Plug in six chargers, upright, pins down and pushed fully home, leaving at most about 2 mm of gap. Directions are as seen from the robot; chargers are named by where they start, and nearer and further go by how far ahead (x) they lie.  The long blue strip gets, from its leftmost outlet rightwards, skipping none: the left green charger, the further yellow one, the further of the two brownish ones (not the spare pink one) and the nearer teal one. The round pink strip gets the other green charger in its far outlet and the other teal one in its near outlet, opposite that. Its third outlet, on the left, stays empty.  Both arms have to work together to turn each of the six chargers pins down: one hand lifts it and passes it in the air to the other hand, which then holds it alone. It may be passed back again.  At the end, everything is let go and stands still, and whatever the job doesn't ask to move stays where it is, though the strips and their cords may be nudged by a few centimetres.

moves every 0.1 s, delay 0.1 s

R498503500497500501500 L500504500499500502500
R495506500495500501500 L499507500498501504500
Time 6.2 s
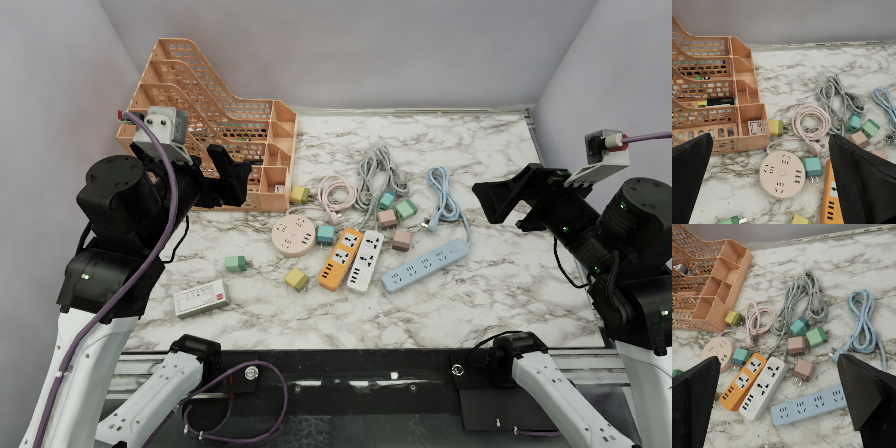C560 R566623337469521593591534523086 L455620349528516595595482475087

R489514500489501501500 L498516499494502510460
R484519500483502502500 L496524499492503515460
R480525499478505501500 L496532498489506520470
R481526499476508500500 L495535497488507523500
R480529495476510496500 L495535495488510524500
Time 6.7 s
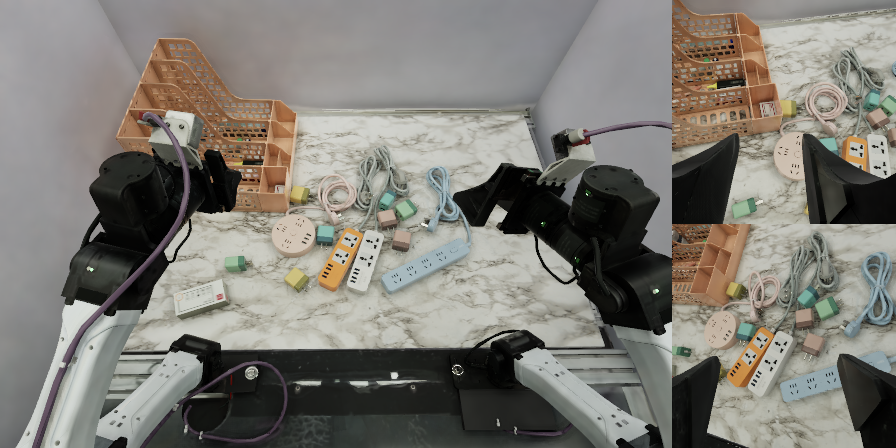C560 R558631337466538586591537519086 L454628349527528592596493474047

R482531493476512493500 L495534494488511525500
R492520494484512494500 L497522494492510518500
R493520494487513492500 L497520494493510517500
R492521492488513489500 L497520494492511517500
R492512491492510491500 L498516495494510514500
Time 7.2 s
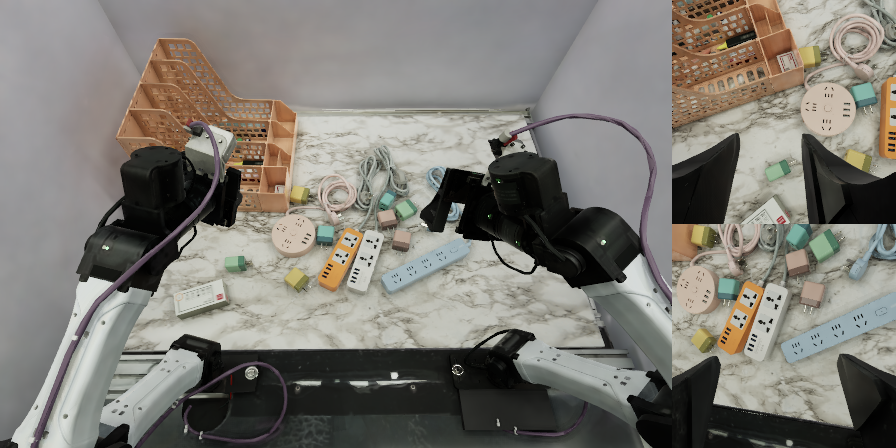C560 R549644335476564573595531504086 L452642348525549583593512465046

R488515491493509487500 L498520495492512514500
R489520491494510483500 L498522495492513515500
R492513491497509486500 L498518496493512512500
R489514490500508483500 L497523495491513513500
R491516491503508480500 L496528494489514514500
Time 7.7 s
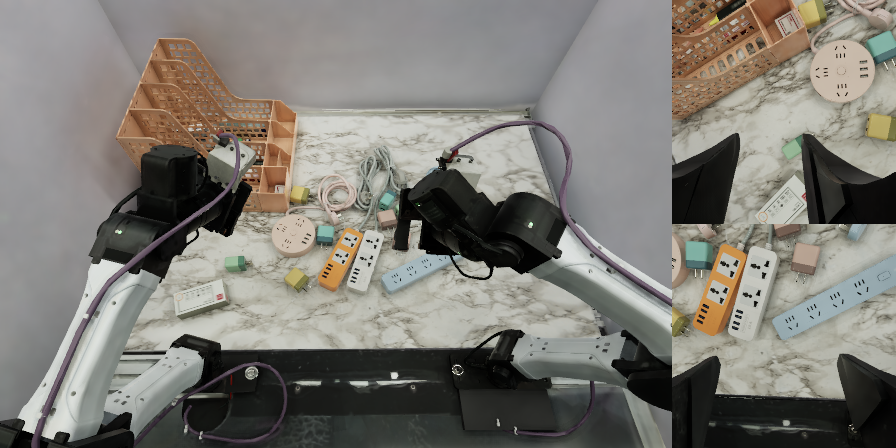C560 R539654330491576565599513499086 L452651347525563574585523452046

R495508494505507484500 L497523495491512511500
R491511492508504482500 L496528494489514512500
R493509493511504480500 L496531493488516512500
R487508491516500478500 L495537493486518513500
R482511489518497477500 L495542492484520514500
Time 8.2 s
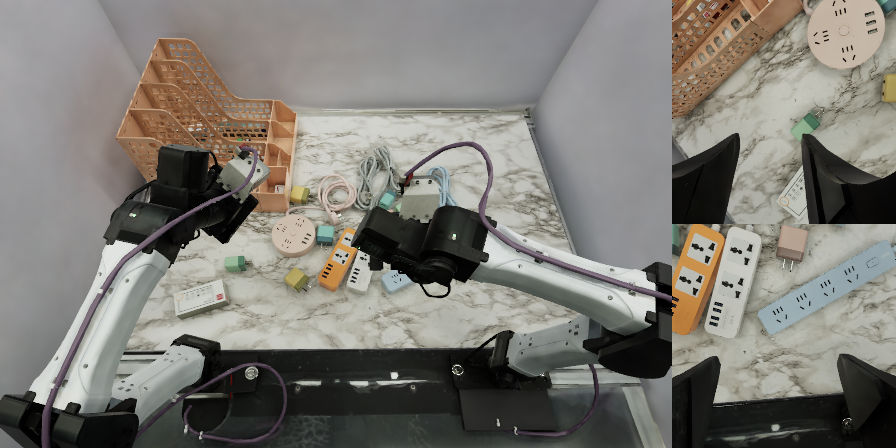C560 R531662325508574566599490499086 L450661346524575561573528437046

R485508491522496479500 L495542491484522513500
R486502494524494481500 L495541491484523511500
R484498495526492484500 L495541490484524509500
R482495495527489486500 L496541490483524508500
R481493495527487488500 L497540489483525506500
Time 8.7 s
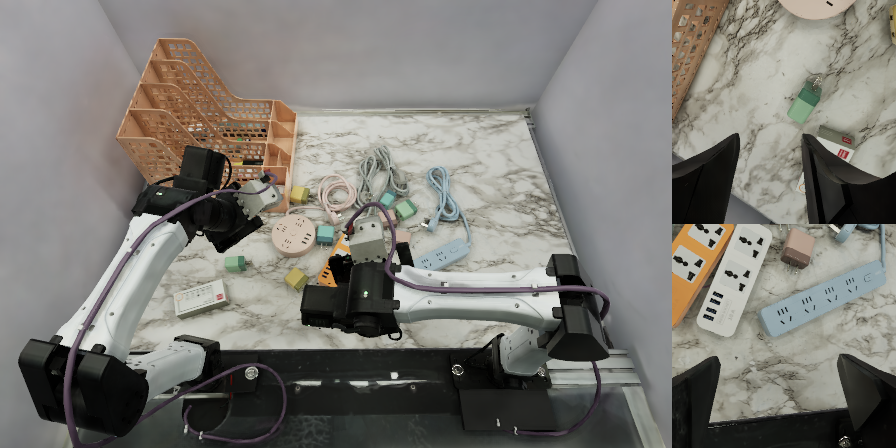C560 R521672318517558580594465505086 L448677345522589539551523417046

R482492495526486490500 L498537489484524504500
R488490499522489492500 L498528489487519502500
R493490501519491494461 L499523489489517500500
R497490502516493495461 L500519490490514499500
R498491502514493495472 L500519490490513499500
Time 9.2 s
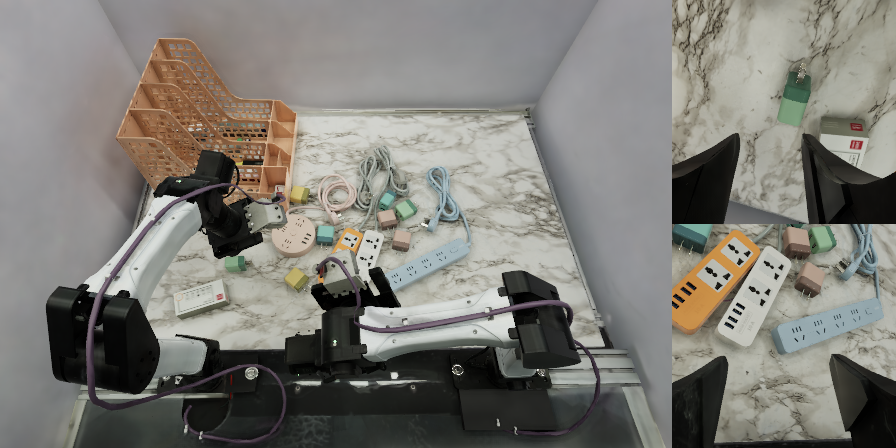C560 R514674314509540591590457510062 L446689343522596519529512405046

R497492500512494495500 L500517489490511498500
R498492501511494495500 L500514489491509498500
R498492501510495495500 L500511488492507497500
R500491502509496496500 L501511488492507497500
R500492502508496496500 L501511488492507497500
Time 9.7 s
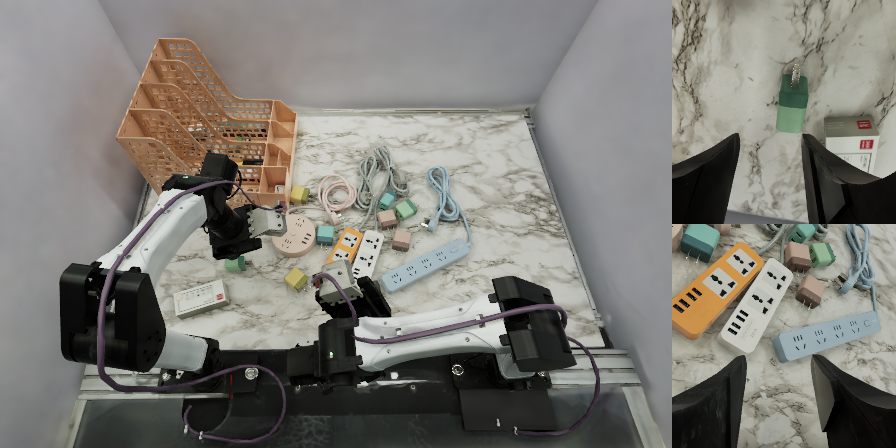C560 R513674314506534594588454511047 L446694343522597511518506402046

R501492502507496496500 L501511488492506497500
R501492501507497496500 L501508489493504497500
R502492501507497496500 L501505489494503497500
R502491502507497496500 L502503490495502497500
R502490502507497496500 L502502490495501497500
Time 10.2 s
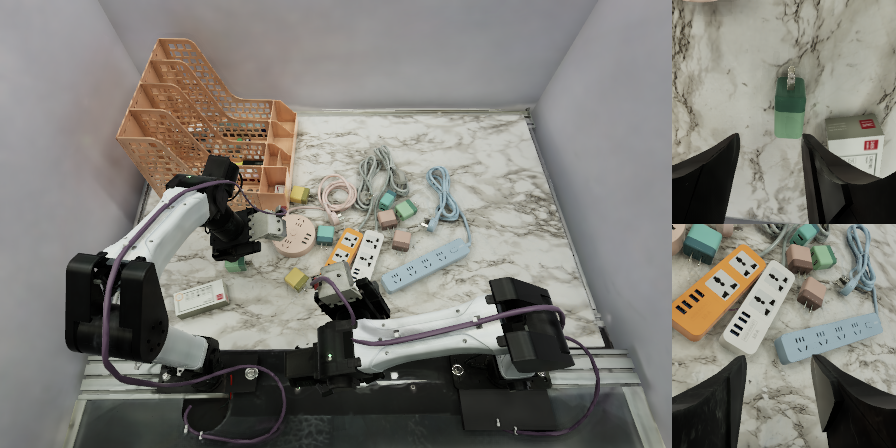C560 R512675314505533594588454511047 L445697343522597506513504401046

R503490502507497496500 L502502490495501497500
R503491502506497496500 L502502490495501497500
R502494501504498497500 L501502490495500497500
R502497501502499498500 L501501492496500498500
R502499501 L501501494497500499500
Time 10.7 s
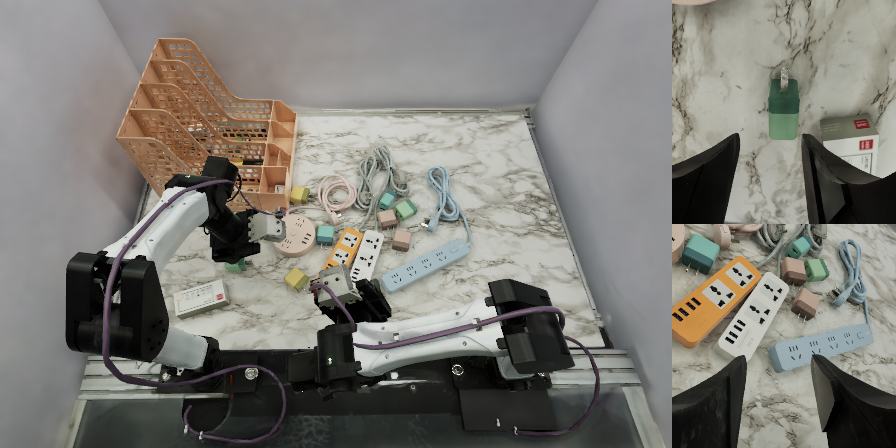C560 R512673314503527596587451511047 L446697341524597504512501401046

L501501497
hold
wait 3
L501503501
L502507500
L504516500
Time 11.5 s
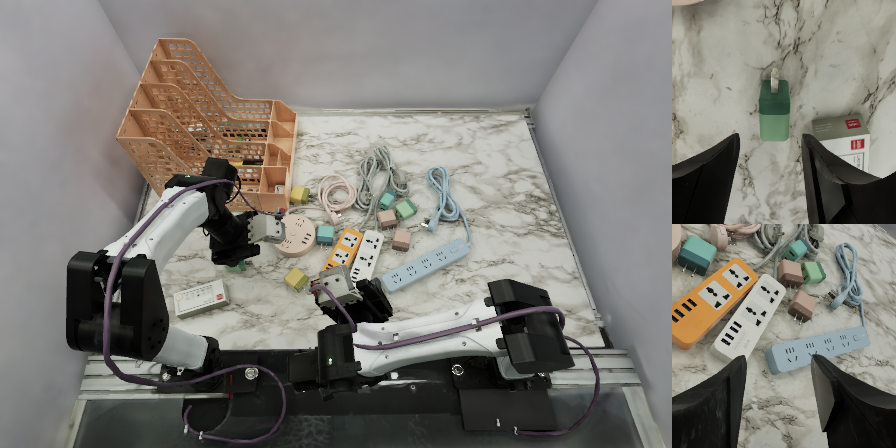C560 R513673314503526596586450511047 L446698340525597501512498401046

L505520502
L505517506503501500500
L505514509504500500500
L504511511505500499500
L503511510505500500500
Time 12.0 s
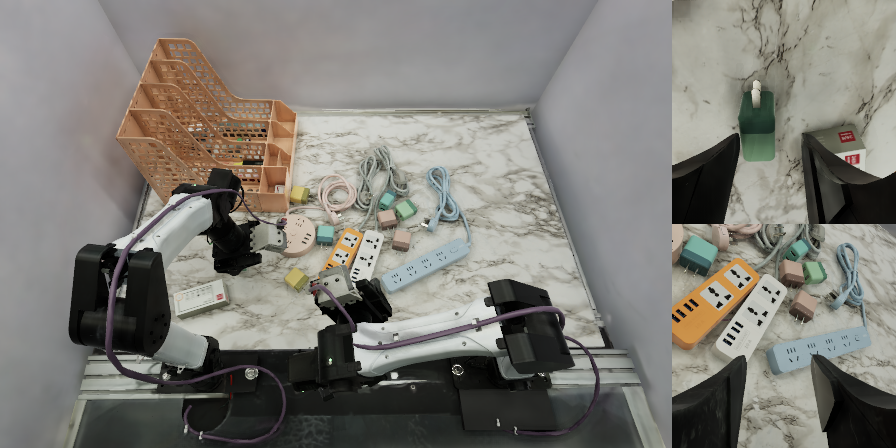C560 R512673314503527596586451511047 L446704337524597497512494401046

L503510509504500500500
L503509509504500500500
L503509509504500500500
L503509508504500500500
L503507508504500500500
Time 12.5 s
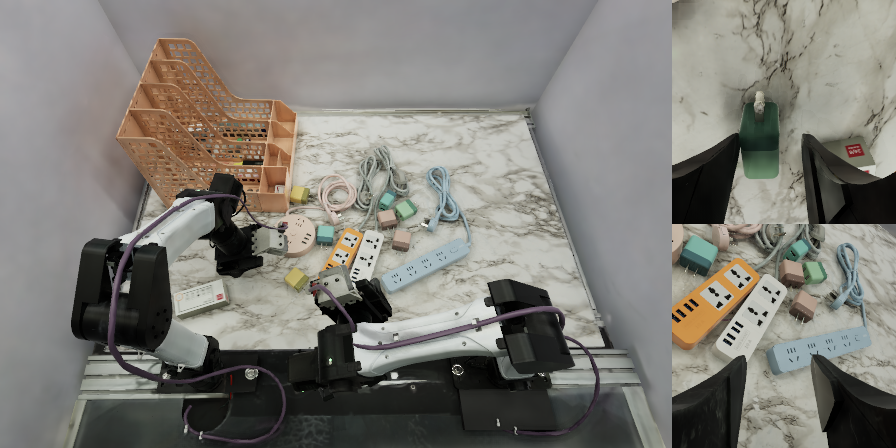C560 R512673314503527596586451511047 L446708337525597498512495401046

L503504508504500500500
L503502508504500500500
L503501508503500500500
L503501507
L503501507
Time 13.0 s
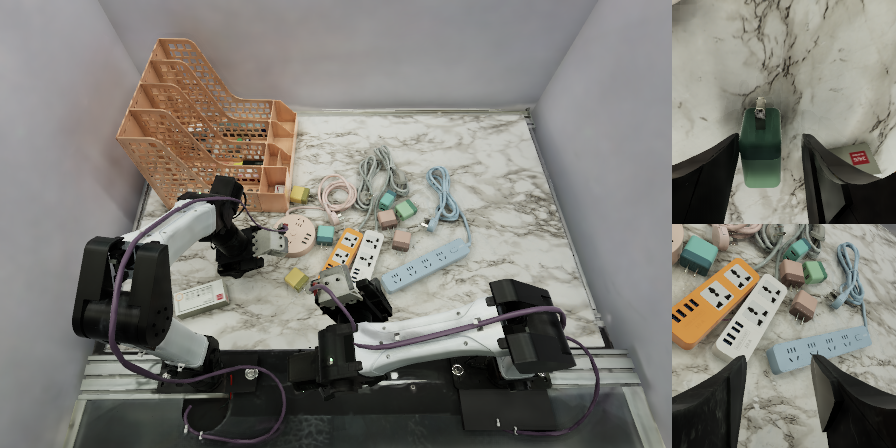C560 R513672314503527596586451511047 L446710338525597499512496401046

L503500507503500500500
L502499506503500500500
L501499505
L500499503
hold
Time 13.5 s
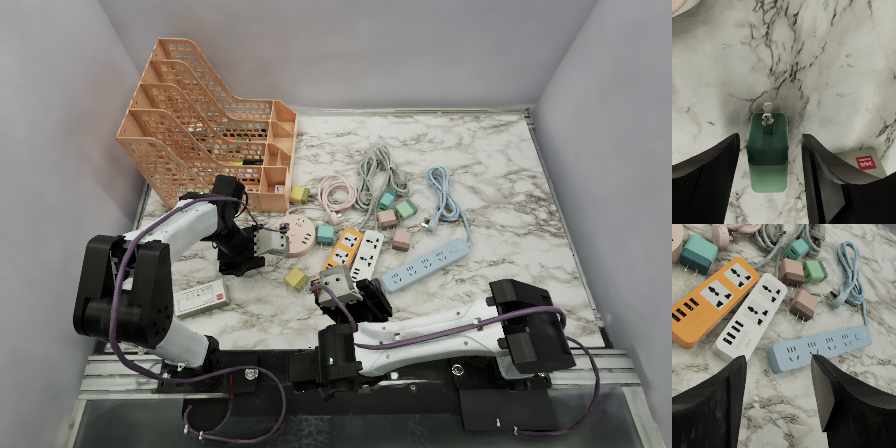C560 R513673314503527596586451511047 L447710339525597500511498401046

hold
hold
L499499500500499500460
L499499500500500500460
L500499500500500500468
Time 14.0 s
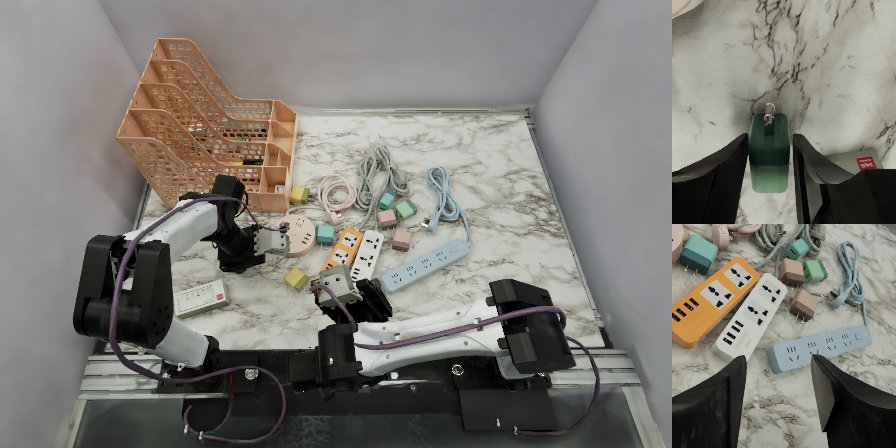C560 R513673314503527596586451511047 L447710339525597501512498401030

L500499500500500500475
L499500500500500500475
L500499500500500500475
R500501505 L499496500
R500502509 L499493500
R499503515500500502500 L498483501
R498501519501500504500 L498473501
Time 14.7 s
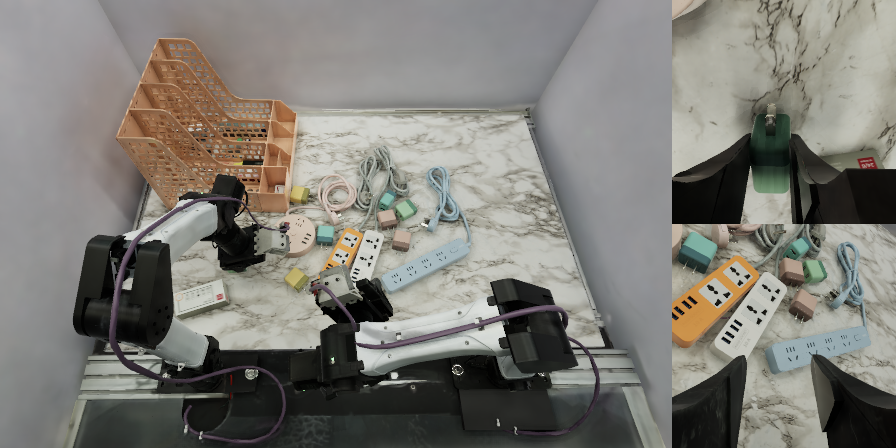C560 R513673315503527596586450512047 L447710339525597501512498401027

R496500517501500504500 L500459503501499500490
R493499512502499504500 L503448503502498499490
R492498506502498503500 L511450499499492498490
R494499504 L518457494495487497490
R495497504 L528470490491481496490
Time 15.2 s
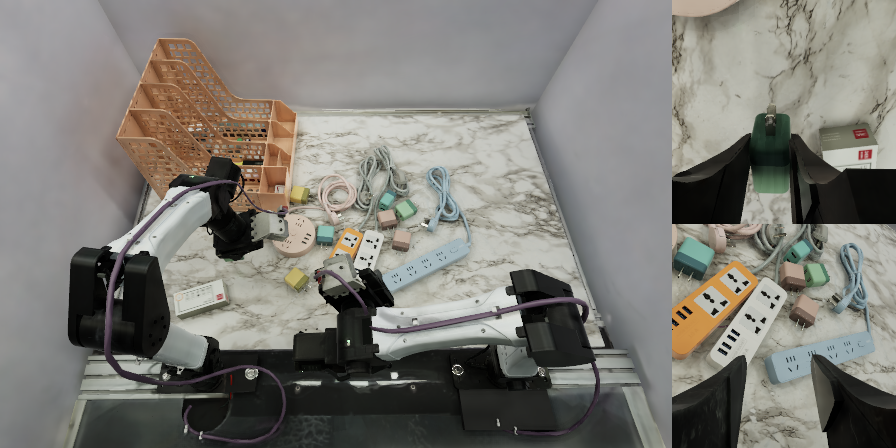C560 R514674319502528596586451512047 L448697342525597504515500401027

R496497503 L535479489489477494490
R497497503 L539485490487474493490
R498497503 L541488492486471492490
R498497503 L542489495486470493490
R499497503 L543488496486470493490
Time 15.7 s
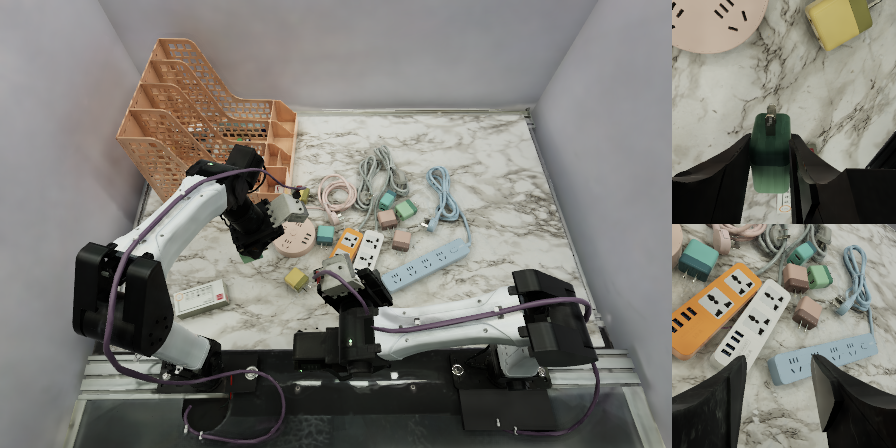C560 R513674319501529596587452513047 L460691340529596500538488408027

R499497502 L544487497486471493490
R500497502 L544487497485471493490
R500498501 L544487498485471493490
L544486498484471493490
L544486498484471494490
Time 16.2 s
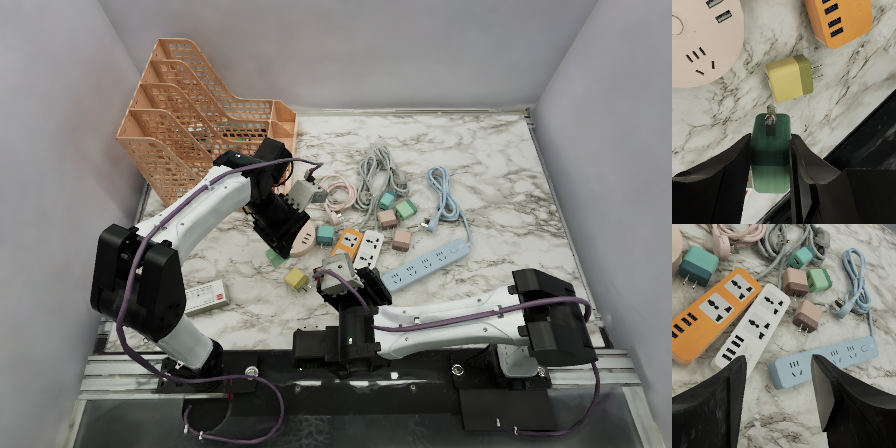C560 R513674320501527596587453512047 L475688339535594495564472428027

L544486498483472494490
L545486497483473495490
L544486497482473495490
L544485497482473496490
L544485498481473496490
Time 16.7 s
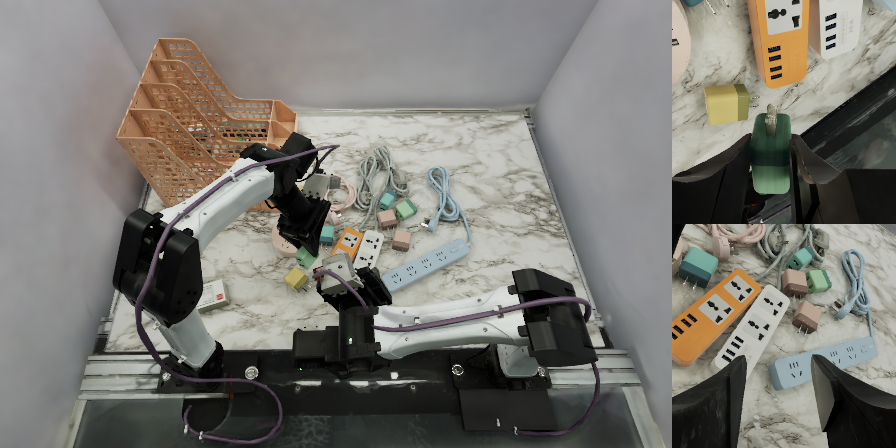C560 R513674320501527596587453512047 L490686339540591490581459458027

L544485498481474497490
L541486498482477497490
L532487497485481497490
L527488497487484498490
L523488498488486498490
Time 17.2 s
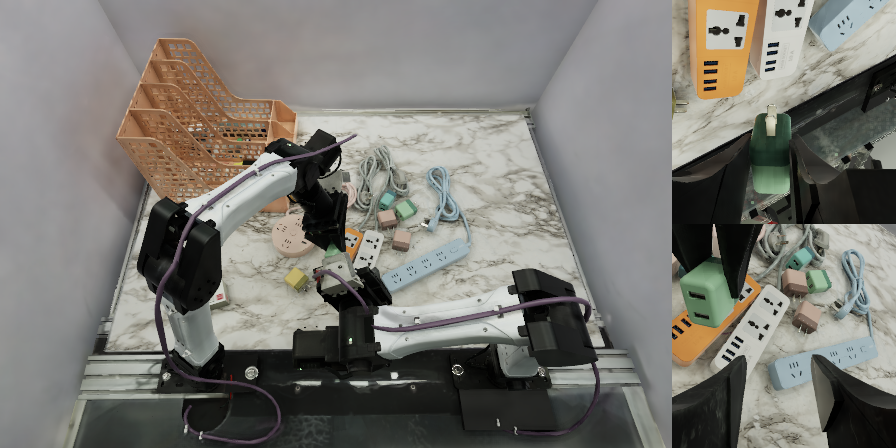C560 R513674320501527596587452512047 L504684338545588485588454489027

L523489500490488498490
L520490499491490498490
L516491499493492498490
L515491499494494498490
L514491500494494498490
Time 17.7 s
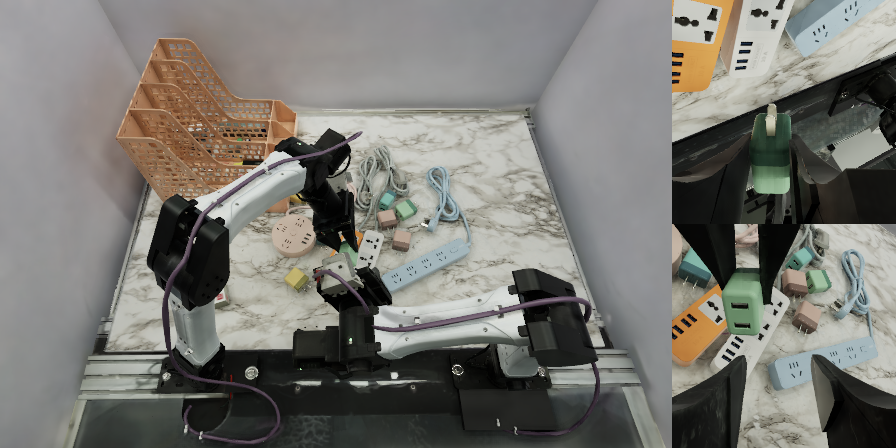C560 R513674320501527596587453512047 L509683338546587482589454505027

L515491500494495498490
L513492500495495498490
L511492499496497498490
L508492499497498498490
L507493500498499497490
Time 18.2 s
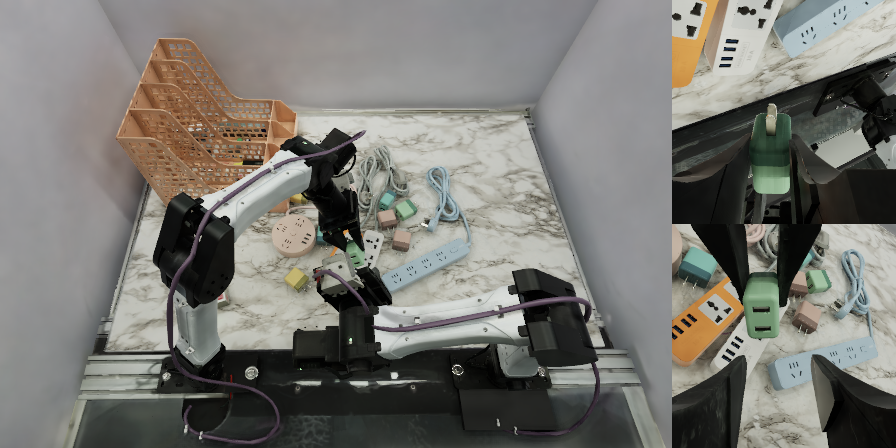C560 R513674320501527596587453512047 L512682338547586480588455513027

L506493500498500497490
L505494500
L505494500
L504495500
L502496500
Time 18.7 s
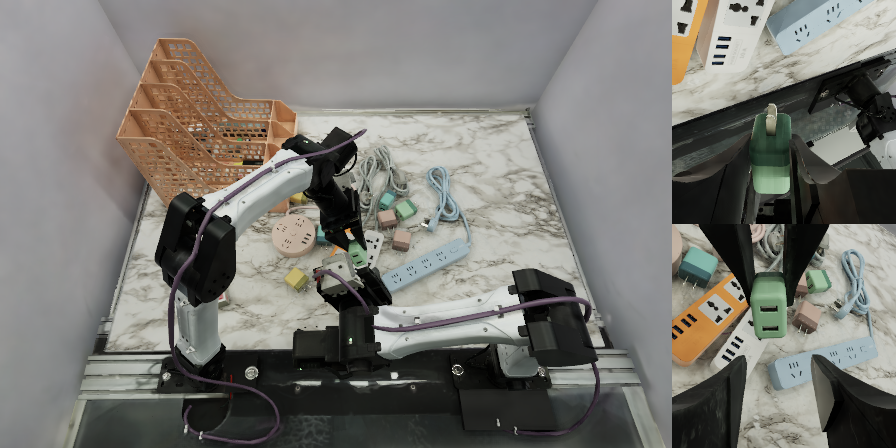C560 R513674320501527596587453512047 L513681338548585479587454514027

L501498500
hold
hold
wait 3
R499501504
R498502507499500500500
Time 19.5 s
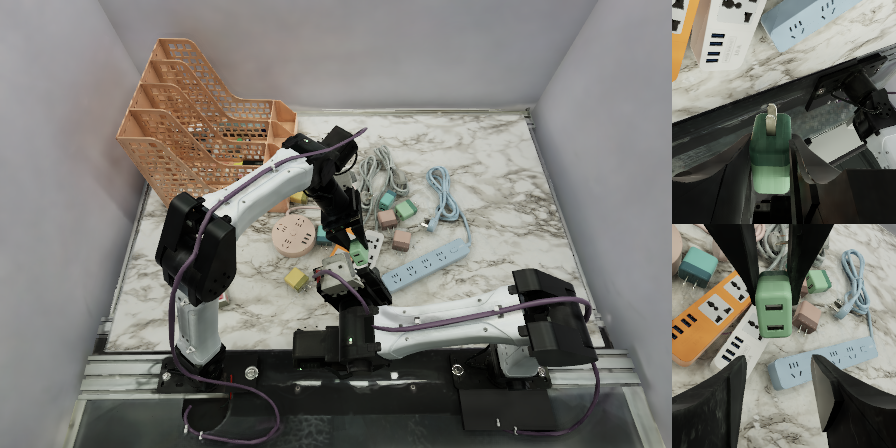C560 R513674320501527596587452512047 L514680338549584479587453514027

R497503514
R494504517498500501500
R493504514498499502500
R491504512497498502500
R490506509497498502500
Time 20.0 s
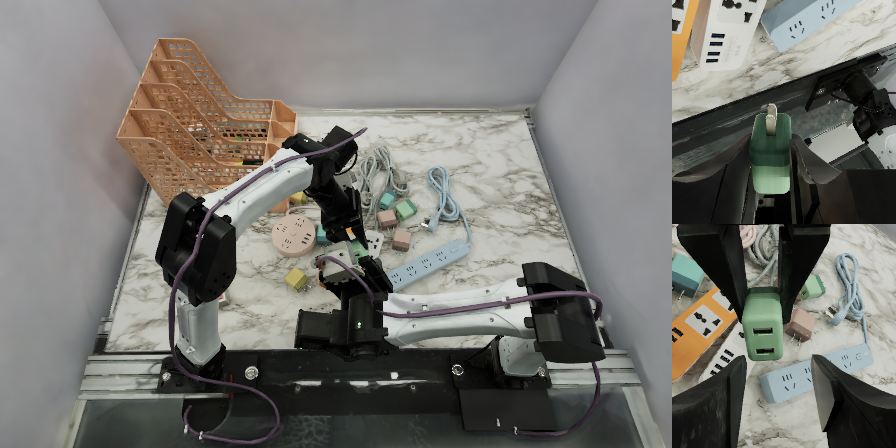C560 R514674326504526596586451510047 L514680338549584479587453514027

R491506509497498502500
R491506508498498502500
R492506507498498502500
R491505507498498503500
R491504506498498504500
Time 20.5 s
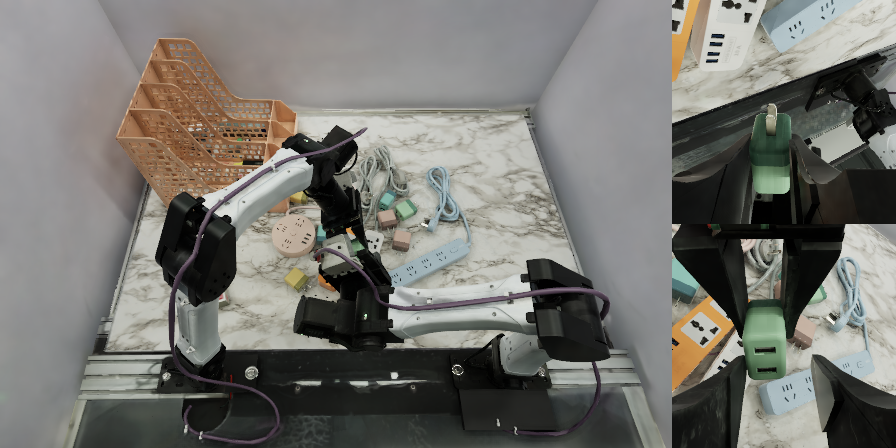C560 R514675329504526596586450510047 L514680338549584479587453514027

R492504505497498504500
R492504503497498503500
R491503501497498503500
R492503499498498503500
R493503499498498503500
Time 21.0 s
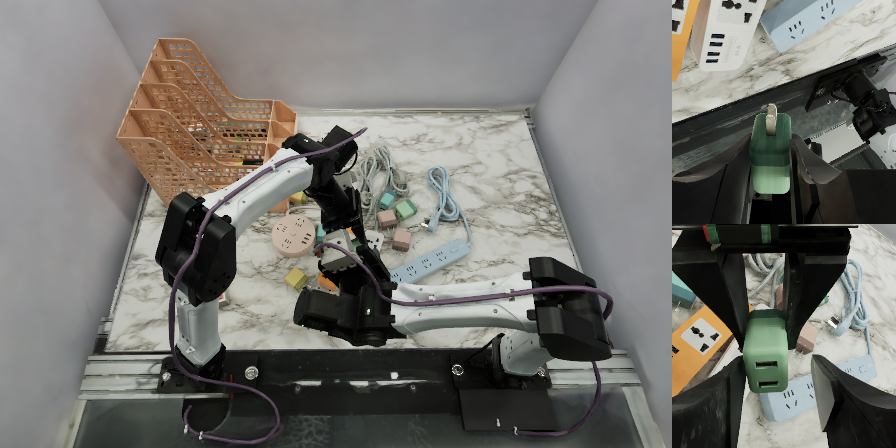C560 R514676331504527596586450511047 L514680338549584479587453514027

R493503499498498503500
R493503499498498503500
R494503499498499503500
R496502499
R498501499
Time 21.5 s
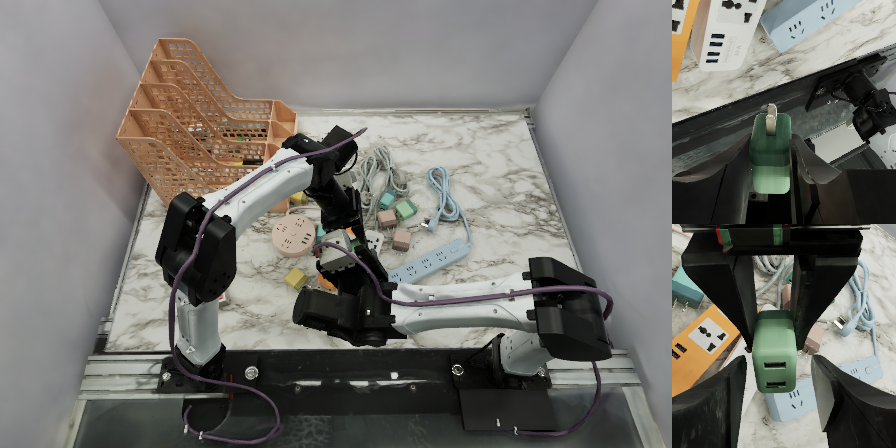C560 R512676331502528596587451512047 L514680338549584479587453514027

hold
hold
hold
hold
R499500500500500501460
R499500500500500501460
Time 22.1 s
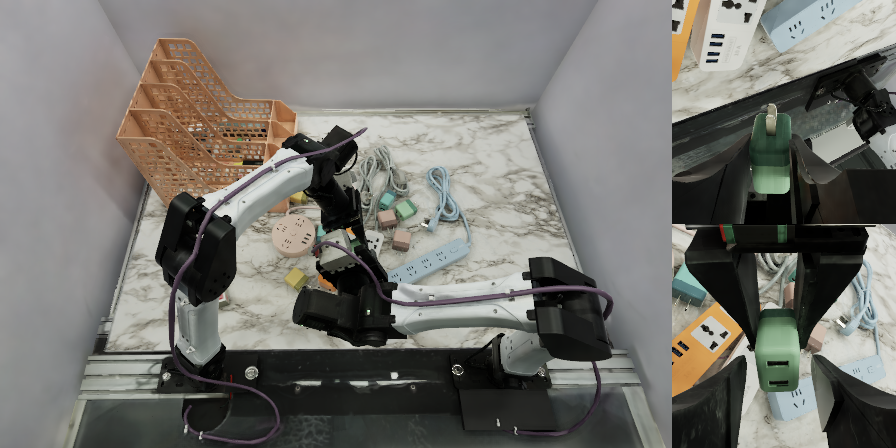C560 R512677331501529596587452513041 L514680338549584479587453514027

R499500500500500500466
R500499500500500500474
R500499500500500500474
R500499500500500500474
L499500500501500501514
L499500500501500501514
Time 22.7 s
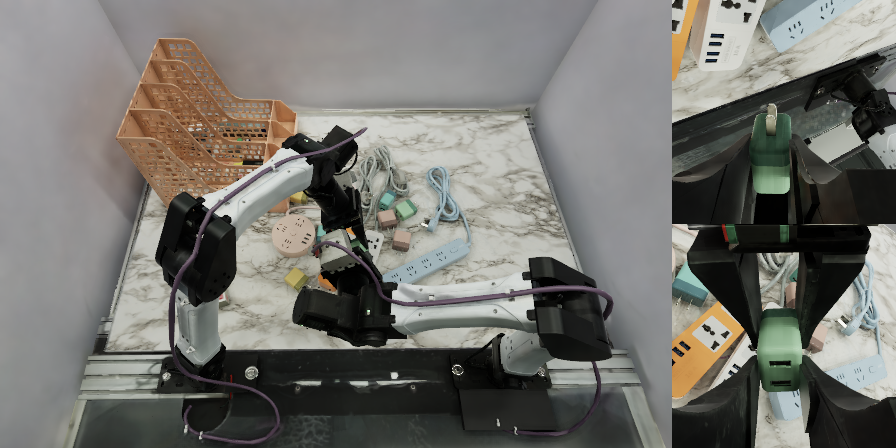C560 R512677331501529596587452513027 L514680338549584479587453515027

L499500500501500501513
hold
hold
hold
hold
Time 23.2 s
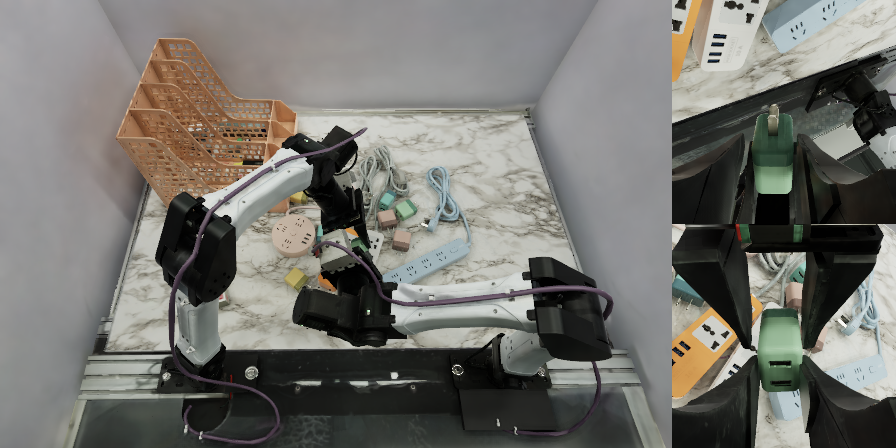C560 R512677331501529596587452513027 L514680338549585479587453515039

L497494501
L494488503
L488483508503503499500
L484479512505506499500
R501500500499501502490 L480487518509512499500
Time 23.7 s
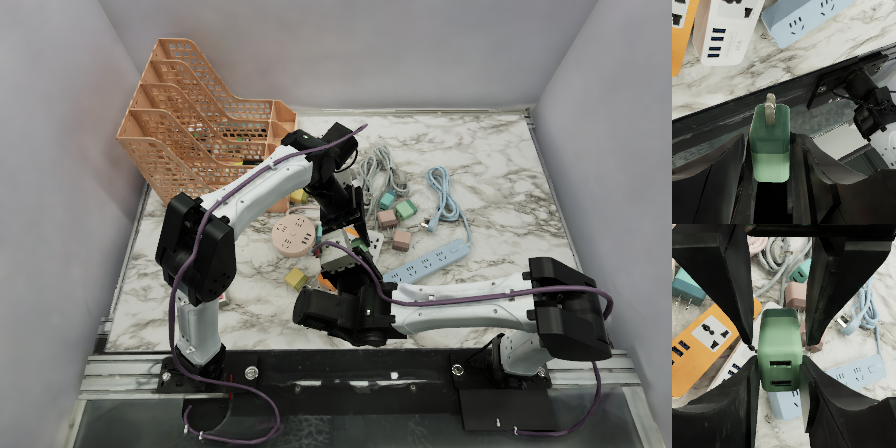C560 R512677331501529596587452513027 L513677338548585479587453512039

R503501501497502503490 L477497522511515500500
R507502502493505507490 L478510524513520501500
R511503503489508510490 L479518524514522502500
R515504503485512513490 L480519525515524502500
R518505501483514515490 L480517527516525501500
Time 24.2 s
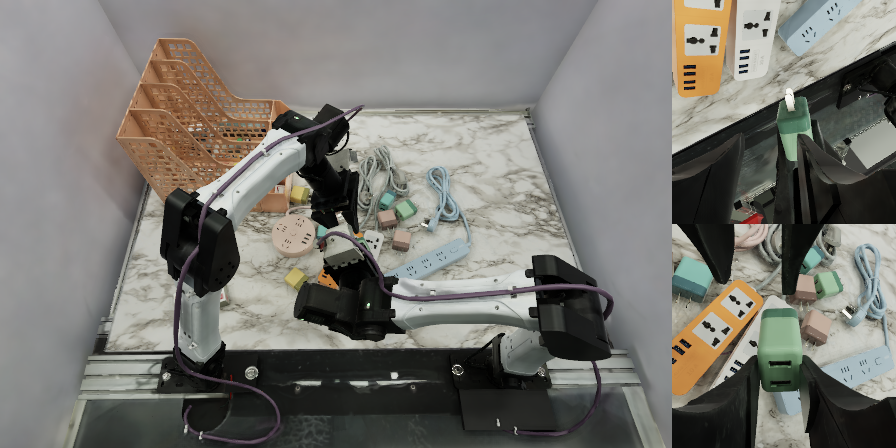C560 R513677332504535593590458512027 L508676346546587483587452488039

R520507499482516515490 L480516528517525501500
R521509498482516515490 L480516529516526502500
R521509497482517515490 L480517529516526502500
R520509496482518515490 L481517530516526502500
R518507496482519515490 L480517529515526503500
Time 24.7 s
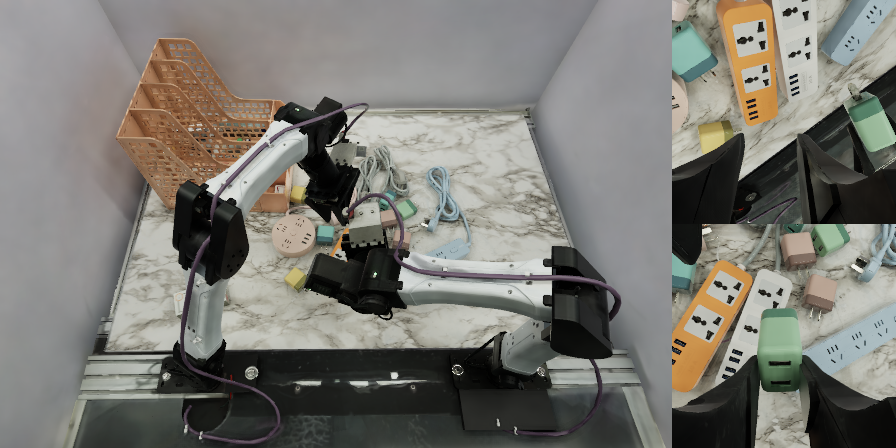C560 R520679333513555583597477500027 L503680355541590487578458454039

R517507496483519515490 L480516529515526503500
R517507495483520515490 L480516530514527503500
R517508495484520514490 L479517529514527503500
R515506495484521514490 L479517530513527504500
R514506495484521514490 L479517529513527504500
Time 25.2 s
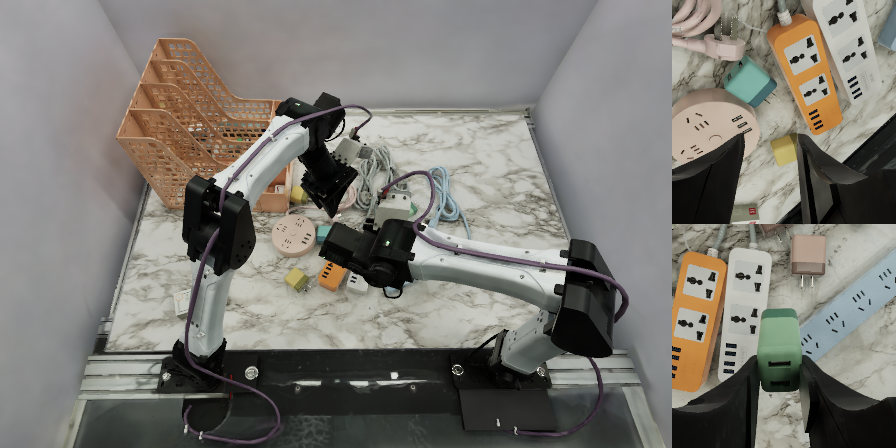C560 R526680334520572567597493478027 L498685364535593491560471425039

R514506494485522513490 L480516530513527504500
R514506494485522513490 L480517530512527504500
R514506493485522513490 L480516531512527505500
R513505494485522513490 L480517531512528505500
R512504494486523512490 L479517530511528505521
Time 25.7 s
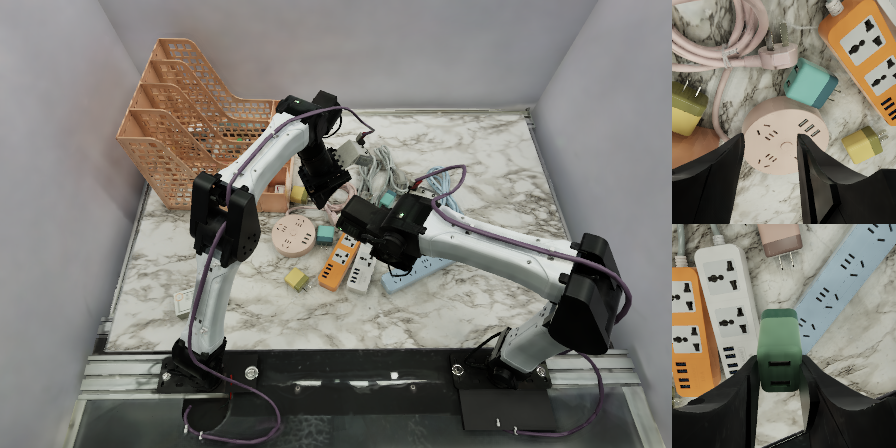C560 R531682335524585547587503452027 L493690374529596495533485407039

R511504494486523512490 L479516530511528505521
R511504493486523511490 L480516531510528505515
R511505493486524511490 L480516531510528506500
R511504493486524510490 L481516529509527506500
R510504493486524510490 L482515527508526506500
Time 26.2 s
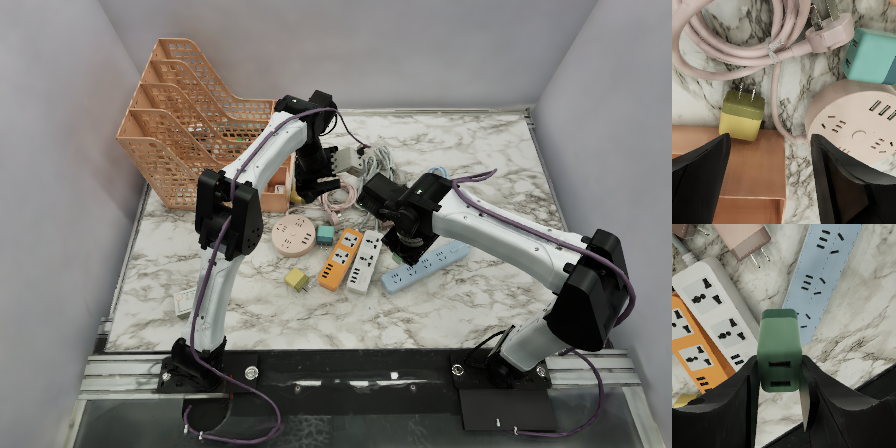C560 R536683336522593528569506427027 L487695383522597499501499400060

R507507492487522509490 L485512522506521504500
R505510491488520508490 L487510519505516503500
R501515490490514506490 L489508512503510502500
R499519488491510503490 L492506508501505502500
R499522487492506501490 L494505506
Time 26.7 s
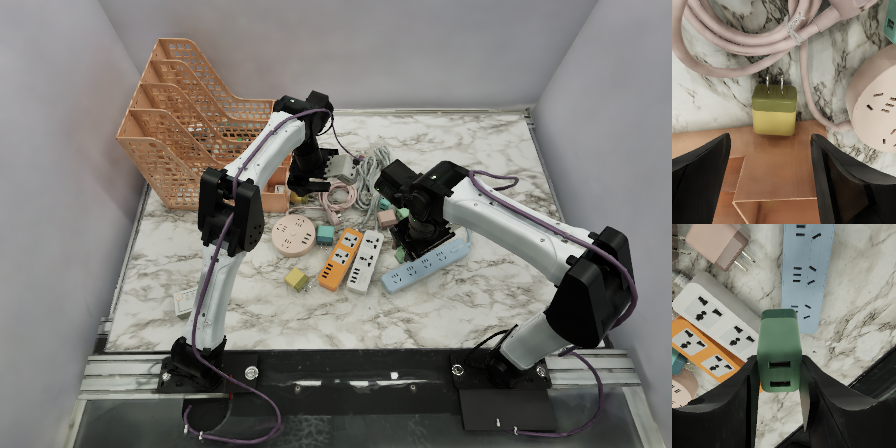C560 R538684337517597515548505413027 L484698388518598501479505402060

R499520489493504500490 L494505504
R498520491494502500490 L494506502
R498520492495501499490 L493506501
R499522491495501498490 L493506500
R500522491495501498490 L495505500
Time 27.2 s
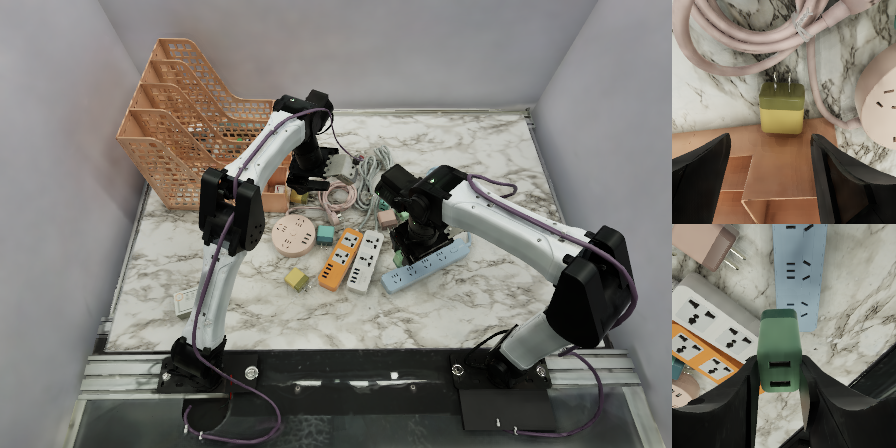C560 R537687335515598512544504410027 L483698390518598501477506403060

R500521491495500498490 L497503500
R499519491495499498490
R499517491494499498490
R500516490494499498490
R500516490494499497490
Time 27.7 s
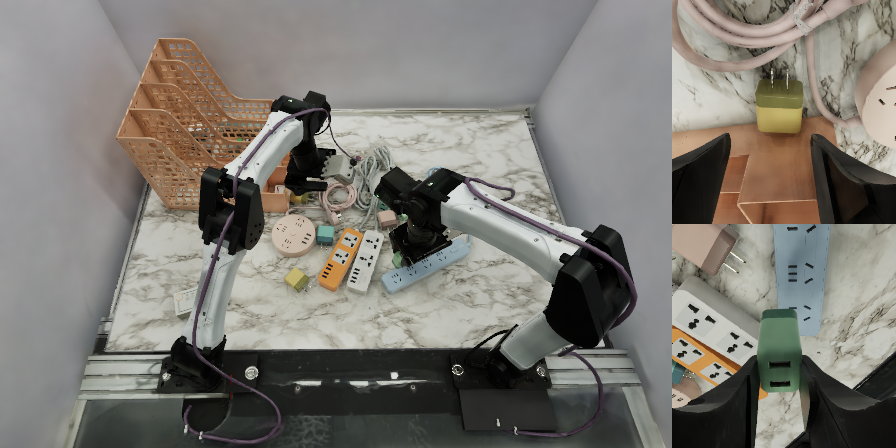C560 R537688336515598512543504410027 L482700390517599500478504403060

R501515490494499497490
R501515490494499497490
R501513490495499498490
R500508493497499499490
R500502497
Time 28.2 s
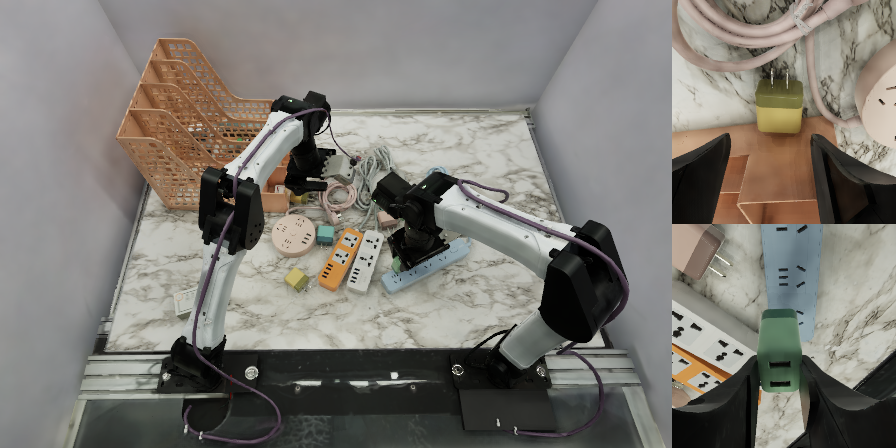C560 R537692334517598508544500410027 L482700390517599500478504403060

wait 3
R500500500 L501503499
R499500500 L502507499498500500500
R498501499 L502515499496500501500
R496502498 L503522499495500501500
R497503498 L503519499495500501500
R497503498 L502514498497500500500
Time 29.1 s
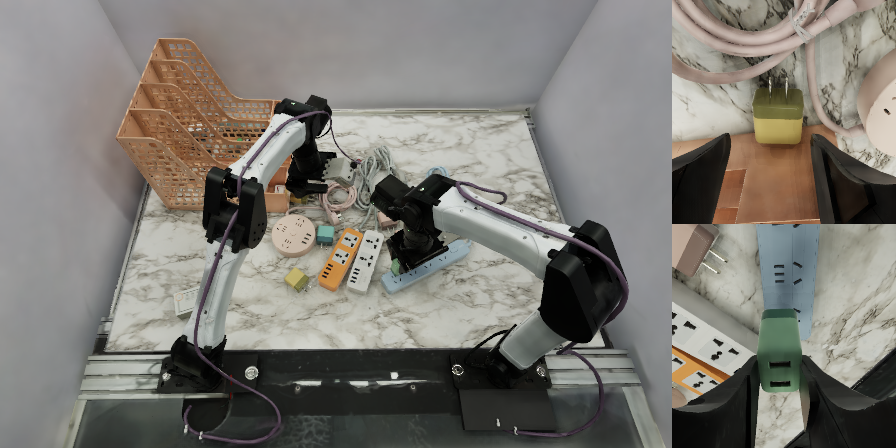C560 R536692333516598508544500410027 L482704390516599497478500403060

R498504499 L503508500
R498504498 L503507500
R498504498 L503508500
R498504498 L503510499
R498505498 L503509500
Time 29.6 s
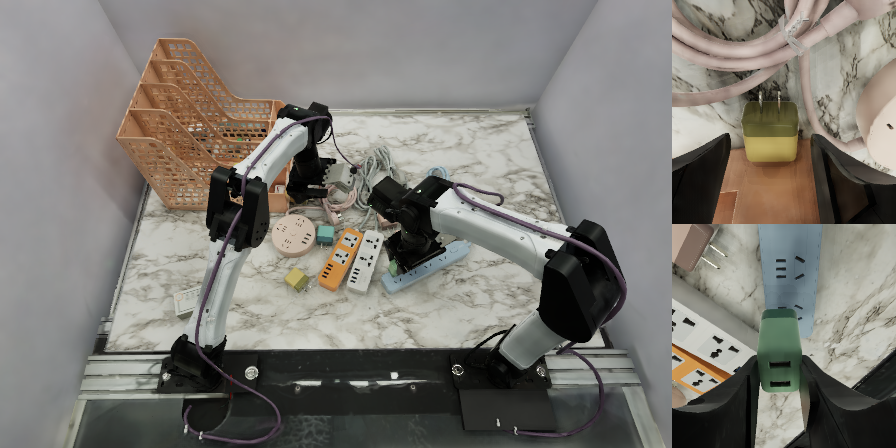C560 R535693333516598508544500410027 L481708389514599494478497403060

R498505498 L503510501
R499504498 L503507501
R499504498 L504504501
R499504498 L504503501
R499503498 L503502500
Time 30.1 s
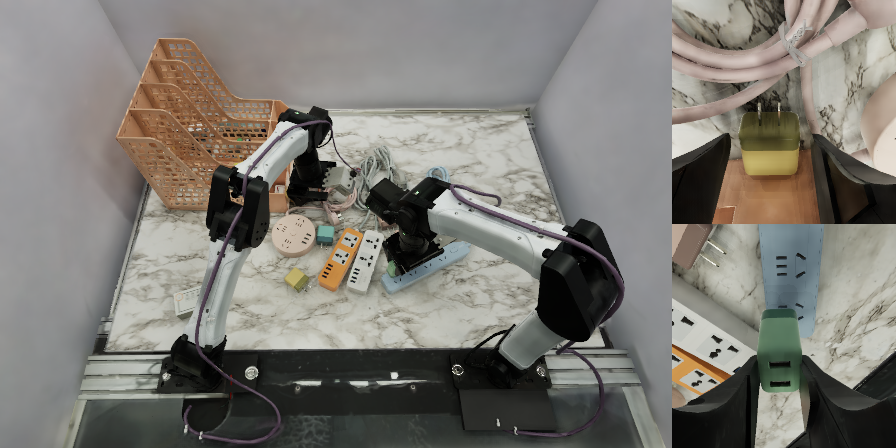C560 R534694333516598508544500410027 L482712389514599494478497403060

R499503498 L503501500
R500502498 L503500500
R500502499 L503500499
R501502499 L503500499
R501502499 L503500499
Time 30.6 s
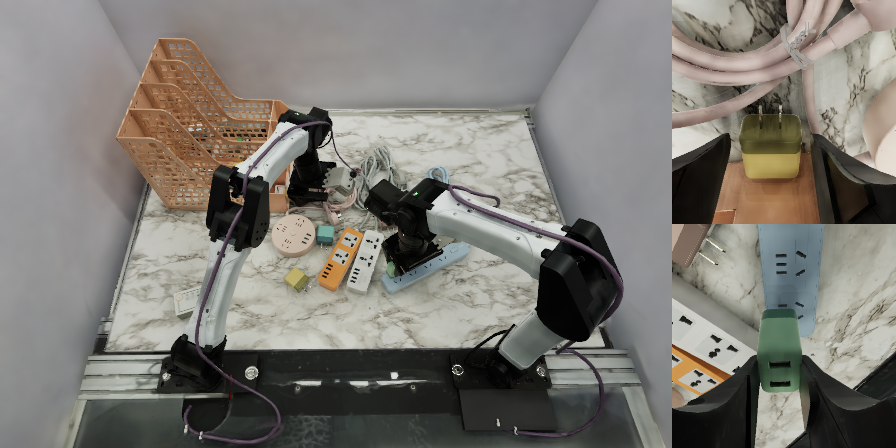C560 R534694332516598508544500410027 L482712389514599494478497403060

L503498499
L503496501
L503495500
L503495500
L503495500
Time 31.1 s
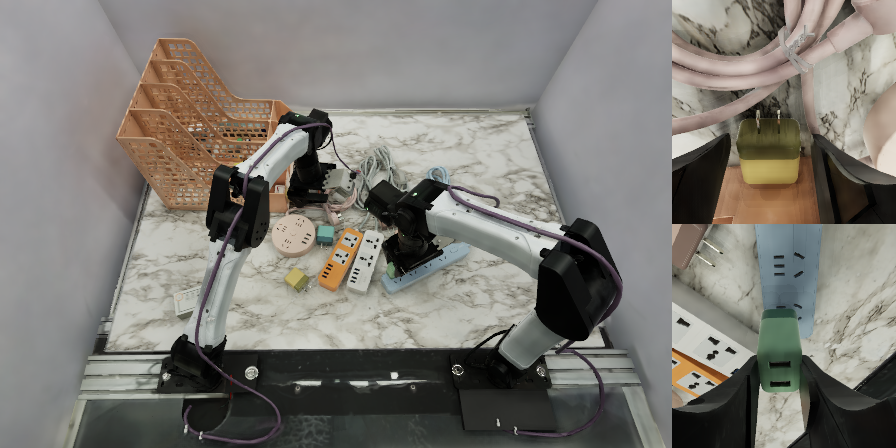C560 R534695332517598508544500410027 L481713389514599494478497403060

L502496500
L502496500
L502496500
L501496500
L500497500
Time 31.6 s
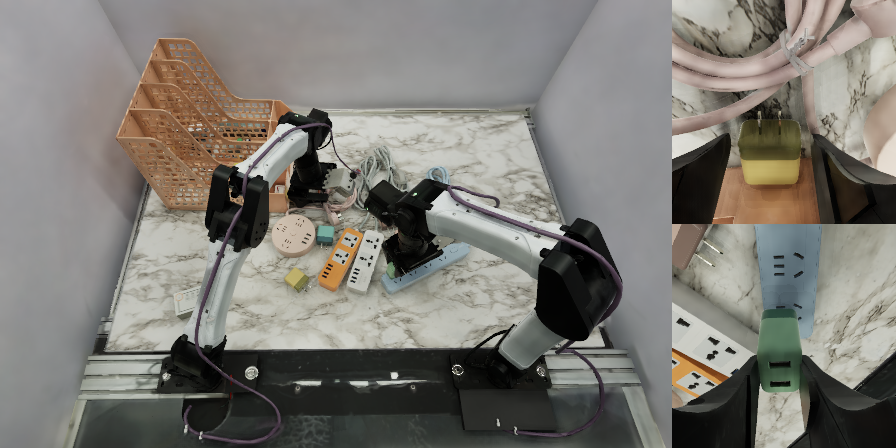C560 R534695332517598508544500410027 L482713389516599494478498403060

L500497501
L499497501
L499497501
L499498502
L500498502
L499499502
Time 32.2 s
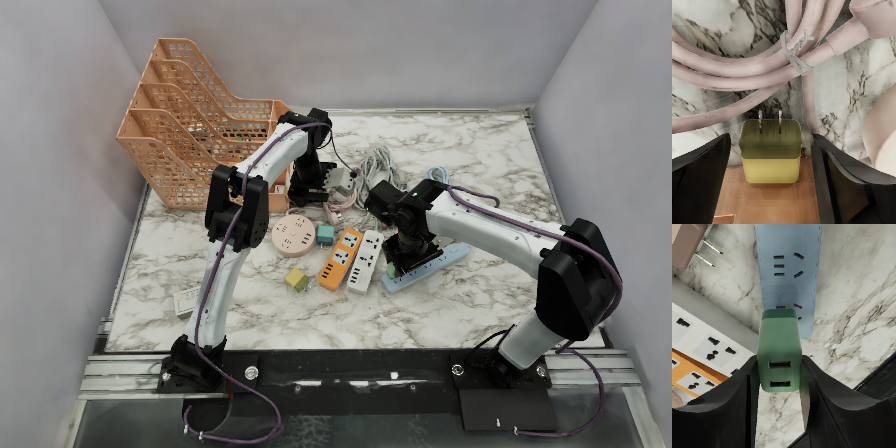C560 R534695332517598508544500410027 L482712389516598495478498403060

hold
hold
R500502499499500499490 L500499501500500500460
R501504499 L500499501500500500460
R501507499498500498490 L500499501500500500460
R501508499498500498490 L500499501500500501460
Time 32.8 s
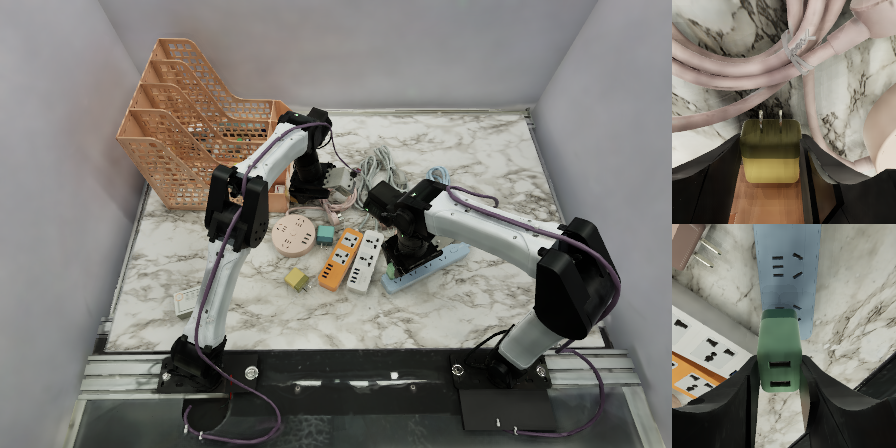C560 R534695332517598507544499410027 L482712389517598495478499403041

R501507500498500498490 L500500500500500501460
R501506500 L499502499499500501460
R501504499 L497504497
R501502499 L497504497
R501505500 L498504498
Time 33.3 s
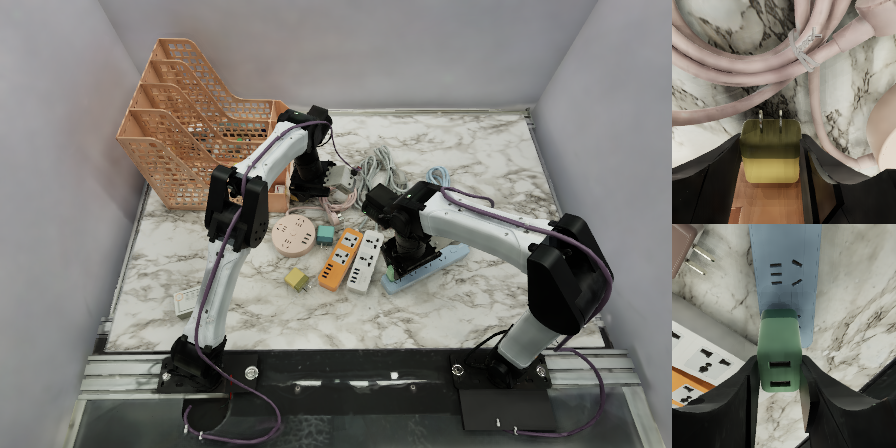C560 R534698332519598505544496410027 L483711390517598496478500403041

R501508500501500501490 L499504499
R500511500 L499504499
R500511500 L500504500
R501513499 L499504500
R501515499501500501490 L499504499
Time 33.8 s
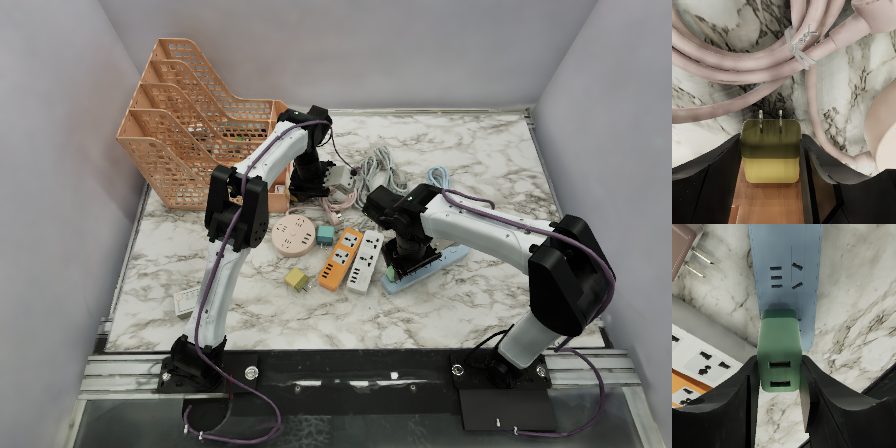C560 R535699332518598506544498410027 L482711389516599496478499403041

R500516499 L500505499
R500515499 L500505499
R500515499 L500504499
R500515499 L499504499
R500514500 L500504499
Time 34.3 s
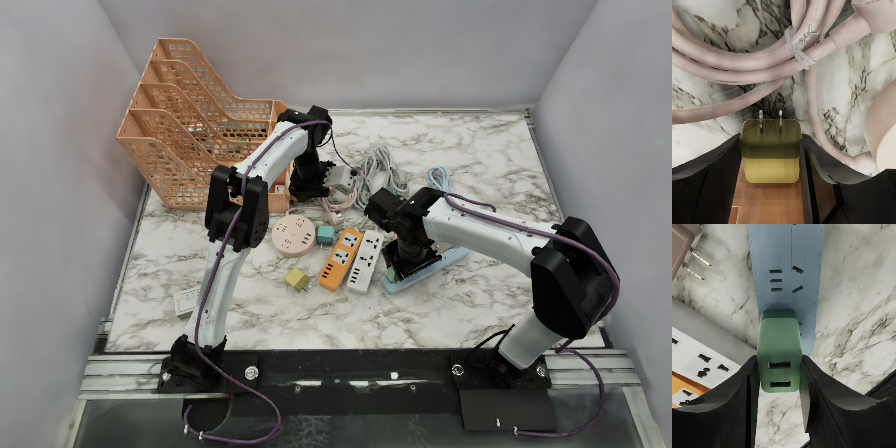C560 R535700332517598508544500410027 L482711389516599495478499403041

R500514499 L500503500
R500515499
R500515500
R500515500
R500514500
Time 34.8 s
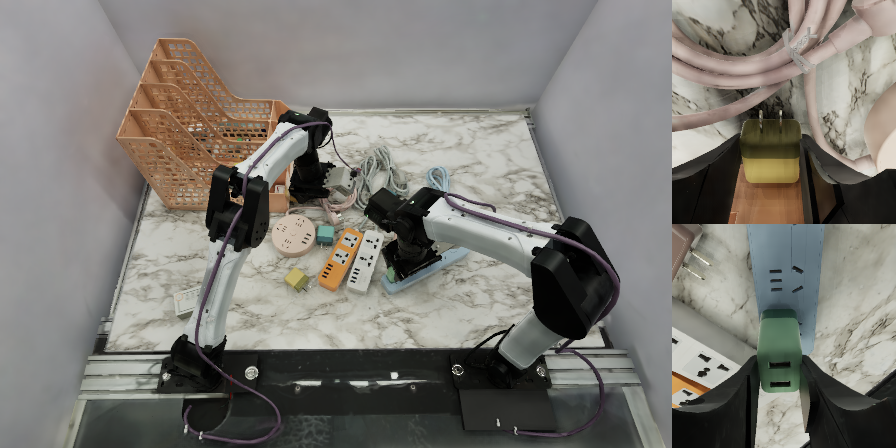C560 R535700332517598508544500410027 L482712389516599495478498403041

R500514500
R500514500
R500514499
R500515499
R500515500
R500514500
R500514500
R500514499
R500515499
R500515499
R500515499
R500508500499500500514 L501496500
R500501500499500500514 L502493501
R500502500499500500514 L504486500
L505480500500499500490
R500495500 L506480494498494499490
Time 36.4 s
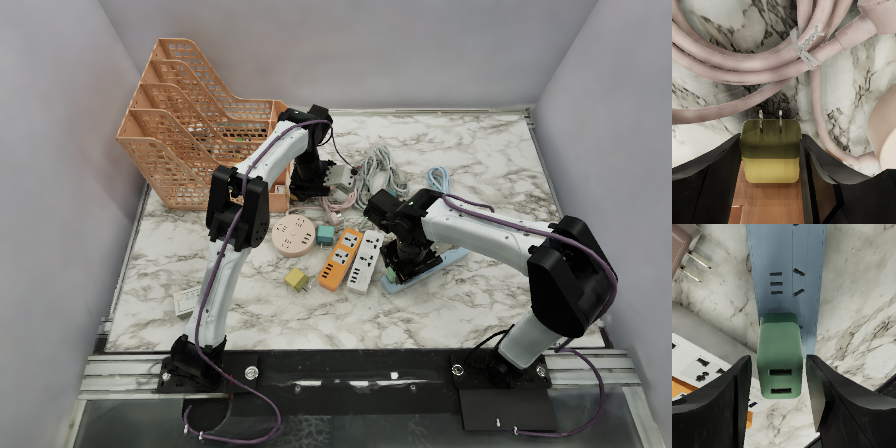C560 R535701332517598508544499410040 L483710391517599496478500403041

R500493500 L506482488496489499490
R499482501 L507487481494483498490
R498472501501500500500 L510485478493478497490
R495461502506498500507 L513481478493474495490
R493456503510496499507 L514477476493471494490
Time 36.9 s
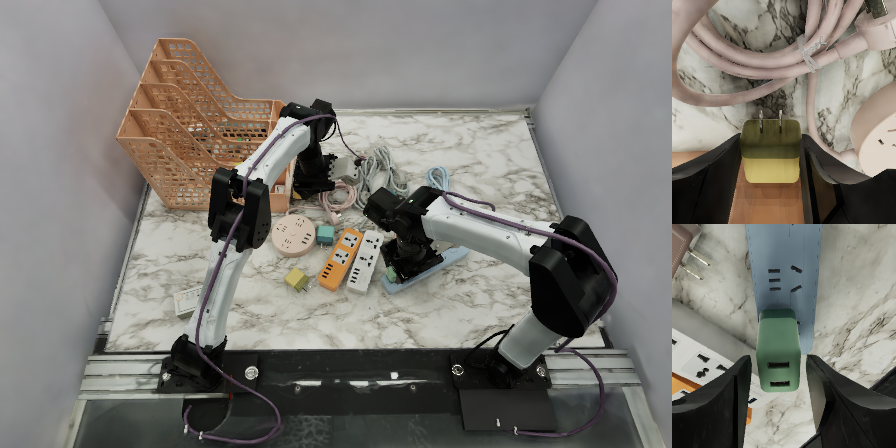C560 R534699332518598507544499410041 L485707389517598497493498400041

R493461503517493498505 L514473475494470493490
R493465506522492496500 L515469476495470492490
R492471509527491496500 L517467478495470491490
R491474512529492496500 L519468481496470490490
R490476516531493498500 L519471481495470490490
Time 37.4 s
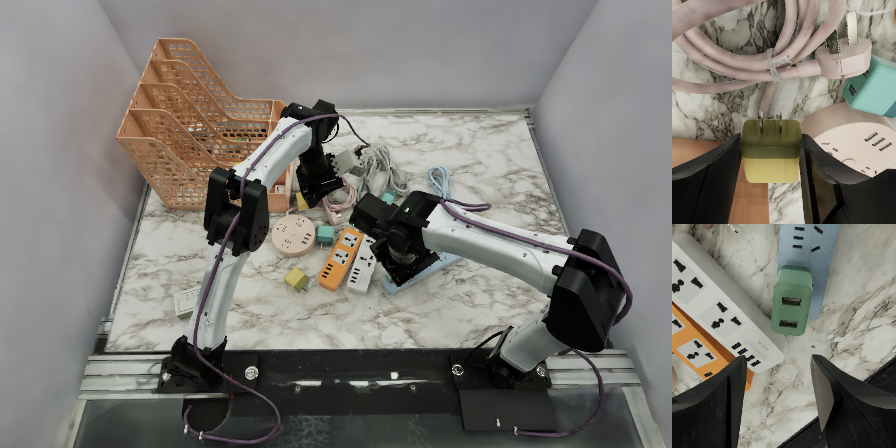C560 R529689330518595526555512418047 L488702381521598495527489404041

R490478518533494499500 L518473480494470490490
R489477519534495500500 L519472481494470490490
R486475520535496502500 L520471481494470490490
R484472520535497504500 L520470481493471490490
R484471521536498505500 L521470481493471490490
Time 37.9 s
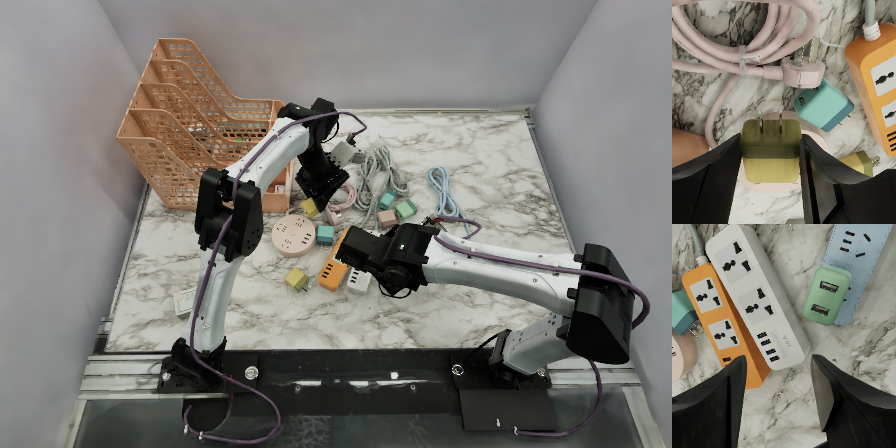C560 R524686330516581556566534433047 L492698375528596495558479421041

R483469521536499507500 L520471481492471490490
R482467520536500508500 L519472480492471490490
R481465520536501510500 L519472481492472489490
R480463519537502512500 L520471481491472489490
R480462518536503513500 L521470482491472489490
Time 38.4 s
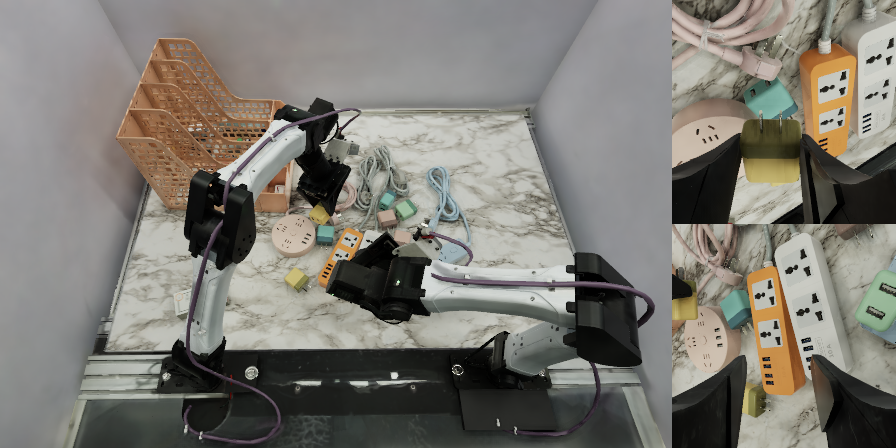C560 R517683332509558581568556453047 L497692369534594496579468448041

R480461517536504514500 L521471482491472489490
R482462515532505513500 L520472481490473489490
R486465513528506512500 L520472481489473489490
R491471511521506509500 L520471482489473489490
R496477509515505506500 L520472482489474489490
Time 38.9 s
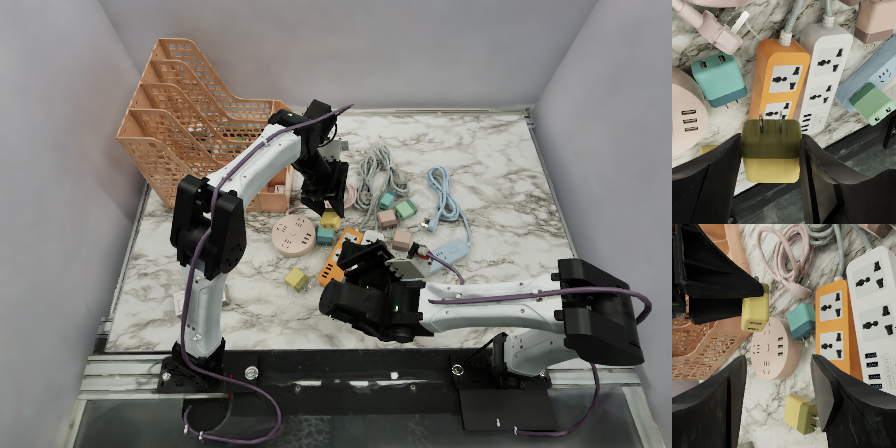C560 R510677335502530595559576474047 L501687363541591496589459481041

R500482507510504503500 L516476487492481491490
R501486505508504501500 L515476488493483491490
R503488504506503500500 L514478490494484491490
R503490503505503500500 L513479488494485492490
R503493503504502499500 L512479490496488492490
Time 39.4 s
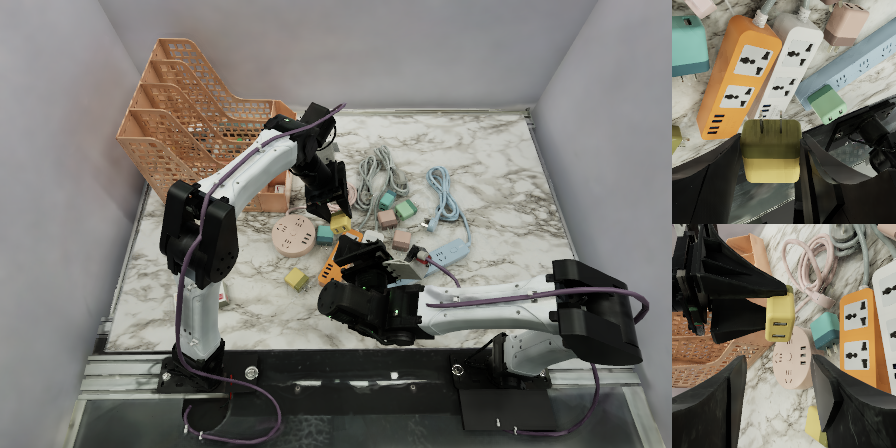C560 R509673336503522597555581480047 L505684359546589496588454509041

R503495502502502500500 L512479492497490492490
R502497501 L510481491497491492490
R501498500 L509482490496491493490
L509483491497492493490
L509482492498494493490
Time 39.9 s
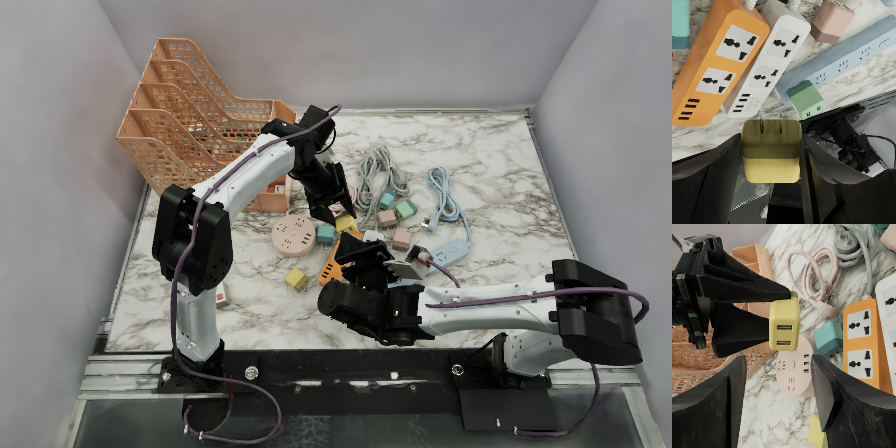C560 R510672337506519598556581481047 L507681356549587497585453524041

L508484493499495493490
R499498500 L506485494500497494490
R498497500 L505486495501498494490
R497497500 L505486496502500495490
R497497501 L505486496502500495490
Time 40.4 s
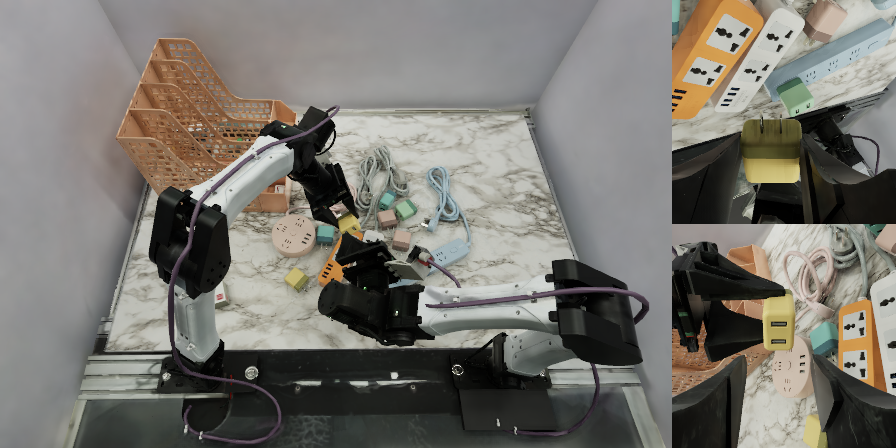C560 R510672337506519598556580481047 L508680355550586497583453531041

R497497500 L504486496502501495490
R498499500 L504488496502501495490
L502492497502501497490
L501498499
hold
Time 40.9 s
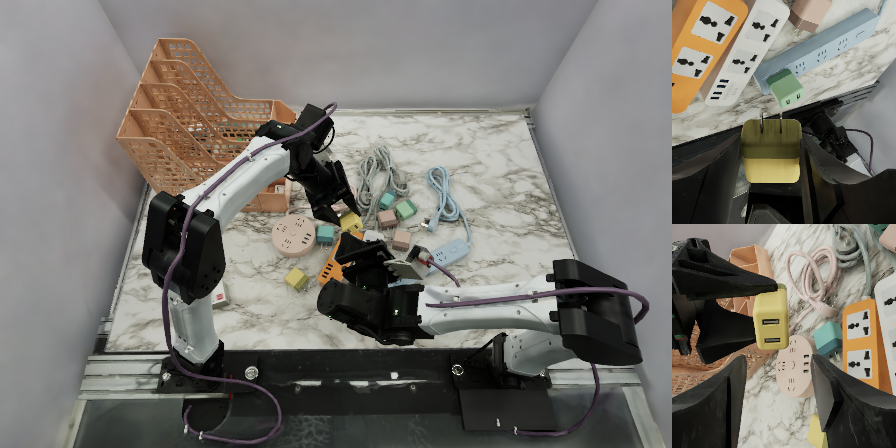C560 R510672337506519598555581481047 L509676354554584499581448529041

L500503501
L500503501
L500503500
L500503500
L500503500
L500503501
L500503501
L499503501
L499503501
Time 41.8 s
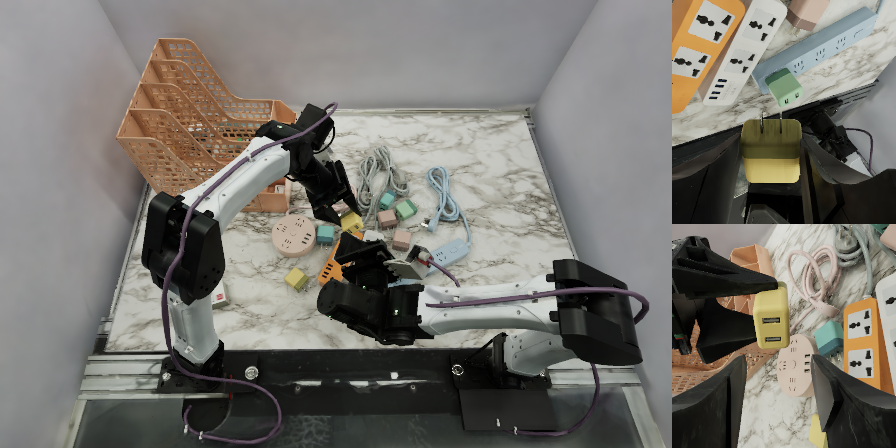C560 R510672337506520598555581481047 L509676354555584499580448529041

L499503501
R500500504 L500502501
R499501508 L499502501
R498501515 L500502501
R499503520500500497500 L500502501
R502506518500500496500 L500502501
R503510516500499495500
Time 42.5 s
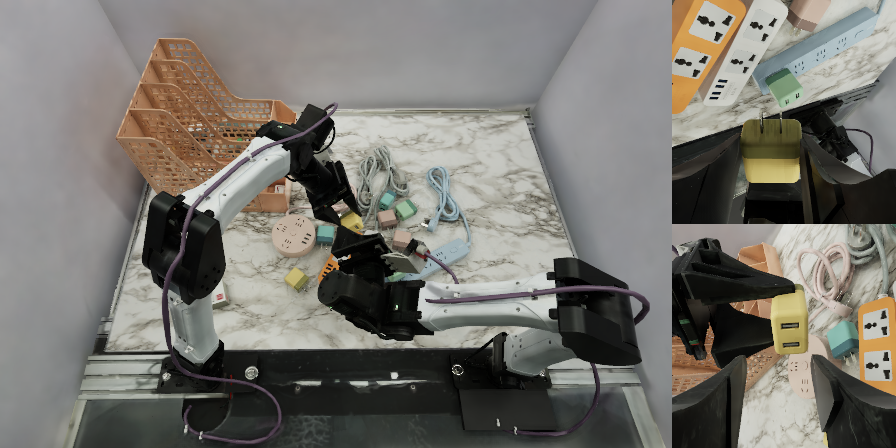C560 R508669340504519598552584481047 L509677354554584498581448529041

R503514513499499494500
R503515514499499494500
R504514512499500494500
R504514512499500495500 L500498498
R505514512499500496500 L500498496
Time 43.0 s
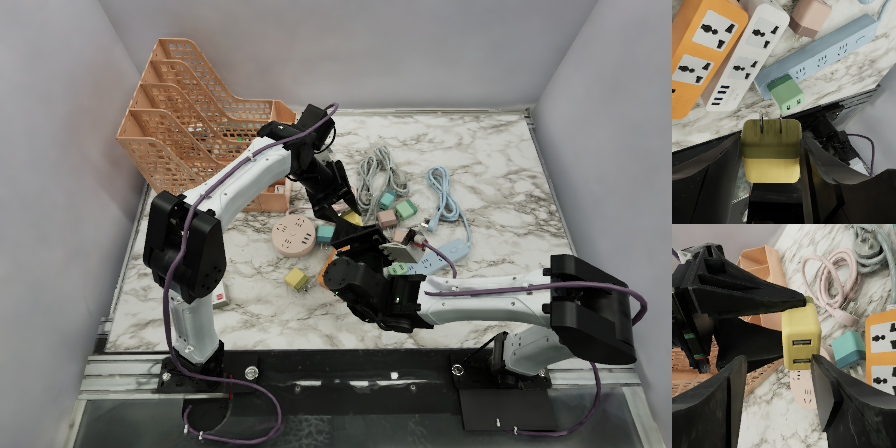C560 R507670344503519598553583482047 L509677356554584500581449528041

R505514514499501497500 L500497495
R506513513499501497500 L500497494497501499490
R506513512499501497500 L501497492496501499490
R507514511499501497500 L502497491496502498490
R507514510499502497500 L502497491496502498490
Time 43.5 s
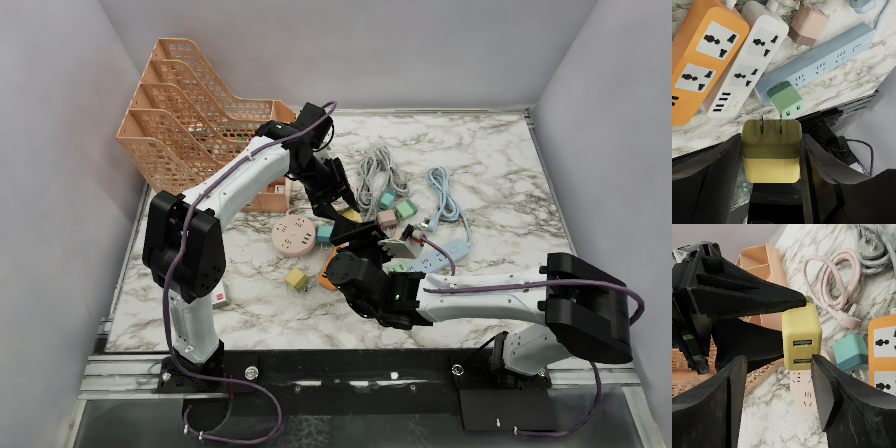C560 R507670346502519598554582483047 L508678357553585503581448529042

R507513510499502497500 L503497490496502498490
R508513510499503497500 L503497490496502498490
R508513510499503497500 L503497490496502498490
R508513510499503497500 L503497490496502499490
R508513510499503497500 L503497491496502499490
R508513510499503497500 L503497491496502499490
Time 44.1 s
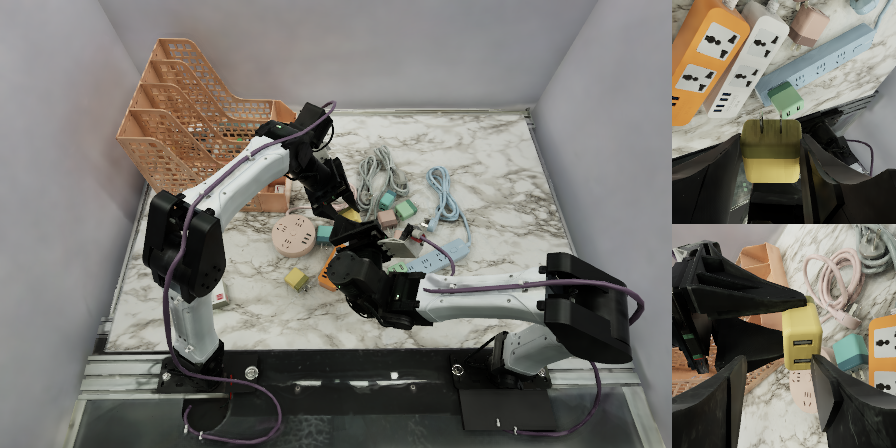C560 R507670346502519598554582483047 L508678358553585503581448529042

R508513510499503497500 L503497491497502498490
R508513510499503497500 L503497491497501498490
R508513510499503497500 L503497491497501498490
R508513510499503497500 L502497491497501498490
R508513510499503497500 L502497491497502498490
R508513510499503497500 L503497491497502498490
R508513510499503497500 L503497491497502498490
R508513510499503497500 L503497491497501498490
R508512506499503497500 L502497491497501498490
R507512502499503497500 L502497491497501498490
R507511496499503497500 L502497491497502498490
R507510491499503497500 L503497491497502498490
R508509488499503496500 L503497492498501498490
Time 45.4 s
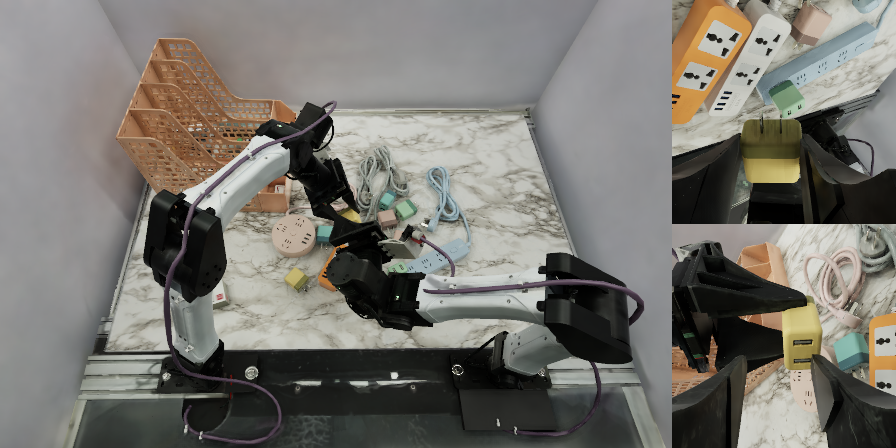C560 R506670345502519598554583483047 L508678357553585501581449529042

R509508492499503496500 L503497496
R509505494499503497513 L502498500
R508500495500503498513 L496502511505497502490
R507497493501503499509 L492504521509495503490
R505493492502503500500 L492504520509496503490
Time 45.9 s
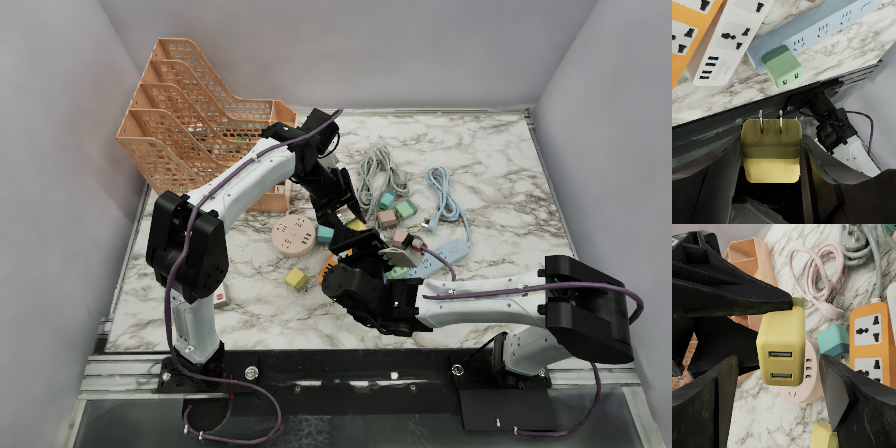C560 R508674342503521598556580481059 L511676349556582489580448530042

R505493492502503500500 L493504520509496503490
R506493494502503500500 L493503519509496503490
R507493495502503499500 L494503516508497503490
R507493497502503499500 L496502510505498503490
R507493498502503499500 L498502505503499502490
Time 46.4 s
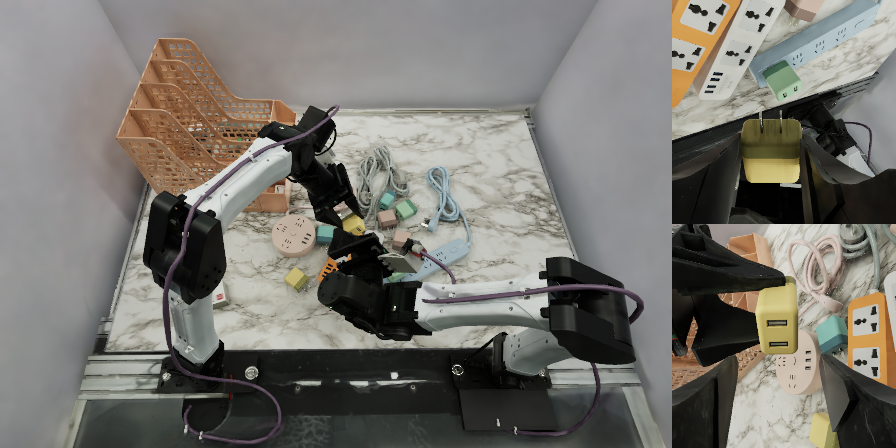C560 R507673339502522598556580481060 L510676353556583496580447529042

R506493500503503500500 L499502502
R507493500503503500500
R506493500503503500500
R506493500503503500500
R505494500502502499500
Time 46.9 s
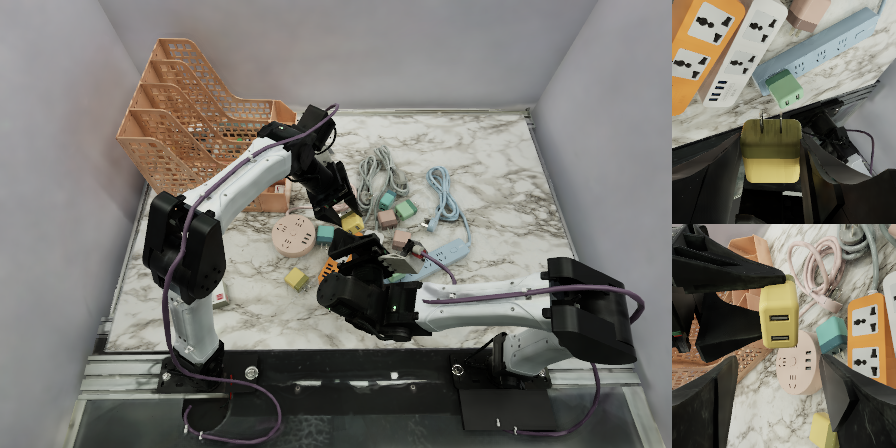C560 R507673339503521598556581481060 L509677354554584499581448528042

R504497500
R502499500
hold
hold
hold
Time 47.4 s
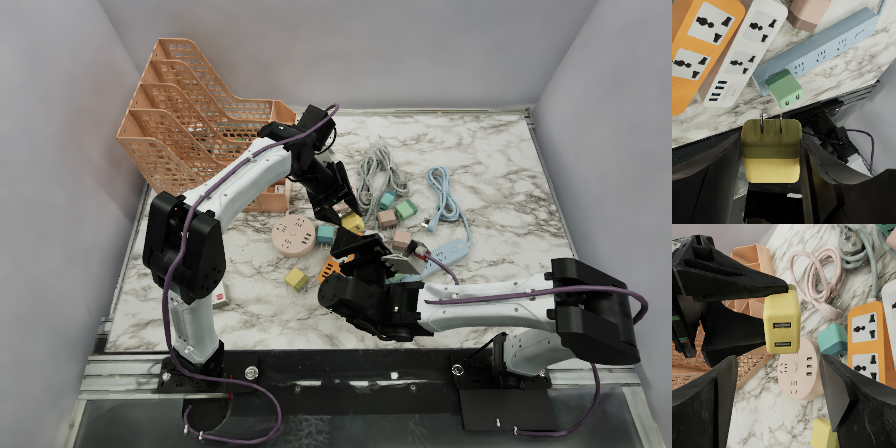C560 R509671339505519598556581481060 L509677354554584499581448528042

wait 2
R499501503
R500503505
R501504511
R502507516
R503509514
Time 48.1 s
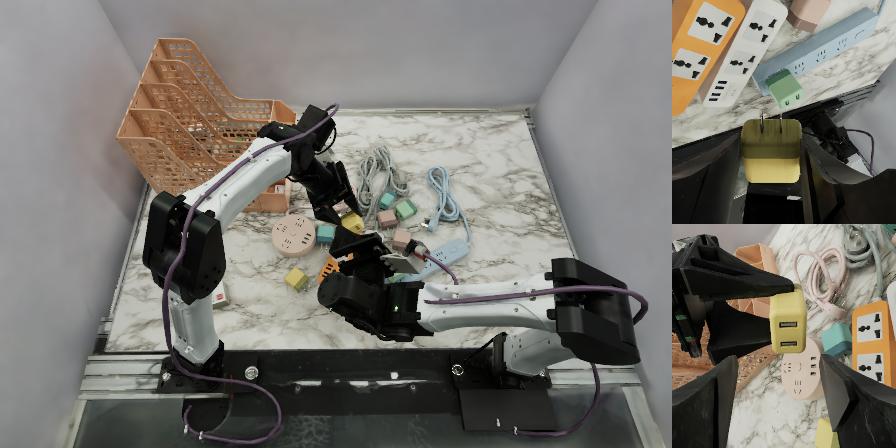C560 R508670339505518598555582482060 L509677354554584499581448528042

R503513515
R501514513498498498500
R501515513498498498500
R501516510498498497500
R500518509497498496487
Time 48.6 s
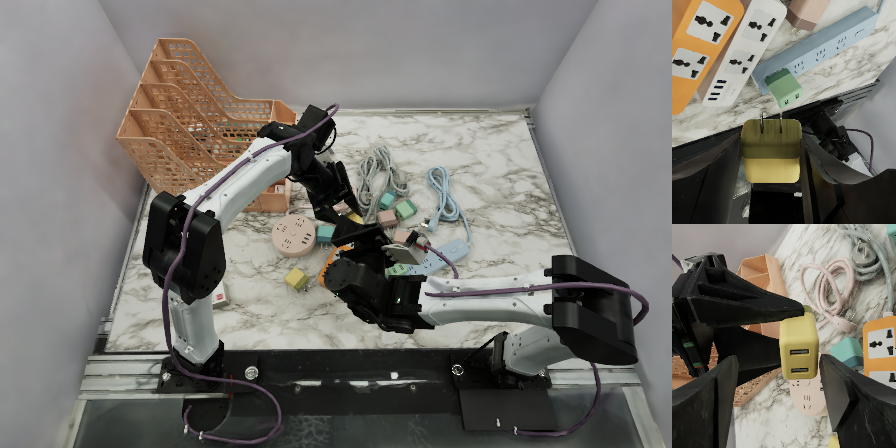C560 R509669344506517598553583482060 L509677354555584498580448528042

R500519509497497496487
R500519512497497497491
R499515510498497499500 L501501498
R499514509498497499500 L501501498
R498515507498497498500 L501501498
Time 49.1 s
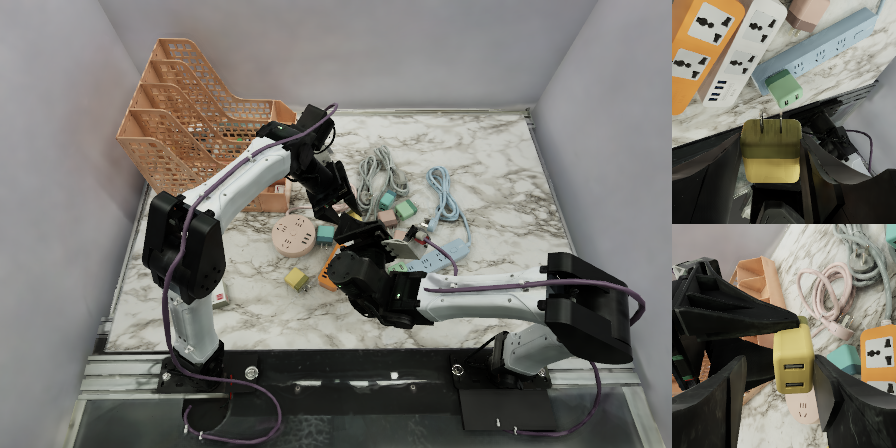C560 R509670347507518598554582482047 L509677354555584499580448529042

R499514506498498499500
R499514505498498499500
R499514504498498499500
R499514504498498499500
R499514504498498499500
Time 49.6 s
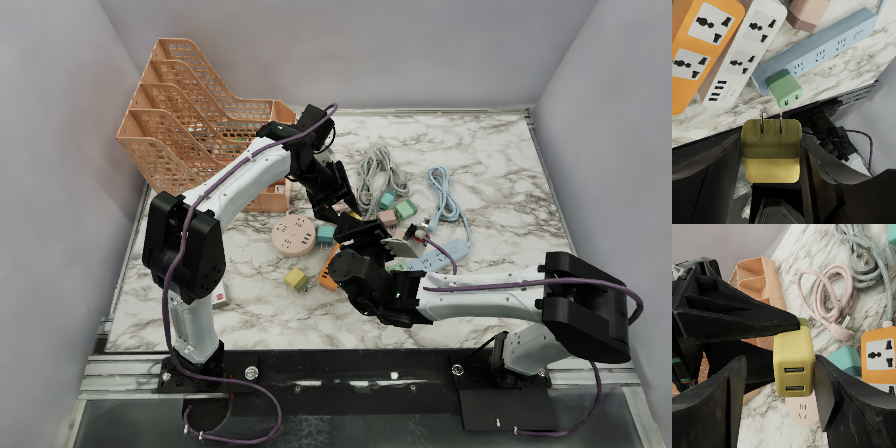C560 R509671348506517598555582482047 L509677354555584499580448529042

R500512503498498499500
R500510501498498498500
R500505499
R500503499
R501502499
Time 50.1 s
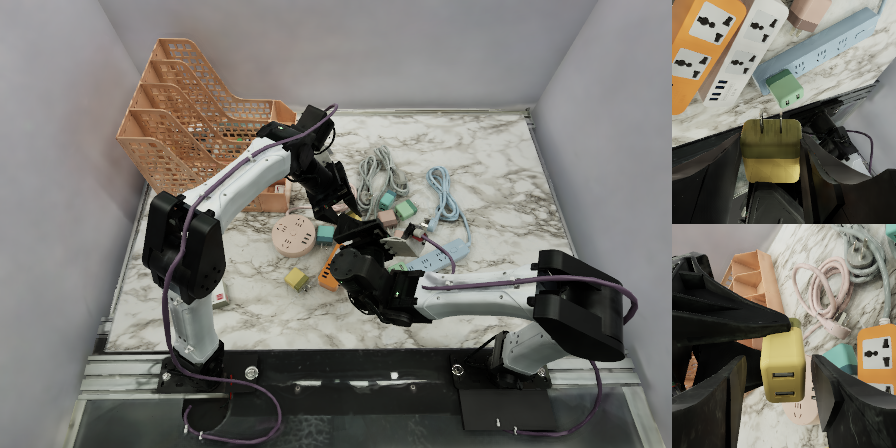C560 R509673348504519598555582482047 L509677354555584498580448529042

R502502500
R501501500
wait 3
R501500500500500499460
R501500500500500499460
R501500500500500500466
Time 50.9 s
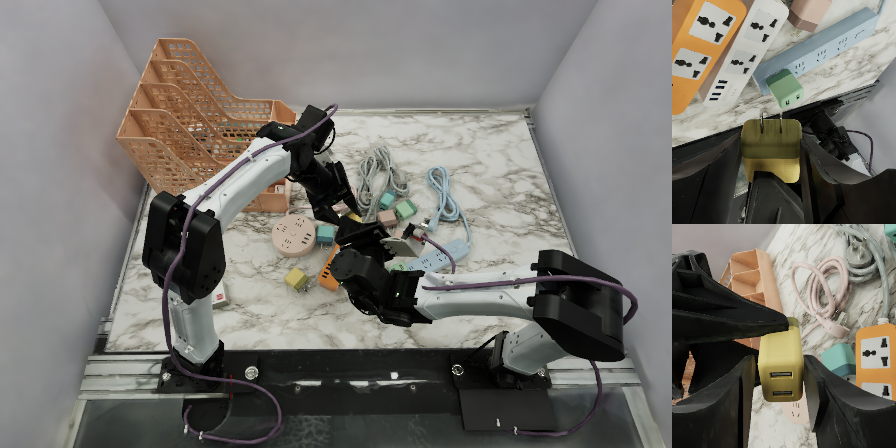C560 R509674348504520598556581481031 L509677354555584498580448529042

R500499500500501501474
R500499500500501501474
R500499500500501501474
L500499500500500500514
L500499501500500500514
L500500500500500500514
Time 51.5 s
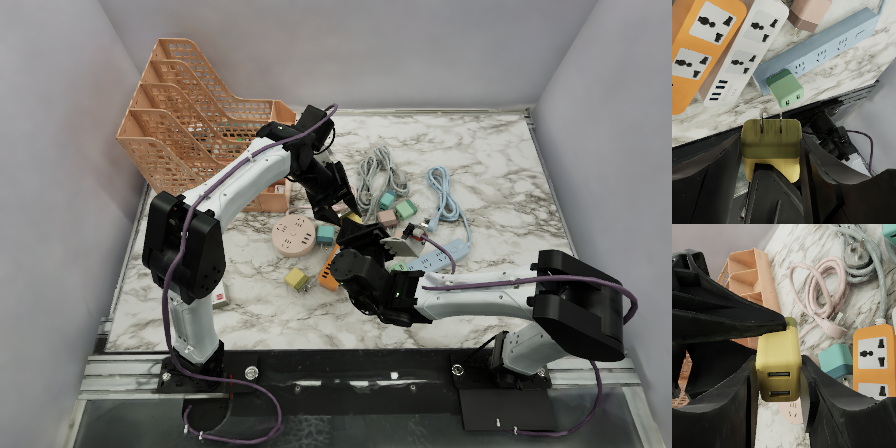C560 R509674348504520598557580481027 L509677354555584498580448529047

R499497501
R499496501
R498495501
R498495501
R498495501 L497494502
R498495501 L493489502
R499495501 L493485507503500503500
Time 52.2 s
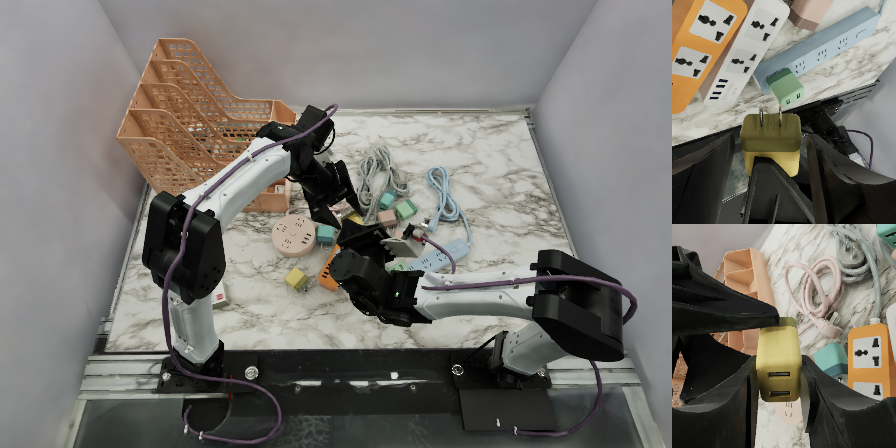C560 R509675348505521598557580480027 L509677354554584498581449530054

R499496501 L494481513506500506500
R503499500499500499490 L501488525512499511500
R506500499497499498490 L506504533515498516500
R514503498491499494490 L512523537517496521500
R522505497486498491490 L517533539517495523500
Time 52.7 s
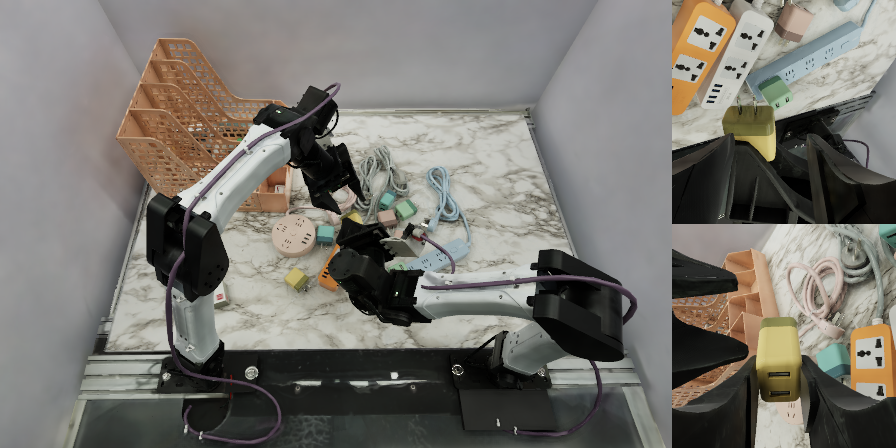C560 R510675348506521598558579480027 L510670360549587507583451525054

R520503497487498493490 L512527532514495518500
R525506493483497492490 L512522538517493516500
R528513490478497490490 L513519543520491516500
R525514490480497491490 L512514541519492513500
R528514489477498492490 L517517545521492513500
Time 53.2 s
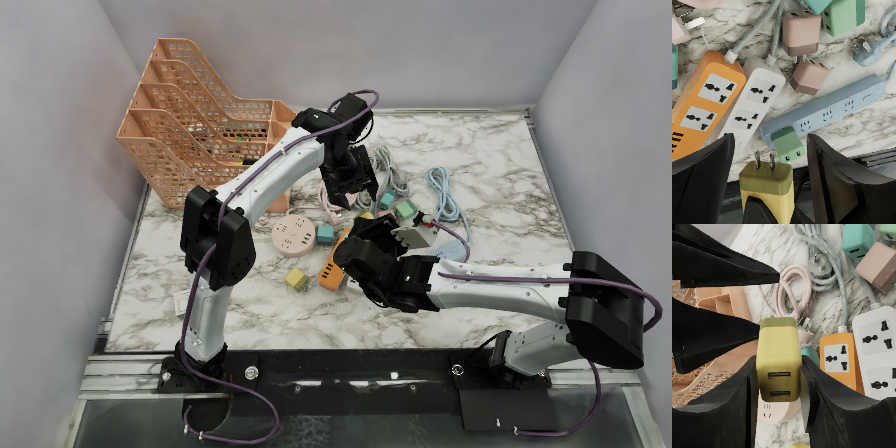C560 R517675349509534593563570468027 L516679368531593521591465520054

R531516486474499492490 L519520544523491513500
R525514487478499494490 L515514541520492510500
R528512486476500495490 L514513539519492509500
R530514483473501495490 L512509538519492508500
R534513483470503496490 L511505534517492506500
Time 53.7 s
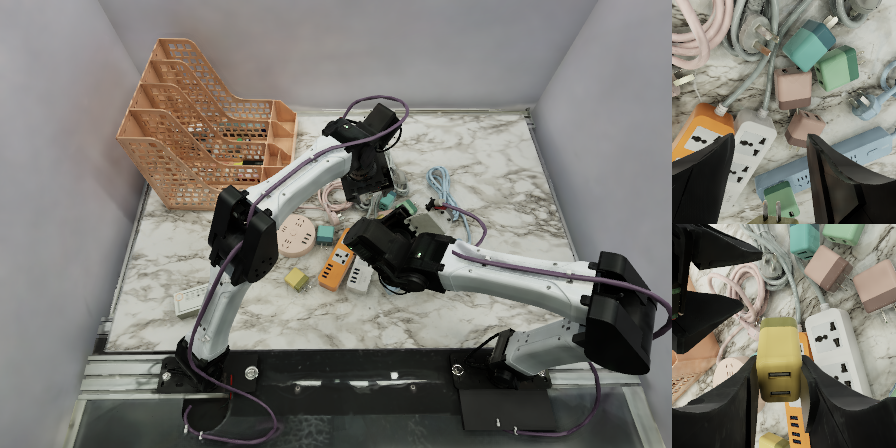C560 R525678348514554583567556452027 L522685376518591537595474518054

R537513482468504497490 L507504529514493504500
R536516478467504499490 L504502522511495503500
R535517476465505499490 L503500519509496501500
R533516475465506501490 L503499517508496501500
R530516475465506502490 L503500515507496501500
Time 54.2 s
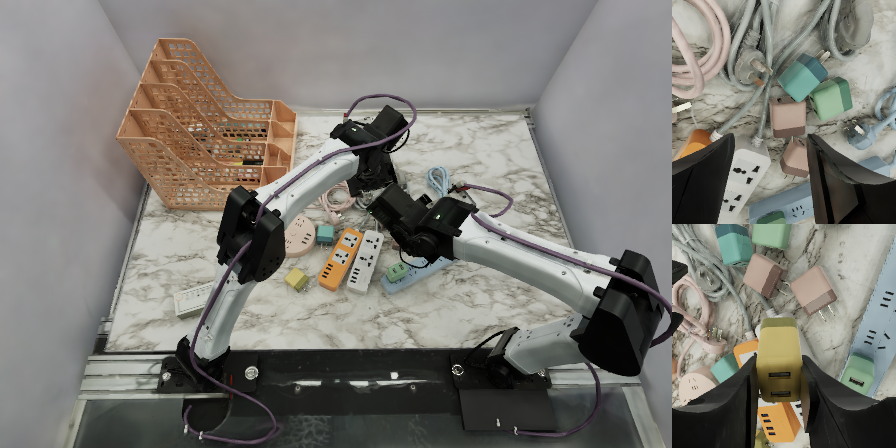C560 R538679348521577561561538431027 L523686381513588546595476519054

R529518473465506503490 L502501514506497501500
R528518471465506503490 L503501514506497501500
R524516471467506504490 L503501512505497501500
R520515471469506505490 L502501509504498500500
R512517472474504505490 L501500504
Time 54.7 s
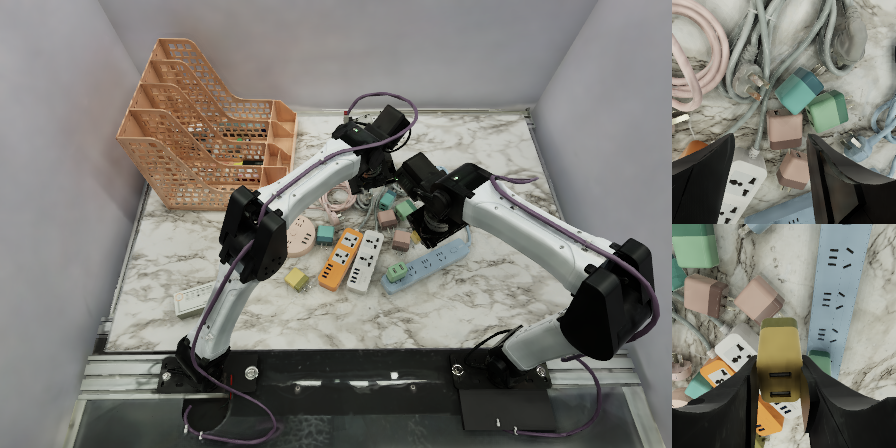C560 R549683347523592530548516414027 L524687384511586550595476521054

R506519472478502505490
R498519474484500504490
R496519476488499503490 L498501497
R497519477490499501490 L498501497
R498519478491499501490 L498501497
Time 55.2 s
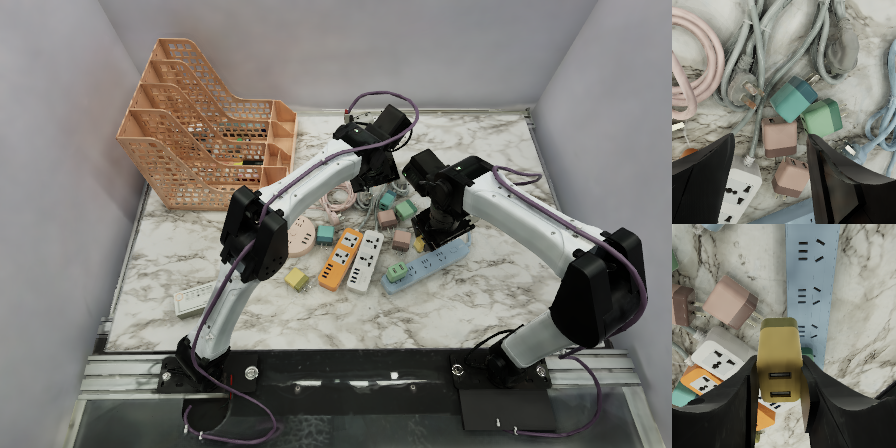C560 R550687344520597516544505410027 L524686385511585552594475521054

R496517481492499501490 L498501497
R495517481492499501490 L498501497
R494517481492499501490 L499500497
R495516480492499501490 L500498498
R496514480493500500490 L500497499
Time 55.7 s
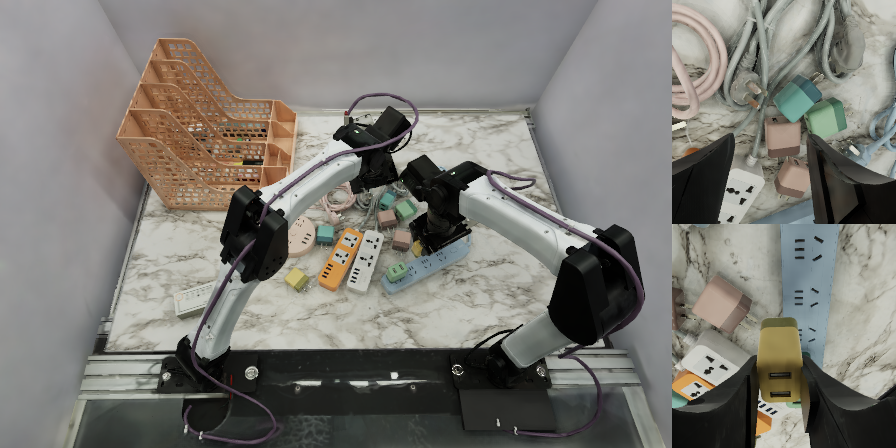C560 R549691343520597515544504411027 L524687385511585551595476521054

R497511481493500500490 L500497499
R498510481493500500490 L500497499
R500509482492500500490 L500497499
R501509482492500500490 L500497499
R501509481492499500490 L500497499
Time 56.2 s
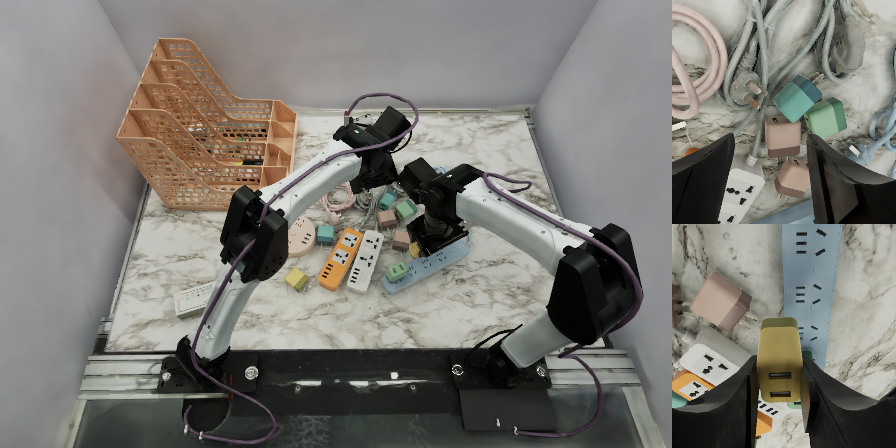C560 R548692343520597515544505410027 L524687385511585551595476521054

R501509481492499500490 L500497499
R501507483493499500490 L500497499
R500504488495500500490 L500497499
R501502492 L500497499
R502501495 L500497500
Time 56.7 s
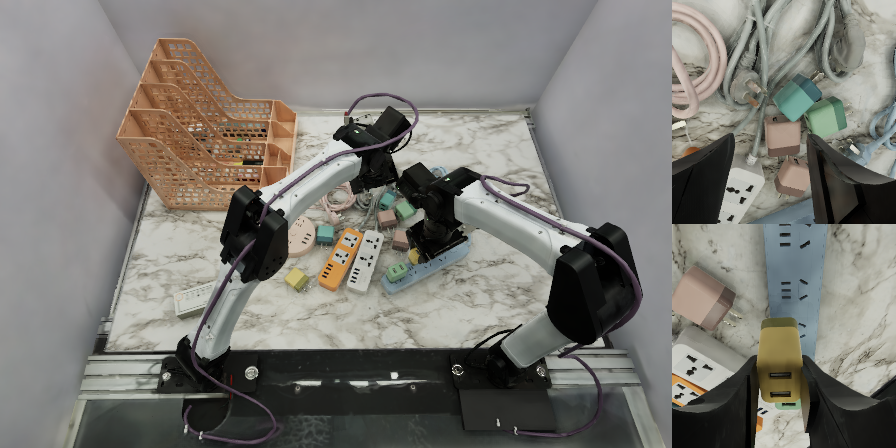C560 R548693340519598510545501410027 L524687384511585551595476521054

R502501497 L500497500
L500497500
L500497500
L500497501
hold
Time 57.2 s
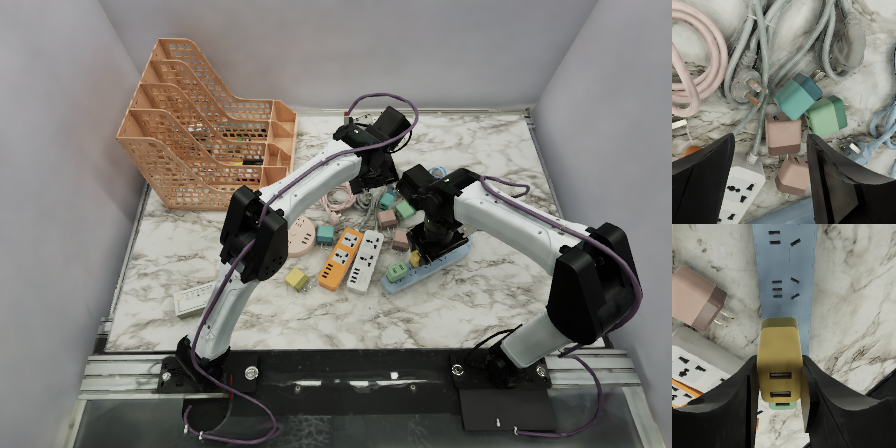C560 R548694338519598508544499410027 L524687384511585551595476521054

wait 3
R500500501
R499500501
R497501500
R495503499
R494503499
R494504499
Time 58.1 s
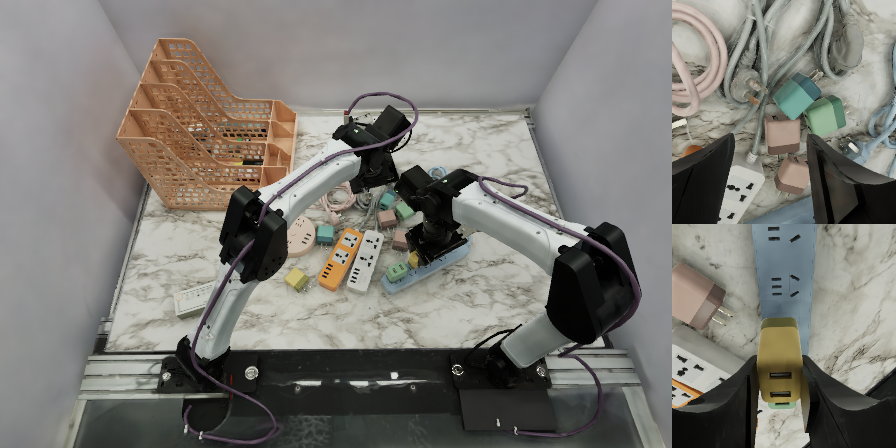C560 R547694338519598508545499410027 L524686384511585551595475521054

R495504500
R494504501
R494505501
R494505501
R496503502
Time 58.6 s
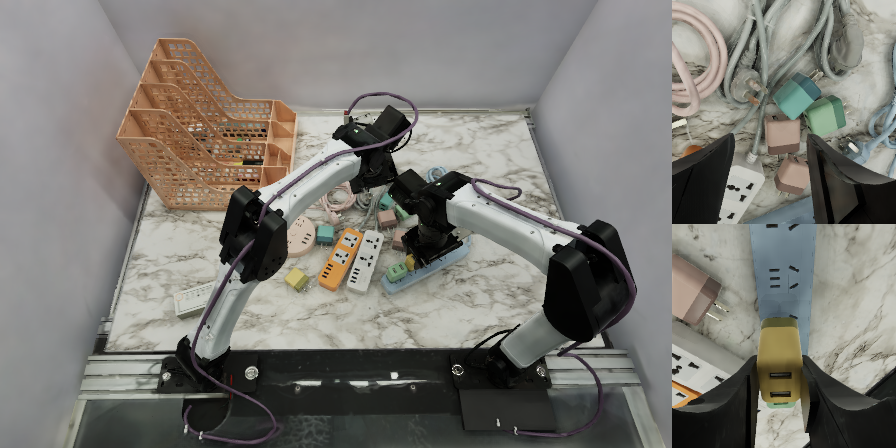C560 R545695337520598507545498411027 L524686384511585551595475521054

R497502502
R498502502
R498502502
R499502502
R499502502
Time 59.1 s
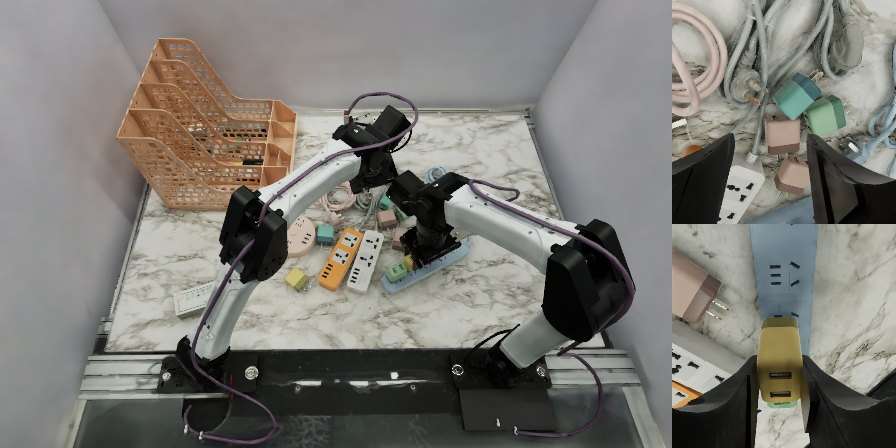C560 R545696337520598508544498410027 L524686384511585551595475521054

R499501502
R499501502
R499500502
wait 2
R501498501
R502497502
R503495503
R504492505
R503493505
R503493505
R501495504
R500496503
R499497503
R498499503
R498499503
R498499503
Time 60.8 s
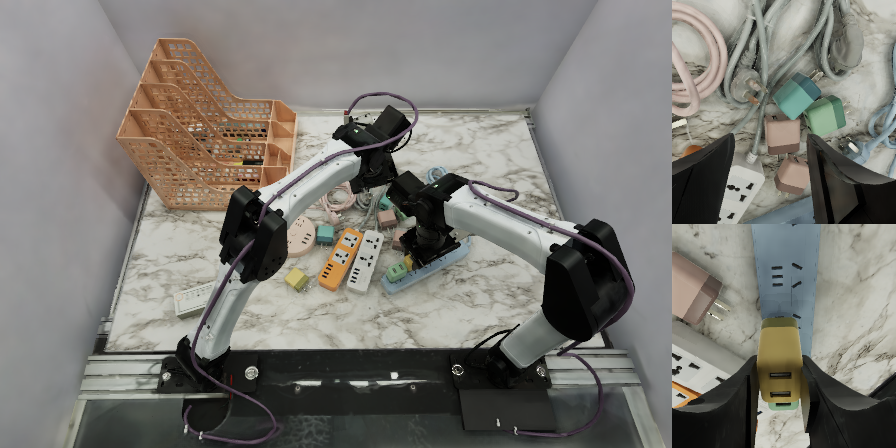C560 R545696337520598508544499410027 L524686384511585551595475521054

R499498502
R499498502
R499498502
R499498502
R499498502
R499498502
R499498502
R499498502
R499498502
R499498502
R499498502
R499498501
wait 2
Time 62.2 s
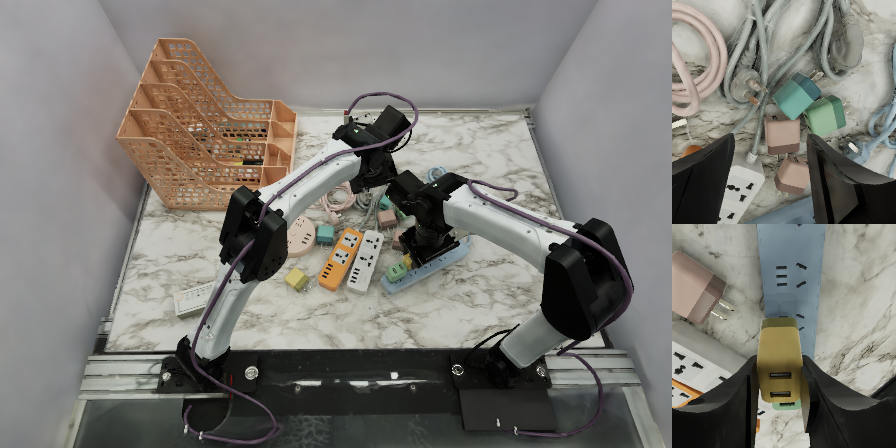C560 R544696338519598509544499410027 L524686384511585551595475521054

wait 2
R501498500
R503497500
R504495500
R506493500
R506494499
R506495499
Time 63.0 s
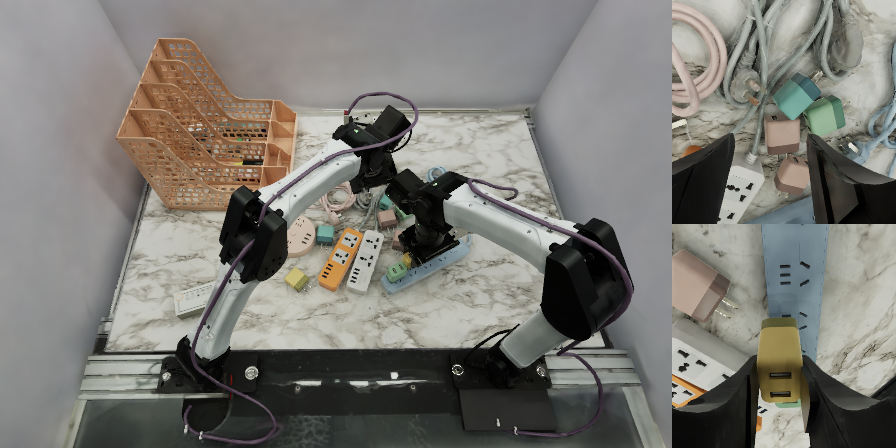C560 R544695338519598509544500410027 L524686384511585551595475521054

R504498497
R503499496
R502501496
R502502496
R502503496
R502503496
R502503496
R502503496
R502503496
R502503496
R502503496
R502502496
R501501498
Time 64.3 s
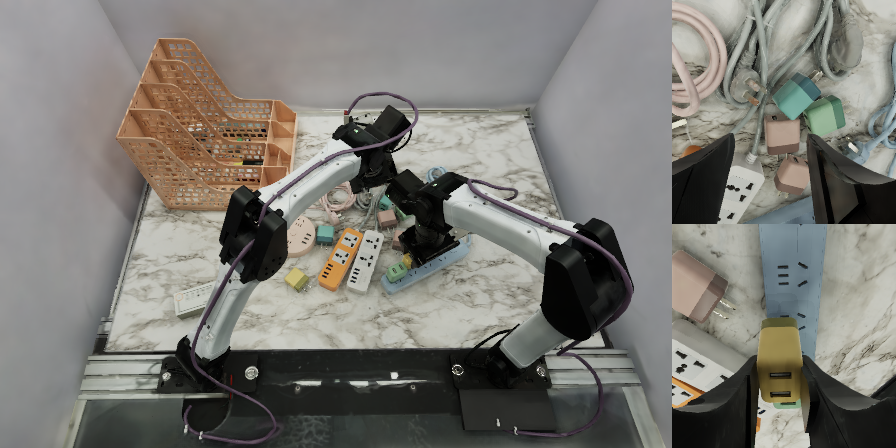C560 R544696338519598509544499410027 L524686384511585551595475521054

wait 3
R501497500
R502495500
R504493501
R505491501
R505493501
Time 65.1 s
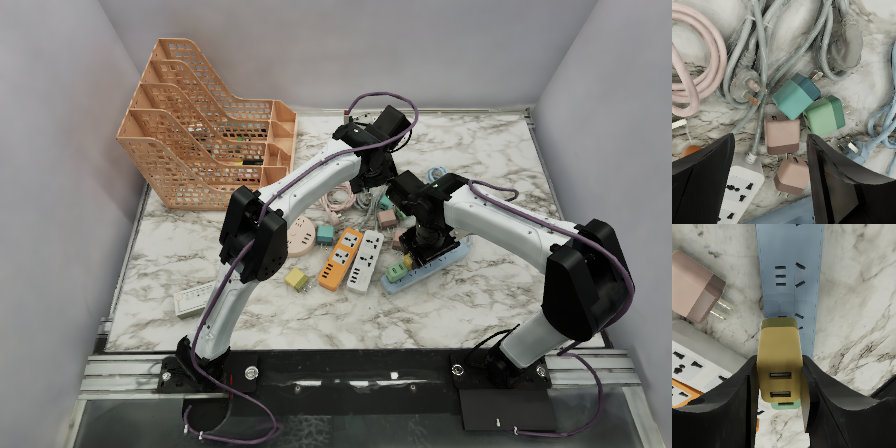C560 R545696337519598509544500410027 L524686384511585551595475521054

R505494500
R502497500
R501498500
R500500499
R500501499
hold
R500502499
R500502499
R500502499
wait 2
R500504499
R501506499498500499490
R501508499497500498490
R500509499497500498490
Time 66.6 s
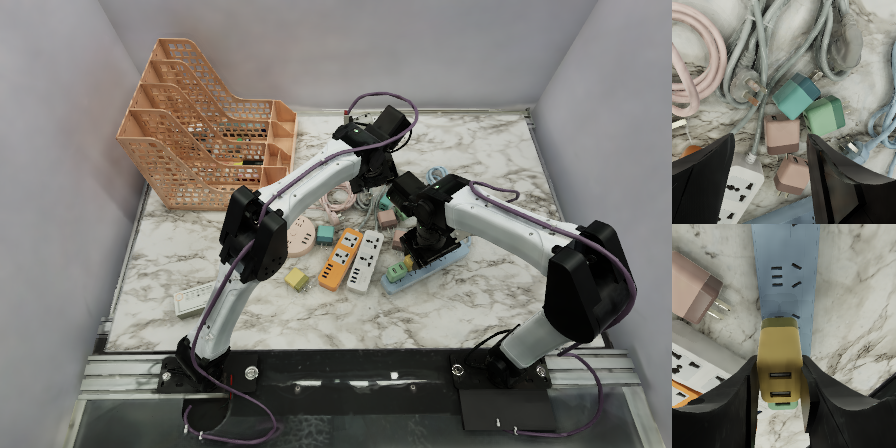C560 R545696337519598509544499410027 L524686384511585551595475521054

R501511499496500497490
R501511499496500497490
R501509499497500498490
R501506499497500498490
R501509499499500499490
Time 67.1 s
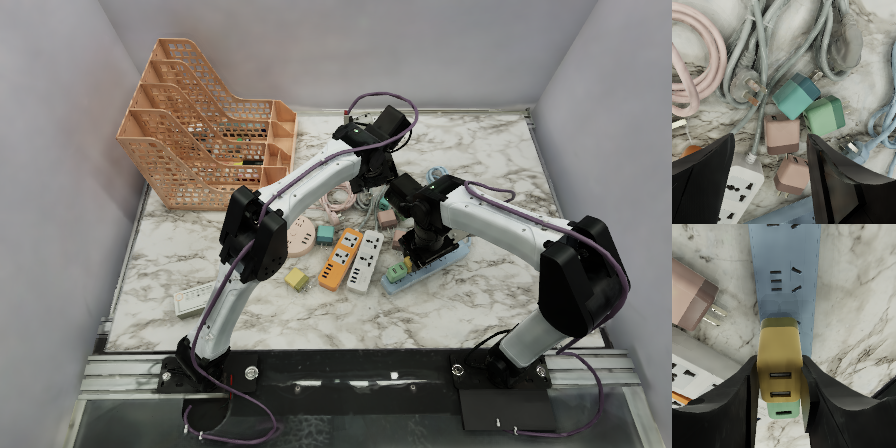C560 R545698337521598507544497410027 L524686384511585551595475521054

R501512499
R501514499500500500490
R500513500
R500514500501500500490
R501516499
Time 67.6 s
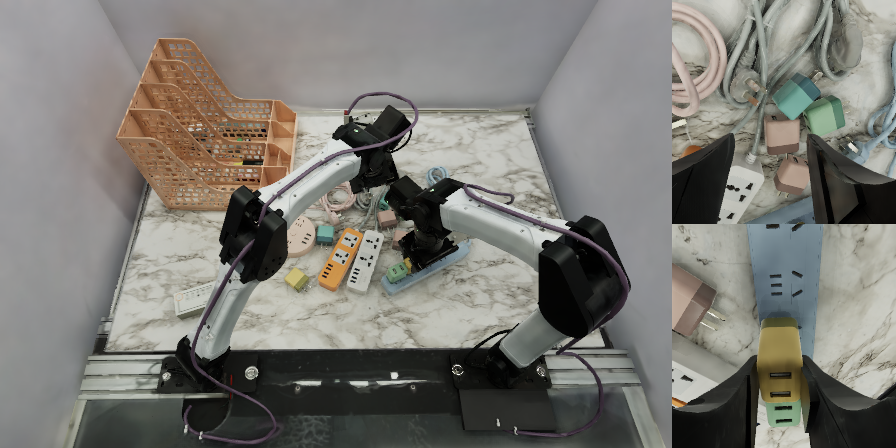C560 R545700337520598508544498410027 L524686384511585551595475521054

R501517500501500500490
R501517500
R501518500
R501518500
R501518500
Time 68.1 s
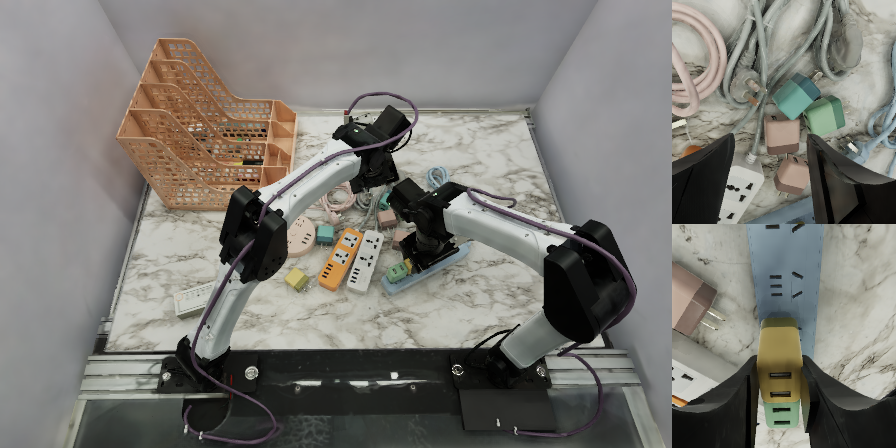C560 R545700336519598510544501410027 L524686384511585551595475521054

R501517501
R501517500
R501517500
R501517501
R501517501
R501517500
R501517500
R501517500
R501516501
R501516501
R500515500
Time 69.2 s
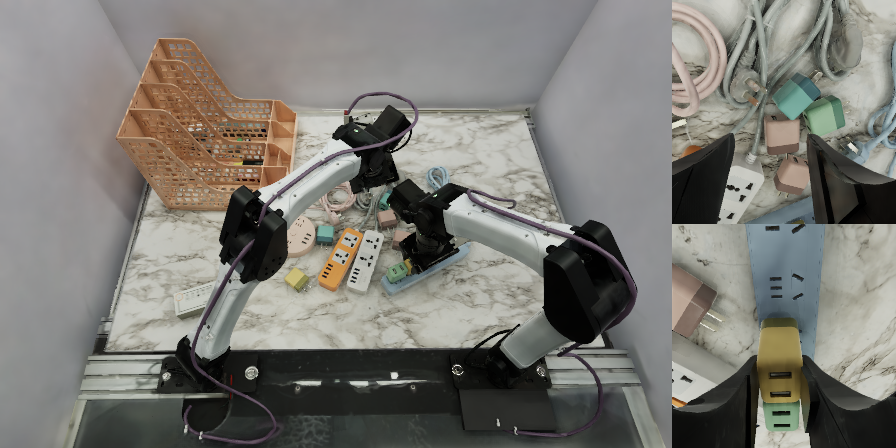C560 R545701336518598510544501410027 L524686384511585551595475521054

R500514500
R501514500
R501514500
R501514500
R500514500
R501514500
R501514500
R501514500
R500514500
R501508500498500499514
R501502500498500499514
R501502500498500499513
hold
R500499501
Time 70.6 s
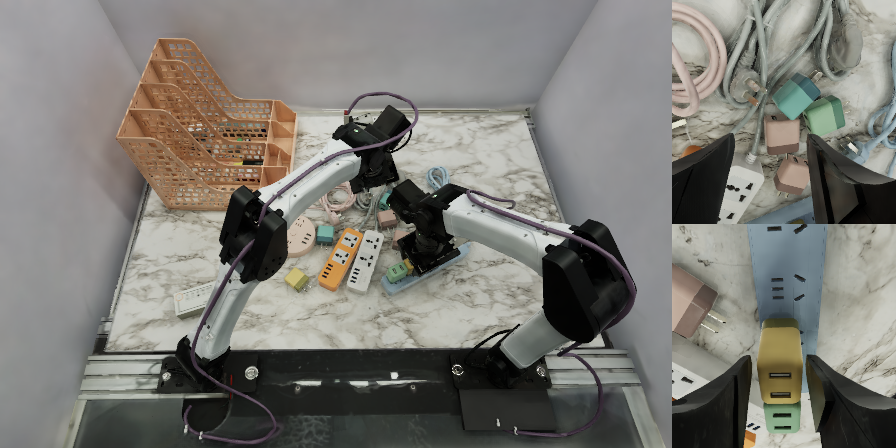C560 R545701337518598510544501410039 L524686384511585551595475521054

R500497501
R502486502
R503474503497499500500
R511464506495498502500 L496498498501499502500
R520459507492496504500 L492495496502499503500
R525464504491496504500 L490494495502499504500
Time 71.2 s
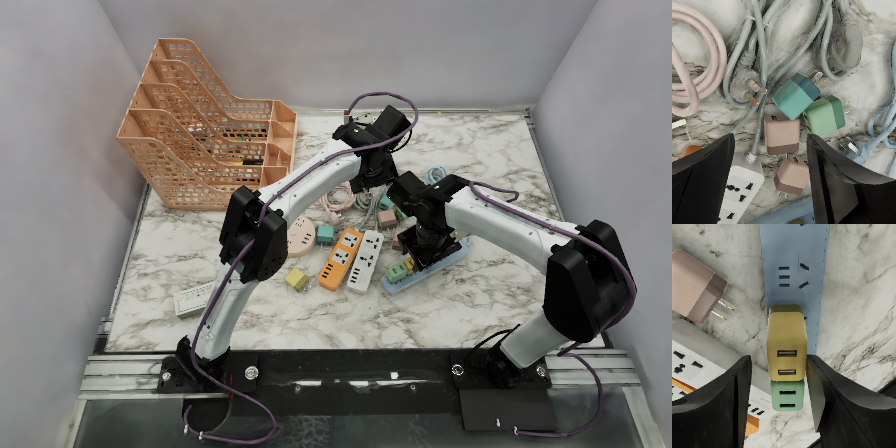C560 R545695338518598509545500411039 L524686384511585551595475521054

R531467503490493507500 L485492490505498507495
R533469501489490510500 L480489485508497510495
R533471502489489512500 L478485483510497511500
R535471506490488516500 L486482484515496512500
R533473506490485519500 L493483486519495513500
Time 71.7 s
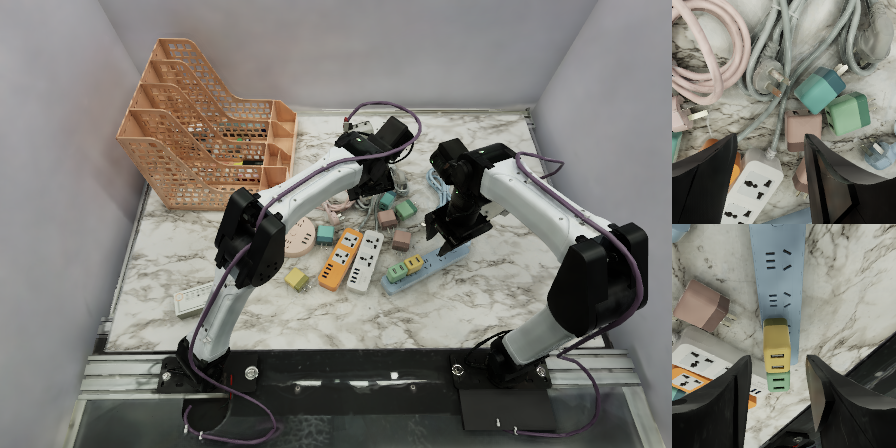C560 R558685343509600498547494412039 L520687380503584554596483521050

R525479504491486517500 L495489489516495512500
R521485505493485518500 L505500488516494512500
R516487504494484520500 L512506491517493511500
R513487505496486519500 L512510493516493510500
R514487509499488521500 L516523494515493511500
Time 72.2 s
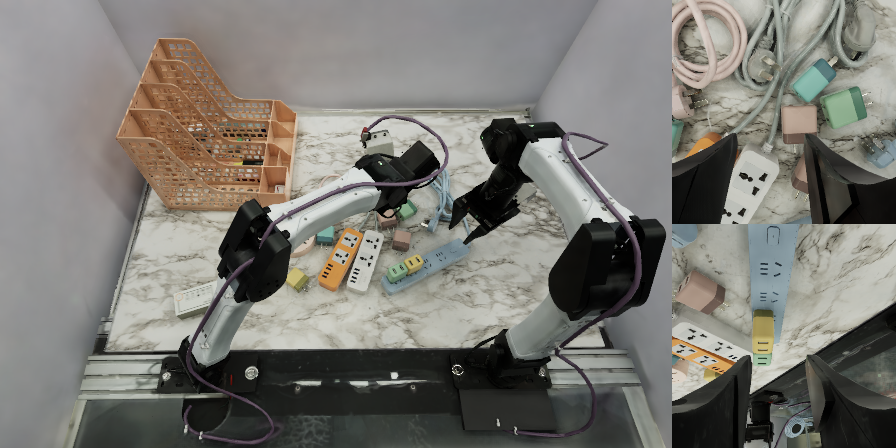C560 R569679346490599490557498418039 L526685374493573568598491519050

R511489509501489521500 L517528496513494510500
R507490508502489521500 L516523499512494507500
R505492511504490521500 L511519502511495505500
R502493511506491521500 L505514504509495503500
R500493512507492520500 L502511505508496502500
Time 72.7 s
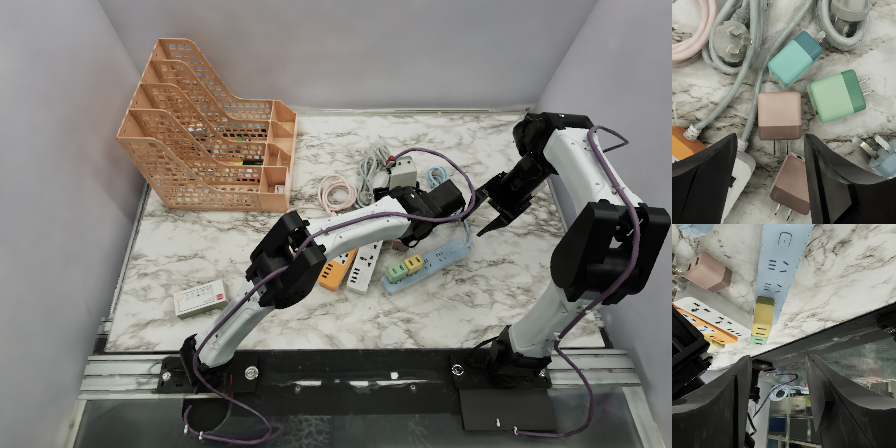C560 R575677350471595489563510423039 L534696370486564575598498520050

R499493509506494515500 L499507505506496502500
R497494512509495516500 L497507504505497502500
R496496513510495517500 L496507502504497502500
R496498515512496518500 L495508502504498502500
R498500513509497514500 L494509500503498503500
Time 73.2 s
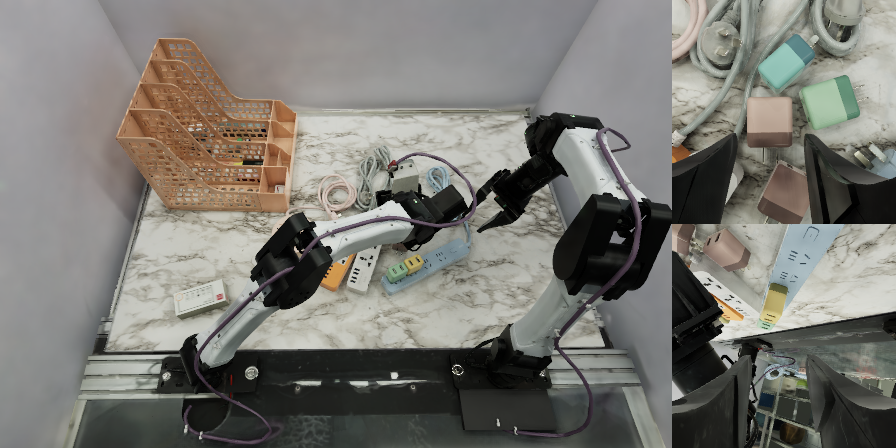C560 R575676352456590493565526428039 L536698371485561578598496522050

R496501512509497513500 L492509499502498504500
R494502511509498513500 L490509498502498505500
R494504511509498514500 L490510498501498506500
R495504510509499512507 L489510498501498506500
R496502510508499511507 L489510498501498506500
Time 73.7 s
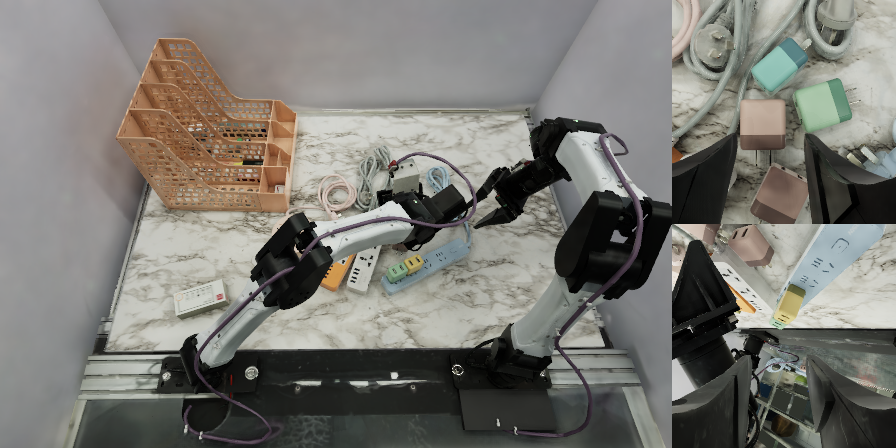C560 R574677355447584499563539433040 L537698372486561578597494522050

R497501508506499508506 L490510497501498505500
R498499507505500507500 L492508497500498504500
R499500505504500506500 L495505498
R500500504503500505500 L497501499
R500500503502500505500 L498499500
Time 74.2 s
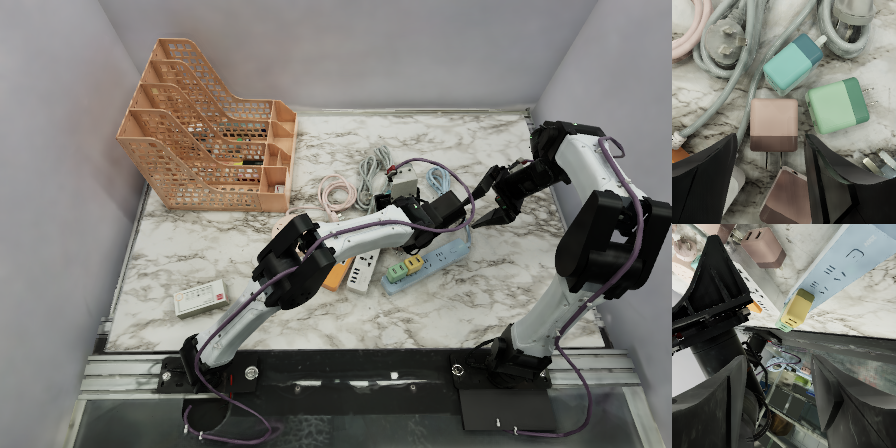C560 R573678356443582502562545435047 L534700371482559579597497524050

R500499503502500504500 L498498500
R500500502
L500498501
L501498501
L501498501
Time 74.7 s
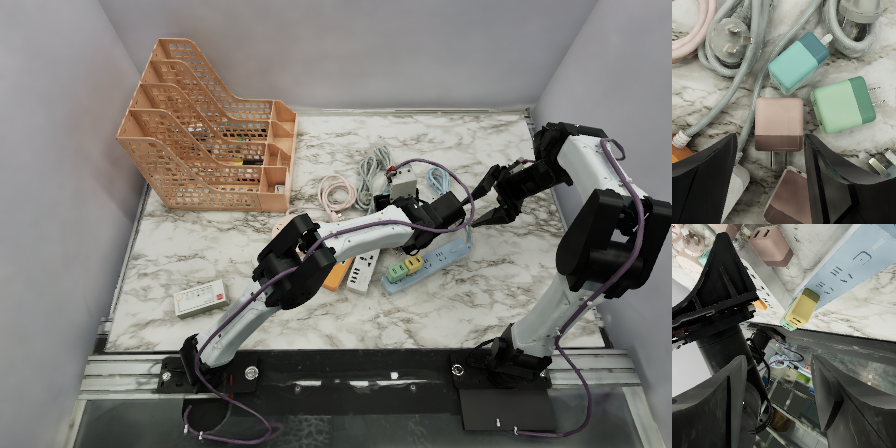C560 R573678357439580504560549436047 L534701371481559578597499524050

L502498501
L502498501
L502497501
L503498501
L503499501
L503499501
L503501501
L502502501
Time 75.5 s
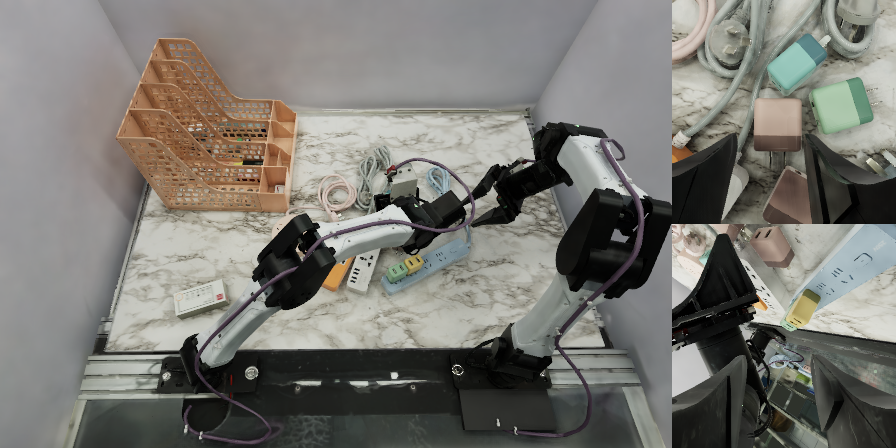C560 R573678357439579504560549437047 L534700371482559579597498524050

L502503501
L502505502
L502507503
L502510505
L502511506
L502512507
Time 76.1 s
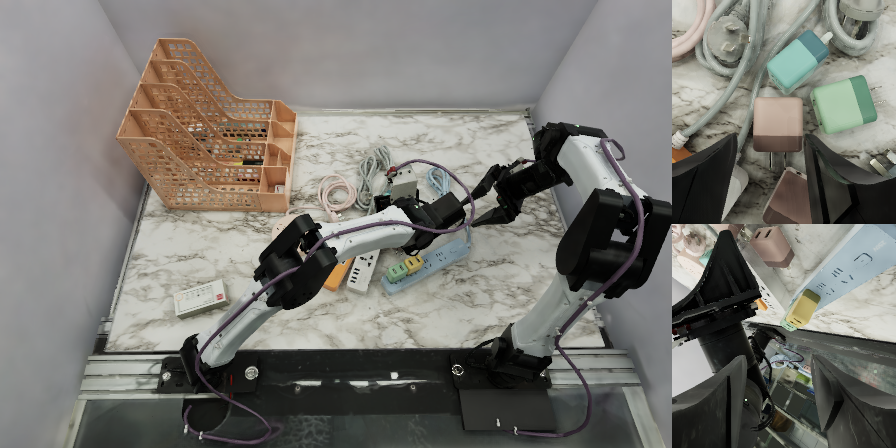C560 R573678357439579504560549437047 L534702371481559578597499524050

L501512508
L500512507
L497515507
L496516507
L495517507
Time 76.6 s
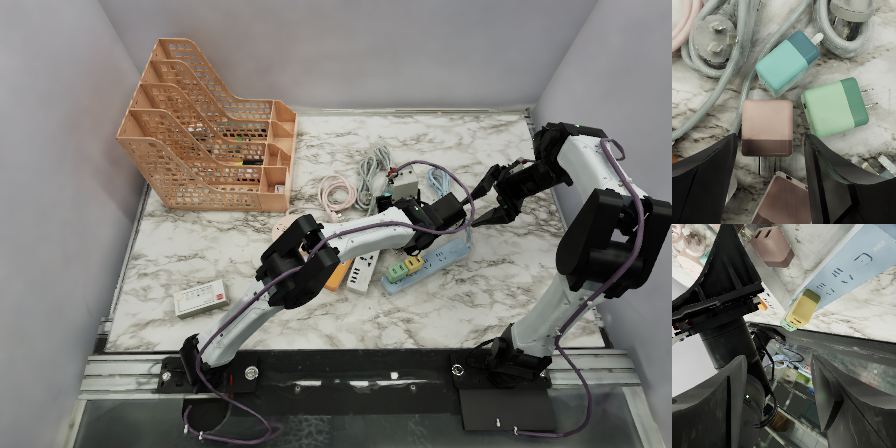C560 R573678357439579504560549437047 L536703372483559579597497524050

L494517507
L494518506
L494516505
L494514504
L494513503
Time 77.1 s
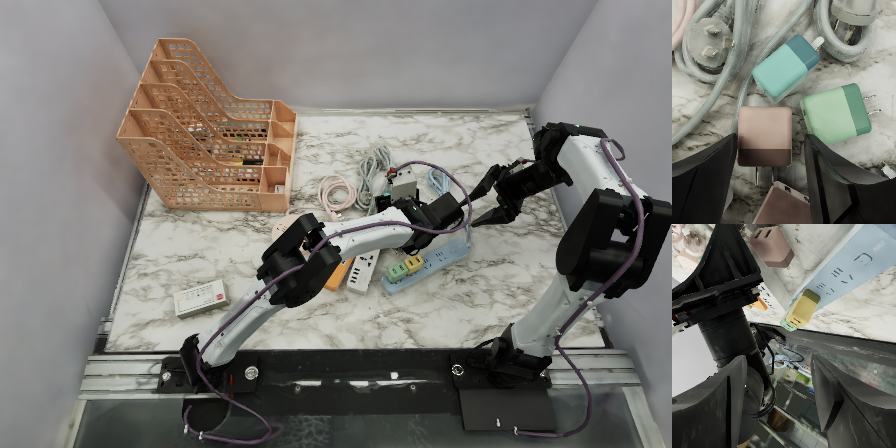C560 R573678357439579504560549437047 L536705374483558579597496524050

L495512502
L495512502
L495512502
L495511502
L497508501
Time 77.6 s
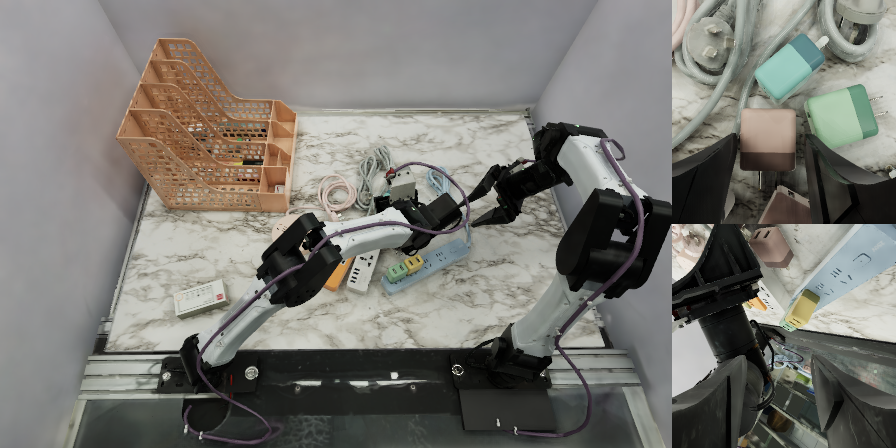C560 R573678357440580504560549437047 L535707374482558579597497524050

L500503500
L502500499
L502499499
hold
hold
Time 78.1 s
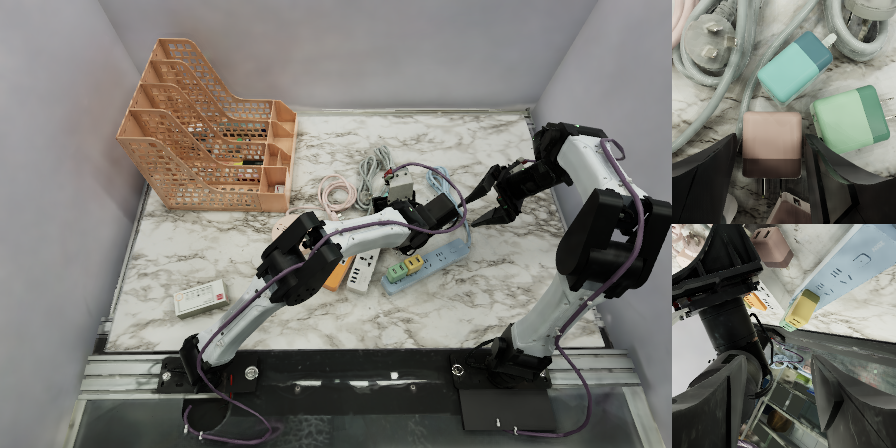C560 R573678357440580504560549437047 L534708375482559579597498523050

hold
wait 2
L500499499500501500460
L501499499500501500460
L500499499500500500460
L500499499500500500460
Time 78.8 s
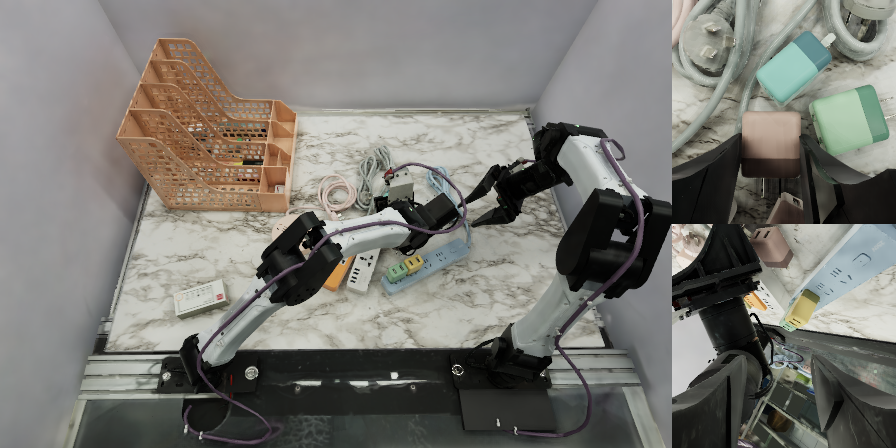C560 R573678357440580504560549437047 L534708375482559579597498523042

L500499499500500500460
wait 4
L499496498
L498493496
L495484494
L492474492
L491460491500500499490
L492446491499501497490
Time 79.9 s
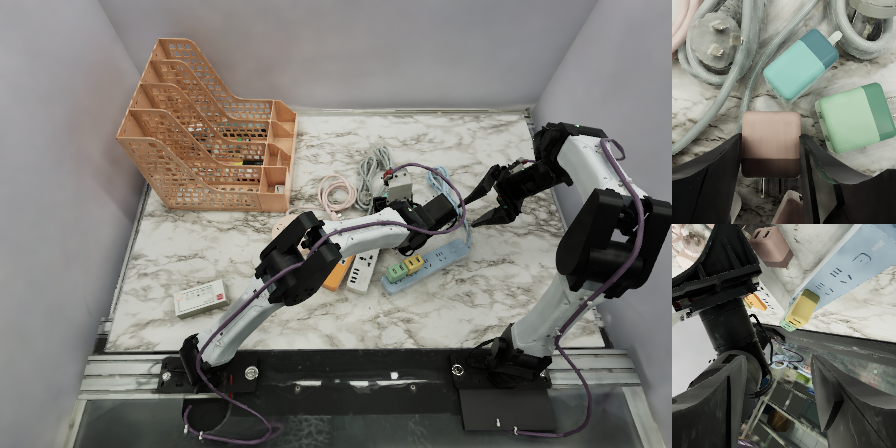C560 R573678357440580504560549436047 L533708374482560578597500523042

L493441489498503491490
L495442487497505486490
L495455483495508482490
L500466482494511478490
L503474483495514475490
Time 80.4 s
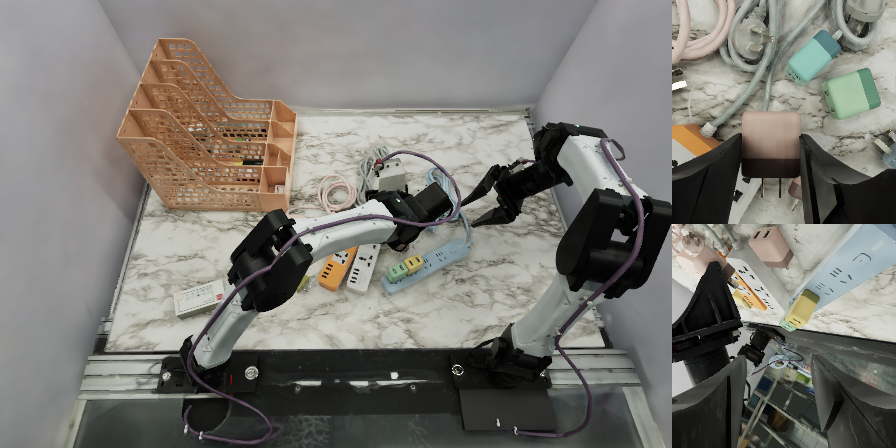C560 R573678357440580504560549436047 L529695367491566575598492518042

L506475487496516472490
L509472490499517470490
L513467491502518468490
L516464491504520468490
L517462491506521468490
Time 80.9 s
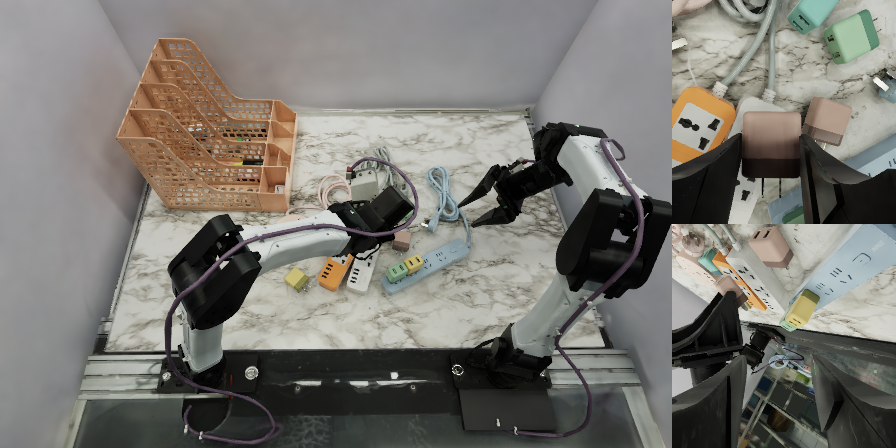C560 R573678357440580504560549436047 L523694357519573566595471505042

L518461492508522469490
L517460491510523470490
L517459491512523471490
L516457490514524471490
L515456490516524471490
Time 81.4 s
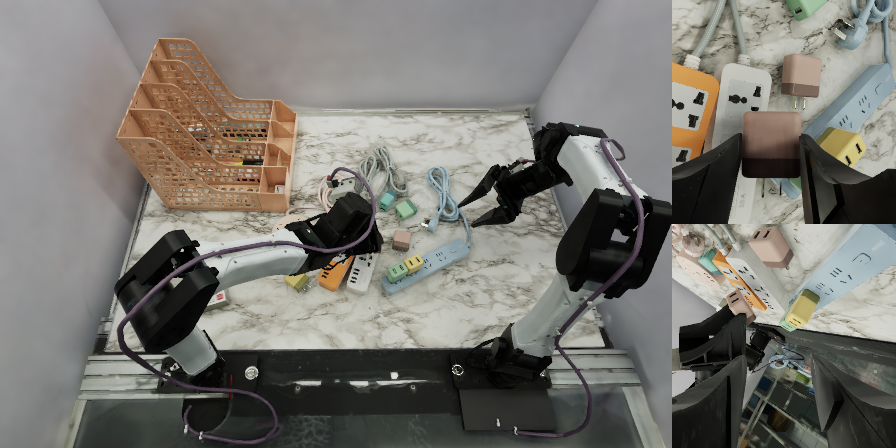C560 R573678357440580504560549436047 L522692349551564558583447485042

L514454490518524471490
R493498498500498501500 L514453489520525472490
R487497495500496502500 L513451489522525473490
R475493488500491505513 L512451489523524474490
R463489482501486508513 L510450488524523476490
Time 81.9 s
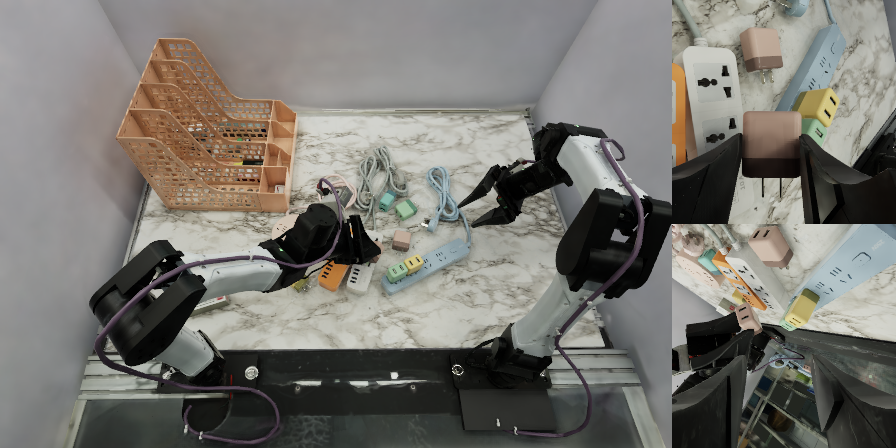C560 R573678356439579503560548436049 L521689343576545548563432462042

R462487483501486509509 L510452491522519479490
R459484481503485511500 L509453492522518480490
R459481481503485512500 L507455492522517481490
R456480478503484512500 L504460491522517482490
R452477477503483513500 L503465490521516484490
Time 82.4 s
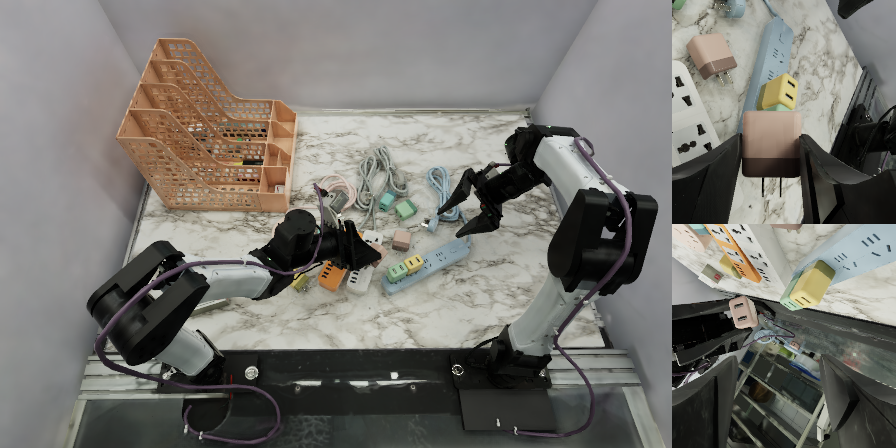C560 R560677350434574490566552445060 L522683338590524537542430442042

R452476476503483514500 L502468490520515486490
R452476475503484514500 L502473491520514487490
R455478476502486514500 L501476493517512489490
R459481479502488513500 L502479495515509491490
R465483482502490511500 L502480497513507492490
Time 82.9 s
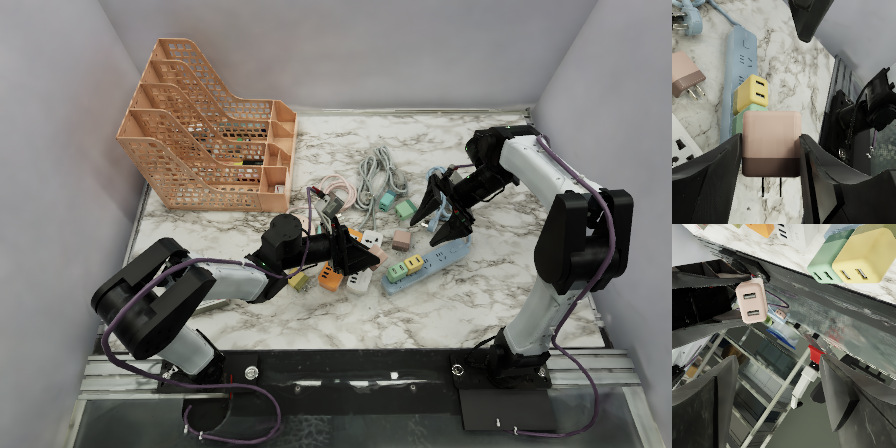C560 R544673342429567476570559459060 L521678334596510526526435428042

R471485486502492510500 L502482498512506493490
R479487490503495508500 L501485500510505494490
R482489492503497507500 L501487501508504495490
R484492494503498507500 L500488502507502496490
R483492494503498506500 L501488502506502496490
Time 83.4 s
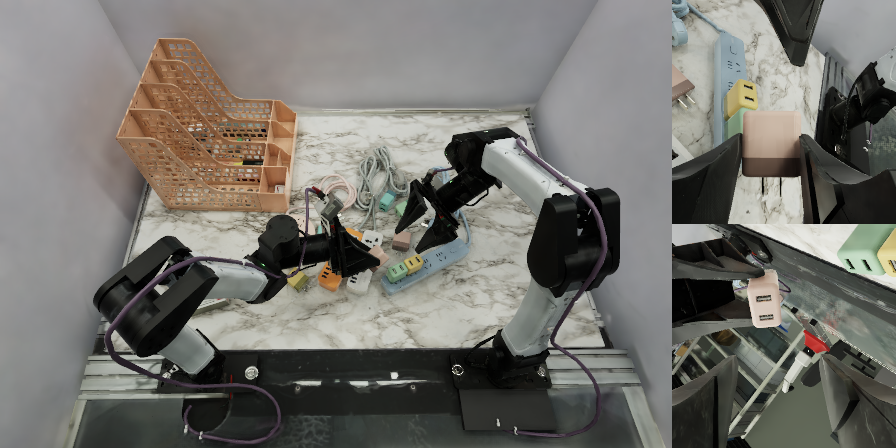C560 R537672338428562469570562464060 L522676332597505522521438424042

R483491495504498506500 L501489503506502496490
R483491496504499506500 L501489503506501496490
R485491496504499506500 L501491503504501497490
R486491497503500506500 L501493502503501498490
R487490497504500506500 L501495502
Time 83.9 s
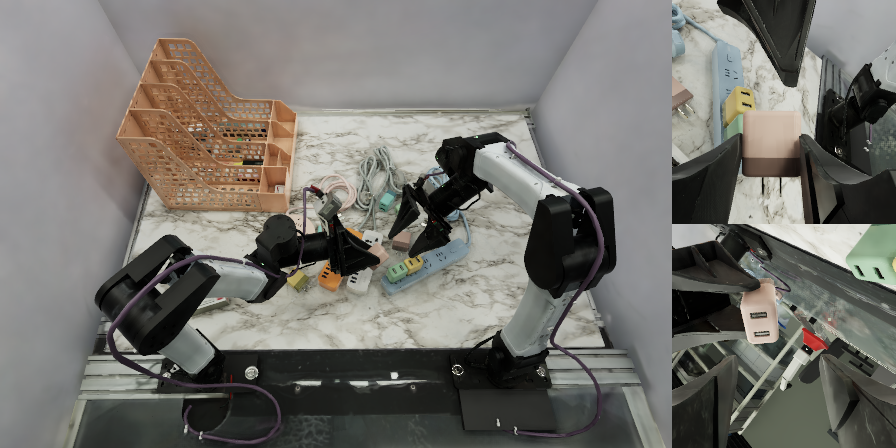C560 R533673336428561467570563465060 L521674333598502521518441421042

R488489498504500506500 L501497502
R490488498504500505500 L502498502
R491487499504500505500 L502498502
R492487499504500505500 L502498502
R492487498504499505500 L502498502
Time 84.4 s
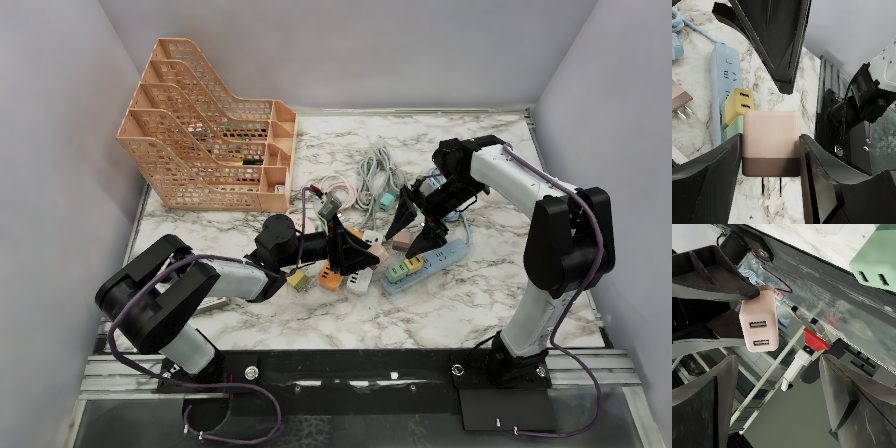C560 R532674336428561467569563464060 L521674333598501520517442420042

R492487498504499505500 L501498501
R493488498504499505500
R496491499503500504500
R498495501
hold
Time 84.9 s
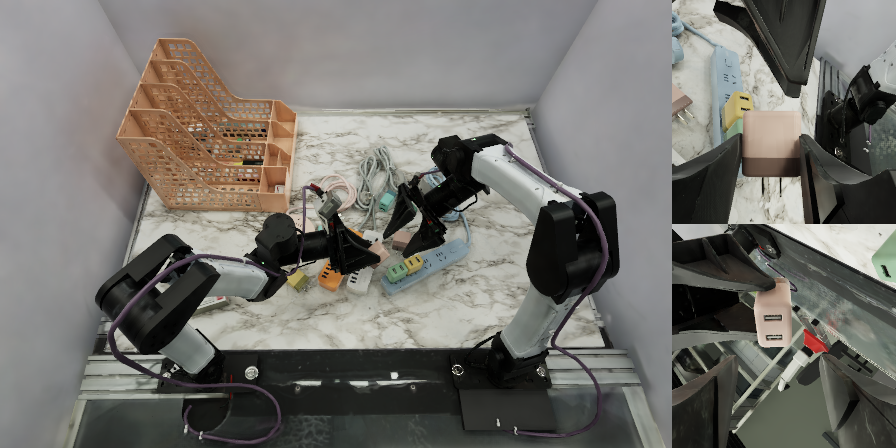C560 R530671335425559469567567467060 L522673333598500520517442420042

hold
R501502501
R501502500
R501502500
R501502500
R501502500
R501502500
R501502500
R501502500
R501502500
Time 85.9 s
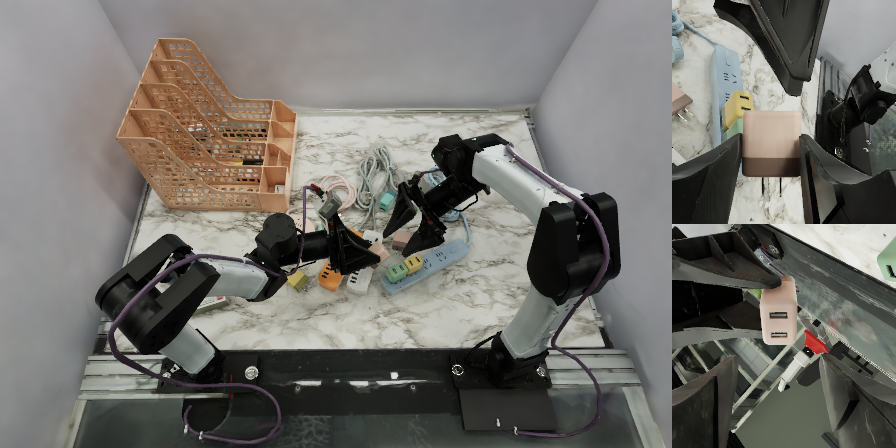C560 R530670335425558469566568468060 L522674333598501520517442420042

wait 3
R498503500
R495505499499500499500
R490509498
R485511496499500498500
R482512495
R483511496
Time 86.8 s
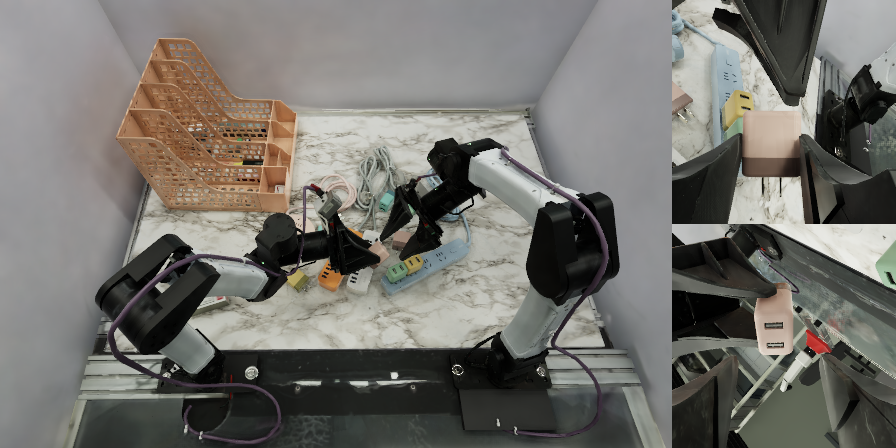C560 R528673334425558468567566466060 L522674333598501520517442420042

R487509499
R489507500502500500487
R490505500502500500487
R490505499502500500491
R491504499
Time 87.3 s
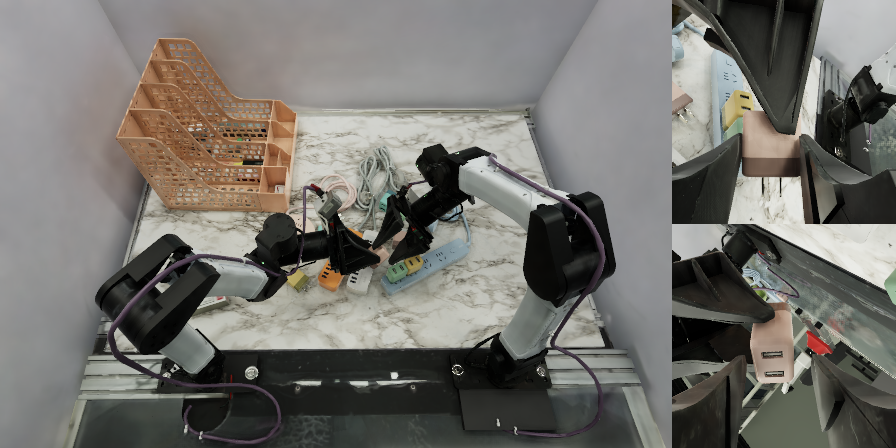C560 R524676333426559467567565465047 L522674333598501520517442420042

R491503499
R491502499
R493501499
R495500499
R497498500
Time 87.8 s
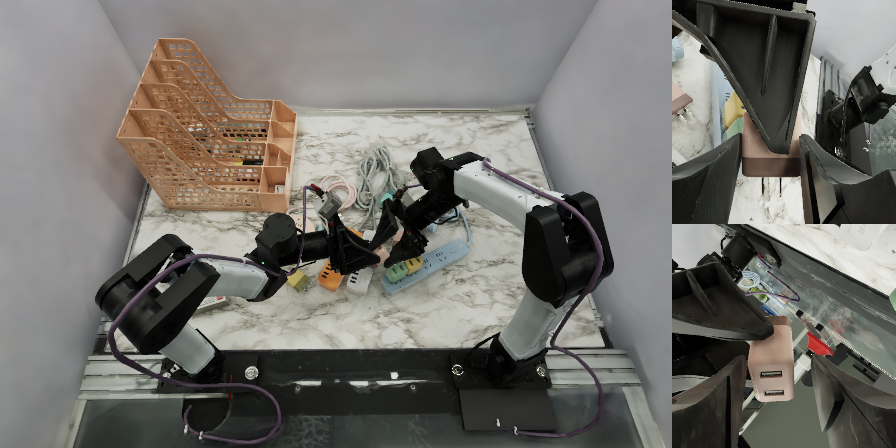C560 R522678332426559467567565465047 L522674333598501520517442420042

R497498501
R497498500
R497498500
R498498500
R499498500
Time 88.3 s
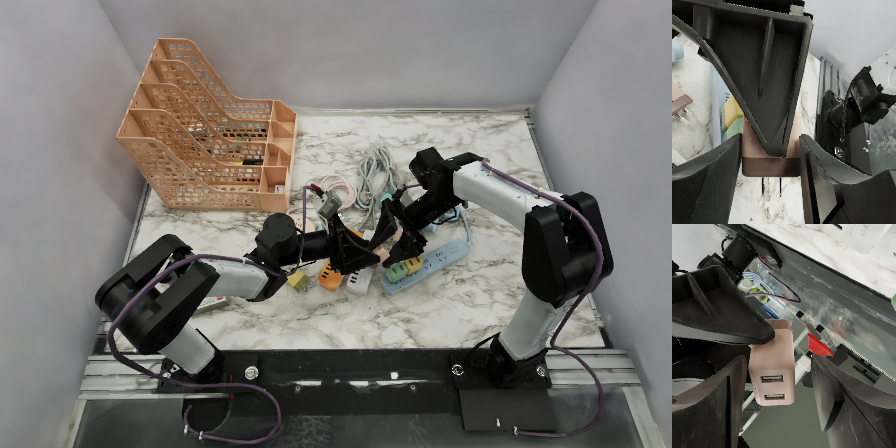C560 R521678332426559467567565465047 L522673333598501520517442420042

R500498500
R500498500
R500498500
hold
hold
hold
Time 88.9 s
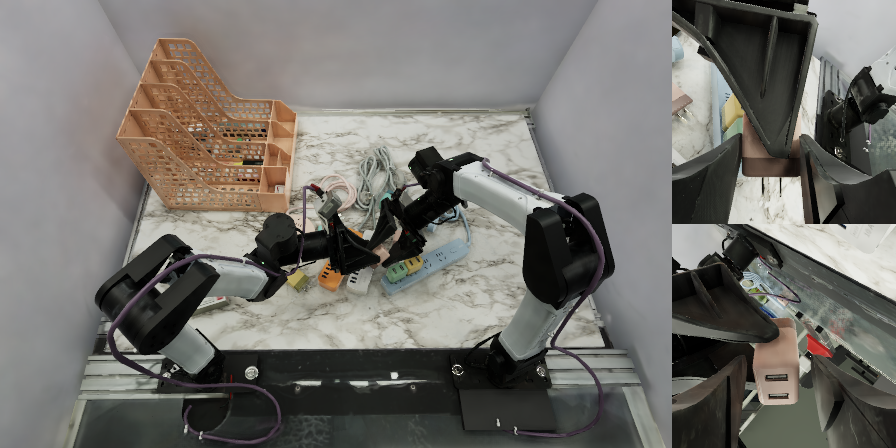C560 R521677332426559468567566466047 L522673333598501520517442420042

hold
hold
R500500500500500499460
R500500500500500499460
R500500500500500500465
R501501500500500499474
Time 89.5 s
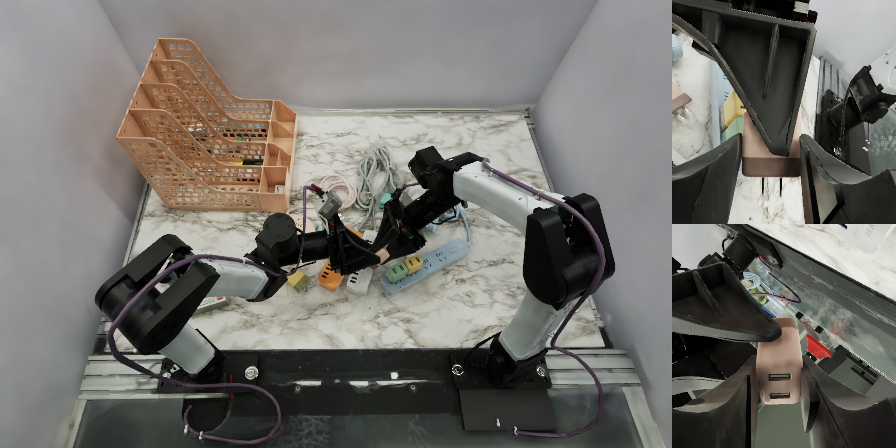C560 R521677332426559468567566466027 L522674333598501520517442420042

R501501500500500499474
R501501500500500499474
L500500501500499500514
L500500501500499500514
L500500501500499500514
hold
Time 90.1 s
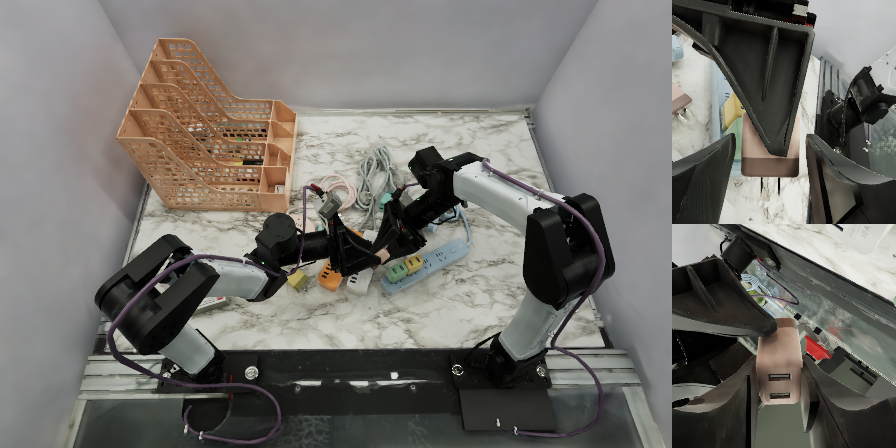C560 R521678332427560468568565466027 L522673333598501520517442420053

R499498500
R499497500
R499497500
R499497501 L493501498
R499497501 L487501497
R499497501 L478504497497498502500
R499497501 L469510498494496505500
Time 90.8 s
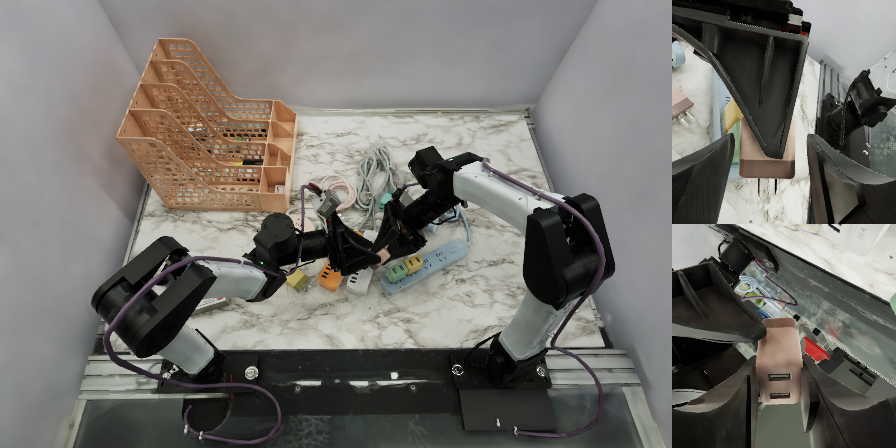C560 R521678332427561469568565467027 L521672333598499522517443420054

R501496502500501500490 L470519501488493509500
R503495503500502497490 L475527503483491513500
R510493505499505491490 L481536505479488517500
R516492507499507486490 L482543509476486521500
R524492508499510479490 L482543513476484523500
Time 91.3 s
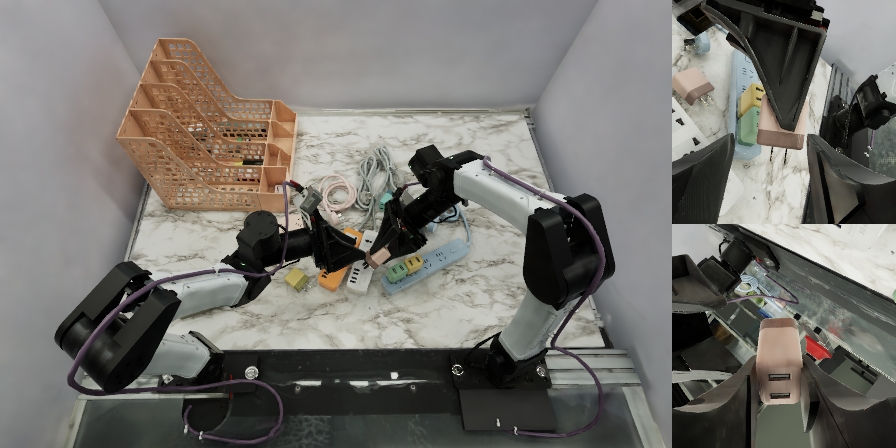C560 R522677332428562468570563465027 L512672335595508531529438427054

R529493509499513475490 L483539515478483524500
R533496510499515472490 L483535516481483524500
R535499510498516471490 L482535514482484525500
R536503510498517471490 L482536512483484526500
R536505510499518470490 L482535511483485527500
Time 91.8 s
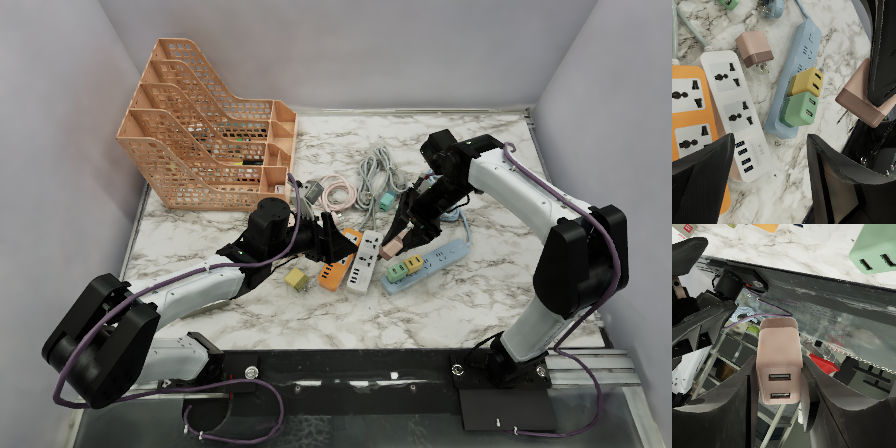C560 R529672335442578477578545456027 L507681342581537545557435450054

R537507510500519470490 L482535510484486528500
R537507510501520471490 L480538509483487530500
R538508512503520471490 L478541508484488531500
R539510513504521471490 L477540506484489532500
R539512514505521472490 L477539505486489532473
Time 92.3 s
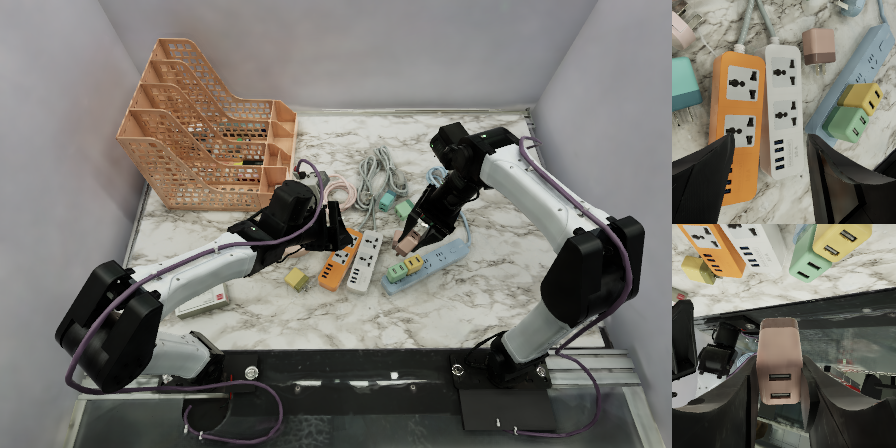C560 R538673337463592486578522441027 L504687349559563550580448470054

R539513515506522472490 L476536505487490533473
R539515515507522473490 L476535504488491533481
R540518514507523472490 L474533504488492534500
R541521512507523473490 L474531502489493532500
R542525511508523472490 L474528500490494530500
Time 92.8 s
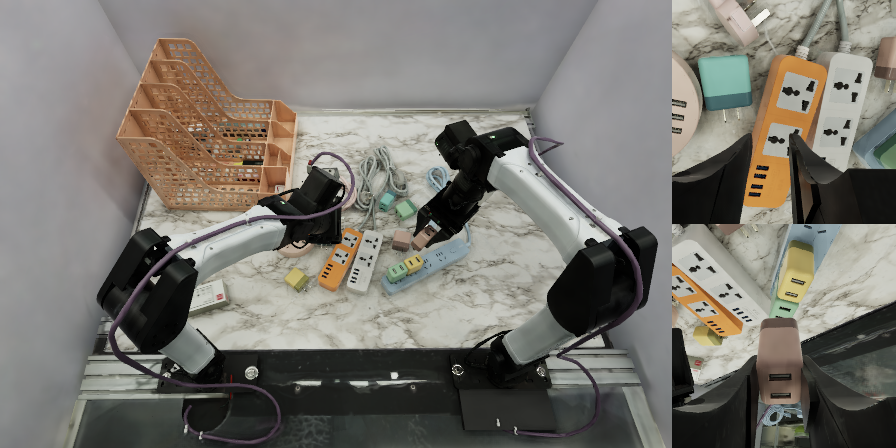C560 R548676341486599497567507426027 L500695354530583547595474485028

R540527512509522474490 L476523496491496524500
R537527514511520475490 L480519495493497519500
R528528513511516479490 L483514493494498514500
R521528511510512483490 L487512493495499510500
R515521510508509487490 L490510493495500508500
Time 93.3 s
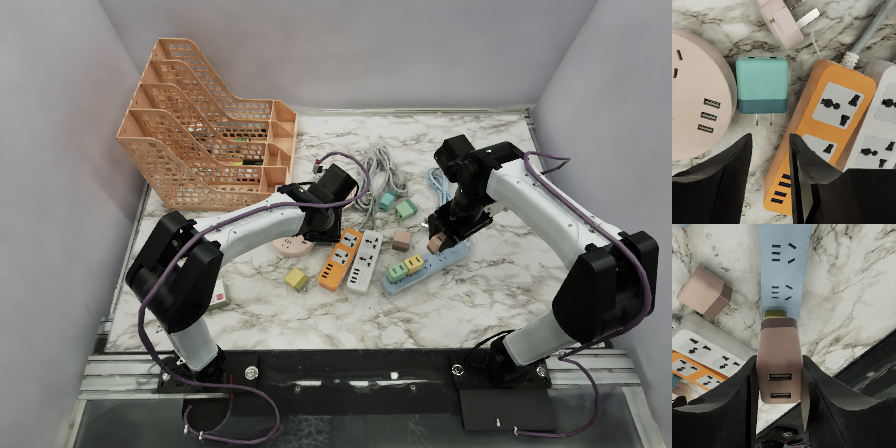C560 R557684342509600503551498414027 L496700355511589544599492490028

R510518508507506490490 L492510494496500507500
R508516507506504492490 L493510494496500506500
R506517504504503492490 L494510495496500506500
R507516503504502493490 L495509495496500505500
R507515503504502493490 L496506496497500503500
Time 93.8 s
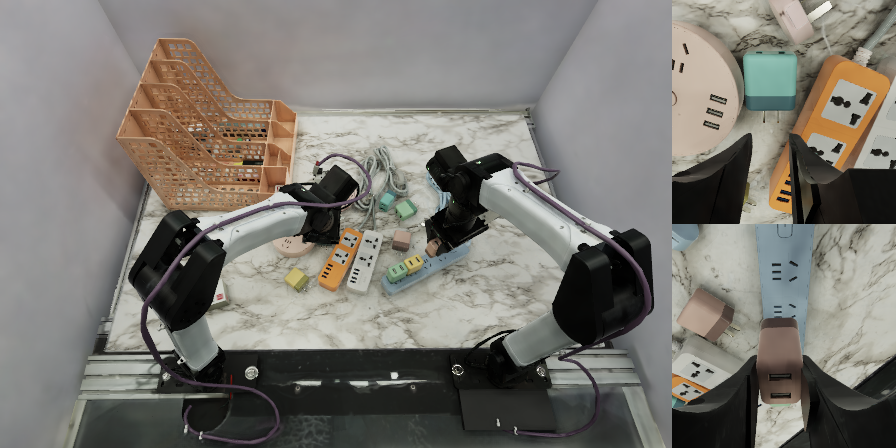C560 R557689343513599506547499412027 L494701355508590542599496491028

R507516502503502493490 L497502498
R506515502503502493490
R506513502503502493490
R508512502503502493490
R509511502502502493490
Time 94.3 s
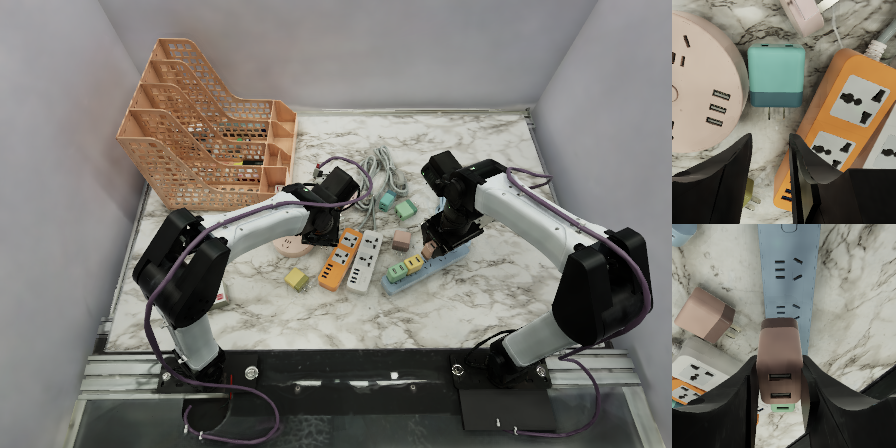C560 R555692342513599507546500411027 L493703354506591540600498491028

R511509503502502493490
R511509503502502492490
R511509502502501492490
R511509502502501492490
R510508502501501493490
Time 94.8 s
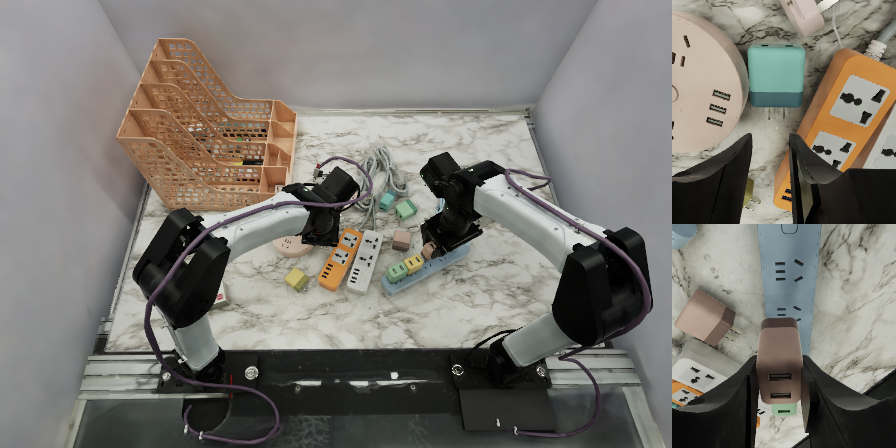C560 R555693342515599508546500411027 L493703354506591540600498490028

R508505502501501495490
R505503502501501497490
R503504501
R501503500
hold
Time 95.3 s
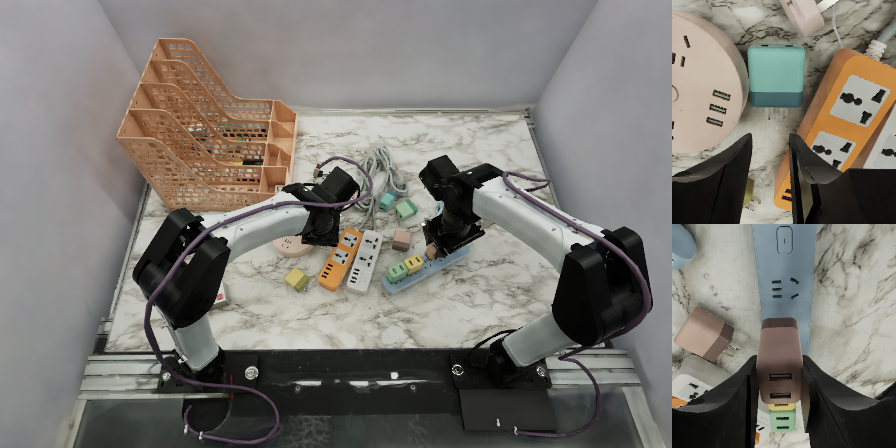C560 R558694343520598510545500411027 L493703354506591540600498490028

hold
hold
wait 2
R499500499 L502500500501500500491
R498500499 L503500501501500500491
R496501498 L502502501
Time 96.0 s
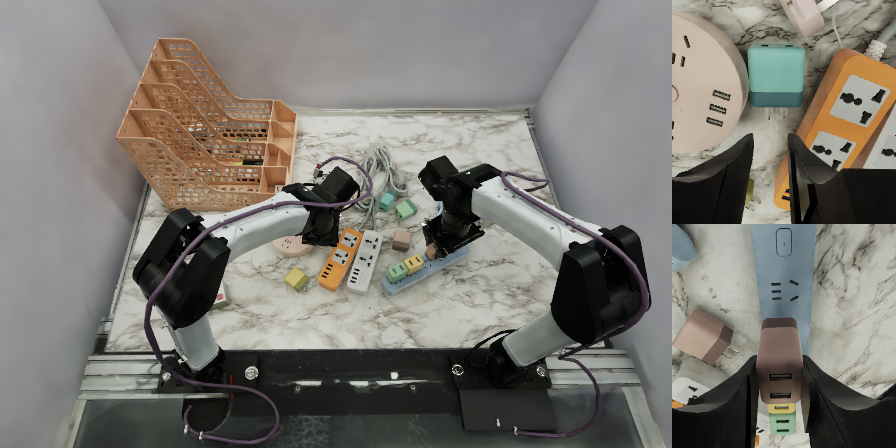C560 R558694343520598509545499411027 L493703354506591540600498490023

R494502498 L502503502501500500506
R493503498 L502503501501500500507
R493504497 L501504501500500500505
R493505497 L500504500
R493505497 L500504499
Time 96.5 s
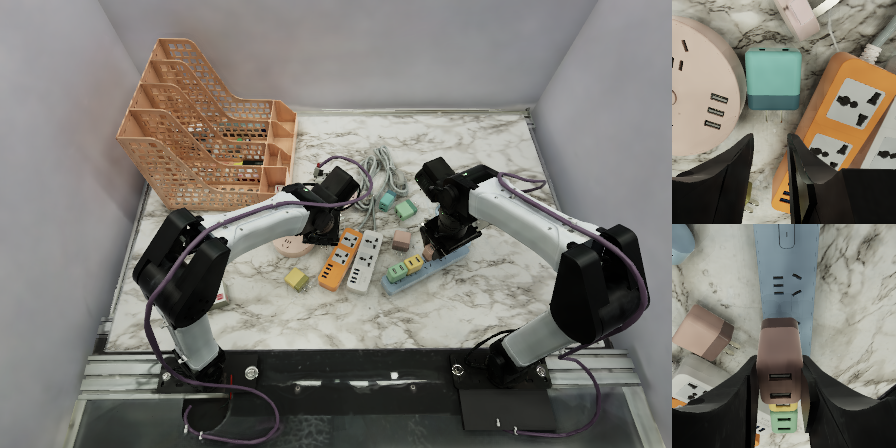C560 R556695342520598510545500411027 L494702354506591541599497490025

R493504498 L500504499
R494504498 L500504499
R496503498 L500504499
R497502498 L500504499
R498502498 L499504499
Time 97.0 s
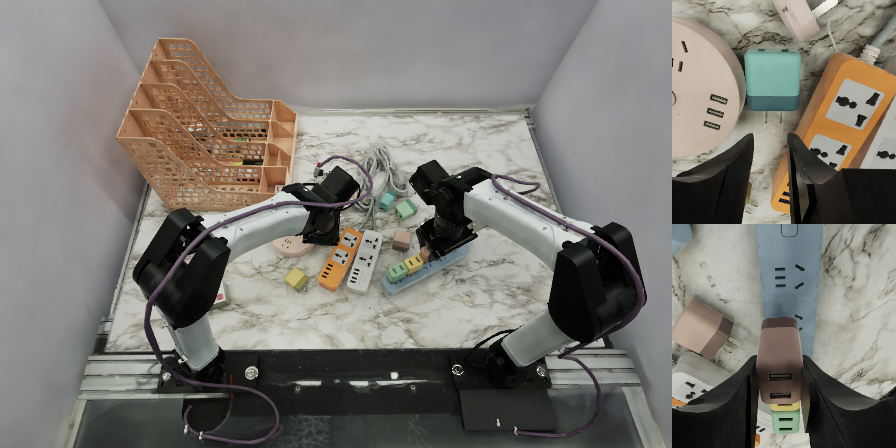C560 R554696342520598510545500411027 L494702354507591541599497490025

R498502499 L499504499
R499502498 L499504499
R499502499 L499503499
R499501499 L499502499
hold
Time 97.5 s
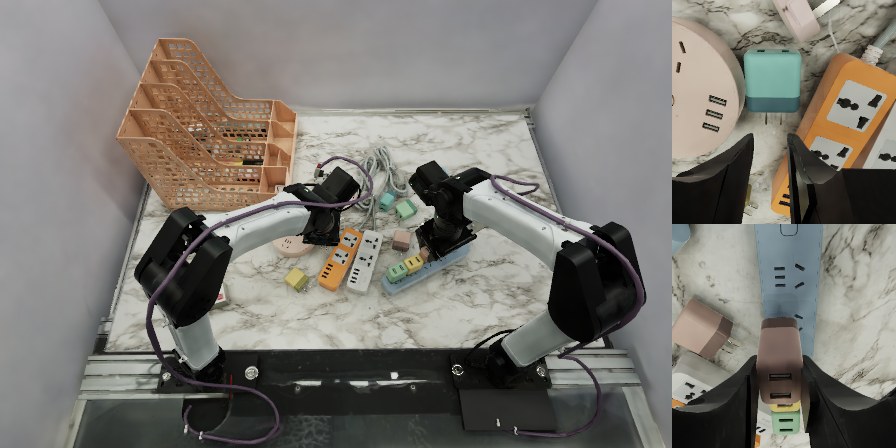C560 R554696342520598509545500411027 L494703354506591541600498490025

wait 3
R500502499499500500490 L500501498
R500505499498500499490 L500500498
R500507498497500499490
R500509498496500498490
R500506498497500499490
R500504499 L499501499
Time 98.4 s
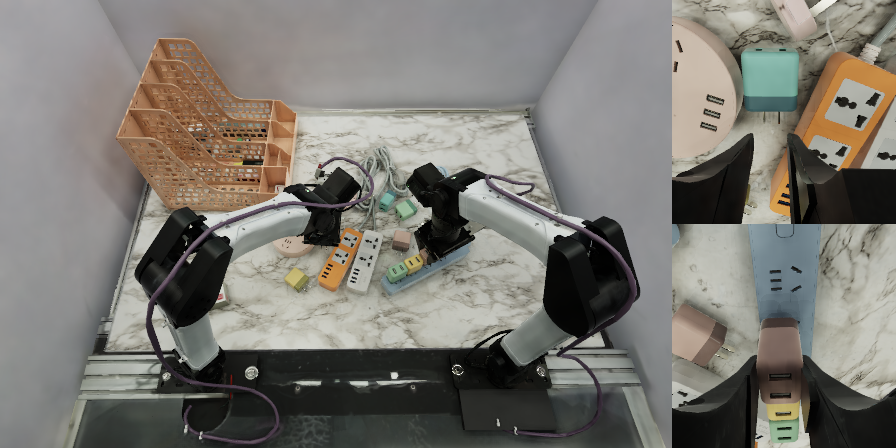C560 R554699341521598506545496411027 L494703354506591541599498490025

R500503500 L499504499
R500504500 L499507499
R500510500501500501490 L499510499
R501514500502500501490 L499513499
R501513499 L500511500
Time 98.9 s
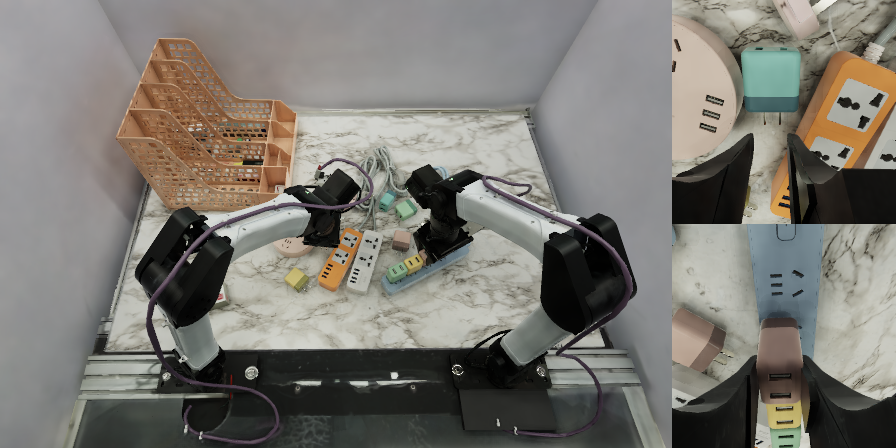C560 R554700341521598506545496411027 L494705354506591540599498490025

R501515499502500501490 L500511500
R501518499502500501490 L501510501
R501518499 L501509501
R501514500 L500509501
R501512500 L500510501
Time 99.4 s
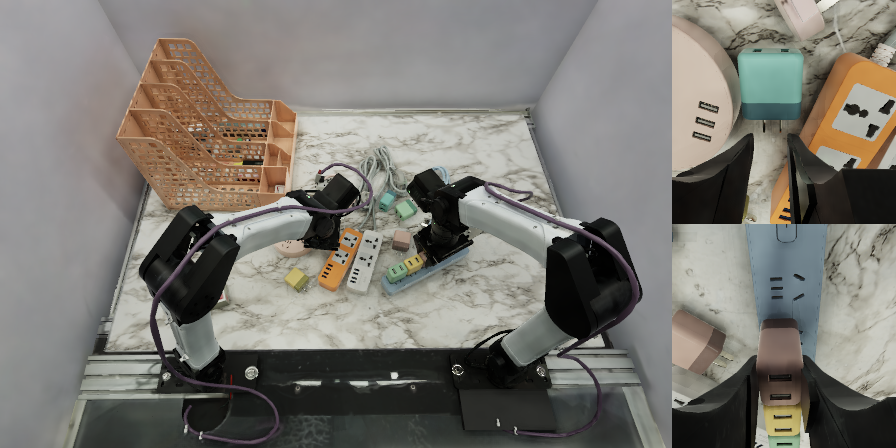C560 R554702341519598509545499411027 L494708354506591540599498490025

R501512500 L500509500
R501512500 L500510500
R501512500 L500511500
R501512500 L500509501
R502512500 L500507500
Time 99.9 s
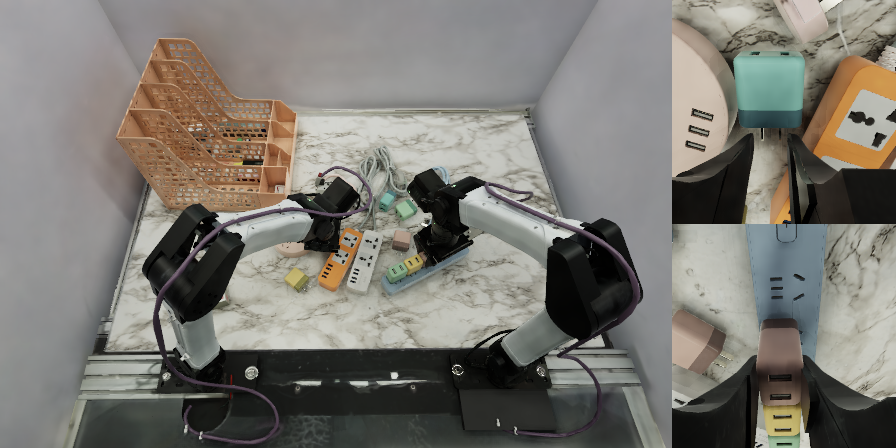C560 R554702341519598509545500411027 L494711354506591540599498490025

R501512500 L500504501
R501512500 L500502501
R501512500 L499502500
R502512500 L499502500
R501512500 L499502500
R501512500 L499502500
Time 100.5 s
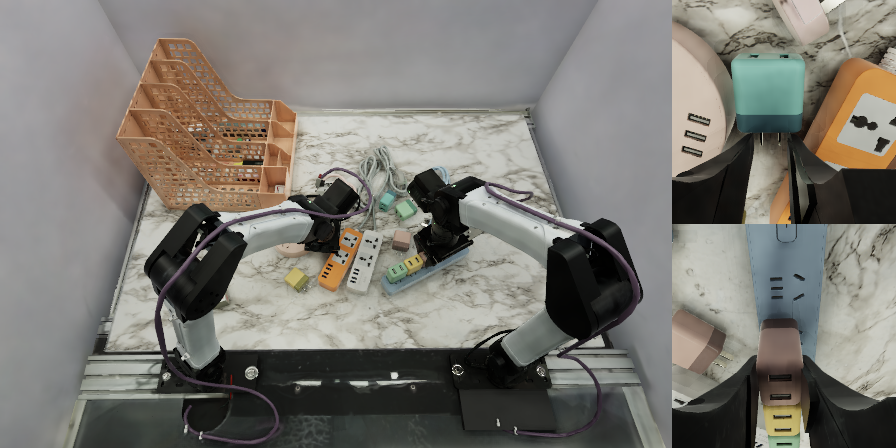C560 R554702341519598509545500411027 L494712354506591541599498490025

R501512500
R501512500
R501512500
R501512500
R501512500
R501512500
R501512500
R501512500
R502512500
R502506500499500499514 L500500500500500500475
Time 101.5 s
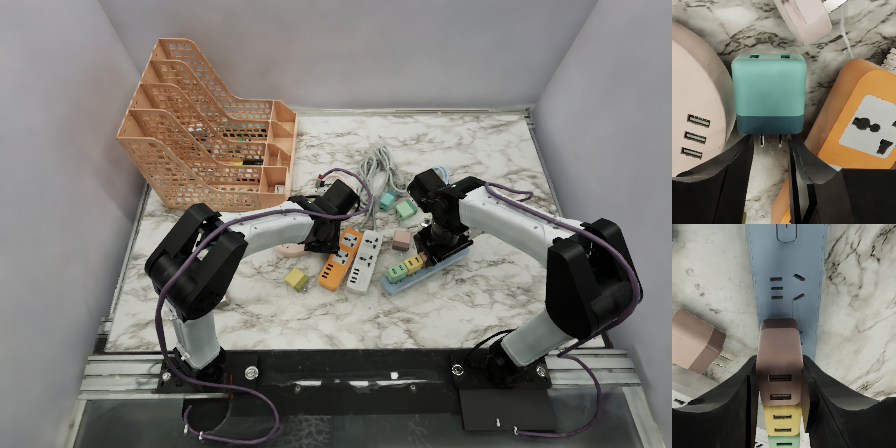C560 R554702341519598509545500411027 L494712354506591541599498490025

R501500500500500499514 L500500500500500500475
R501500500500500499514 L500500500500500500485
R501498500 L500500500500500500488
R501496500 L500500500500500500488
R501494501 L500500500500500500488
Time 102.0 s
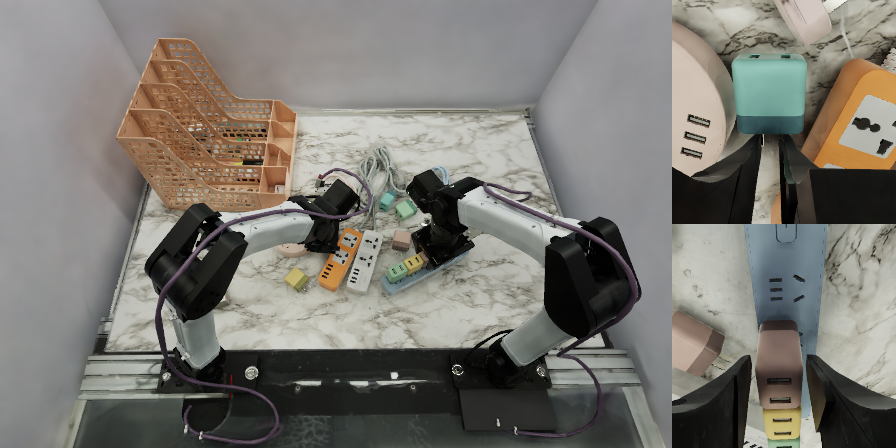C560 R554702341520598509545499411040 L494712354506591541599498490014

R501483502500499500500
R500472502
R498459503498496504520
R496451503497493507520
R495453500494488512514 L500497499
R495457497491484515500 L500494498
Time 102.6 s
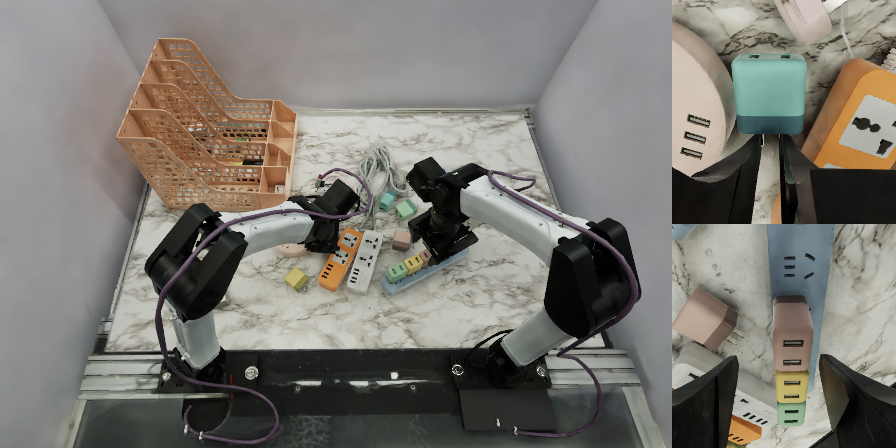C560 R552694343516598508548499412059 L494712354506591541599498490014

R495462496490481517500 L500484497
R492464495491478519500 L500473496
R489467495492477521500 L501459495500500499490
R488470496493476521500 L502445496500501497490
R488470497495477522500 L510440499502504490490
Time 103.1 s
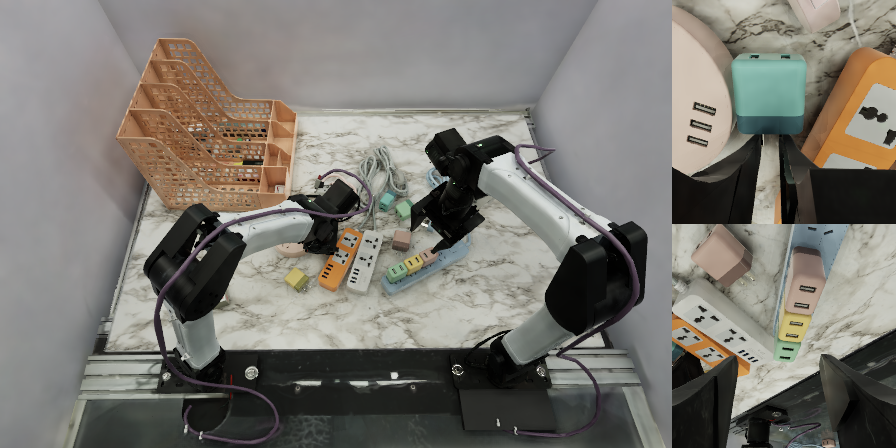C560 R549681344496600501563504423060 L493710352504592538600500490014

R488469498497477523500 L514442499502506485490
R488468499499477524500 L518456496500511480490
R487467500501477525500 L521467495499514478490
R487467500503478525500 L523473497500516475490
R486467500505479526500 L524477497502518473490
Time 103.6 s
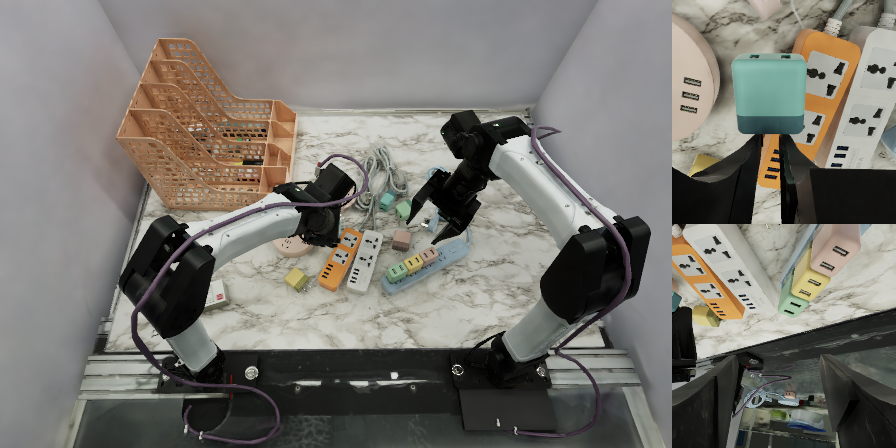C560 R546672345473596494577518439060 L498698350522591536597483483014

R486472500506481524500 L526477497504520472490
R484477501507483523500 L529474499506521471490
R484487501506487518500 L531471501509522470490
R484494502505490515500 L532469501510522470490
R487498503504494511500 L531467500512523470490
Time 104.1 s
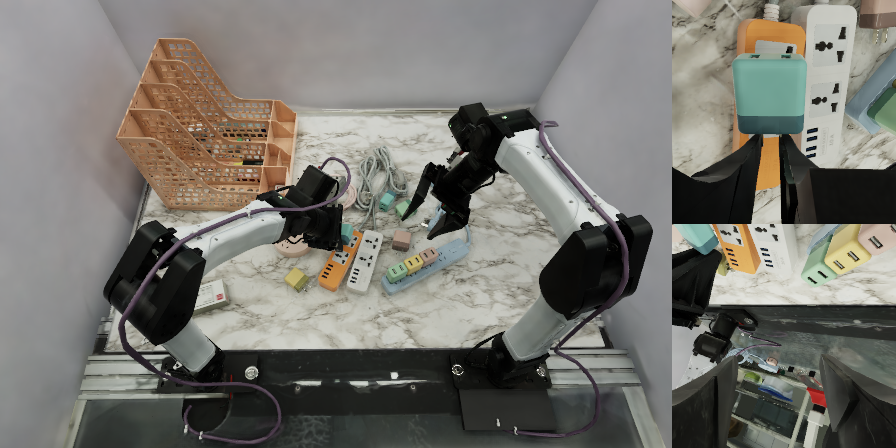C560 R542666344454588491581537455060 L504698347550582527585459469014

R489502503503496508500 L531465501513523470490
R492501502503497506500 L530465501514524470490
R493499502503497506500 L530464500515524470490
R494498502502497506500 L529466500516524471490
R495497501502498505500 L528469498516525472490
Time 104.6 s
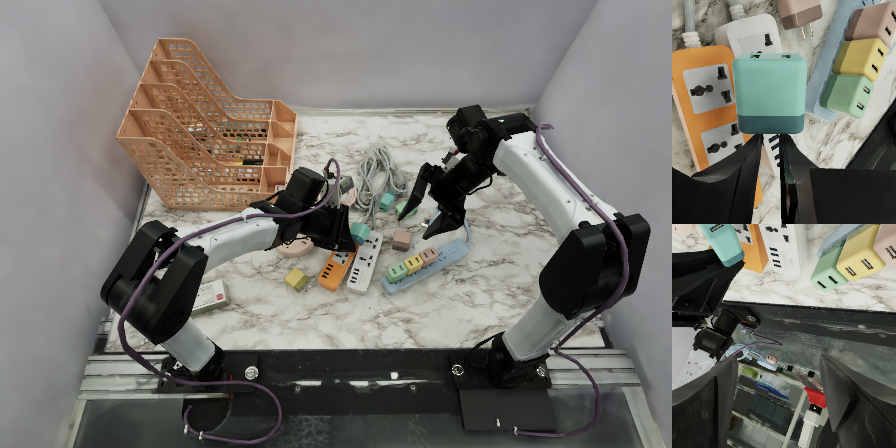C560 R540668344451587492580541457060 L512693346576563519562440450014

R495496501502498505500 L526473498516525474490
R495497501502498505500 L524475497516525475490
R496496500502498504500 L522475496517525475490
R498497500501498503500 L521474495518526475490
R499498500 L520475494519525476490
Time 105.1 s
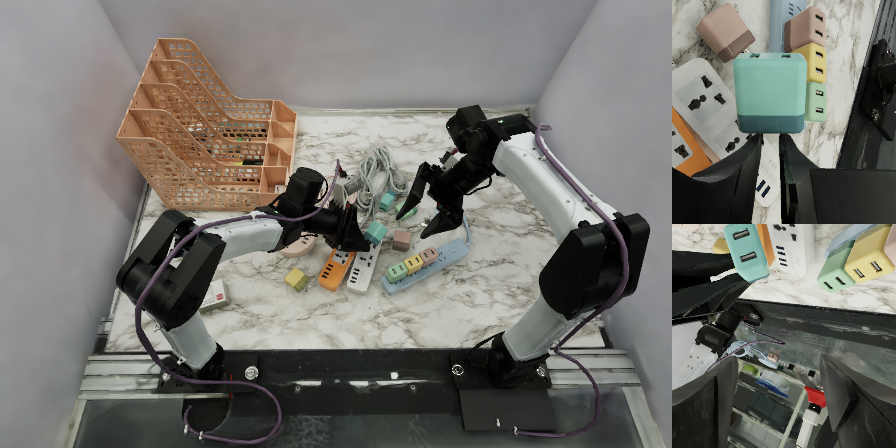C560 R539667345448585492579544458060 L521690344591540505532435432014

L517475494519524478490
L513475496517520481490
L512475497517518483490
L512475498516517484490
L512475499517517484490
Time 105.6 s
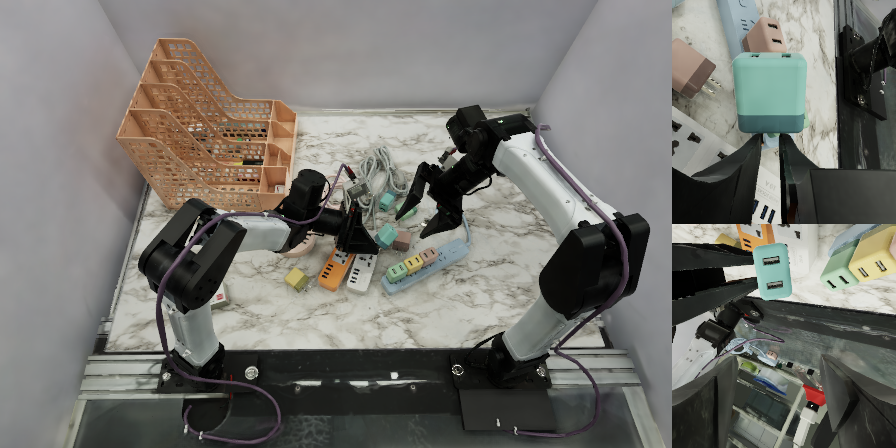C560 R538667344447584492579546460060 L525688342597524490507439421014

L511475500515514486490
L511474500515514486490
L511475500515513487490
L510477501513511488490
L508479501511509490490
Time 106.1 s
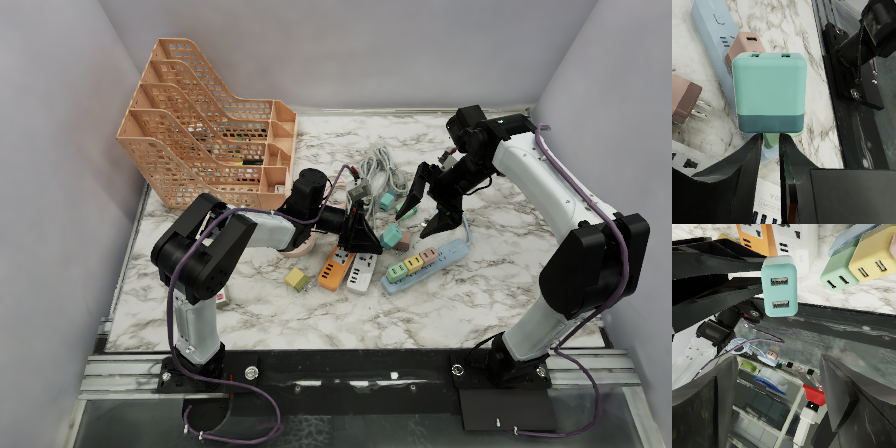C560 R538667344447584492579546460060 L527687341597515481492445417014

L505480501510507492490
L505480501508506493490
L504482502507505494490
L504482502507505495490
L504485502506504496490
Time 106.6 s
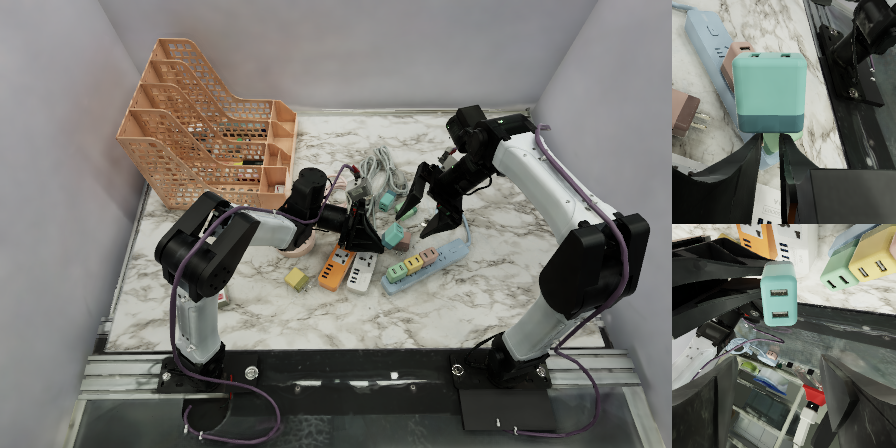C560 R538667344447584492579546460060 L528685341597512478487450415014

L502490501504503497490
L500496500502502499490
hold
hold
hold
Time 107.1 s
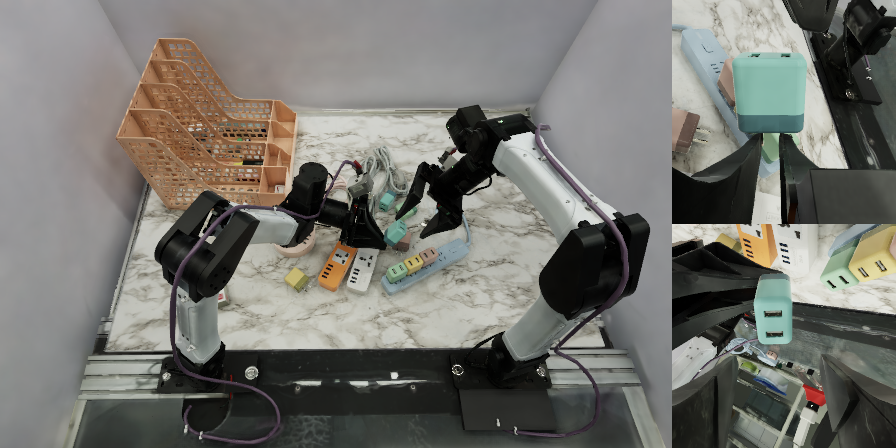C560 R538667344447584492579546460060 L529682341596510474481454413014

hold
hold
R498502501
R495505502
R492511502
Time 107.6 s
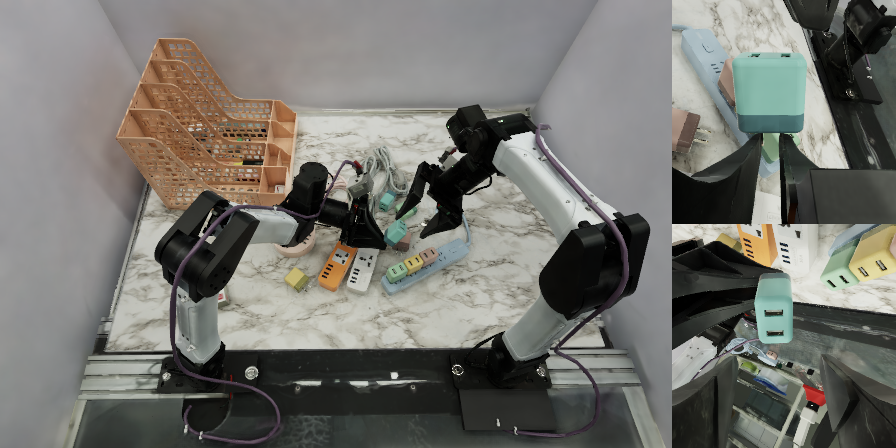C560 R538667344447584492579546460060 L529682341596510474481454413014

R488515502
R489515502
R489517499
R491518499
R492518498
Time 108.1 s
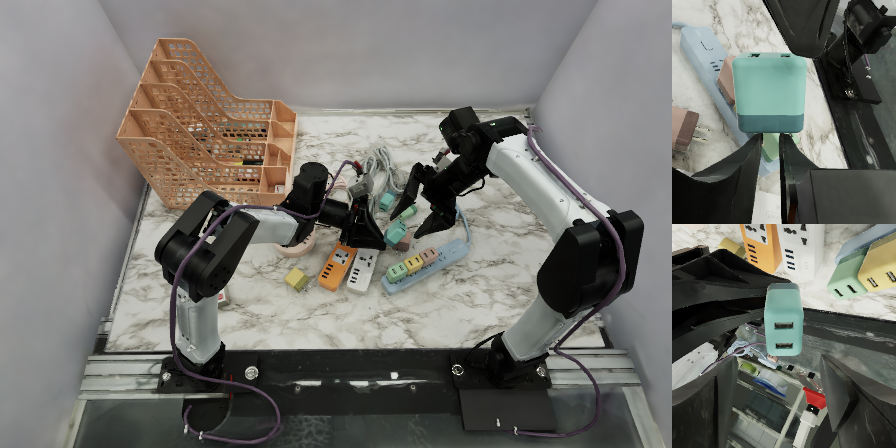C560 R536669345447584492579546460060 L529682341596510474482453413014

R493516499
R493515499500501499487
R493515499500501499487
R493516497499500499491
R494513497
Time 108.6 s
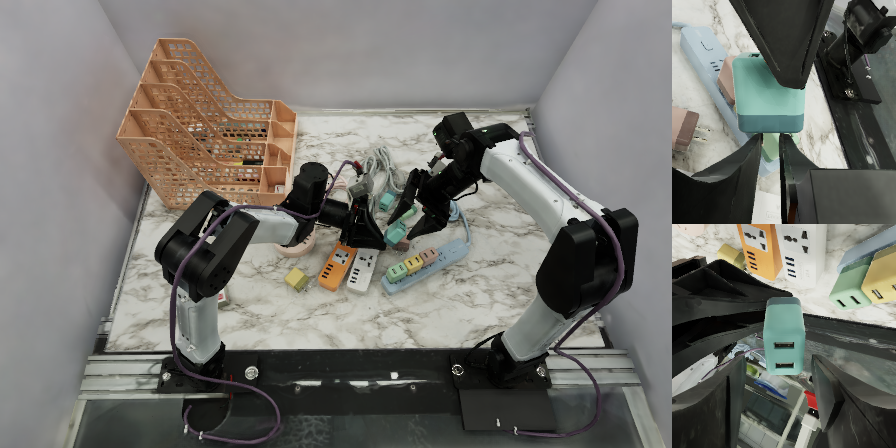C560 R534672345447584492579546460047 L529682341596510474482453413014

R495512498
R496512498
R497512497
R497511497
R498510497
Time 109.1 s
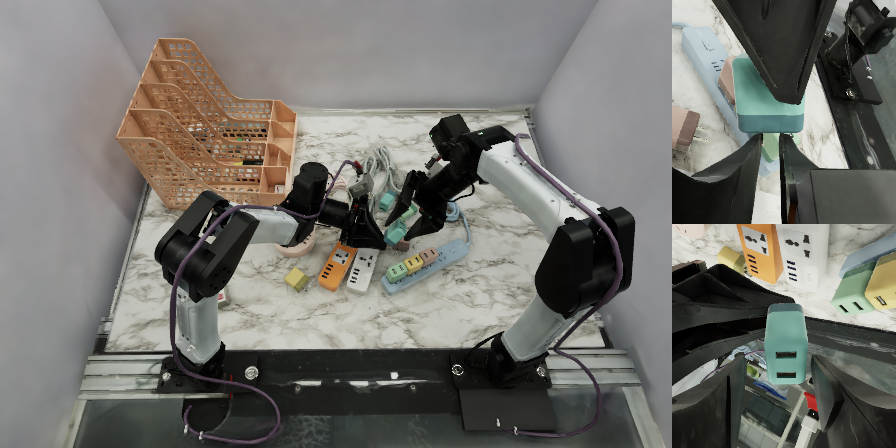C560 R533674345447584493579547460047 L529682341596510475482453413014

R498509497
R498509496
R498507497
R499504499
R499501501
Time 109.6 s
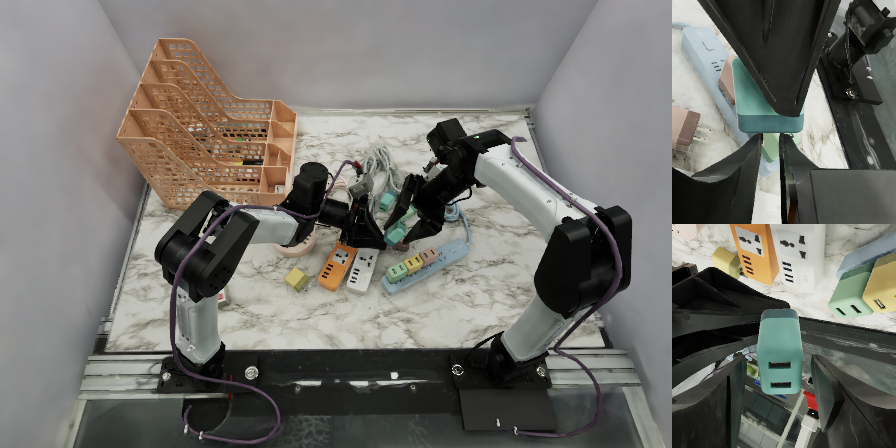C560 R532676344447585491579545460047 L529682341596510475482453413014

hold
hold
hold
hold
R500500499500500500460
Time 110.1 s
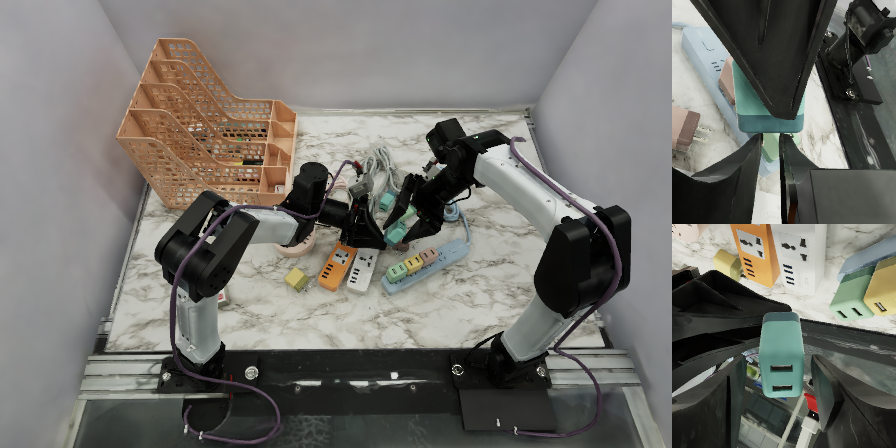C560 R532676345447585492579546460047 L529682341596510475482453413014

R500500499500500500460
R500500499500500500466
R500500499500500500474
R500500499500500500474
R500500499500500500474
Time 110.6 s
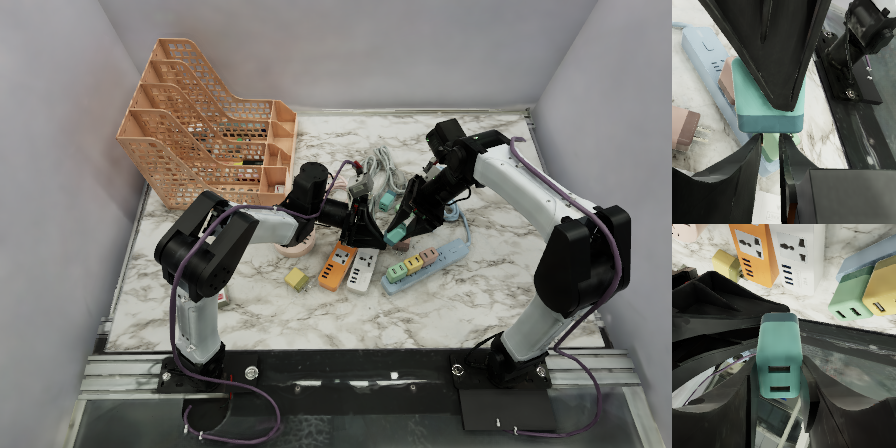C560 R532676345448585492579545460027 L529682341596510475482453413014

L500499500501500500514
L500499500501500499514
L500499500501500499513
R500498501
R500497502 L500502499
R500497502 L500502499
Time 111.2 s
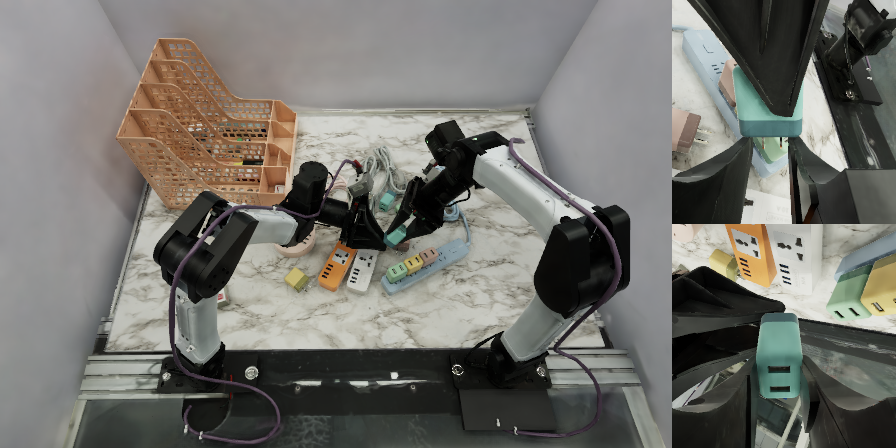C560 R532677344448585491580545459027 L529681341596510475482454413026

R500497502
R500497502 L493501502
R500497502 L487501503
R500497501 L477499503504499500500
R500497502 L468497503507498500500
R503495502501502498490 L464498498513497501500
R507494503501504496490 L466502492516497502500
R515491503500508492490 L472508486518498504500
R523488503499512488490 L475513486519497505500
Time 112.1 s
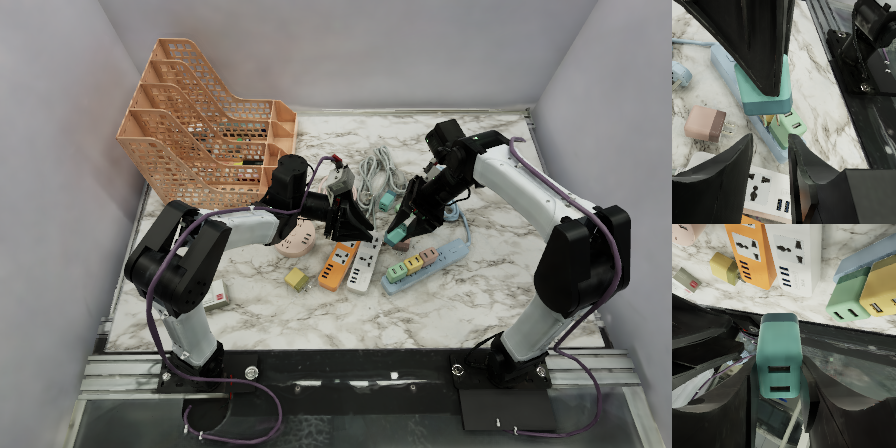C560 R533677345449586492580543459027 L520674343598510481484473405026

R532486503499516484490 L475515488520495506500
R538485504499519481490 L475517490521494507500
R543489503499522479490 L475517491522494509500
R544494502498523478490 L475517492522494510500
R545500501499523477490 L475519492521495511500
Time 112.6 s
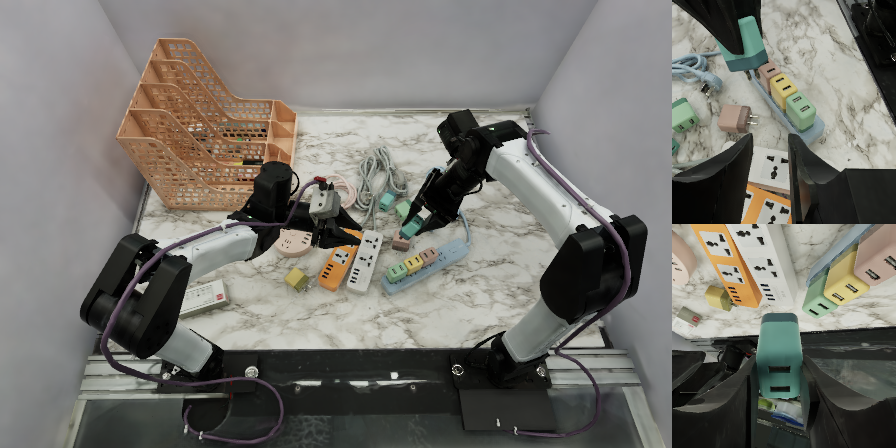C560 R542673347465594499578529445027 L514670339598515490489507401026

R545503502499524477490 L474522491520495512500
R545507504501524477490 L474524491520496513500
R546510504502524477490 L474525490520497514500
R548517503502524477490 L474524489520498515500
R549523501502524477490 L475525489519498516500
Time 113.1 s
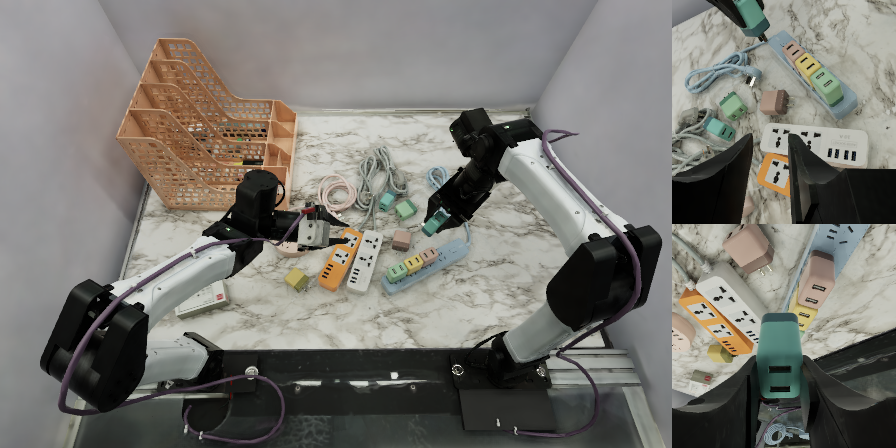C560 R554675349490599506567511427027 L507667337597523502492542409026

R545528501502522479490 L475526488519499517500
R539529503504520480490 L475527487518500518500
R528529502504516484490 L475528487518501519500
R519528502505512488490 L476528486517502519500
R510525500504508492490 L477530485516503520521
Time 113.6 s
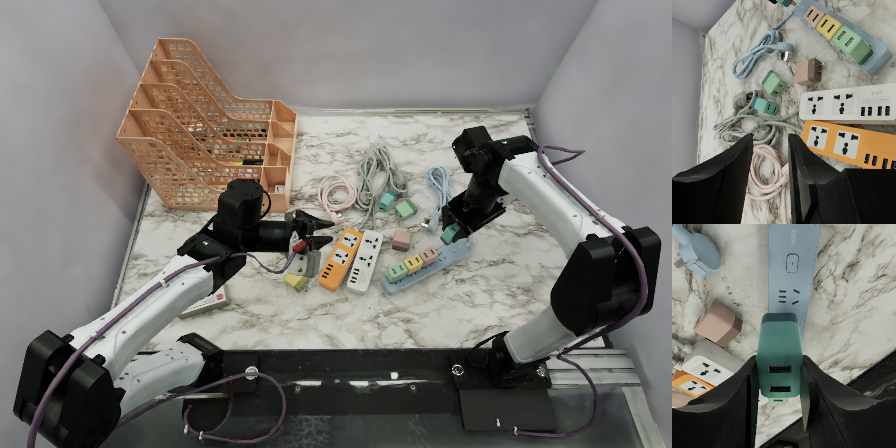C560 R566685348512599506551499414027 L500664336594531514488570429026

R505522499504506494490 L477530485516504521521
R502514500504503496490 L482532487509503518515
R501510499503502496490 L482531487508504518500
R502508499503502497490 L483531488507504518500
R503507497502502496490 L484529488506504517500
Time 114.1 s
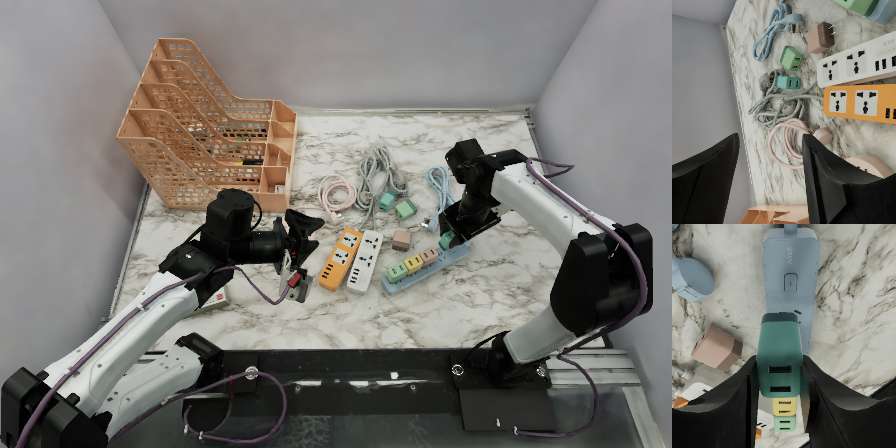C560 R566691348515599507547499412027 L494663334590539522476583450047

R504506495501501496490 L486526488505504516500
R504504496501501496490 L487525488504504515500
R505504496501501496490 L487524489504504515500
R506504495500501496490 L489522490503504513500
R506504495500501496490 L489521491502504512500
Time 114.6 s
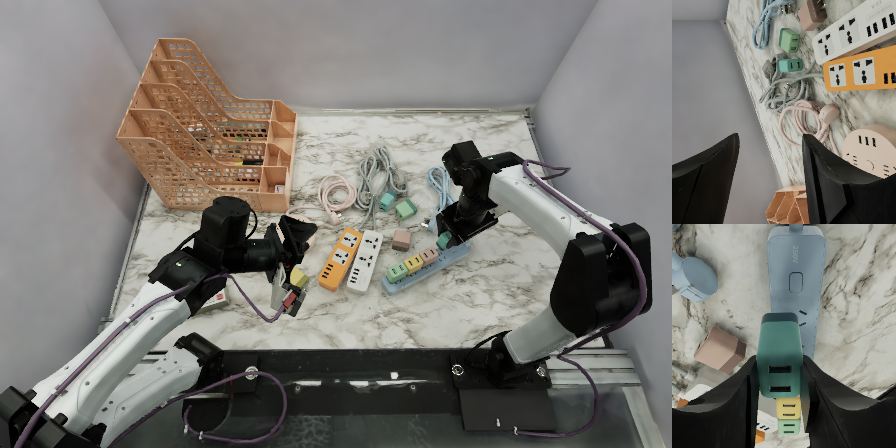C560 R565692349515598508546500411027 L490664332585546525464586465047

R507503495500501497490 L490520491502504512500
R507503495500501496490 L492520492500503511500
R506502495500500497490 L494519492498502509500
R504500498 L495519493496502507500
R502500499 L496519494494501506500
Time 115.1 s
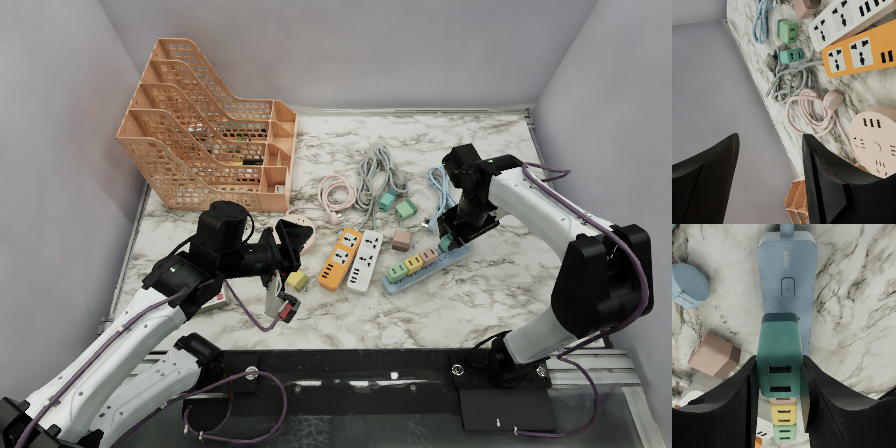C560 R566693347518598508546499411027 L488665331583549528458587474047

L497519494493501506500
L497519494493501506500
L497517495493501505500
L498512496495501503500
L499508498497500502500
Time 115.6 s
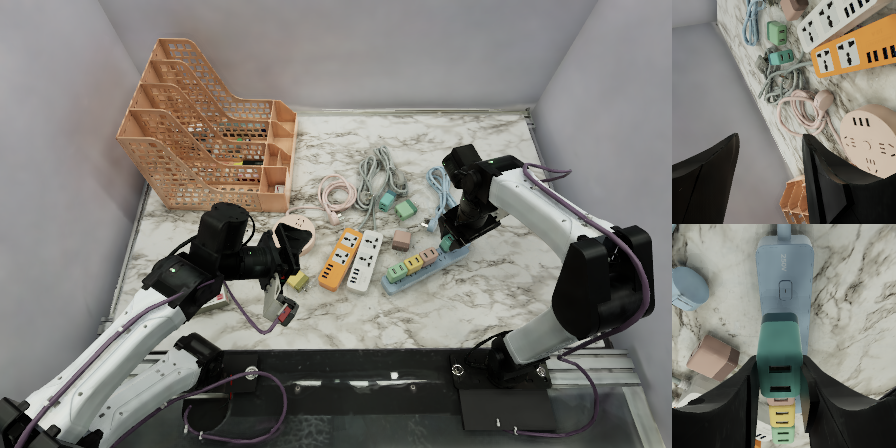C560 R566693347519598509546499411027 L487667329581553526454584472047

L501503499
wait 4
R499501499
R498501499
R497502499
R495502499
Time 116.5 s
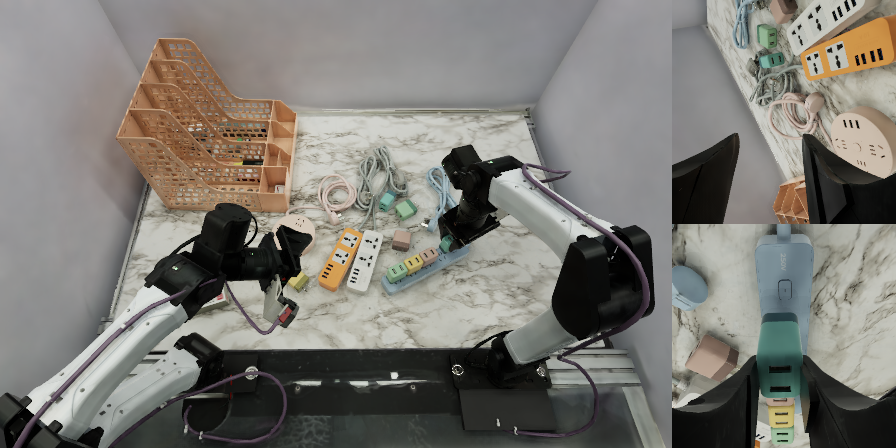C560 R566693347519598508546499411027 L487669329580555524452583470047

R495503499
R494504499
R495504499
R494504499
R495505499
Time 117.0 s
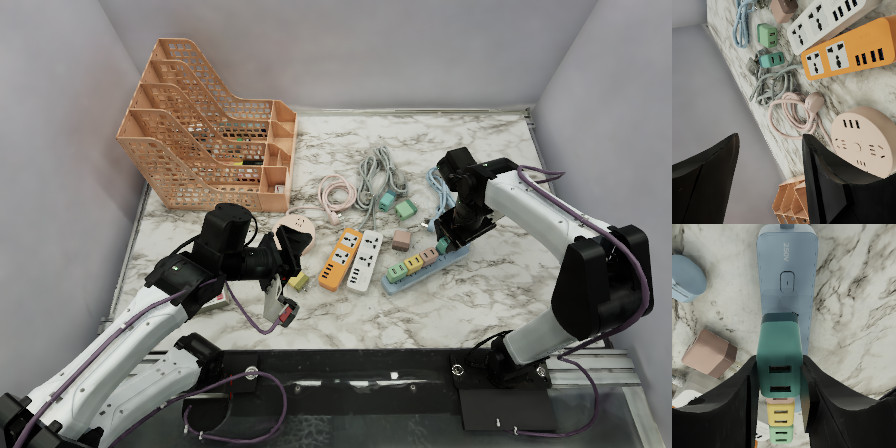C560 R564694346518598509547499412027 L487669329580554525453583470047

R495505499
R497504500
R498503501
R499502501 L499502499
R500502501
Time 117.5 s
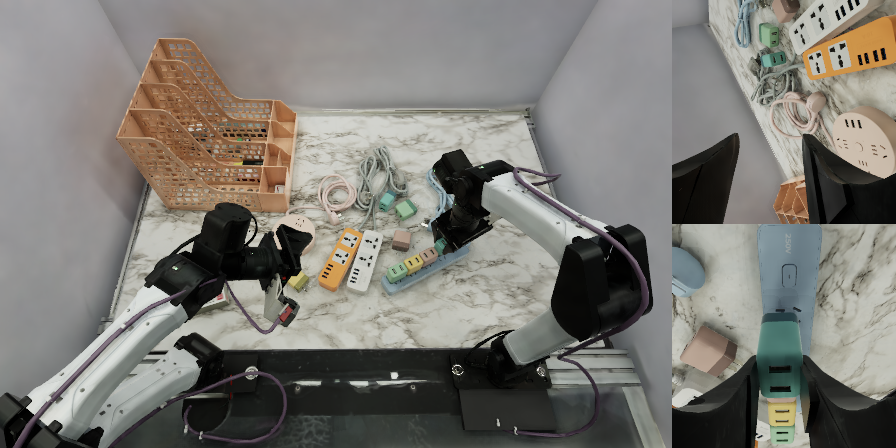C560 R563695346518598509547500412027 L487669329580554525453583470047

R500502501 L499502499
R500502500 L500502499
R500502500
R500502500
R500502500
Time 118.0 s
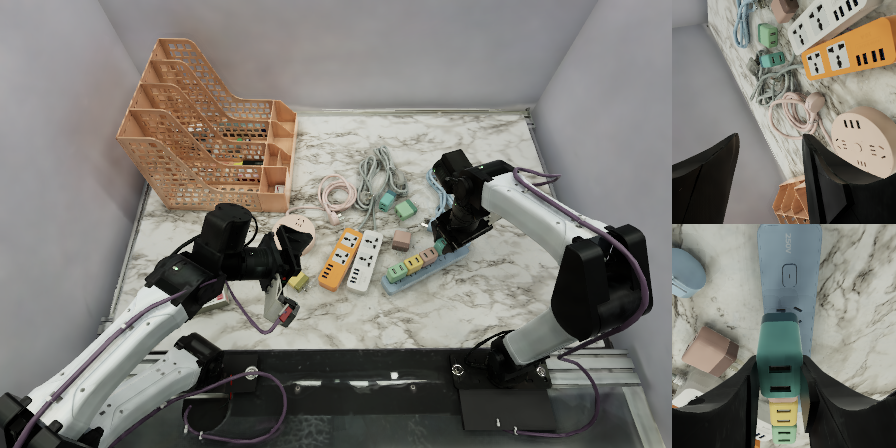C560 R563695346518598509546500411026 L487669329580554525453583470047

R500502500
R500502500
hold
hold
hold
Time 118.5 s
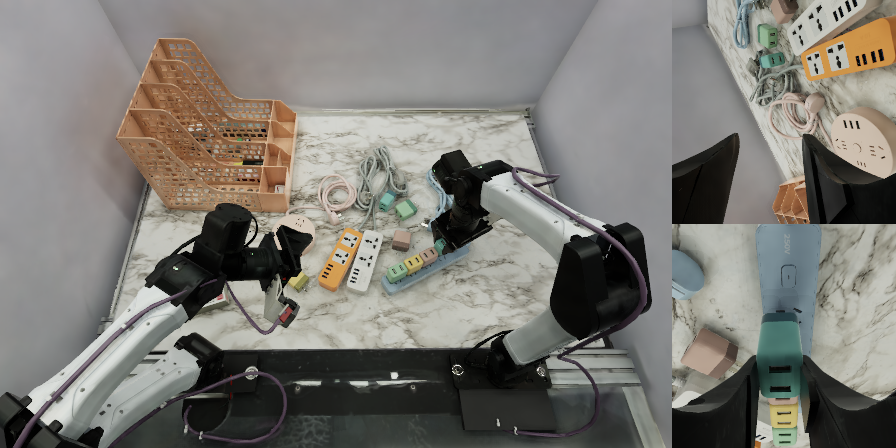C560 R563695346518598509546499411026 L487669329580554524453583470047

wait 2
R500502500499500500490
R500504500498500499490
R500507499
R500508499497500499490
R500506499
R501506498497500499490
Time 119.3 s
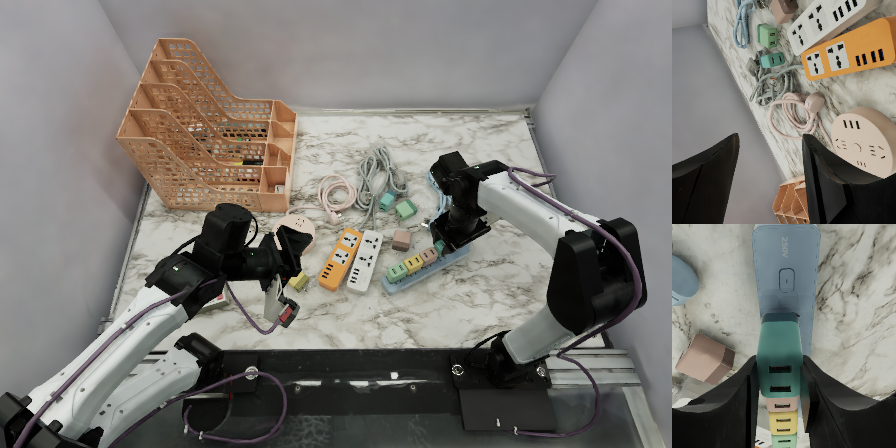C560 R563697346519598506546497411027 L487669329580554524453583470047

R501505498
R501504498
R501506499500500500490
R501508499502500501490
R501511498
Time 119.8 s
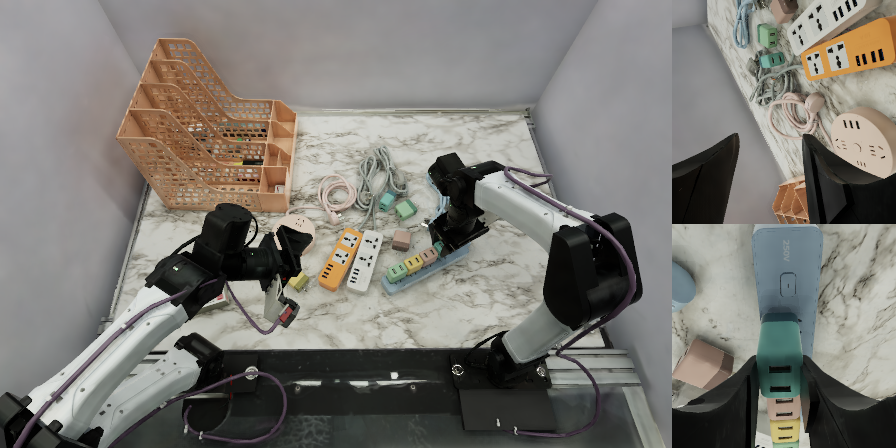C560 R563699346520598505546495411027 L487669329580554524453583470047

R501509498
R501512498501500501490
R501515498502500501490
R501517498
R500515499
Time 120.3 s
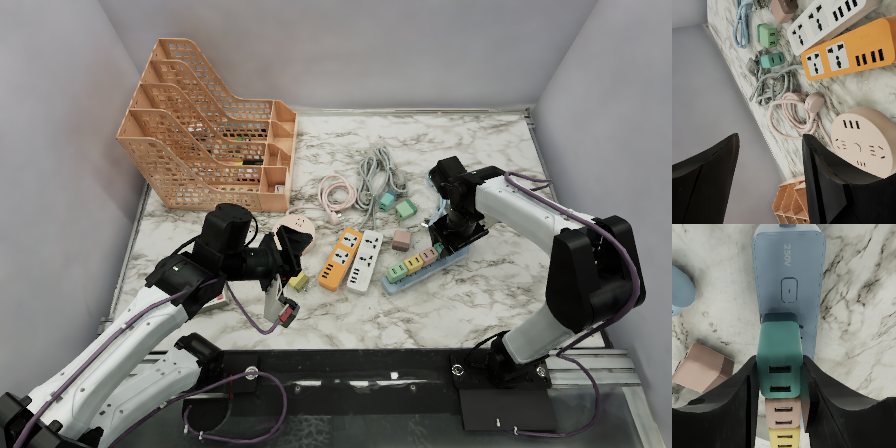C560 R563701346519598508546498411027 L487669329580554524453583470047

R501513499
R501513499
R501513499
R501513499
R501513499
R501513499
R501513499
R501513499
R501513499
R501513499
R501513499
R501513499
R501513499
R501513499
R501513499
R501513499
R501513499
R501513499
R501513499
R501507499500500500514
R501500499500500500514
R501500499500500500513
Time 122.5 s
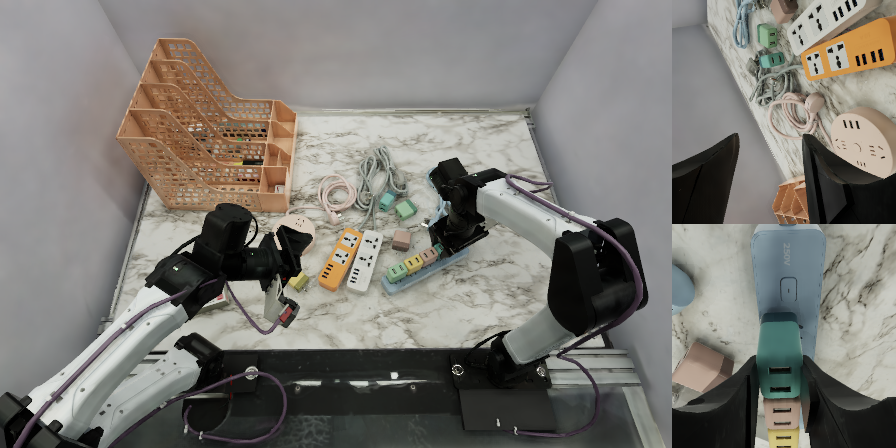C560 R563701346519598509546499411032 L487669329580554524453583470047

hold
R501496500
R501494500
R499482500
R498470501500500501500
R492455505498499505517
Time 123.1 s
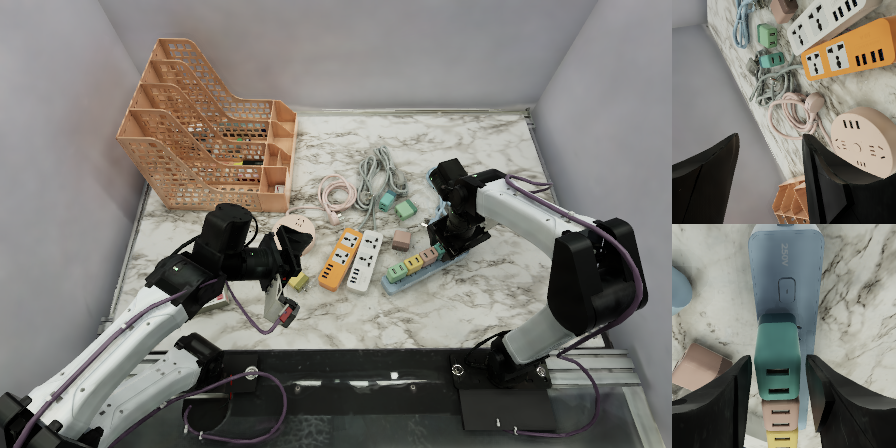C560 R563700346519598508546499411039 L487669329580554524453583470047

R486446507496498508517
R481454515493498511512
R479469519490497512500
R483487515488496511500
R487499519488496510500
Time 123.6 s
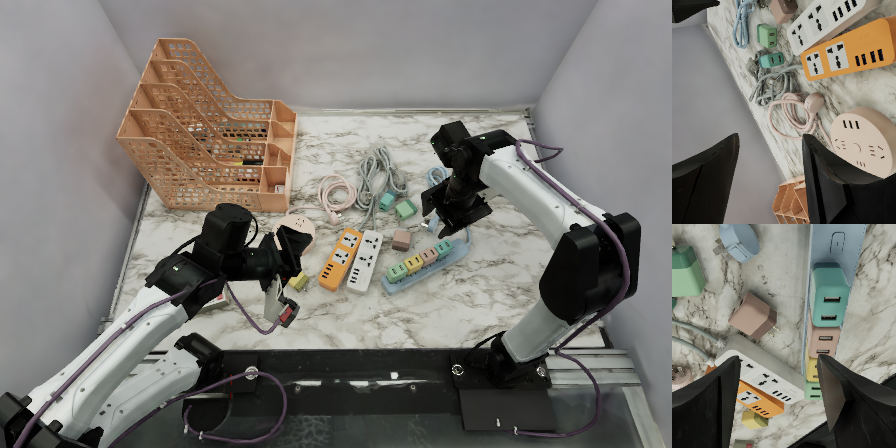C560 R556684355510599508547503412056 L487669329580555524453583470047

R489500524491497509500
R488501534493497510500
R491501525495497508500
R493504524496497507500
R494505525496498507500
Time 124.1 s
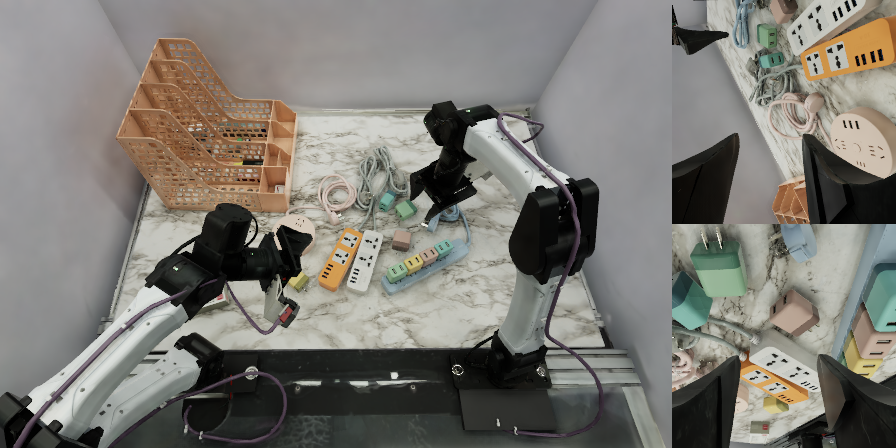C560 R551687367501600500548499412056 L487669329580555524453583470047

R493505531497498507500
R495505525497498506500
R498508516497498505500
R499507510497498504500
R499506510499498504500
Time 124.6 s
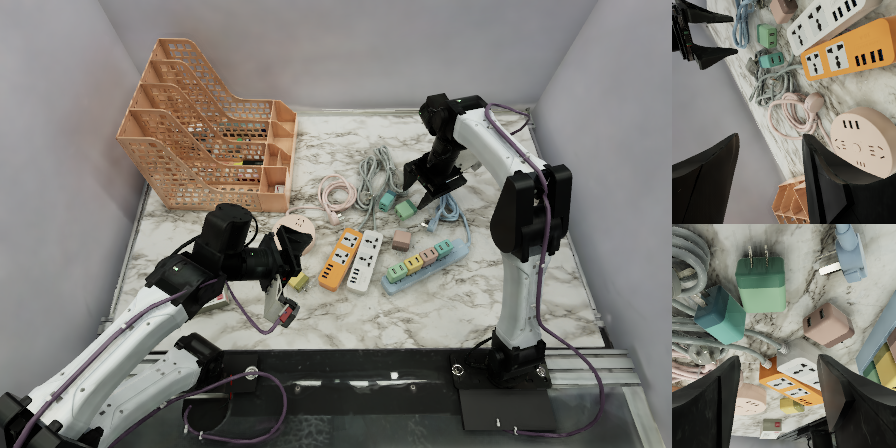C560 R549692377497600497549499413056 L487669329580555524453583470047

R500507511499499504500
R500505509499499504500
R500504509500499504500
R501503507501499504500
R501504506501499504500
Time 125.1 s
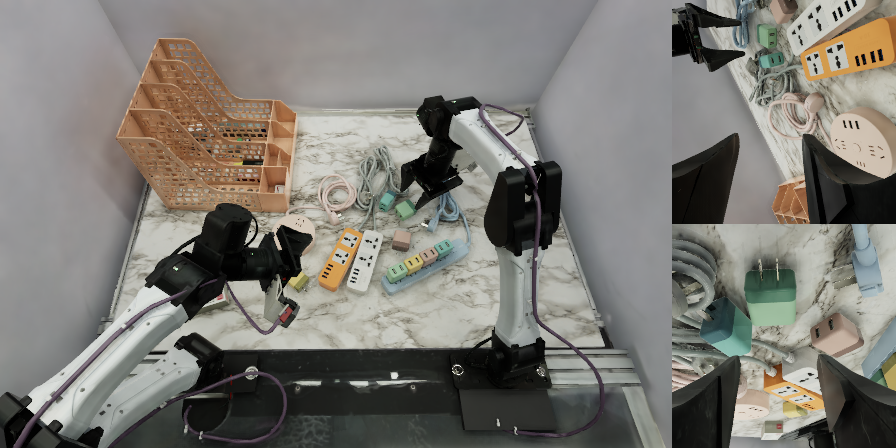C560 R548696379496600494550497413056 L487669329580555524453583470047

R501506505501499503500
R502507503
R502508501
R502508499
R502506499
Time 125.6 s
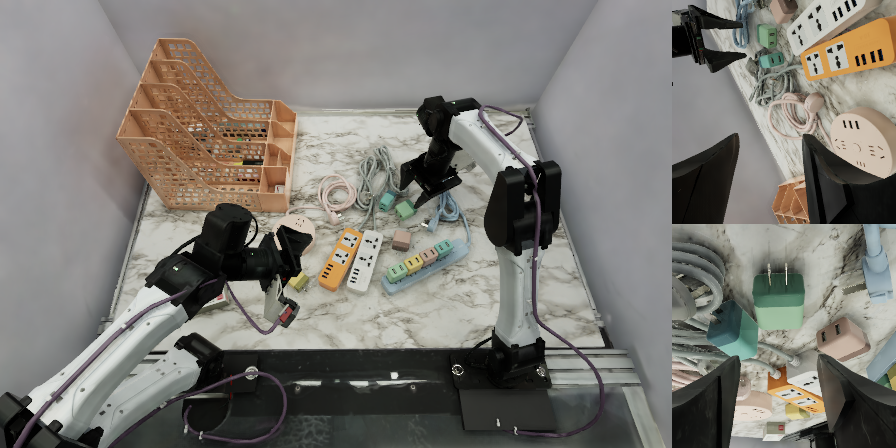C560 R548697381495600496550499413056 L487669329580555524453583470047

R502505499
R503504499
R503504499
R503504499
R502504499
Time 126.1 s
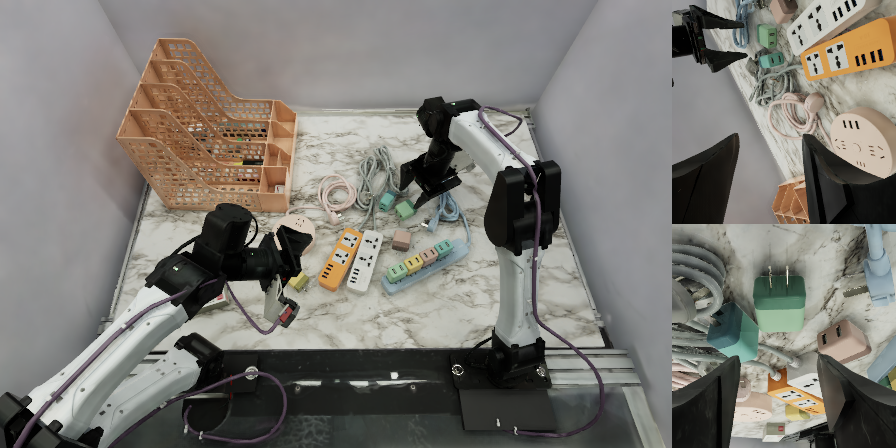C560 R548697381495600496550500413056 L487669329580555524453583470047

R502503499
hold
hold
hold
hold
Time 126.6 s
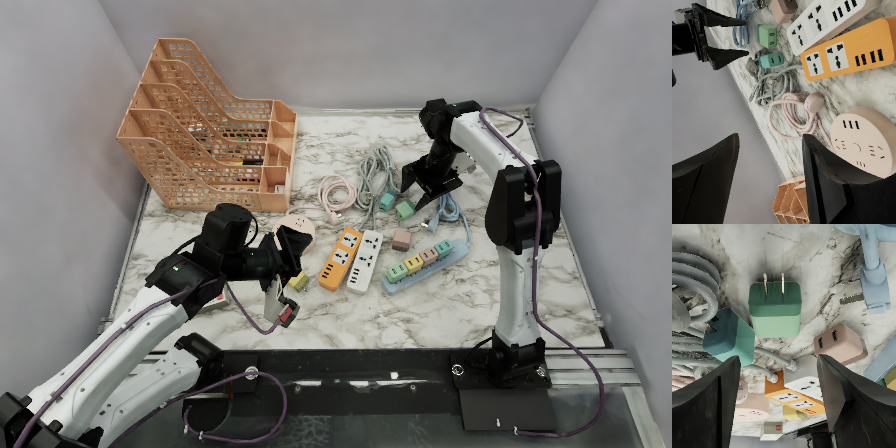C560 R549698380494600495551499414056 L487669329580555524453583470047

hold
R499503500
R499507501
R498515501500501501500
R498520501
R498518501
R498516503
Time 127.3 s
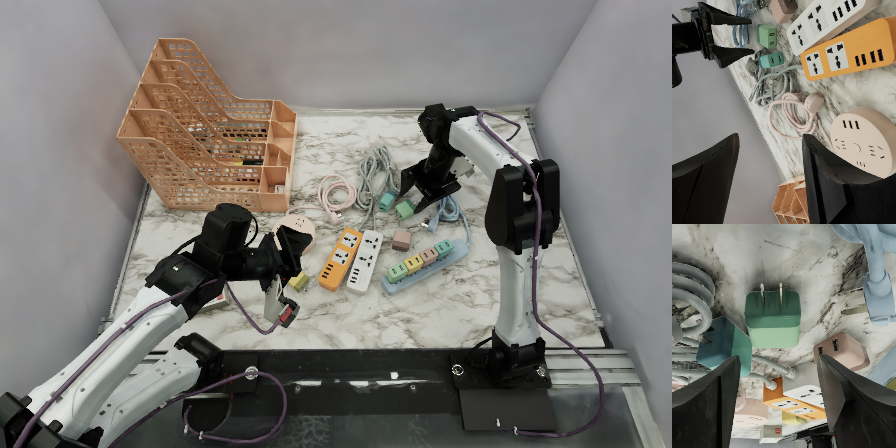C560 R549702380493600494551498414056 L487669329580555524453583470047

R498513505
R499512504
R499511503
R499511502
R499510502
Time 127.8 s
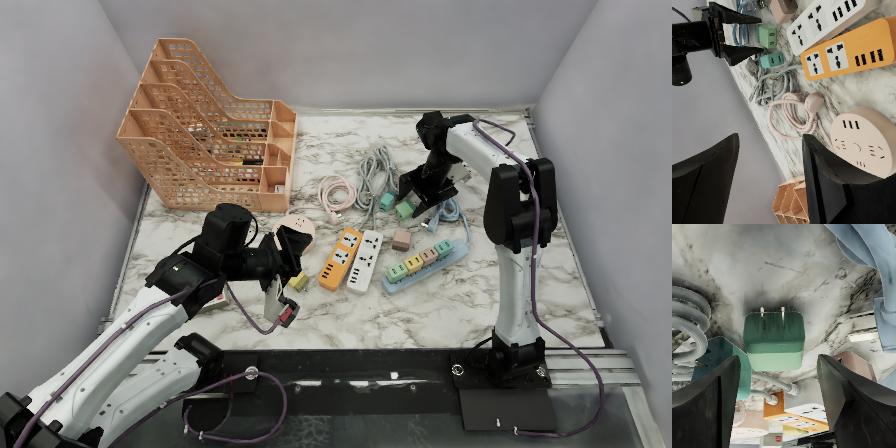C560 R549707380493600495551499414056 L487669329580555524453583470047

R499510502
R500508501
R500506502
R500504501
R500503501
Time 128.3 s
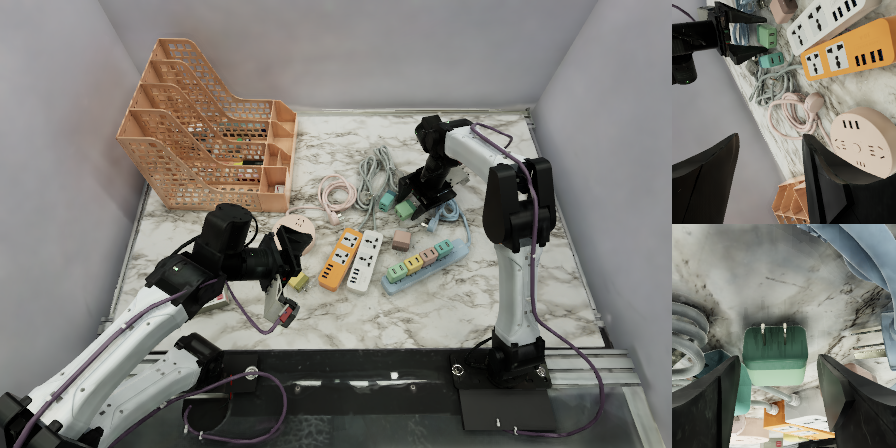C560 R548710380493600495551499414056 L487669329580555524453583470047

R500502501
hold
hold
hold
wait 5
R500500501500500500460 L500500500500500500513
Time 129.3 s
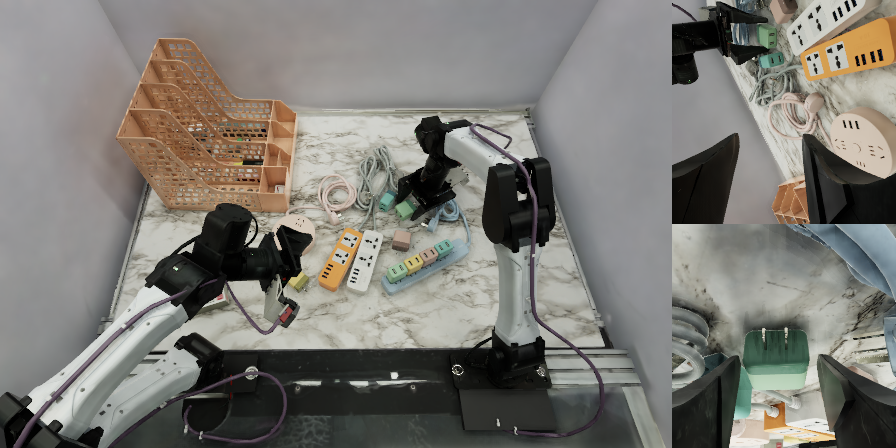C560 R548711380493600495551499414056 L487669329580555524453583470047

R500500500500500500460 L500500500500500500513
R500500501500500500460 L500500500500500500509
R500500500500500500460
R500500500500500500460
R500500500500500500460
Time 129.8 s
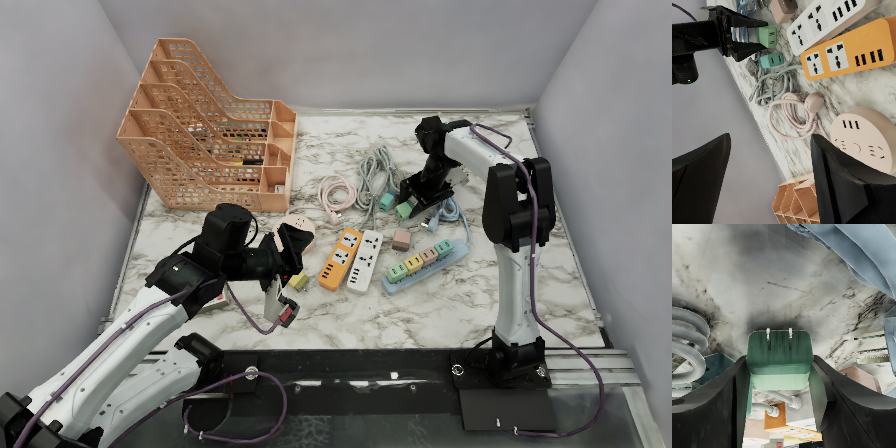C560 R548711380493600495551499414041 L487669329580555524453583470060

R500497500 L504502502
R500494500 L508504503
R500483501 L513506504500501499500
R500473502 L516506507
R497459500 L513504508501499497500
R494451495500500502490 L510499508503498497500
R495458491 L506496507503498497500
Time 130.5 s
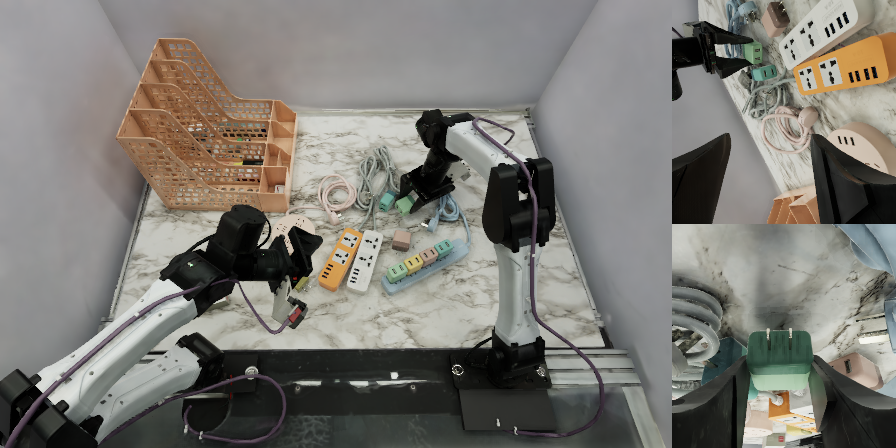C560 R548706382492600496550500414041 L491673329580557521451581468060

R486459482498500505490 L504492506504498497500
R478458475499500508490 L502493505503499497500
R475455474500501509490 L502494505503499497500
R467456468501500511490 L502495504503499498500
R462462463499500512490 L502495503502500498500
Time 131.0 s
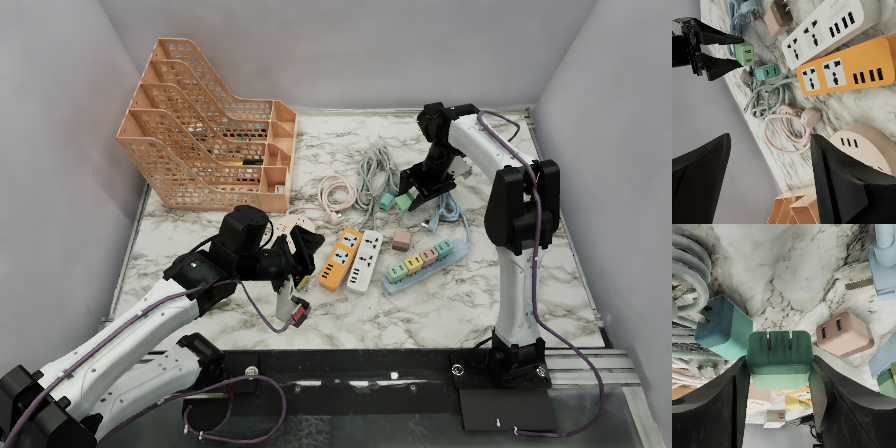C560 R545698378487599492549500413041 L492673329580555522452582468060

R459469459497500513490 L501496503
R466475469499500512490 L500497502
R465475471499500512490 L501498501
R464474472499500513490
R460472468499500514490
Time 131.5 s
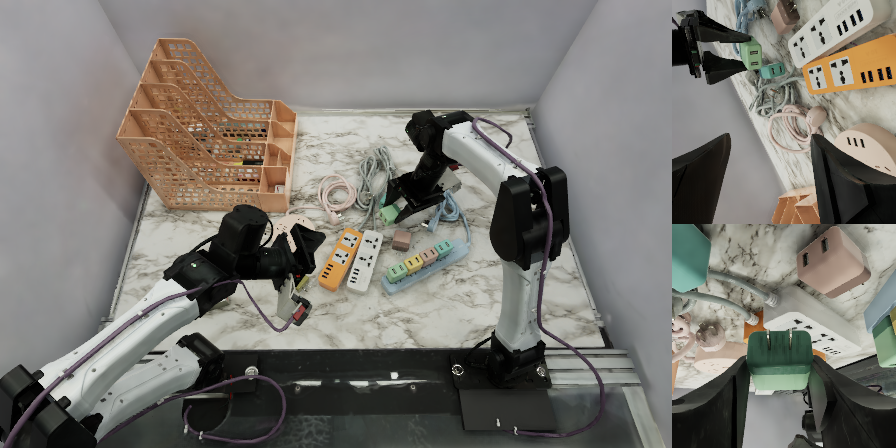C560 R534692365477596486549499413041 L492672330581554523453583470060

R466473473500500513490
R465472471499500513490
R464472471498500513490
R461472466496500514490
R466474470497499512490
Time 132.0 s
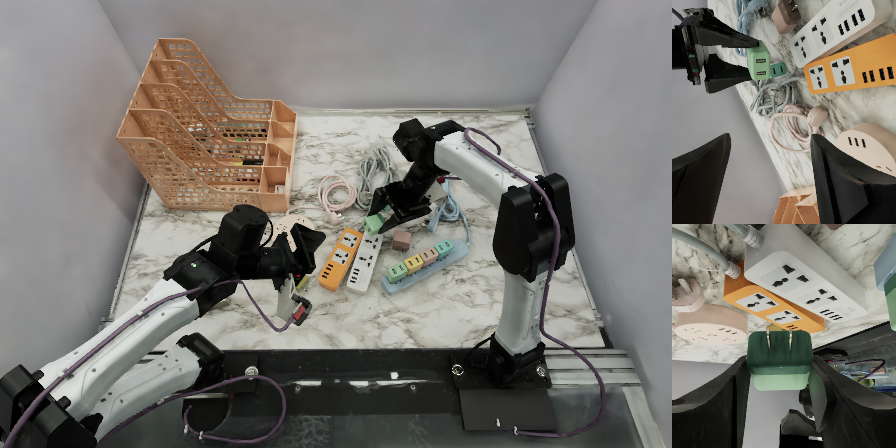C560 R523689356467593482549500413041 L492672330581554523453583470060

R466473469496499513490
R467473471496500513490
R468474469495500513490
R469474470495499512490
R476475478497499510490
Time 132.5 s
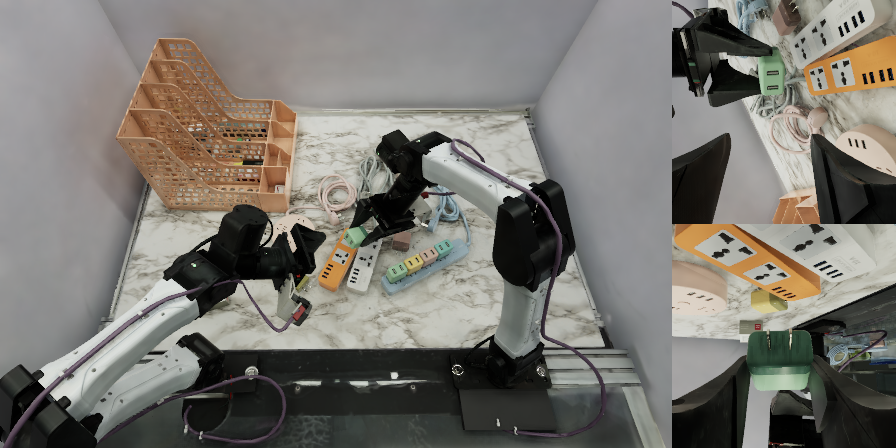C560 R513686346459588475549498413041 L493672330581554523453583470060

R480476481498500509490
R483478483498500509490
R484478482498499508490
R484478482498499508490
R485478483499499508490
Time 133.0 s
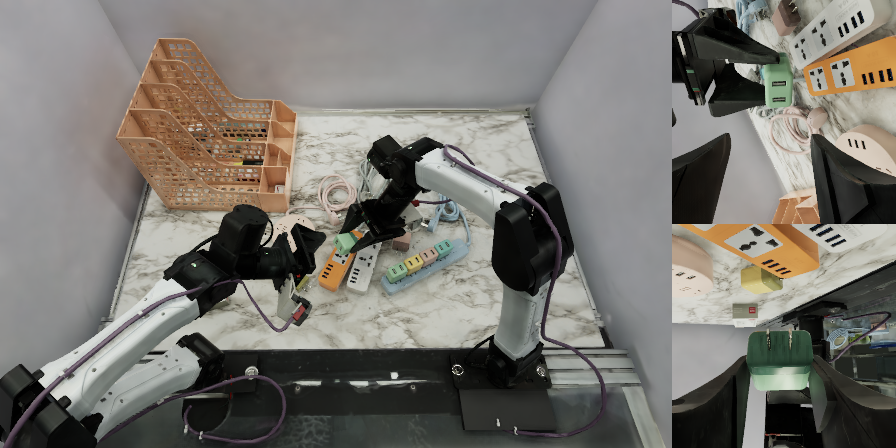C560 R508684342455584471549496413041 L493672330581554522453583470060

R486479483499499508490
R488479484499498507490
R489479484500498507490
R489479485500498507490
R490480487500499507490
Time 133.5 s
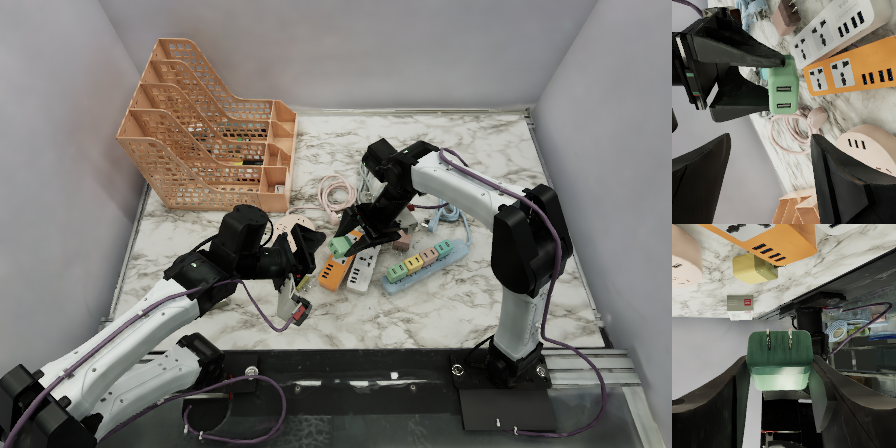C560 R505683339453582469549495413041 L493672330581554522453583470060

R492480488500499506490
R494481489501499506490
R494481490501498505490
R494481490501498506490
R494482490501498505490
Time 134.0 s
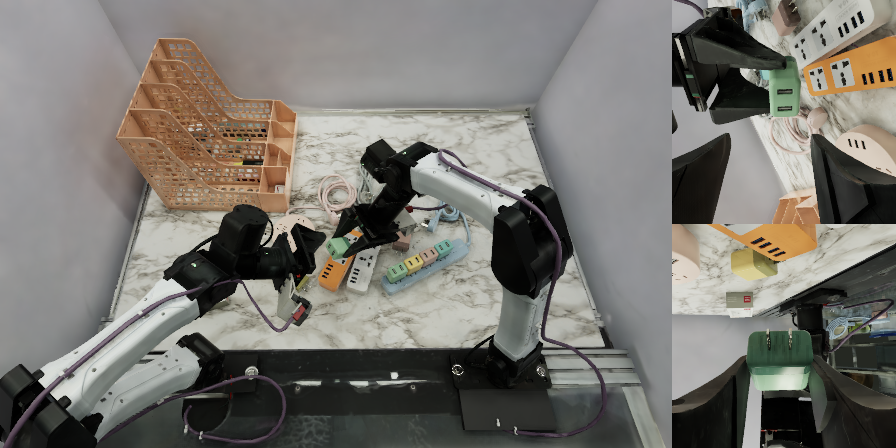C560 R504682339452582468549495413041 L493672330581554522453583470060

R495483491501498505490
R497488494501499503490
R500496497
R501502499
R501505499
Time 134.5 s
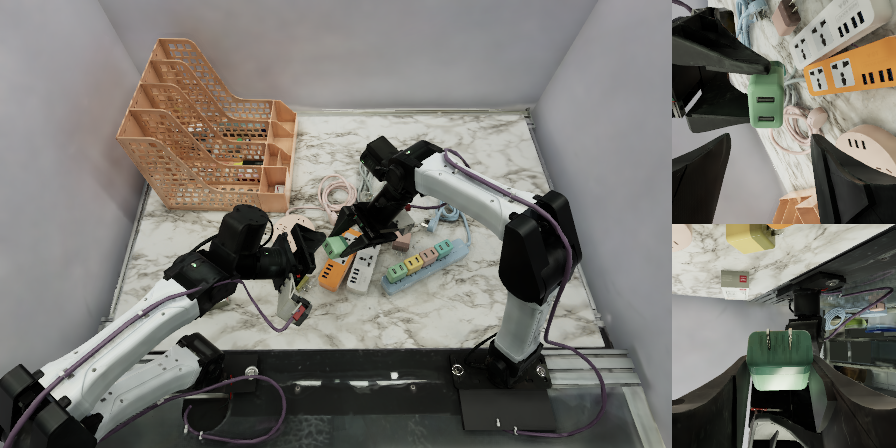C560 R502677336448580469551500414041 L493672330581554522453583470060

R501504500
R501503500
R500503501
R500502501
R500502501
R500502501
R500502501
R500502501
R500502501 L503501501
R500502501 L507503502
R500502501 L513506503501501499500
R500502501 L517506506
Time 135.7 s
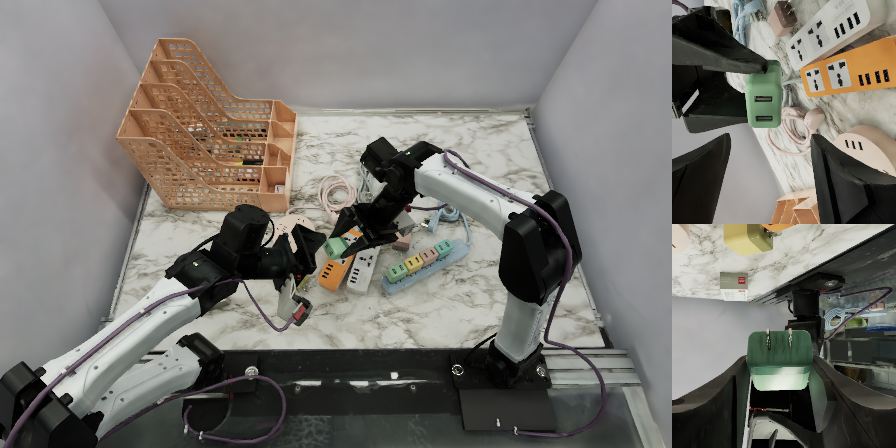C560 R503677336448580469550499414041 L493673330581555521452582469060

R500502501 L514503507503499498500
R500502501 L513504508502497498500
L511503509502497498500
L511504508502497498500
L509504508502496498488
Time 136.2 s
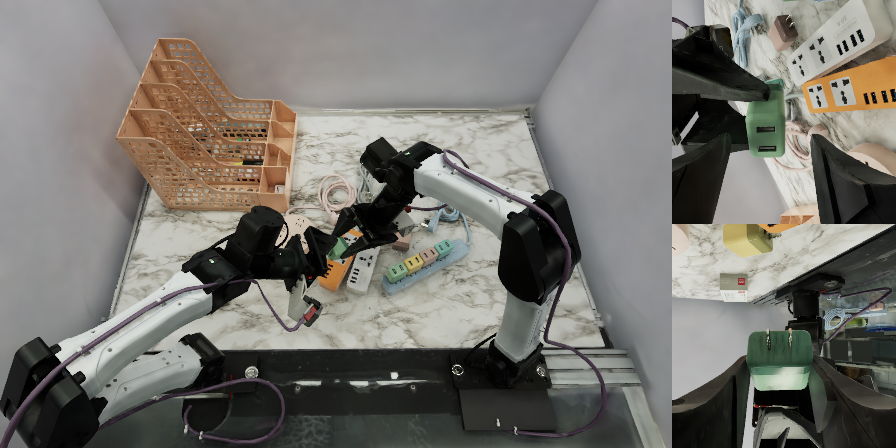C560 R503678336448580468550498414041 L498676330582555519451582471060

L508503508502496498488
L508502508502496498491
L507501508502496498500
L507501507502497498500
L506501506502497498500
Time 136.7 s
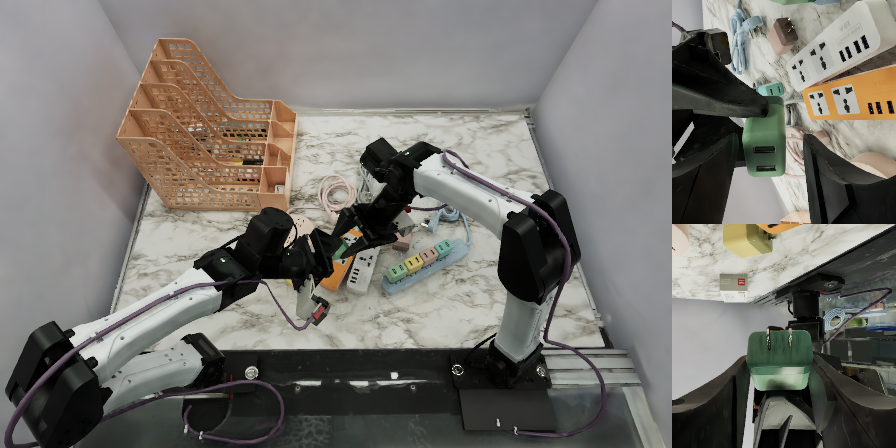C560 R503678336449580468550498414041 L501678331581555519451583471049

L504501506501497498500
L502500505501497499500
L501499504501497499500
L501498504501497499500
L501498504501497499500
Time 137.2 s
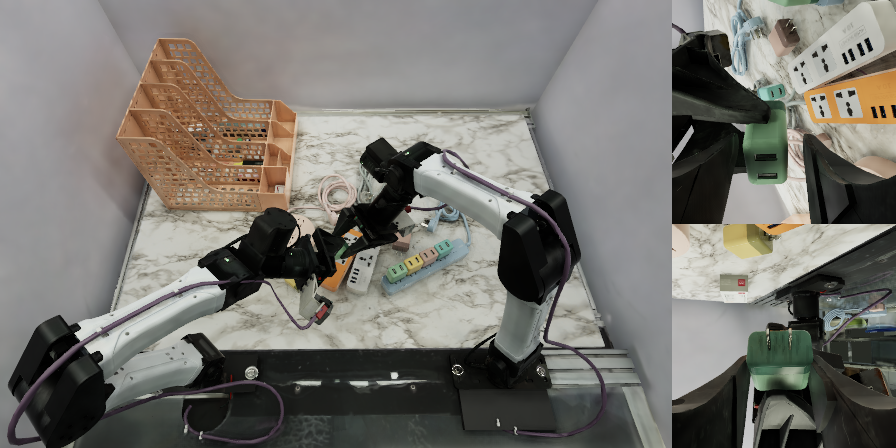C560 R503678336449580469550498414041 L502679332582554520452583471049

L501498504501497498500
L501498504501497498500
L500499503
hold
hold
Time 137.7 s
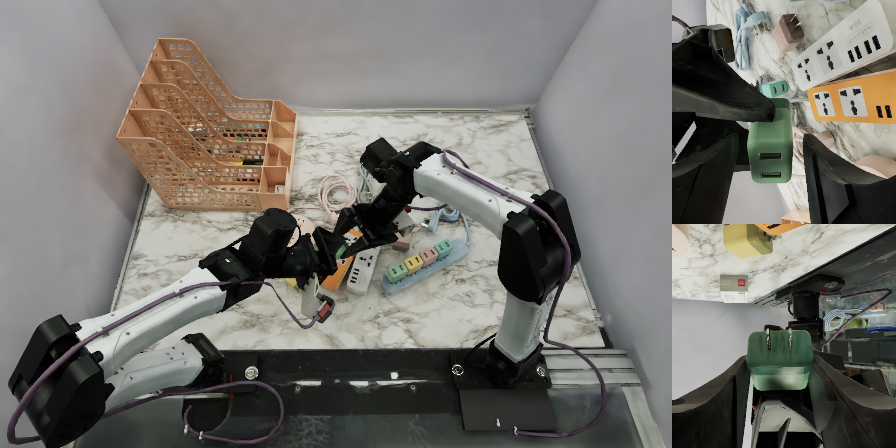C560 R503678336449580469550498414041 L503678333582553522454584471049

hold
hold
hold
L500500499500501500460
L500500499500501501460
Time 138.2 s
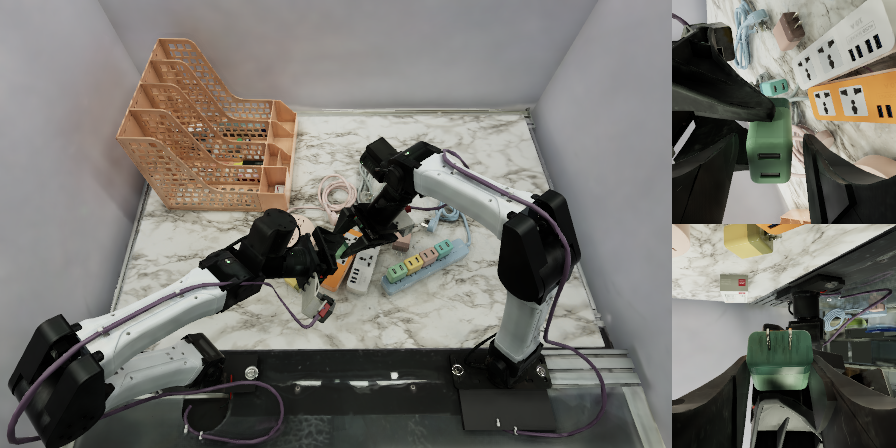C560 R503678336449580469550498414041 L503678333582553523454584470042

L500500499500501500465
L500500499500501500475
L500500499500501500475
L500500499500501500475
R500500500500500500514
R500500500500500500514
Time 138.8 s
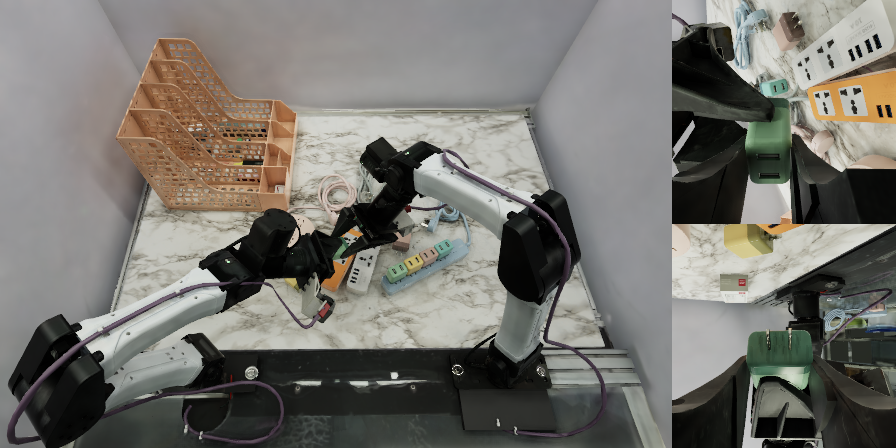C560 R503678336449580469550498414041 L503678333582553523454584471027

R500500500500500500513
hold
hold
hold
hold
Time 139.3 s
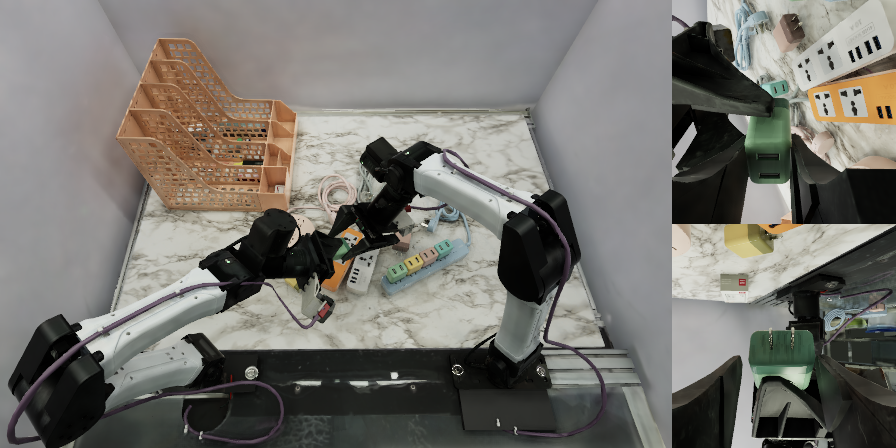C560 R503678336449580469550499414054 L503678333582553522454584471027

R504495502
R507490504
R516479510
R523472513
R523477512500499499500
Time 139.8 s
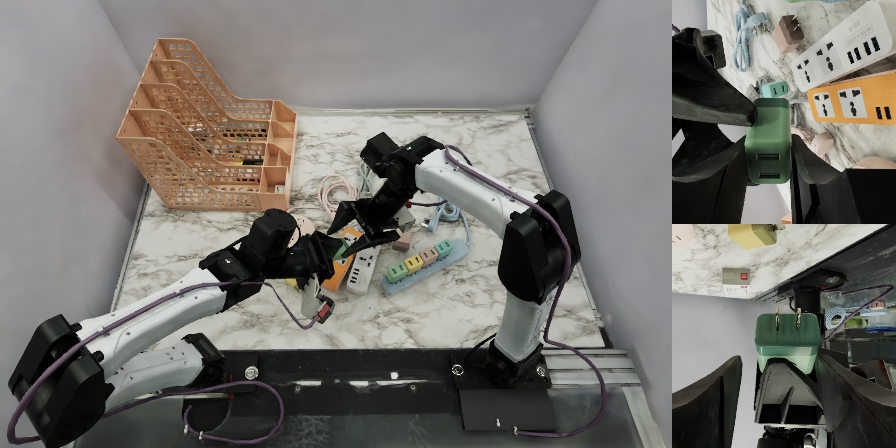C560 R503673338448580470550500414054 L503679333582553522454584471027

R526486515503497496500 L499500503499498502490
R528495515505495493500 L497501505497497503490
R529508524510493489500 L494502511493494507490
R531518531514491486500 L492501518491491509490
R526520525512492488500 L494497519492491508490
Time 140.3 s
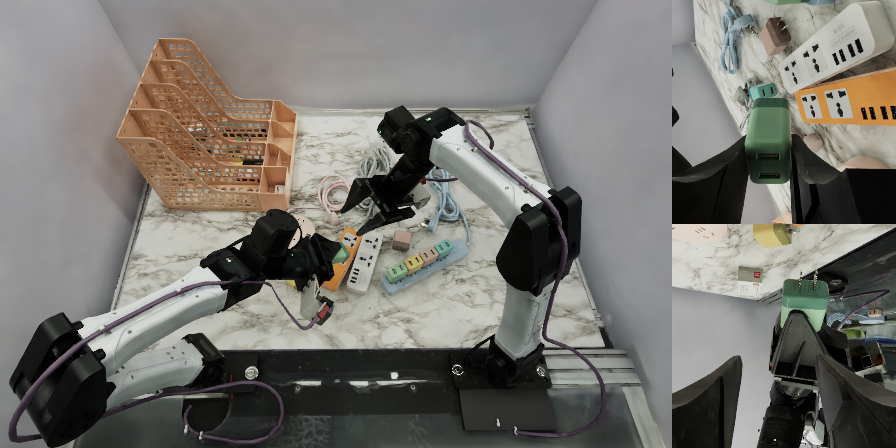C560 R511667347451584476552505415054 L502681332579558519450580467027

R525524525513491486500 L489497524491488509490
R525525527514491485500 L485501525488486512490
R522520526513492487500 L485501523489487511490
R524523531514492486500 L484501524488486512490
R526525534515492484500 L482503522487486514490
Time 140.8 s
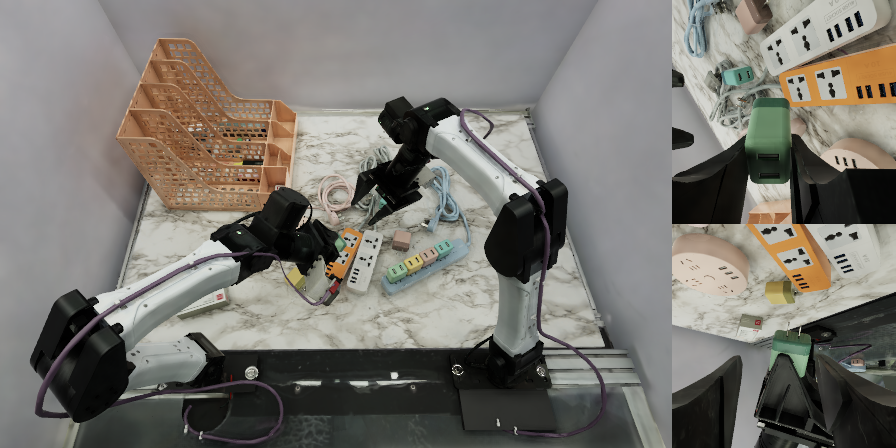C560 R517674356466593485561510421054 L500681338570569518445569453027

R523522531514492486500 L483502521488487512490
R525523534514492485491 L482503522488486513490
R526524538515491484491 L479505520487485514490
R524520536514492486494 L482504519488487513490
R525522538515492484500 L481503520488486514490
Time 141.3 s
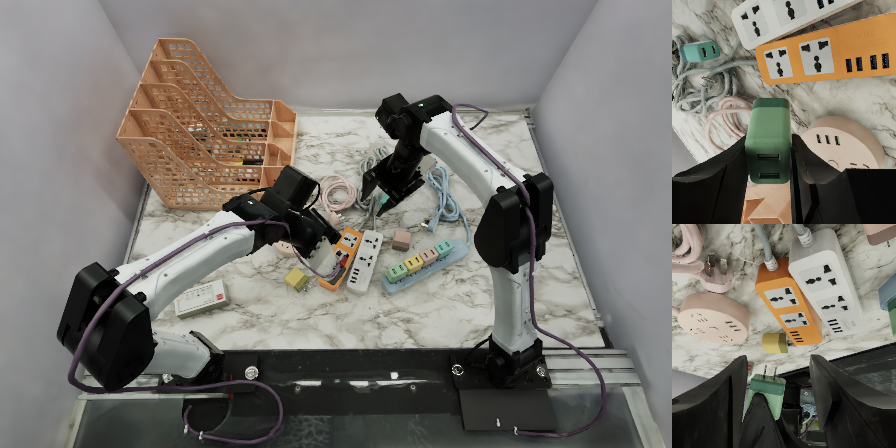C560 R522682366482598496569510428045 L496683345558580515442553438027

R527523539515492482500 L479504519487486515490
R524519536514493484500 L480503517488487514490
R525521540514492483500 L478504519487486515490
R527522542514492481500 L476506518485485517490
R524517537513494484500 L479503515488487514490
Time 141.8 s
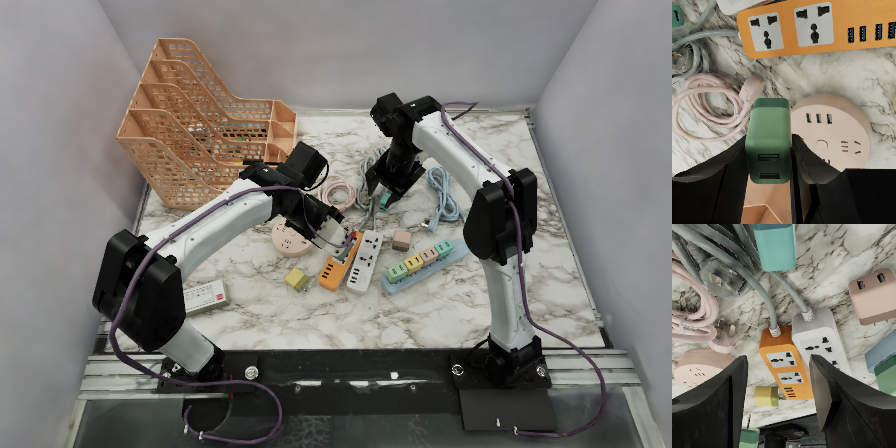C560 R528690376498600508576506436045 L493685352544589508444535425027

R523515533511495485500 L477504516486487516490
R522511528510495487500 L473505515484486518490
R518507524508496489500 L473507519484486519490
R516505519507498492500 L471512517485486518490
R513502514505499494500 L473510505487489515490
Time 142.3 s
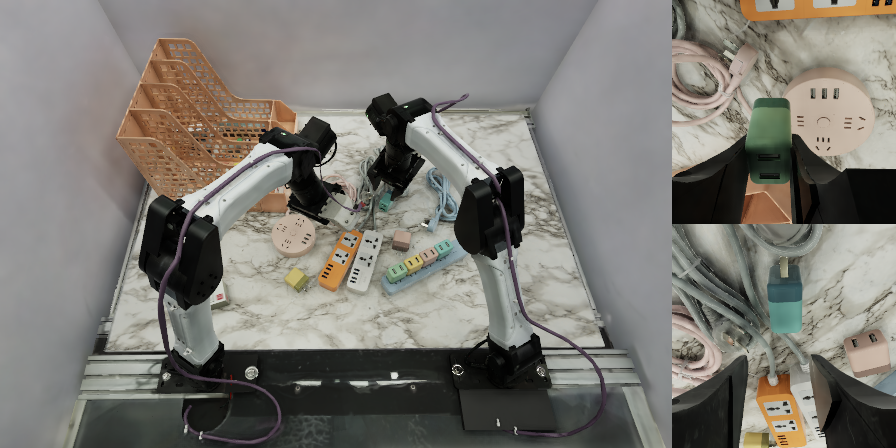C560 R532695384510598516581502441045 L490687362530595499450515415027

R512501511504499495500 L475509500490492512490
R511501510504500496500 L479507499494494509490
R510501509503500497500 L481507501496495507490
R509501508503500497500 L483508503497495506490
R506501505 L484509503497496505490
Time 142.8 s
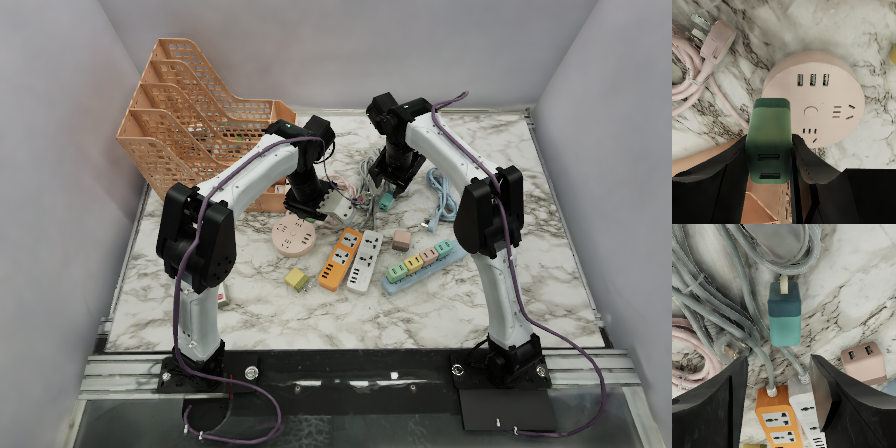C560 R534695386513597519581501442045 L485691363522597493454504412027

R503501502 L485511502497496505490
L486512502498497505490
R499501499 L487512501498497505490
R499501498 L487512500498498505490
R499501498 L487511501498498504490
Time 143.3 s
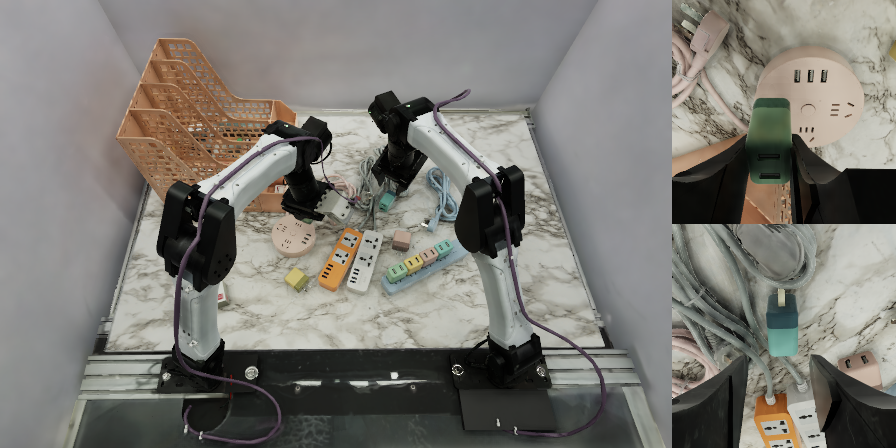C560 R535695388515597521581500442045 L483693363521597491455502411027

R499501498 L488510502498498504490
R499501498 L488508502498498504490
R499501498 L490507501498498504490
R499501498 L490507500499498504490
R499501498 L490506500499498504490
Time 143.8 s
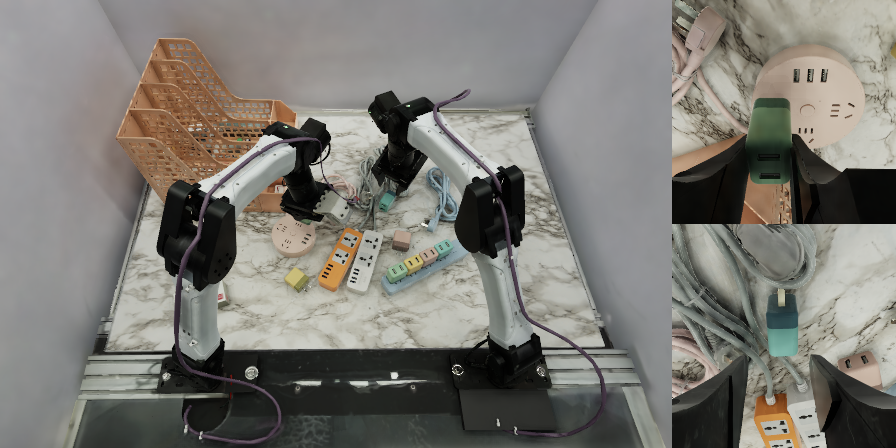C560 R535695388515597521581500442045 L483694363521597491455501410027

L490506500499498504490
L491504501499498504490
L493503500499499503490
L496503500
L498501499
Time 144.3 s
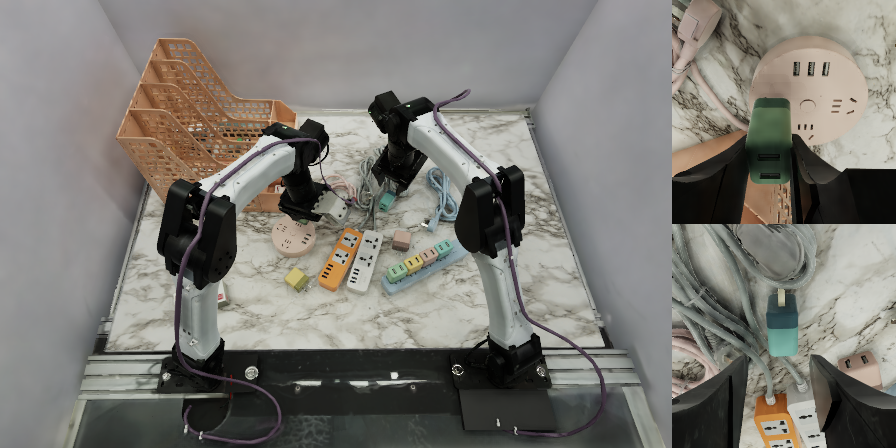C560 R535695388515597521581500442045 L481696364518598492456500410027

hold
L500499498
L500499498
L500499498
L500499498
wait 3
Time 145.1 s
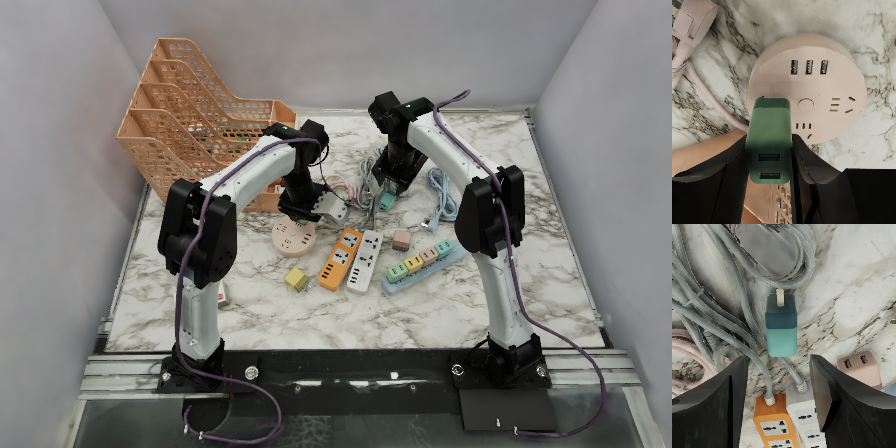C560 R535695387515597521581500442045 L480696364518598491456500410027

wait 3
R501504501 L500500501
R502508503
R503516505 L499502502
R502520508 L498503503
R501518510 L498503503
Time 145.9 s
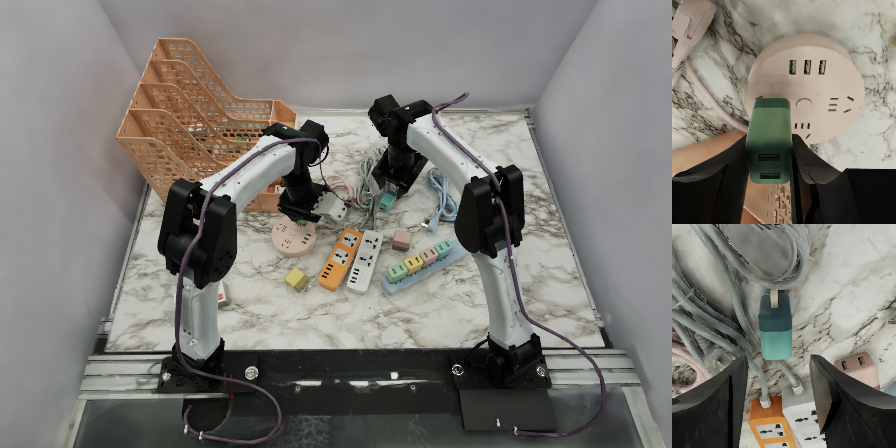C560 R536698386516597519581498442045 L480696364517598491456499410027

R501516511 L498504503
R500512511503500501500 L498505503
R499511509503500501500 L498506503
R499508509503500501500 L498506503
R499509508503500501500 L498507503
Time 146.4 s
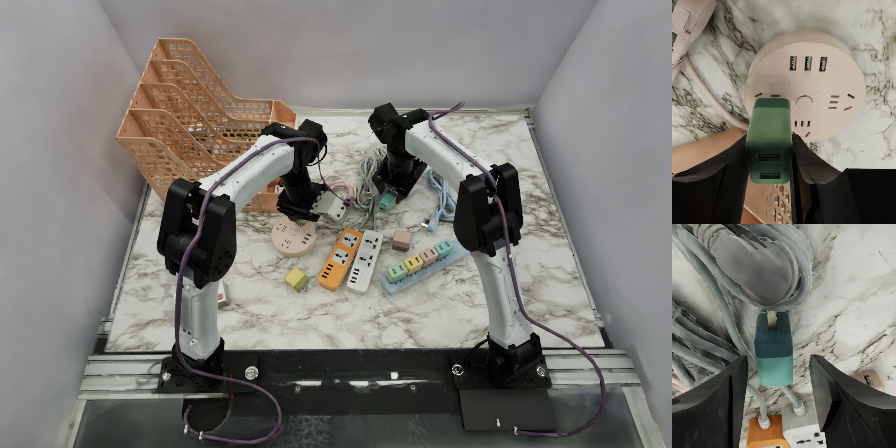C560 R537704387516597518581497441045 L479696364517598491457499410027

R499509507503500501500 L499508503
R499509507503500501500 L499508503
R499506507503500501500 L499508504
R499503509503500501500 L500507504
R499503508503500501500 L500506504
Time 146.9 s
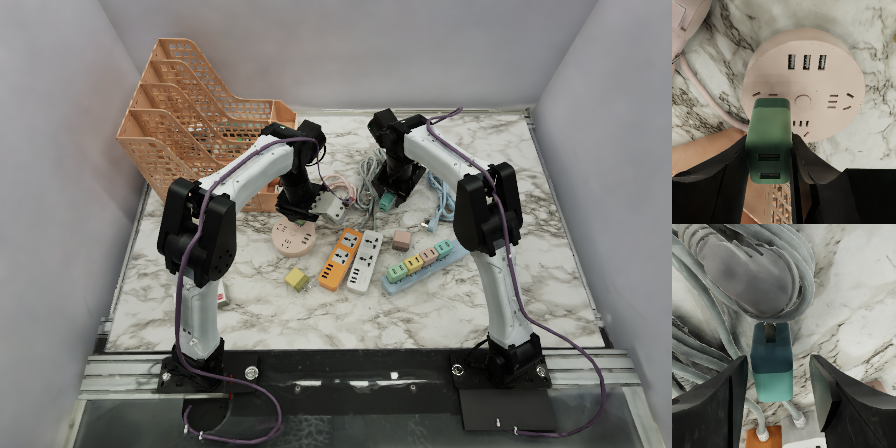C560 R537707387516597518581497441045 L479697364517598490458498409027

R499502507 L500506504
R499502507 L500506504
R500501507 L500505503
R500501507 L501503503
R500500506 L502501502
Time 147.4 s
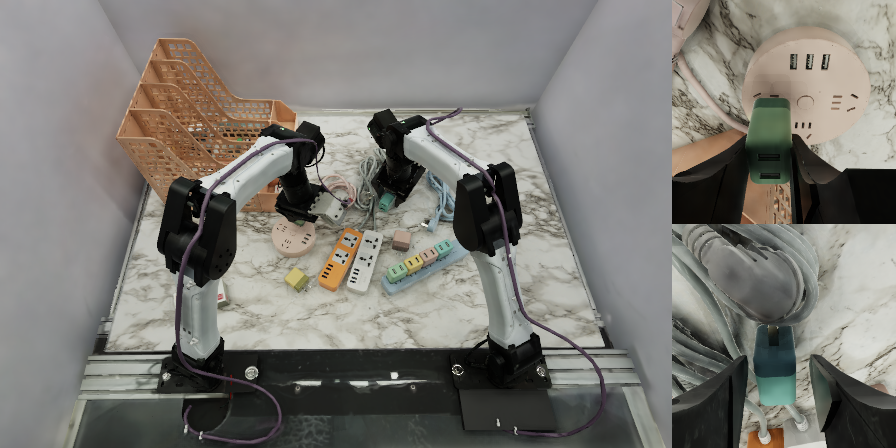C560 R536708387516597518581498441045 L478698365517598491457499410027

R500500506
R500500505
R500500504
R501500503
hold
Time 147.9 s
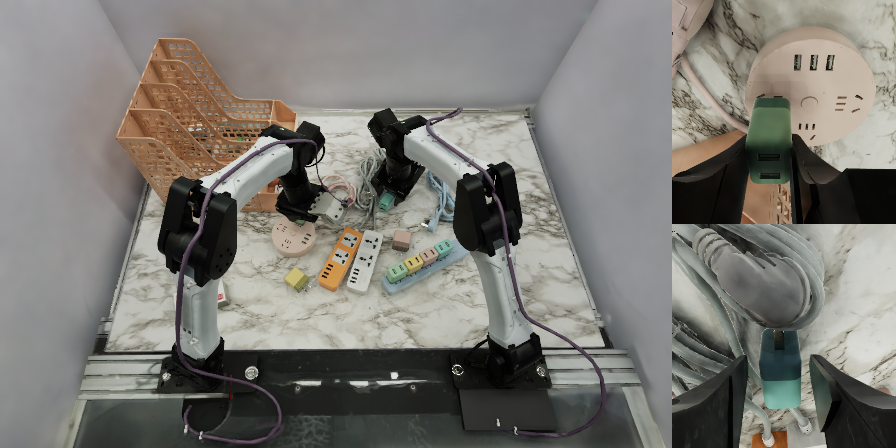C560 R536708388515597520581499441045 L479698365518598491457500410027

hold
hold
hold
hold
R500500500500499500460 L501497498
R500500500500499500460 L503495497
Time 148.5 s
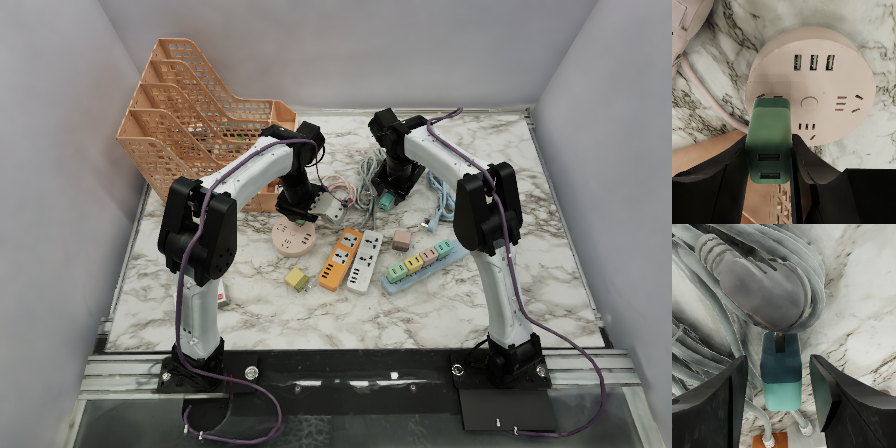C560 R536708389515597520581500441038 L479698365518598491457500410027

R500500500500500500469 L504493496
R500500500500500500474 L505492495
R500500500500500500474 L504492496
R500500500500500500474 L502493497
L501495498
L500496498
L499498498
L499499498
L500499498
L500499498
L500499498
L500499498
L500499498
L500499498
hold
L500498499
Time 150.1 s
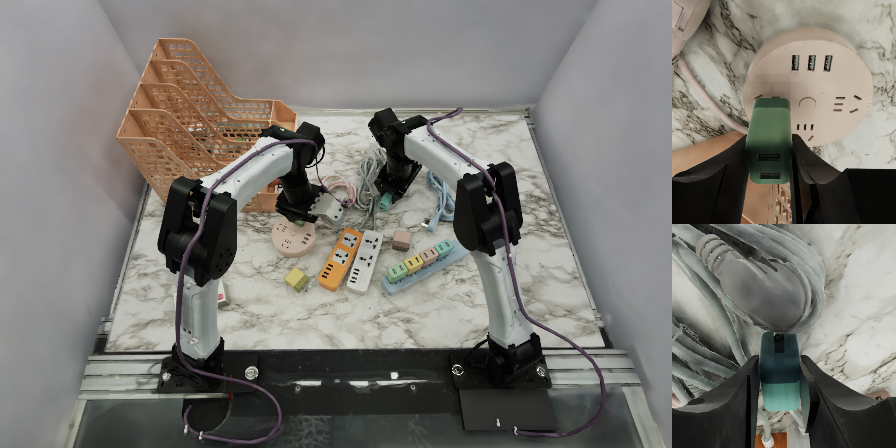C560 R536708389515597520581500442027 L478699365517598491457499410027

L501498500
L501497500
L501497500
L501497500
L501497500
L500497500
L500498500
L502496500
L503494500
L504492499
L505490499
L504490499
L503490500
L502492501
L500493502
L499495502
L498496503
L499496502
L500497502
L500497502
L500497502
L500497502
L500497502
L500497502
L500497502
L500497502
L500497502
L500497502
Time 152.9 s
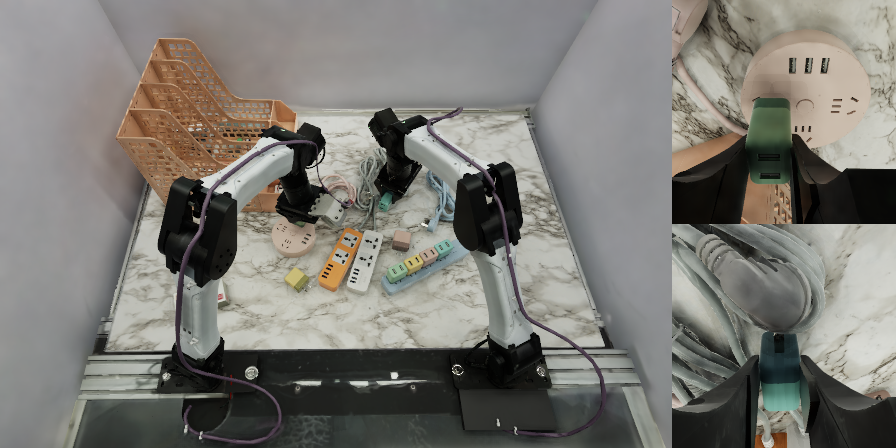C560 R536708389515597520581500442027 L479699364517598490456499410027

L500498502
L500498501
L500498501
L500498501
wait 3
L500502501
L500504500499500500490
L499507500498500501490
L499510499497500501490
L499510499497499501490
L499511499497500502490
L499514499497500501490
L499518499
L499524499
L498529499498500501490
L498534497
L496538495497500501490
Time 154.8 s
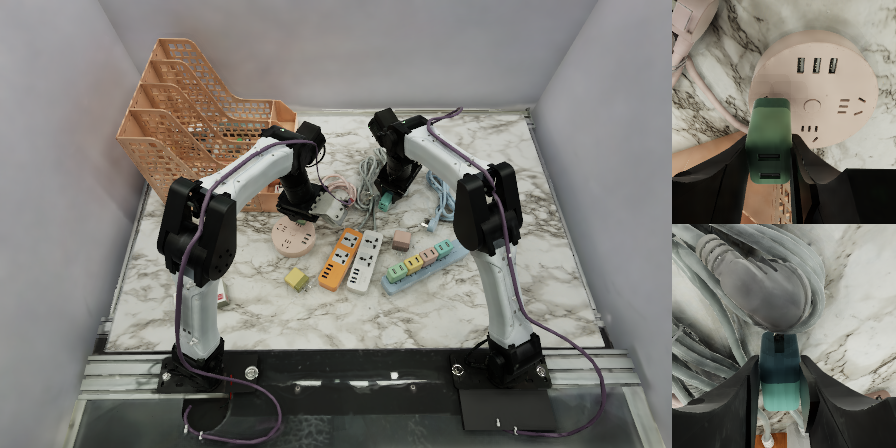C560 R536708389515597520581500442027 L479699365519598492456501410027

L496536494497500502490
L496538494496500502490
L496540495495500503490
L496539495495500503490
L496539495495500503490
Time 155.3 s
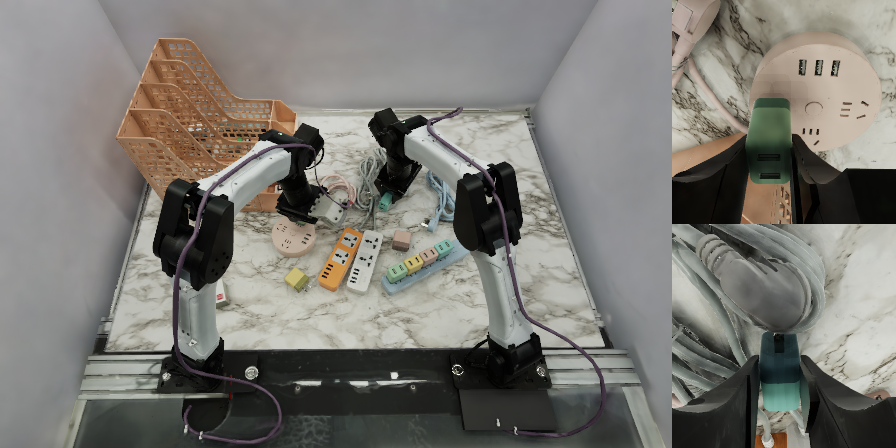C560 R536708389515597520581499442027 L479699365520598495457504410027

L496539495495500503490
L496539495494500503490
L496534495494500503490
L496528495494500503490
L496526495494500503490
L497525495494500503490
L496525495494500503490
L496525495494500503490
L497525495494500503490
L496525495494500503490
L496525495494500503490
L497524495494500503490
L497524495494500503490
L497524495494500503490
L497524495494500503490
L497524495495500503490
L496525495494500503490
L496524495494500503490
L497524495494500503490
L500500500500500500490
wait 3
L501498501
L500495501
L501493499499500500490
L502491497497500501490
L502492495496500502490
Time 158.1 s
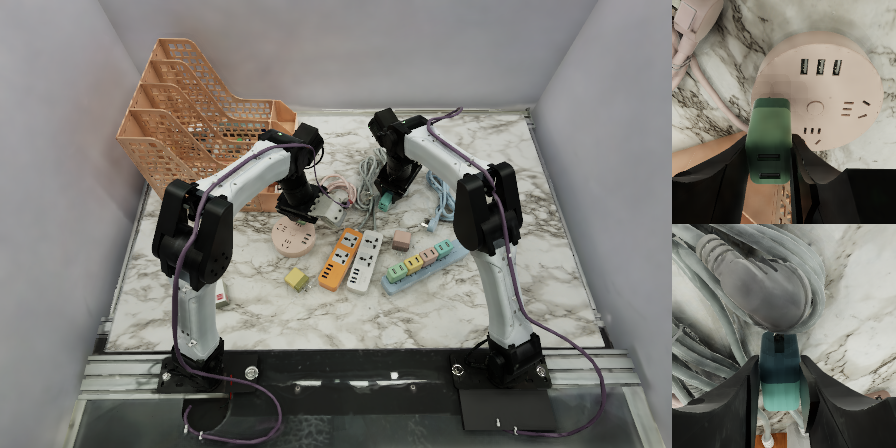C560 R536708389515597520581500442027 L480698366521598496457505410027

L502496492494500502490
L500503491494500503490
L499508491494500503490
L498511493495500502490
L498512494495500502490
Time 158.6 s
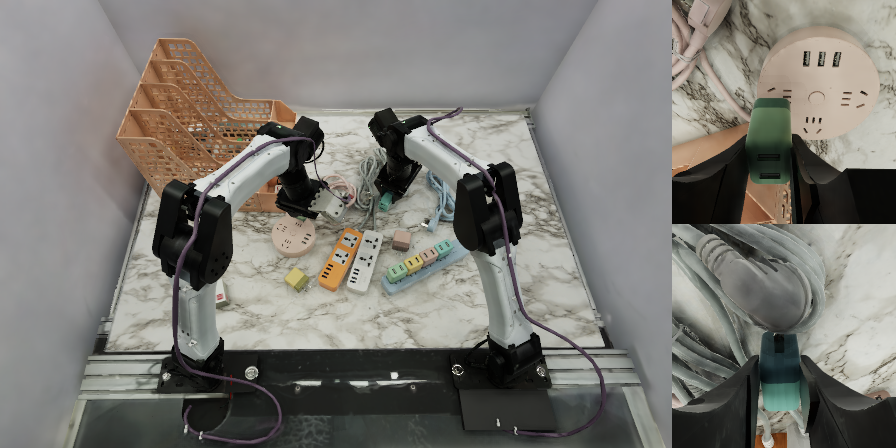C560 R536708389515597520581500442027 L480695366521598495457505410027

L497513495495500502490
L497514495495500502490
L497513495496500502490
L497512495496500502490
L497511495496500502490
L497511495496500502490
L497511495496500502490
L497511495496500502490
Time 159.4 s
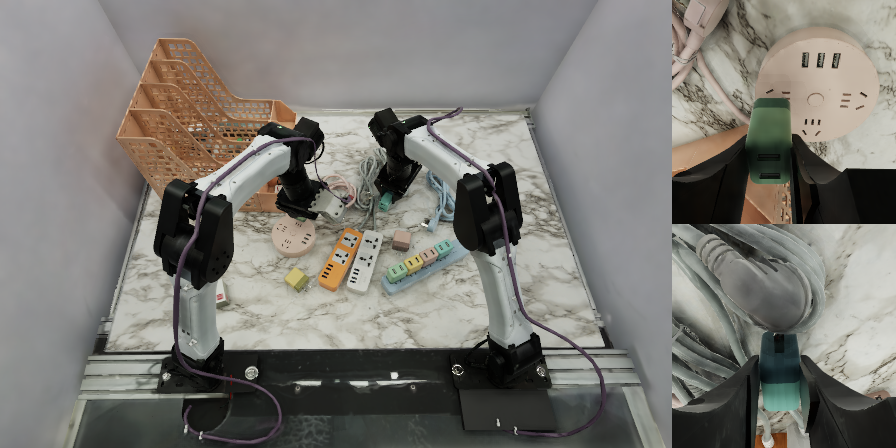C560 R536708389515597520581500442027 L480696366520598494457503410027

L497508496497500501490
L498505496
L498503496
L499501497
hold
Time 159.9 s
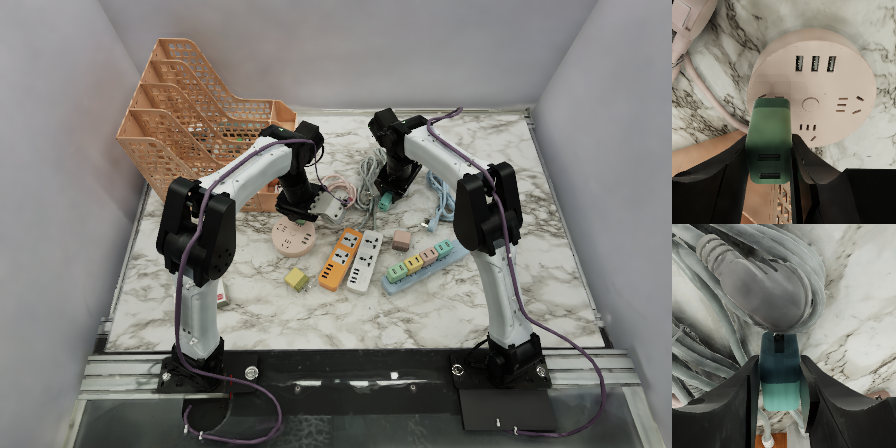C560 R536708389515597520581500442027 L479698365519598491457500410027

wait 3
L501497499
L502495499
L504493498
L505490497
L505490497
L505491498
L504492501
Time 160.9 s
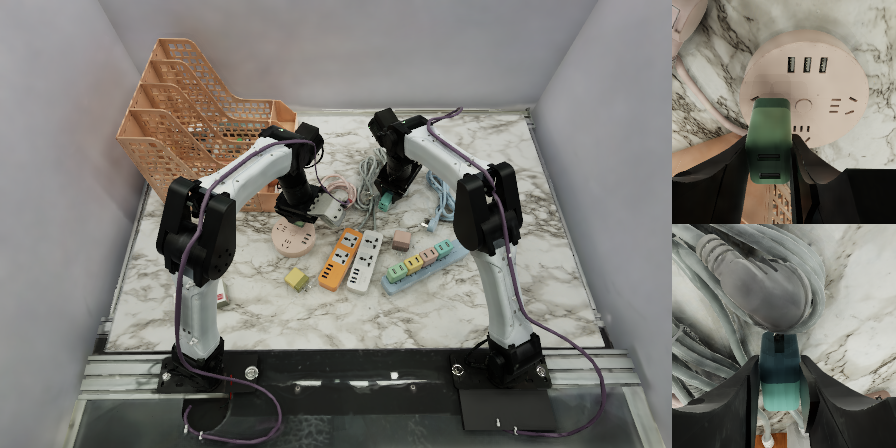C560 R536708389515597520581500442027 L478699364518598490457499410027

L503494502
L502495502
L502496502
L502497502
L502497503
L502497503
L502497503
L502497503
L502497503
L502497503
L502497503
L501497503
L501497502
L501497501
L501497501
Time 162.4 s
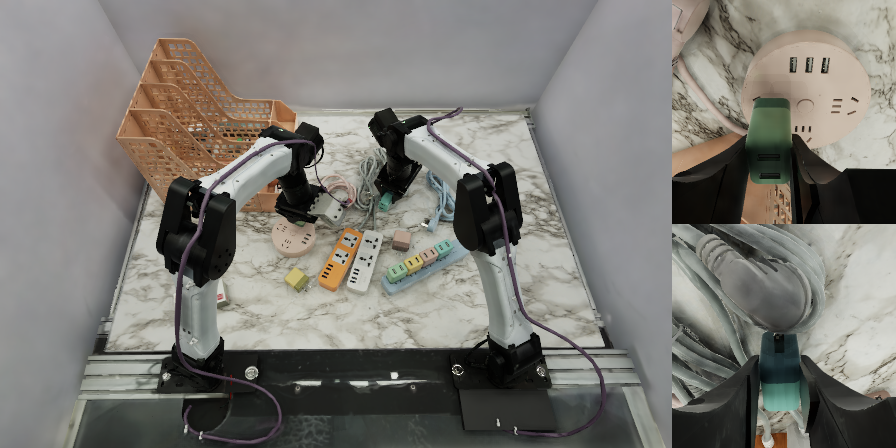C560 R536708389515597520581500442027 L479699364519598490457499410027

L500497500
L500497500
L500497500
L500497500
L500498500
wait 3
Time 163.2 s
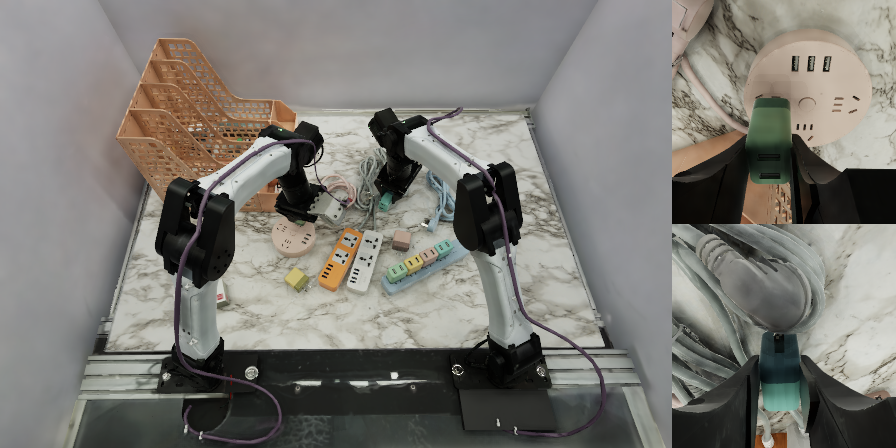C560 R536708389515597520581500442027 L479698365519598491457500410027

hold
L500503499499500501490
L500505499
L500507499498500501490
L499510498497500502490
L499511498497500502490
L499513498496500502490
L499514498496500502490
L499514498496500502490
L499520498497500502490
L499526498
L499531498498500501490
L500531500
L500526501
L499526500499500501490
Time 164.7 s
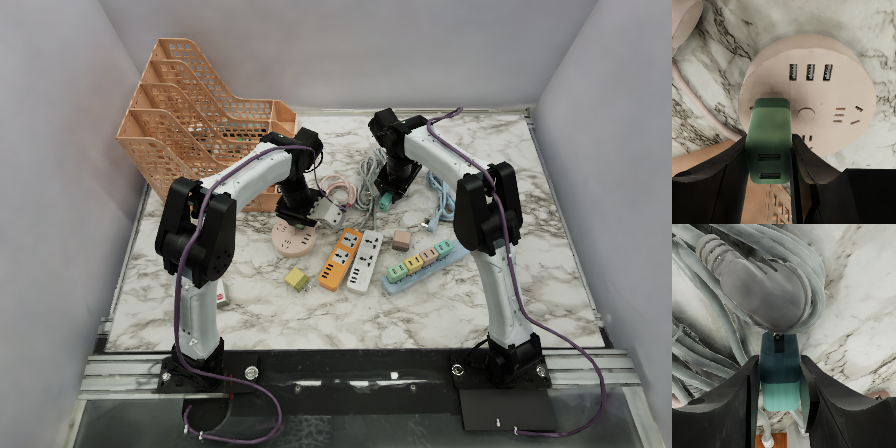C560 R536708389515597520581500442027 L478702364519598491457501410027

L499529499
L499529500
L500529500497500502490
L500528500497500502490
L500528499497500502490
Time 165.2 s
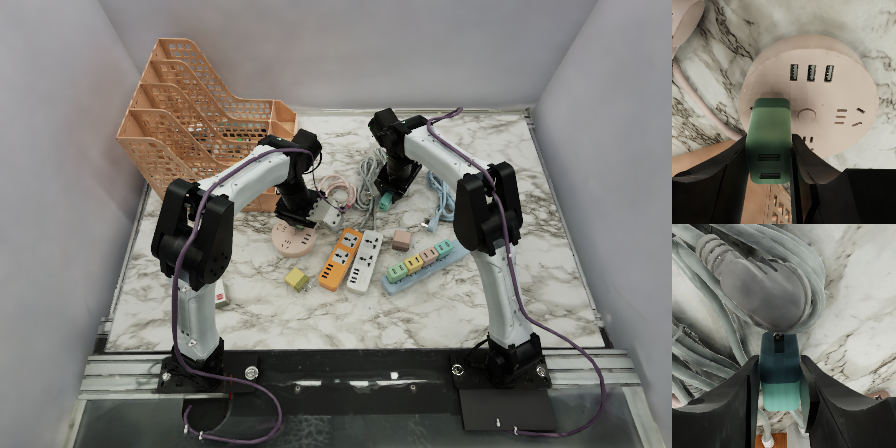C560 R536708389515597520581500442027 L478702364520598493457503410027

L500524500497500502490
L500517500496500502490
L500513500496500502490
L500509500496500502490
L500509500496500502490
L500510500496500502490
L500509500497500502490
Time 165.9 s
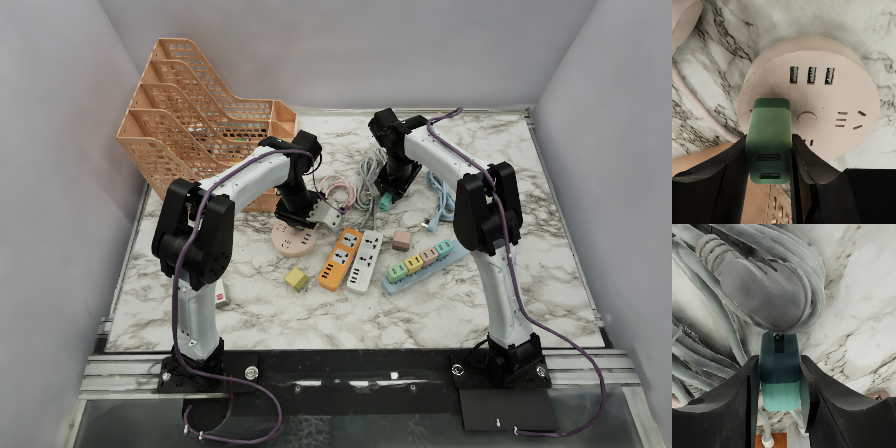C560 R536708389515597520581500442027 L478703364520598493457503410027

L500509500497500502490
L500509501497500502490
L500510500497500502490
L500509500497500502490
L500509499
L500509499
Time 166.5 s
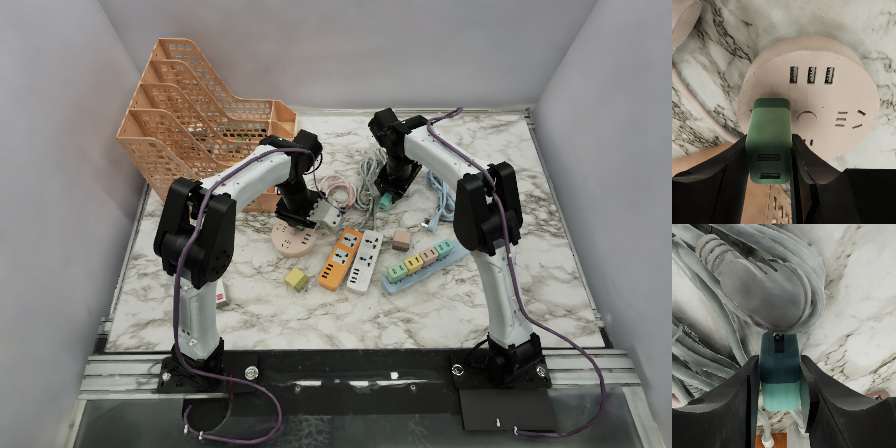C560 R536708389515597520581500442027 L478703364520598492457501410027

L500509499
L500509499
L500509499
L500509499
R499497499 L500505499498500501515
R499494499 L500501499498500501515
R499483499 L500501499498500501514
R498473498 L500497501
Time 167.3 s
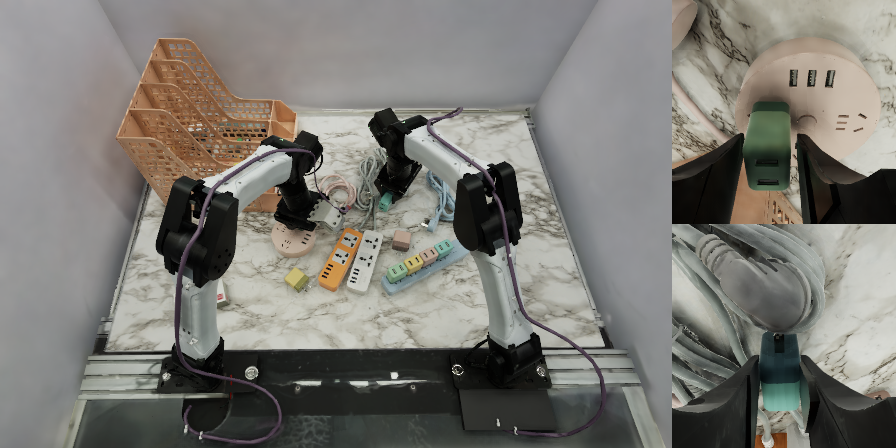C560 R536708389515597520581499442027 L478705364519598491457500410040

R496459498501501502490 L501488502
R495449499502502503490 L501483502
R492450495502505508490 L502471502502499499500
R489452490501508512490 L502461500502498498500
R485462484501512518490 L506452496504494495520
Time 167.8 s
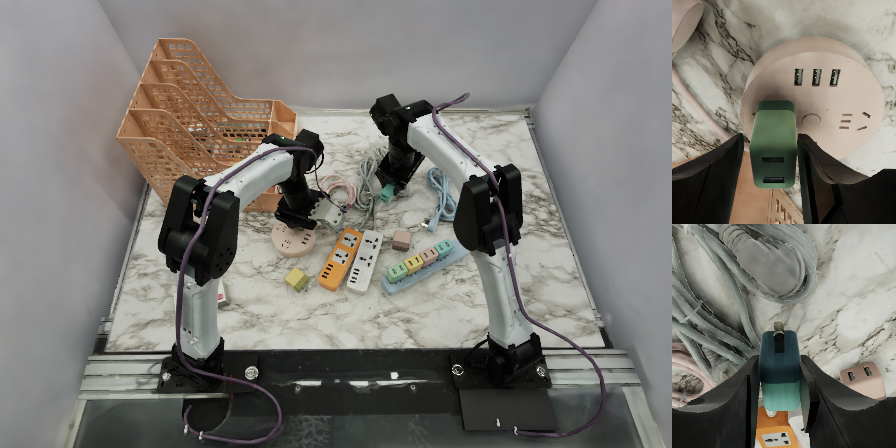C560 R536698388514597519580500441027 L479703365519598491457500410040

R480464482502514523490 L509446493506491492520
R477465482503516527490 L514445490509486488514
R474466489504517530490 L519445490511483484500
R471468494504518531490 L522451489511481480500
R470470495503517531490 L525459489510480478500
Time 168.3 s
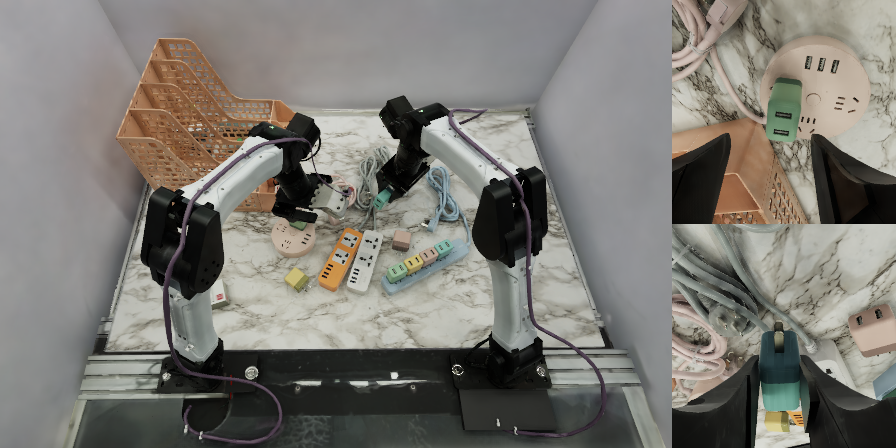C560 R532692379497599514569512428027 L481689364529596501468511406060

R469470494502517531490 L527463492509481476500
R468468493501516532490 L529462495509481475500
R468466493500516533490 L531459497509482473500
R468465494499515533490 L532456497509483471500
R468465494498514532490 L532457497508486471500
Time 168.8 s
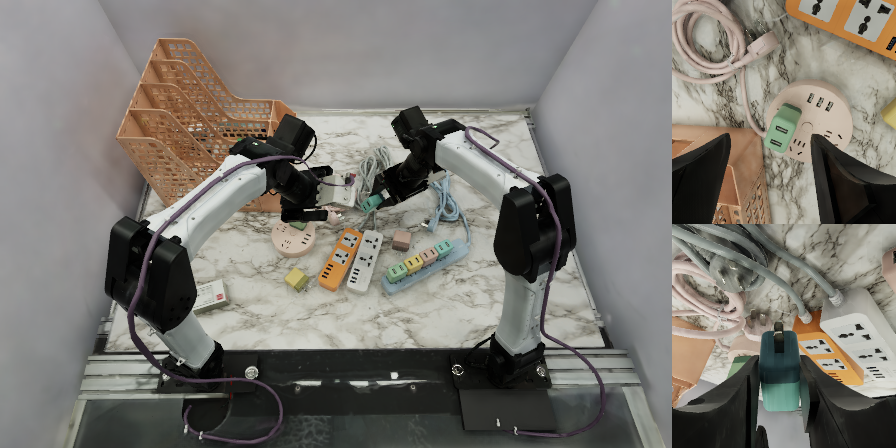C560 R525690373472595512548525416027 L489679361548586517493524403060

R470465495498512530490 L530459498507488473500
R473466497499510526490 L526464500506491477500
R476467498499508524490 L524472502505493481500
R478467498500506522490 L522478502505495484500
R480469497500505521490 L521481502505496486500
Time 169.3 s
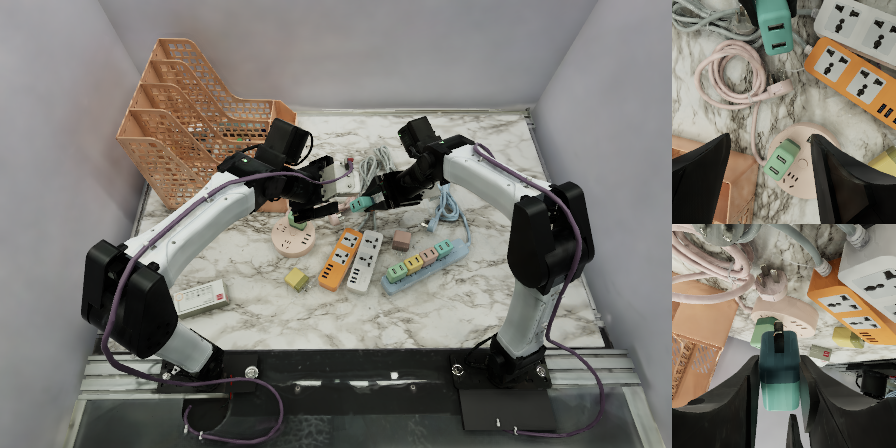C560 R519687369452587511529528408027 L496672360563573528511528404060

R483470497500504518490 L518481502505497488500
R484470499501503516490 L516481503505498490500
R486471500502502514490 L514482503505498491500
R487473499502501513490 L514486503505499493500
R488474498502500512490 L512488502504499494500
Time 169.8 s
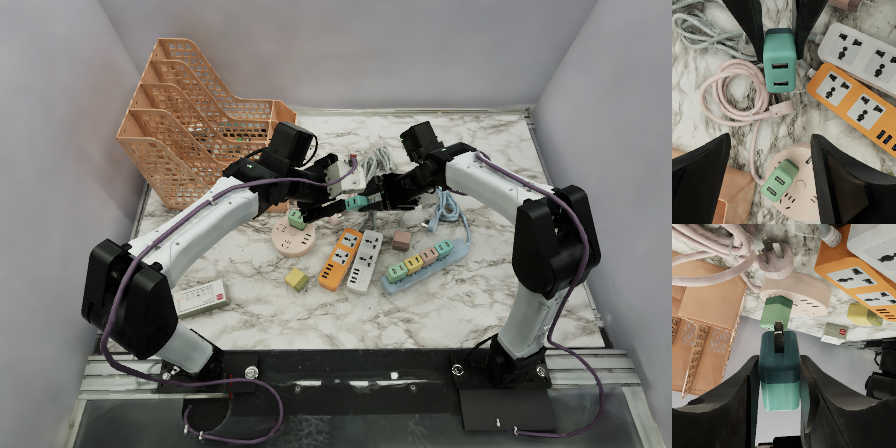C560 R516685368443582511520526406027 L501671361567568531516528405060

R490475498503500511490 L510489501503499495500
R491475499503500510490 L508491501503499496500
R492476499504499508490 L507491501503499496500
R492476500504499508490 L506492501503499496500
R492476500504499508490 L505492502503499496500
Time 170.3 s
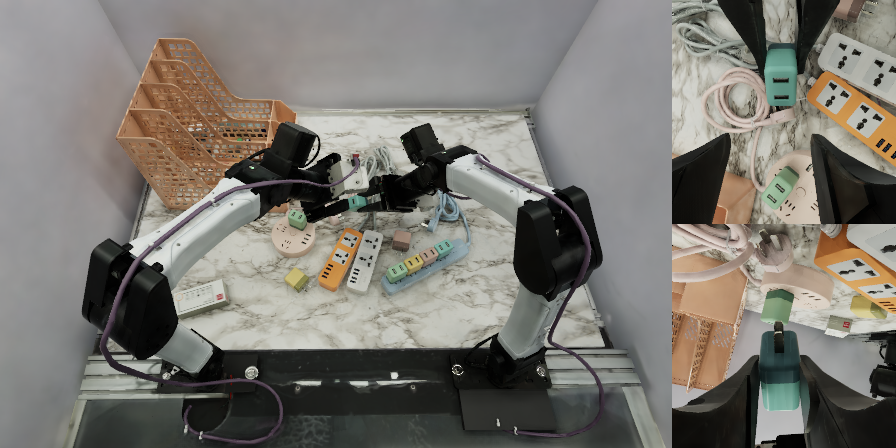C560 R515685367441580510518526405027 L502670361568566531516528405060

R493478501504499507490 L505492501503499497500
R495485500503499505490 L504492501502499497500
R497494500 L503492500502499498500
L500494501
R500503500 L499495500
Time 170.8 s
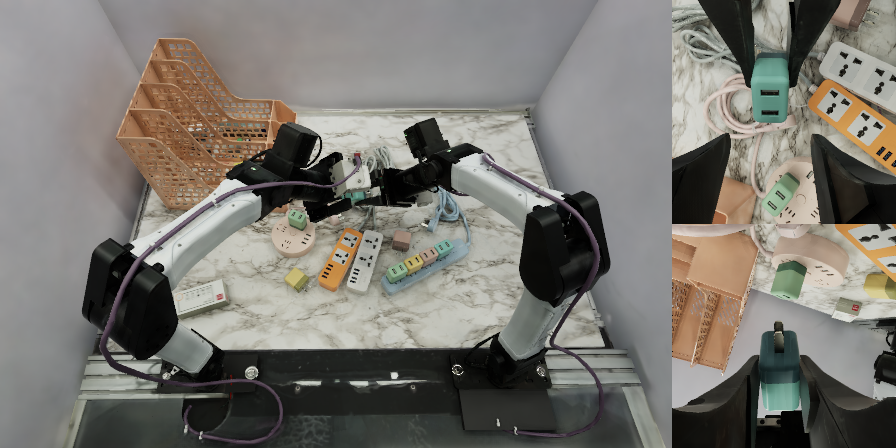C560 R514678368435575513517531406027 L504670362570564532517529406060

R501504500 L498496500
R501504500 L498496500
R501504500 L499498500
R500504500
R501504500
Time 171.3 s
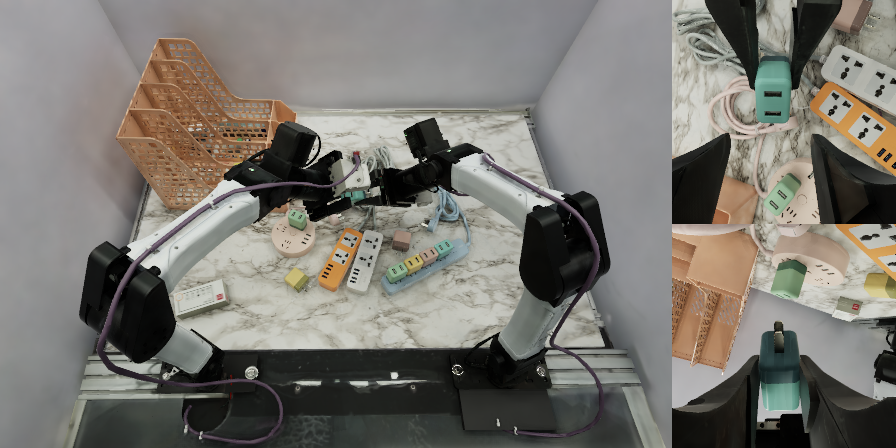C560 R513678368435575513516531406027 L504668362570563533518530406060

R501503500
R501504500
R500503500
R500503500 L502503500500501500500
R500503500 L504504501
R501503501 L509508503500502500500
R500503500 L513511505
R501503500 L512512506
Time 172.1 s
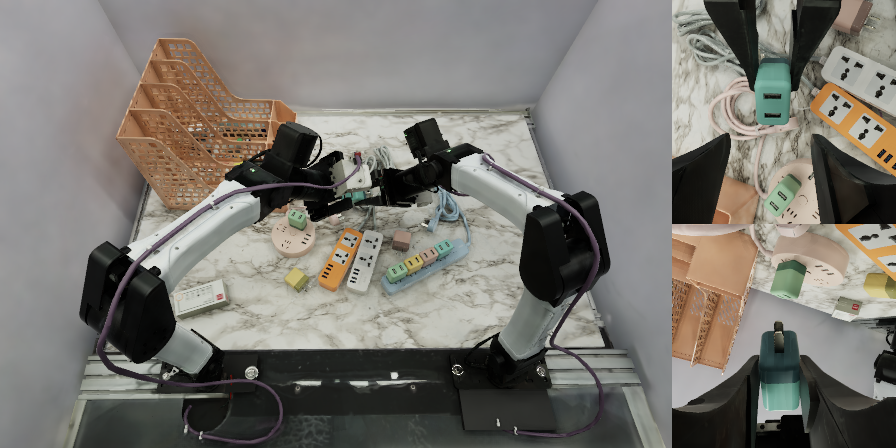C560 R513678368435575513517531406027 L505668361570563533517530406060

R500503500 L512515508
R501503501 L511515509
R500502500 L511513509
R500502500 L509511508
L508509508500500500487
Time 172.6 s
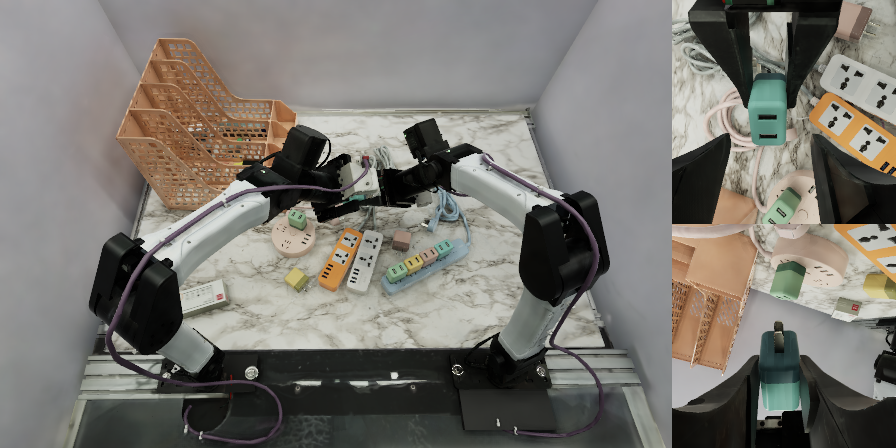C560 R513678368435575513517531406027 L508672362570563532516530406060

L508509508500500500487
L510510508500500500491
L509510507
L508508507
L506506507
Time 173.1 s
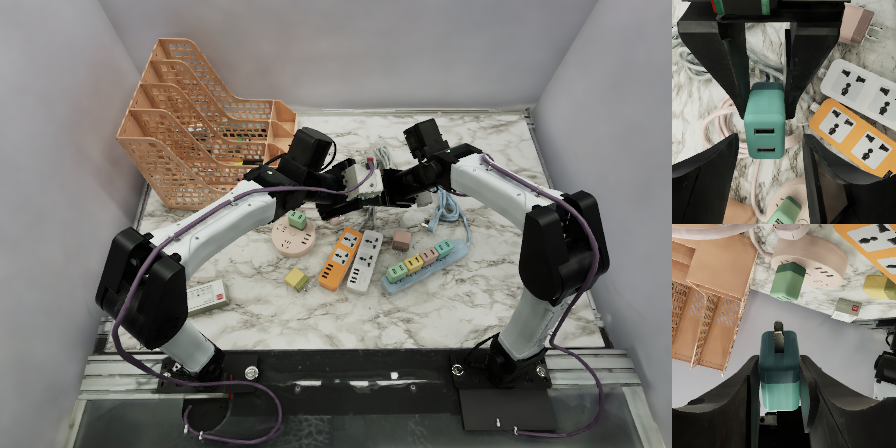C560 R514678368435575513517531406027 L510674363570563532516531406048

L505505507
L505505506
L504505506
L504505505
L504504505
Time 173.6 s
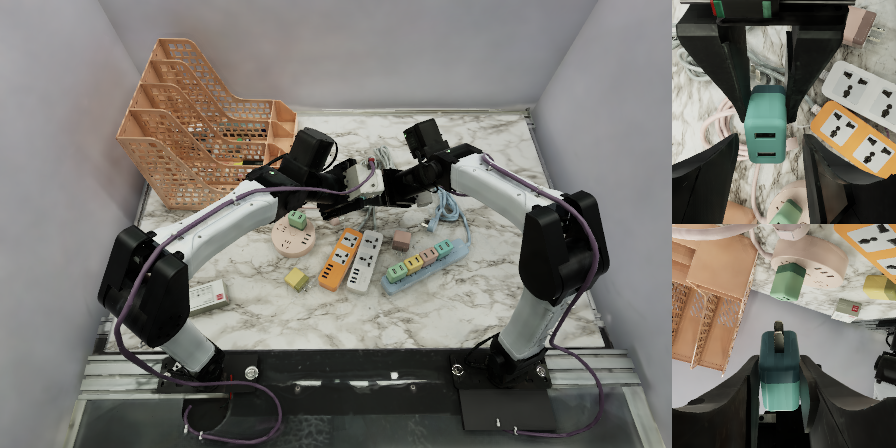C560 R514679368435575513516531406027 L511675364570563532516530406048

L503500504
L502496503
L502494502
L501494502
L501495502
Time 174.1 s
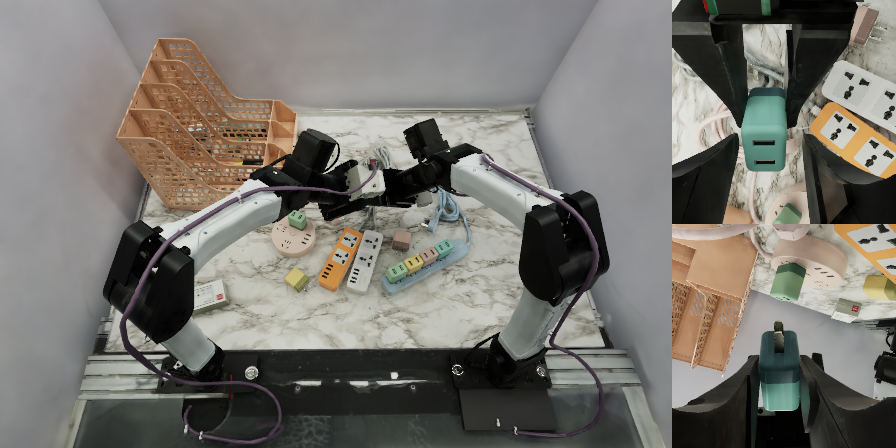C560 R514679368435575513516531406027 L511676364570564532516530406048

L500497501
hold
hold
hold
L499500499500500500460
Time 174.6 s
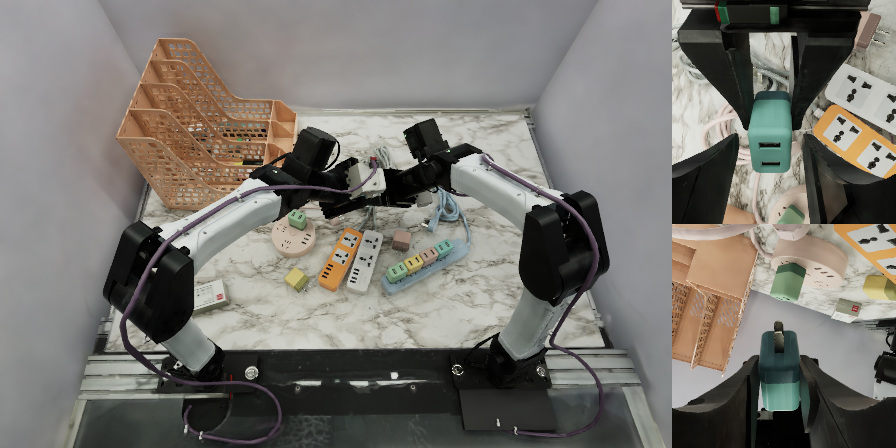C560 R514679368435575513516531406027 L512675365570563533516531406048

L499500499500500500460
L499500499500500500465
L499500499500500500475
L499500499500500500475
L500500499500500500475
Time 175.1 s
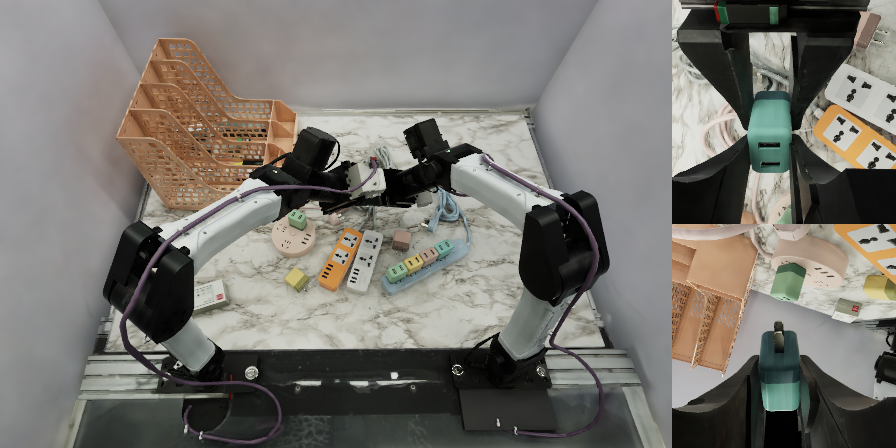C560 R514679368435575513516531406027 L512675365570563533516530406027

R500500500500500500514
R500500500500500500514
R500500500500500500513
hold
hold
hold
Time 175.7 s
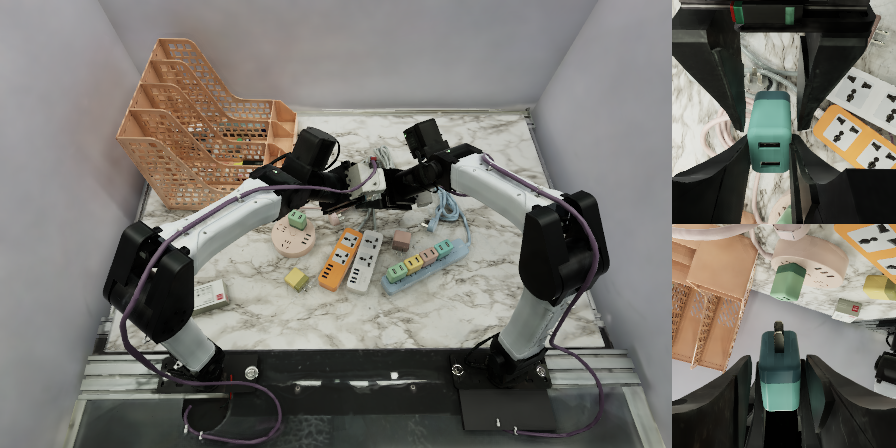C560 R514679368435575513516531406039 L512675365570563533516530406027

hold
R505495500
R510491499
R516486500500501500500
R522481502501501500500
R521480504503501500500 L496499498499501503490
R516478504505500501500 L492498497499502505490
R508476502506499502500 L483495494499504511490
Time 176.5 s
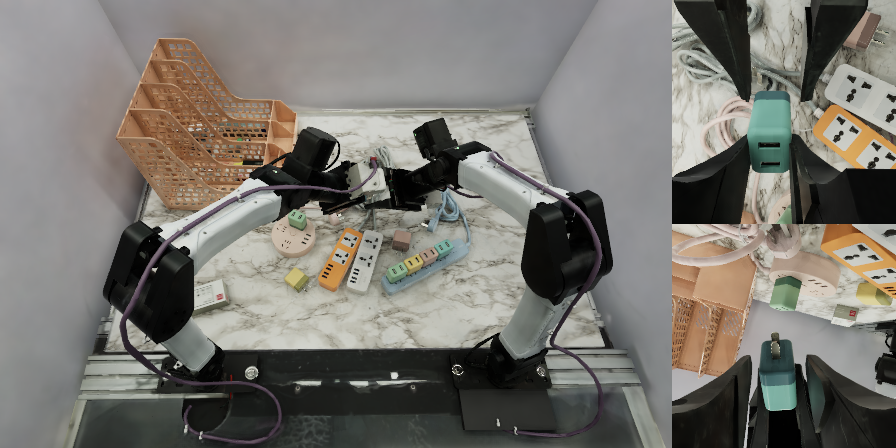C560 R520680369438578512514526405039 L512675365570564532516530406027

R502475501506498503500 L476490492499506516490
R501476501506498503500 L469487489499509521490
R500476501506499503500 L463491485497511525490
R500476502506499503500 L456502482494513528490
R500476502506499503500 L451511480492514530490
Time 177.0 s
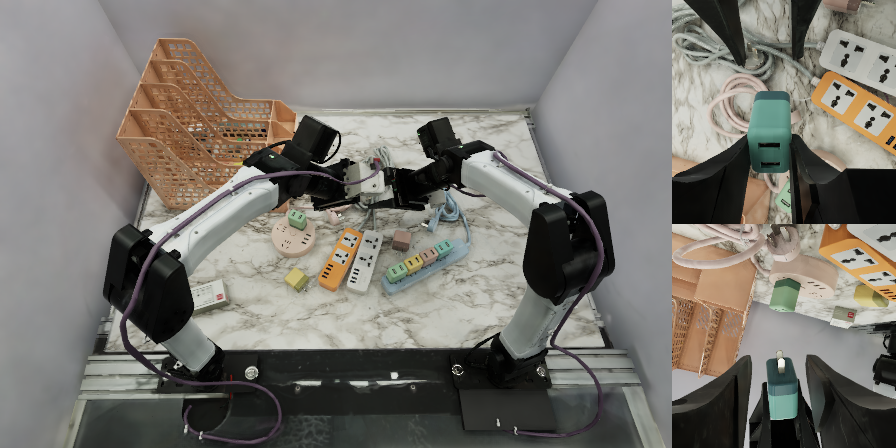C560 R521680369438578512515527405039 L506671362561575527503532405027

R500478502505499503500 L449521480489515530490
R500484502503499502500 L449529479487516530490
R499493500 L450534479486517529490
R499501499 L451534479485519528490
R500504498 L453534481485519525490
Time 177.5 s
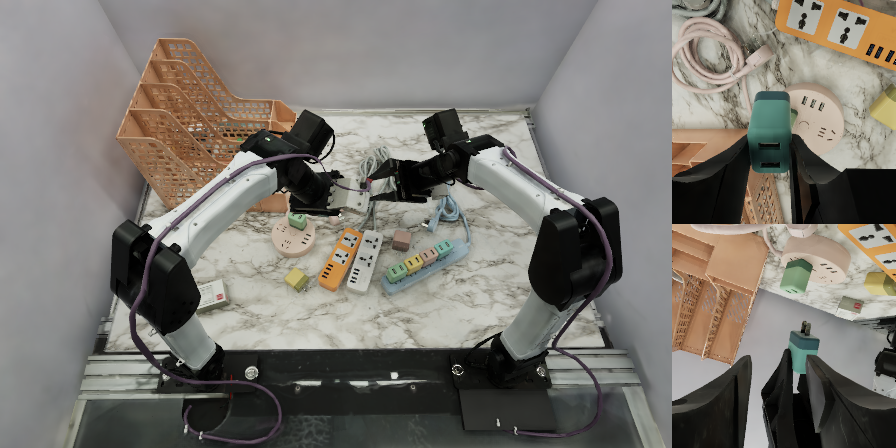C560 R521673369436575516515533407039 L491675356539591513480522405027

R499504499 L458533483486518521490
R499504500 L466526486488514516490
R499504500 L471525487489511512490
R499504500 L474527487489508510490
R499503500 L475530488489506510490
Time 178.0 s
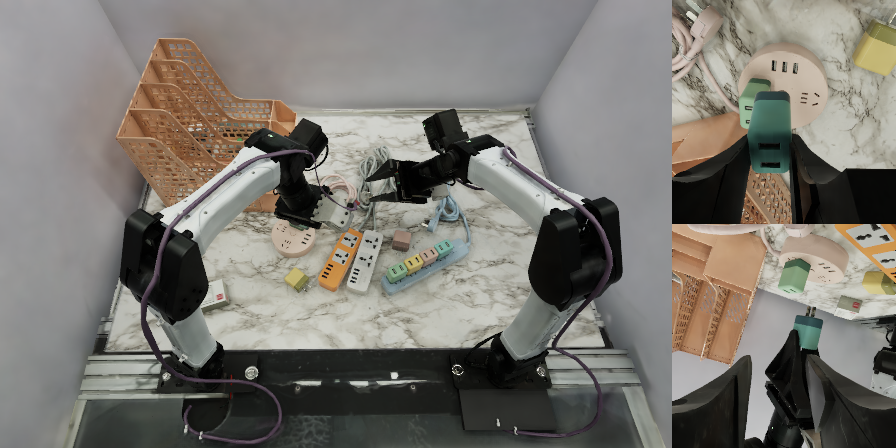C560 R521673369436575516515532407039 L482682354524597501462511408027

R500504500 L478529488489505509490
R500504500 L482526490491504507490
R500503500 L483523490492503506490
R500503500 L484522492492502505490
R500503500 L485521494493501504490
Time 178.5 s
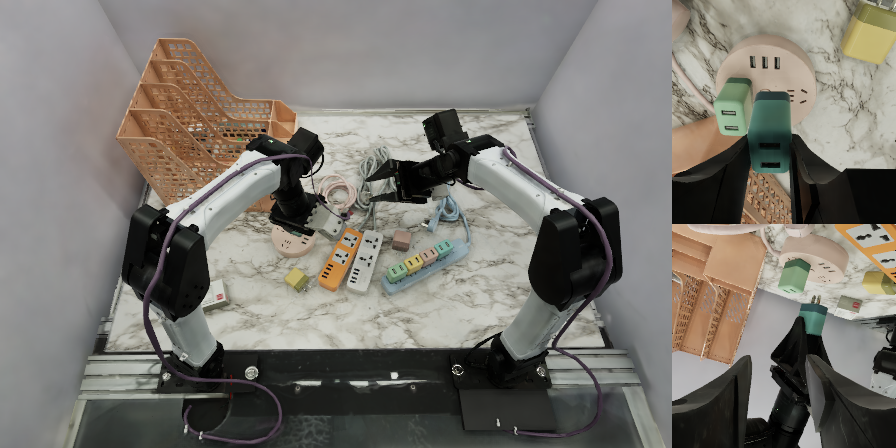C560 R521673369436575516515532407039 L478688352519598497458505410027

R500503500 L487519495493501504490
R500503500 L487520493493501504490
R500503500 L488519493493501504490
R500503500 L488518492493501504490
R500502500 L488515492493501504490
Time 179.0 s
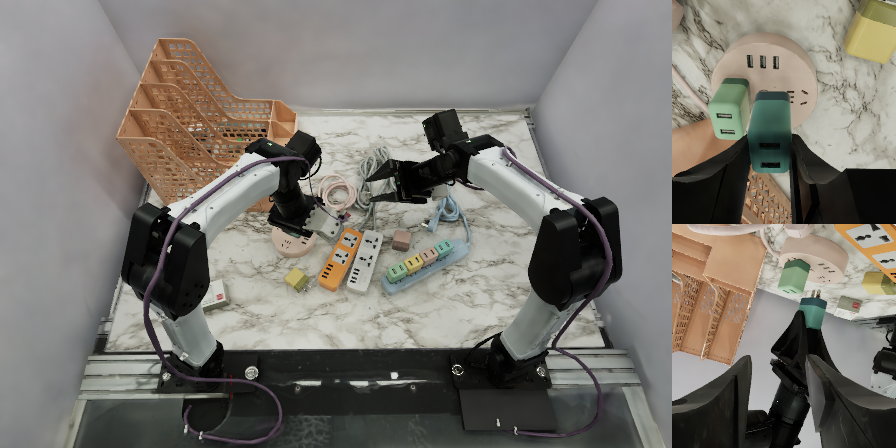C560 R521673369436575515515532406039 L477690353519598497458505410027

L489514492493501504490
L489513492493501504490
L488513491493501504490
L489512491493501504490
L493508493495501503490
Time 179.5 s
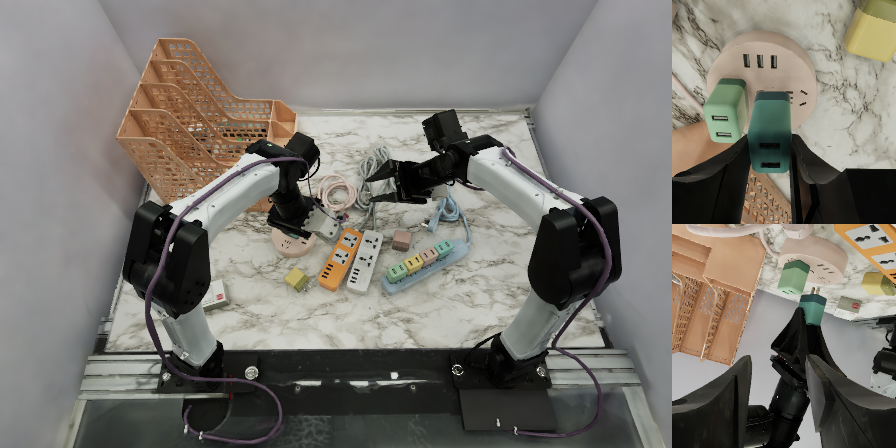C560 R521674369436575515515532406039 L476692353518598495457504410027

L496503494496501502490
L497500495
L498499496
L499499498
hold
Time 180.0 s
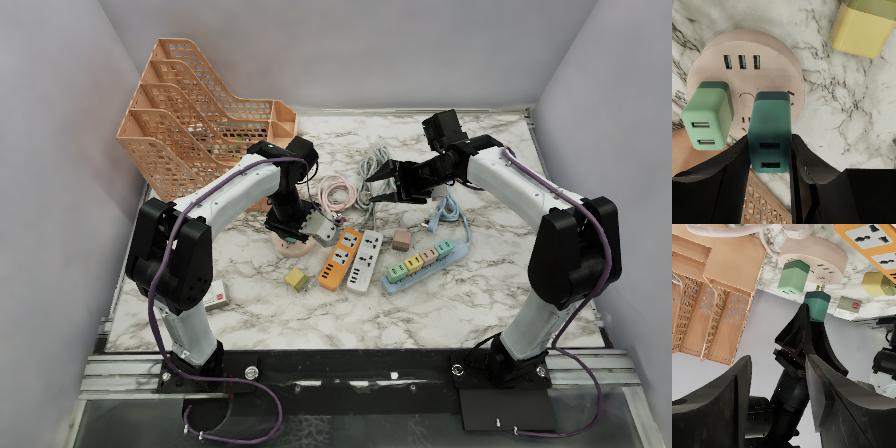C560 R521674369436575515515532406039 L474694351516598491456499410027

hold
L501499501
L501499502
L501499502
L501499502
L501499501
L502499501
L502499501
L501499502
L501500502
L500501502
L498503503
L497504504
L497505504
L498506504
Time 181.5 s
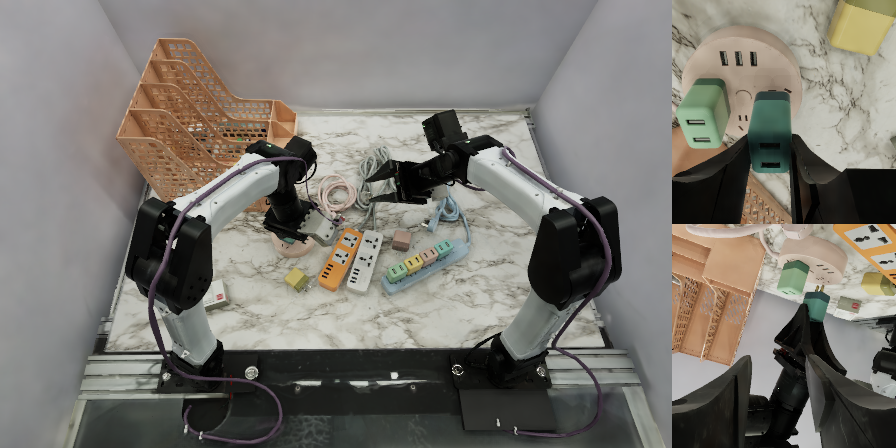C560 R521674369436576515515532406039 L473694351516598490457498410027

L499506503
L499506503
L499505502
L500505501
L500505500
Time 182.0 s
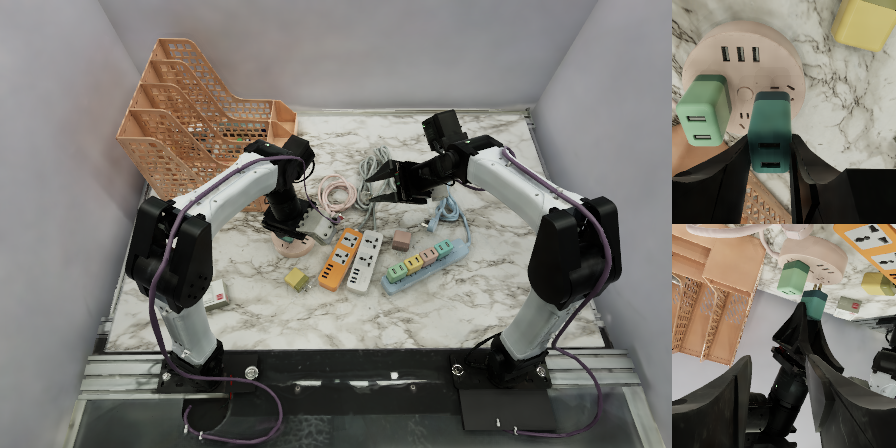C560 R521674369436576515515532406039 L473695352516598491457498410027

L500505500
L500505500
L500505499
L500504499
L500502499
hold
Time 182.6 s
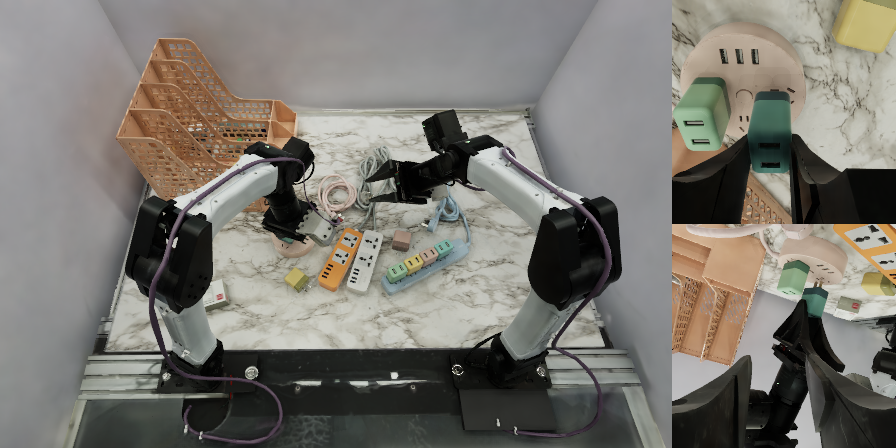C560 R521674369436576515515532406039 L473696352516598491457499410027

hold
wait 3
L500502499
L500504499499500501490
L500506499498500501490
L500507500497500501490
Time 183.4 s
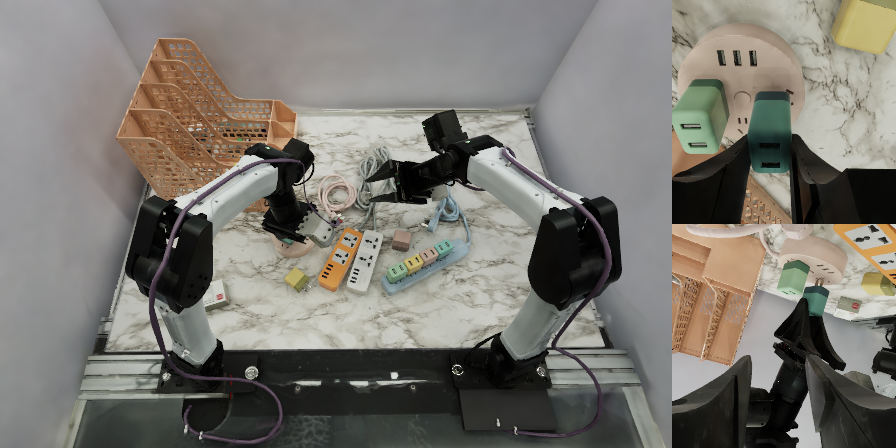C560 R521674369436576515515532406039 L472697352516598491456498410027

L500507500
L500505500
L500504499
L500505499
L500510499500499500490
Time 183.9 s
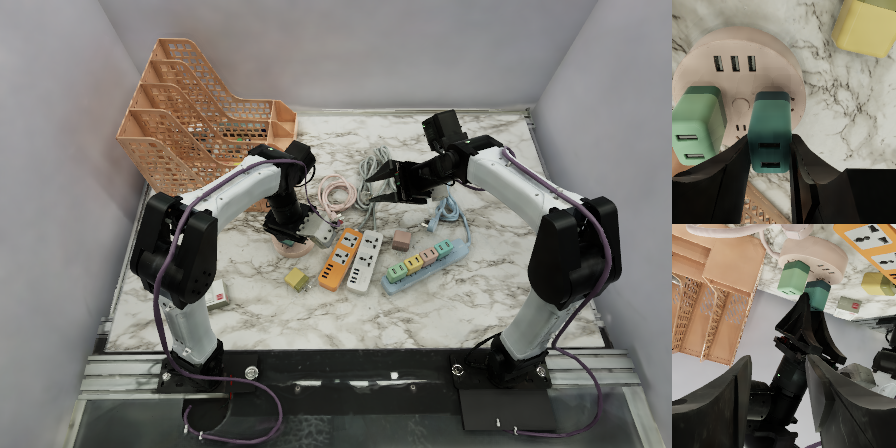C560 R521674369436576515515532406039 L472699352515598489456496410027

L500515500501499500490
L499520499501499499490
L498524498501499500490
L499520500
L498521499
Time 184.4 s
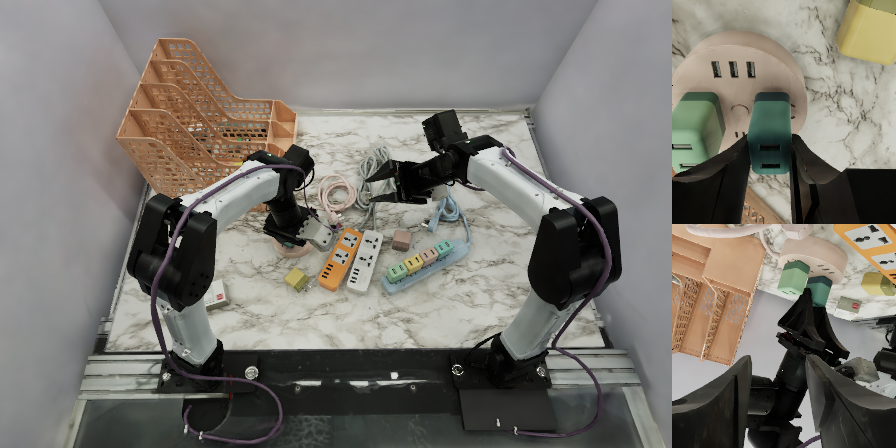C560 R521674369436576515515532406039 L472701352516598491456499410027

L498523499499499501490
L498523499
L498523499
L499523500
L499523500
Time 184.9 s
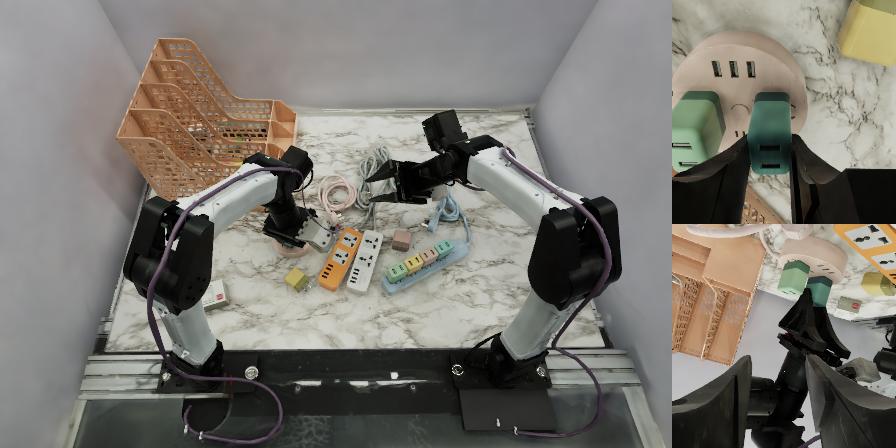C560 R521674369436576515515532406039 L472701352517598493456501410027

L499518500498499502490
L498512499
L498510499498499502490
L498509499498500502490
L499509499498500502490
L499509499498499502490
L498509499498499502490
L498509500498499502490
L498509500498500502490
L499509499498499502490
L498509500498499502490
L498509500498499502490
L498509500
L499509499498499502490
L499509500
L498509499498499502490
L498509500
R500500500500500500540 L498505500498500502515
R500501500500500500540 L498501499498500502515
R500500500500500500535 L498502499498499502514
R500500500500500500508 L499499501
R500501500500500500505 L499493502
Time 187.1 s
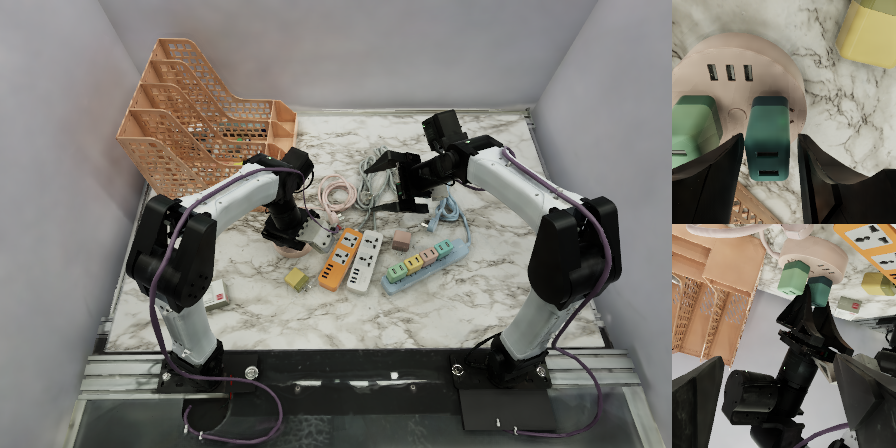C560 R521674369436576515515532406083 L472702352517598492456500410040

L500488502
L497474500
L495460499
L490451495501500500540
L486449491502500499540
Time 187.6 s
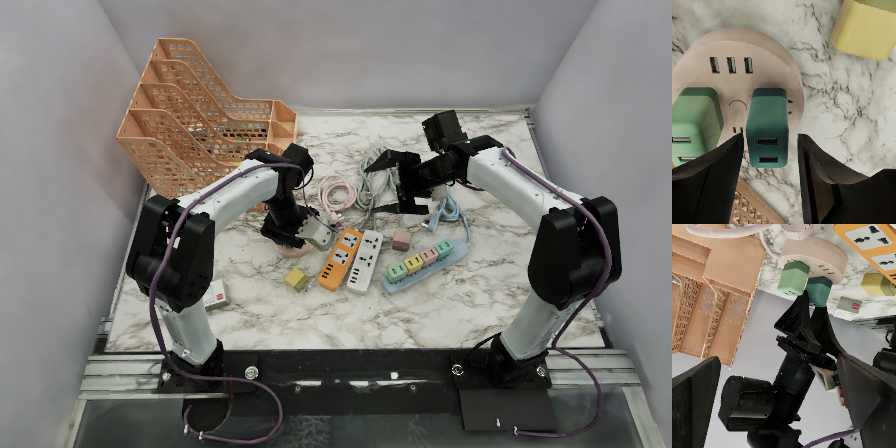C560 R521674369436575515515532406086 L472699352516598490457498410046

L483451486502500499534
L486456487502500499508
L488464488502501499505
L490471490
L491475490
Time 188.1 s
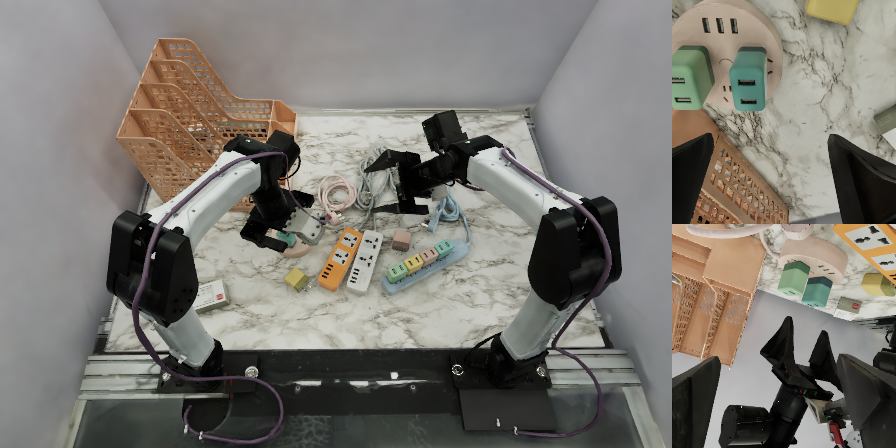C560 R521674369436575515515532406086 L467687349517598491457499410086

L492476492
L494477493503501499500
L494478494503500499500
L495479494503500498500
L495480495
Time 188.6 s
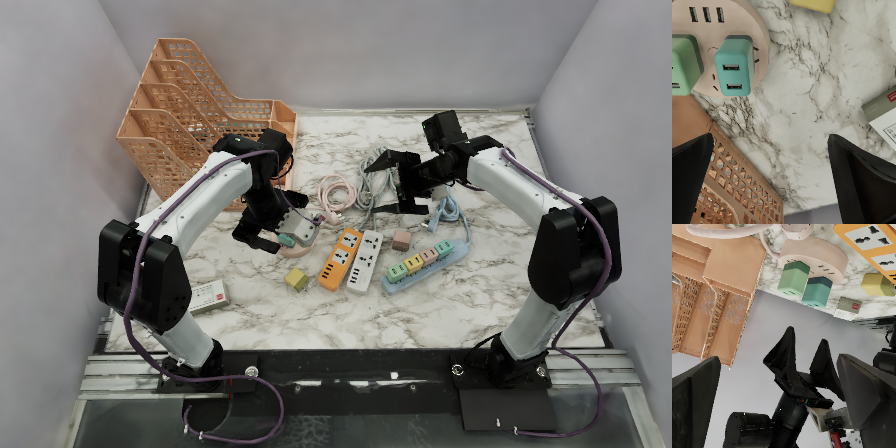C560 R521674369436575515515532406086 L464684346517598491457499410086

L495482495
L497484495
L499485496
L500486497
L500486497
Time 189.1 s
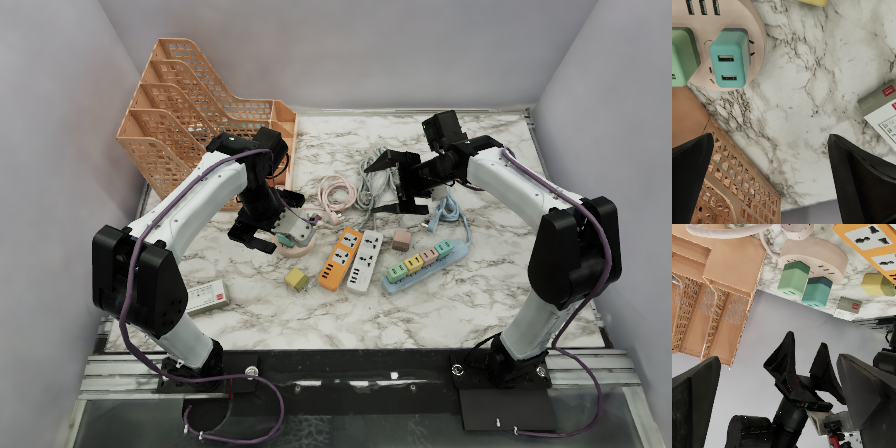C560 R521674369436575515515532406086 L463682346517598492457500410086

L500486497
L500486497
L500487498
L501490500
L501495501
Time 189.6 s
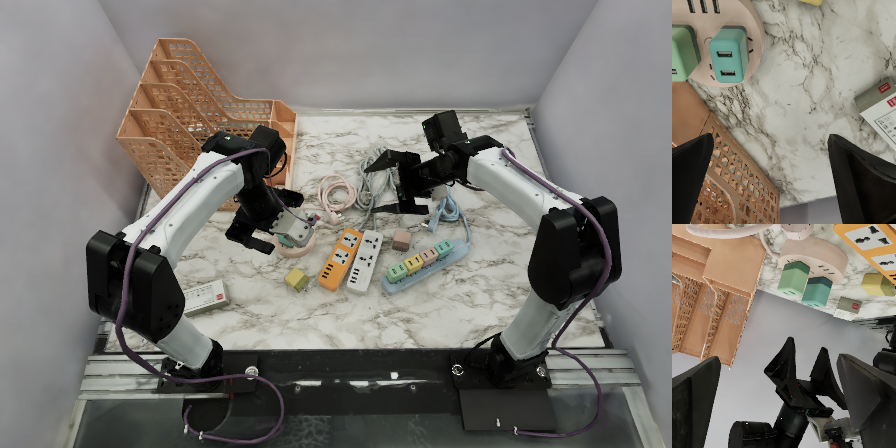C560 R521674369436575515515532406086 L463679345518598493457501410086

hold
hold
L500502501
L500502501
L500502501
L501502501
L501502501
L500502501
L501502501
hold
L500502501
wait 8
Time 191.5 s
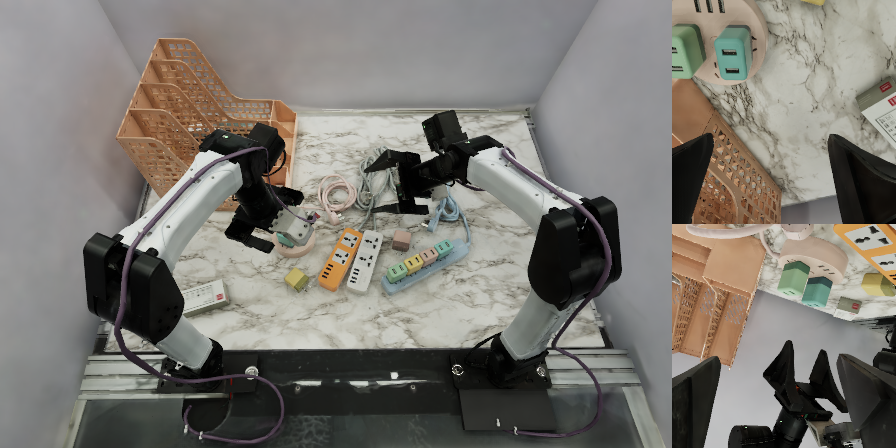C560 R521674369436575515515532406086 L463678345518598494457502410086

hold
hold
hold
hold
hold
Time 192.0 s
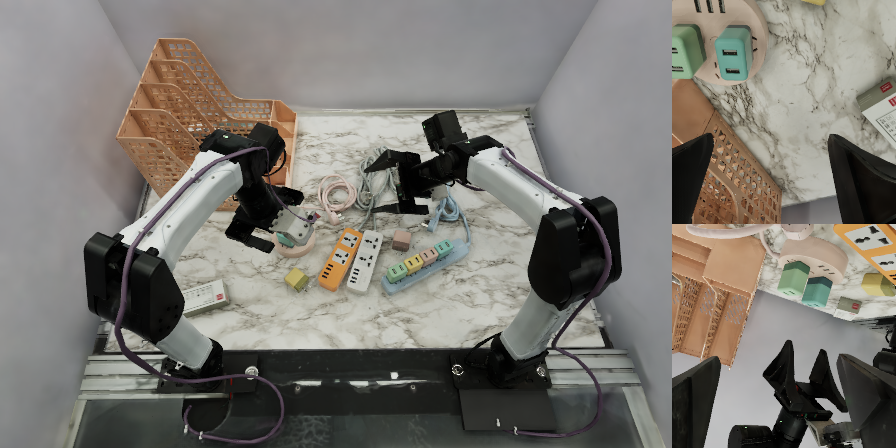C560 R521674369436575515515532406086 L463679345518598494457502410086

done
